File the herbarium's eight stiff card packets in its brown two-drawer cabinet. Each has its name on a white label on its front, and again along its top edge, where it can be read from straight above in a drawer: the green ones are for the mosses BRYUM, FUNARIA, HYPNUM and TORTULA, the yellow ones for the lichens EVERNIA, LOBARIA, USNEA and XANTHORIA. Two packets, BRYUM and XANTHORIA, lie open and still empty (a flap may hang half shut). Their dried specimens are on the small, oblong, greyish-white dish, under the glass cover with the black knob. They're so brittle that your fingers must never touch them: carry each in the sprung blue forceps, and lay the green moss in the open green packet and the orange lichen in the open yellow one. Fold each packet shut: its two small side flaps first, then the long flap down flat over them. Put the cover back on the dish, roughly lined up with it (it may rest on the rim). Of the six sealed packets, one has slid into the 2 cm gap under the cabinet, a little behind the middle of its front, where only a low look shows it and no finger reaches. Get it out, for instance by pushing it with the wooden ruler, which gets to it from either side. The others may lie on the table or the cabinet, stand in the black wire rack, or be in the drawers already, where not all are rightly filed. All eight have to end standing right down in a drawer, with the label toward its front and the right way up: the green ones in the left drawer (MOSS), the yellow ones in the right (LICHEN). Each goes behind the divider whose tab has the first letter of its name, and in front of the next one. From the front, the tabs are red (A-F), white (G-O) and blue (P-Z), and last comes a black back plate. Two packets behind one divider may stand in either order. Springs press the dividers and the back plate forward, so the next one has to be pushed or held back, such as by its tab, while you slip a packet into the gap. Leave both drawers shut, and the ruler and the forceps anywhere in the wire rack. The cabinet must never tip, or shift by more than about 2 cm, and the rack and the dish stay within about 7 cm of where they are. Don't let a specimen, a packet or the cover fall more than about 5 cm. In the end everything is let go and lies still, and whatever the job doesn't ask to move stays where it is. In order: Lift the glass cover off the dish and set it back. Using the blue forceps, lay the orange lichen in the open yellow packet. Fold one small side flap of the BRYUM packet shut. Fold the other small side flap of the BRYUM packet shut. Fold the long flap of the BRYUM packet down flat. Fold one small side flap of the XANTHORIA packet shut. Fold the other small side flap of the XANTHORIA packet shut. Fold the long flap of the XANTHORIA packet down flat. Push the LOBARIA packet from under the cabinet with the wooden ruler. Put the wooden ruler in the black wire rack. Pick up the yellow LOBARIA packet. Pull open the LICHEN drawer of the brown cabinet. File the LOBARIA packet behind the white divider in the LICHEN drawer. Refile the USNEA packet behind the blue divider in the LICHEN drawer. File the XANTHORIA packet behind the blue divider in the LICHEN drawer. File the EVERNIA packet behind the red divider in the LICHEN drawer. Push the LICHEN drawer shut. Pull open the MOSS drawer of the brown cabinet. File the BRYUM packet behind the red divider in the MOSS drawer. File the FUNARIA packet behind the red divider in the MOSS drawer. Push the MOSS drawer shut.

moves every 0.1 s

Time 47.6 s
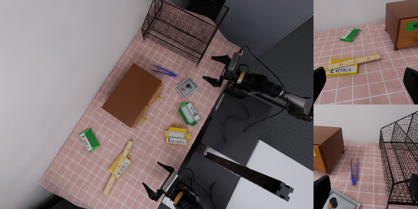C580 R556696330413528541542497591100 L490701207423537553560514579100

R501495504499503498500 L502491506499503498495
R503490509498505496500 L504481511498506496495
R504484514497508494500 L504471520496510494487
R505478518496510493500 L504465526496512492490
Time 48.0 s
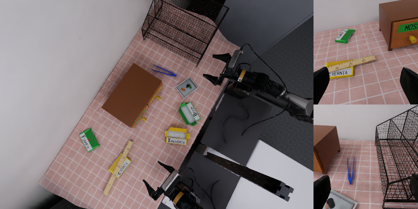C580 R557694333417533545547498588100 L490695211429542556567514573089

R505478519496511493500 L503467527496511491495
R505479520496511493500 L502470530495511491489
R505480521496511493500 L502473533494511491489
R504481521496511492500 L501474535494511492494
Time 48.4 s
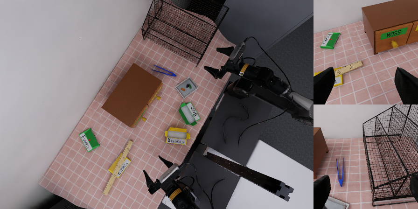C580 R559687339426542552557498582100 L491685221441552562577511563076

R504481522495510492500 L501477538494511492490
R504481523495510493500 L501480540493511492490
R504481523494510493500 L502483542493511492495
R503487516496507495500 L502489529496507495500
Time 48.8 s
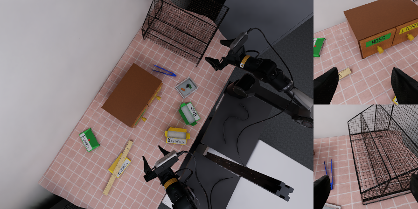C580 R560682346436551558566499575100 L491678233453561564585510552067

R502490512497504496500 L503492530496507495491
R502492511497504497500 L504493535495508495491
R502491512497504497500 L505492542494509494495
R501492509498503498500 L506494544494509494491
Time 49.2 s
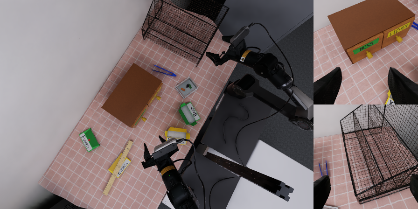C580 R561680349441555559570500571100 L492676245463567564590508543057

R500495505 L508498545493509495492
R499497502 L509500545493509495500
R500497501 L511504544493508495500
R500497502 L513504543494508496500
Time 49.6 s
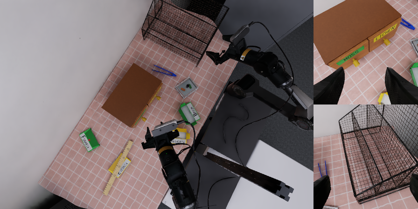C580 R561679350442556559571500571100 L494677260474575561594506533051

R500497502 L514507543494508496500
R500498501 L510504528496505497500
R500499501 L511506527496505497489
L514509531495506497489
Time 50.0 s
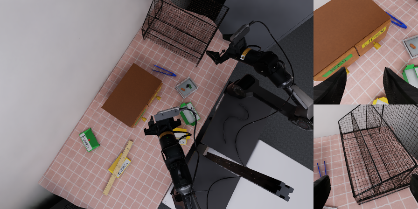C580 R561679350442556559571499571100 L498680270480579558596505526044

L518512538494507497494
L521515538494507497500
L522516536494507497500
L522517535494507498500
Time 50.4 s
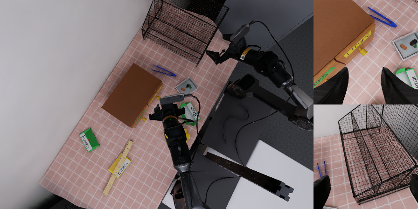C580 R561679350442556559571499571100 L503685281487583554598504518041

L515511524496505498500
L517512522496504498500
L520515524495505499500
L525519529494506499500
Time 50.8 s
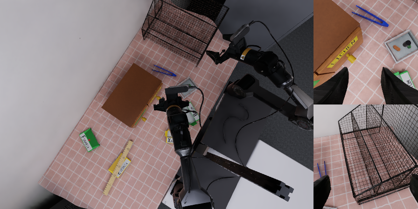C580 R561679350442556559571499571100 L510691291492586550599503511041

L518514520496504499500
L518515519496504499500
L521517521496505499500
L527521525495506498500
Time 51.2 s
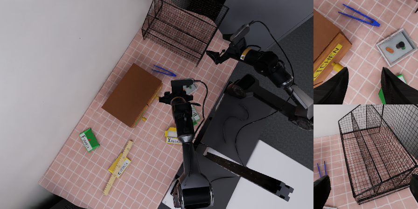C580 R561679350442556559571499571100 L516697298495589546600503505041

L520516517496504499500
L521516515496504499500
L523518516496504499500
L528523520495505499500
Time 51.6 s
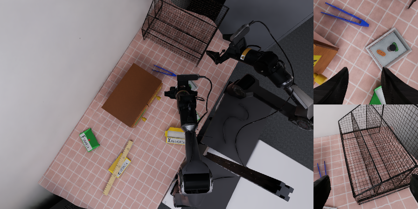C580 R561679350442556559571499571100 L523704304499591541600502499041

L530526518494506499500
L528525515495505499500
L524521511496504499500
L520516509497503500500
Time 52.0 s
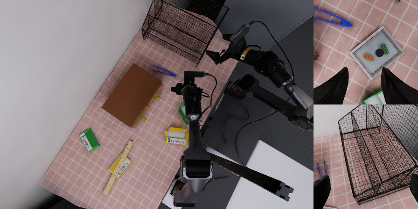C580 R561679350442556559571499571100 L531712309501593536600501493041

L516511508497503500500
L514509506
L511507504
L510506503499501500500
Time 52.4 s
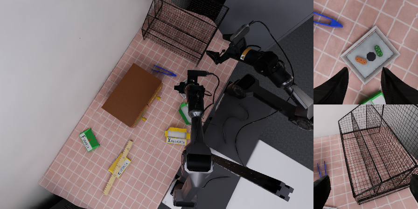C580 R561679350442556559571499571100 L535716310502594534600501490041

L509505503
L508504504499501499500
L508504504
L508504503499501500500
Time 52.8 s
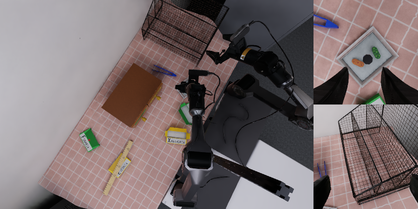C580 R561679350442556559571499571100 L536718311502594533599501489041

L507502502
L506500501
L504499500
L502498500
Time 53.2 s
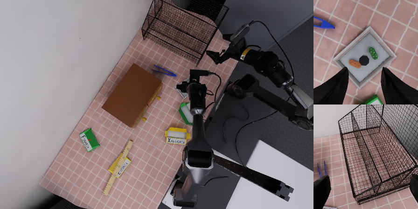C580 R561679350442556559571499571100 L537719312503595532599501489041

L502498500
L502499500
L502499500
L502499501
hold
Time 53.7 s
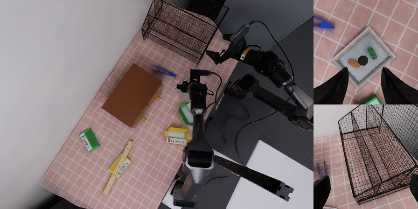C580 R561679350442556559571499571100 L538719312503595532599501489041

hold
hold
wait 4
L499509503
L498516506
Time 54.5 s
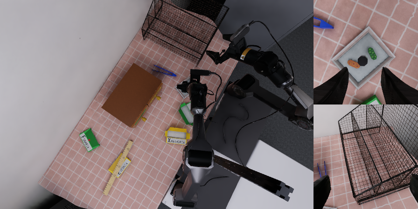C580 R561679350442556559571499571100 L538720312503595531599501489041

L498519508
L498517509
L498513510
L497509509
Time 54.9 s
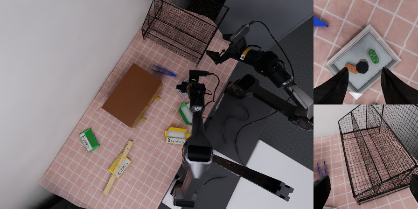C580 R561679350442556559571499571100 L538726313502595530599501489041

L497507508
L497506507
L498506507
L498506507
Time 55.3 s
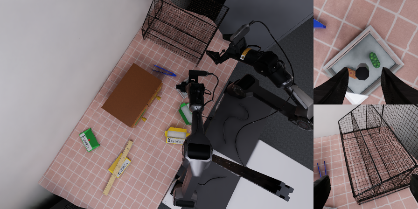C580 R561679350442556559571499571100 L538729314502595530599501489041

L498506507
L497503506
L497501505
L497499505
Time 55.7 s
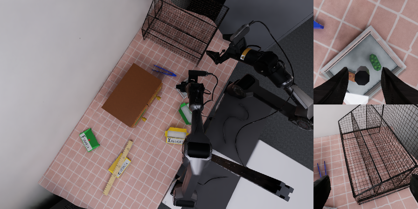C580 R561679350442556559571499571100 L538731315502595530599501489041

L498498505
L498498504502501499495
L498498504502501499495
L499499503502500499492
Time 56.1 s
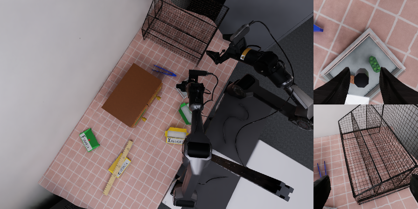C580 R561679350442556559571499571100 L538731315503595531599501488035

L499499502501499499492
L498500500500499499492
L499500499500500499492
L499500499500500500492
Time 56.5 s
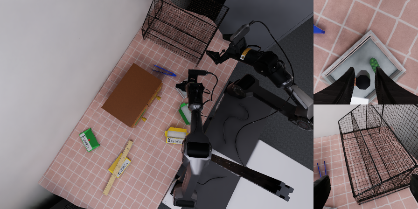C580 R561679350442556559571499571100 L538730316503595532599500488025

L500500499500500500492
L500500499500500500492
L500500499500500500492
L501499499500500500493
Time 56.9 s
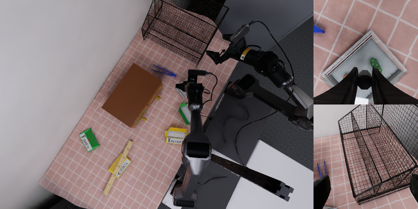C580 R561679350442556559571499571100 L538731316504595532599500488016

L501499499500500500495
L500500499500500500495
L500500500500500500506
hold
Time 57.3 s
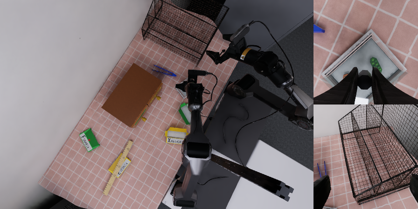C580 R561679350442556559571499571100 L538731316504595532599500488016

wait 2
L500495500
L500491499
L500484499
L500476500
L500470501
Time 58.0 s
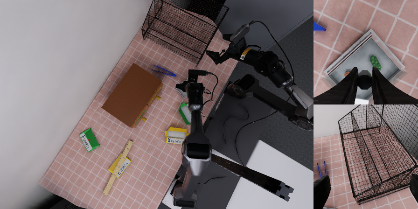C580 R561679350442556559571499571100 L538728315504595531599500488016

L500466502
R496504500498498498495 L496474493500499499500
R491508501495497496495 L492482485499497498500
R484513502491495493487 L485486474499495497500
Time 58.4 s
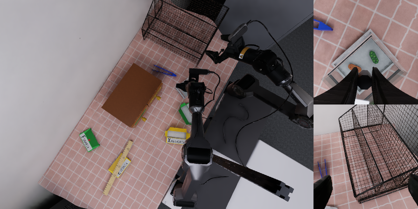C580 R559680351443560556570500571093 L537721312504595530599499489016

R479517502489494491489 L481487467499493496500
R480516500490493492494 L482487472501493496500
R476516501490493491487 L482483475503493497500
R471516502489492490488 L480482474504493497500
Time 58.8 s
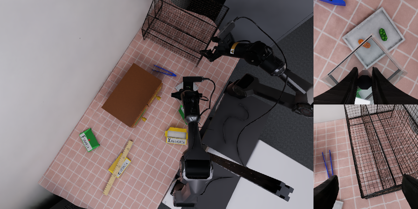C580 R551686352445571544565503576077 L531717301505596529600495497016

R473514501491493491494 L481484477504493497500
R471516501491493491487 L480484478504493498500
R468519501491493491487 L479485477504493498500
R467518501492493491493 L479485477504493499500
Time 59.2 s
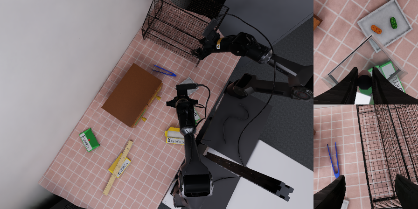C580 R542691353450580533559504581062 L525714293505595531600493504016

R467520499493493491488 L477486477504492499500
R466521497494493491489 L476487476505492500500
R468521497494493491494 L476489477504492500500
R469524495495493491500 L475490477504492500500
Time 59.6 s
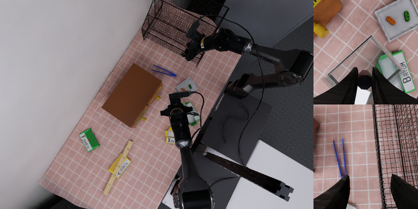C580 R529699352456587521552506585050 L517710282503594535599492513016

R470526493496493491500 L475491476504491500500
R471526491497493492500 L475492476504491500500
R472526490498494492500 L475494476504491501500
R473527489498494492500 L474496476504491501500
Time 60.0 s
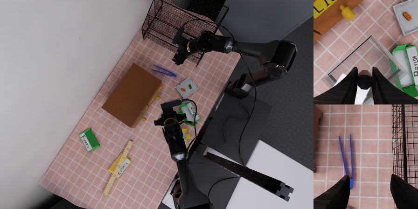C580 R519708349464592514546505588050 L509708273499593537597492523016

R474527489499494493500 L474497477504491502500
R476529487499493493500 L473498477503490502500
R477530484500493493500 L472499477502490502500
R479529484500493493500 L473501477502490502500
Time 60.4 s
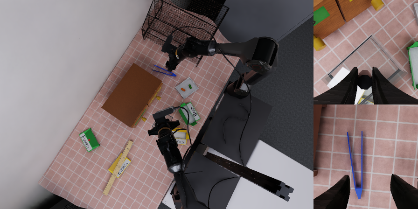C580 R512718345471595509541504591050 L502708265494592538594493532016

R483525486500494494500 L471504475501490503500
R487521488501495495500 L470506473501489503500
R491515491501496497500 L473505477500491502500
R495507495 L473507477499491502500
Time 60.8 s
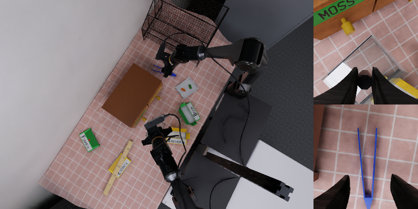C580 R507726340477597507536502593050 L493711255488593536590495543016

R497501499 L472509475498490502500
R498498500 L475509478499491502500
R499498501 L477510479498492502500
R499498501 L479509481498493502500
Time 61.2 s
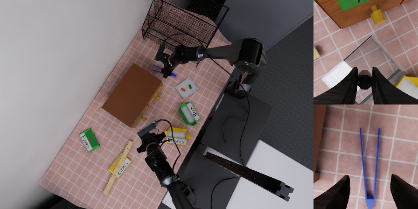C580 R507727339477597507535501594050 L485715247484593532584497554016

R499498501 L481509483497494502500
L483509486497495501500
L486508488498496501500
L489508490498497501500
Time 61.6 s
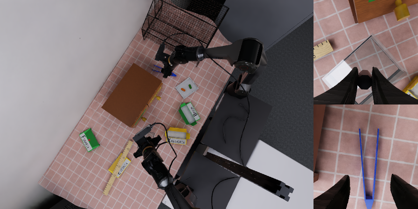C580 R507727340477597508535501594050 L481717242481594528581499559016

L491507492498497501500
L492506493498498500500
L491506493498498500500
L492507493498498500500
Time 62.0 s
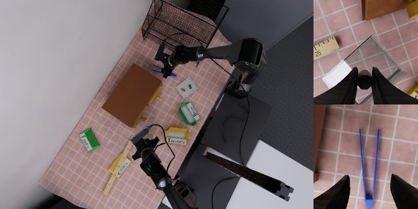C580 R507727340477597508535501594050 L479718240481594527580499561016

L493507493498498500500
L494505496
L495503498
L496502499
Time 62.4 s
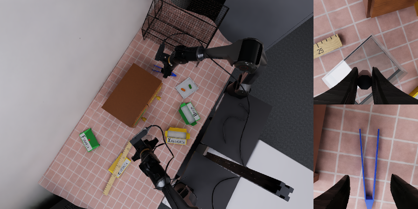C580 R507727340477597508535501594050 L478719238481595525578499562016

L496502499
L497502500
L497502500
hold
hold
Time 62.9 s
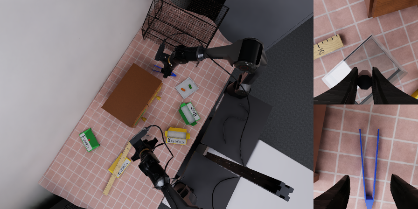C580 R507727340477597508535501594050 L478720238481595525578500562016

hold
hold
R497510502
R494519504500501500500
R494519504
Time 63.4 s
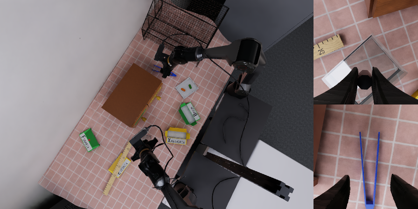C580 R505729340476597508535501594050 L478720238481595525578500562016

R495521503
R496519503
R496519503
R498514502
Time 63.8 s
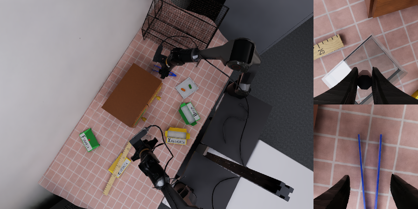C580 R504734341476597508535501594050 L478720238480595525578500562016

R498513502
R498512502
R498513502
R499512501
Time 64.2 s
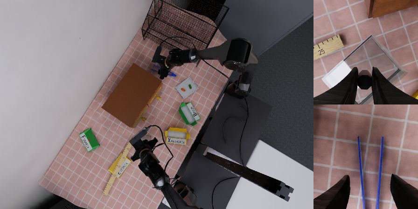C580 R502737341476597508535501594050 L477720238480595525578500562016

R501513501
R502513501
R502511501
R504509500
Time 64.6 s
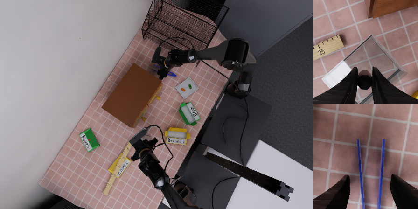C580 R502738341475596508535501594050 L477720238480595525578500562016

R505508500
R505508500
R505508500
R505507500499501498471
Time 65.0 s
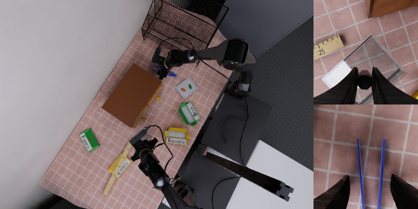C580 R502739341475597508535501594044 L477720238480595525578500562016

R505506500499501498471
R504505500500501499483
R503503500
R503503500
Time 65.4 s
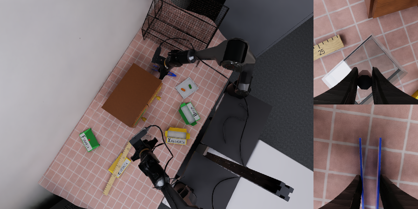C580 R502739342475596509536501593022 L477720238480595525578500562016

R503503499
R503503499
R503503499
R503502499
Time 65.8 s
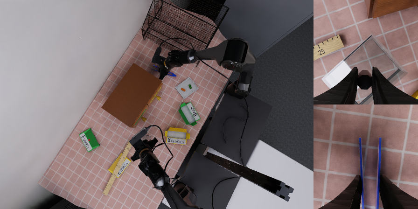C580 R502739342475596509536501593022 L477720238480595525578500562016

R503502499
R503502499
R503502499
R502502499
R502502499
R502501499
R502501499
R502501499
R501495500
R501488500
R501479500
R500471500
R504465499499503501500
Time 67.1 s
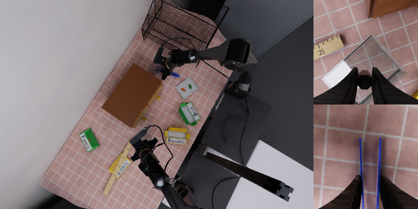C580 R507738340482598508536499593022 L477720238480595525578500562016

R506462499498507503500
R520456494496513502500
R533453490494519500500
R537459486493520499500
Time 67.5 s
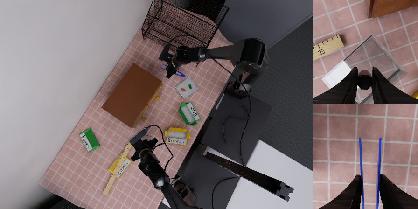C580 R516727338487599506547501588022 L477720238480595525578500562016

R534465485493519499500
R529471486494517500500
R526475484495516500500
R527478482495517500500
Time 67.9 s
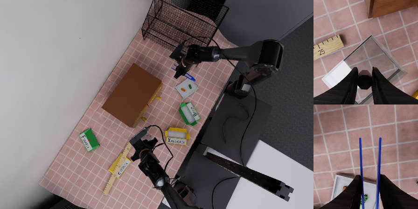C580 R528721334493600502561502579022 L477720238480595525578500562016

R524481482495515500500
R524485479495515499500
R524489476495516499500
R519490478496515500500
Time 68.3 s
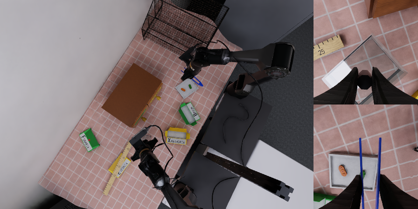C580 R541719327500600498575501566022 L477720238480595525578500562016

R518495476495516499500
R517500472495517499500
R511500476496514500500
R505504476497514501500
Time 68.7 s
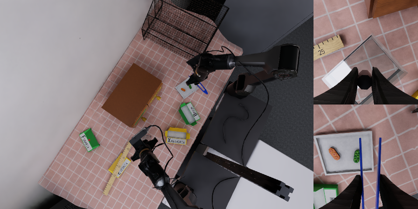C580 R548721320506600494584498554022 L477720238480595525578500562016

R498506477497513502500
R495508478498513503500
R492507480498512504500
R489503486498509505500
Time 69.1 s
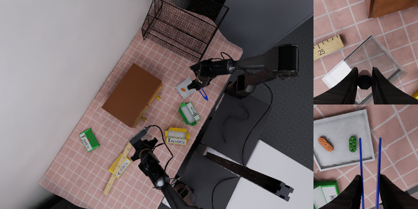C580 R552725313509599492590495543022 L477720238480595525578500562016

R487502488498507505500
R485502490499505505500
R485502490499505505500
R485501490499505506500
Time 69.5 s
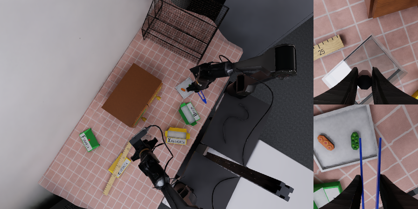C580 R552727310509599491592495539022 L477720238480595525578500562016

R485501491499504506500
R485501491499504505500
R485501491499504505500
R486499493499503505500
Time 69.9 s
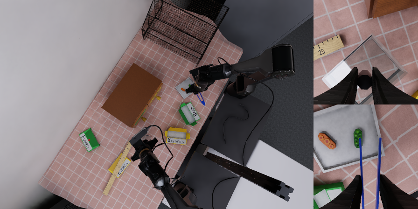C580 R551729308508599491593496536022 L477720238480595525578500562016

R487497495499503506500
R488495496498502505500
R488495497498502505500
R487494497499501505500
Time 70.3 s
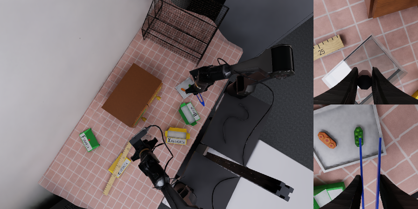C580 R551729308508599491594496535022 L477720238480595525578500562016

R488495497499501505500
R488495498499501505500
R490495499499500504500
R493496500500500503500
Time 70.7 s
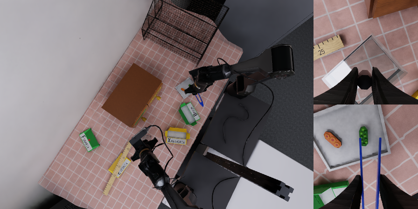C580 R549729307505599490594498534022 L477720238480595525578500562016

R496497500
R498498500
hold
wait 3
R499506501500499501500
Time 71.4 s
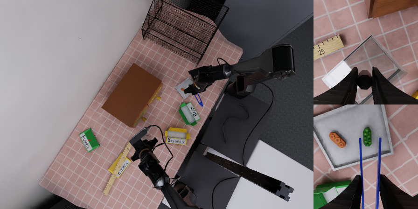C580 R548728307504599490594500534022 L477720238480595525578500562016

R498511502500498501500
R499510502
R502513502500498499500
R504513502
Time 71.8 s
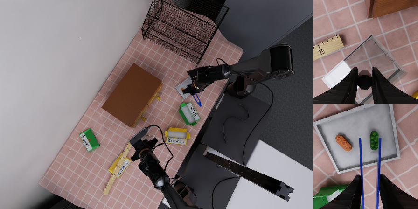C580 R546730307501600490593503536022 L477720238480595525578500562016

R505514502500498498500
R505513502
R506513502
R506513501
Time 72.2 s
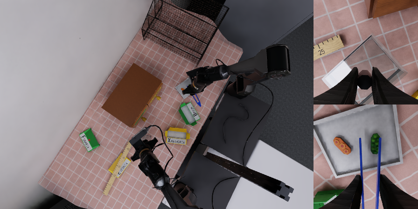C580 R546733307501600491593503537022 L477720238480595525578500562016

R506514501
R506511501
R506508501
R506506501
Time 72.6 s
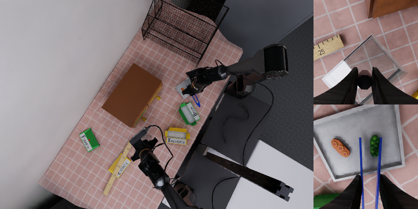C580 R546734308501600491593503537022 L477720238480595525578500562016

R506506501
R506506501
R505504500
R504502500
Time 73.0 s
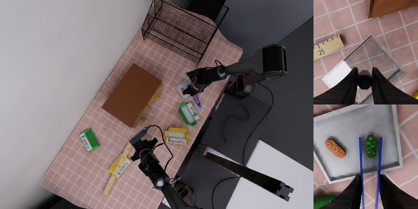C580 R547736308503599490593501537022 L477720238480595525578500562016

hold
R501500500499500500486
R500500500500500500486
R500500500500500500493
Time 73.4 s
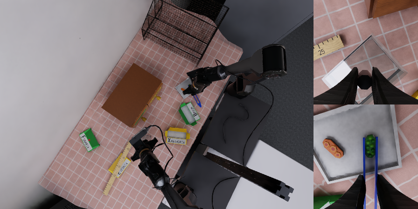C580 R547736308503599490593501537016 L477720238480595525578500562016

R500500500500500500493
R500500500500500500493
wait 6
R499494500
R499488500
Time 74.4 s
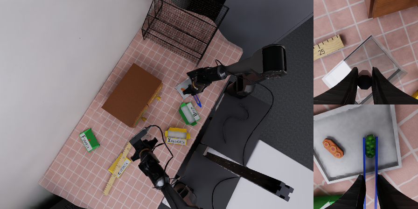C580 R547736308503599490593501537016 L477720238480595525578500562016

R498479500
R498471500
R499473495500496500490
R501478489500492499490
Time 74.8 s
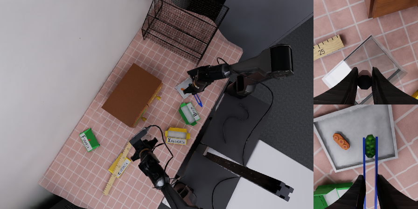C580 R547729307503599489592502538016 L477720238480595525578500562016

R503481481500486497490
R504480474500480496490
R505482471500477496490
R506484471500475496490
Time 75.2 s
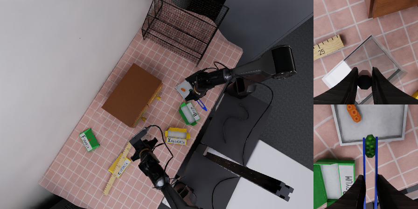C580 R548725299508599489585499553016 L477720238480595525578500562016

R507489472500475497490
R507493473501475497490
R505498473501475498490
R504501474501475499490
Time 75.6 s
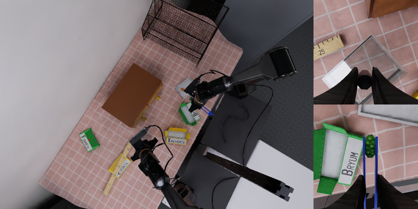C580 R550723289514599492565497576016 L477720238480595525578500562016

R502505474500475501490
R500507475500476502490
R497505482500483503490
R495505484500486504490
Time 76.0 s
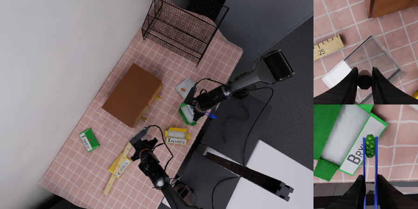C580 R552726281516599495547497588016 L477720238480595525578500562016

R494505485499487505490
R494505486499488505490
R495504487499489504490
R496504490500491503490
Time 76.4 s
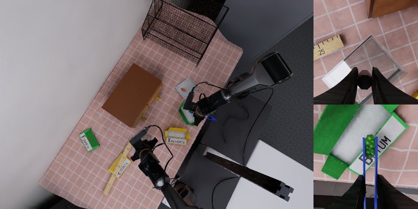C580 R551728277513599495537499593016 L477720238480595525578500562016

R496503492500492503490
R496503492499492503490
R495503492499492504490
R496503492499492504490
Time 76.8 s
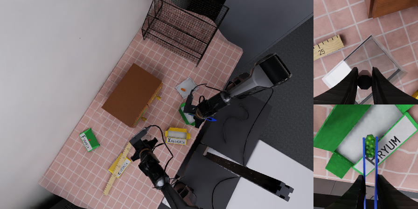C580 R551729275512599496531500595016 L477720238480595525578500562016

R497502495500495502490
R498501498500496501490
hold
hold
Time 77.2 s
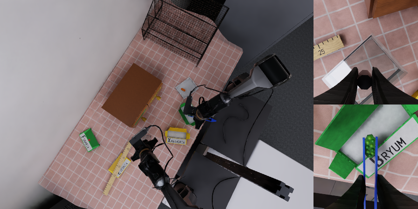C580 R550729274511599495528501596016 L477720238480595525578500562016

hold
hold
R497503502501500501490
R495506504
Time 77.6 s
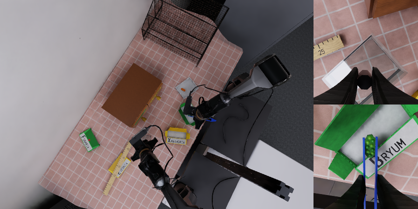C580 R550730274511599496527501596016 L477720238480595525578500562016

R495508504
R496506503
R498506503
R499507503
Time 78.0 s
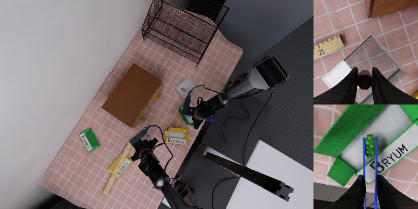C580 R549732274510599496527501596016 L477720238480595525578500562016

R500508503
R500509502
R500506502
R500504502
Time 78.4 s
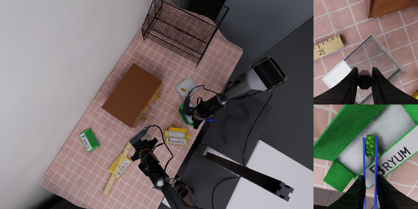C580 R549734274510599496527501596016 L477720238480595525578500562016

R500502502
R500501502
R500501502500501500514
R500501502500501500506
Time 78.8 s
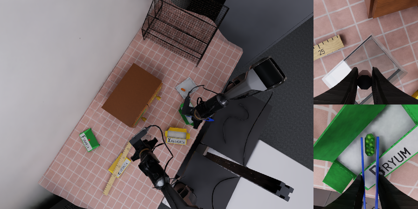C580 R549734274510599496527501596022 L477720238480595525578500562016

hold
R500500501500500500495
hold
hold
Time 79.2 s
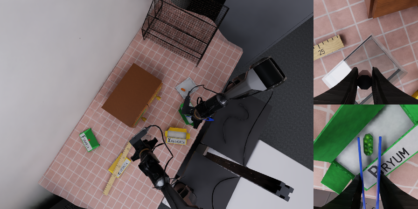C580 R549734275510599496527501596022 L477720238480595525578500562016

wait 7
R500495500
R500489499
R502482497
R504476494
R501475503499502501500
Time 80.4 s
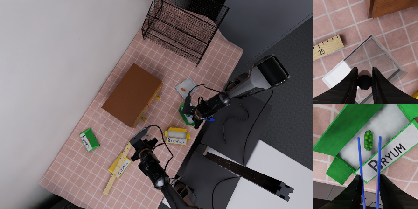C580 R549730274510599496526502596022 L477720238480595525578500562016

R498476512498506502500
R494479525498510501500
R492482534497513500500
R495487531498511499500
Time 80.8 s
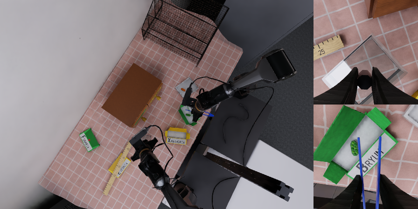C580 R546724283507600493537504593022 L477720238480595525578500562016

R495495531498509496500
R493502533499509494500
R492504530499508493500
R493507528499505494500
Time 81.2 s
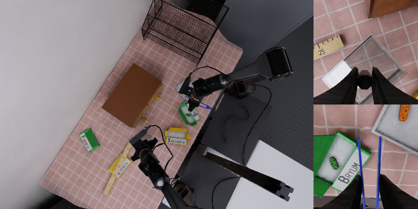C580 R545724293511599492545502589022 L477720238480595525578500562016

R493507524498503495500
R494507522498502496500
R495505517498501496500
R496503513499501497500
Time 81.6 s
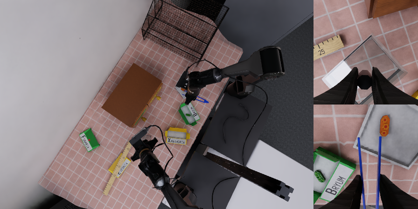C580 R543728302515598491548501588022 L477720238480595525578500562016

R497502510
R498500509
R498499508
R498499507499499500500
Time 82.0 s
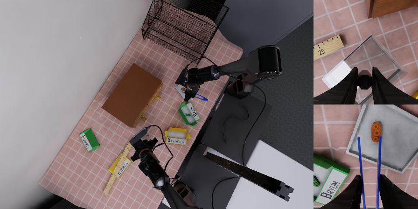C580 R543728305516598490549501587022 L477720238480595525578500562016

R498499507
R498499508
R498499506
R498499503
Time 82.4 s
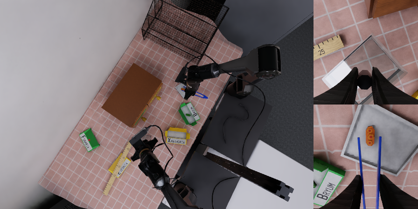C580 R543729307516598489548502588022 L477720238480595525578500562016

R498499500
R498499500
R498499500
R498499500
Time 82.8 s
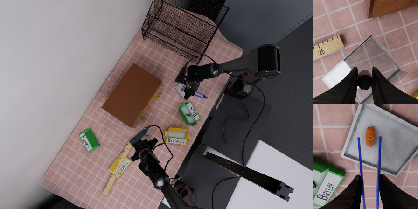C580 R542729308516598489548502588022 L477720238480595525578500562016

hold
hold
hold
hold
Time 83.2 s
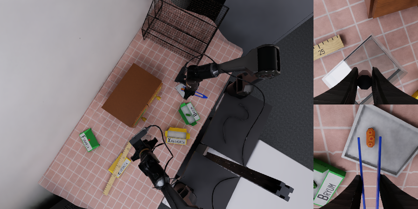C580 R542728308517598489548502588022 L477720238480595525578500562016

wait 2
R501506500
R502511500500502500500
R501513500
R501513500501502500500
R501512500
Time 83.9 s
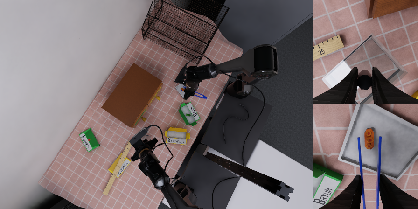C580 R542732308517598489548501588022 L477720238480595525578500562016

R501512500
R502512499
R501512499
R501509499
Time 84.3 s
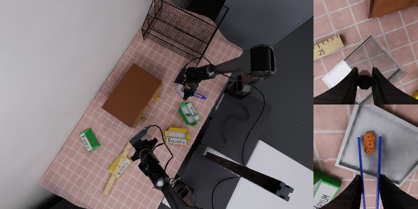C580 R543734308517598490548501587022 L477720238480595525578500562016

R501506499
R501504499
R501503499
R501503499
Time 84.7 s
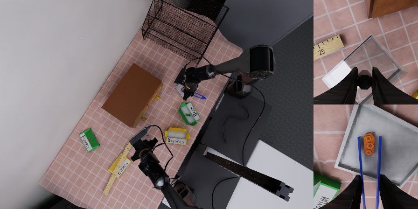C580 R543735308517598490549501587022 L477720238480595525578500562016

R502503499
R501502499
hold
hold
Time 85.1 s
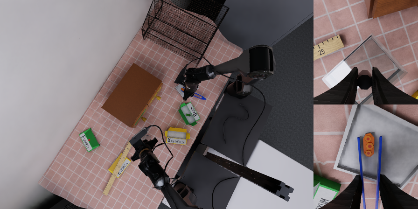C580 R543736308517598490549501587022 L477720238480595525578500562016

R500500500500501500486
R500500500500500500486
R500500500500500500493
R500500500500500500493
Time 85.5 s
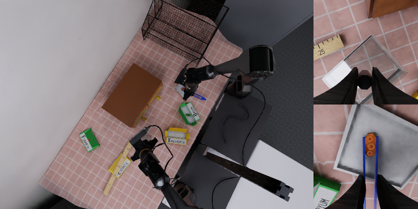C580 R543736308517598490550501587016 L477720238480595525578500562016

R500500500500500500493
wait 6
R499494500
R499488500
R500479500
R499470501
R496473492502499501490
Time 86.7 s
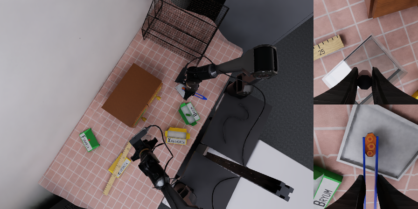C580 R543732308517598489550501587016 L477720238480595525578500562016

R494479482503498502490
R487480473503498504490
R481478469503499506490
R480478471502499507490
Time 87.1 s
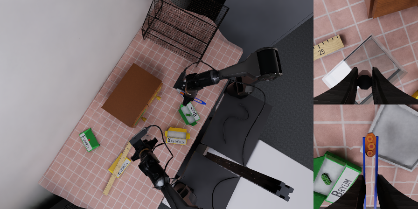C580 R539726299514599493548499588016 L477720238480595525578500562016

R479477470501500508490
R479477469500501508490
R480478471499501507490
R481479469498502507490
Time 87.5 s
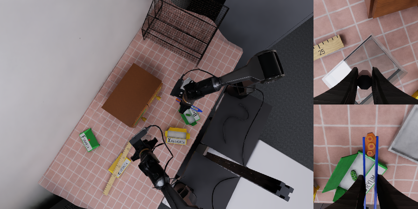C580 R532720289506600493548503588016 L477720238480595525578500562016

R482480466498502506490
R484482467497502505490
R486484464497502504490
R488486462496503503490
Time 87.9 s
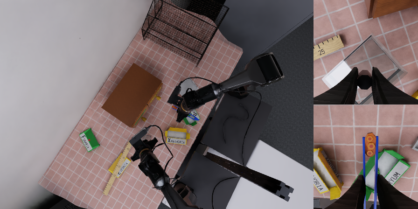C580 R527716278499600491549508587016 L477720238480595525578500562016

R490488463496503502490
R493492460495503500490
R496496458495504498490
R497498460496504497490
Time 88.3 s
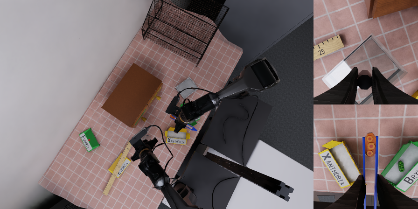C580 R525715265499599487551512585016 L477720238480595525578500562016

R501504460497504496490
R504509460497504494490
R506510464498504494490
R509513468499504493490
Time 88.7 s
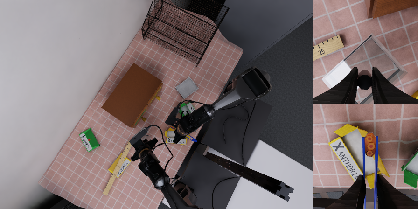C580 R526720253504599486555510583016 L477720238480595525578500562016

R510514474500503493490
R510513478500503493490
R508511482500502494490
R506507486500502496490
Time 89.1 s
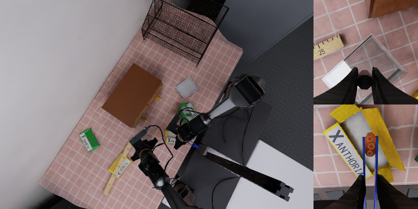C580 R529726247510599487557505582016 L477720238480595525578500562016

R505505489500502497490
R505503491500502497490
R504502492499501497490
R503502492499501497490
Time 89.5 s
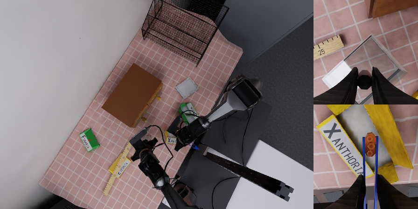C580 R531728245513598488559502581016 L477720238480595525578500562016

R504502492
R504502492500501498490
R503500493
R501498495
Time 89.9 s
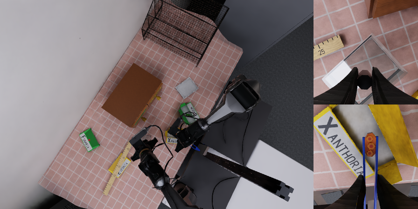C580 R532731244515598489559500581016 L477720238480595525578500562016

R500496496
R499495497
R499495497
R499495497
R500496497
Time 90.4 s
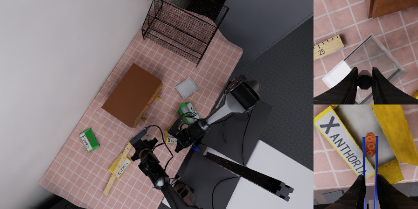C580 R532730243515598488559501581016 L477720238480595525578500562016

R500497498
R501498499
hold
hold
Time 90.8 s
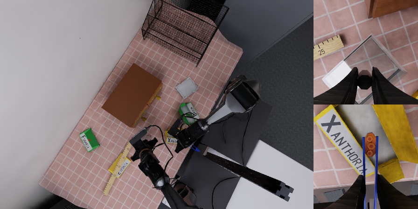C580 R532730243515598488559501580016 L477720238480595525578500562016

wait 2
R499503501
R499506502
R498508503
R498510503
R499512502
R499514502
R498513502
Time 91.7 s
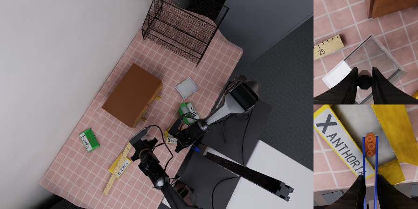C580 R532732243516598488560500580016 L477720238480595525578500562016

R499510502
R499508502
R499506502
R499506502
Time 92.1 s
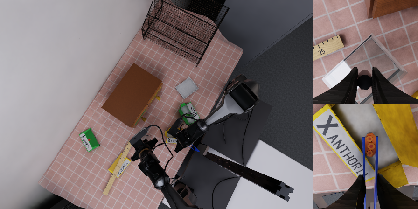C580 R532733243515598488560501580016 L477720238480595525578500562016

R499506502500500500514
R499506502500500500506
R499505502
R499503502500500500495
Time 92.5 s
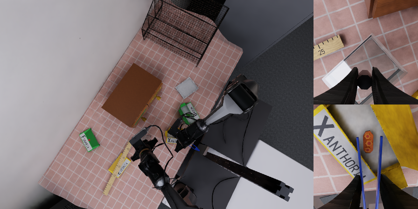C580 R532734243516598488560500580023 L477720238480595525578500562016

hold
hold
hold
hold
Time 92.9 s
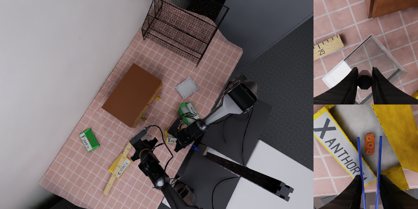C580 R532734243515598488560501580022 L477720238480595525578500562016

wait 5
R500494500 L499490508502501502500
R500489500 L497480515505503504500
R501484499 L497469522507505507500
R501479498 L500463526508507508500
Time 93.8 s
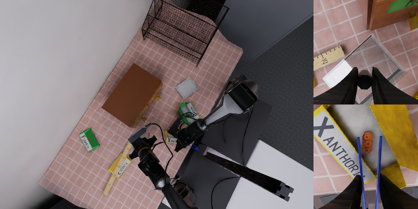C580 R532733243516598488560500580022 L475714242476592530580501560016

R500478496 L502465524507507507500
R494481505499499503500 L504465523507507506500
R488484514500498505500 L505463522507508506500
R487487517500498505500 L505467519506507506500
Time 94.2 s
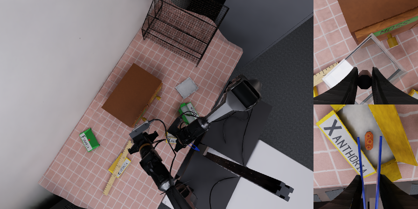C580 R530728245514598487560502580022 L476704249473589538584502554016

R483487526501496507500 L505465520507507507500
R480486532502495508500 L504462521508507507500
R476484537502495510500 L504457523510507508500
R482487527501496508500 L504469517507505506500
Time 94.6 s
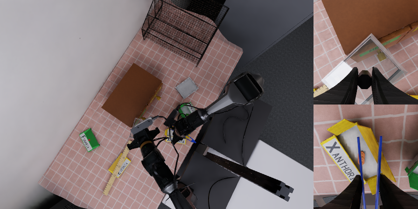C580 R525725254509599488557505582022 L476694256470583546587505548016

R483487528502496509500 L508472514505505505500
R482486530502496510500 L510471514505506505500
R479484537503495511500 L512465515506507505500
R482486528502496509500 L509472512506505504500
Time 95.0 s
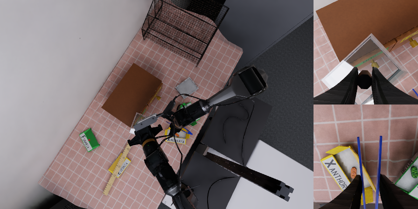C580 R520721264501599490553508584022 L478686260468579552590507544016

R483486529503496509500 L511472511506506504500
R483485532503496510500 L514470512506506504500
R482483538504495511500 L516465515507508505500
R485486529504496509500 L513472511505506503500
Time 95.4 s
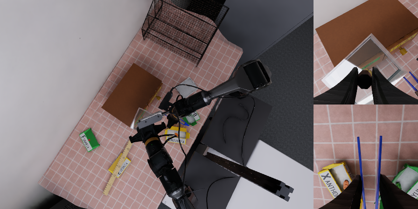C580 R515718274493599492550510586022 L481677264468575558592509538016

R486485529504496509500 L514472510505506504500
R486483533505496509500 L517471511505507504500
R484481539506496511500 L519466513506508504500
R487485530505497509500 L514473509505506503500
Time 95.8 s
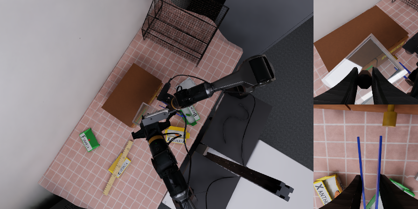C580 R512714284486599496547510588022 L485670268470571564594511533016

R488484530505497509500 L516473509505506503500
R488482533506497509500 L520472510504508504500
R487479540507496510500 L525468512505509504500
R489483531506497509500 L519474508504507503500
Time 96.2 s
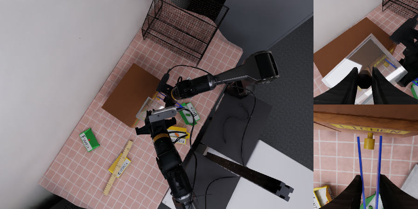C580 R509709295478598500544509589022 L490662272473568568596513526016

R490483531507497509500 L521478509503507503500
R491481533508497509500 L524480512502509503500
R490478540509497510500 L528479515502510502500
R491481530507498508500 L521485512502508501500
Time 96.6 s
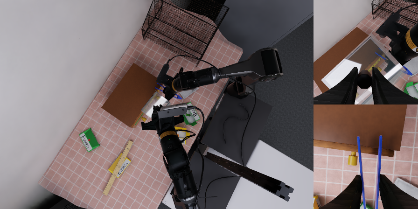C580 R506705305471596506542507591022 L497656275477565572597515518016

R492481530507498508500 L522493513500508501500
R493479534508498508500 L526499516497509500500
R493476540510498510500 L531501520496511500500
R494480530508498508500 L523500515497508500500
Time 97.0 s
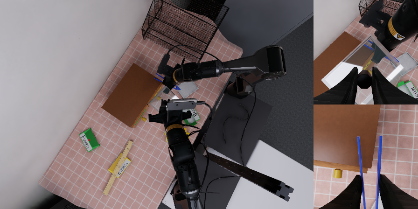C580 R505700316465593513541503591022 L505656281484567572599515508016

R494480530509498508500 L521506514496507500500
R495478533510499508500 L522512516495506499500
R495474540511499509500 L525517519493507499500
R496478530509499507500 L519513513495505498500
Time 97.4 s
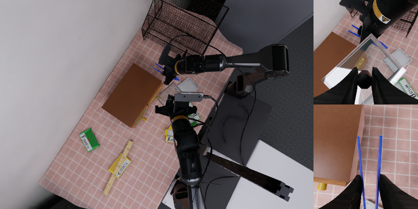C580 R504696325460590519541499591022 L510660285489571569599515500016

R496478530509499507500 L518514512495504498500
R496475533510500507500 L518517513494504498500
R496471540512500508500 L522522516493505498500
R496474530510500507500 L517517511495504498500
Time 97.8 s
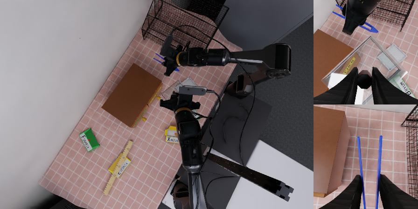C580 R505691336456585528542492590022 L516667290494577563599513494016

R496472530510500508500 L516518510495503498500
R496469533511501509500 L516519511494503499500
R497466540512501509500 L519524513493503499500
R496470530510501508500 L515518509494502499500
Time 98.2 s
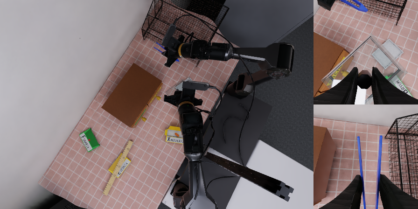C580 R505686347453580536545487588022 L520675294496582558599512489016

R497470531510501507500 L514520508494502498500
R497469534511502508500 L514521509494502498500
R498467540513503508500 L517526511493502498500
R498471530511502507500 L515520508495501498500
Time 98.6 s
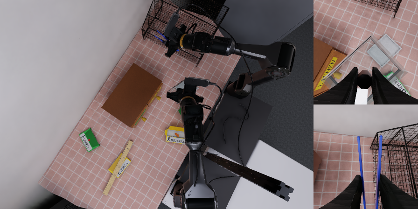C580 R505680357451574545548481585022 L524683298498586551599510487016

R497474532510503507500 L515521507495501498500
R496475536509504507500 L515522509494501499500
R496474543510506508500 L516527511493501499500
R496480531508504506500 L513520507495501499500
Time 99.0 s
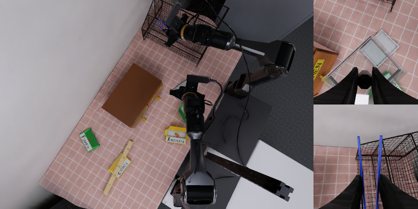C580 R506675369450568553554476581022 L527692301500589545599508485016

R493489531505505506500 L512521506495500499500
R490495535504506507500 L513522508495500499500
R488499542503508508500 L516527511494500498500
R488504536502508507500 L517533512493500498500
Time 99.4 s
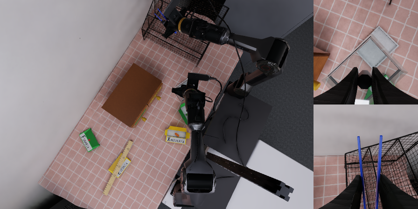C580 R504677378451565558560476577022 L530699303501591540599506485016

R488507527500506506500 L517536513493499498500
R489506517499504505500 L516530512494499498500
R491512510500502504500 L516529514495498498500
R493518505501501503500 L516529518497497498500
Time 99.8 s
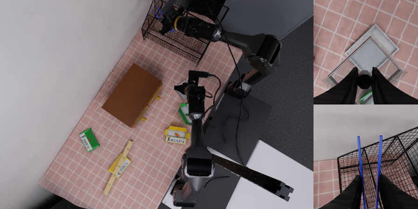C580 R502683385454565560566480573022 L534713309502594533599503486016

R495520502502500503500 L514525517498497498500
R496528501 L513520517499497498500
R496533500 L511514518501497498500
R495523500 L509506514501498498500
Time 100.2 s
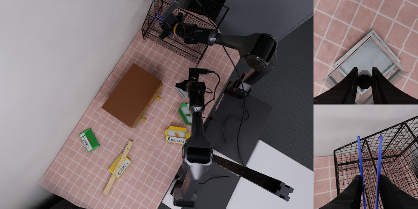C580 R503694386454564561567480572022 L537721314502595531599501489016

R495524500 L507511507
R494523500 L506515503
R495518499501499501500 L505514501
R496518499 L505512500
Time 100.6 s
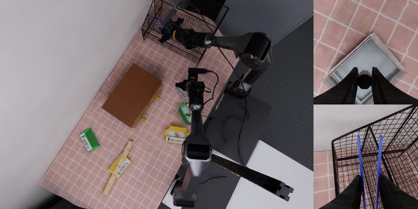C580 R503703386454564561567480572022 L537726316502595531599501490016

R496515499 L505508499
R496514499 L505505500
R496512499 L506503500
R496510499 L506502499
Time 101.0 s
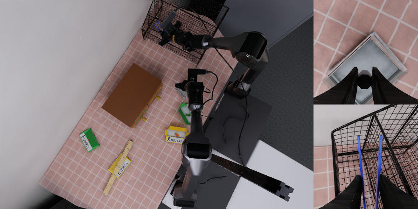C580 R502709386453564561566480572022 L537728316502595532599501490016

R496507499 L506502499
R496503499 L506501499
R496500499 L506503499
R497498499 L506505499
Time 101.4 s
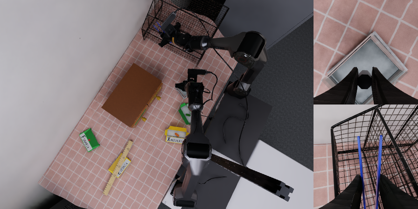C580 R502711386453564560566480573022 L537729316502595532599501490016

R497497499 L506507499
R497497499 L505509499
R497497499 L505508498
R497497500 L506508497
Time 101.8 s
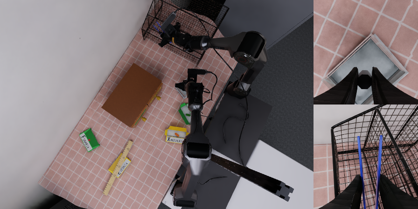C580 R502711386453564560566480573022 L537729317502594534599501490016

R498498500 L505507495
R499498500 L505507495
R499498500 L505507495
R499498500 L505507495
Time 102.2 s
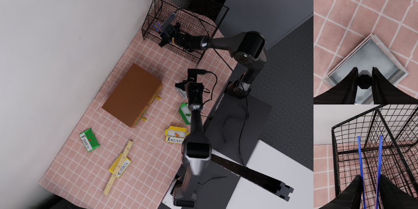C580 R502711385452564560566480573022 L537729317502594534599501490016

R499498501 L505507495
R499498501 L505506495
R499498501 L504505496
L504504496
L504504497
L503504497
L503504497
L503504497
L503503497
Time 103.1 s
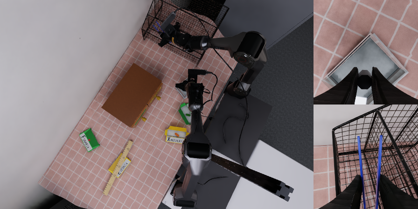C580 R501710386452564560566480573022 L537730317502594534599501490016

L502503497
L501503498
L501503498
L501503498
L501503498
L500502499
L500502499
L500502499
L500502499
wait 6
R500500500500500500510 L500502499500499500525
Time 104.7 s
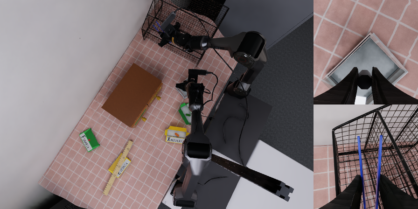C580 R501710386452564561566480573024 L538730316503594533599501490021

R501500500500500500510 L500501499500499500525
R500500500500500500505 L497498501501500501515
L491499501
L490499501
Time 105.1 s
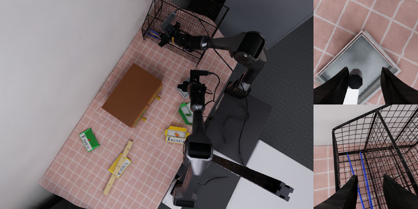C580 R501710386452564561566480573031 L541731316504594533599499490040

L492499501
L493499501
L494499501
L494499501
L495499501
L495499501
L496499501
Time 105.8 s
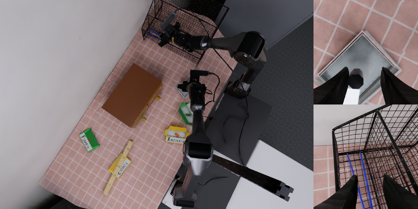C580 R501710386452564561566480573031 L540731316503594533599500489040

L496499501
L496499501
L497499501
hold
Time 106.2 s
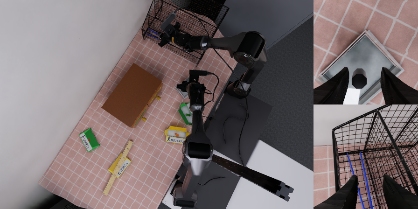C580 R501710386452564561566480573031 L539731316503594533599501489040

hold
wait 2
R500484500 L501490497
R500467500 L501481494
R501456499 L501474492
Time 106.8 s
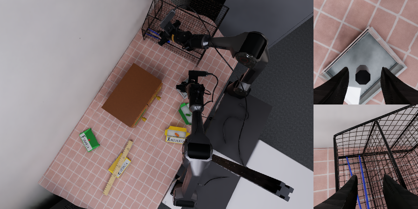C580 R501704386452563561564478573031 L538731314502595530599501490040

R502452498498501502500 L503467493
R503475490494503502500 L509462490504503500495
R504498481490504502500 L515459487507506500495
R505515474486507503493 L518462478507509501492
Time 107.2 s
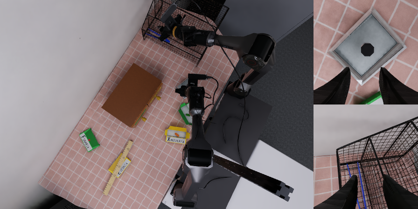C580 R501696384453564561566480572030 L536726306501596526599502489035

R506521470484507502493 L521465473507511502492
R508523468483508502500 L524466471508513502492
R507518475486507502500 L522470482508510501494
R507517474487507502495 L520473481508511501492
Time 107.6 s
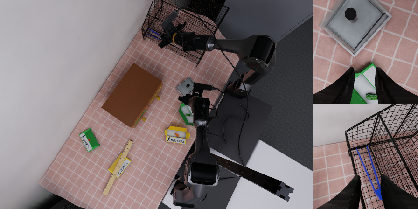C580 R503701377457571555571489570025 L539721295500597525598505479026

R508518472486507501495 L520477478508511502492
R509521468484508501500 L520478471508513502492
R507517473486507502500 L519479481508511501492
R509517472486507501495 L518483481508512501493
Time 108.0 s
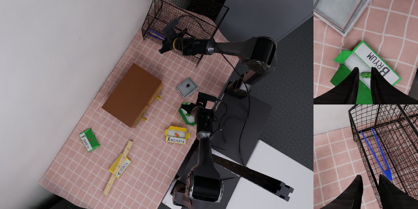C580 R506706369461578549575496566020 L542720282500597525594509468012

R510517470485507501495 L518486477508513501495
R512519466484508500500 L519489470507515502495
R509516471486507500500 L517488480507512501495
R510516470486507500494 L517492482507513501495
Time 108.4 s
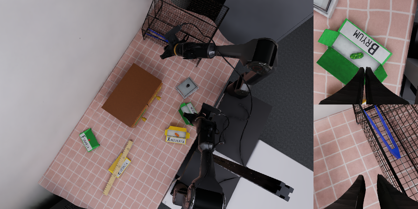C580 R509711360465584542579502561015 L543721271499597524589512457000

R511517467485507499494 L517495480506514501500
R514519462484508499500 L518499474506517501500
R510515470487507499500 L516495484506513500500
R512514468486507499500 L515494491506511500506
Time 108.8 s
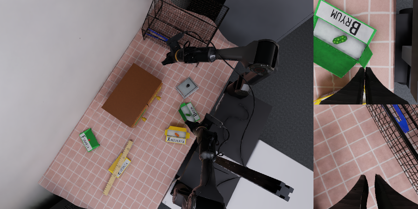C580 R512715351470589533582507556011 L545725260499597522582514444000

R514515463484508498500 L515494495507510499500
R515516461484508497500 L515494495507509499500
R517517457483509497500 L514492501507507498500
R518516455482509496500 L513488507507505498500
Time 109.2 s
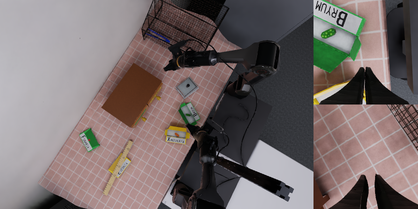C580 R516719341476594523586510550011 L546727256498598522578515439000

R518514457483509496500 L513486510507503497500
R518513456483509496489 L513486511507503497500
R519512455483509495489 L513486511507502497500
R519512456483509495500 L512486511507502497500
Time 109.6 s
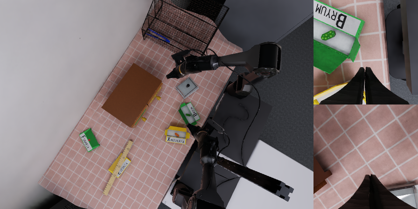C580 R522723328482598510590512542000 L547726256499597523577516438000

R521510455483509494500 L510488510506501497500
R522509454482509494500 L507491508504501498500
R521507455483509494500 L504495505
R522506455483509493500 L502498502
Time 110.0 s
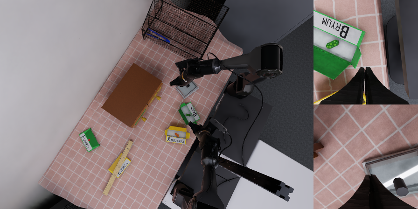C580 R527725317488599498593512535000 L548724258501596527576517438000

R522505454483509493500
R522504456484509493500
R521502457484508493500
R519501461485508493500
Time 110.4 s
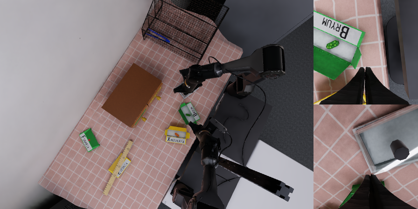C580 R533726305495599485596509528000 L549724259501596528576517438000

R517500465487507494500
R515500470489507495500
R513499475490506496500
R511499479491506496500
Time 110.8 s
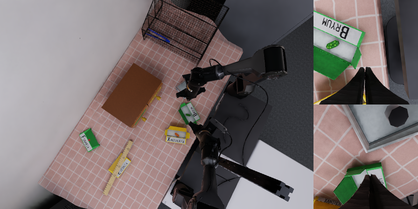C580 R538726297500597475597506523000 L549724259501596528576517438000

R509499482492505496500
R508499483493505497500
R508499484494504497500
R508500485494505497500
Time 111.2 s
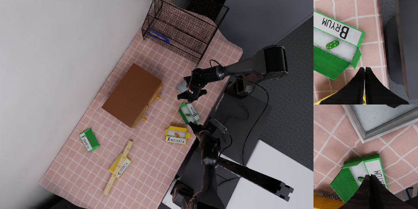C580 R540725293502596471598505522000 L549724259501596528576517438000

R508500485494505497500
R507500486494505497500
R505499489495504498500
R504499491496504499500
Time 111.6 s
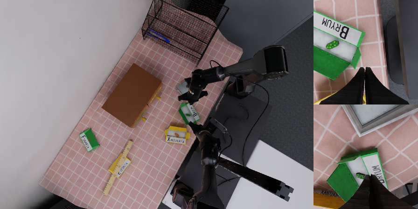C580 R541725291503595469598504520000 L549724259501596528576517438000

R503500493496504499500
R503500493497504499500
R503500493497504499500
R503500493497504499500
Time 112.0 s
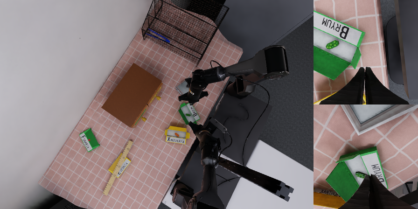C580 R542725291503595468598503519000 L549724259501596528576517438000

R502500495497503499500
R500500497
hold
hold
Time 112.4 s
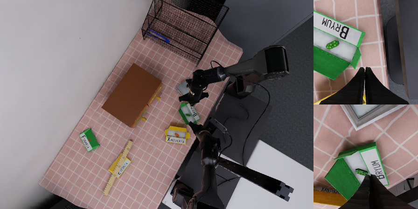C580 R542725289503594466599503517000 L549724259501596528576517438000

hold
hold
R500515500 L501511499
R499530501 L502522499
R499534501 L501528498
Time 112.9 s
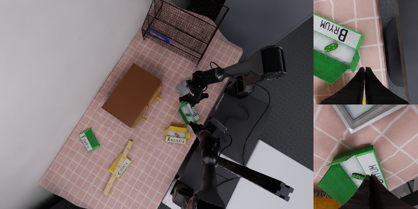C580 R543728289505594466599501517000 L549725259502596529576517438000

R497529501 L499528496
R496521501 L498519496
R497516501 L498512497
R498510501 L498507497
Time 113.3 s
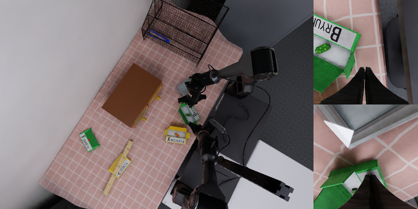C580 R542736289503594466599503517000 L550731259502596529577517438000

R499506501 L498506496
R500505501 L495505501
R500505501 L491504506498499501500
R500505501 L490502511
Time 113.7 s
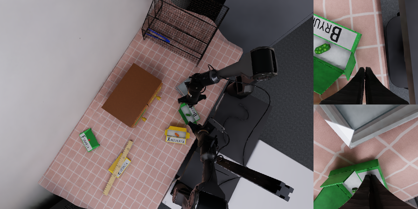C580 R542736289503594466599503517000 L549732260502596528576517438000

R501505501 L489499514
R501505501 L489501513
R500504501 L489503512
R500504501 L489505511
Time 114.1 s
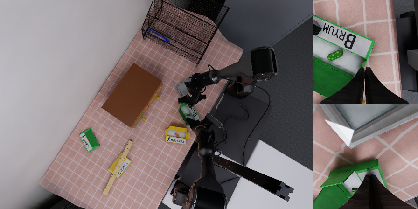C580 R542736289503594466598503517000 L547731265502596529576517438000

R500504501 L489506511
R500504501 L489507512
R500504501 L489507512
R500504501 L492508509
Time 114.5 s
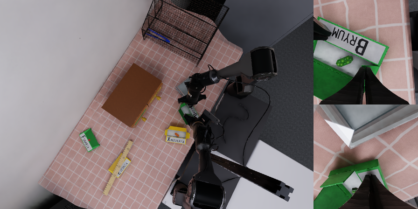C580 R542736289503594466598503517000 L544733269502596528576517438000

R500504501 L494510505
R500504501 L496510502
R500505501 L496509501
R500504501 L497506501
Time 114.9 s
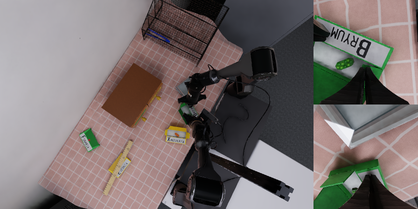C580 R542736289503594465598503517000 L544736270502596527576517437000

R500504501 L497504501
R500489502 L497503500
R500474502 L497503499
R499473502 L497503499
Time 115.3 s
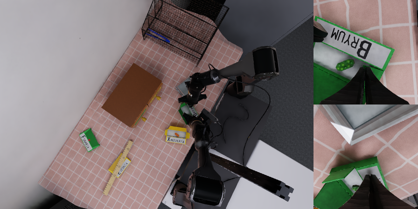C580 R542734289503594466599503517000 L544736270502596528576517437000

R486477509 L497503499
R473485517 L497503499
R466488521 L497503499
R469498520501499501500 L498502498
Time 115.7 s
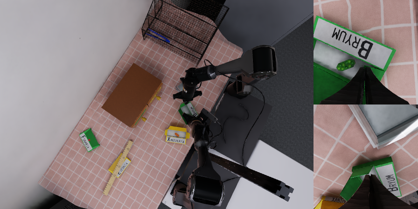C580 R534730293502594465599503515000 L543736271502596528577517438000

R474505518 L499502498
R485511510 L499502498
R494512503 L499502498
R500506495 L499502498
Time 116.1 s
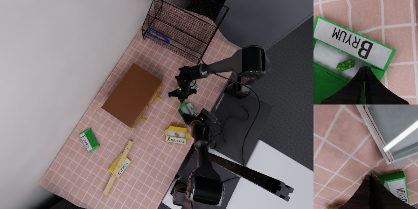C580 R530734296503594466599503516000 L543736271502596528577517438000

R503500489 L499502498
R506497485 L499502498
R506496484 L499502498
R506496484 L499502499
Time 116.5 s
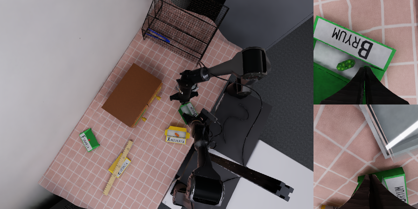C580 R532735292504594467598502518000 L543736271502596528577517438000

R506498484 L499501499
R505500485 L499501499
R504500487 L499501499
R503499489
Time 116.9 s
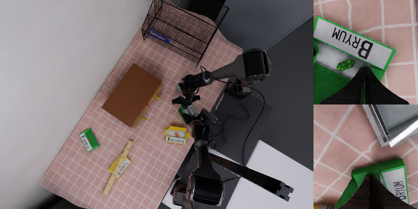C580 R535736288504594467598502518000 L543736271502596528577517438000

R501500492
R500501495
R500502496
R500504497
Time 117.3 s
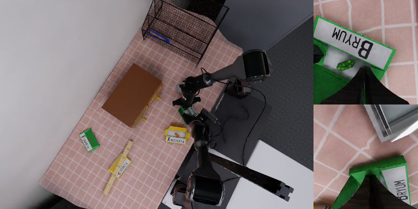C580 R535737286503594467598503517000 L543736271502596528577517438000

R499505498
R501505498
R501504498
R501504498
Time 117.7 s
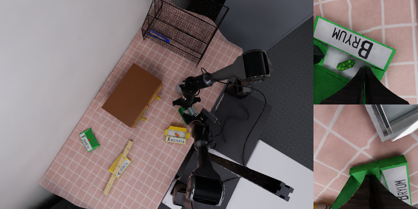C580 R535737286503594466599503517000 L543736271502596528577517438000

R501504498
R501504499
R501504499
R502504499
R501504499
R501504499
R501504499
R502504499
R502504499
R502504499
R507494503 L500486499
R512483507 L500470498
R519489511 L493461497
R521497514 L488454500503501500500
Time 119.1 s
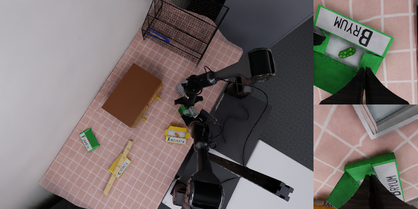C580 R538735288502594466599504516000 L540731267500597523577514438000

R516505511 L478463501505501499500
R508508506 L470473499506501499500
R499506503 L469482497505501499500
R500505502 L476494497504502499500
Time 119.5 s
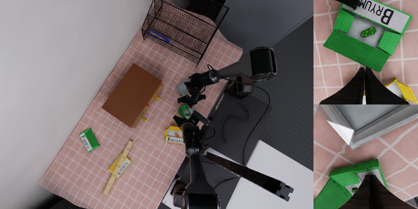C580 R542736289504594465598503517000 L530727265501597524577515438000

R500504502 L484501500504502500500
R500504502 L493505504505501500500
R500505502 L499507507505501500500
R500504502 L508502512505500499500
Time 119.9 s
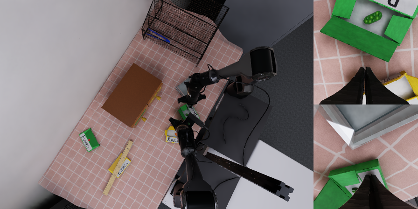C580 R542736289503594465598503517000 L526731263501597523577514438000

R500504502 L515495516505501499500
R500504502 L519491518505501500500
R500504502 L522488519505501500500
R500505502 L522488520505501500500
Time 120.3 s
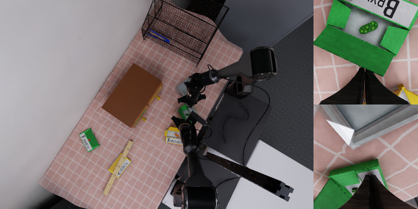C580 R542736289503594465598503517000 L530732266501597524577514438000

R500505502 L521489519505501500500
R500504502 L521490518504501500500
R500504502 L522491517504501499500
R500504502 L522493517504501499500
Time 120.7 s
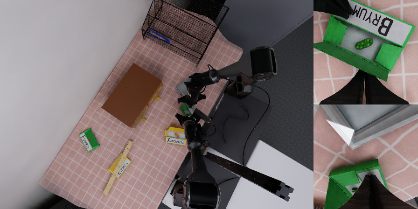C580 R542736289503594465598503517000 L535733269501597524577515438000

R500504502 L521495516504501499500
R500504502 L517493514504501500500
R500504502 L515494514505501500500
R500504502 L515494515506501499500
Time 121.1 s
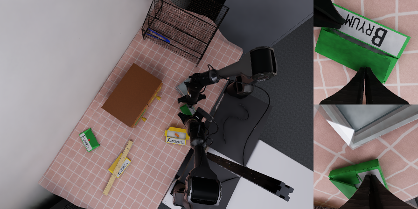C580 R542736289503594465598503517000 L538735270501597523578514438000

R500504502 L514493515506502499500
R500505502 L512493514506502499500
R500504502 L510496511505502499500
R500504502 L509497510505501499500
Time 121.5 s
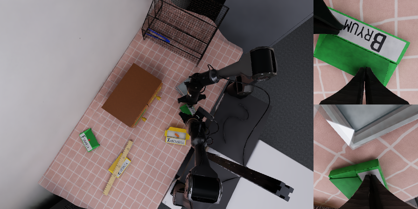C580 R542736289503594465598503517000 L539735271501597524577515438000

R500504502 L509499510505501499500
R500504502 L509502509504501499500
R500504502 L509501508504502500500
R500504502 L509501508504502500500
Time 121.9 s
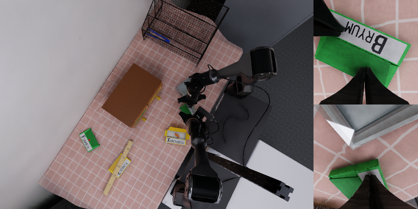C580 R542736289503594465598503517000 L539735272501597525577515438000

R500504502 L509501507503501499500
R500504502 L509501507503501499500
R500505502 L508501506503501499500
R500504502 L508501506503501499500
R500504502 L508501507503502499500
R500505502 L508501506503502499500
R500504502 L508501506503501499500
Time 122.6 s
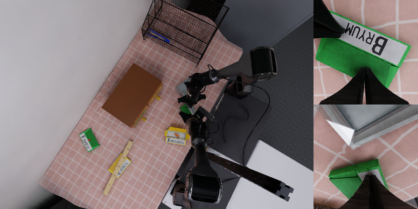C580 R542736289503594465598503517000 L539735272501597526577516438000

R500504502 L508501506
R500504502 L508501505
R500504502 L508501505
R500504502 L508501505
R500504502 L508501505
R500489502 L508485505
R500473502 L508469505
R500475502 L505467504503497498500
R499481501 L502466506505493496500
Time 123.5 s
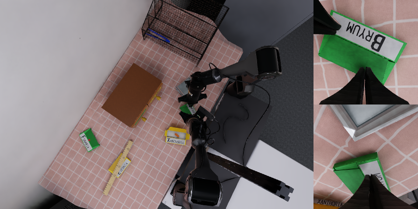C580 R542732290502594466599503517000 L539732271501597524578514439000

R499490501 L497465507508487493500
R498493501 L493463507509482491500
R498494501 L490462504509478489500
R497494501 L490464501509477488500
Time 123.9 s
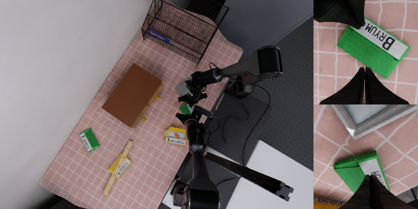C580 R542731290503594466599503517000 L536725272503596529587512453000

R498494499502496502500 L490466499508477488500
R499495497503493503500 L491467498508478488500
R499496494506488506500 L491469497508478488500
R499495492508484508500 L491470496507478488500
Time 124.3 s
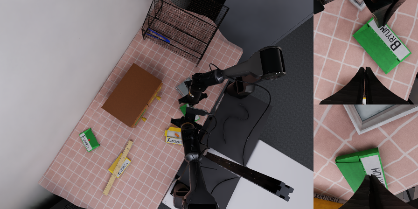C580 R542730289503595469597505523000 L531718270505594535597503477000

R498495490508482510500 L491473495507478488500
R496495490508482511500 L492474494507478488500
R495495489508482512500 L492476493506477487500
R495495488508482512500 L492477493506477487500
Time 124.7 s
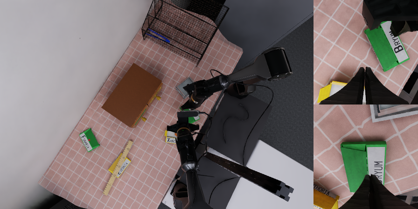C580 R542728285499598479588512547000 L526714265507592539599490506000

R495495487507481512500 L493479493506478487500
R496495486507481512500 L493481492505478487500
R496495483506481512500 L494483492505478488500
R497496482506481512500 L494485492504478488500
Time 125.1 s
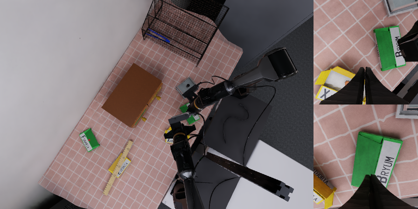C580 R541726280491598485573517566000 L522712261508590542593478530000

R497496480506480511500 L494487491504478487500
R497496478505480511500 L494488492504478487500
R498496476505480511500 L495490492504479487500
R497496473504480512500 L495491492503479487500
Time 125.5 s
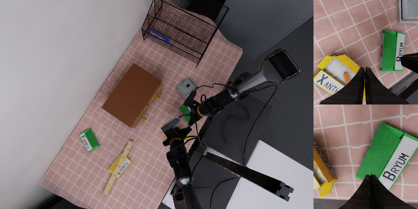C580 R541725274485598488557518580000 L519712257509590544580468550000

R497496470503480512500 L495492492503479488500
R498496467503479512500 L496493493502478488500
R500497464502479511500 L496495493502478488500
R501499462502479510500 L496496494502478487500
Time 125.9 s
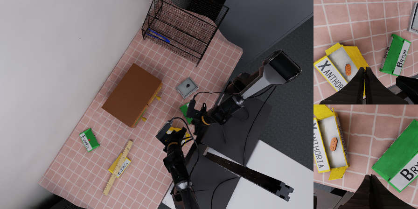C580 R541724264475596488532520593000 L517714252510589544558459571000

R504501459502479510500 L496497494502479488500
R506503457501478509500 L496498495501479488500
R506503461501482508500 L496499495501479488500
R506503467500485506500 L495500495500479488500
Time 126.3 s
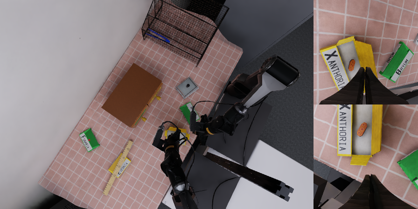C580 R543724252470594484509519598000 L515717248512590543533456583000

R503502479500491504500 L496502495500479488500
R501502488499495502500 L496504495499479488500
R499501493 L497506495498479488500
R499501495 L497505496498480489500
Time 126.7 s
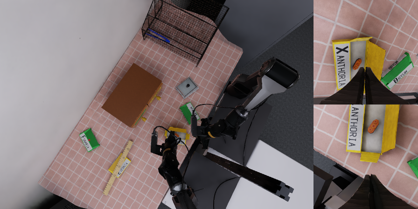C580 R544724249469593483504519598000 L514721244514590542506457590000

R499501495 L498502499499485492500
R499501495 L498501500500488494500
R499501496 L498500501500489495500
R499501498 L497500501500489495500
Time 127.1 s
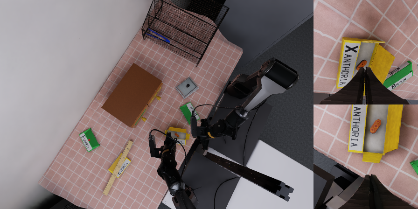C580 R544725248469593482503520598000 L514723242515590540490461592000

L497500502500489495500
L497500502500490495500
L497500502500490495500
L498498503501493497500
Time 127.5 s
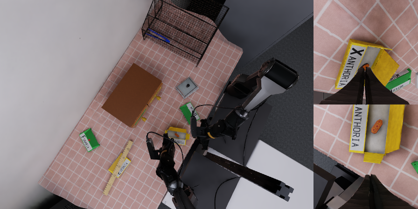C580 R544725247469593482503520598000 L513725240516591539478465591000

L499496504502496499500
L500495505503498500500
L500494505
L499494506
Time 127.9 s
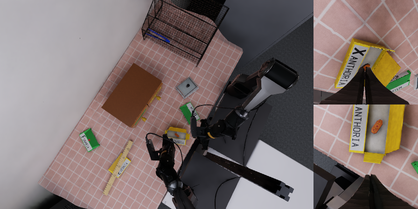C580 R544725247469593482503520598000 L513726240517590539474466590000

L499494506503500502500
L499494505
L498494505
L499496504
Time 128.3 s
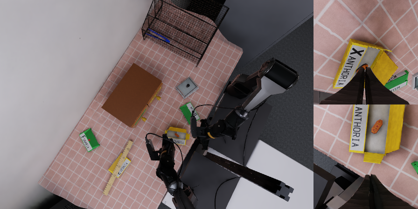C580 R544725247469593482503520598000 L513725241516590540474464590000

L500497503
L500498503
L500498502
hold
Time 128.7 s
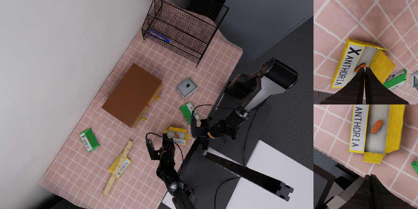C580 R544725247469593482503520598000 L513725241515590541474463589000

hold
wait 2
R500511499 L498514500
R500522497 L495528501
R500526498 L496534500
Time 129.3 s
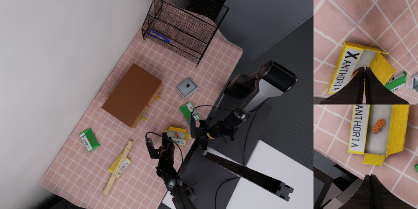C580 R543727247468593482501520598000 L512727243515589542474462589000

R501524500 L498532497
R501515500 L499524496
R501507500 L500519495
R502503501 L501513495
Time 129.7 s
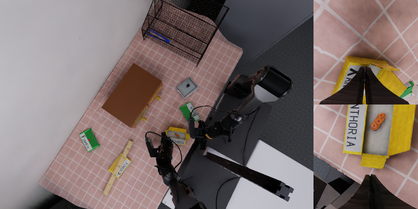C580 R543733247468593481501520598000 L511735243514589543475461589000

R502502502 L501508495
R496500502 L502506494
R490499503 L502506494
R486498503 L502506494
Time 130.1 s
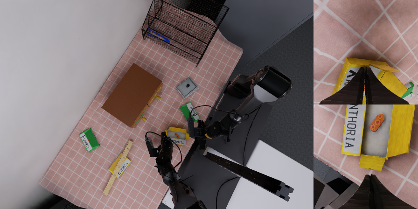C580 R542733247468593482501519598000 L511735243514589543475461589000

R483497502 L502506494
R482497501 L502505494
R482499501 L501505494
R483501501 L501505494
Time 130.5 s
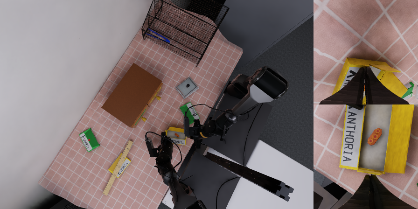C580 R537734248469593482501519598000 L511735243514589543475461588000

R483502501 L501504495
R483503501 L502504495
R482503501 L502503496
R487504500 L501503497
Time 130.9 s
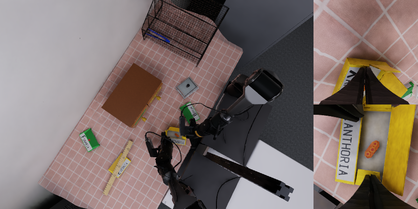C580 R532735249469594483501519598000 L511735243514589544475461588000

R491505499 L502503497
R495506499 L502503497
R496506499 L501503497
R497503500 L502503497
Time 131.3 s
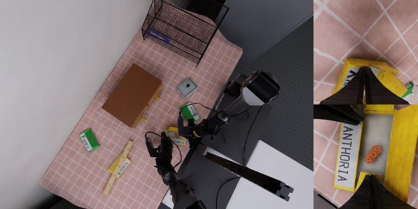C580 R531737248469593481500520598000 L511735243514589544475461588000

R498503501 L502503497
R499503501 L502488497
R499503502 L501473498
R499503502 L501473498
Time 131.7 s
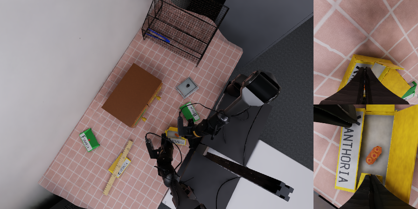C580 R531737248468593481501520598000 L511733241515590540474465590000

R499502502 L488475513
R500502502 L476480526503501501500
R500502502 L471482531504501501500
R500502502 L473492528503501501500
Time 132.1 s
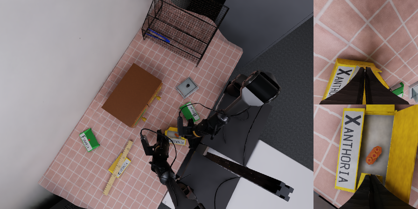C580 R530737248468593481501521598000 L505730246515591540474465590000

R500502502 L476500525503501501500
R500502502 L487506517503501501500
R500502502 L495507512503501501500
R501502501 L503500509504501502500
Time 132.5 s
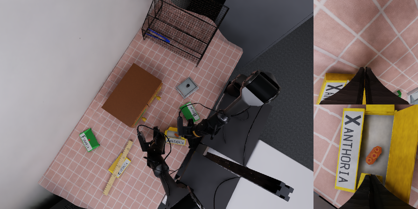C580 R530737248468593481501521598000 L502734249517590539474466590000

R501502501 L509494507503500502500
R501501501 L514491506503500502500
R501501501 L516490506504500502500
R501502501 L516492506504500501500
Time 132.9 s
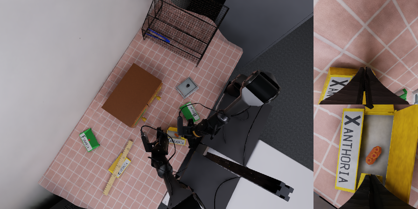C580 R530737248468593481502521598000 L507735248516591539474466591000

R501502502 L515493507504500501500
R501501501 L514494507504501502500
R501502501 L513494507504501502500
R501502501 L511494507504501501500
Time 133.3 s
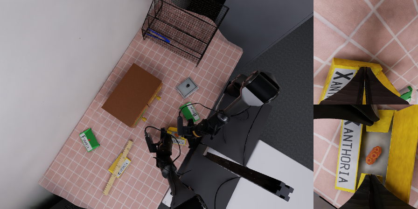C580 R530737248468593481502521598000 L511736248515591539474465590000

R501501501 L508495507504501501500
R501501501 L507498506503501500500
R501501501 L507500505
R501502501 L507502505
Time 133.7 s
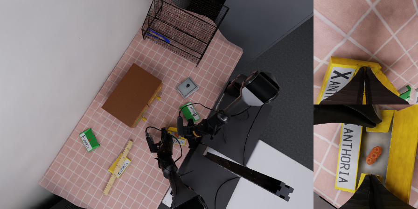C580 R530737248468593481502521598000 L511736248513590541474463589000

R501501501 L506504504
R501501501 L506504503
R501501501 L506503502
R501502501 L506503501
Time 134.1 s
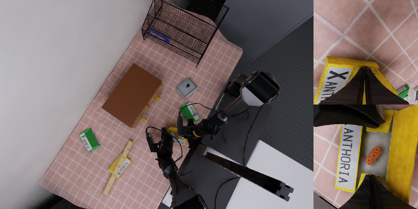C580 R530737248468593481502521598000 L511736249513589543474461589000

R501501501 L506503501
R501501501 L506503501
R501501501 L506503501
R501501501 L505503501
R501501501 L506503501
R501501501 L506503501
R501501501 L505503501
R501501501 L506504501
R501502501 L506503501
R501501501 L505503501
R501486501 L504493494
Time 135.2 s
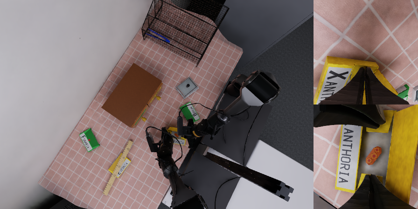C580 R530737248468593481502521598000 L511736249513589543474461589000

R501471502 L502482488
R500461507 L500488480
R498454511499500501500 L498494478
R495465521 L498500488503501500500
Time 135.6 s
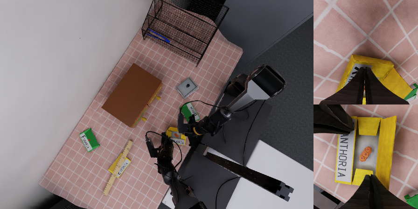C580 R530729253471594484505519598000 L511735242515591539474465590000

R494477530498499503500 L499503497503501501500
R495486533499498503500 L499505501
R497497526499498502500 L499504501
R497503515498498503500 L500503501
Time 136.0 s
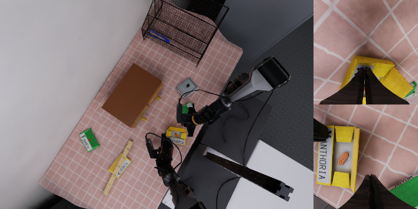C580 R529728263471595485506517598000 L511735242515589542475462589000

R496507505497498503500 L500503500
R497509499498498504500 L500503500
R496504489498497503500 L500503500
R496497481498498503500 L500503499
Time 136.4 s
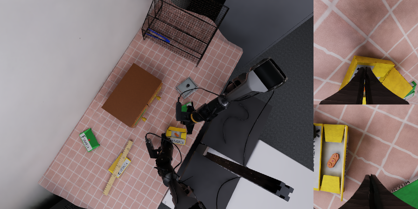C580 R529733265471595485505518598000 L511735242515589543475462589000

R495492477498498503500 L500503499
R493489474498498504500 L500503499
R494489475498498503500 L500503499
R495491477498498503500 L500503499
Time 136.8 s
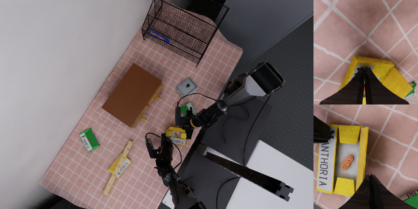C580 R528733260471594484505519598000 L511735242515589543475462589000

R495492477499498502500 L500503499
R496494477499498502500 L500504499
R496495477499499502500 L500504499
R496497478498499503500 L500503499
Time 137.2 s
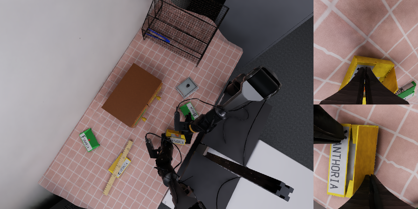C580 R527734254471594484505518598000 L511735242515589543475461589000

R496495483498499503500 L500503499
R496495484498498503500 L500503499
R495495483498498503500 L500503499
R496495483498497503500 L500503499
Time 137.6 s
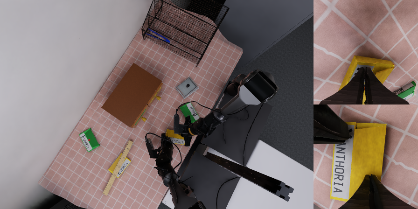C580 R526736251471594485505517598000 L511735242515589543475461589000

R496495486497498503500 L500503499
R497497489497498503500 L500504499
R498498490497498503500 L500504499
R499500491498498503500 L500503499
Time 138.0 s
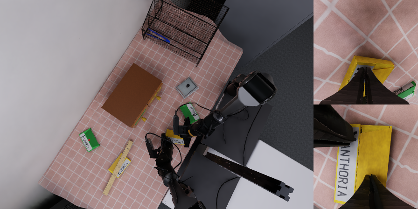C580 R525736250470594484505519598000 L511735242515589543475461589000

R500502492498498502500 L500503499
R502502493499497501500 L500503499
R502502494499497501500 L500503499
R502502494499497501500 L500503499
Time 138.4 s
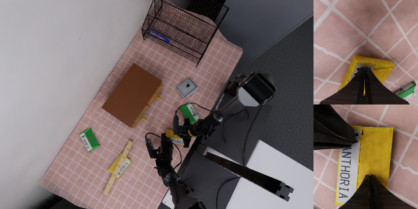C580 R525736249468593483505519598000 L511735242515589543475461589000

R502501494499497501500 L500503499
R503502495 L500503499
R503502495 L500503499
R503502495 L500504499
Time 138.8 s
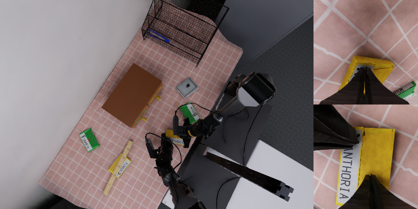C580 R525736249468593483504520598000 L511735242515589543475461589000

R503501495 L500504499
R504501496 L500503499
R504502496 L500503499
R504502496 L500503499
R504502496 L500503499
R504501496 L500503499
R504486496 L500487499
R504470496 L500472500
R507475502503496500500 L490473503499498499514
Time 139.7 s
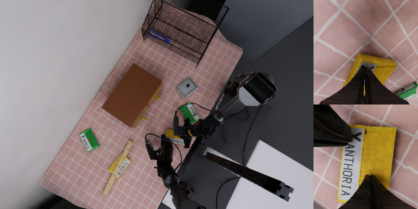C580 R526735249470594483504519598000 L511733240515591539474465590003

R508481506505495502500 L479476511502496500507
R508490510508492504500 L466481514502495500508
R509494512510490504500 L459483513502493500505
R510495515511490505500 L456485511501493499505
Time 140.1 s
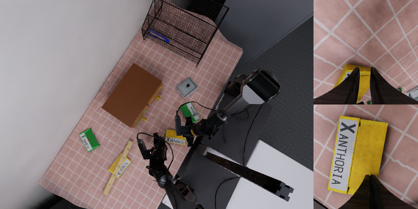C580 R529734252470595489495510599000 L501730242513591540467466588013

R508494516511490505500 L456486506500493499509
R507494516510490506500 L456486503499492500509
R506493516510490506500 L456486500499492500505
R506493515510490506500 L456487497499492500509
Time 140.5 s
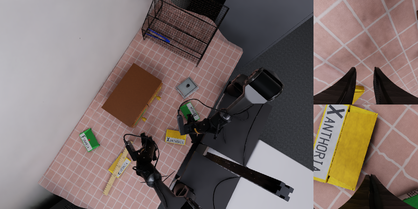C580 R532735258467594498484497599000 L487728241510592538458469585023

R505492515510490506500 L455488493499492500508
R504491514510490506500 L456488491498493501505
R503490514510489507500 L457488488498493501508
R502490514510489507500 L458488485497492501508
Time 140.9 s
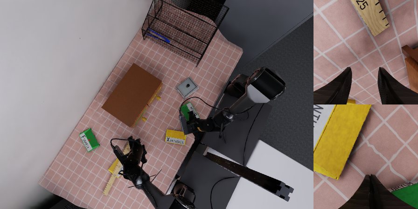C580 R534736263463593505472484595000 L473727237508593536450473582034

R501490513510489508500 L459488483497492500500
R500489512509489508500 L460489480497492500500
R499488511509489508500 L461489478497492500500
R499488511509489508500 L462489476496492501500
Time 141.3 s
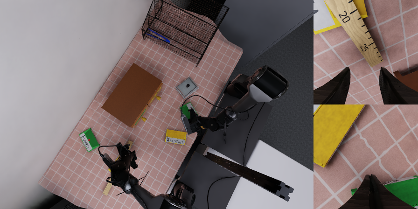C580 R535736267459591509463474589000 L463727230506594532442477578036

R498487510509489509500 L463489474496492501512
R498487509508489509500 L464489472496491501512
R497486508508489509500 L466489471496491501506
R497486507507489509500 L468488469496491501500
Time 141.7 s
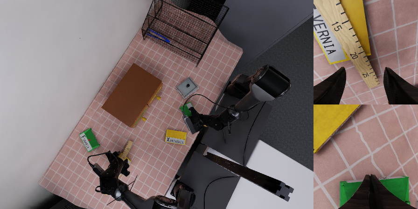C580 R535735271451586513452462579000 L451727219504596527433482572048

R496485506507489510500 L469488467495492501500
R496485505507489510500 L470488466495492500500
R496485504506488510500 L472489464495491500500
R496484503506488510500 L474489463495491500500
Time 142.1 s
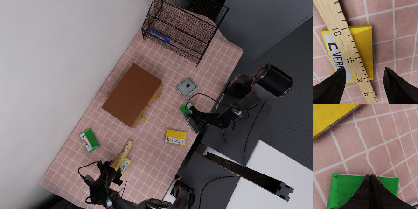C580 R536734273444582513445452568000 L443726207504597522426488566048

R496484502506488510500 L475489462495491501500
R496484500504490509500 L477488461494491501500
R496485499503492508500 L478488460494490501500
R496486499502493508500 L479488459494490500500
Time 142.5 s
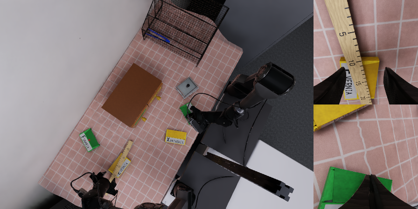C580 R536733273439578511440445558000 L436726195503599517419493559048

R495487499501496507500 L482488460494490500500
R495487498499498506500 L485488463495492500500
R495488498498499505500 L487488468495493501500
R496488498498500504500 L489488474496494501500
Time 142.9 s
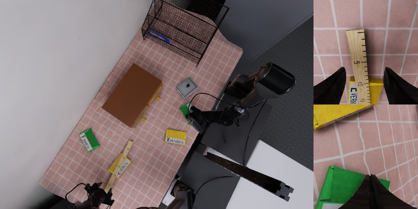C580 R536732273437577510439443556000 L433726184504599513415497552048

R496489498499500504500 L490488479497495501500
R497491499499500503500 L492487483497496501500
R498494500 L493487486497496502500
R499497499 L493488488498497502500
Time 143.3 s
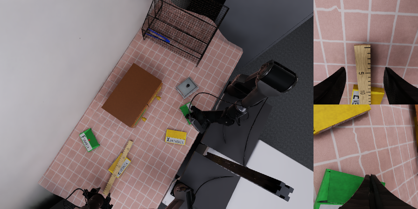C580 R535729273435575509441442557000 L432726178505599510412499548048

L493488489498497502500
L493488490498497502500
L494488490498498502500
L494488491498498502500
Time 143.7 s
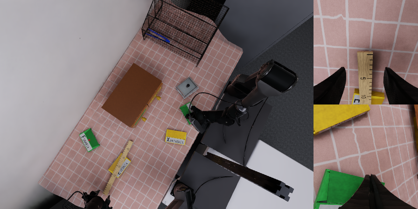C580 R535729273435575509441442557000 L431726175505599509411500546048

L494488493498498502500
L494487496
L494487498
L495488499
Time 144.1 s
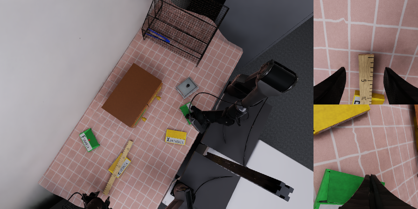C580 R535729273435575509441442557000 L431726174505600508411501545048

L495488499
L495488499
L495489499
L497491500
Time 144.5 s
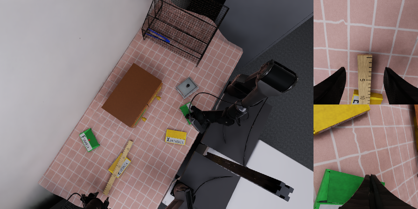C580 R535729273435575509441442557000 L430724173504600508410501544048

L498494500
L499497500
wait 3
L501511503
L503520505
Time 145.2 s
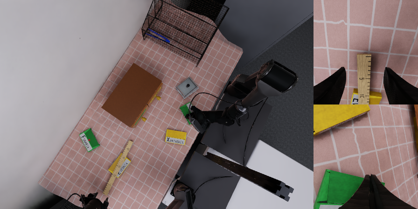C580 R535729273435575509441442557000 L430724173504600507410500544048

L504525506
L502523505
L501522505
L501520505
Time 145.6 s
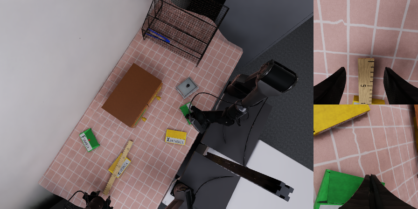C580 R535729273435575509441442557000 L431729174503600507410500544048

L501519505
L502518505
L502517505
L501516505
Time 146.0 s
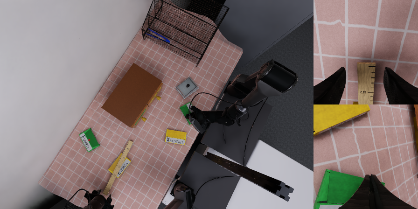C580 R535729273435575509441442557000 L431733174503600506410500544048

L501516505
L501516505
L502513505
L502510505
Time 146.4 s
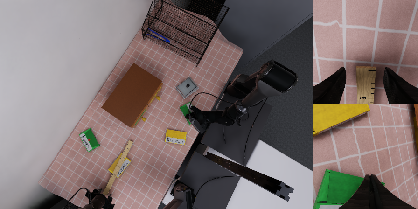C580 R535729273435575509441442557000 L431735174503600506410500544048

L502508504
L501507504
L501507504
L501506504
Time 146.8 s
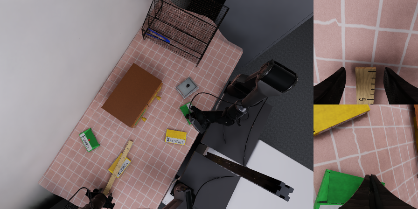C580 R535729273435575509441442557000 L432736175504600507410500544048

L501504503501501500460
L501502501501501500460
L500501500501500500467
L500500499500500500477
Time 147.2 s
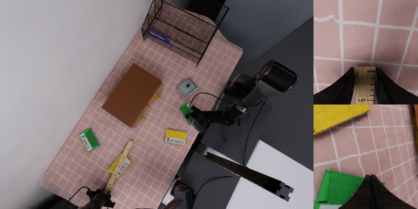C580 R535729273435575509441442557000 L432737175504600508410500544024

L500500499500500500477
L500500500500500500477
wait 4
L500493500
L500487500
L500478499
L499470499
L491475507
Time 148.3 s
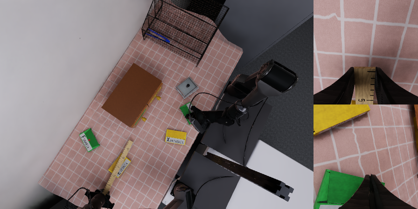C580 R535729273435575509441442557000 L431732176503600508411499545024

L483484514499500502490
L477491523499499503490
L475497531500499503490
L474499533
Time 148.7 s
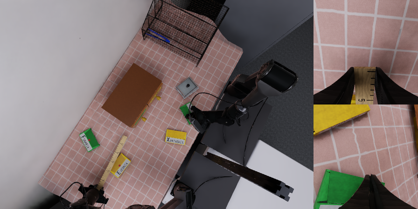C580 R535729273435575509441442557000 L423730183499600508410496544024

L475498534500499502490
L477498536501498503490
L479497536501498503490
L486497524
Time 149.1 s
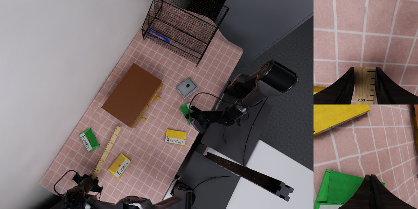C580 R535729273435575509441442557000 L416731195496600509410492544024

L488497521
L490497521500499501490
L492497517
L496503510
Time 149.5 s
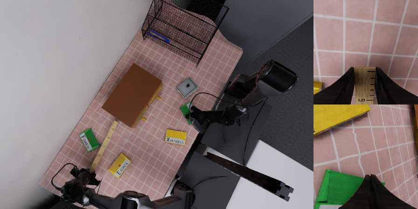C580 R535729273435575509441442557000 L413731201495599510410491543024

L498507504
L498509501
L499509499
L498508499
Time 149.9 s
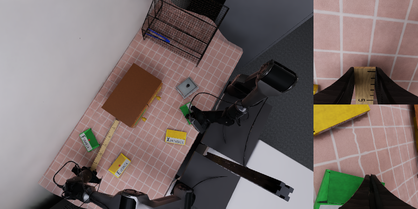C580 R535729273435575509441442557000 L413735202496599510410492543024

L499508499
L499506500
L499506500
L499506500
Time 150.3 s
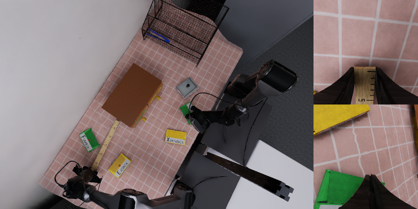C580 R535729273435575509441442557000 L413737202496599509410492543024

L499504499
L499502499
hold
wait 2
L502498507500500501490
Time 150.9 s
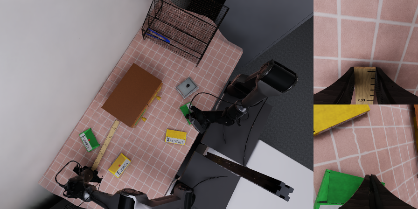C580 R535729273435575509441442557000 L413738202496599509410492543024

L506498515
L509497522
L511496527
L513496531
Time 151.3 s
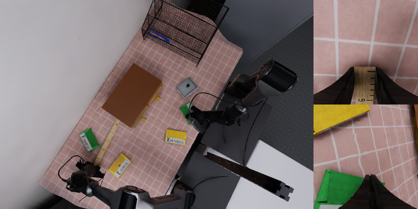C580 R535729273435575509441442557000 L416739209496599509410492543024

L515497535
L517497539
L518497540501499501490
L513497529
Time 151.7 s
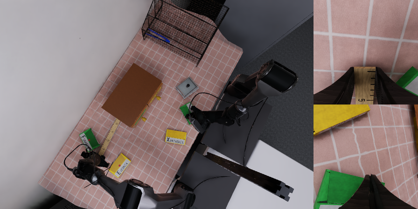C580 R535729273435575509441442557000 L421738221496599510410492543024

L513497528
L514497532
L511497525
L513496530
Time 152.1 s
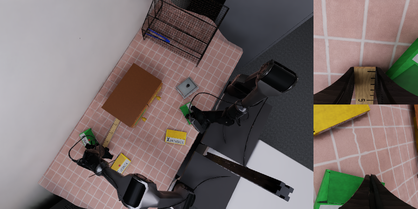C580 R535729273435575509441442557000 L426739231495599510410492543024

L514496532
L511497525
L512497529
L513497533
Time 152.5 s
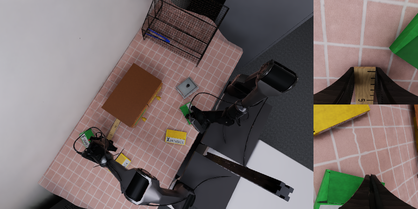C580 R535729273435575509441442557000 L430739240496599510410492542024

L509496526
L513497517500503501490
L517498508500506501490
L519498495500509501490
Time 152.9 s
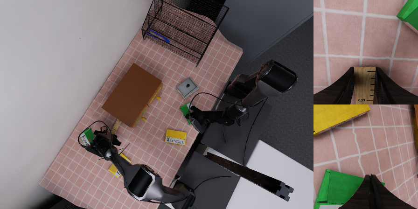C580 R535729273435575509441442557000 L435738245495599510411491545024

L522498488500512501490
L518498490500517500490
L513497494500521500490
L505497503500524500490
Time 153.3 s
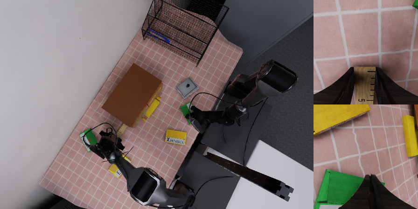C580 R535729273435575509441442557000 L440739243497599510422491561024

L499497509499525500490
L494497516499526500490
L491497520499526500490
L492497522500527500490
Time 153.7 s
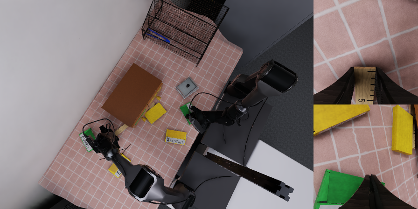C580 R535729273435575509441442557000 L437738248499599511441490580024

L494498523500527499490
L495498523499527499490
L496497524499526499490
L499497516499518499490
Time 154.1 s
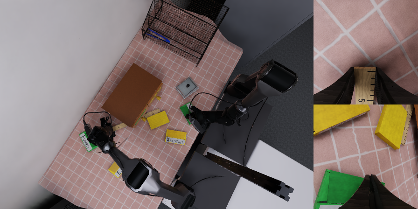C580 R535729273435575509441442557000 L434738255502599511466490594024

L501497508499510499490
L496497491500496500490
L488496478500486500490
L484497469501479500490
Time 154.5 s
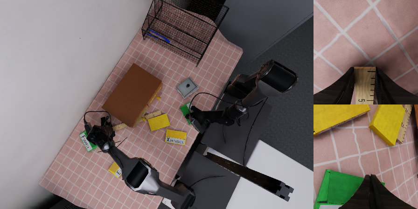C580 R535729273435575509441442557000 L434738253503599510464491593024

L479497464501476500490
L479497460501477500490
L480497458500479500490
L486497468500485501490
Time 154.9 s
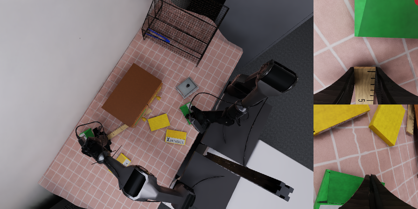C580 R535729273435575509441442557000 L428739241501599511444492582024

L487497467500486501490
L486497464500486501490
L488497470500488501490
L486497466500488501490
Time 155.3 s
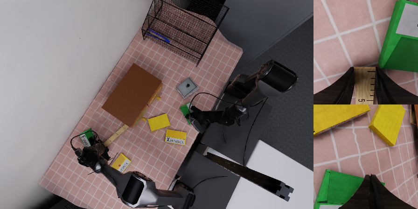C580 R535729273435575509441442557000 L425739232499599511433491574024

L486497463500488501490
L488496469500490501490
L487497465500491500490
L486497462500493500490
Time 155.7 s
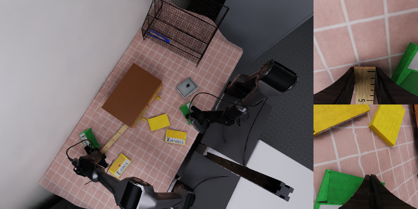C580 R535729273435575509441442557000 L421738222498599511426491566024

L489497469500495501490
L490497468500495500490
L491498471500496500490
L490497471500496500490
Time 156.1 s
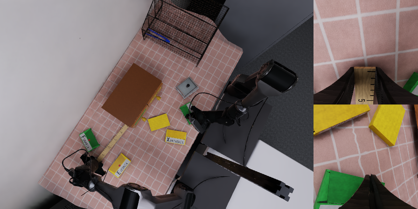C580 R535729273435575509441442557000 L418738212497599510422491562024

L493497479500497500490
L494498482500497500490
L494498485
L494497484500498500490
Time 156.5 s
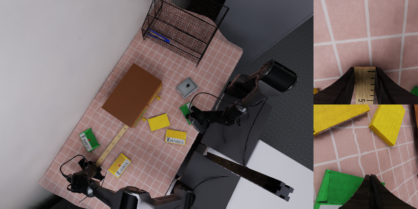C580 R535729273435575509441442557000 L416739207496599510420491560024

L494497485500498500490
L495497487
L496497488500498500490
L496498489
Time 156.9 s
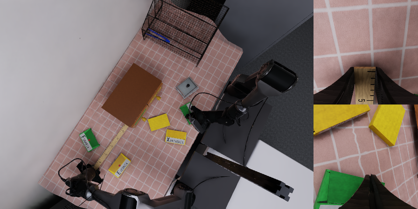C580 R535729273435575509441442557000 L415738203496599510419490558024

L496497489500498499490
L497497490
L498497492
L499498495
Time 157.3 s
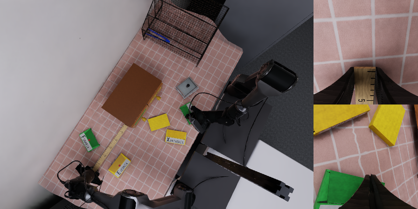C580 R535729273435575509441442557000 L414739202496599510418491557024

L499497496
L499497497
L499497497
L500498497
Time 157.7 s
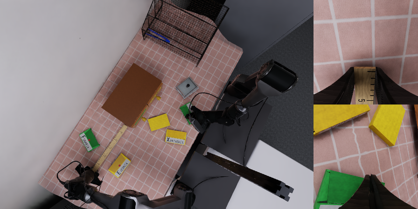C580 R535729273435575509441442557000 L414738201496599510418491557024

L500499498
hold
hold
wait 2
L500485500
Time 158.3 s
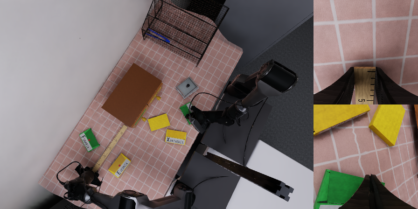C580 R535729273435575509441442557000 L414738201496599510418491557024

L500470499
L500471499
L499479500
L500490499
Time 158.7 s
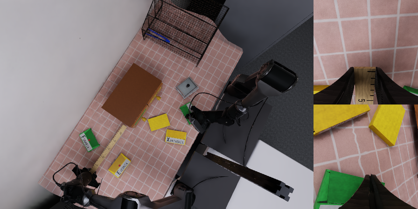C580 R535729273435575509441442557000 L414731201497599511419491558024

R496498505500504498514 L495486500501499505490
R492496510499507496507 L489476501502500508490
R489492515498510494509 L485464502504501512490
R488490518496512493505 L483458503505502513490
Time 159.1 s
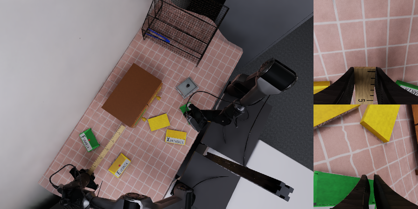C580 R532728276438578514444445562010 L412725201491599512420486558024

R488488519496512493505 L481454504506502515490
R489487519494512493509 L483452506506503515490
R490486518493512494509 L486451507506503515490
R491485517492512494505 L488450507506504515490
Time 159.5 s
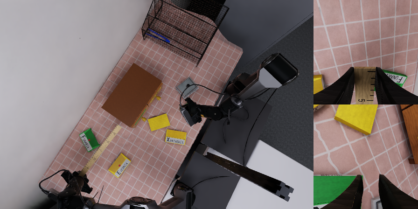C580 R528724283447583518450452572021 L408711202479596519425472559024

R492484516491512494510 L492449509506505515490
R493483516490511495509 L496449510506506516490
R494483515490511495505 L499451512507506515490
R495482514489510495509 L505456516507508514490
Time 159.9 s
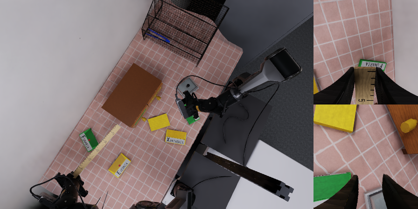C580 R526719289455588517459463583032 L407696205466590527434457562024

R496481513488510496509 L511460520507509513490
R497482512489510496500 L513465520507509512490
R498482510488509496500 L518472525508511510490
R498482508487508496500 L522478531508512509490
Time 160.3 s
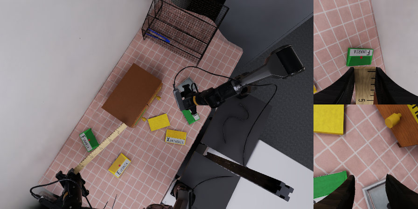C580 R525714293462592511467475591038 L412686211461584537447446565024

R498483506487507497500 L523483532507512508490
R497482503486506497512 L525488535507512507490
R497482501485506498512 L526493538508513506490
R497481500485505498506 L527496538508513505490
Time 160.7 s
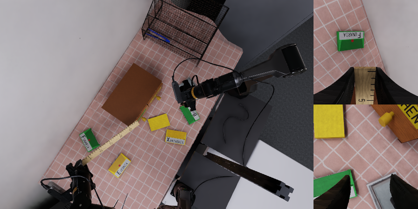C580 R524710294467594501473489596049 L419683219462579547458439567024

R496481498485504499500 L526499539508513504490
R495480497485503499500 L526500540508513504490
R494480496485503500500 L526501540508512504490
R493479494484502500500 L525501540508512504490
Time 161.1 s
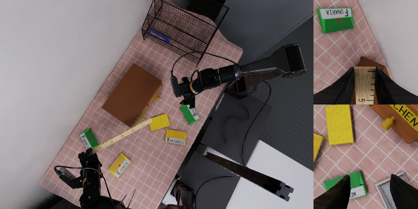C580 R523704294470594485479508597049 L429685232469574560471432568024

R492479493483501501500 L524501541508512505490
R491479492484501501500 L523500541508512505490
R490480492484500502500 L522499542508512505490
R489480492484500502500 L520497544508511505490
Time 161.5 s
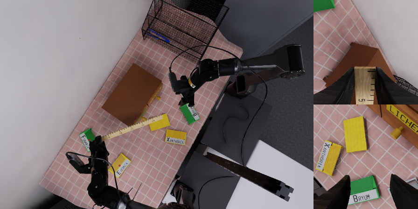C580 R521697291469590469480525595049 L437686245476567570484426565025

R488480493484500502500 L519496543508511505490
R487480493485500503500 L517495542508510505490
R487481494486499503500 L514495538507509505490
R488484496488499503500 L511496534506507504490
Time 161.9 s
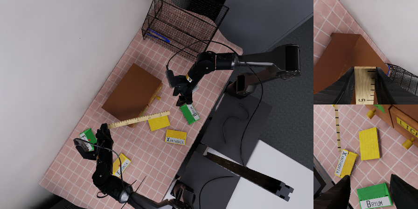C580 R517691289467583455479540589049 L442684258482560578496421561025

R490486497490499503500 L508496528505505504490
R492489498492500502500 L505496523504504503490
R493491499494500502500 L503495519504503503490
R493492499495500502500 L502495516504502503490
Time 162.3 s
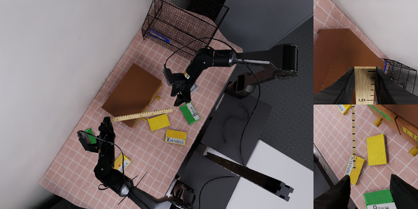C580 R514688288466578448477547585049 L444683264484557581502418558025

R494493500496500502500 L502495514503501503490
R495494500496500502500 L502495513503501502490
R495494501496500502500 L502496513503501502490
R494494501496500502500 L501496513503501502490
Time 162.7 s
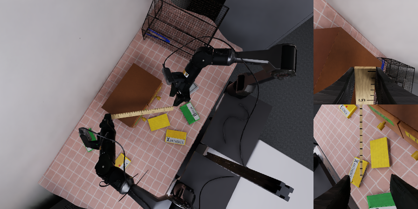C580 R513687287465576445476550583049 L445682267485554582506417556025

R495494501496501502500 L501496512502501501490
R496496501 L501497509
R497498501 L500498506
R498499501 L500499504
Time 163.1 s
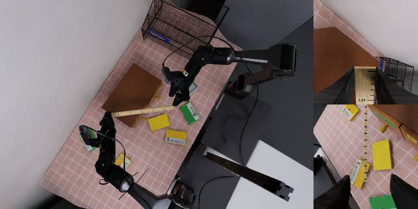C580 R512685287464574443476552582049 L445681269485554583507417555025

R498499501 L500499504
R498499502 L500499503
R498500502 L500499503
R499500501 L500499503
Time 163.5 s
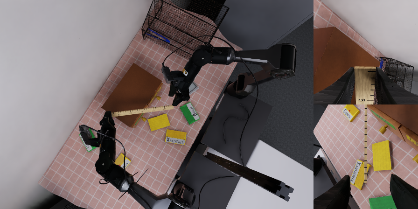C580 R512685288464573443476552582049 L445681270485554583507417555025

L500499502
hold
hold
hold
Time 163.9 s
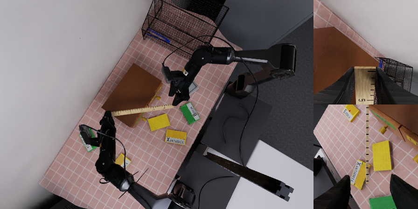C580 R512685288463573443476552582049 L445681270485553583506416555025

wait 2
R498506494
R496511490500501500500
R495513488
R494513488500502501500
R494510491
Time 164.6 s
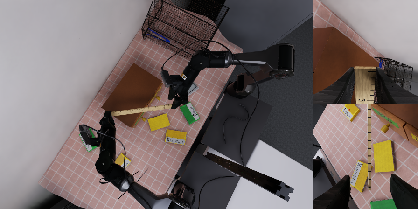C580 R511689284463573443477553582049 L445681270485553583506416554025

R495509492
R496508493
R497506495
R496506496
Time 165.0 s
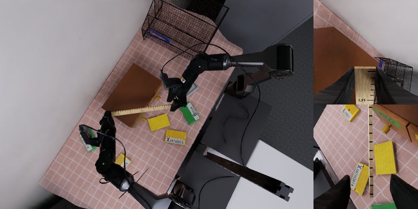C580 R510691282463573443478553582049 L445681270485553583506416554025

R496506496
R496506495
R497505496
R498503498
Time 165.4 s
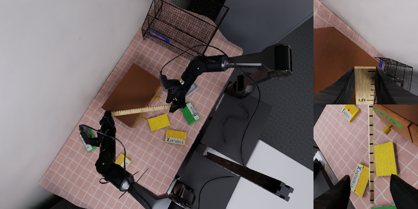C580 R509692281463573443478553582049 L445681270485553583506416554025

R499502499
hold
R499502499500501501460
R499502499500501501460
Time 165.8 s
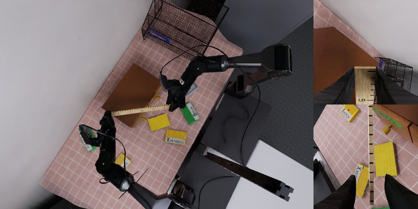C580 R509693281462573443478553582026 L445681270485553583506416554025

R499501500500500501465
R500500500500500500484
hold
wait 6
L500500500500500500525
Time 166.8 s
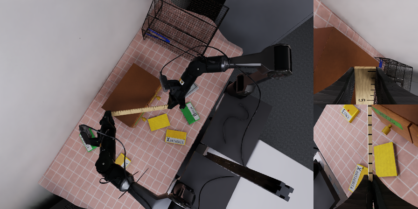C580 R509693281462573443478553582003 L445681270485553583506416554026

L500500500500500501525
L500500500500500500520
hold
hold
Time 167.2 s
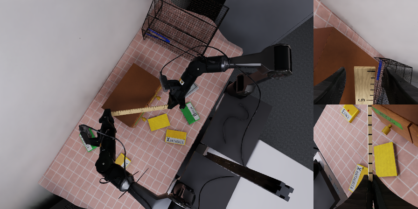C580 R509693281462573443478553582004 L445681270485553583506416554048

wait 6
R502502511504502499497 L501496492
R504504522507504498497 L503492483
R508507534511505497497 L504489480
R511507542513506496497 L504488479
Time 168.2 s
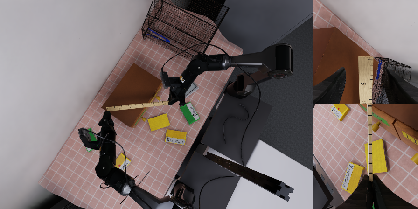C580 R510695288462578450483547587004 L446678266484553584507416554048

R512508542513506495497 L504490482
R514508542513507495497 L510496492498501498500
R515507543513507495497 L515502502496502496500
R515506542513507495497 L518505508495502495500
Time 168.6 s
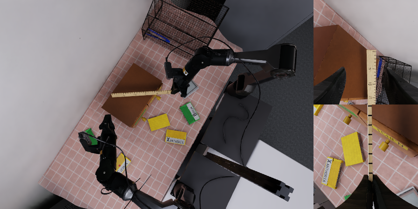C580 R514697301463586464491535593004 L448677264485555582505417556048

R515505542513508495497 L527508514493503492511
R517504542513508495497 L533509517491503491511
R517503541512508495497 L535509518490503491506
R518503542512509495497 L535511517489501491508
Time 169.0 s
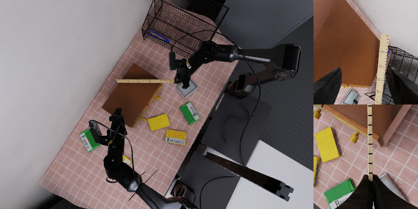C580 R518698314466592479501523597004 L459682270495564577498423564060

R519502543513509495497 L536514515488501492507
R519501540512509495497 L534514513488500493500
R521500541513510495497 L532516511487499493508
R522498541513510495497 L531517510486499494508
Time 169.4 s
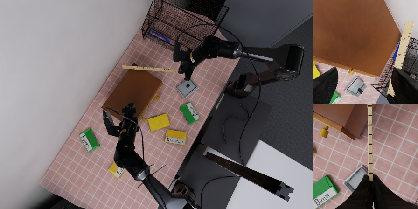C580 R524699327469595494511509599004 L472687274503574567493434574070

R521498539512509496497 L529517509487498494500
R522496539512510496497 L529521507486498495506
R524495540513510495497 L531525505484497495505
R523495537512510495497 L528524503485498496500
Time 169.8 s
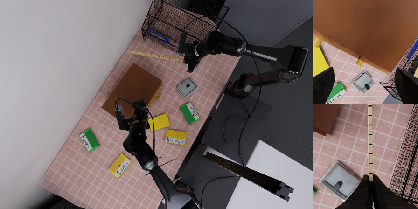C580 R530697339474596510521496598004 L482693277507584555488446584076

R525494537512510495497 L527525501484497497500
R526492538513511496497 L526526499483496498500
R524491535512510497497 L524524499485496499500
R526490535513510496497 L523525497484495500511
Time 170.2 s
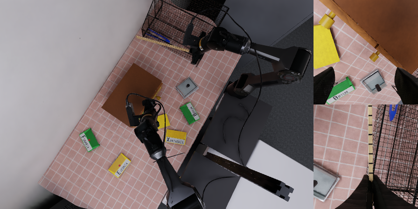C580 R537695350480595525531482594004 L492701277507591540484462591079

R528488535513511496497 L522526496484495501511
R526489532512510496497 L520524495485496502506
R524489528510509497497 L520527492483494504500
R522490525510508497497 L522530491481494506500
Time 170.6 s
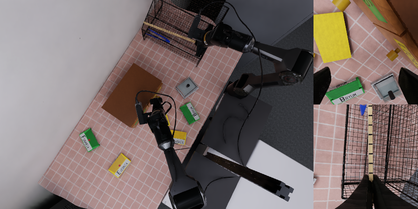C580 R544692360487592537538470587004 L500709276504597524481477595087

R516492517507506498497 L515523492486495505500
R510510509504503498497 L513523490486494507500
R504527504501501497497 L514525489485494510500
R502538503500501497497 L515529486482493513500
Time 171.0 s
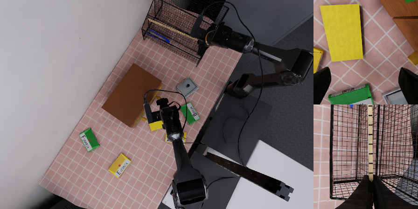C580 R548696362492591540540466585004 L506716274495599509477490597087

R499541503500500498497 L515530484482493515500
R498528503 L507519488488495512500
R497525503500499499497 L503513491492496510500
R497523503 L500509493494497508500
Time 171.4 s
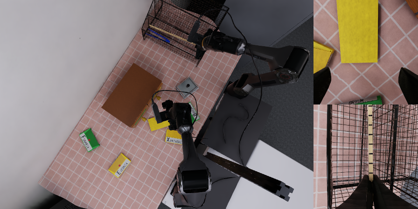C580 R548706362494592539540466585004 L510723271483599496473499596087

R497523502500499499497 L500509493494497507500
R498521502 L499506494495498505500
R498517502501500499497 L498503495497499504500
R499514502 L497501497498499503500
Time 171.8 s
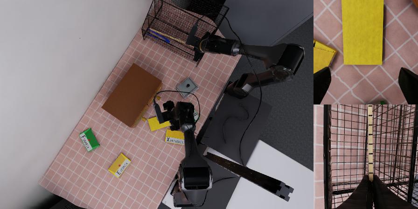C580 R548713363496592538540466585004 L511724270479598493471501596087

R499512502501500499497 L497501497
R499509501 L497501497
R498508501 L497501497
R498509501 L498501498
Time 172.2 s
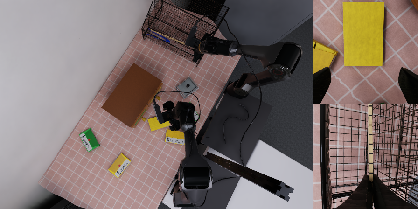C580 R548715363497592539540466585004 L511724269478597492471502596087

R498510501 L498501499
R499509501
R499506500
R499503500
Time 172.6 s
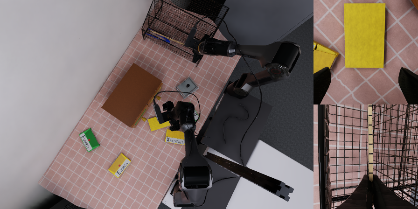C580 R548717363497592539540466585004 L510725269478597491471502596087

R499502501
hold
hold
hold
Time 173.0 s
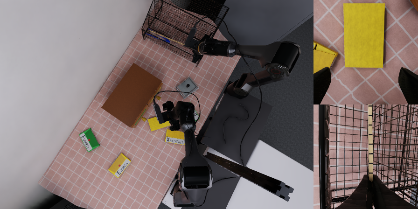C580 R548718363497592539539465585004 L510725269478597491471502596087

hold
R500500500500499500514
R500500500499500500510
R500500500499500500507
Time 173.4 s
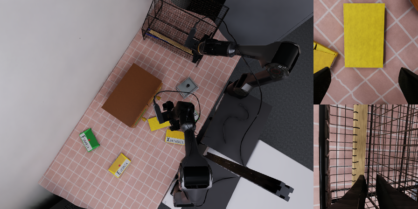C580 R547718363496592539539465585014 L510725269478597491471502596087

hold
hold
hold
hold
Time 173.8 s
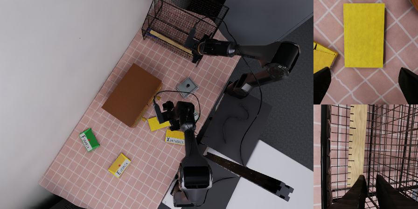C580 R547718363496592539539466586014 L510725269478597491471502596087

hold
hold
hold
L501512501501502501500
L501522502501504502500
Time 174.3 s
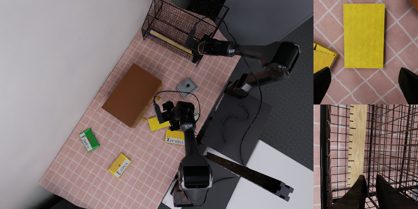C580 R547718363496592538539466585014 L510726269477597491471502596087

L502525502502504503500
L502525502502504502500
L502521503502503501500
L501516501
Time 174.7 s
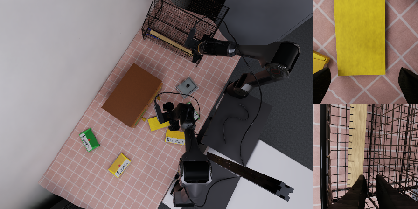C580 R547718363496592539539466585014 L510733270474596493474500597087

L500514500
L500512500
L499511499
L498509499
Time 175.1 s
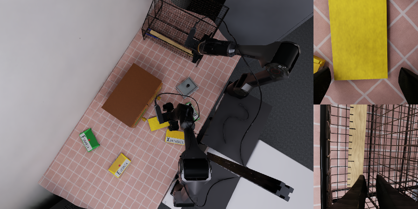C580 R547718363496592539539466585014 L510736270474596493475500597087

L496507498
L494506498
L493505497
L494504498
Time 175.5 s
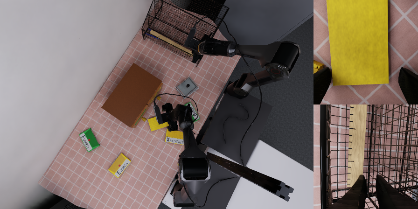C580 R547718363496592539539466585014 L509737269474596493475500597087

L497503498
L498503499
L499503499
L499503499500500500460
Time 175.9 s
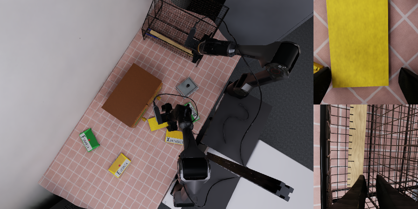C580 R547718363496592539539466585014 L508738269474596493475500597080

L499502499500500500460
L499502499500500500460
L499502499500501500460
L499501499500500500460
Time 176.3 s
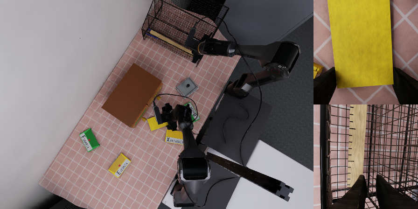C580 R547718363496592539539466585014 L508738269474596494475500597069

L499501498500500500460
L499501498
L500501498
L500501498
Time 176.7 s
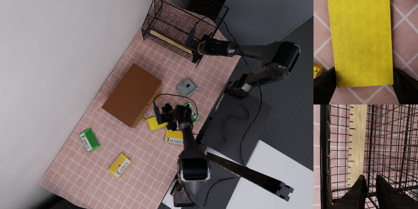C580 R547718363496592539539466585014 L508738269474596494475499597069

L500501498
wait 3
L504497500
L508493501
L509481501
L510469501
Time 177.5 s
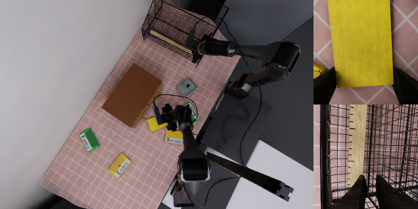C580 R547718363496592539539466585014 L508738268474596493475500597069

L510456503
L509449506
L508461506
L507475505
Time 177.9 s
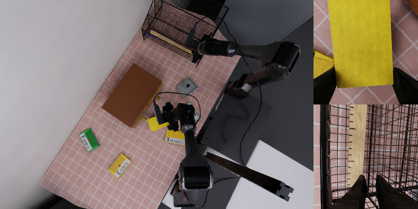C580 R547718363496592539539466585014 L509726268473596492474501597069

L507486504
L507489505
L507489506
L507489506
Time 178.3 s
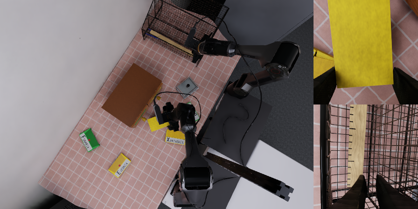C580 R547718363496592539539466585014 L509725268474596492474501597069

L506491505
L504494503
L502497501
hold
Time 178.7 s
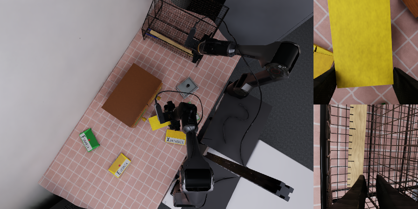C580 R547718363496592539539466585014 L510723269474596493474500597069

hold
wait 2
R500484500 L498490497504500499490
R500468499 L496480493508501497490
R501457499 L490468478515501496490
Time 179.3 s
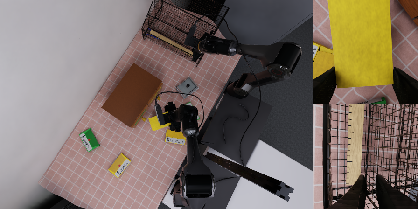C580 R546713363496592539539466585014 L511718267476597499476495597069

R502453498 L484463466519502494490
R502459498 L478472462518501496490
R503464498 L475484465516502497490
R503468498 L473492468514502499490
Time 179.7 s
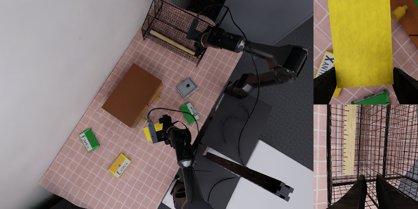C580 R547700363497592538539466585014 L504709254481597517476479595069

R502478498 L480497479510501500490
R494487491501498502500 L479493488510501502490
R486494483501497503500 L475489493511500503490
R477497473501495504506 L479491496508501503490
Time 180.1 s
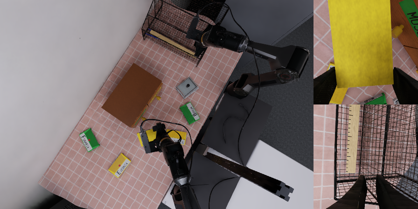C580 R544696360495592538537467587015 L497706249480594527477468592069

R474498468501495505506 L488496499505501502490
R475498468501495505500 L495500501
R476500467501496505505 L497502501
R476501466500496505505 L497502501
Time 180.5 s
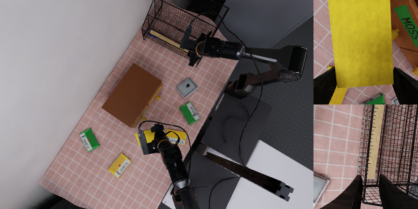C580 R536696349488592537534469589022 L496705249479593529479466592069

R477503466500497505500 L497502501
R478505465499497505506 L498501501
R477506464499498506506
R477506464499498506500
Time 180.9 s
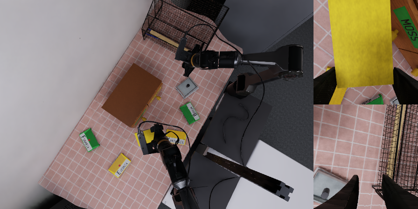C580 R529697337482592535533472590029 L495705249479593530479465591069

R477507463498499506500
R477508463498499507500
R477508463498500507500
R475508463497501508511
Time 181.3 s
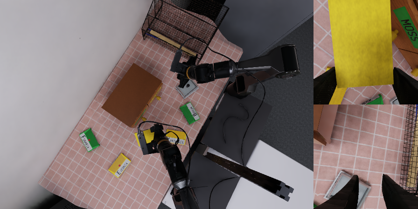C580 R523701324478592533534476591031 L495705249479593530479465591069

R475510463496502508511
R476510464496502508506
R475512464495504508500
R474513464495505508500
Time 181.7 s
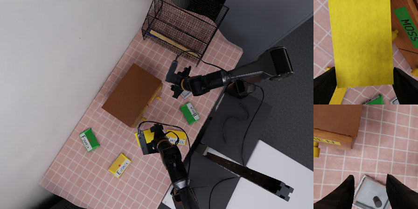C580 R516705313474592530539482590039 L495705249479593530479465591069

R474514465494506508500
R474514468494506508500
R476514473494506508500
R478512477495506507500
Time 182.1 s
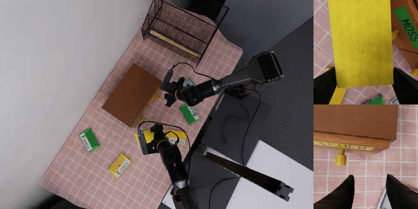C580 R509711303470592526547490588039 L495705249479593530479465591069

R481509481496505506500
R484507484496504505500
R489503489498502504500
R490503491498501504500
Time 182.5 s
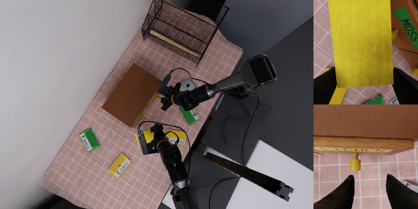C580 R505714299469592525552495585039 L495705249479593530479465591069

R491503492498501503500
R490503492498501504500
R490503492498501503500
R490503492498501503500
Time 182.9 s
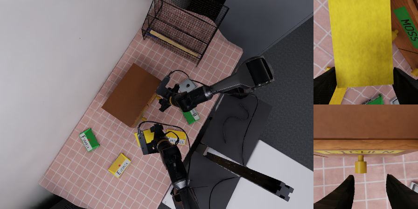C580 R503716298468592524555497584039 L495705249479593530478465591069

R490502492498501503500
R493501492498500503500
R495500494499500503500
R496499495
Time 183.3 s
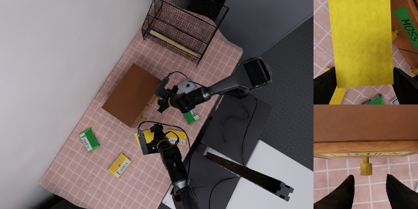C580 R502717297467592523557499582039 L495705249479593530478465591069

R497499496
R497499497
R497498497
R497499498
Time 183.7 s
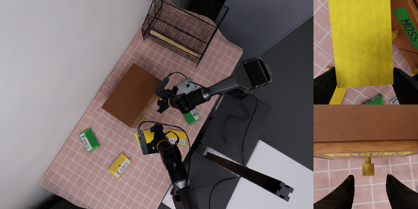C580 R501717296466591523556500583039 L495705249479593530478465591069

R499499499
hold
hold
hold
R498507502
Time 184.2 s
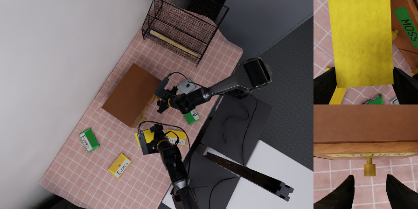C580 R501716296465591523556500583039 L495705249479593530478465591069

R496513504
R495517505
R496518506
R498513507
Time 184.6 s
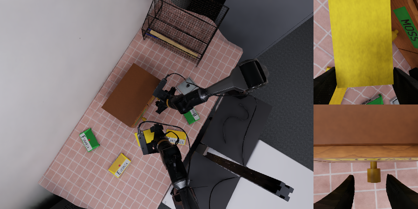C580 R499720296464591522555501584039 L495705249479593530478465591069

R499511506
R499510506
R499511506
R499512506
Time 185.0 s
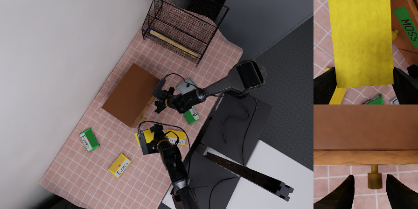C580 R498723297464591522555501584039 L495705249479593530478465591069

R500512506
R501509506
R502507506
R502505505
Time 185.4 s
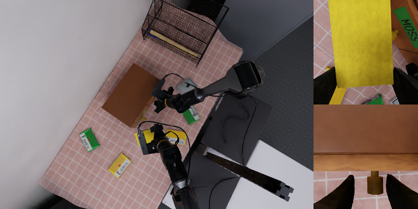C580 R497725297464591522555501584039 L495705249479593530478465591069

R502504504
R502503504
R502503504500500499494
R502503503500500499494
R502502502500500499488
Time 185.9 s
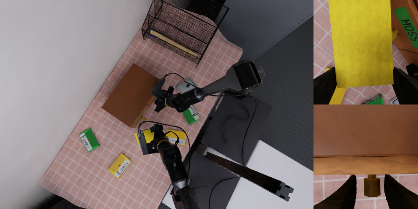C580 R497725298465591522555501583032 L495705249479593530478465591069

R501501501500500499488
R501500500500500499488
R501500500500500499488
R501500500500500500488
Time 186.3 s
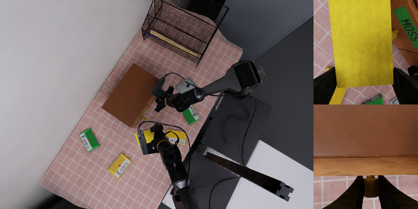C580 R498726298465591523555500583018 L495705249479593530478465591069

R500500499500500500490
R500500499500500500494
R500500499500500500494
R500500499500500500494
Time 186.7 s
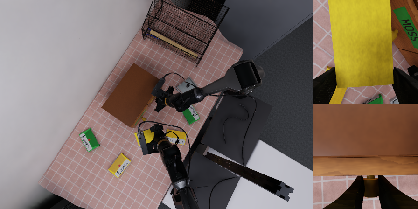C580 R498726298465591523555500583018 L495705249479593530478465591069

R500500499500500500504
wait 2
R507499494
R514499488
R526500481
R535500475
R528500480
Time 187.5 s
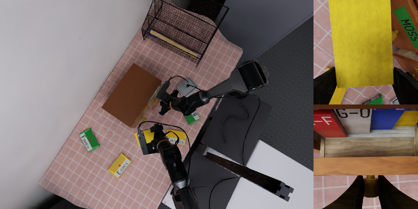C580 R504725294465591523555500583018 L495705249479593530478465591069

R529500479
R532500478
R526500482
R528500481
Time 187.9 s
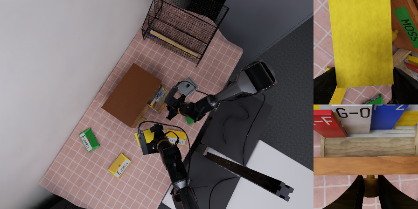C580 R512725288465591523555500583018 L495705249479593530478465591069

R528500480
R527500482
R524500483
R521500485
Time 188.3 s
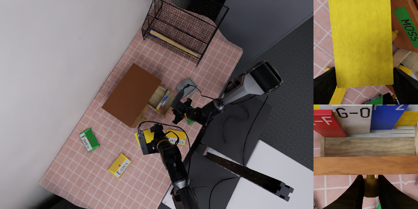C580 R520725284465591523555500583018 L495705249479593530478465591069

R519499487499499500500
R517499488
R513500491
R512500492
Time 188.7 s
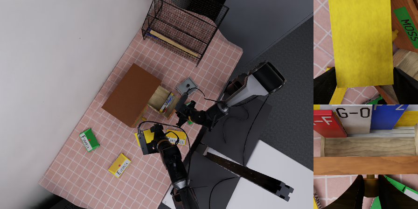C580 R524725281465591523555500583018 L495705249479593530478465591069

R511499492
R512499492
R512500492
R512500492
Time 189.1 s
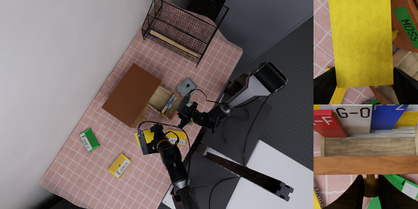C580 R526725279464591523555500584018 L495705249479593530478465591069

R509499494
R507499495
R505500497
R504499497
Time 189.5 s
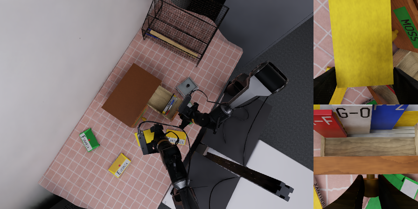C580 R527725279464591523555500584018 L495705249479593530478465591069

R504499497499500499518
R504499497500500499518
R503499498500500500512
R500499502
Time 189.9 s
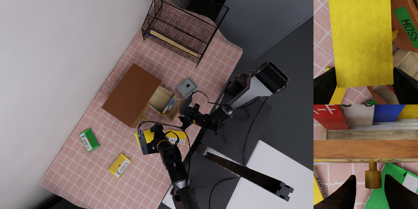C580 R528726277465591522555501584035 L495705249479593530478465591069

R499499504
R499499503
R498499502
R499499502
hold
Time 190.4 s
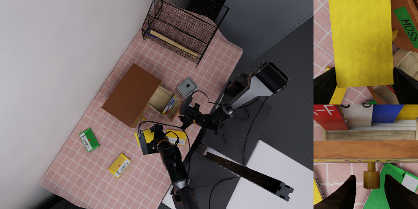C580 R529725277465591522554501584035 L495705249479593530478465591069

hold
hold
hold
R505487497
R509474493
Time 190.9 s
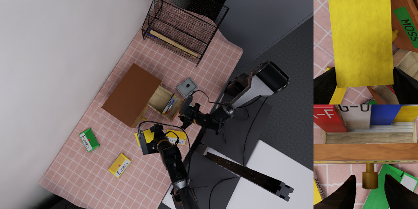C580 R529725278464591523555500584035 L495705249479593530478465591069

R512463491
R512458489
R510465492
R507478494499495497500
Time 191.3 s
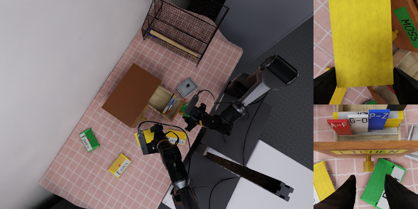C580 R532711276464590523555501583035 L495705249479593530478465591069

R505488495499491496500
R504491495499484496500
R503490495498480496500
R503489495498477497500
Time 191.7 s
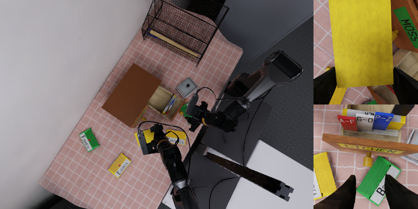C580 R534707275465592518541498591035 L495705249479593530478465591069

R504491494499475497500
R505491493499474498500
R505491494499474498500
R505490494499474499500 L504498502501504500490
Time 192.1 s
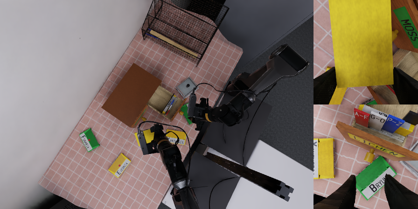C580 R536704275464593509515496599035 L495705249479593530479465591069

R505490494500474500500 L508496504501508500490
R505490494500474502500 L515493506502515500490
R504491494500474503500 L520490508503520500490
R504491494500474503500 L523489509504524500490
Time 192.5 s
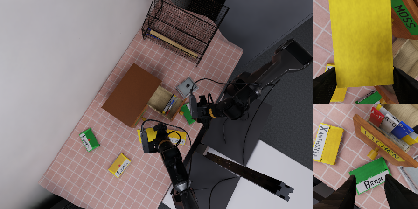C580 R538701275462593500487494599035 L499703250484592535492463593069

R504490494500474504500 L525489509504526500490
R505490494500475505500 L526490509505526500490
R505490493501475506500 L527491508505526501490
R504490494501475506500 L527492507505526501490
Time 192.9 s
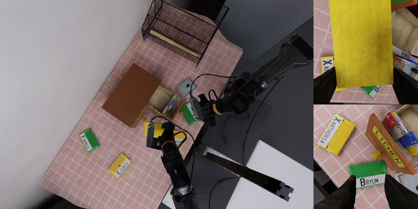C580 R540698275460591492461491592035 L506701253496590543517459589069

R504490494501475507500 L527493506505526501490
R504490494502475508500 L527494506505526501490
R504490494502476508500 L528494505505525501490
R504490494502476509500 L528495505506525501490
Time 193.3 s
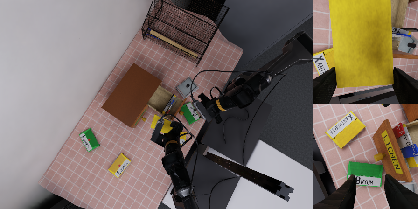C580 R542696274458589485439484578035 L514699256507588548540454579069

R504491495502476510500 L528495505506525501490
R504491495502476511500 L528496505507526501490
R504491495503477511500 L528497504507526501490
R503490495503477512500 L528498504508525501490
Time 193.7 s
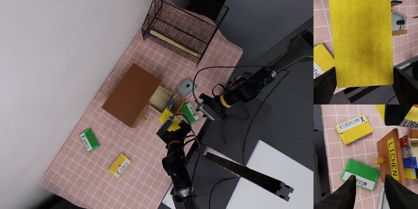C580 R545694275455586478423474558035 L521698257519584551560449562069

R503490495503478512500 L528499504508525501490
R503491495503478513500 L529501504508525501490
R504491495504479513500 L529502504509525500490
R503491496504479514500 L528503504509524500490
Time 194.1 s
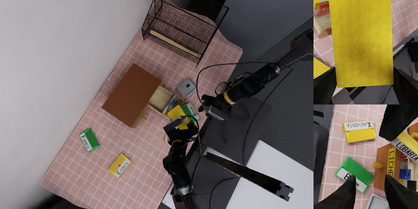C580 R547692275451583471415462536035 L529697259532579553574445539069

R503491496504480514500 L528503504510524500490
R503492496505480515500 L528503504511523500490
R503492496505480515500 L528504504511523499490
R500493496503487511500 L520503502508517499490
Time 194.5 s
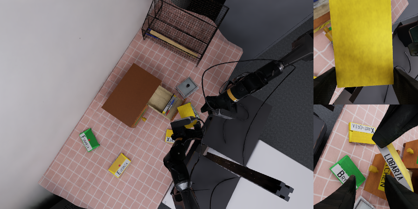C580 R550692275448578466415449513035 L536698261543573553581442514069

R499493496502488511500 L519504502508515499490
R499493496501490510500 L518504502508514499490
R499493497502489511500 L518505502508514498490
R498493496501492508500 L514503501505511498490
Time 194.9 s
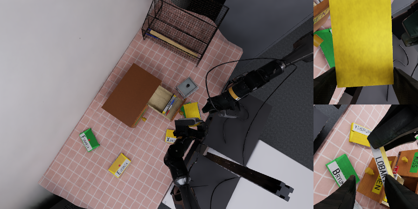C580 R551691275446576463419442499035 L540700262550568553581442498069

R498493497502492509500 L513502500505509498490
R499493497502490511500 L513503500505508498490
R500494498502490511500 L512503500505508498490
R500494498504488513500 L510502500503506498490
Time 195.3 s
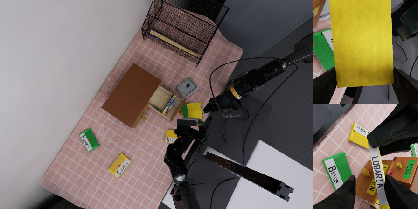C580 R553691275444573460425435487035 L542701263554566553581442489069

R501494498506486515500 L508500499501504498490
R500494498505488514500 L507500499500503498490
R499494498504490513500 L507500498499502498490
R497493498501495509500 L506500498
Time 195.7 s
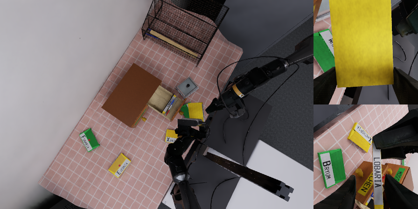C580 R554691275441568457437428472035 L543701263555565552581442487069

R496494497499498505500 L505500499
R495494497498500503500 L503500500
R495494497497501503500
R495494497497501502500
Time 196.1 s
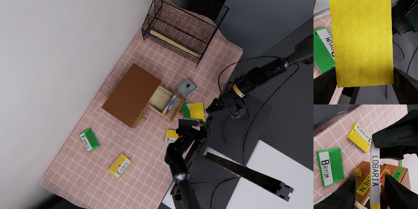C580 R554691275440568457439427470035 L544701262556565551580441487069

R495494497497501502500
R496495498498501502500
R497496499
R498498499
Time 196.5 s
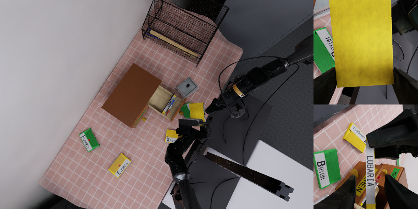C580 R553689275438565456440425473035 L544701262556565551580441487069

hold
hold
hold
hold
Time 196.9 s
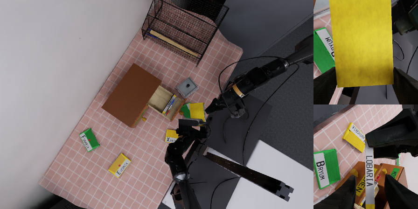C580 R553689275438565456440425473035 L544701262556565551580441487069

R496504496
R493507493
R491509492
R494508496
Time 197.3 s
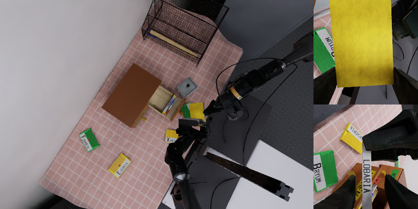C580 R551690273438565456440425473035 L544701262556565551580441487069

R495509497
R496508497501501499500
R496509496
R497507498
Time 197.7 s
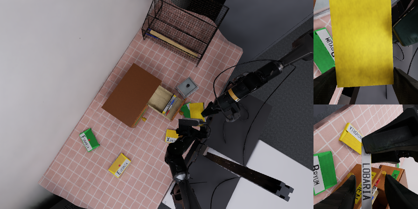C580 R549692271438565457440425473035 L544701263556565551580441487069

R496507498
R496508498
R497508498
R499507499
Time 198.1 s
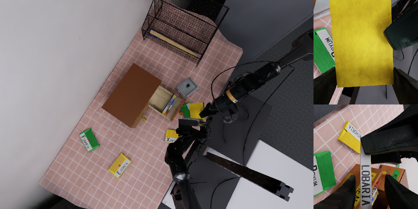C580 R548693271437565457440425473035 L544701263556565551580441487069

R501505500
R502504500
R502504500
R502504501500500499464
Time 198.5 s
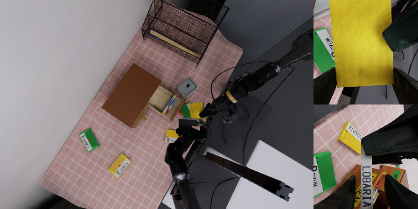C580 R548694271438565457440425473028 L544701263556565551580441487069

R501503501500500500464
R501502500500500500479
R499498499499500501488
R499498500499500501488
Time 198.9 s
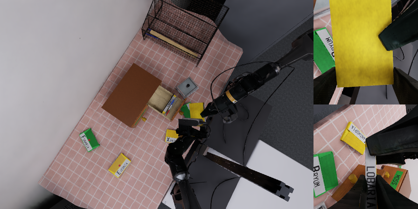C580 R548695271438566458439426473012 L544701263556565551580441487069

R499498500499500501488
hold
hold
hold
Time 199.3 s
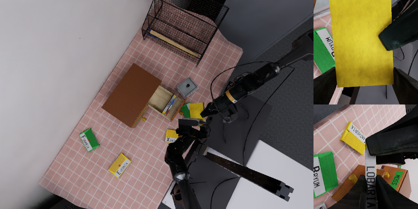C580 R548695271438566457439425473012 L544701262556565551580441487069

hold
L500499500501500500520
L500500500501500500519
L500499500501500500516
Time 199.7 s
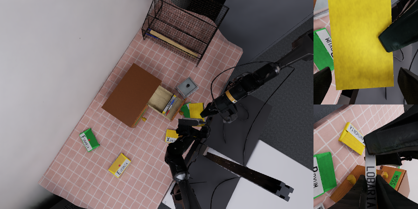C580 R548694271438565457440425473012 L544701263556564552579441487085

hold
R501502501
R501502501
R501502501
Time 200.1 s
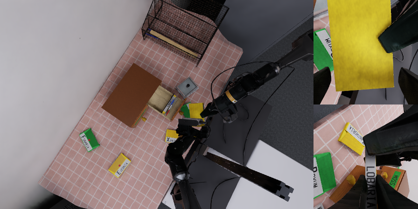C580 R548694270438565456440424473012 L544701263556564552579441487086

R501502501
R501502501
R501502501
hold
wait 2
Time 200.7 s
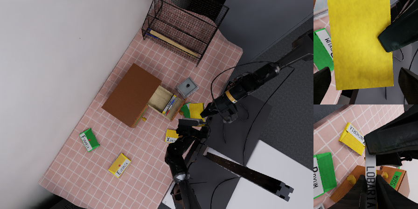C580 R548694270438565457440425473012 L544701263556564552579441487086

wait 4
L494495495
L488489490
R498496503499504498490 L485485487
R496492506498507496490 L485483486
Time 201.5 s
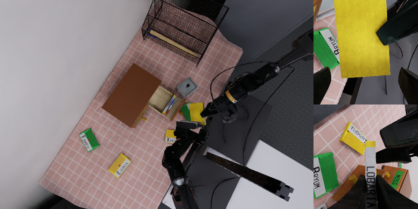C580 R548695271438566458437426475013 L540698259556564552580441486087

R492486511495512493490 L491487492
R488481513493515492490 L495492497
R486480514492517490490 L498496500
R487483513491517488490 L498497501
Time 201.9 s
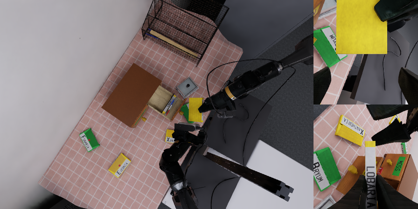C580 R544690276438570464428431491013 L539696258557564551580441486087

R486486513491517487490 L499497501
R486488513492517486490 L499497502
R485491513492516485490 L499497501
R485493513493516485490 L499498501
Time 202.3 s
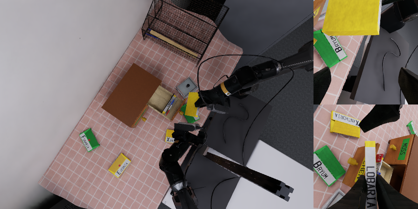C580 R539687282443577471418444511013 L539695258557564552579441486087

R484496512493515485490
R483497512493515484490
R482500513493515484490
R482501513493514484490
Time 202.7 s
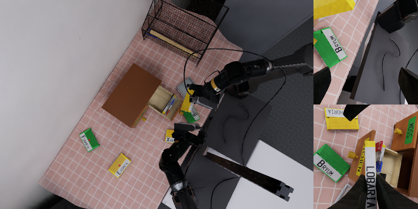C580 R534688287454585475413461529013 L539695258557564552579441486087

R488501509494510489490
R490502507495508491490
R491502506496506492490
R490502506496506492490
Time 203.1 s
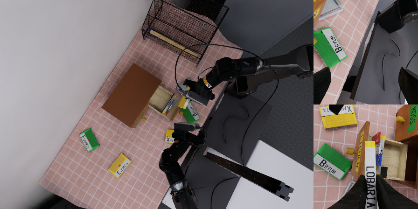C580 R530689290461589476412473540013 L539695258557564552579441486087

R491501505496505493490
R492500503497504495490
R493500502497504496490
R493500502497504496490
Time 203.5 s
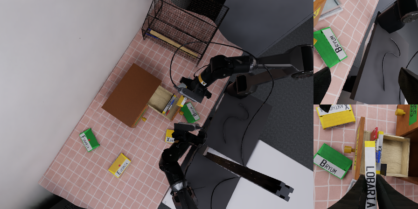C580 R528690292466591476413479545013 L539695258557564552579441486087

R493501503497504496490
R494500502497503496490
R496499501498501498490
R497498499
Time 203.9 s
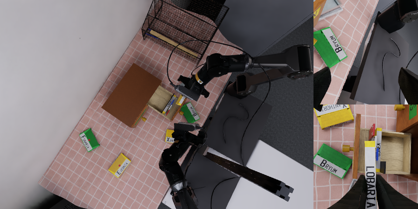C580 R527691294469592476414484549013 L539695258557564552579441486087

R498497498
R498497497
R498497497
R498497497
R499498498
R499499499
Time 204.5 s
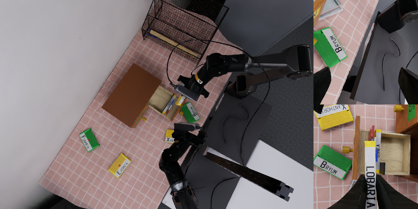C580 R526691293468591475414484549013 L539695258557564552579441486087

hold
hold
hold
hold
R500506500
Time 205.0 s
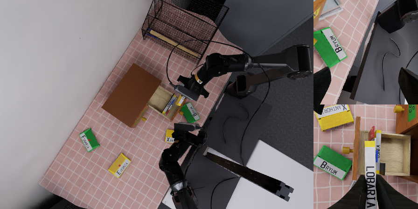C580 R526691293469591475414484549013 L539695258557564552579441486087

R500512500
R500517500501501499490
R499520500
R499521500502501500490
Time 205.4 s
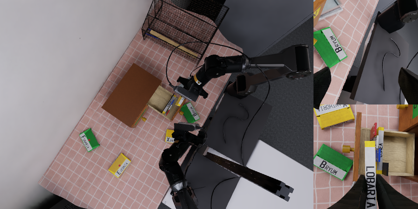C580 R526695293470592475414485549013 L539695258557564552579441486087

R499521500
R494514504
R489507508
R486503509
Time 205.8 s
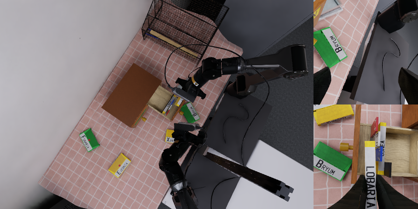C580 R525700294471593476414485549013 L539695258557564552579441486087

R483500511
R483499511
R484499511
R483498510
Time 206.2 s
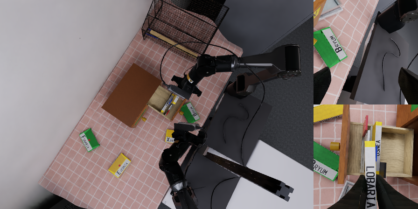C580 R521700297471593475414486548013 L539695258557564552579441486087

R483498510
R487498507
R490498504
R489498497
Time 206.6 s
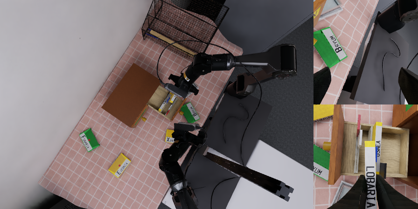C580 R518700298472593475413486548013 L539695258557564552579441486087

R486498491
R481498483501501503490
R478498479501502503490
R480498485502502504490
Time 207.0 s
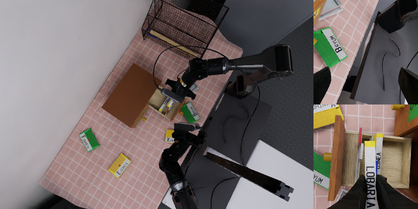C580 R515701293473593475413488547013 L539695258557564552579441486087

R481499488502502505490
R482501491503502506490
R482501491503501507490
R484500494503501507490
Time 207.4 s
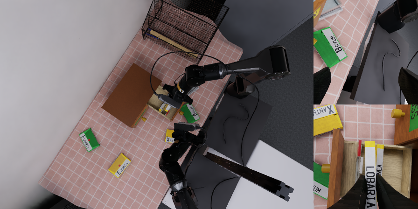C580 R512702287472593476413486548013 L539695258557564552579441486087

R487501497503501507490
R488503500503501507490
R490505501503500508490
R491507501504500507490
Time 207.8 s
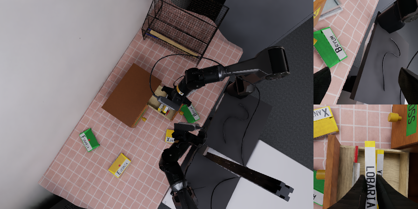C580 R510704286468592477414482548013 L539695258557564552579441486087

R493508501504500507490
R493506501504500506490
R494504502503500505490
R494501503502500504490
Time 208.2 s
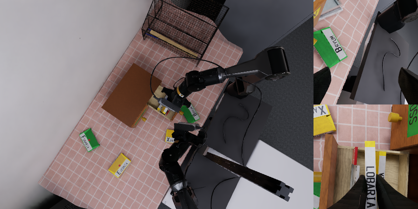C580 R510706286466592479414479547013 L539695258557564552579441486087

R495500503502500503490
R496500503502500503490
R496500503501501503490
R496500503501501503490
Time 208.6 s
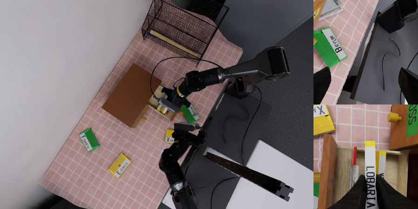C580 R509706286465591479415478547013 L539695258557564552579441486087

R496500502501500503490
R497499502
R499499501
hold
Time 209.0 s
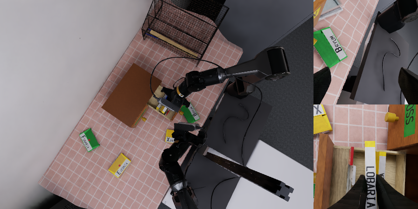C580 R509706286463591480415476547013 L539695258557564552579441486087

hold
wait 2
R500502500
R499504501
R499508500
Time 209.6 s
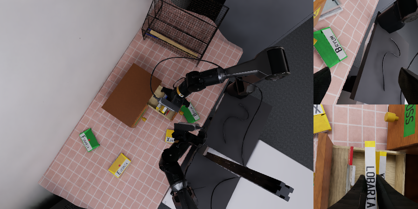C580 R508706286463591480415475547013 L539695258557564552579441486087

R500511499
R500513499
R500514499498501500490
R499513498496501501490
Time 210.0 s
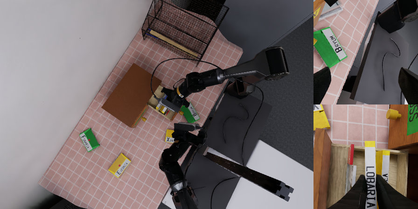C580 R509710287462590480415474547013 L539695258557564552579441486087

R497512499495501501490
R496513502494502501490
R496513505493503501490
R498511504494503500490
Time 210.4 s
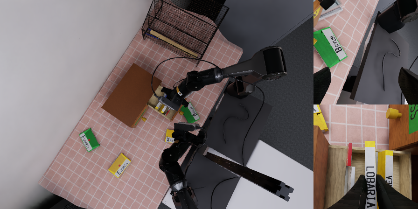C580 R508713287459588475417475550013 L539695258557564552579441486087

R499510503495502500490
R498508503495502500490
R498509504495502500490
R498510504495502499490
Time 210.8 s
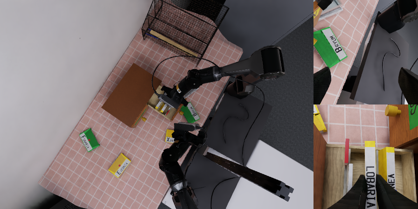C580 R508715288458586472418478552013 L539695258557564552579441486087

R499510503495502497490
R499510502496501497490
R500507500493501491490
R501504498490500486490
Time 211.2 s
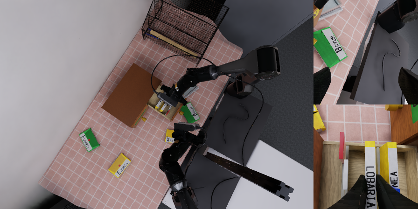C580 R507718289462587468417483554013 L539695258557564552579441486087

R501501497491500488490
R502500497494500492490
R502501497496500496490
R501501497497501497490
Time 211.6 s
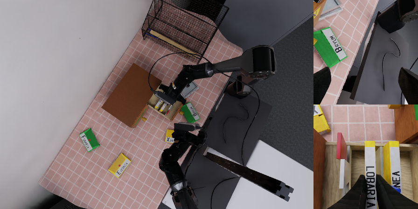C580 R507718289468588465416491554013 L539695258557564552579441486087

R501500497497501498490
R501500497497501497490
R501500497498500498490
R500500497
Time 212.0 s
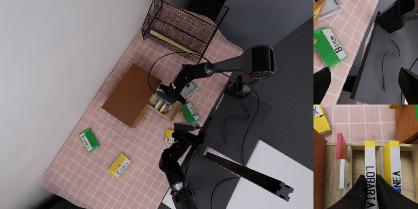C580 R507718289469588464416493554013 L539695258557564552579441486087

R500500498
R500500498
hold
hold
R500500499500500500514
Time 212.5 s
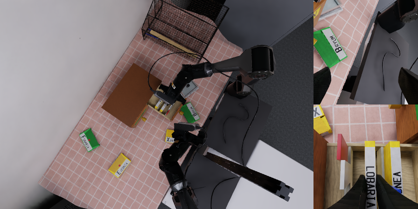C580 R507718289469588463416494555013 L539695258557564552579441486087

R500500499500500500509
R500500499500500500507
hold
hold
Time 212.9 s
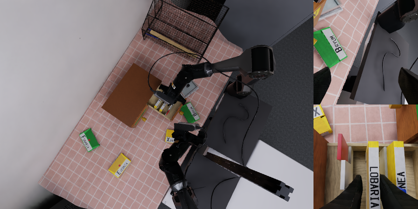C580 R507718289470588463416494555022 L539695258557564552579441486087

hold
R500493501
R500487501
R500479501
R500473501
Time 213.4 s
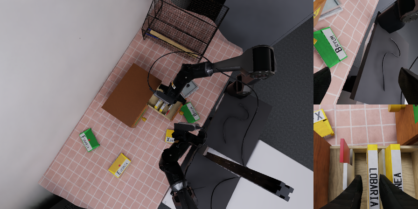C580 R507715288470588462417496555022 L539695258557564552579441486087

R501468501
R502467502
R503477503
R504488502
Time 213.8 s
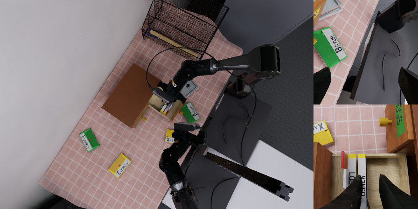C580 R505706289467587463417493556022 L539695258557564552579441486087

R506497502
R505500502
R505500502
R504499502
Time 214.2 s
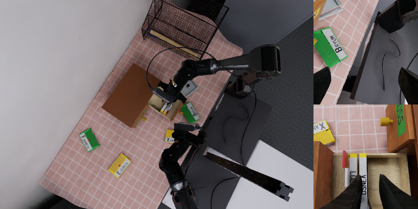C580 R506705289468587463417493555022 L539695258557564552579441486087

R504499502
R503500501
hold
hold
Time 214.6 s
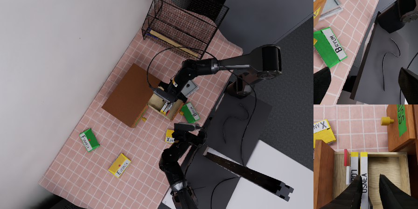C580 R506705289468587463417493555022 L539695258557564552579441486087

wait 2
R501501500498504499500 L498504498499503504500
R502500500497507497500 L497508495499506507500
R503500500494513494500 L493516491498510512495
R503499500492517492500 L491522487496514515495
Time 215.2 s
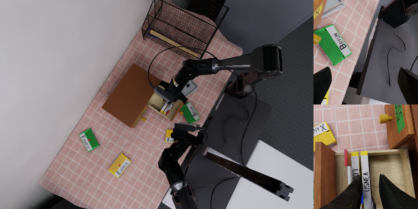C580 R507705289469587463422498562022 L537697256554569548583447482084

R504499501491520491500 L488525485496516517493
R504499501490521490500 L486524485496517517495
R504500501490521490500 L485523484496518517493
R504500500490521490500 L483522484496519517495
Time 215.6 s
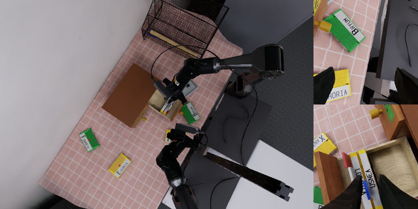C580 R508705290469587462439512578022 L532704252547581535587462469075

R503499500490521490500 L481520484496519517494
R503499499489521490500 L480519484495519517495
R503499500489521490500 L479517485495519517493
R503499500490521491500 L477516485495519516495
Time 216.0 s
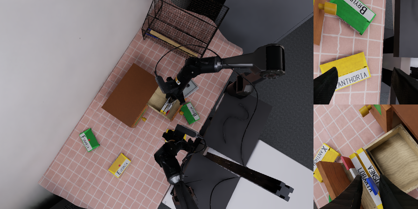C580 R510705291470587461460526588022 L525709247537590523585477453067

R503499500490521491500 L476515486495520516494
R503499499490521490500 L475514486494520516500
R503500499489521490500 L473512487494520516494
R503500499489521490500 L473510488494520516495
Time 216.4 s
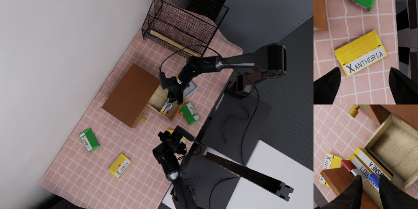C580 R511705292470586460485538592022 L517712244524596512577489437060

R503500500490520490500 L472509489494520515493
R503500500490520490500 L471507489494520515495
R503500500490521490500 L469505490493520516493
R503500500490521490500 L468504491493520516495
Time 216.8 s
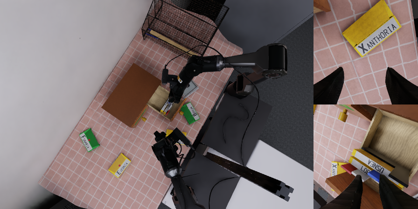C580 R512705293470586459511546588022 L507714241508600503564497423052

R503500500490521490500 L467502493493520516500
R503500500490520490500 L467501494492520515500
R503500500490521490500 L467498495492520515500
R503501499490521490500 L466496496492520515500
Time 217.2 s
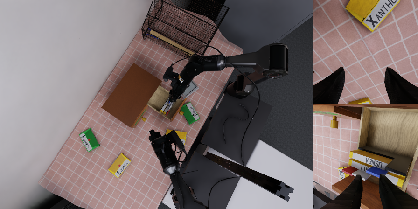C580 R513705293470585458536551578022 L497713239492600496547500412051

R502501499490521489500 L466494497491519516490
R502501500490520490500 L465493498491519516490
R502501500490520490500 L465491499490519516494
R503501500490520490500 L465489501490519516500
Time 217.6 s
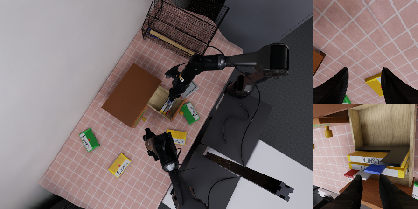C580 R514705294470585457556553564022 L487711239475597492531500405041

R503501500490521489505 L465486502490519516500
R503501500490521489505 L464484503490519516500
R503501500490521489500 L465482505489518516500
R503502500490521489500 L465480506489518516500
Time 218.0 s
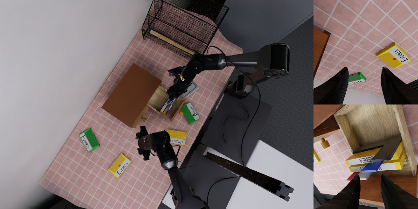C580 R515706295469585456575550544026 L475706240457590489513495401041

R503502500490520489500 L465478507488517517500
R503502499490520489500 L466476508488517517500
R503502499490520490500 L467474509488516517500
R503502499490520490500 L469473510488516517500
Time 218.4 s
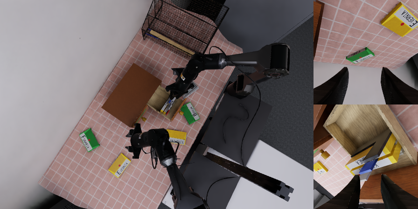C580 R517707295469584455589542518026 L463697242438578489496484401041

R502501499493514493500 L479481507491512512500
R501501500494513493500 L482482507491510511500
R501501500494512494500 L484483507492509510500
R501501499494511494500 L484482508492509510500
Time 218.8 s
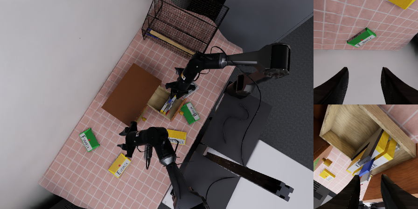C580 R517707295469584455593536502026 L457691244428569491489475404041

R501501499495509495500 L488486507493508509500
R502501498495510495500 L490488506494506507500
R502501499494510494500 L492490506494505506500
R502502499494511494500 L493491506495505505500
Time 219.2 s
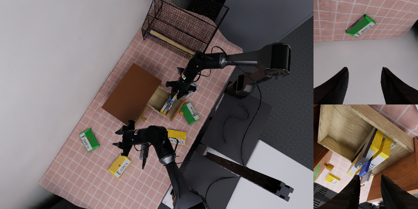C580 R518707296469583454595531491026 L453687246423563492486470406041

R501501499495510495500 L494492505495505505500
R501501498496506496500 L497495504496504504500
R501501499495510495500 L498498503497503502500
R502502500493514492500 L500500503497502501500
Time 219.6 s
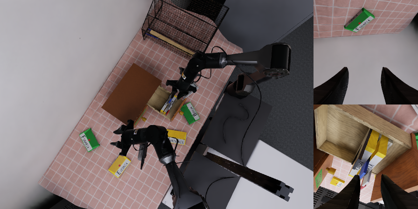C580 R518707296469583454595526483026 L452685246421560492485468406041

R502503500491519490500 L500501503498502501500
R503503500490520489500 L500501503498502501500
R503503499490521488500 L500501502498502501500
R503503500490521488500 L501501502
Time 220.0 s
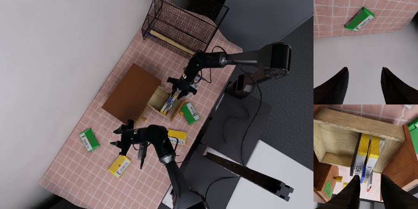C580 R519708296468583454590512458026 L452685246420560492484467407041

R503502499492517490500 L501501501
R503502499493514492500
R502501498495508495500
R501501498497504497500
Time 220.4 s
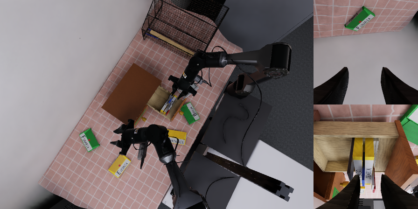C580 R520709297468583454584502445026 L452685247420559493484467407041

R500500498
R500500498
R500500498
R500500498
R500500498
hold
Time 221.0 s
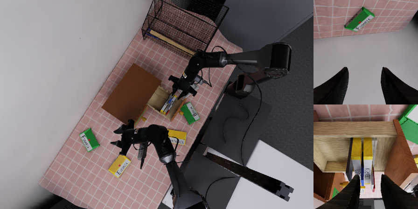C580 R520709296468583454583501445026 L452685246420560492484466407041

hold
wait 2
R500506500
R499511500
R499515501
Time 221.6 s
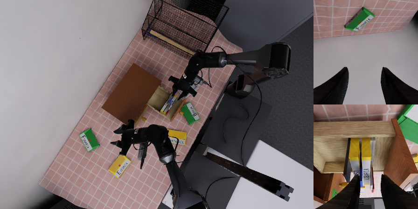C580 R521710295469582452583499444026 L452685246420560492484466407041

R498517502
R494512506
R490507508
R489503505
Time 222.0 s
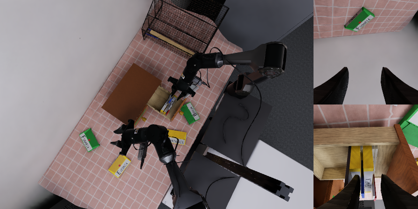C580 R520713296470582452583498444026 L452685246420560492484466407041

R488500500
R488499496
R488499494502501503500
R488499493502501503500
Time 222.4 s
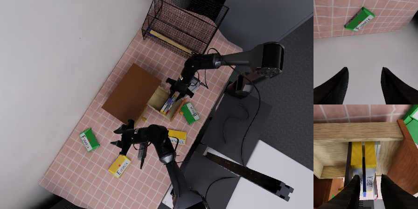C580 R518713295470582452584498445026 L452685246420560492484466407041

R488500493
R486499498
R485499502
R484499506
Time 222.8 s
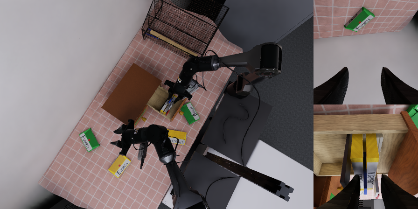C580 R516713292470582452584498445026 L452685246420560492484466407041

R485500508
R486500509
R487500510
R488500510
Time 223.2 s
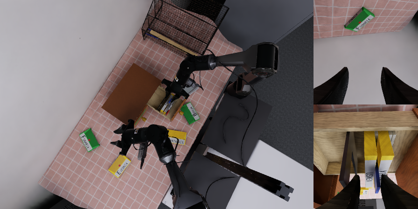C580 R512713294469582452583499444026 L452685246420560492484466407041

R489500510
R489500510
R489500509
R492500508
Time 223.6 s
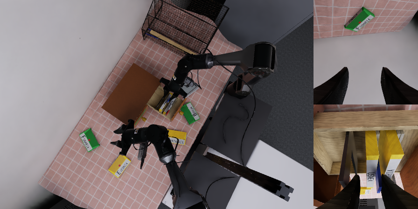C580 R510713295469582452583499444026 L452685246420560492484466407041

R494500507
R495500506
R495500506
R495500506
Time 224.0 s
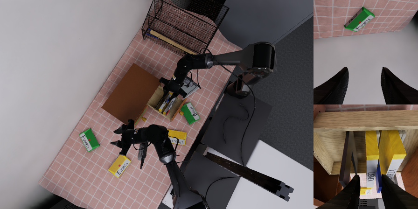C580 R510713295469582452583499444026 L452685246420560492484466407041

R496500506
R497500505
R498500503
hold
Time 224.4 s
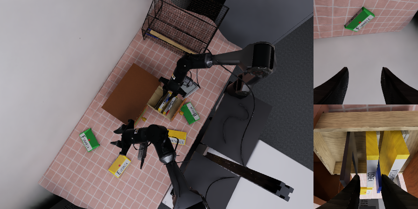C580 R509713296468582453583500444026 L452685246420560492484466407041

hold
hold
R500505501
R499510501
R499515501
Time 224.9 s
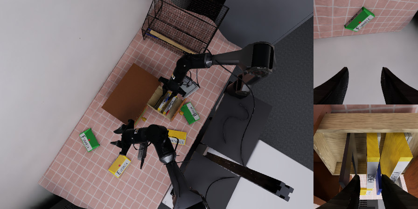C580 R509714297468582453584501445026 L452685246420560492484466407041

R500518500
R504515501
R506511502
R507506504
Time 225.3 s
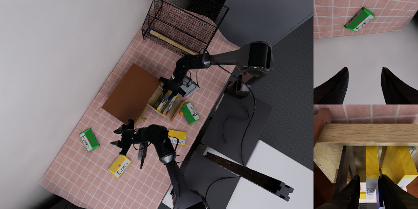C580 R509718298468583454584501445026 L452685246420560492484466407041

R507503505
R506502503
R506500503
R507500503
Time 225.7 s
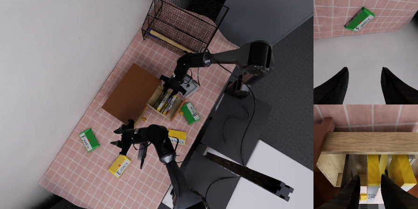C580 R510719301468583454583502445026 L452685246420560492484466407041

R508499502
R509499499
R510499496
R508498495
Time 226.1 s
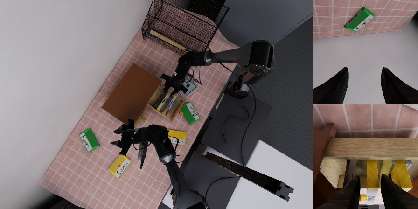C580 R512719302468583455583502445026 L452685246420560492484466407041

R506498495
R504498495
R504498495
R503498495
R503498495
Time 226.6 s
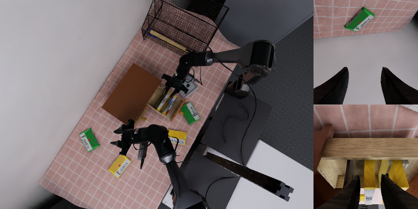C580 R513719302468583454583502444026 L452685246420560492484466407041

R502499496
R502499497
R501499498
hold
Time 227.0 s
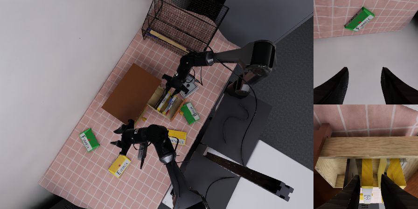C580 R513719301467583454583501444026 L452685246420560492484466407041

hold
hold
R500500499499499500474
R501500499499499500474
R501500499500500499488
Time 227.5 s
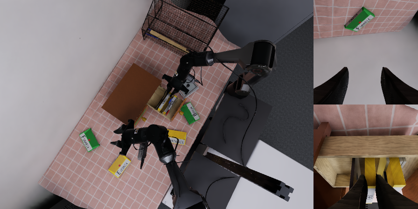C580 R513719301467582453583501444012 L452685246420560492484466407041

R500500500500500499488
R500501500500500500488
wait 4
R500492501
R500484501
R500477501
R500473501
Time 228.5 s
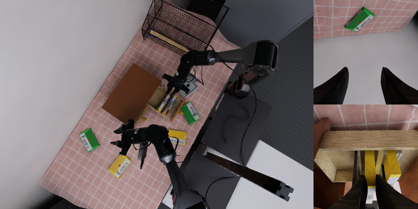C580 R513715300468582453583500444013 L452685246420560492484466407041

R500468501
R500463502
R500458502502500501490
R500456502
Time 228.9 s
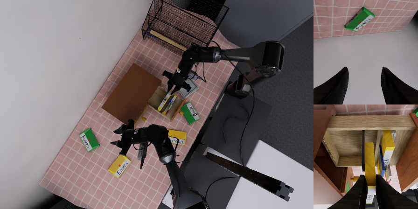C580 R513703301468582453583501445013 L452685246420560492484466407041

R501455501502500502490
R501454501502500503490
R501468501502500502490
R500482501
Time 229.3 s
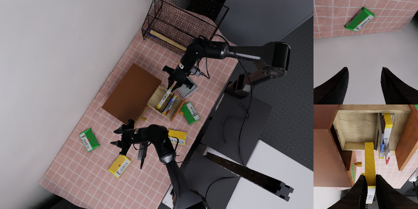C580 R512691301465582454583504444013 L452685246420560492484466407041

R502495500
R502499500
R502499500
R502498499
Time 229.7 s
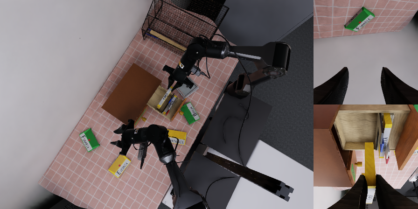C580 R513690301465582455583504444013 L452685246420560492484466407041

R501498499
R500498500
hold
hold
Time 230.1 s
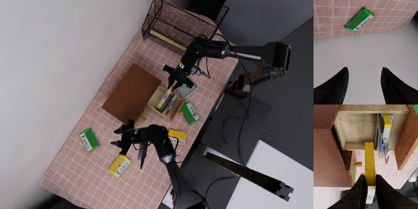C580 R513690301466582455583504444013 L452685246420560492484466407041

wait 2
R498498500503498502490
R496497501506496503490
R491494504512493506490
R487492506516491508490
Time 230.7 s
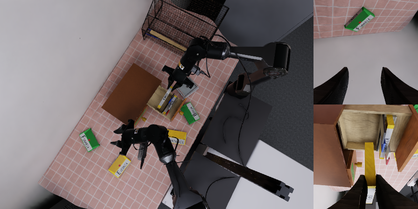C580 R512689301466585459586510449013 L452685246420560492484466407041

R485491507519489509490
R484492507519489509490
R483493507520488509490
R483494506520488509490
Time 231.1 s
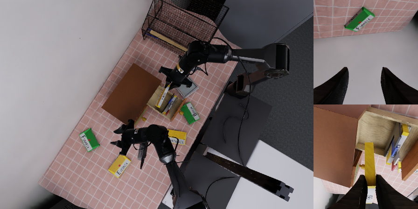C580 R509685302463588470589525462013 L452685246420560492484466407041

R482494505520487509490 L506495504502504500500
R482495505520487508490 L513490508504507500500
R481495503519487508490 L523482512506513501500
R481495502519487507490 L529475514508516502500
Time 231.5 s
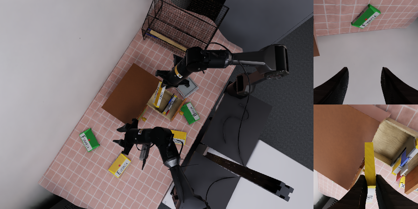C580 R504683303459590485591539485013 L457682249419559502475470408041

R485497502513490505490 L522481510506513501500
R485497501514490505490 L524481511507513501500
R484497499515489506490 L528480512507515501500
R486498499512491505490 L523483510506512501500
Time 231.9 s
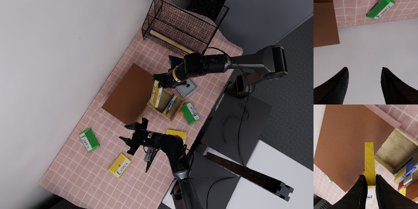C580 R501681303456589493590544501013 L465675252420557519462475411041

R485497498513490505490 L525482512506513501500
R484496497514488505490 L529482513506515501500
R485497498513490505490 L526485511505513501500
R485496496513489505490 L528486515504513500500
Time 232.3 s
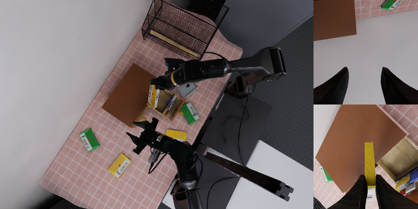C580 R497679302453588500587547516013 L473670256423554533449479417041

R485496495513489505490 L531488519503514500500
R485496495513489505490 L531489520503513500500
R484496494513489505490 L529497524500511500500
R484496493513489505490 L527505528496508499500
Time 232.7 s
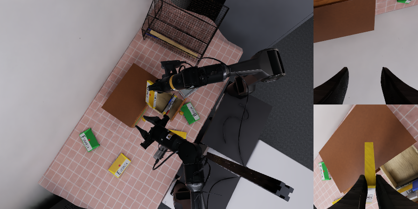C580 R494678300449586506583547531013 L483668263428553545438479425041

R484496492513489505490 L524510529493506500500
R485495491513489505490 L520520527490503500500
R485495491513489505490 L514525522489499500500
R486495492511490505490 L510525518490498500500
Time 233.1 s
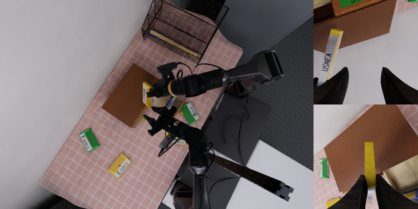C580 R491676297445583511577545545013 L490675272430558542434470431041

R487496493510491504490 L508521513492497500500
R487496492510491504490 L506518509493497500500
R487496491510491504490 L504515506494497500500
R487497491509491504490 L503513505496497500500
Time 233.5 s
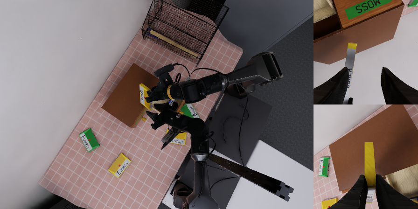C580 R489675295441580514572543555013 L492681276429560537435464433041

R488497492508492503490 L503510504497497500500
R489497493508493503490 L502508503497497499500
R491498494506495502490 L501504502498497499500
R492498494506495502490 L500502500
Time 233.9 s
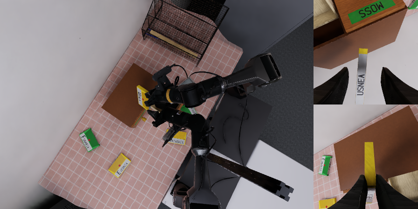C580 R487673293439578515568541561013 L492684277428561534436462434041

R492499494506494502490
R492498493507493503490
R493499495506494502490
R493500496504496502490
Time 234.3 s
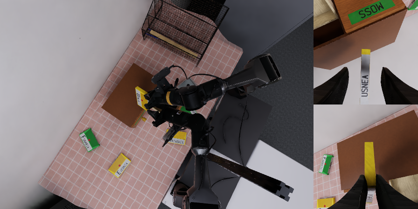C580 R486672291437576516564539566013 L492684277428561533436462433041

R494502498503497501490
R494502498502497501490
R494501498502497501490
R495501498502497501490
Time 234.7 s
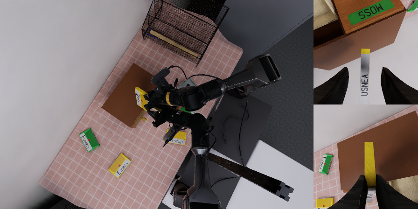C580 R485673291437576516564538567013 L492684277428562532437462433041

R496501499
R497500499
hold
hold
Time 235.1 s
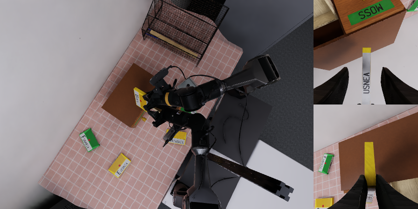C580 R485673291436575516562538568013 L492684277428562532437462433041

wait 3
L494504502
L490507503
L487509505500499500500
L489507504
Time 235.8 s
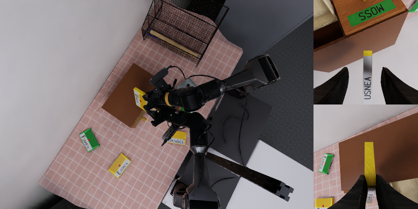C580 R484673290436575516562538568013 L491686278428562531437461433041

L490505504
L491503504
L490503505
L491503505
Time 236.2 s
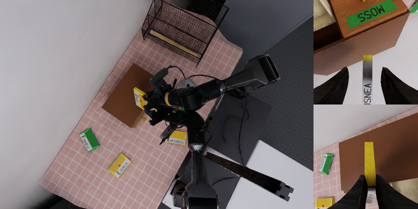C580 R484673290436575516562538568013 L489688278428563531437461433041

L490503504
L490503504
L491503504
L493502503
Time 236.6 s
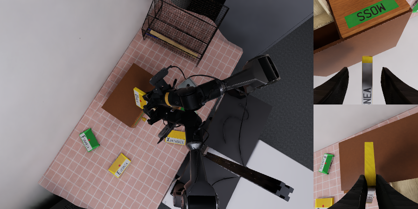C580 R484673290436575516562538569013 L487689279428563531437461433041

L495501502
L496500501
L496499501
L496500501501500500460
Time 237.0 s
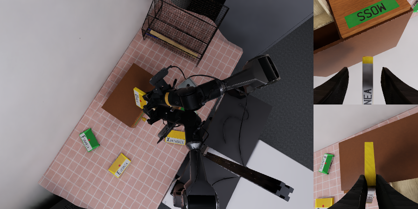C580 R484673290436575516562538569013 L487689279428563531437461433033

L496500501501500500460
L497500501501500500475
L499500501501500500488
L499500501501500500489
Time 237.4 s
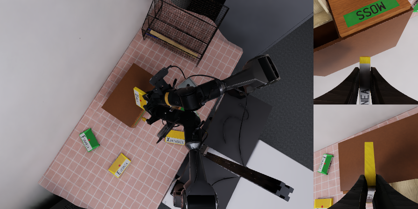C580 R484673291436575517562537569012 L486689280428562531437462432012

L499500500500500500489
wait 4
R501500499499501500524
R501500499499500500524
R501500499499500500518
R500500501
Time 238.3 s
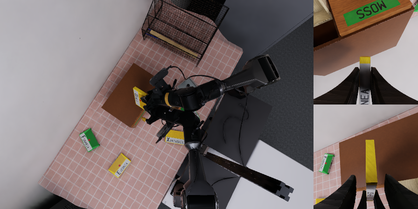C580 R484673290436575516562538569035 L486689280428562532437462432013

hold
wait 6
R507493499
R513486498
R518482498
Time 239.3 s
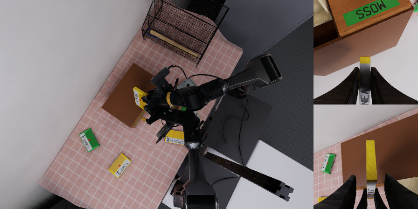C580 R486670290435575515561539568035 L486689280428562532437462432013

R520482497
R516490510500503497500
R513499523500506496500
R513505535499508495500 L501501500502498498490
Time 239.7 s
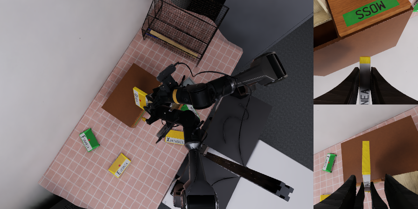C580 R490665292436575516563540566035 L486689280428562531437462432013

R515508543499509495500 L502501500503496497490
R518509544498509494500 L503502500504495495490
R520508544498509495500 L505502500506492492490
R521507542497509496500 L507501502509491491490
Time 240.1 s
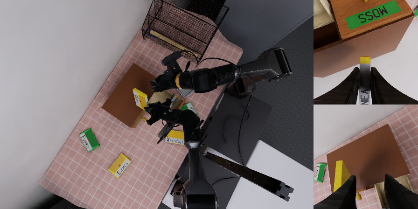C580 R496666307440578520571539558035 L486690279430565529439466428013

R522507542497509496500 L508501502510489490490
R523506540497509497500 L508501503510489489490
R524506539497509498500 L509501504510489488490
R525505538497509498500 L509501504510489488490
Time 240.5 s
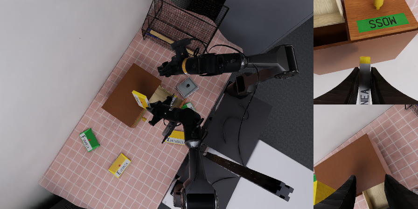C580 R503667320444580524578540549035 L489691280433569528445479419013

R526505537496509499500 L510501504510489488490
R527504535496509500500 L510501505510488489490
R528504534496509500500 L510501505510488489490
R529504533496509501500 L511501505510488488490
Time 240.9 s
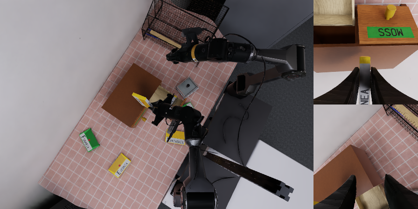C580 R512667332447580526582542538035 L491691281438574526453492412013

R531505532496510501500 L511501506510489488490
R532505531496510502500 L511500506510489488490
R530505527496509502500 L514500508511487486490
R527505524496509503500 L515500509512485484490
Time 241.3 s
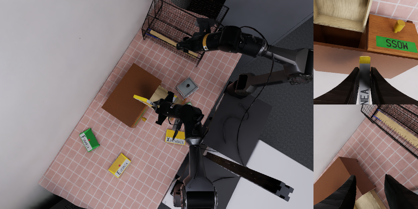C580 R522667342447580528585546527035 L494692282443578526462503408013

R517505514498505501500 L517500510512484483490
R507504506 L517500511512484483490
R502504502 L518500511512483482490
R501504501 L518500512512483482490
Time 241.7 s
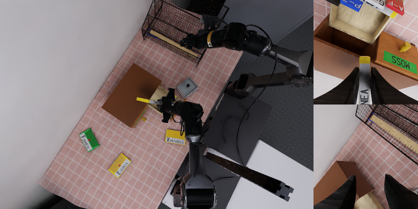C580 R526667345447580529585548523035 L500692285453584527479519404013

R500504501 L519499513512483481490
R500504501 L520498513512483481490
R500503501 L520497514512483481490
R500502500 L520496515511483481490
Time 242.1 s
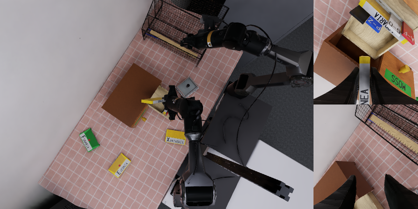C580 R526668345447580529585548523035 L506693289465589529503532405013

L520496516511483481490
L521495516510483480490
L521495517510483480490
L522494517509483480490
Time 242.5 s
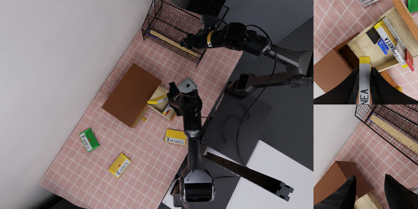C580 R526668345447580529585547523035 L512692293477592531526537411013

L521493518509483479490
L522492518509483479490
L521491519509483479490
L521490520509483479490
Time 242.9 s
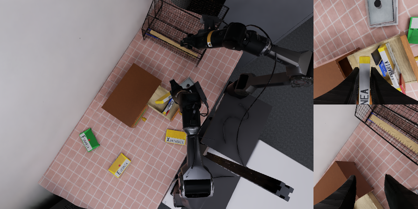C580 R526668345447580529585547523035 L518692298490593535548535420013

L521490521508483479490
L520489522508483478490
L520488522508484478490
L518488521508485480490
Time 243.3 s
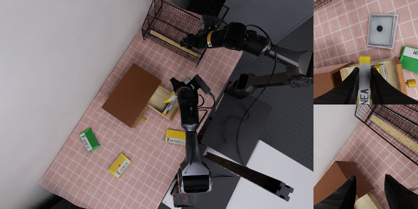C580 R526668345447580529585547523035 L524691302503592538567526431013

L514488518507488485490
L511488516506489486490
L509488515506490488490
L509489515505491488490
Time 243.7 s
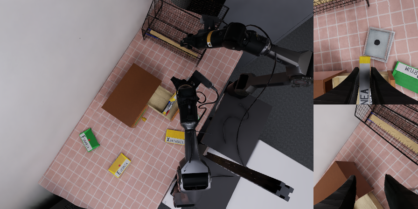C580 R526668345448580529585547523035 L528690305511591541577518438013

L508489515505491489490
L506489513505493491490
L505489512505492491490
L506489513505492490490
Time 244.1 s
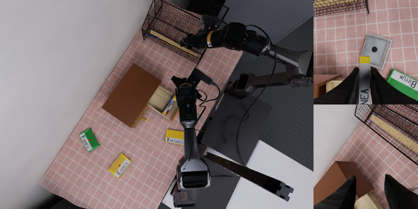C580 R526668345448580529585547523035 L530690307515589542581512443013

L505489512505493491490
L503489511505495494490
L501490509505496496490
L500490508505496497490
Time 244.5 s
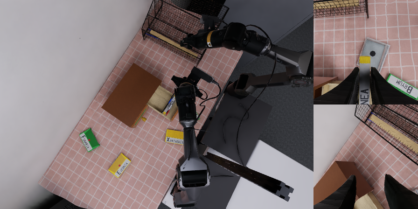C580 R526668345448580529585547523035 L531689308518588543584510446013

L500490508504497497490
L500491507504497497490
L500492505503498498490
L500495503502498499490
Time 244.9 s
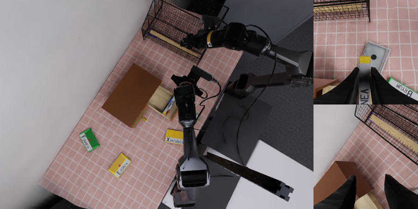C580 R526668345448580529585547523035 L531688310519587546585509448013

L500496502
L500497501
L500498500
L500499500
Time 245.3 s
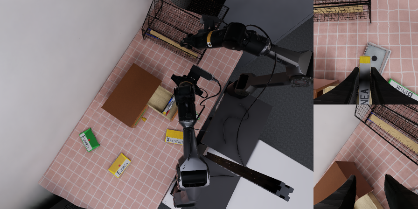C580 R526668345448580529585547523035 L531687310518587546586509449013

hold
L500504500
L499508500
L498512500
L498515499
L498515499
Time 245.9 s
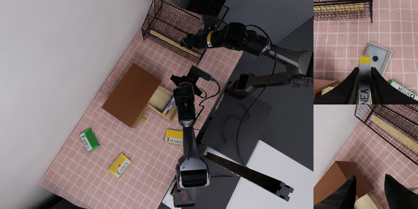C580 R526668345448580529585547523035 L530690311518586547586509450013

L498515499
L494510502
L489507505
L486505508499502500490
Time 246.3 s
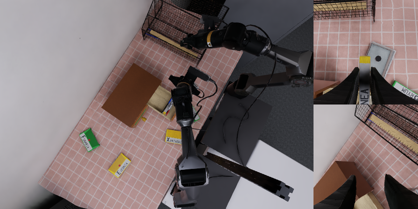C580 R526668345448580529585547523035 L528692312518586548586510450013

L485505508
L485505508
L484505508
L484505507
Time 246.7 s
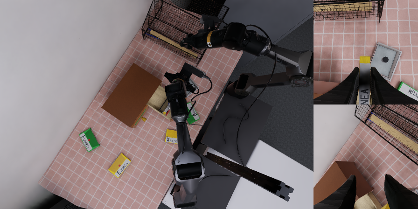C580 R526668345448580529585547523035 L524692315519586547586509450013

L485505505
L489505502
L493505499
L491507491500501502490
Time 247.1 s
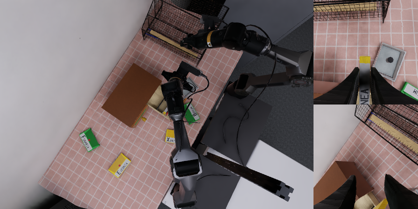C580 R526668345448580529585547523035 L521692316519586547586509449013

L487508484500501503490
L482510477501500504490
L479509474502500505490
L478509472503500506490
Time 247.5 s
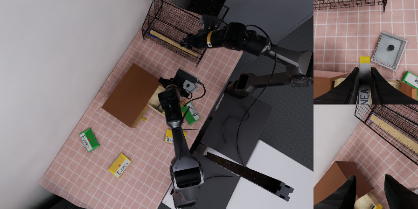C580 R526668345448580529585547523035 L517695308517586548586511450013

L479509473503500506490
L484506481503500504490
L486507485503500504490
L488508487503500504490
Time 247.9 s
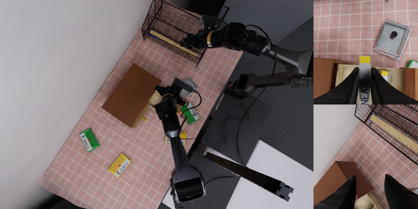C580 R526668345448580529585547523035 L513697302514585550585516450013

L488509487502499505490
L489508489502499504490
L491508493502499504490
L493509495502500505490
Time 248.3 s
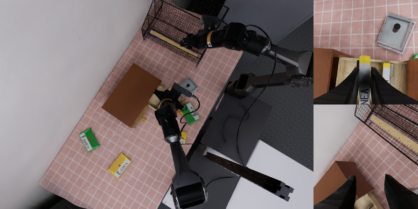C580 R526668345448580529585547523035 L511699298510585552585520451013

L494510497502500505490
L495510497502500505490
L496511497502500505490
L498509498502501505490
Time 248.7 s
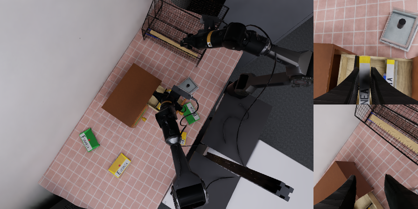C580 R526668345448580529585547523035 L509702298506584554585524453013

L499506499501501504490
L499503499500501503490
L500502499
L500502499
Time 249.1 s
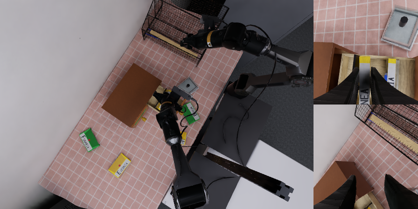C580 R526668345448580529585547523035 L509702297505583555584526453013

L500502499
L499502499
hold
hold
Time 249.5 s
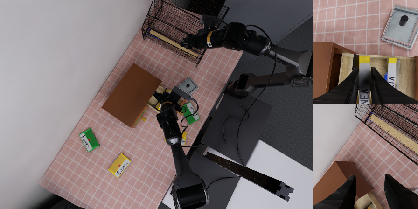C580 R526668345448580529585547523035 L509703297504584555584527452013

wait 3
L501503499
L502506499
L503510499
L503513500499500500490
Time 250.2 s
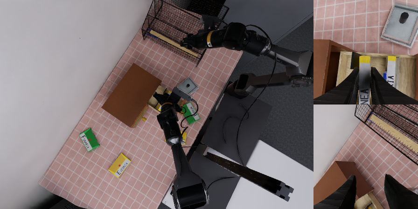C580 R526668345448580529585547523035 L509704297504584554584527453013

L502514500498501500490
L502514500497501500490
L501515500496501501490
L500516500494501502490
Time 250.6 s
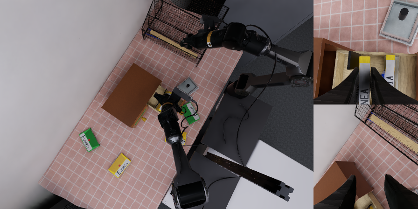C580 R526668345448580529585547523035 L510708296503585552583527451013

L498516503493502502490
L497515506493502501490
L498514506492503500490
L498513506493502500490
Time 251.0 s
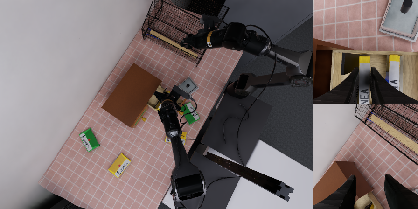C580 R526668345448580529585547523035 L509712298503588547581525448013

L499511504494502500490
L498510503495502499490
L497510503495501498490
L497510503496501497490
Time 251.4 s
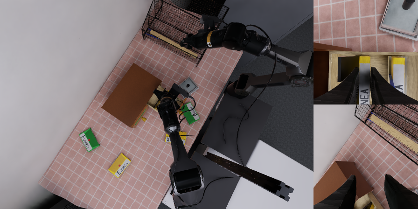C580 R526668345448580529585547523035 L508714300503590543581523446013

L497507502497501498490
L498505500494501492490
L500504498490501486490
L501503498491500488490
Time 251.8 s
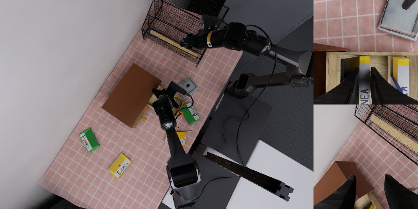C580 R526668345448580529585547523035 L508716300510592537582513444013

L502503497494500492490
L502503497497500496490
L501503498498500497490
L500503499
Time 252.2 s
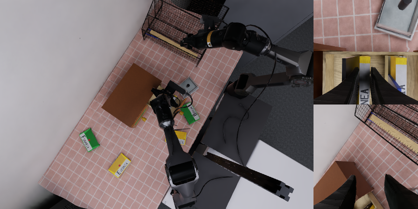C580 R526668345448580529585547523035 L508716300513593535582509444013

L500503499
L500503499
L500502499
hold
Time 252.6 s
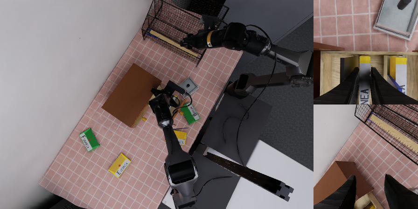C580 R526668345448580529585547523035 L508716300515593534582507444013

hold
hold
hold
L500500500500500500514
L500500500500500500509
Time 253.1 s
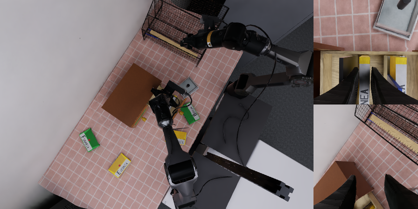C580 R526668345448580529585547523035 L508717300515593534582507444018

L500500500500500500506
hold
hold
hold
L500494500
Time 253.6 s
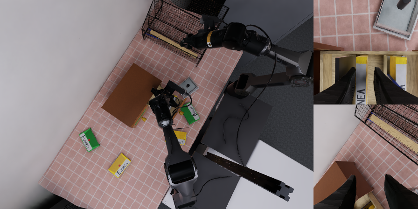C580 R526668345448580529585547523035 L508716300515593534582507443022

L500488499
L499480499
L499473499
L499467500
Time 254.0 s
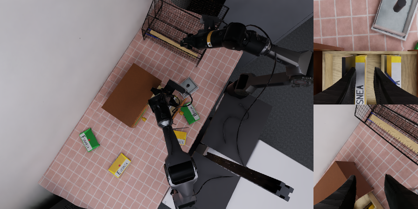C580 R526668345448580529585547523035 L508712300517593533582505443022

L498463500
L498472499
L498483499
L499491498
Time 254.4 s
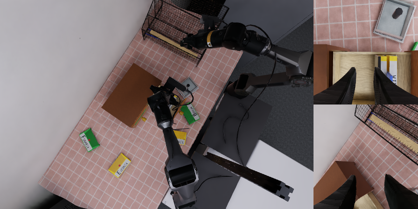C580 R526668345448580529585547523035 L507705300516593534582506443022

L501495498
L501495498
L501495499
L502496499
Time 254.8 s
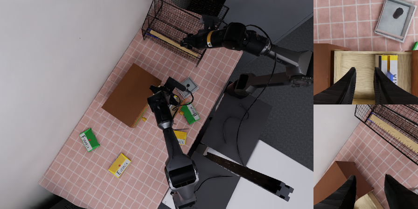C580 R526668345448580529585547523035 L507705300515593534582507444022

L502497499
L502498500
hold
hold
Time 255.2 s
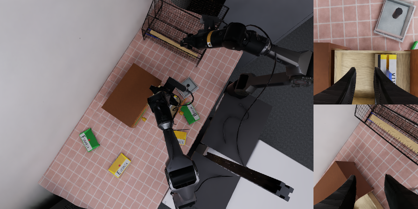C580 R526668345448580529585547523035 L507704300515593534583507444022

hold
L505491504504502502500
L510482507508504504500
L519468509513508507510
L525458509517511509510
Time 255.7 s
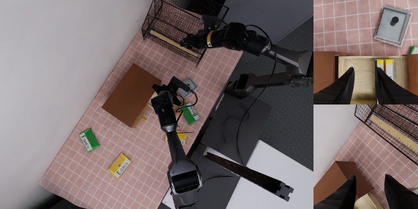C580 R526668345448580529585547523035 L511697301513590541580515442028

L529456503517513511515
L531457498517514512511
L531467488514515512518
L531477481512516513513
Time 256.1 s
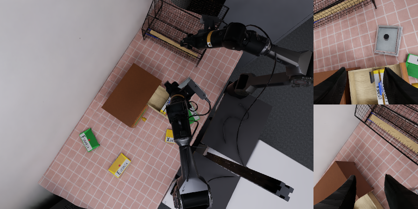C580 R526668345448580529585547523035 L521683299510583554567535434049

L522487484508512510506
L518499480505511511514
L516508475502511512514
L515512474501511511507
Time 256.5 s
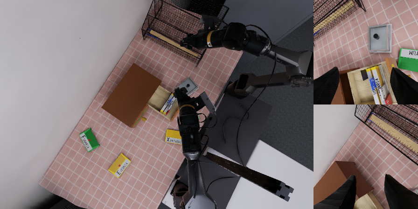C580 R526668345448580529585547523035 L528682290508582556553544428065

L512517473498511511512
L509522472497511511511
L508525472496511512506
L505529472494510512500
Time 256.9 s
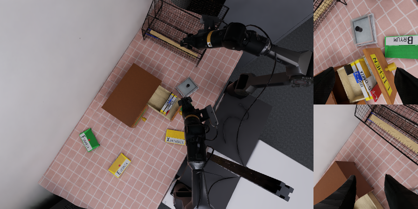C580 R526668345448580529585547523035 L531689280505586551539545420076

L502531472493510512500
L500530474493509511500
L498530473492509511511
L497531473492510511511
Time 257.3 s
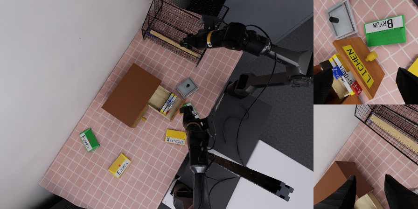C580 R526668345448580529585547523035 L531699270499591542526541412083

L497529476492509510506
L495530475491510511500
L493530474490510512500
L493527478491508510500
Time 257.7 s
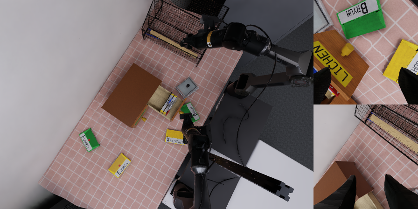C580 R526668345448580529585547523035 L529708261491594532513533406086

L490527477489509511500
L488530475487509512500
L490526479489507510500
L489525480488507511500
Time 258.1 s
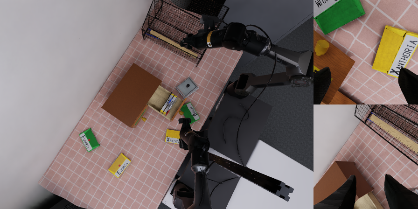C580 R526668345448580529585547523035 L526715255483596524501525403086

L488523481488507511500
L488522482488507510500
L488520484489506510500
L489518487490506509500
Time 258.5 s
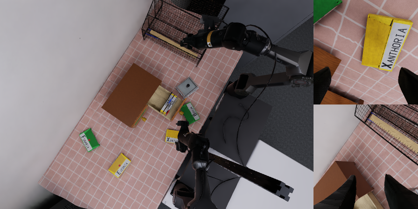C580 R526668345448580529585547523035 L523720251474595516493515401086

L490516489491505509500
L491514489492505508500
L492512490492504507500
L494510492494503504500
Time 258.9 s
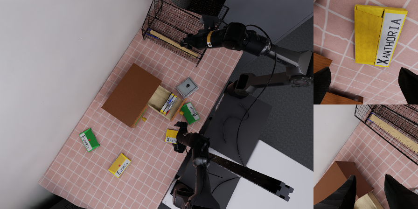C580 R526668345448580529585547523035 L520723249468594512488508401086

L494509492494503504500
L494510493494503505500
L492511492493504506500
L494509493493503505500
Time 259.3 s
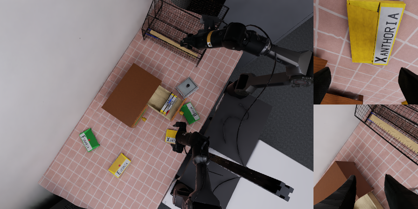C580 R526668345448580529585547523035 L519724249465593510485505401086

L496507493495502504500
L498506494496502502500
L499505496497501501500
L499505495497501501500
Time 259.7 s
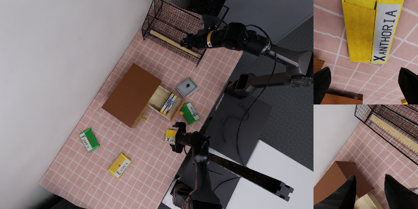C580 R526668345448580529585547523035 L518725248463592508484502401086

L499505495497501501500
L499504496
L500503497
L500502498
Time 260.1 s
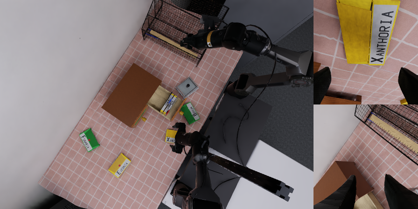C580 R526668345448580529585547523035 L518726248462592507484500401086

hold
hold
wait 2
L496510501
L492518502
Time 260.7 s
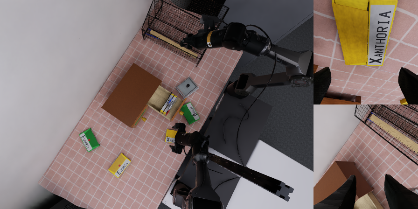C580 R526668345448580529585547523035 L517728247462592505483498402086

L491522503
L493516505
L494513505
L495511505
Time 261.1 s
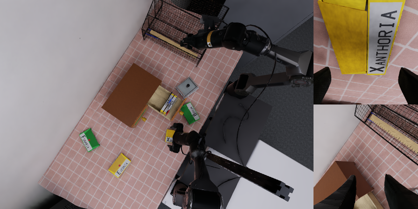C580 R526668345448580529585547523035 L515733247462592505482498402086

L494511504
L495510504
L496509503
L496508503
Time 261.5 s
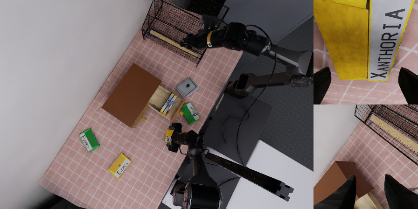C580 R526668345448580529585547523035 L514736247462592505482498402086

L496508503
L496508503
L497506503
L498503503
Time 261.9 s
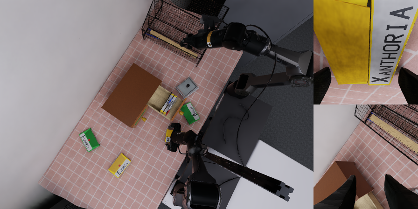C580 R526668345448580529585547523035 L513738248461592506482498402086

L499502502
L499502502
L499502502501499499460
L499502502501499499460
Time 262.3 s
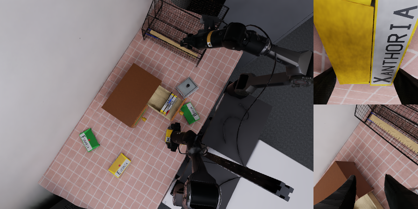C580 R526668345448580529585547523035 L513738248462592507482499402070

L499502500501500499460
L499501499500500499460
L499501499500500499460
L499501499500499500460
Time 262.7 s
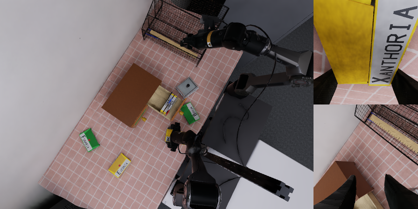C580 R526668345448580529585547523035 L513738249462592507482500402067

L499501499
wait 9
L499501499
hold
L499501498
R499498494499497502500 L500486498
R498495487499493503500 L500471498
R498495487500493503500 L500472499
R496491478500487505500 L496471501503500500490
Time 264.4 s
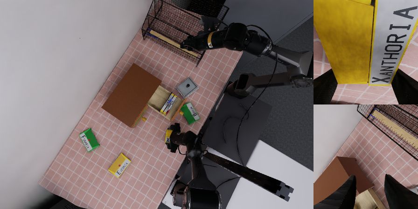C580 R526668342446580526584548526035 L512733247462592506483500402067

R494489469499482506500 L493472503507499500490
R492488464499479507500 L487464505512498501490
R491489463499479507500 L483459505515497501490
R493491471500483506500 L485464504513498502490
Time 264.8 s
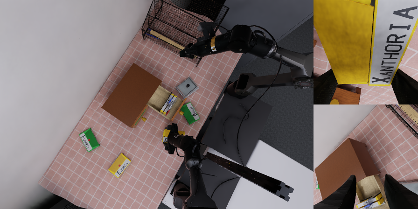C580 R524666332438578512574553541035 L508723249462591516487512402067

R492493472500483506500 L485463508514499502490
R491494471499482506500 L485461513515499502490
R492495474499484506500 L487464514514499502490
R491496473499484505500 L487463518515499502490
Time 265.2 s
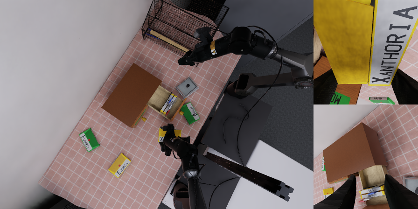C580 R521665324434575499564556553035 L503714250459588526490524403067

R490498472499484505500 L486459524517499502490
R490498474499485505500 L487459525516500502490
R489501474498484505500 L488458528516500502490
R488503474498484504500 L488458530517500502490
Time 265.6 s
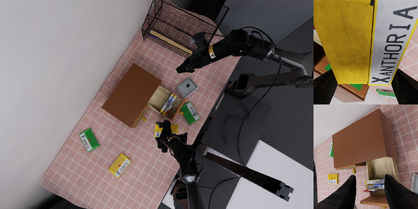C580 R519666316433573486552559562035 L498705256457583537492537408067

R488504475498484504500 L489459530516500502490
R487506474497484504500 L490460534517501501490
R487508473497484504500 L491461538517501500490
R488507475497485504500 L493465536516501500490
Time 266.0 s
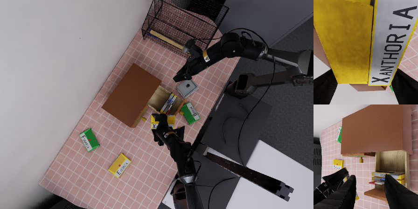C580 R516668309435571474540562567035 L494696264456576548493550414067

R487511472495483505505 L497474533514502498490
R486514468494481505505 L501481529512502497490
R486518465493479506500 L503486521509502497490
R488518467492481507500 L503488513506502498490
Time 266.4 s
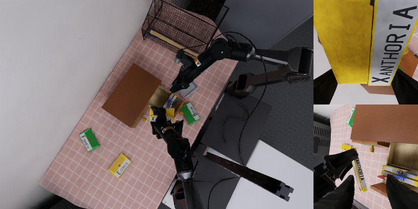C580 R512675297441566454522568570039 L493692273459572556493559420067

R491513475494486506500 L503489508504501499490
R494510479494489506500 L502489506503501500490
R496509483494491506500 L503489506504501500490
R498509484494492506500 L503489506503501500490
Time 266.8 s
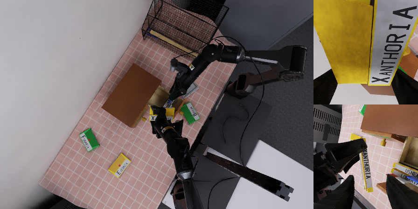C580 R510679291444560442509574567039 L493691273459571557493560420067

R498507486495494505500 L503491505503501500490
R499505489496495504500 L502493503
R499502492497496503500 L501496501
R500502493497497503500 L501497501
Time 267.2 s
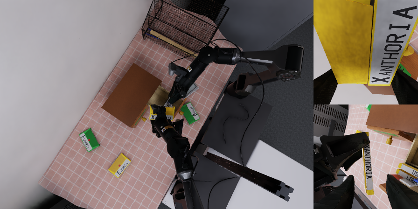C580 R510681288445556437503576565039 L493690274459570558493561421067

R501503492497497504500 L501497501
R502504491497497504500 L501498500
R501504491497497504500
R500501494497498503500
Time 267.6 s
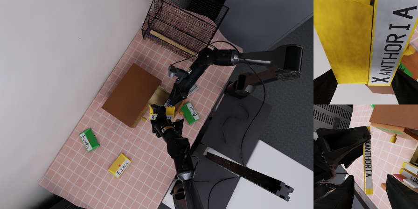C580 R510683286446552434499578563039 L493689274459570559493562422067

R500500497
R500498498
R500498498
R500498498
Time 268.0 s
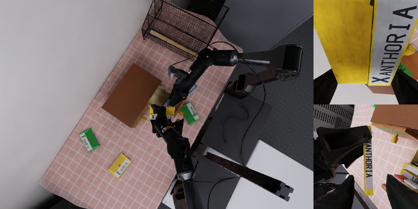C580 R510683285446552434498578563039 L493689274459570559493562422067

R500498498
hold
hold
hold
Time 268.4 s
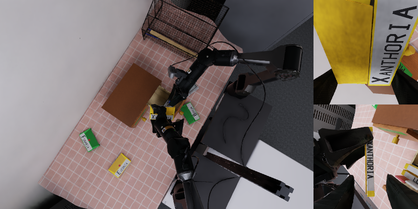C580 R510683285445551433497579562039 L493689274459570559493562422067

hold
R496504496
R492506493
R489507492500501500500
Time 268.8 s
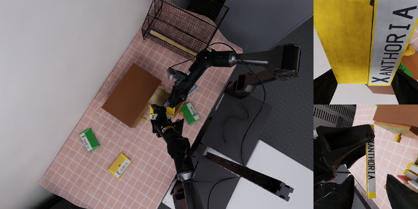C580 R509684283447550432497579561039 L493689274459570559493562422067

R488506494
R489505496
R490504497
R491502498
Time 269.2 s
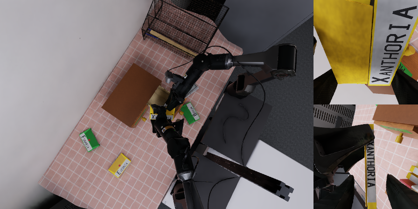C580 R507687281447550432498579561039 L493689274459570559493562422067

R491502498
R491502497
R491501498
R493499500
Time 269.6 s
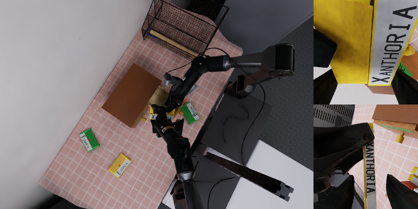C580 R506688279447551432498579561039 L493689274459570559493562422067

R494498502
R495497502
R495497502
R495497503501502502460
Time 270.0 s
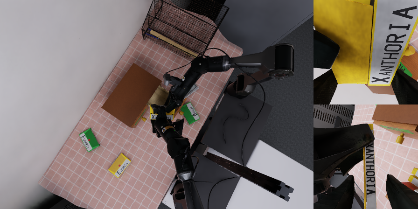C580 R506688279446551433498579561032 L493689274459570559493562422067

R496497502501501502460
R497498502500501501475
R498499501500501500488
R498499501500501500489
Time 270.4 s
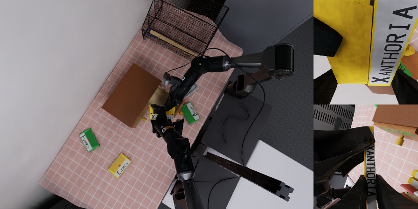C580 R505688279446551433498579561012 L493689274459570559493562422067

R498499501500501500489
R499499501
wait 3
L500500500500500500521
L500500500500500500521
L500500500500500500517
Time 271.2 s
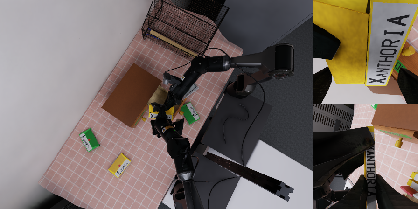C580 R504687280444551434499579562012 L493689274459570559493562422086

R502500499
R503501498
R502501498
R502501499
R502501499
R502501498
R502501498
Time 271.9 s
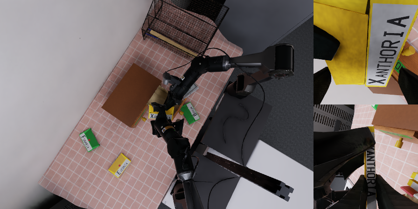C580 R504687280444550434499579561012 L493689274459570559493562422086

R502501499
hold
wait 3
L504494494
L508488489
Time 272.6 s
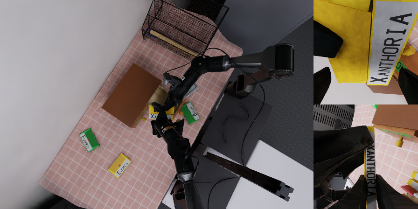C580 R505687279445550434498579561012 L494688274459569560492563422086

L510484484
L510485482
L496497483495496499500
L482508485492493499500
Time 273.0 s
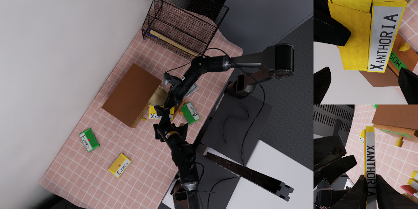C580 R505688279445550434499579561012 L496683270459569560493563423086

R501500501502498502490 L470515484490490498500
R502500503504497503490 L462518482489488498500
R504500503505496503490 L461520481488488497500
R506501505508494504490 L462521479488488496500
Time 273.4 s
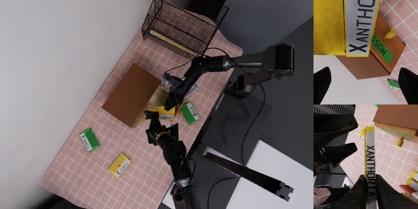C580 R506688279446551433494577564012 L485689264454576546506554416086

R507501507510493506490 L463522478489488496500
R507501508511492507490 L463522476489488495500
R507501509512491507490 L464522474489488495500
R507501510512491507490 L466522472489489494500
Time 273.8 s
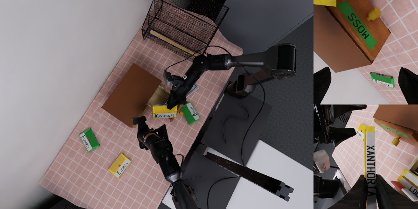C580 R508688281448555434485570570012 L475694258453582534518546413086

R507500510512491507490 L468522472489489493500
R506499510512491508490 L469522470490489492500
R505499510512492508490 L470522468490489492500
R504498511512492508490 L472522467491489491500
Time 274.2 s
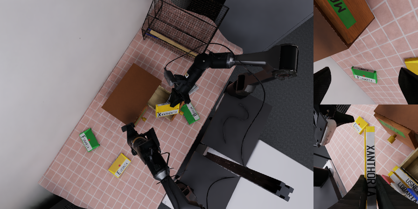C580 R511689283452559436472559576012 L464701249456588520533536413086

R504498512512492507490 L474522466491489490500
R505499512513491507490 L475522465492489490500
R505499512513491507490 L476522464492489490500
R505499512513491507490 L478522462493489489500
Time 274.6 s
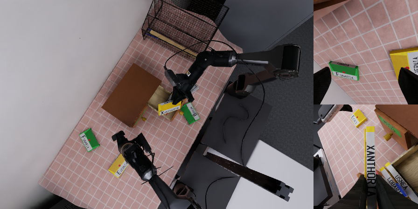C580 R514690286454565439459545579012 L455708237463593507548525416086

R505498513512491507490 L480522461494489488500
R505498513512492506490 L482522461495490488500
R505498514512492506490 L484522461496490487500
R504499514513492506490 L485521460497490487500
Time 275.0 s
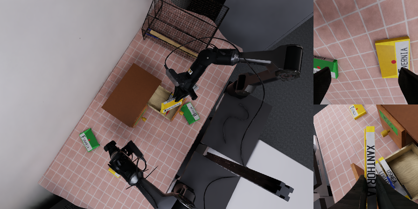C580 R516690289457570443448533579012 L448714225474597499561516422086

R504499515513491506490 L486521460497490487500
R505499515513491506490 L488521460499490487500
R505498516513491506490 L489521459500489486500
R505498516513491506490 L491520459501489486500
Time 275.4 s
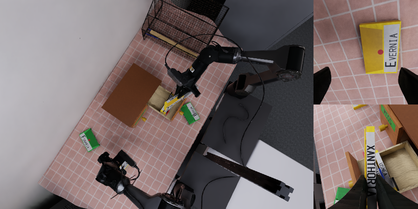C580 R518691293459574447439521577012 L443719214485599496570508429086

R506498519515490506490 L493518463502491488500
R508499521517488506490 L495517466502492489500
R505498516512492504490 L498511478502495492500
R506498518513491504490 L501507488501498494500
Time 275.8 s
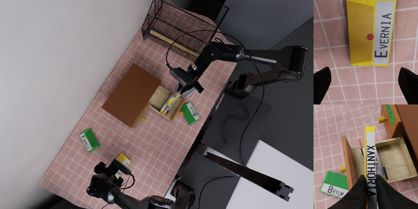C580 R522691298461580454428505570012 L440724203495600498578503438086

R506499519513491504490 L503503496500500496500
R505498517511493504490 L503502498500500497500
R505498516511493503490 L503503498500500497500
R504497515510494503490 L503503498500500497500
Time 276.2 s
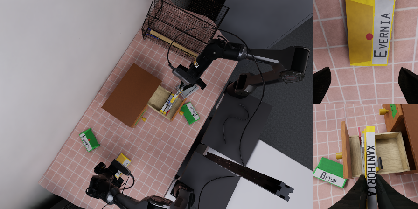C580 R524691302463584460422496562012 L440725203496600498578502438086

R504497515510494502490 L503502498
R503498514509495502490 L502501498
R501497511507497502490
R501497511506497502490
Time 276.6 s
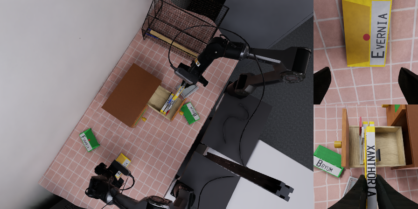C580 R526691305465586464418490556012 L441725202498600498578500438086

R501497511506497502490
R502497512506497502490
R501497510505498502490
R499497507503499502490
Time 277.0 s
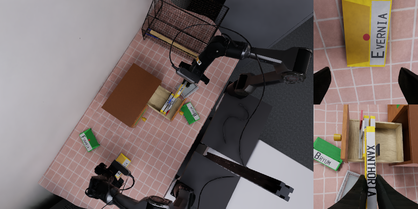C580 R527692307465588467416486552012 L441725202498600498578500438086

R498497505
R497497504
R497497504
R497497504
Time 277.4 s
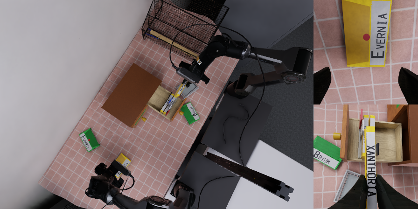C580 R527691308465588467415485551012 L441725202498600498578500438086

R498497503
R498498502
hold
hold
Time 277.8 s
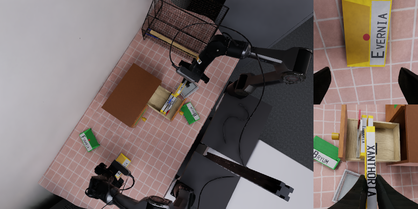C580 R527691308464588468416485552012 L441725202498600498578500438086

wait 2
R500505500501501499490
R499510501
R499513500
R499516499
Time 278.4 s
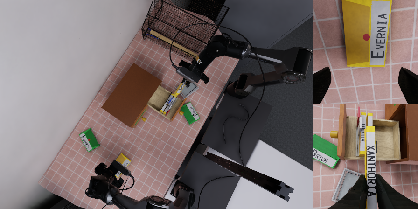C580 R527692309464588469416484552012 L441725202498600498578500438086

R499518499
R499519498
R499514498
R499509497
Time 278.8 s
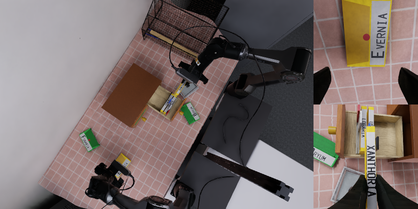C580 R527696309465589470416484553012 L441725202498600498578500438086

R494505500
R489504503
R485503506
R483502507
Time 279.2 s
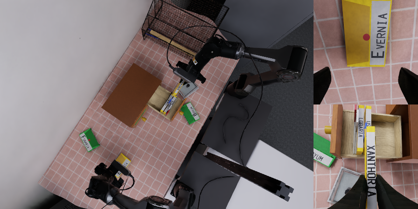C580 R525697310466589470416485552012 L441725202498600498578500438086

R483501508
R484501508
R487500505
R489501502
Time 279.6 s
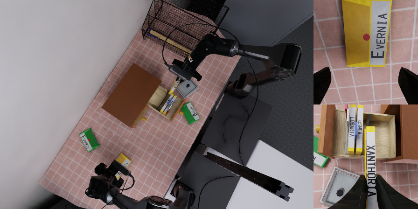C580 R521697313466589469416486552012 L441725202498600498578500438086

R491501499
R492501497
R487502487500501500490
R482504479502500500490
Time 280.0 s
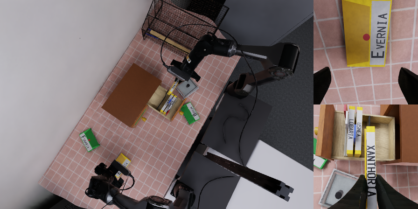C580 R519697311467589469415486551012 L441725202498600498578500438086

R477505474
R475505474504501500490
R475505474504501500490
R476505476504501501490
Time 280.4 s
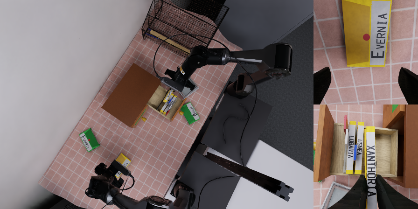C580 R513699301469591472414486549012 L441725202498600498578500438086

R481504484503501501490
R484505487503501502490
R485506489503501503490
R485507489503501504490
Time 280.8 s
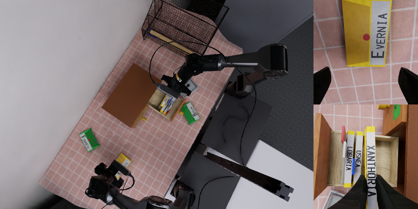C580 R510700297470592474414485549012 L441725202498600498578500438086

R487506491503501504490
R489507495503500504490
R491508497503500504490
R493510498503500505490
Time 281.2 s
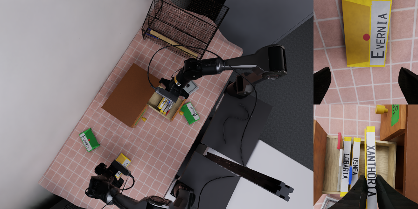C580 R507702295466591477415481548012 L441725202498600498578500438086

R495512498503500505490
R495513498503500504490
R496509499502500504490
R497506499501500503490
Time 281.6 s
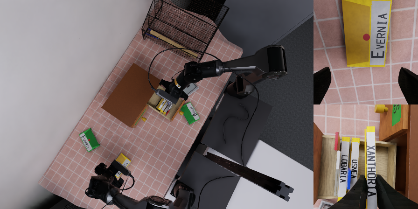C580 R507705294463591479415477548012 L441725202498600498578500438086

R497504500
R497503500
R498503499
R498502499
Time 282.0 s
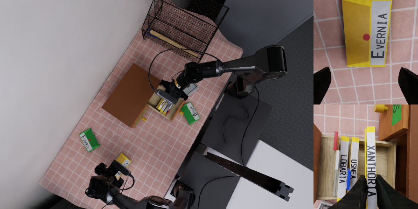C580 R506705294463590479416476548012 L441725202498600498578500438086

R498502499
hold
hold
hold
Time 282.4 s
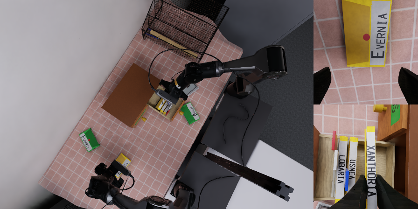C580 R506705294462590479416475548012 L441725202498600498578500438086

hold
hold
R500503500500499499490
R499506500
R499510500
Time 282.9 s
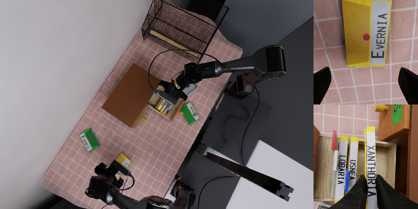C580 R506707294462590479415476547012 L441725202498600498578500438086

R498512500
R498513500499501501490
R499512500
R499510500497501502490
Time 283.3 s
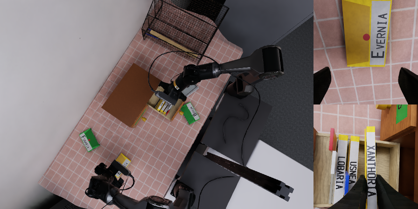C580 R505710294462590478415475547012 L441725202498600498578500438086

R499509501496501502490
R499510503494502502490
R499512505493503501490
R499509504495503501490
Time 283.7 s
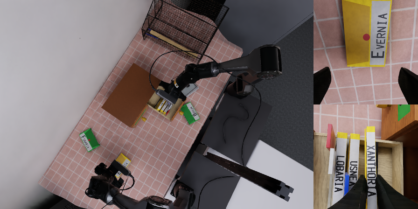C580 R505714294459588474417476550012 L441725202498600498578500438086

R499508504495502501490
R499507504495502501490
R499507504495502500490
R498507504496502499490
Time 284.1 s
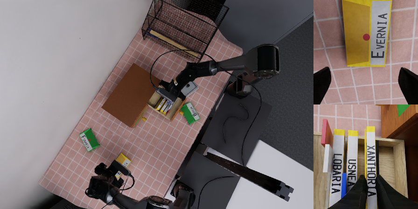C580 R505716295458586470418478553012 L441725202498600498578500438086

R498507504496501498490
R498507503496501498490
R499504503493500492490
R500501502490500487490
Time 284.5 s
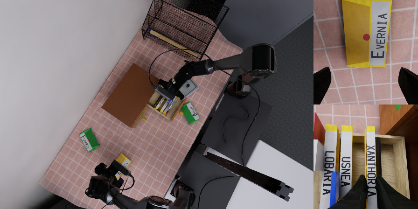C580 R504718296461586467418483554012 L441725202498600498578500438086

R501499501492500488490
R504500499495500492490
R504500499498500495490
R503500500498500497490
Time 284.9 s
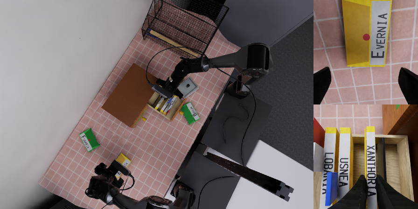C580 R504718296467587463417491555012 L441725202498600498578500438086

R502500500
R502500500
R502500500
R502500500
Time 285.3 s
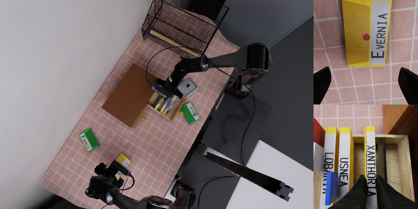C580 R504718296468587462417493555012 L441725202498600498578500438086

hold
hold
hold
hold
R500500500500500500514
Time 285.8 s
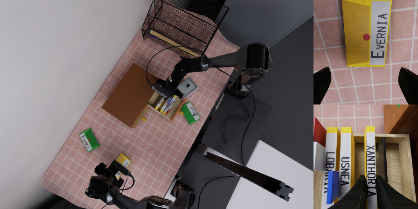C580 R504718296468587462417494555013 L441725202498600498578500438086

R500500501500500500509
R500500501500500500507
hold
hold
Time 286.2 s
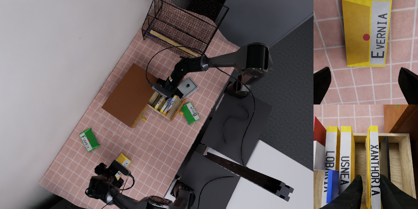C580 R504719296468587462417494555021 L441725202498600498578500438086

hold
R500493500
R500486500
R500479500
R499473499
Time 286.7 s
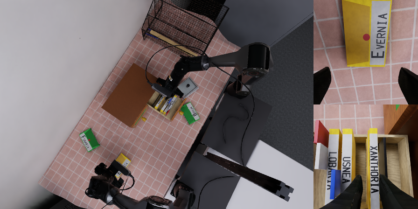C580 R504716297469587462417495555021 L441725202498600498578500438086

R500468499
R501465499
R501475499
R501485499
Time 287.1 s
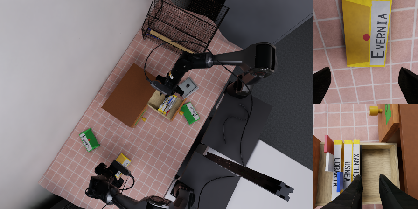C580 R503707297468587462417494555021 L441725202498600498578500438086

R502494498
R502496498
R502496498
R502496498
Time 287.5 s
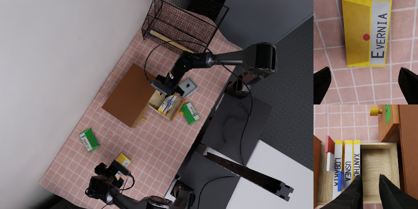C580 R504706297469587462417494555021 L441725202498600498578500438086

R501497498
R501498499
hold
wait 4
L499511500
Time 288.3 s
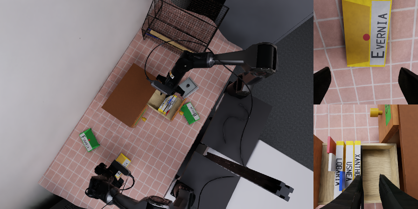C580 R504706297468587462417494555021 L441725202498600498578500438086

L499520499
L500525499
L500520499
L500517500
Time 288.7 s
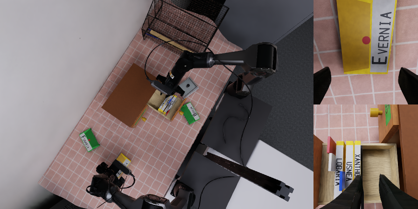C580 R504706297468587462417494555021 L441731202498600498578500438086

L500515500
L500515500
L500513500
L500511500
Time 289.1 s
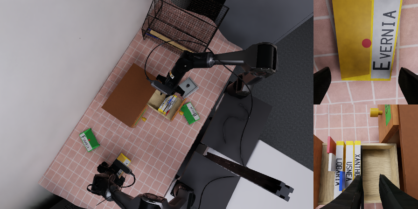C580 R504706297468587462417494555021 L441735202498600498578500438086

L500510500
L501511500
L501511500
L501508500
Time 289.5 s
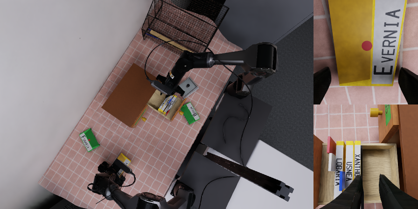C580 R504706297468587462417494555021 L440738202498600498578500438086

L501505500
L501503500
L501503500
L501502500500499500460
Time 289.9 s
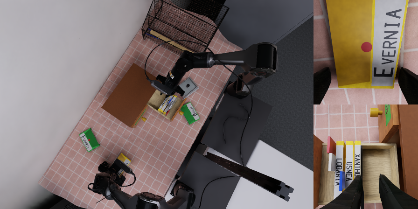C580 R504706297468587462417494555021 L441739202498600498578500438080

L501501500500499500460
L500501500500499500460
L500500500500500500460
L500500500500500500460
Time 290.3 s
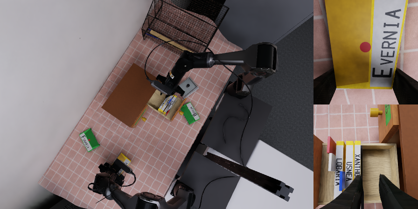C580 R504706297468587462417494555021 L441739202498600498578500438067

L500500500500500500460
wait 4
L501485500
L501470500
L501471500
R499496495498502500500 L500472509500502504490
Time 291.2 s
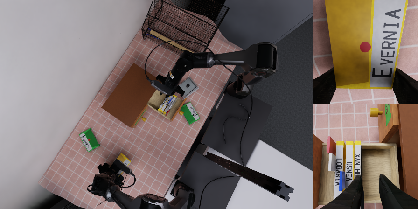C580 R504706297468587462417494555021 L441734202498600498578500438067

R498492491495505499500 L502476517499504508490
R497487486492508497506 L505473526500506511490
R496483482490510496506 L508471533501507514490
R495480480490510496500 L507469535501508515490
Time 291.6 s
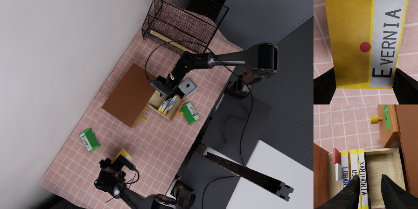C580 R504703293468585458422501562027 L444726210488599500574509434067

R494478481489510497500 L509469535503508515490
R495477481489510497500 L510469534504508515490
R495477482489510497500 L512470533504508515490
R495477481489509496500 L514470533505508515490
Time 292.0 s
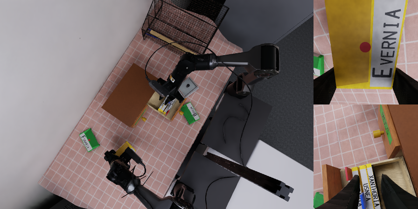C580 R503697287467582453430512570027 L448717221474596505566522428067

R496476481489509496500 L516469533507508515490
R497476481489509496500 L517470532508508514490
R497476481489509496513 L519470532509508513490
R497475481488509495513 L521470531509508513490
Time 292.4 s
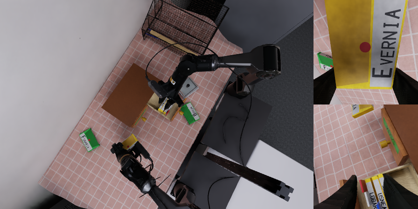C580 R502691282467578447438524575036 L455709231462591516555536425067

R498475482489509495507 L521471530509508512490
R499474481488508495500 L523471529511509511490
R499473481488508495500 L525471528512509511490
R499474481489508495500 L525472526512509510490
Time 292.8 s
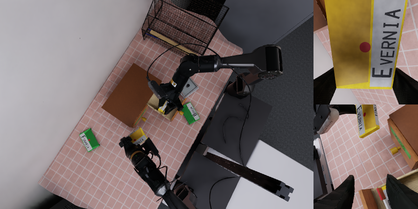C580 R502684276467574441448538577039 L463702239455584529544549425067

R500473481489508495500 L527472525512509509490
R501472481488508495500 L529471525513510509490
R502473482488507495500 L528473523513509508490
R502476485490506496500 L530473521514509507490
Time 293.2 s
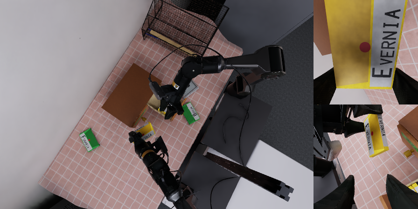C580 R503678271466569436457549576039 L472696246452577542533560427067

R501479487492504496500 L532472520515510507490
R501482489493503497500 L531474518514510506490
R500487493496502499500 L529475516513510505490
R499492496 L526477513512509504490
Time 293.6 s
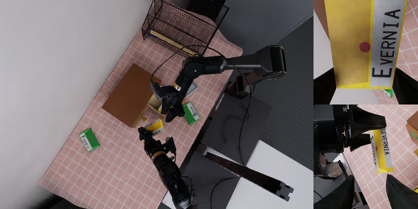C580 R504674268467566433463556574039 L483689251454568558522571433067

R498494498 L524479511511508503490
R498494499 L520482510510506503490
R498494499 L517484509509505502490
R498495499 L514485507508504502490
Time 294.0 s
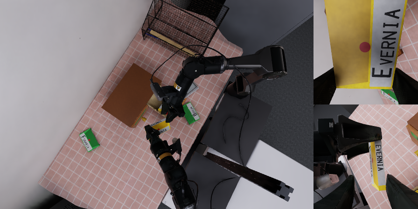C580 R504673268467566433463556574039 L489686253457562565517576438067

R499497499 L511485506507504502490
L510486505506504502490
L510487505506504502490
L510487505506504502490
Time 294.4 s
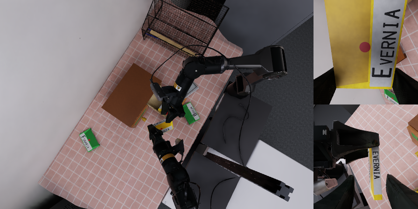C580 R504672267466566433462556574039 L492684254459559569514579441067

L510487505506503502490
L507488504505502501490
L504490503504502501490
L502491503504502501490
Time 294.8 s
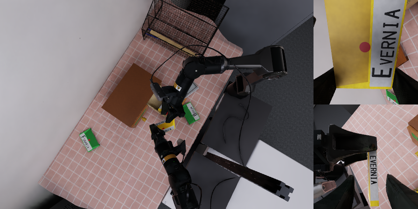C580 R504672267466566432462556574039 L494684254460558571512580442067

L502491503503501501490
L501491503503500501490
L501492502503500501490
L501492502
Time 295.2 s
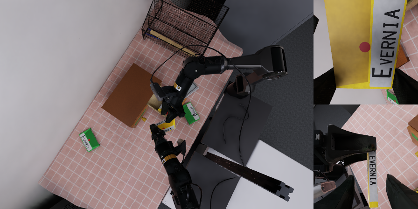C580 R504672267466566432462556574039 L494683254460557572513581443067

L501494502
L501495502
L500496502
L500498501
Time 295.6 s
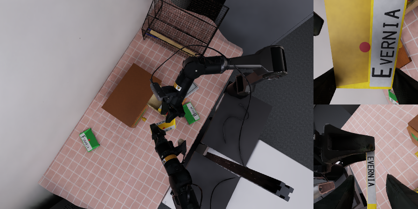C580 R504672267466566433462556574039 L494682255460556573512582444067

hold
hold
hold
hold
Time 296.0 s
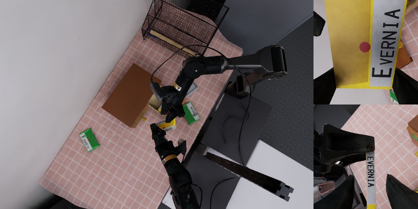C580 R504672267466566433462556574039 L494681255460555573511582444067

R497506496
R494510493499500500500
R493513491
R495514494
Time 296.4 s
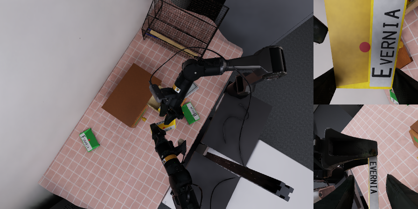C580 R502673265465564432462557573039 L494681255460555573511582444067

R497515495500500498500
R497514495
R497514494
R497514495
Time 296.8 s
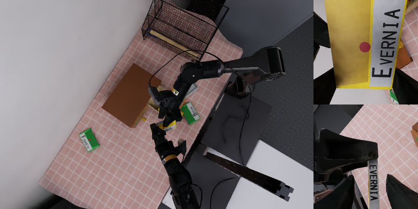C580 R501674264464564432462557573039 L494681255460555573511582444067

R498514495
R498514495
R498513496
R499512498
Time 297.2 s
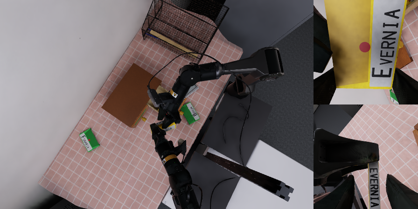C580 R500676262464564432462557573039 L494681255460555573511582444067

R500510500
R500509500
R500509500
R500509500500499498461
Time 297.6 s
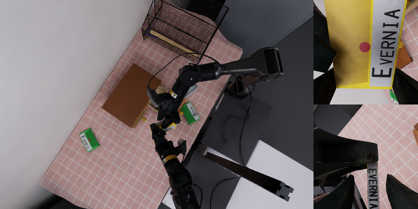C580 R500677262465564432462557573032 L494681255460555573511582444067

R501507500500500499461
R501504500500500499475
R501502500500500499488
R501501500500500500488
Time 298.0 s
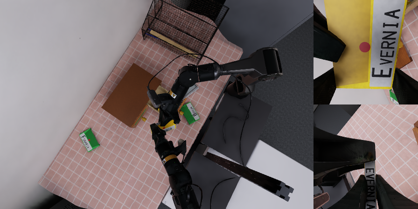C580 R500678262465564432463557573012 L494682255460555573511582444067

R501501500500500500488
hold
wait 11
L500499501501500499521
L500499501501500499521
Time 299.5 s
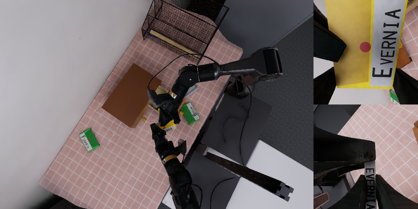C580 R500679262465564432463558573012 L494682255460555573511582444077

L500499501501500500517
R499497500
R499497500 L499502498
R499497500 L500503498
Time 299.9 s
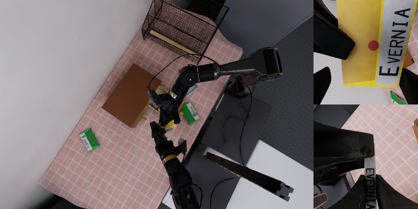C580 R501679262466564432463558573012 L494681255460554574512583445087

R499497500 L500503499
R499497500 L500503499
R499497500 L501503499
R499498500 L501502499
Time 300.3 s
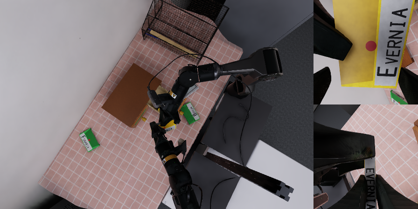C580 R500679262465564432463558573012 L494681255460554574511583445087

L500502499
hold
hold
hold
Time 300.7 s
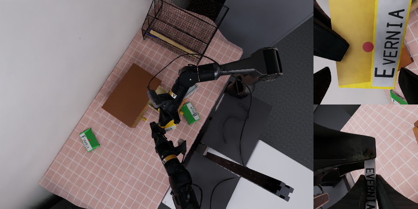C580 R500679262465564432463557573012 L494681255460554574511583445087

hold
L504496493
L508491486499500499500
R504500501503498501490 L510488481
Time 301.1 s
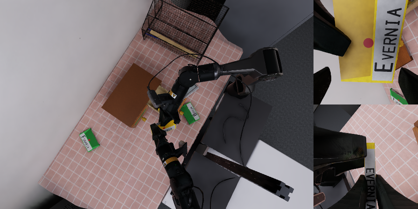C580 R500679262465564432463557573012 L495680252459554573511583445087

R508501502505495503490 L512488480
R514503504510492507490 L503496483498497498500
R519503505514488510490 L494505485497493496500
R522506507516486510490 L498500496499497498500
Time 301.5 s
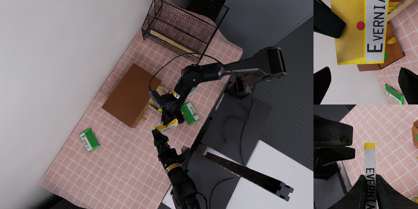C580 R504679263466569436453547575012 L496679247459557571514581443087

R523509509517486510490 L505491505502502501500
R522512512518486509490 L506490506503504502500
R521513514518486509490 L504491505502503502500
R519513517518486509490 L501492503
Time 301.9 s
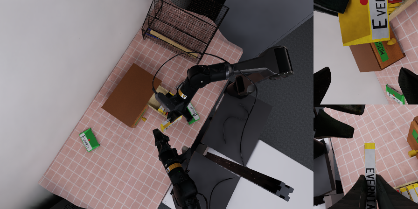C580 R510681266468576444438528573012 L497678248460556572512581443087

R518514518518486508490 L501493503
R517514520519486508490 L501494503
R517515522519486507490 L501495502
R517515525520487506490 L501496502
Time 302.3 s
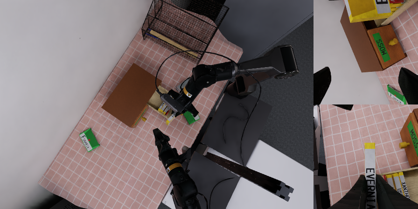C580 R515685273469584455425508566012 L498677248460556573511582443087

R516515527519487506490 L500497501
R512511520514491504490 L500498501
R510510518512492503490
R509509518510494502490
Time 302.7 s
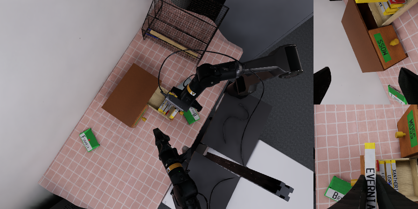C580 R519688278469588465419494558012 L498677248460555573511582444087

R509509518510494502490
R508508517509495501490
R507506514507497501490
R506505512506497501490
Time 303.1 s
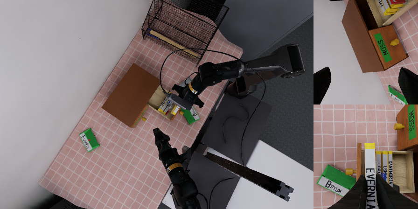C580 R521689283469591471416488553012 L498677249460555573511582444087

R506505511505498501490
R506506511505497501490
R506506511505498500490
R506505510505498500490
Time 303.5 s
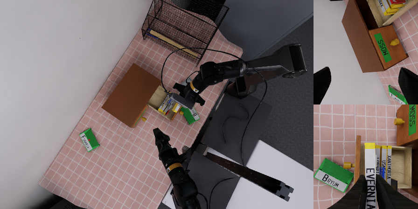C580 R522690285469592474415485550013 L498677249460555573511582444087

R504504507504499500490
R504503505
R503503503
R503503502
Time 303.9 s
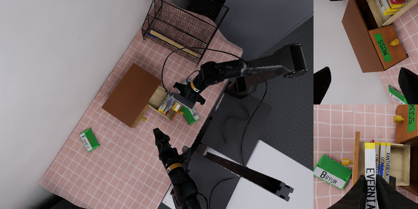C580 R522690286469592476414484549013 L498677249460555573511582444087

R503503502
R503503502
R502502502
hold
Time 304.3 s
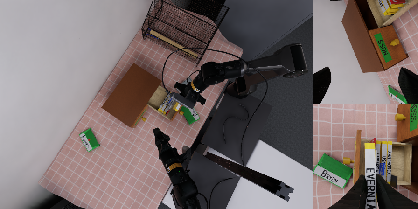C580 R523691287470592476414484549013 L498677249460555573511582444087

hold
hold
R499506501
R498512500
R497516500
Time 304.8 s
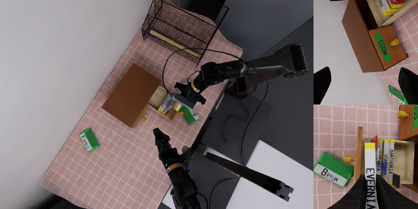C580 R524693287470593477414485548013 L498677249460555573511582444087

R495517499
R495517499501501501490
R495518498
R491512501
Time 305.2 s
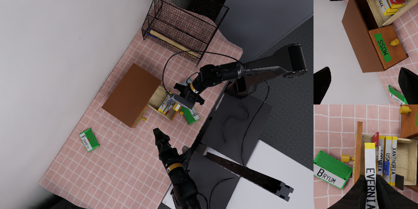C580 R523698288470593478414483549013 L498677249460555573511582444087

R487507504
R484503506
R482500508
R481498507
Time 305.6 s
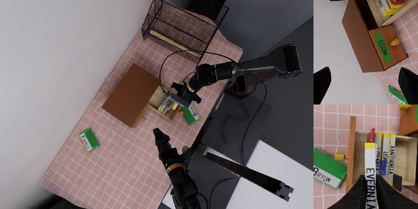C580 R521700290471593479414484548013 L498677249460555573511582444087

R480497508
R479497508
R479496507
R483497504
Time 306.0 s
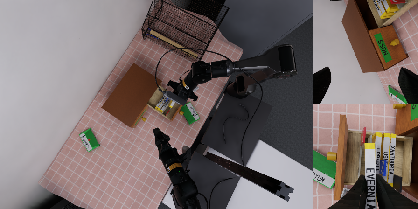C580 R517700292472593478413485548013 L498677249460555573511582444087

R486497501
R485497495499502502490
R482497490499502502490
R480500486499501504490
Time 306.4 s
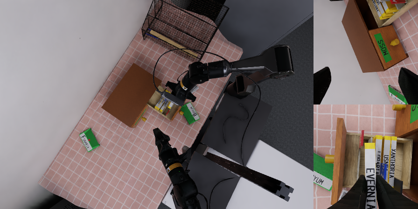C580 R515701290473594478413487547013 L498677249460555573511582444087

R479502487500502506490
R479502488501502507490
R480501492501502507490
R483502495501502507490
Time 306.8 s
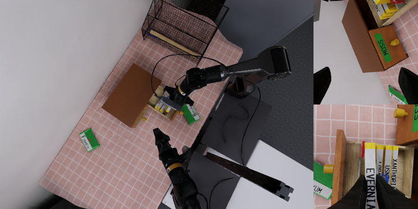C580 R513703286472593478413485547013 L498677249460555573511582444087

R484503498501501507490
R485505498502501508490
R486506498502501508490
R487507498503501507490
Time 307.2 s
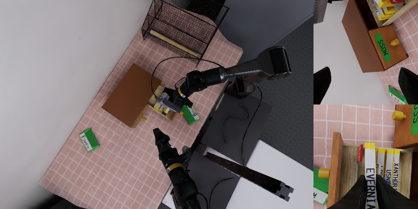C580 R512705285468593480414480546013 L498677249460555573511582444087

R488504500502501506490
R489502501501501505490
R490500501500501504490
R491500501500501504490
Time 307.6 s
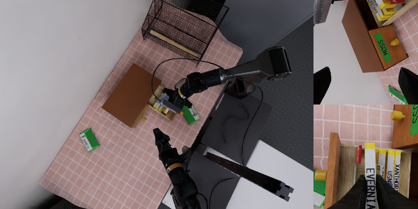C580 R511706285466592481414478546013 L498677249460555573511582444087

R491500501500501503490
R491499500500501503490
R492499500
R494498500
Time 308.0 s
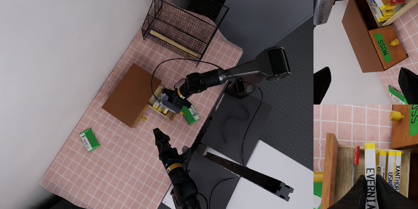C580 R510706285465592481415477547013 L498677249460555573511582444087

R495498500
R497497500
R498497500
R498497500
R498498500
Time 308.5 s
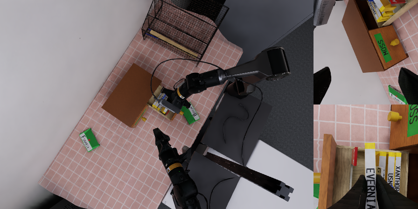C580 R509706285464592481415476547013 L498677249460555573511582444087

R499498500
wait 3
R500502500
R500505500
R500510499
R501514499
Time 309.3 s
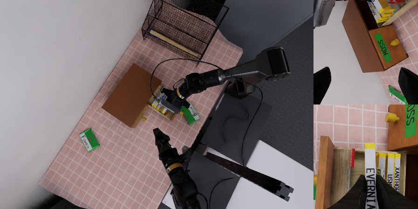C580 R508706285462591481416475548013 L498677249460555573511582444087

R502517498498500500490
R504518497497500500490
R506520498495500500490
R507520501494502500490
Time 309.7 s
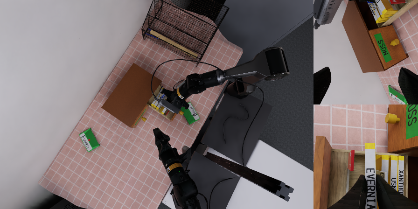C580 R508710285459589479417474549013 L498677249460555573511582444087

R507520502493502499490
R507519502493502499490
R508517501494502498490
R507517501495501497490
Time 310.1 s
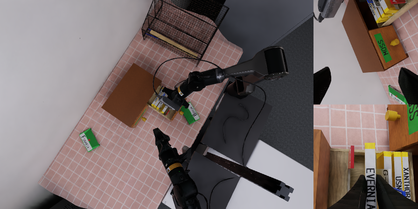C580 R508713286457586474419475552013 L498677249460555573511582444087

R507517500495501496490
R507518500495501495490
R507515500496501496490
R508512498493500490490
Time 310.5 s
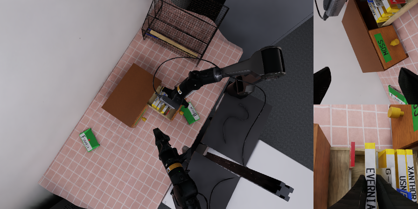C580 R508716286459586471418479553013 L498677249460555573511582444087

R509510497490500484490
R509508497491500486490
R510506496494500490490
R510506496496500494490
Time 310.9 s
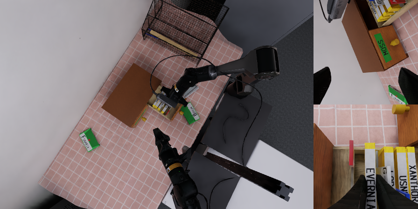C580 R509717287466588466417489554013 L498677249460555573511582444087

R509505496497500495490
R508505497497500495490
R508506497497501495490
R507505497498500496490
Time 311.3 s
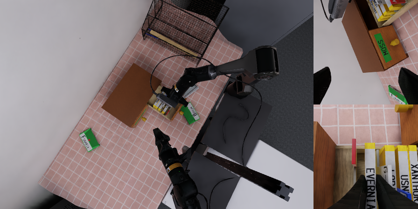C580 R509717286468588465416491554013 L498677249460555573511582444087

R505503497498500497490
R504502498
R503502499
R501502500
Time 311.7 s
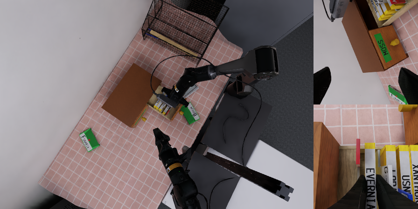C580 R510717286470588463416494554013 L498677249460555573511582444087

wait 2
R501501501500500500514
R501501501500500500509
R500501501501500500506
hold
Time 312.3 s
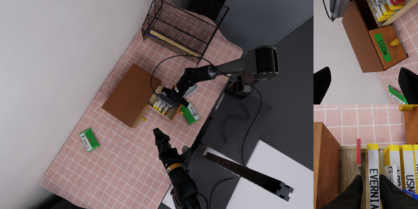C580 R511718285470588463417495555021 L498677249460555573511582444087

hold
hold
hold
R500494501
R500487501
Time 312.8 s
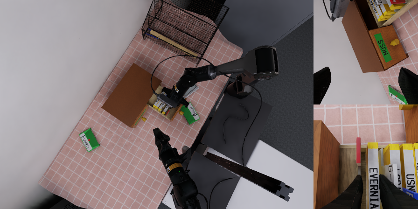C580 R511718286471588464417495555021 L498677249460555573511582444087

R500479500
R499472499
R498465499
R497460498499500503500
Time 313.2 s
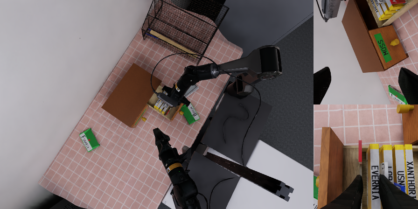C580 R512712286472589464417496555021 L498677249460555573511582444087

R498469499499500503500
R497479499500500503500
R500489498
R502493497
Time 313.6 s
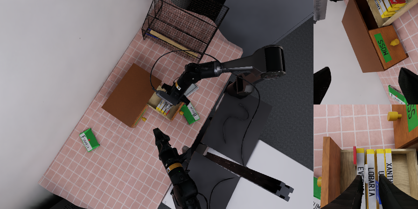C580 R510707287469589465418494557021 L498677249460555573511582444087

R502493496
R502493495
R502494496
R502496497
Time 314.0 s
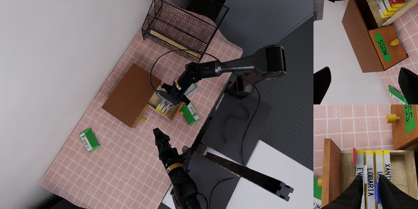C580 R510706287468588465418493556021 L498677249460555573511582444087

R502498498
hold
hold
hold
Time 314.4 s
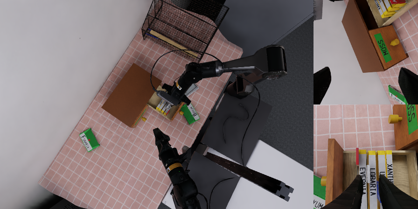C580 R511705286469588464417494556021 L498677249460555573511582444087

hold
R508503504497499497479
R516506508495499493479
R514505507496499494492
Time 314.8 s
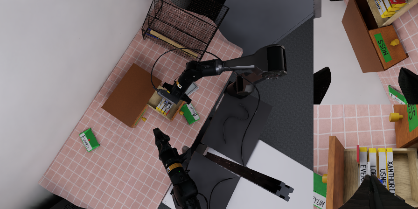C580 R512705288472588462417497555000 L498677249460555573511582444087

R511505503497500495500
R505511501
R502517501
R501517501
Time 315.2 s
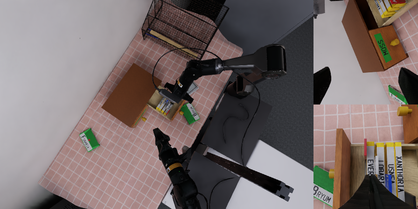C580 R515707288475588460416500554000 L498677249460555573511582444087

R499518502
R498518502
R499518502
R499514503
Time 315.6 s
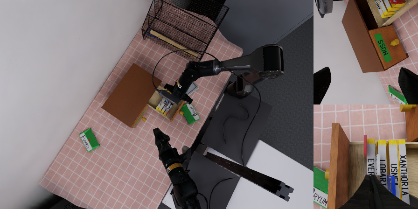C580 R514711288475588460416500554000 L498677249460555573511582444087

R499513503
R499513502
R500512502
R500512502
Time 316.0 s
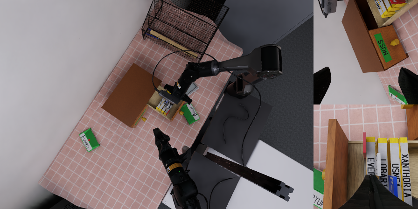C580 R514713288475588460416500554000 L498677249460555573511582444087

R500513502
R500512502
R500510502
R500508502
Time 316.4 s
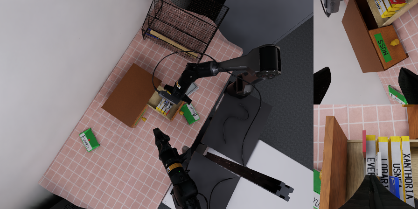C580 R514715288474588460416500554000 L498677249460555573511582444087

R500507502
R501507502
R501506502
R501505502
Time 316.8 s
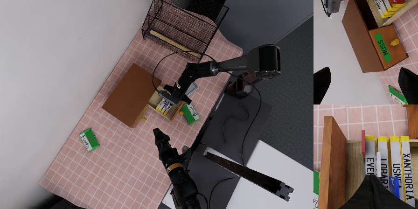C580 R514715288474588460416501555000 L498677249460555573511582444087

R501505502
R501504502
R501504502
R501504502
R501504502
R501503501
R501503501
R501503501
R501503501
R501503501
R501503501
R501503501
R501491501 L498499502502497497500
R502479501 L497499504503495493500
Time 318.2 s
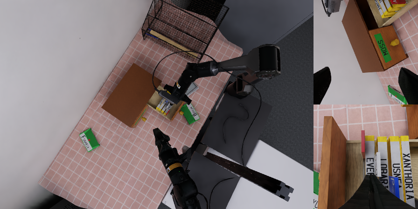C580 R514715288474588460417501556000 L498676249460555573513582445087

R502469501 L494497508506491488495
R501460500 L492495511508489484495
R500464498 L490496511510487481493
R500473497 L489497510510487480495
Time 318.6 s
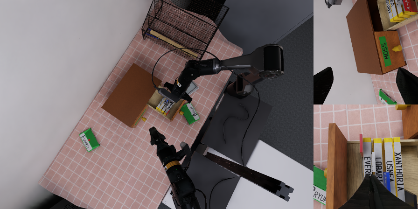C580 R514709289475589461417502556000 L495675251460555573532583455080

R507478493503499504500 L489498509510486480493
R514477488506498505500 L489497509510486481495
R525473483510499508500 L489498507510487481494
R532472482513499510500 L489499506510487482500
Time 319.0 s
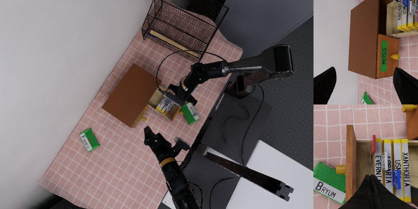C580 R520705286473591468416495554000 L492675253461556573555578469072

R525476487510500510500 L492499505507490487500
R524479492510501511500 L492499504507490486495
R525481494510502513500 L490500503508488484495
R524484495510502514500 L489501503509487482493
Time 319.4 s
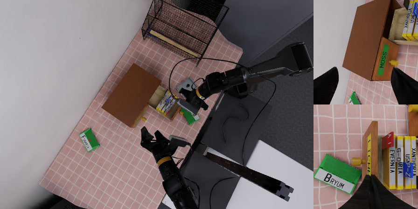C580 R529702283465591481417479552000 L489675254461556573570570483066

R521487497510502515500 L490502503509486481495
R513493497509502514500 L490503503509486480493
R508497497509501514500 L490503502509485480495
R499504494510500512500 L490505501508486480493
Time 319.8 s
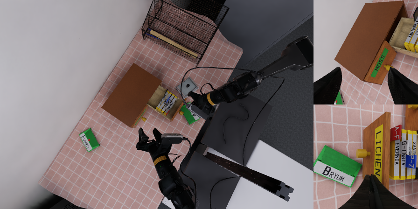C580 R535704283454589493420463548000 L486676255462557572584554501057

R493509491510499510500 L491507501508486479495
R486515485511498508500 L492508501507487480494
R483521481512497506500 L494510501506488480500
R485516483510498505500 L496509501504491484500
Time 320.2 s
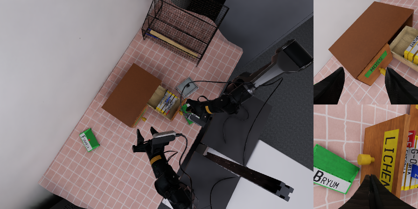C580 R532713279450586505421452538000 L483678255463559572592536518051

R486514484508498504500 L497510501504491483500
R485512484506498504500 L496512501504490481500
R480503492503499504500 L496515502504488479489
R475494500500499505500 L496517503504488477489
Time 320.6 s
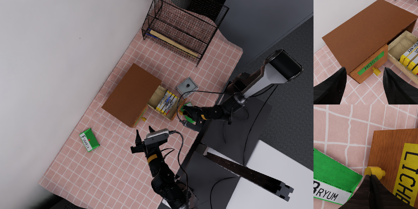C580 R530720277450586511420449531000 L482681255466562570594517530044

R469487508498500505500 L497518504503488477494
R464486513498500505500 L497520505502488476500
R458486517499500505500 L497521506501489477500
R455486519499500504500 L497522506501490477500
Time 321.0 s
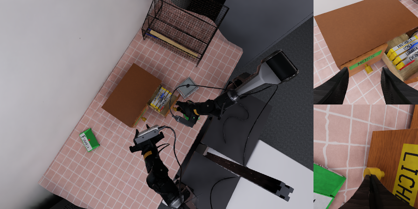C580 R521721282450586511420449532000 L480687256472568568590494543041

R463486513499500504500 L499517505501493483500
R463486514498500504500 L500517505500493483500
R461486515498500505500 L500520507499493481500
R465486512498500505500 L500517505499494484500
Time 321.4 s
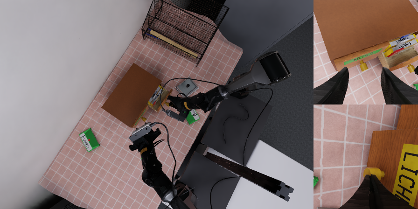C580 R512721289450586511420449531000 L479693258479573566583478551041

R463486513498500505500 L500520506498494483500
R460485516498500505500 L500523507498494481500
R465485512498500505500 L500520506498495484500
R467485511498499505500 L501524507497494482500
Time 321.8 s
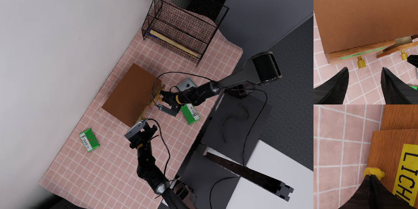C580 R504721294450586511420449531000 L478699259486577563576467556041

R469485510498500505500 L501527508497494481500
R474485506498500505500 L501521507497495484500
R478486503498500505500 L502520506497496486500
R478485503498500505500 L502518505497497487500
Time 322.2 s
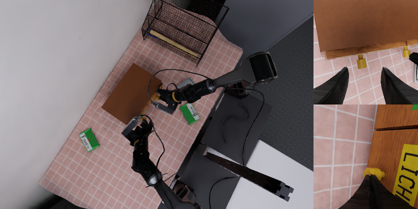C580 R500721296451586511419450531000 L477706262494580560566458563041

R477485504499500506500 L502519505497497487500
R477485504499500506500 L502517504498497488500
R477485504499500507500 L503513503499498491500
R479485503499501507500 L503510502499499493500
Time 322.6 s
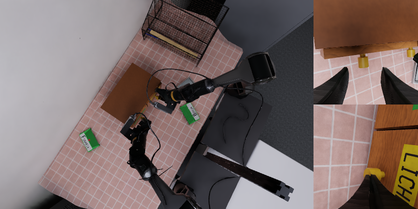C580 R499721297452587511419451531000 L477712263501582557558453567041

R480485503498501507500 L503509502499499493500
R480485503498501507500 L503509502498499493500
R480485503499501507500 L503510502498499493500
R480485503498501507500 L503509502498499493500
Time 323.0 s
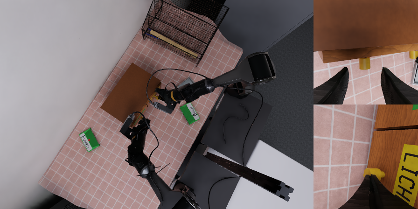C580 R499721297452587511419451531000 L477715264504583556554451569041

R480485502498501507500 L503507501499500495500
R480485503498501507500 L503504500499501496500
R480485503498501507500 L503502500
R480485502499500507500 L503501500
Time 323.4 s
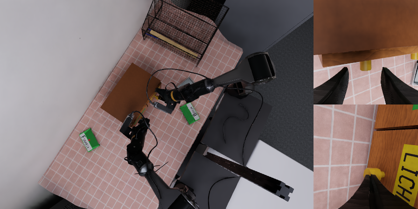C580 R499721297452587511419451531000 L477716264506583556552450569041

R480485503499501507500 L503501499
R481485503498501507500 L503502499
R481485502498501507500 L502501499
R480485503498501507500
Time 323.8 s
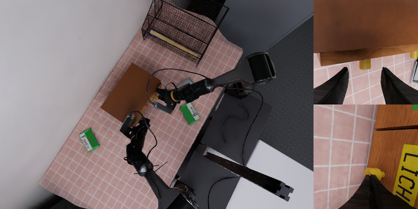C580 R499721297452587511419451531000 L478716264507583555552449569041

R480485503498501507500
R481485503499501507500
R481485503499501507500
R481485502498501506500
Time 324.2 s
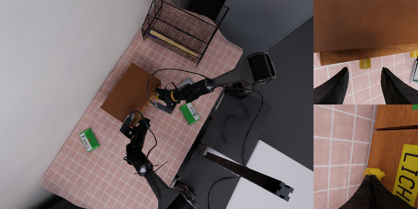C580 R499721297452587511419451531000 L478716264508583555552450569041

R481485502498501506500
R500500500500500500500
hold
R498499500
R498499500
R505492498 L505502499497501500500
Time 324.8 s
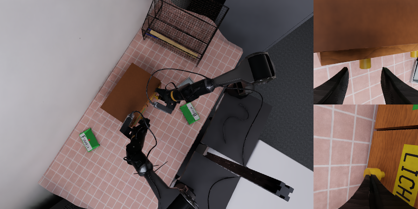C580 R499721297452587510418451531000 L478716264508583555552450569041

R511485496500500500500 L510504498493502501500
R521476492 L515507495488501502500
R527466490 L519508494484501503500
R519469491 L513504496489501503500
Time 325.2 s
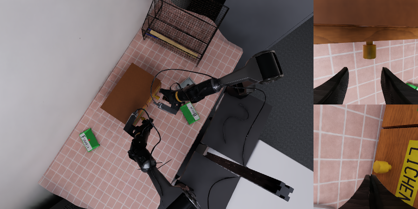C580 R505717295453588511417452530000 L482720262508590542553460575041

R518474495497503502500 L508501496489500506500
R521479498494506502500 L507501496489500509500
R529476499489510503500 L505500498488498512500
R532473499487511504500 L503498499490497513500
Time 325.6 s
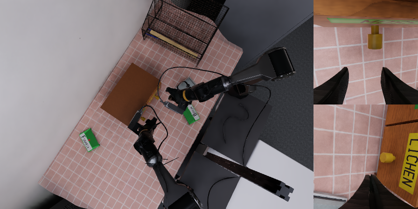C580 R513712295453588508419454537000 L485721259500596528555476580041

R528474498487511504500 L498496502494497512500
R521475498488510504500 L495493506497497514500
R516475498489509504500 L493491509498498516500
R510479499492507504500 L494491510499499513500
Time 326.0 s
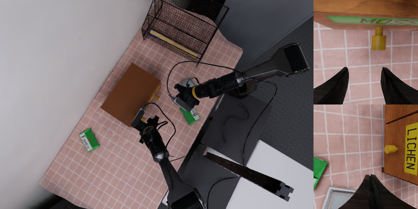C580 R520707294451587502424456549000 L484721259486597520555491583041

R505484499495504503500 L494489512501499513500
R502488500498503502500 L496489514503499512500
R501489500499502502500 L497490515503499512500
R501489500499502502500 L497490514504500511500
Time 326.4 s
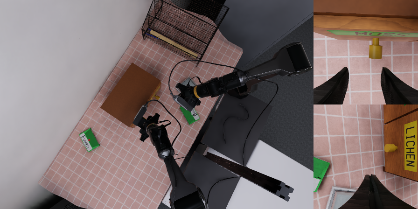C580 R521707294450587501426457551000 L482718262474595519554498584041

R501489500 L498491514504501509500
R500491500 L499492514504501507500
R499493499 L500492514504501507500
R498495499 L501493513504502506500
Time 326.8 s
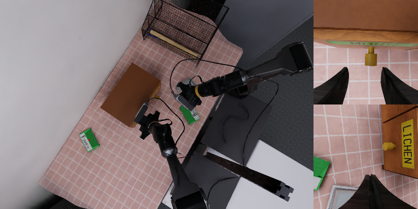C580 R521705294450587501427457553000 L481716264466592521554501584041

R498496499 L502496510503502504500
R498497499 L502497508502502502500
L503498506
L503499506
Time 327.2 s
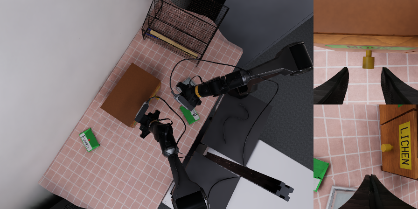C580 R521704294449586501427456553000 L481716265464591521554501584041

L503499505
L503499505
L502499504
L502499503
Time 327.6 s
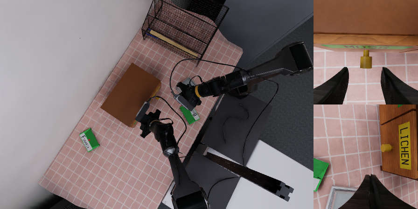C580 R521704294449586501427456553000 L481715266464591522555501584041

L501500502
hold
hold
hold
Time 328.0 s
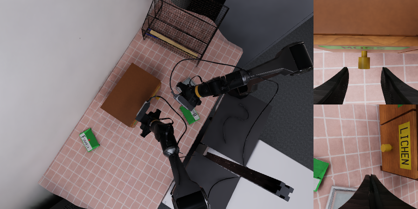C580 R521704294449586501427456553000 L481715267464590523555501584041

hold
L497508501
L494513502
L492516503
L493515502
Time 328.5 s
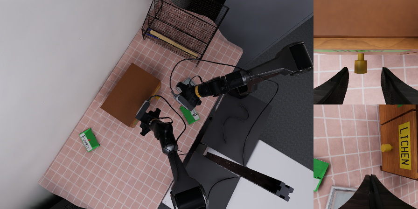C580 R521704294449586501427456553000 L481719269464590524556500583041

L493511499
L494509498
L494509498
L494510498
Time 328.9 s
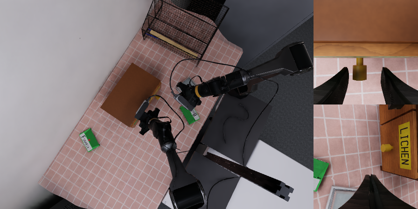C580 R521704294449586501427456553000 L480721269464590524556500583041

L494510498
L494510498
L495508497
L496505497
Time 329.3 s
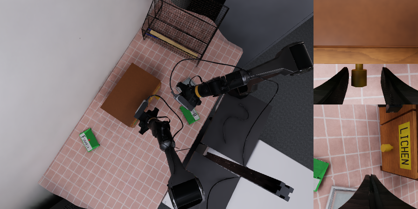C580 R521704294449586501427456553000 L479724270464590524556500583041

L496503496
L497503496
L497502496
L497502496500499499494
L498502496500499499494
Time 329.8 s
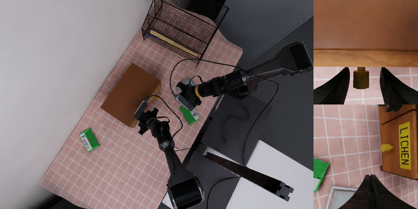C580 R521704294449586501427456553000 L478724270464590524556500583038

L499501497500500499488
L500500499500500500488
L501500500500500500488
L501499500500500500488
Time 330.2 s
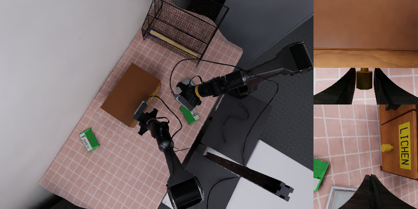C580 R521704294449586501427456553000 L478725269464590523556501583022

L501499500500500500488
L501500501500500500490
L501500501500500500494
L501499500500500500494
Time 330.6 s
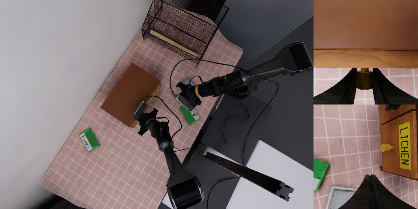C580 R521704294449586501427456553000 L478725269464590523556501583018

L500500500500500500494
L500500500500500500504
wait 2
L508499496
L516499491
L527500483
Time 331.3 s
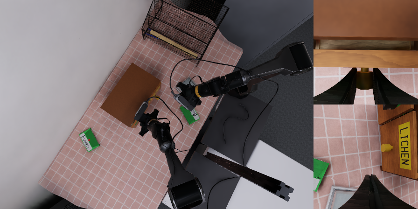C580 R521704294449586501427456553000 L480725267464590524555500583018

L536500478
L527500483
L528500482
L531500480
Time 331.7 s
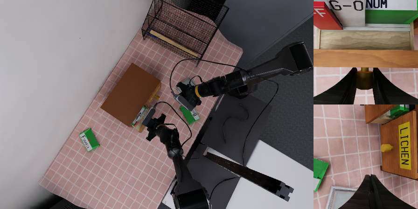C580 R521704294449586501427456553000 L487725262464590524555500583018

L526500483
L527500482
L527500482499500499500
L526500483
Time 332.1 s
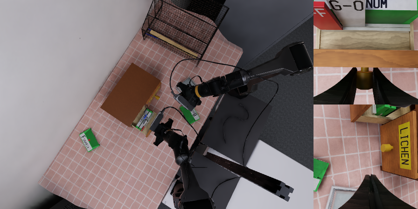C580 R521704294449586501427456553000 L497725256464590524555500583018

L523500485
L521499487
L519500488
L516499490
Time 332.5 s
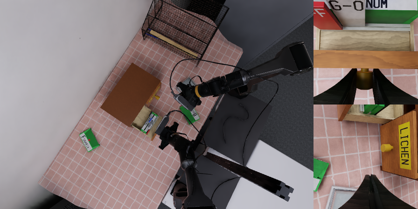C580 R521704294449586501427456553000 L502725253465591524555500583018

L513499493
L511499494
L510499494
L510499494
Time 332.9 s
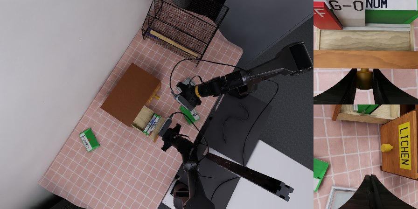C580 R521704294449586501427456553000 L506725250465591523555500583018

L510499494
L510499494
L508499496
L505499498
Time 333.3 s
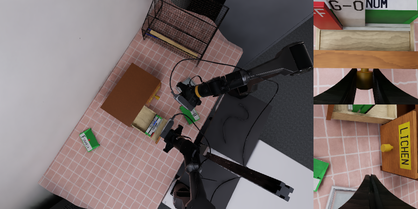C580 R521704294449586501427456553000 L508725249465591523555500583018

L503499499
L503499499
L503499499500500500519
L503499499500500500519
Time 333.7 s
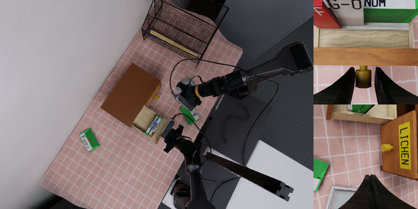C580 R521704294449586501427456553000 L509725249465590524556500583030

L501499499500500500512
L499500498
L498501498
L498501498
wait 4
R501503500502497498514 L505487497
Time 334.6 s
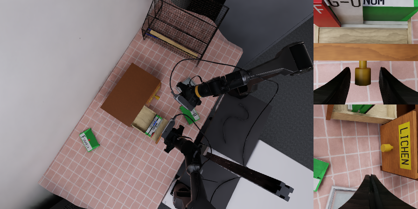C580 R521704294449586501427456553002 L509724249465590524556500583036

R502506500504494496509 L510474494
R504512500506490493520 L512463493
R506517500507487490513 L513457495
R506516500506489491508 L511464497
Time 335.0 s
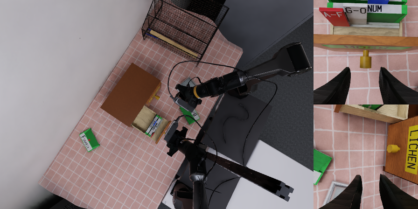C580 R522706294453589502420457543022 L511715246464591523554500584036

R506516501506487490517 L503477496501499499500
R507517500507485489516 L496489496502497498500
R509519500507482487524 L489493494504494496500
R511520499507481487516 L484494490505492494500
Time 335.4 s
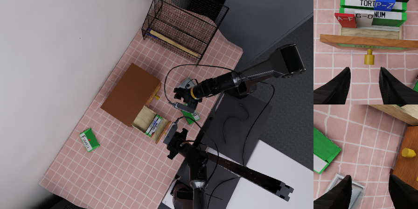C580 R524712294465594502409466523050 L510709243466591523550497587036

R511519498505481487524 L485495490505493495500
R512519498504480487517 L489496493505495496500
R512518497503480487515 L494497499504498497500
R512517496502480487508 L498498502503500499500
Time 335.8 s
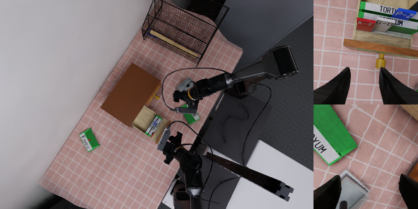C580 R527718293478598500402478500074 L507708240468592523543493590036

R512516495501479487514 L500499504
R513516495500479487511 L500499504
R513515494499479488505 L500498505
R513513495498480489500 L500498505
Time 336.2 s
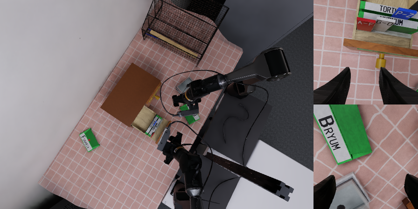C580 R530722291490599497403489477086 L507708240468592523544492590036

R510510496498485491500 L500498504
R509508496497488492500 L500498503
R508507496497489493500 L499499502
R509508496497488493500
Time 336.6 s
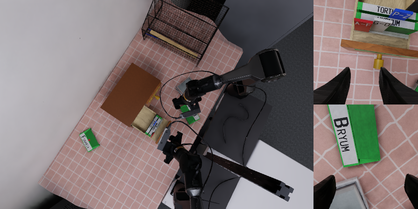C580 R532724290497600494406495465086 L507708240469592525544491589036

R508507496497490494500
R508506496497491494500
R508506496496491494500
R507505497497493495500
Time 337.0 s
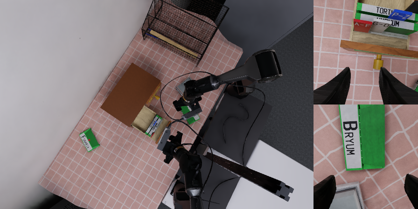C580 R534726288503600492411499454086 L507708241468592525544491589036

R506503498498496496500
R504502499499499497500
R503502500
R503502500
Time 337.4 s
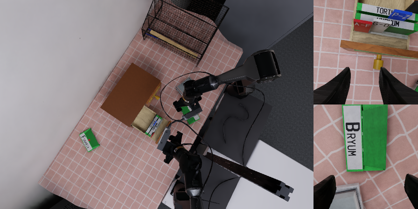C580 R535726288505599491412500452086 L507708241468591525544491589036

R504502500
R503501500
R502501500
hold
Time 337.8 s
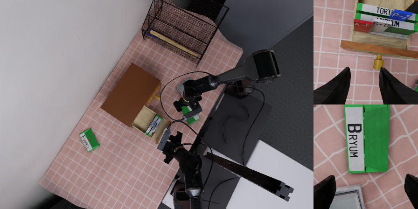C580 R535726288506599490412501452086 L507708241468591525544491589036

hold
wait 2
R502511498
R502520496500499501500
R502525496
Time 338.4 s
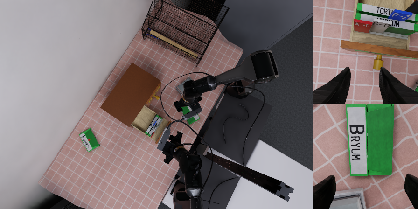C580 R536728288508599490412502452086 L507708241468591525544491589036

R500519496
R500515496
R500514497
R501514497
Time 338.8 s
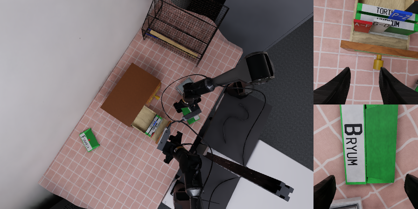C580 R536735287507599490412501452086 L507708241468591525544491589036

R500513497
R500510497
R500510497
R501510498
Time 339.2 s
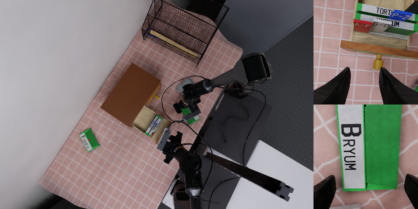C580 R536737287506599490412501452086 L507708241468591525544491589036

R501510498
R500507498
R500504498
R500503498
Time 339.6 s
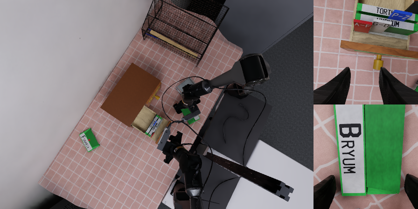C580 R536739287506599490412501452086 L507708241468591525544491589036

R500502499
R500502499500499501460
R501502499500499501460
R501502499500499501460
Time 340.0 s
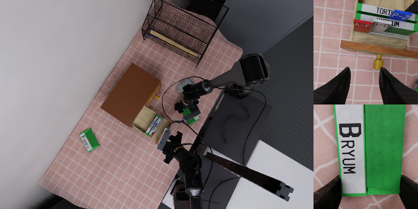C580 R536740287506599490412501452067 L507708241468591525544491589036

R501501499500500500460
R502501499500500500460
R502501499500500500460
hold
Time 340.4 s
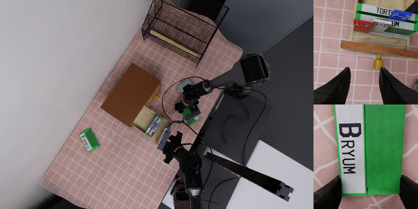C580 R536739286506599490413500451067 L507708241468591525544491589036

hold
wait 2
R501486501 L503493503502502498500
R501471501 L505485506505504496500
R500472501 L505486505504504496500
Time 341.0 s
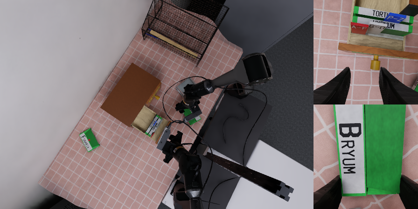C580 R538736286506599490413500451067 L507706242470591528546488588036

R494473504501501504490 L509478508507508495500
R488477506502502508490 L513470511509512493500
R488481506502502507490 L511474509508511495500
R484476507502503512490 L514472510508513495500
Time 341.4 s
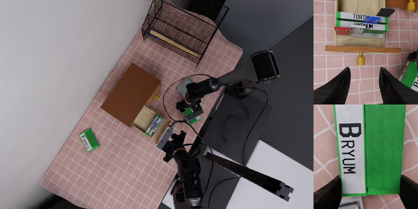C580 R537731287501600491412497452067 L510698245479590538555479581036

R480469509502504518490 L515470510509515495500
R478462511502506523490 L517465513510519494500
R477460512502507524490 L519465514510521495500
R479459511501507524490 L519469516509522495500
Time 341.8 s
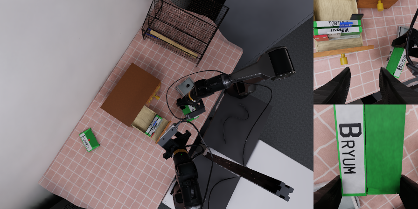C580 R532722289480598493412479457067 L513688250492586550568468566036

R480459511501507524490 L519472517508522496500
R482458510500507525490 L518475519508522496500
R483457510499507525490 L517479521508523496500
R484457509498506525490 L515484524508523496500
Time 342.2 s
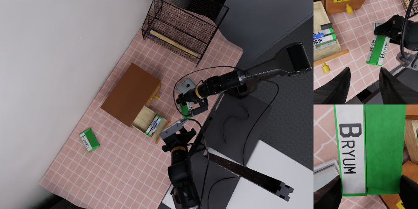C580 R528711292457590495417458462067 L517680257508581558580460545036

R485456508497506525490 L514486526508523496500
R487456506496506525490 L511490529508522495500
R489456505495505525490 L508493530508522494500
R491467504496504518490 L506496521506515495500
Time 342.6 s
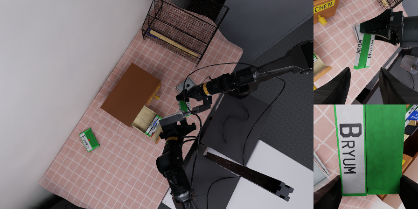C580 R526701293437577495428439468067 L519677266525576560586454522036

R492471502496502516490 L505498518506513495500
R494473501496502514490 L504499517506511495500
R495474500496501514490 L502500517506511495500
R495475500496501513490 L502500516506509495500
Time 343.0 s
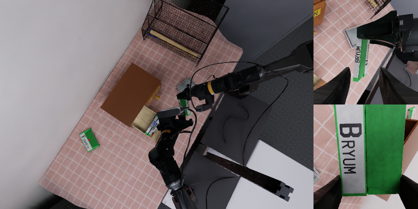C580 R525696293428569493435429472067 L518678272534571561586450510036

R494478500497501511490 L503499511504507496500
R495480500497501509490 L503498509504505496500
R495481500497501508490 L503499508503505496500
R496482500497501508490 L502499508503505496500
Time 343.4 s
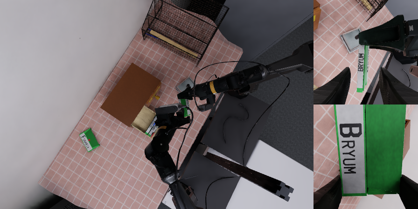C580 R525694293424565491439425473067 L518679275539568562585448503036

R496482499497501509490 L502500508503505496500
R496482499497501509490 L502499508503504496500
R495483500498501507490 L503498505503503496500
R495484501498500506490 L504497503502502497500
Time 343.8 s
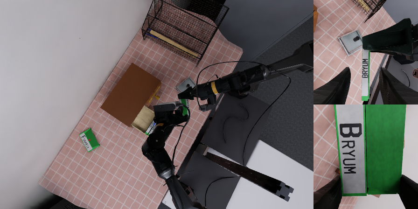C580 R525692292422561490442422475067 L517680278542566562585447500036

R496485501499500505490 L505497501502502497500
R496486501499500505490 L505497501501501497500
R496487502499501504490 L505497500
R495487502499501504490 L504497500
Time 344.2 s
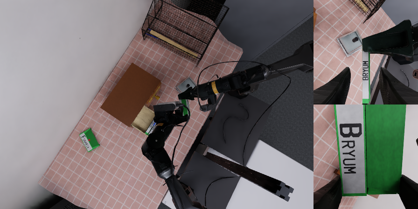C580 R525692292421560489444421474067 L517679278543565562584446499036

R496488502499501503490 L504498500
R496489501499501503490 L502499500
R497492500
R498497500
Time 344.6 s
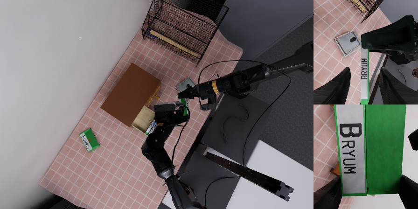C580 R524689292419558489445420476067 L518679278544564562583444498036

R499499500
hold
hold
hold
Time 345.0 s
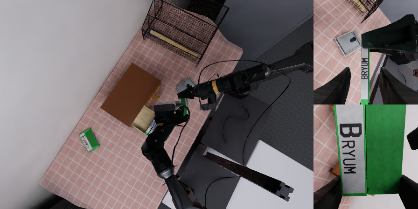C580 R524689292419558489446420476067 L518679278544564562583444498036

L504506503
L507511505
L508514507
L506511505
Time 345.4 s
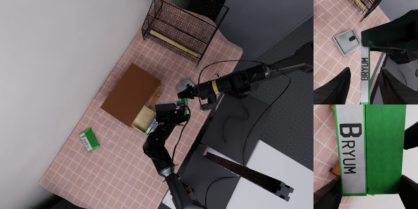C580 R524689292419558489446420476067 L519681279545564562583444498036

L505508505500499500500
L505507505
L506508506
L506508505
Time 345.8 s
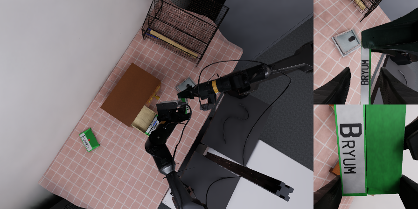C580 R524689292419558489446420476067 L521683280545564562582443498036

L505508506
L505508506
L505507506
L504505504
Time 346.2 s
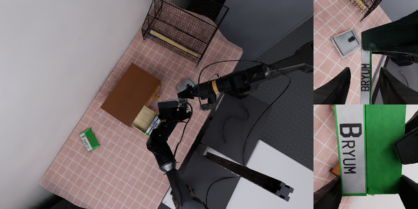C580 R524689292419558489446420476067 L522685282545564562582443498036

L502503502
L502502501
L502502501
L501502501500499500464
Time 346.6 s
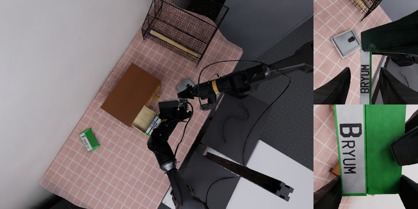C580 R524689292419558489446420476067 L522686282545564562583444499029

L501501500500499500464
L500500500500500499479
L499500500500500500489
L499500500500500500489
L499500500500499500489
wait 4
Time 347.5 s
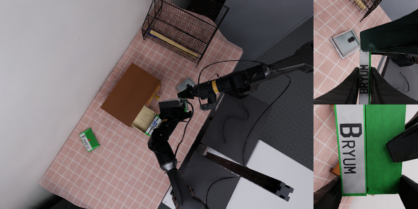C580 R524689292419558489446420476067 L523686282545564562583444498012

R500500500500500500520
R500500500500500500520
R500500500500500500517
hold
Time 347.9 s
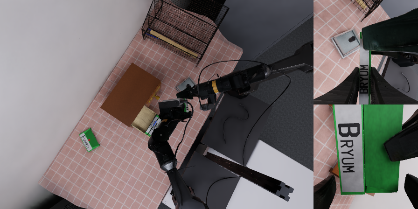C580 R524689292419558489446420476086 L522686282544564562583444499012

hold
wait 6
R508496502
R516491503
R521488503
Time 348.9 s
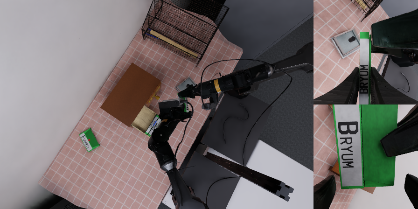C580 R526686293418557490447419476087 L522686282544564562583444499012

R523488503
R526491505499500501500
R528493506497500504500
R521500504498500503500 L497499496500502503490
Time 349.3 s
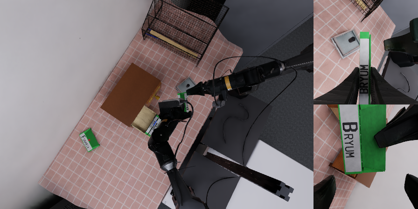C580 R534681294416552488451416478087 L522686282544564563583444499012

R513507503 L494498492500504507490
R496509499502500495500 L489497486501508513490
R483510496504500492500 L485497482501510518490
R485508496503500493500 L483498480502512521490
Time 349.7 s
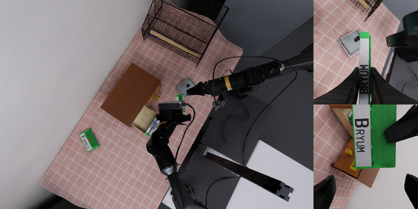C580 R533682294417554489449417478087 L520684280540567562588453494012

R492505498502500496500 L482499481502512522490
R499505500 L482502481502513522490
R500505500 L482503482502513522490
R500504500 L482505482502513522490
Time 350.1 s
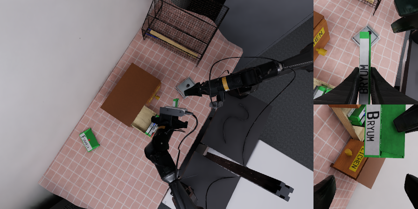C580 R531682294418556489447418477087 L513682274530574560595478480012

R501504500 L482507481502513522490
R501503500 L483511480501513522490
R501502500 L485515479499513521490
L489513484499509515490
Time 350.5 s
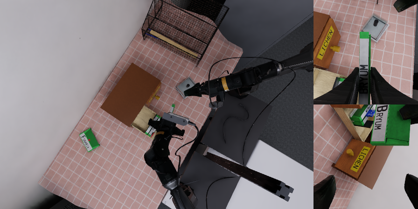C580 R531683294418557490446419477087 L510683269523578559594498467012

L490513486498508513490
L491513488498507511490
L491513488498507510490
L492512489498506509490
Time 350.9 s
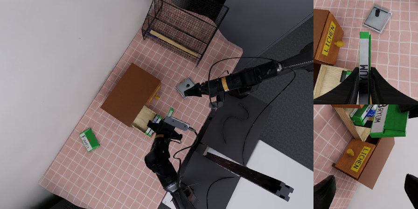C580 R531683294419557490446419476087 L507686266518580557590510458012

L493510490498504507490
L494510491498504507490
L495511491498504506490
L495512490498504506490
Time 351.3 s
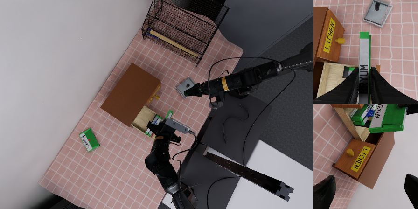C580 R531683294419557490446419476087 L506688264515582556588515454012

L495511491498504506490
L496509493498503504490
L497507495498501503490
L497506496
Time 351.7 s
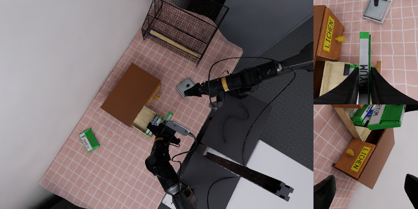C580 R531683294419557490446419476087 L506689263514582555586518452012

L498506496
L498506496
L499504497
L499502499
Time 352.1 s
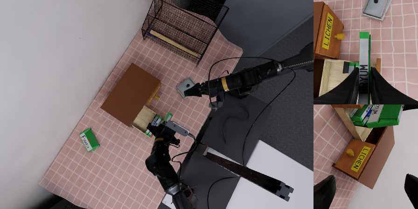C580 R531683294419557490446419476087 L505690262513583554585518451012

hold
hold
hold
L500507500
L500513500498500500490
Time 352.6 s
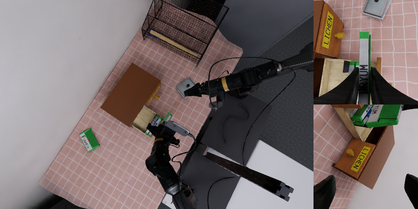C580 R531683294419557490446419476087 L505691261512583554586518452012

L501518500
L501519501498501501490
L501521501497501501490
L502520502497502501490
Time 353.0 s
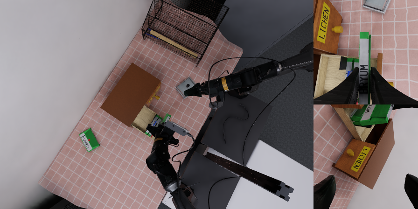C580 R531683294419557490446419476087 L504696261511585552586518452012

L497514505
L492508507
L489503510
L488499511
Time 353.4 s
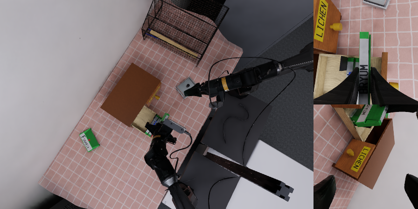C580 R531683294419557490446419476087 L503699262511586550585518451012

L487499511
L485498512
L484498512
L484497511
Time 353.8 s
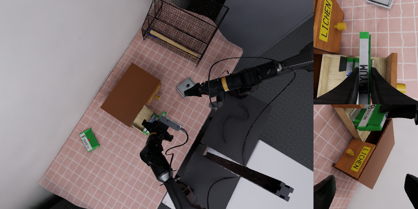C580 R531683294419557490446419476087 L499700265513586549586516451012

L488497508
L491497505
L490498499
L488499494
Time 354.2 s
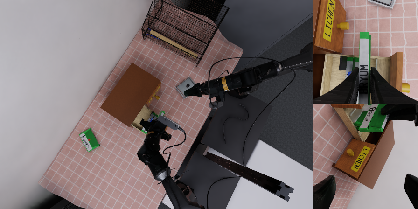C580 R531683294419557490446419476087 L497700265513586549586515451012

L485502491503500502490
L486504490503500503490
L487504491503500505490
L488502495503499505490
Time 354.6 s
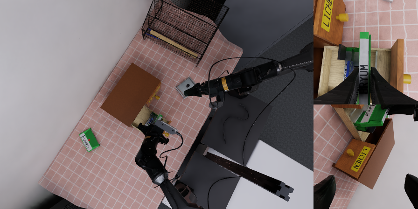C580 R531683294419557490446419476087 L495702261513586549585516450012

L488502499504499506490
L489503501505498506490
L490504501505498506490
L490504501505498506490
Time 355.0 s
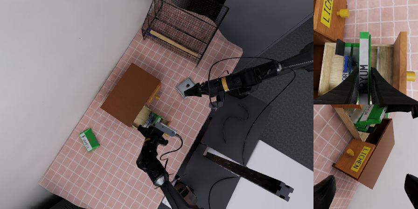C580 R531683294419557490446419476087 L494704260510585551585520451012

L490504502505498506490
L491501503504499505490
L492499503503499504490
L493497503502499503490
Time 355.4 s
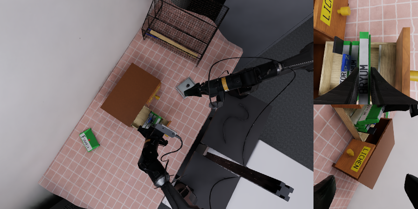C580 R531683294419557490446419476087 L494706260508584553584523451012

L493496503502499503490
L493496503502498503490
L493496503502499503490
L494497503502499503490
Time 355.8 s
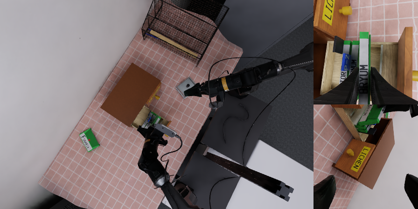C580 R531683294419557490446419476087 L493706260506584553584524452012

L496497502
L497497502
L498498501
hold
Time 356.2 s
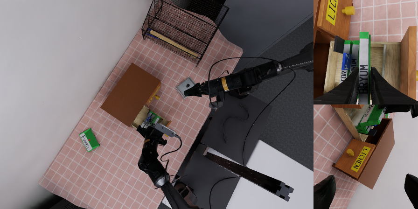C580 R531683294419557490446419476087 L492705260505584554584526453012

hold
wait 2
L500503501
L500506501
L501511500
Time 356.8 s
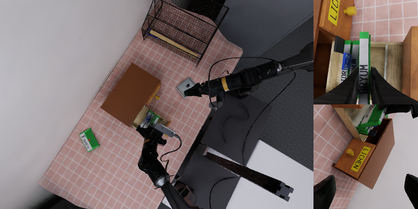C580 R531683294419557490446419476087 L491705261504583555584527453012

L503516499498500499490
L504518498496500499490
L504519496495501499490
L504519497493502500490
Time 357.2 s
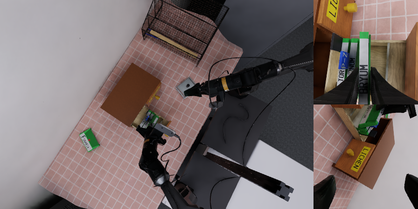C580 R531683294419557490446419476087 L491708261502584555584528454012

L504520498492503501490
L504521500490503501490
L504520503489504501490
L505518501491503499490
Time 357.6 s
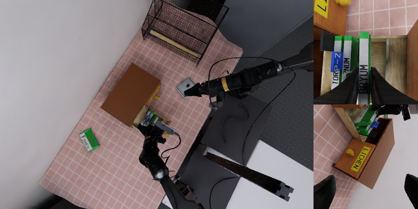C580 R531683294419557490446419476087 L491712261502588548582527449012

L503516501492502498490
L501513502494502497490
L501511502494502497490
L501511501495501497490
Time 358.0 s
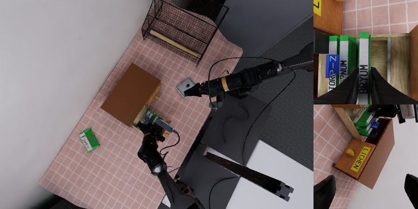C580 R531683294419557490446419476087 L490714262503589545581524447012

L500510501495501497490
L499511501495501496490
L501510499492501491490
L504508496489501486490
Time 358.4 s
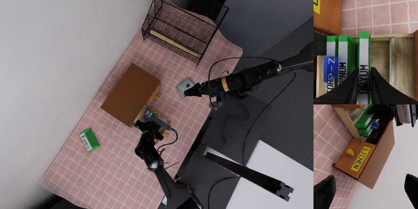C580 R531683294419557490446419476087 L489716264507591541582518446012

L505507495490501488490
L506506494492501492490
L506507494495501495490
L505507494496501496490
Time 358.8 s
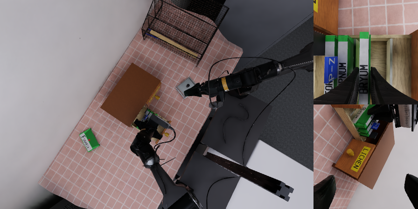C580 R531683294419557490446419476087 L489716264513592538583511445012

L505507495496501497490
L505507495496501497490
L504506496497501498490
L503504497
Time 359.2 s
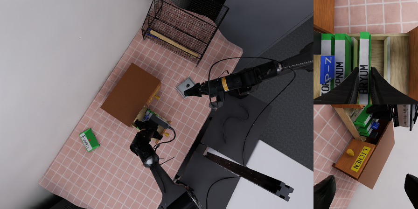C580 R531683294419557490446419476087 L490717263515592535583508445012

L502503498
L502502499
hold
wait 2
L501500500500500500514
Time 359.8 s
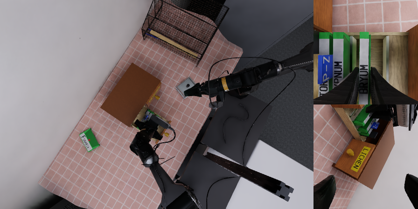C580 R531683294419557490446419476087 L490718263515593535583507444013

L501500500500500500510
L501500500500500500507
hold
hold
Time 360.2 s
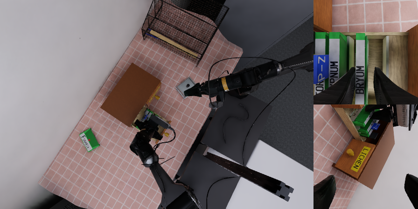C580 R531683294419557490446419476087 L490718263515593535583507444022

hold
L500494499
L500487500
L500479500
L500472501
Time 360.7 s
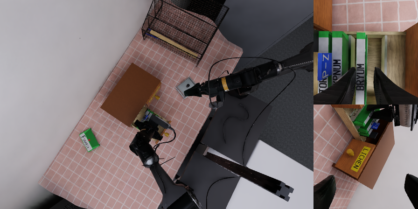C580 R531683294419557490446419476087 L490716262515593533583506445022

L499466502
L499463502
L499472502
L499482502
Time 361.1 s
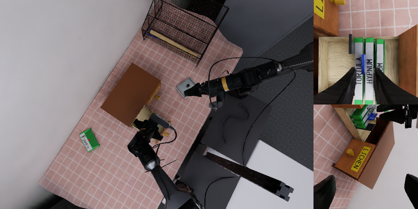C580 R531683294419557490446419476087 L490707263515593534583507444022

L500491501
L501494500
L501494500
L501494500
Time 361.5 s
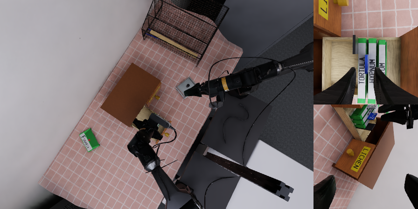C580 R531683294419557490446419476087 L489706263514593535583508445022

L501495499
L501497499
hold
hold
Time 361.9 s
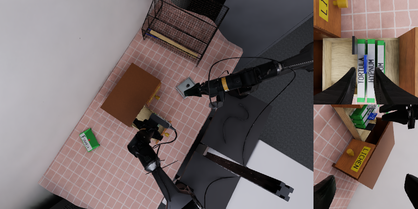C580 R531683294419557490446419476087 L490705263515593535583508444022

hold
hold
L490497504501496500506
L480495508502493501506
L468493511503489501515
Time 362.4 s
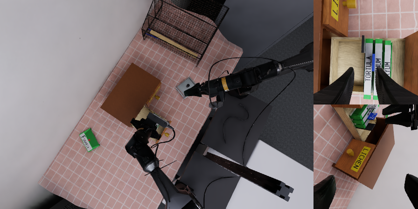C580 R531683294419557490446419476087 L486703264512592537585510448029

L461494511503486501513
L457495511503485501507
L470498508502489501500
L470500506502490500513
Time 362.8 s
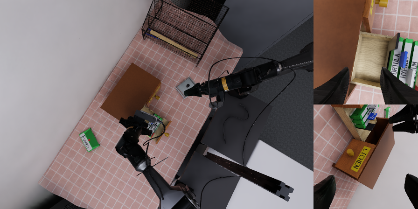C580 R531683294419557490446419476087 L474700267506591541591512461042

L465500505502488501513
L456499506503486501507
L467500505502489501500
L466502503502489501513
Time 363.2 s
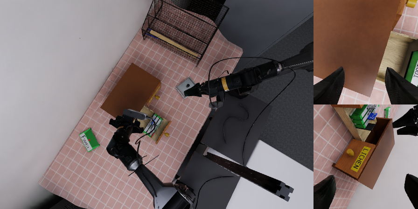C580 R531683294419557490446419476087 L463699268500590544595513473054

L463503501502488500513
L454503500502485500507
L466504501502489501500
L466506499502489500513
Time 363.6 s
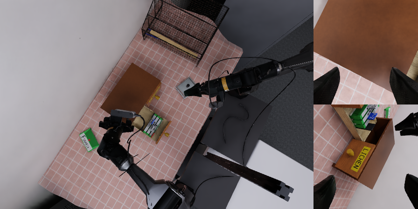C580 R531683294419557490446419476087 L452699268494589545598513486067

L463508497501488500513
L455508495502485500507
L468507497501489500500
L468509495501489500511
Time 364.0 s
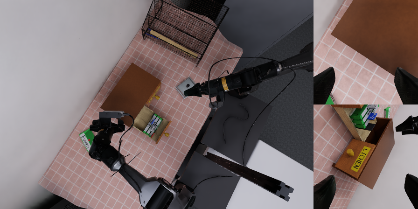C580 R531683294419557490446419476087 L441701266489588545599513499079

L465512493501488499511
L457514490502486499506
L467512492501489499500
L469514491501489499500
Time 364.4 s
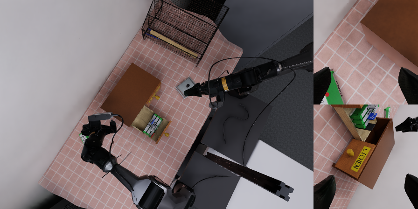C580 R531683294419557490446419476087 L430704263485588545599511512086

L467516490501488499500
L461519486501486498500
L470515489501490499500
L472517488500490499500
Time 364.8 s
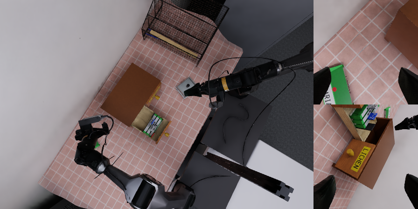C580 R531683294419557490446419476087 L421709259482588543597508524086

L471519486500489499500
L465523483501487498500
L473519486501490499500
L475519486500491499500
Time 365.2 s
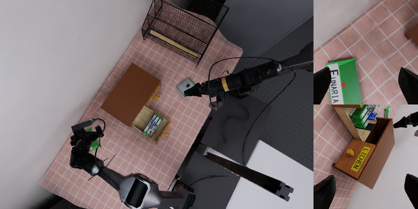C580 R531683294419557490446419476087 L413714254480589541594505534086

L478519487500491499500
L478519487501491498500
L479519486500492498500
L482516489500493499500
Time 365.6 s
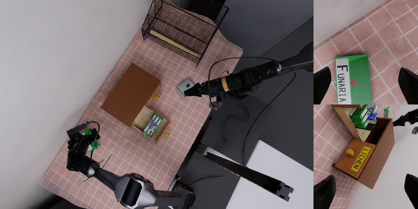C580 R531683294419557490446419476087 L406720249479589539590502543086

L487514491500494499500
L490512493500495499500
L491511494500496500500
L491510494500497500500
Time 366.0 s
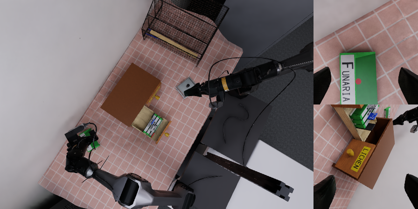C580 R531683294419557490446419476087 L404722247479590539588501547086

L491509494500497501500
L491509495500497500500
L491509495500497500500
L493507497
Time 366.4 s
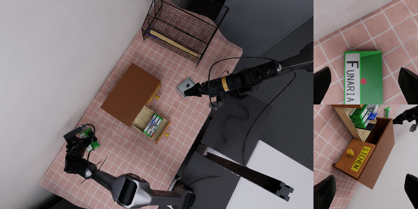C580 R531683294419557490446419476087 L402724246478590538587500549086

L496506498
L497504499
L498504500
L498504500
L498504499
L498503500
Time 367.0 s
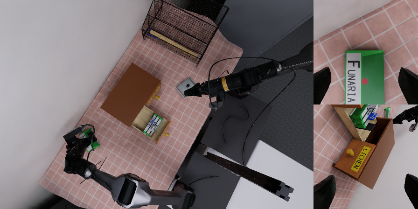C580 R531683294419557490446419476087 L402725245478590538587500550086

L498502500
hold
hold
hold
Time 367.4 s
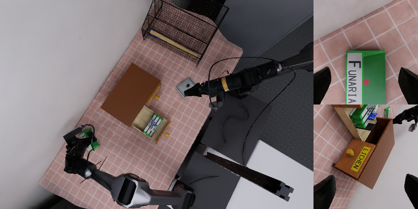C580 R531683294419557490446419476087 L401726245478590538586500550086

hold
hold
L499509505
L497517508500499500500
L497522511
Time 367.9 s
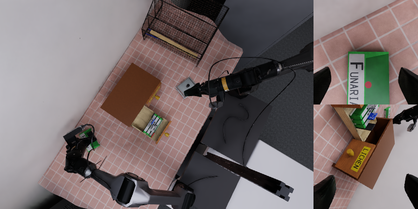C580 R531683294419557490446419476087 L400728245477590537586501551086

L499517509
L500513510
L499510510
L499509509
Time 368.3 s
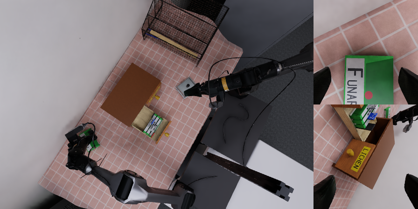C580 R531683294419557490446419476087 L399734247477590537585501552086

L500509509
L501508508
L500507508
L500507508
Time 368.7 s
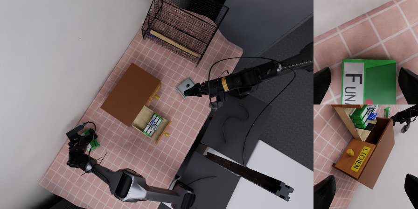C580 R531683294419557490446419476087 L398736248477590537585501552086

L500507507
L501505506
L502502506
L502500505
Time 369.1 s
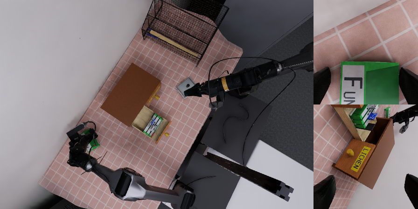C580 R531683294419557490446419476087 L398738249477590537585501552086

L502499505
L502499505501500500460
L502500505501500500460
L502500504501500500460
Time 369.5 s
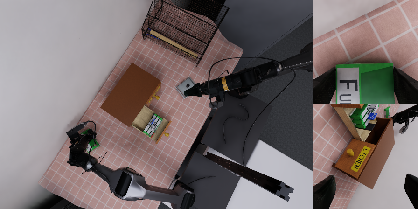C580 R531683294419557490446419476087 L398738249476590537585501552068

L502500503500500500460
L502500502500500500460
L502500502500500500460
L502501501
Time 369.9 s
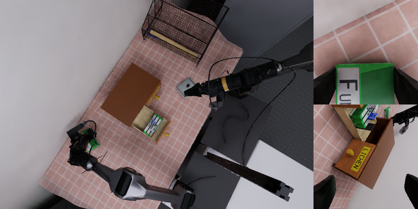C580 R531683294419557490446419476087 L398738250476590537586501552068

hold
hold
hold
hold
R498499498497502499500 L502486499
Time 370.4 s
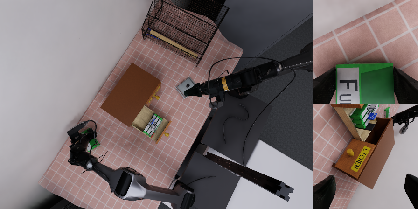C580 R531683294419557490446419476087 L398738250476590537586502552068

R496497496493504499500 L502471499
R495497497493503499500 L502470499
R493493494489506499493 L503468505503500501490
R490490489484508498493 L505469511505499502490
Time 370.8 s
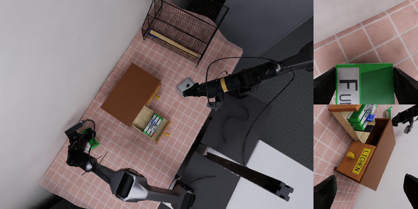C580 R530683292419558489443419486082 L400731251477589538585500553068

R489488488481510498491 L512466517508498501490
R489489489482509498495 L516463521510497501490
R491491491484508498500 L517460522511497501490
R491492491485507498494 L517459520512496502490
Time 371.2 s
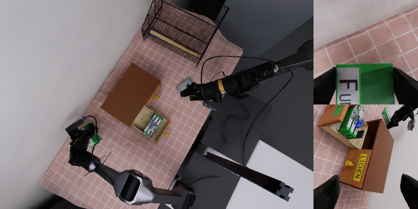C580 R526680289420559487440420506075 L406721257476586546584494555068

R491492490484507498494 L519459519512496501490
R491491489483507498500 L519460518511496501490
R490490488483507498495 L520460516511495501490
R490489487483507498495 L522460515512495501490
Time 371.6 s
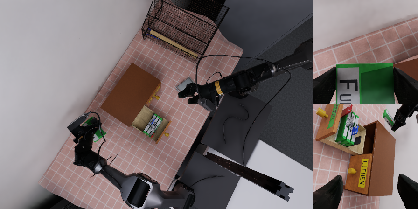C580 R524679287421560484438425524067 L414709263474580554581487557068

R490489488483508499500 L523460514512495501490
R490489488483508499495 L524460512512495500490
R490490488483508498495 L525461511512495500490
R489490488484507498500 L525462510512494500490
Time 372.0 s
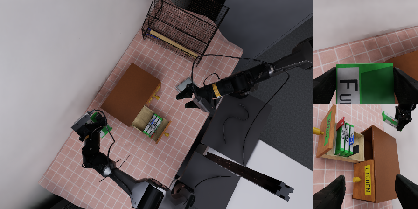C580 R522678284422560482439432540062 L422700267472574562578480559068

R489489488485507499494 L527463508512494500490
R490490488484507498495 L528463506512494499490
R490490488483507498500 L528464504512494499490
R490490488484507498495 L530465501513493498490
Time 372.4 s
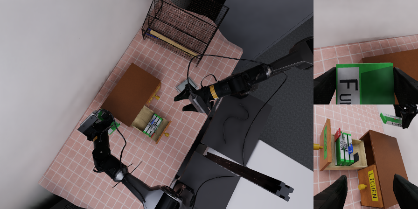C580 R518676281423560479441443557056 L433688269469565569573469561068

R490489487483507498495 L531466499513493498490
R490489487483507498500 L532467498513493497490
R490490488484507498500 L532469495513492497490
R490490487484507498500 L534471493513492496490
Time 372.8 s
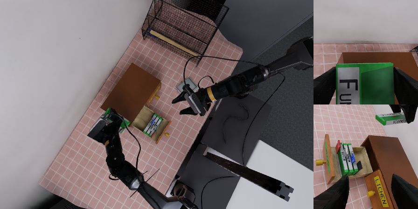C580 R516674277423559476444456570053 L445679268466557575566458562068

R491490487484507498500 L533474491513492496490
R490490487483507497500 L534477488513491495490
R490490487483507497500 L534479485513491495490
R490490488485506498500 L531482484512492495490
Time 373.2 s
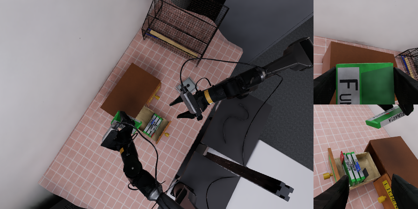C580 R513673274424559473449470581053 L458673264462549578557446562068

R491490486484507497487 L531486481512491494490
R490490486483507497487 L531490479512491494490
R491491487484507497493 L528492480511491494490
R491491488484507497500 L527496478511491493490
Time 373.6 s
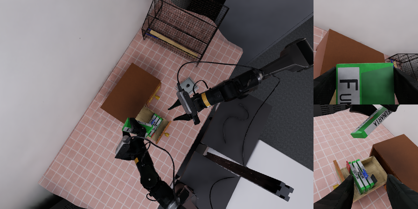C580 R510672271424558471455486588040 L469671257458543580546434559068

R491491486483507497500 L527500475511491493490
R491491487484506497500 L525502475511492493490
R490490485482507496500 L521503478509493494490
R489490483480509495500 L518504480508494495490
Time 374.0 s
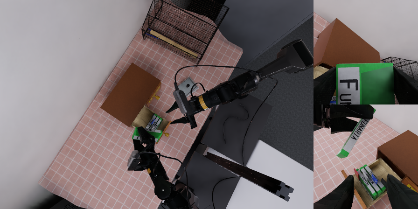C580 R508671267425558468463504593040 L477673249454538580534424555068

R488490481478510494500 L511501487505496497490
R488490481477510493500 L505499494503498499490
R487490482478509494500 L501495499
R488490482480509494500 L500495500
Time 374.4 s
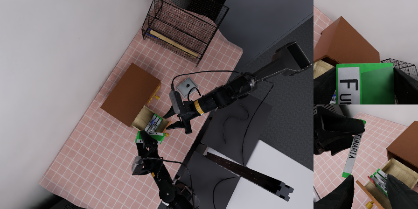C580 R504670262426557464476528593040 L479675247452537580530421554068

R492491486484507496500 L499495501
R493492488486506497500 L499496501
R494493490489504498500 L499496501
R493493490490504498500 L499496501
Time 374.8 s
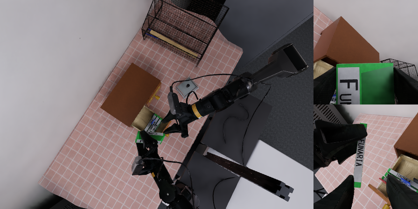C580 R502670258427556462486543589040 L479674247452536580530421554068

R494493490490504498500 L499496501
R496493492492503499500 L499497501
R496493493492502499500 L500498501
R495493492492503499500
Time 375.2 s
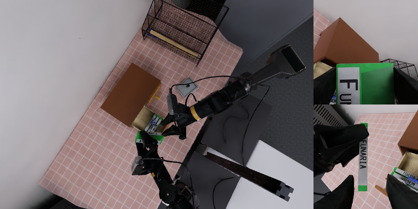C580 R501669256427556460491550586040 L479674247451536580531422554068

R495493493493502500500
R497493495495501500500
R498493497
R498493498
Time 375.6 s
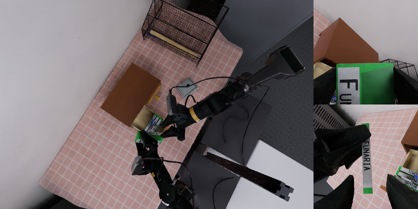C580 R500669255427555459494555583040 L479674247451536580531422554068

R498495499
R498496499
R499496499
R499496499
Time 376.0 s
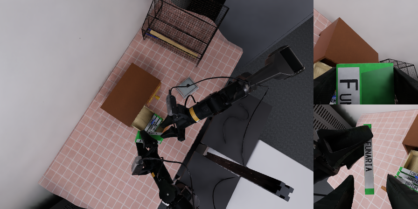C580 R500668254427555459493554584040 L479674247452536580531422554068

R499497499
hold
hold
hold
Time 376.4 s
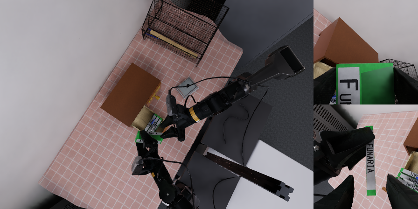C580 R500668254427554458493555583040 L479674247452536580531422554068

hold
R494503499500499499500
R489506498500498499500
R487507498501498498500
R488507498
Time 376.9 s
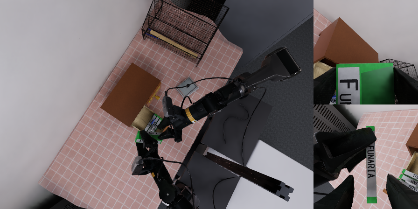C580 R497669253428555457491555583040 L479674247452536580531422554068

R490505499501499499500
R492505499
R493504500500499499500
R494504499
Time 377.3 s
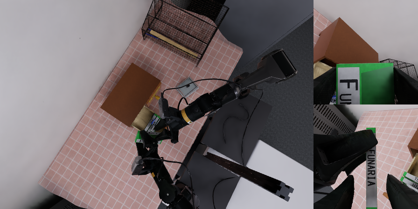C580 R495671252430555456490554583040 L479673247452536580531422554068

R493504499
R494503499
R496502500
R498501502
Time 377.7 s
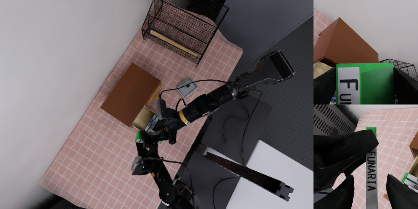C580 R493672251430556455490554583040 L479673247452536580531422554068

R499500502
R499500502
R499500502500501500460
R499500502500500500460
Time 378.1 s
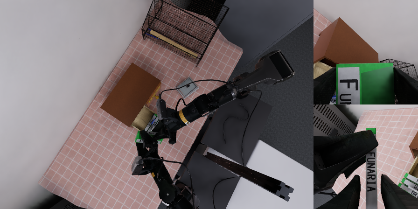C580 R493672251430556456491555583019 L479673247452536580531422554068

R500500501500500500475
R500499500500500500488
R500499501500500500488
R500500500500500500488
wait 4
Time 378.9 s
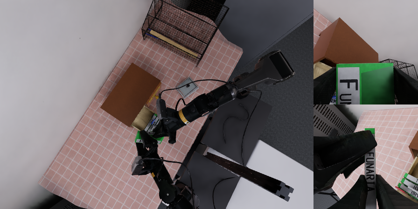C580 R493672251430556456491555583012 L479673247451536580531422554068

L500500500500500500520
L500500500500500500520
L500500500500500500517
hold
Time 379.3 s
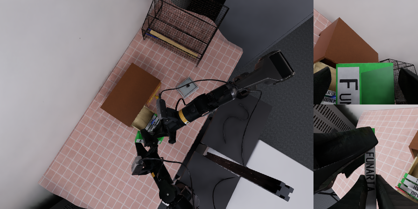C580 R493672251430556456491555583012 L479673247452536580531422554086

hold
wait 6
L504497492
L508494485
R500503502503498500490 L512492480
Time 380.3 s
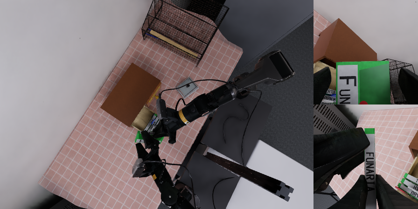C580 R493672251430556456490554583012 L481671245452535580532421553086

R501506504507497499490 L513493478
R502511507513493498490 L509498484
R504517509517491497490 L505502491
R505521511520488496490 L502504496
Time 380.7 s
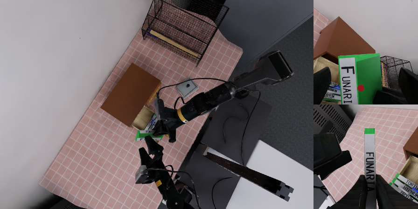C580 R493674253433562458484543589012 L484669241453535581532421552086

R506522511520487496490 L500503497
R507521511519485496490 L500503497
R507520510519485496490 L500503497
R508519509518484495490 L499502498
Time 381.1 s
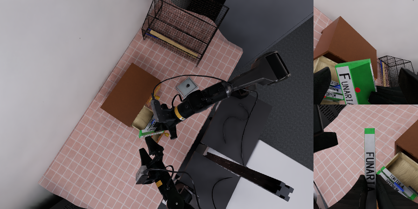C580 R494680257442572462470525592012 L484670240453536581531421553086

R508519509518484495490
R509518509517483495490
R510517509516482495490
R510516509515481495490
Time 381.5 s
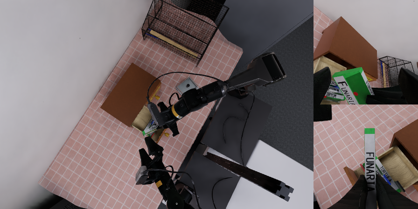C580 R496685260451580466454510588012 L484670240453536580531421553086

R510515508514481496490
R511514508514481496490
R511513508513480496490
R511511508512480496490
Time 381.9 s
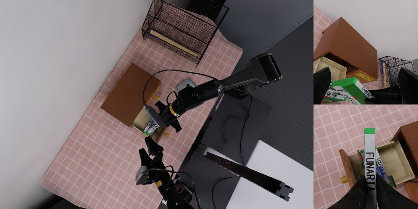C580 R498688262461586468436499577012 L484670240452536580532422553086

R511510507510481496490
R510507505508486496490
R510506504507486497490
R510505505507484497490
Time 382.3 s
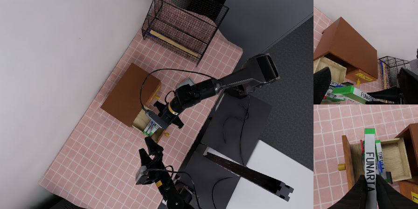C580 R500689264468590470423494564012 L484670240452536580531421553086

R509505505506486497490
R508504504505488497490
R508504503504489497490
R507503502503493497490
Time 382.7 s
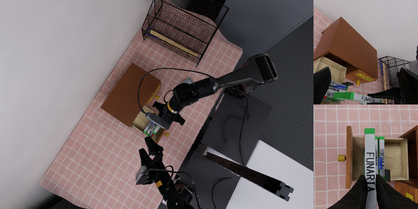C580 R501690265472591471416491553012 L484670240452536581531421553086

R506503501502496497490
R505503500500498497490
R505503500
R505503500
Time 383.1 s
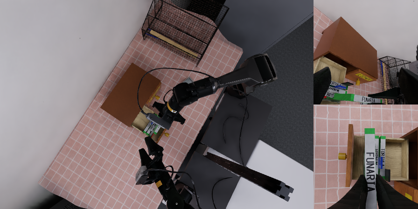C580 R502690265473592470414491550012 L484670240452536581531421553086

R505503500
R504502500
R503502500
R502501500
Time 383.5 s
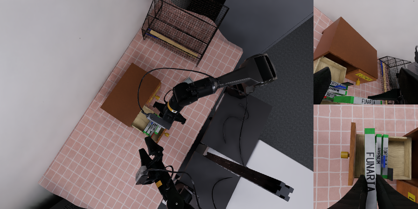C580 R503690265475592470413493550012 L484670240452536581531421553086

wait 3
R499505501
R499509501501501500490
R499513500
R498514500
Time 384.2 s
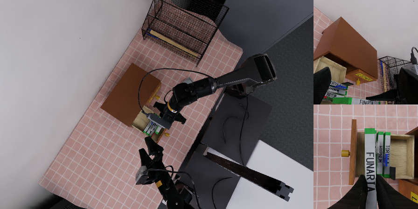C580 R503693266476593471414494550012 L484670240452536581531421553086

R497514499502500501490
R497513499
R497509499
R497505500
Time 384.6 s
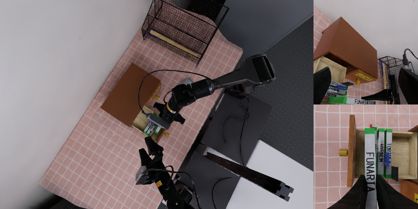C580 R503696266477593471414494551013 L484670240452536581531421553086

R494502503
R490501506
R486501507
R483499509
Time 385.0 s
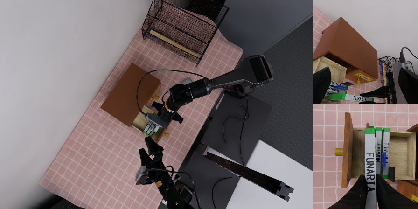C580 R501697267477593472413493550013 L484670240452536581531421553086

R484497509
R485497509
R484497509
R484497508501502503490
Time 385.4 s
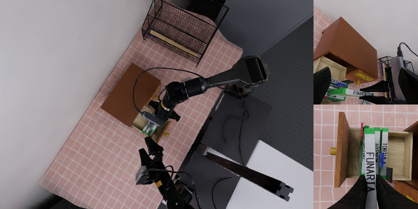C580 R498698268479593471413495548013 L484670240452536581531421553086

R486497506501502503490
R488497504500502503490
R486499497502501506490
R484503491503501509490
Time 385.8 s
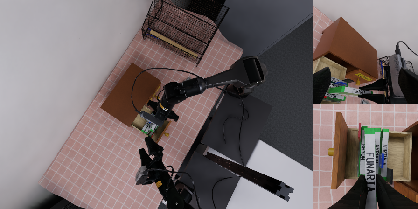C580 R497698268479594471413495548013 L484670240452536581531421553086

R484502491503501509490
R483504491503501510490
R484506494504502510490
R485508494504502510490
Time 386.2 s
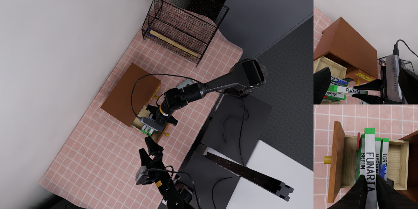C580 R495699264472592474413487547013 L484670240452536581531421553086

R487509495504501508490
R490511498504501507490
R492513500504500506490
R493515501504500505490
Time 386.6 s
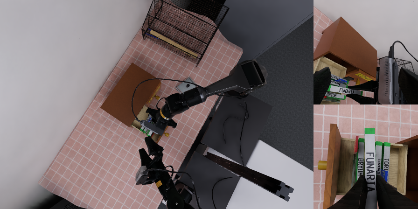C580 R494702262468592476413482546013 L484670240452536581531421553086

R491511501503500506490
R490507501503501507490
R491504502502501506490
R492501502502501505490
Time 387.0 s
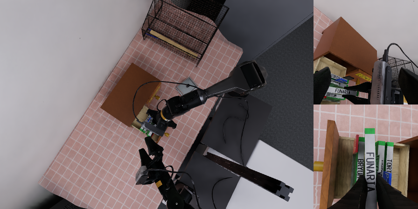C580 R493705262466592478414479546013 L484670240452536581531421553086

R492499503501501505490
R492499503501501504490
R492499503501501504490
R492498503501500504490
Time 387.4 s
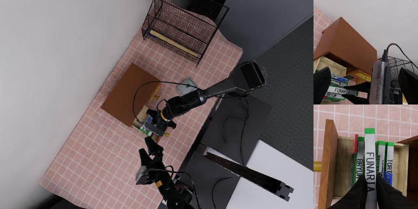C580 R493706262465591479414478546013 L484670240452536581531421553086

R493498502501500504490
R495498501
R496498501
R498498500
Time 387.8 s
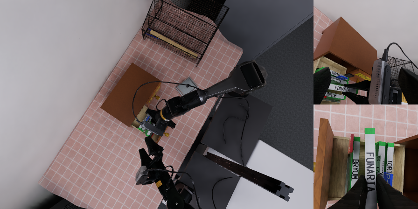C580 R492706263463591480414475545013 L484670240452536581531421553086

R499498500
R499498500
hold
R499502500
R499504500500501500490
R498509500
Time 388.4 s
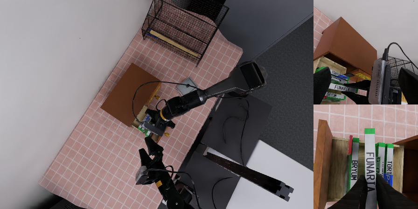C580 R491706262462590479415475546013 L484670240452536581531421553086

R498512501
R499514501499500499490
R500515500498500499490
R501515501497501500490
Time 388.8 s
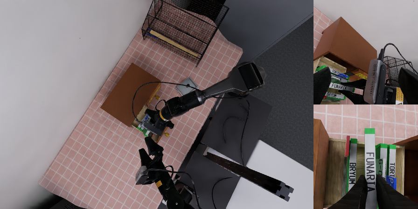C580 R490709262461589478416474547013 L484670240452536581531421553086

R501515501496501500490
R501515502495501500490
R501514503494501501490
R501514504493501500490
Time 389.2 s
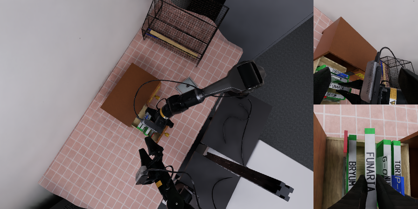C580 R490713263459587474417476551012 L484670240452536581531421553086

R501513504494501500490
R501510503495501500490
R501510502497501499490
R501511502497501497490
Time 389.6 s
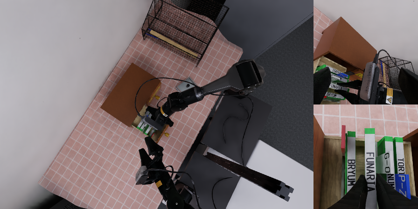C580 R490715264458586471418478553013 L484670240452536581531421553086

R500511503497501496490
R500510503493500491490
R500507503490500485490
R501504502492500487490
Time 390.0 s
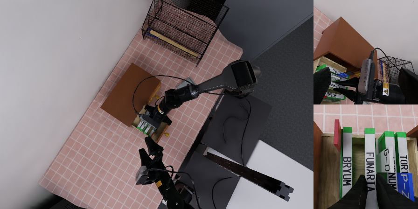C580 R489718265465587465417488554013 L484670240452536581531421553086

R503501500495500492490
R504501498497499496490
R503501498498500497490
R503501499
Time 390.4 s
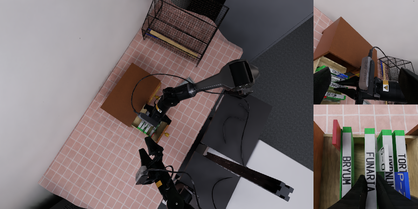C580 R489718265468587463416492554013 L484670240452536581531421553086

R502501499
R502501499
hold
hold
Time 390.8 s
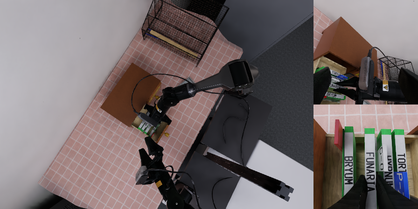C580 R490718265470588462416494554013 L484670240452536581531421553086

hold
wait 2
R500500500500500500514
R500500500500500500509
R500500500500500500506
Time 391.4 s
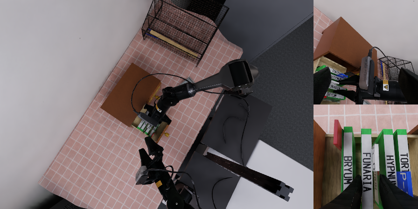C580 R490718265469587462416494555022 L484670240452536581531421553086

hold
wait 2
R500493500
R500487500
R501479500
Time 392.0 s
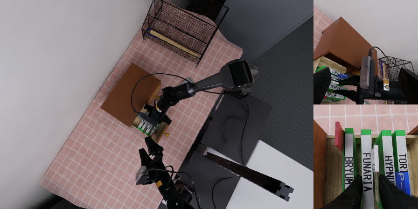C580 R490717265470588462416496555021 L484670240452536581531421553086

R500473501
R500466501
R500462501
R501471501
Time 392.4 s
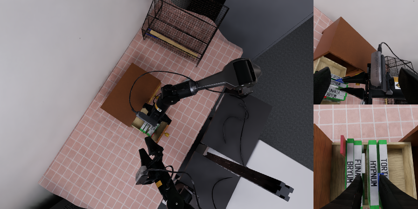C580 R489708265469587462417495555021 L484670240452536581531421553086

R502484501
R505495500
R507499498
R507498497
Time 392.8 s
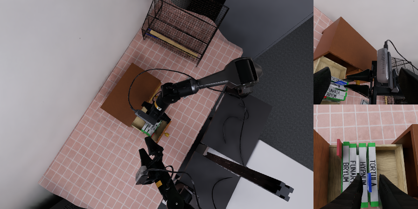C580 R488706266468587463417493556021 L484670240452536581531421553086

R507498497
R506498497
R504498497
R502499498
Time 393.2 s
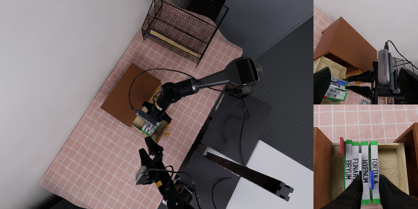C580 R489705266469587463417494555021 L484670240452536581531421553086

R501500498
hold
hold
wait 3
R509497493503498502500
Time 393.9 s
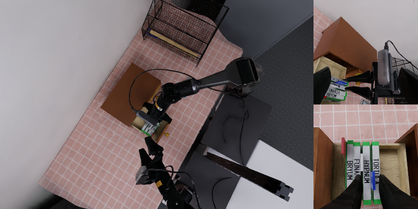C580 R490705265469588463416494555021 L484670240452536581531421553086

R518495487506497503500
R529494482509496504491
R534495481510497504491
R536496482511497504495
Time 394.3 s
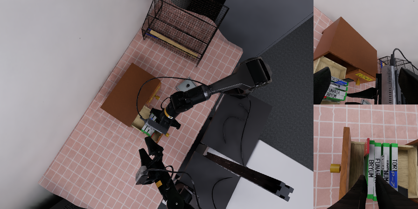C580 R500702259468590470414486549013 L484670240452536581531421553086

R525497488508498504500
R526501490510499505500
R530505490513500507500
R525506492512501506500
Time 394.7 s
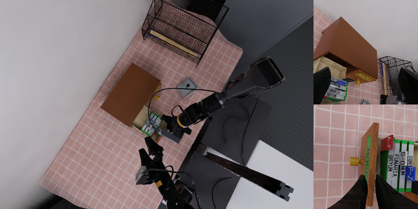C580 R509702256465591479413477545012 L484670240452536581531421553086

R520512494513502507488
R515517496514503508488
R509526500517506509500
R503531500517507510500
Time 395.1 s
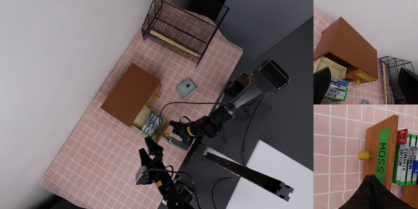C580 R515706253456590497418461541000 L484670240452536581531421553086

R497532502515508509500
R495530505513507507500
R489520510508504504500
R483512515505502502500
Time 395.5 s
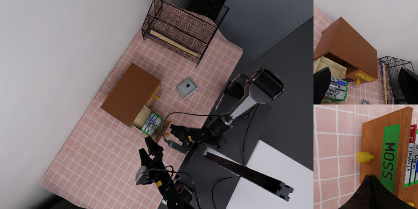C580 R513713254448585510424449541000 L484670240452536581531421553086

R476507519
R471506521
R465504521
R461503522
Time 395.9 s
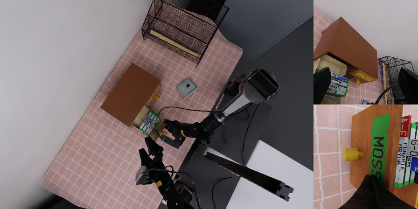C580 R506714260449585512424449541000 L484670240452536581531421553086

R467502520
R466501522
R463501523
R468501520
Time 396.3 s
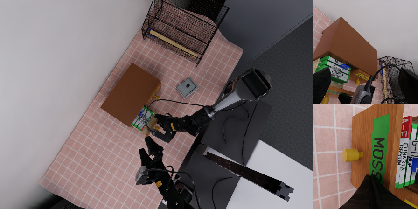C580 R496715266450586512424450541000 L484670240452536581531421553086

R467501521
R469501520
R468501520
R475501516
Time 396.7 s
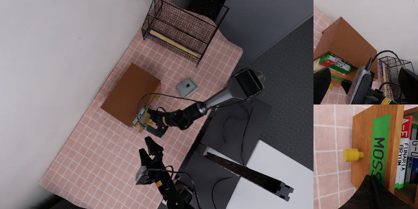C580 R488715271450586512424450541000 L484670240452536581531421553086

R478501513
R480501512
R480501512
R482501511
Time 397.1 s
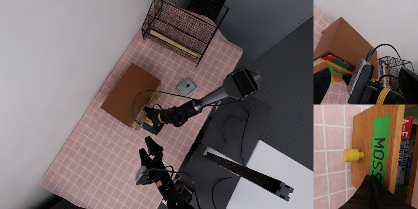C580 R484715274451586512423450541000 L484670240452536581531421553086

R484501510
R485501509500500502500
R485501509
R485501510
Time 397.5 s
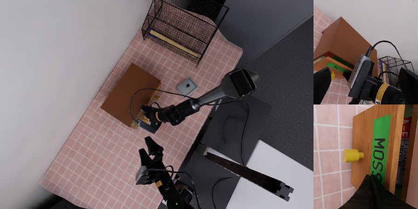C580 R482715275450586512424450541000 L484670240452536581531421553086

R486501509
R488501507
R490501506
R492501505
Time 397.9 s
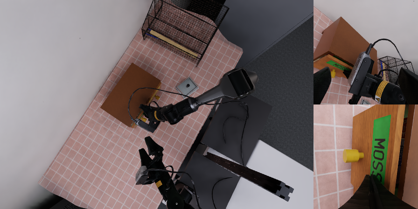C580 R480715276450586512424450541000 L484670240452536581531421553086

R492501505
R492501505
R493501504
R495501503
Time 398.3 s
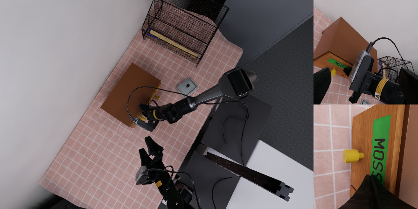C580 R479715277450586512424449541000 L484670240452536581531421553086

R498501501
hold
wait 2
R511493496500500501514
R522485491500500501506
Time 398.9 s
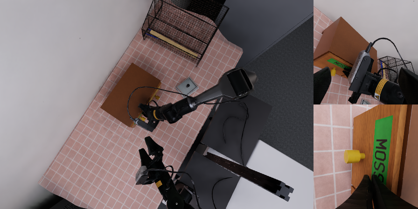C580 R480715277449585512424449541005 L484670240452536581531421553086

R530481489500500500514
R532479488500500500510
R533485488501500498507
R530492491501500497500
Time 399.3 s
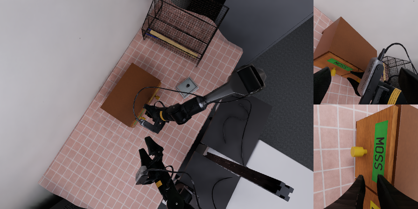C580 R485708274447584511425447541016 L484670240453536581531421553086

R527495494501501497523
R525496495501501497523
R523497496502501497512
R522497496502501497500
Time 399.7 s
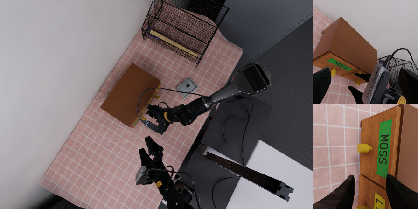C580 R489706273447584511425447541039 L484670240453536581531421553086

R521497497501501497500
R521498497501501497500
R521498497501501497500
R519499497501501497500
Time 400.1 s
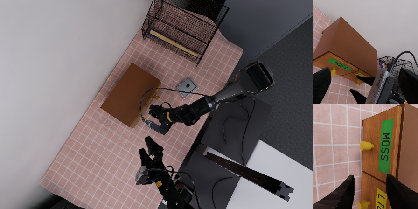C580 R492704273447584511426447541039 L484670240453536581531421553086

R516500497502500497500
R514501498502500497500
R514502498502501497500
R513502498502501497500
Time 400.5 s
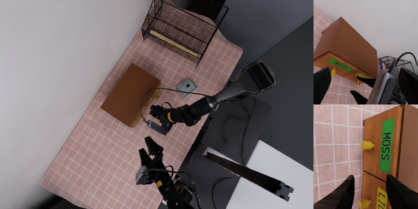C580 R493704273447584511425448541039 L484670240453536581531421553086

R513502498501501497500
R510501499
R506500499
R504501499
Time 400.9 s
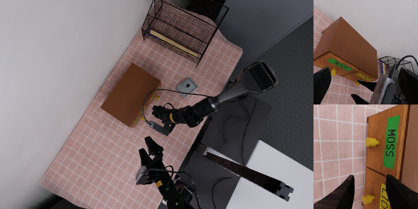C580 R495704273448585512425448540039 L484670240453536581531421553086

R502501499
hold
hold
hold
hold
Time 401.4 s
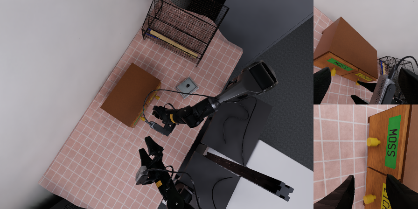C580 R496705273449585512424449541039 L484670240453536581531421553086

hold
hold
hold
hold
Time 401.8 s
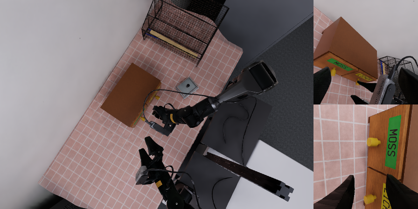C580 R496705272449585512424449541039 L484670240453536581531421553086

hold
hold
hold
hold
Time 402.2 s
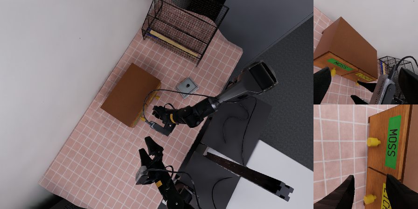C580 R496705272449585512424449541039 L484670240453536581531421553086

hold
hold
hold
hold
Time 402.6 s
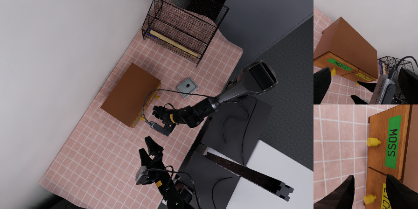C580 R496705272449585512424449541039 L484670240453536581531421553086

done
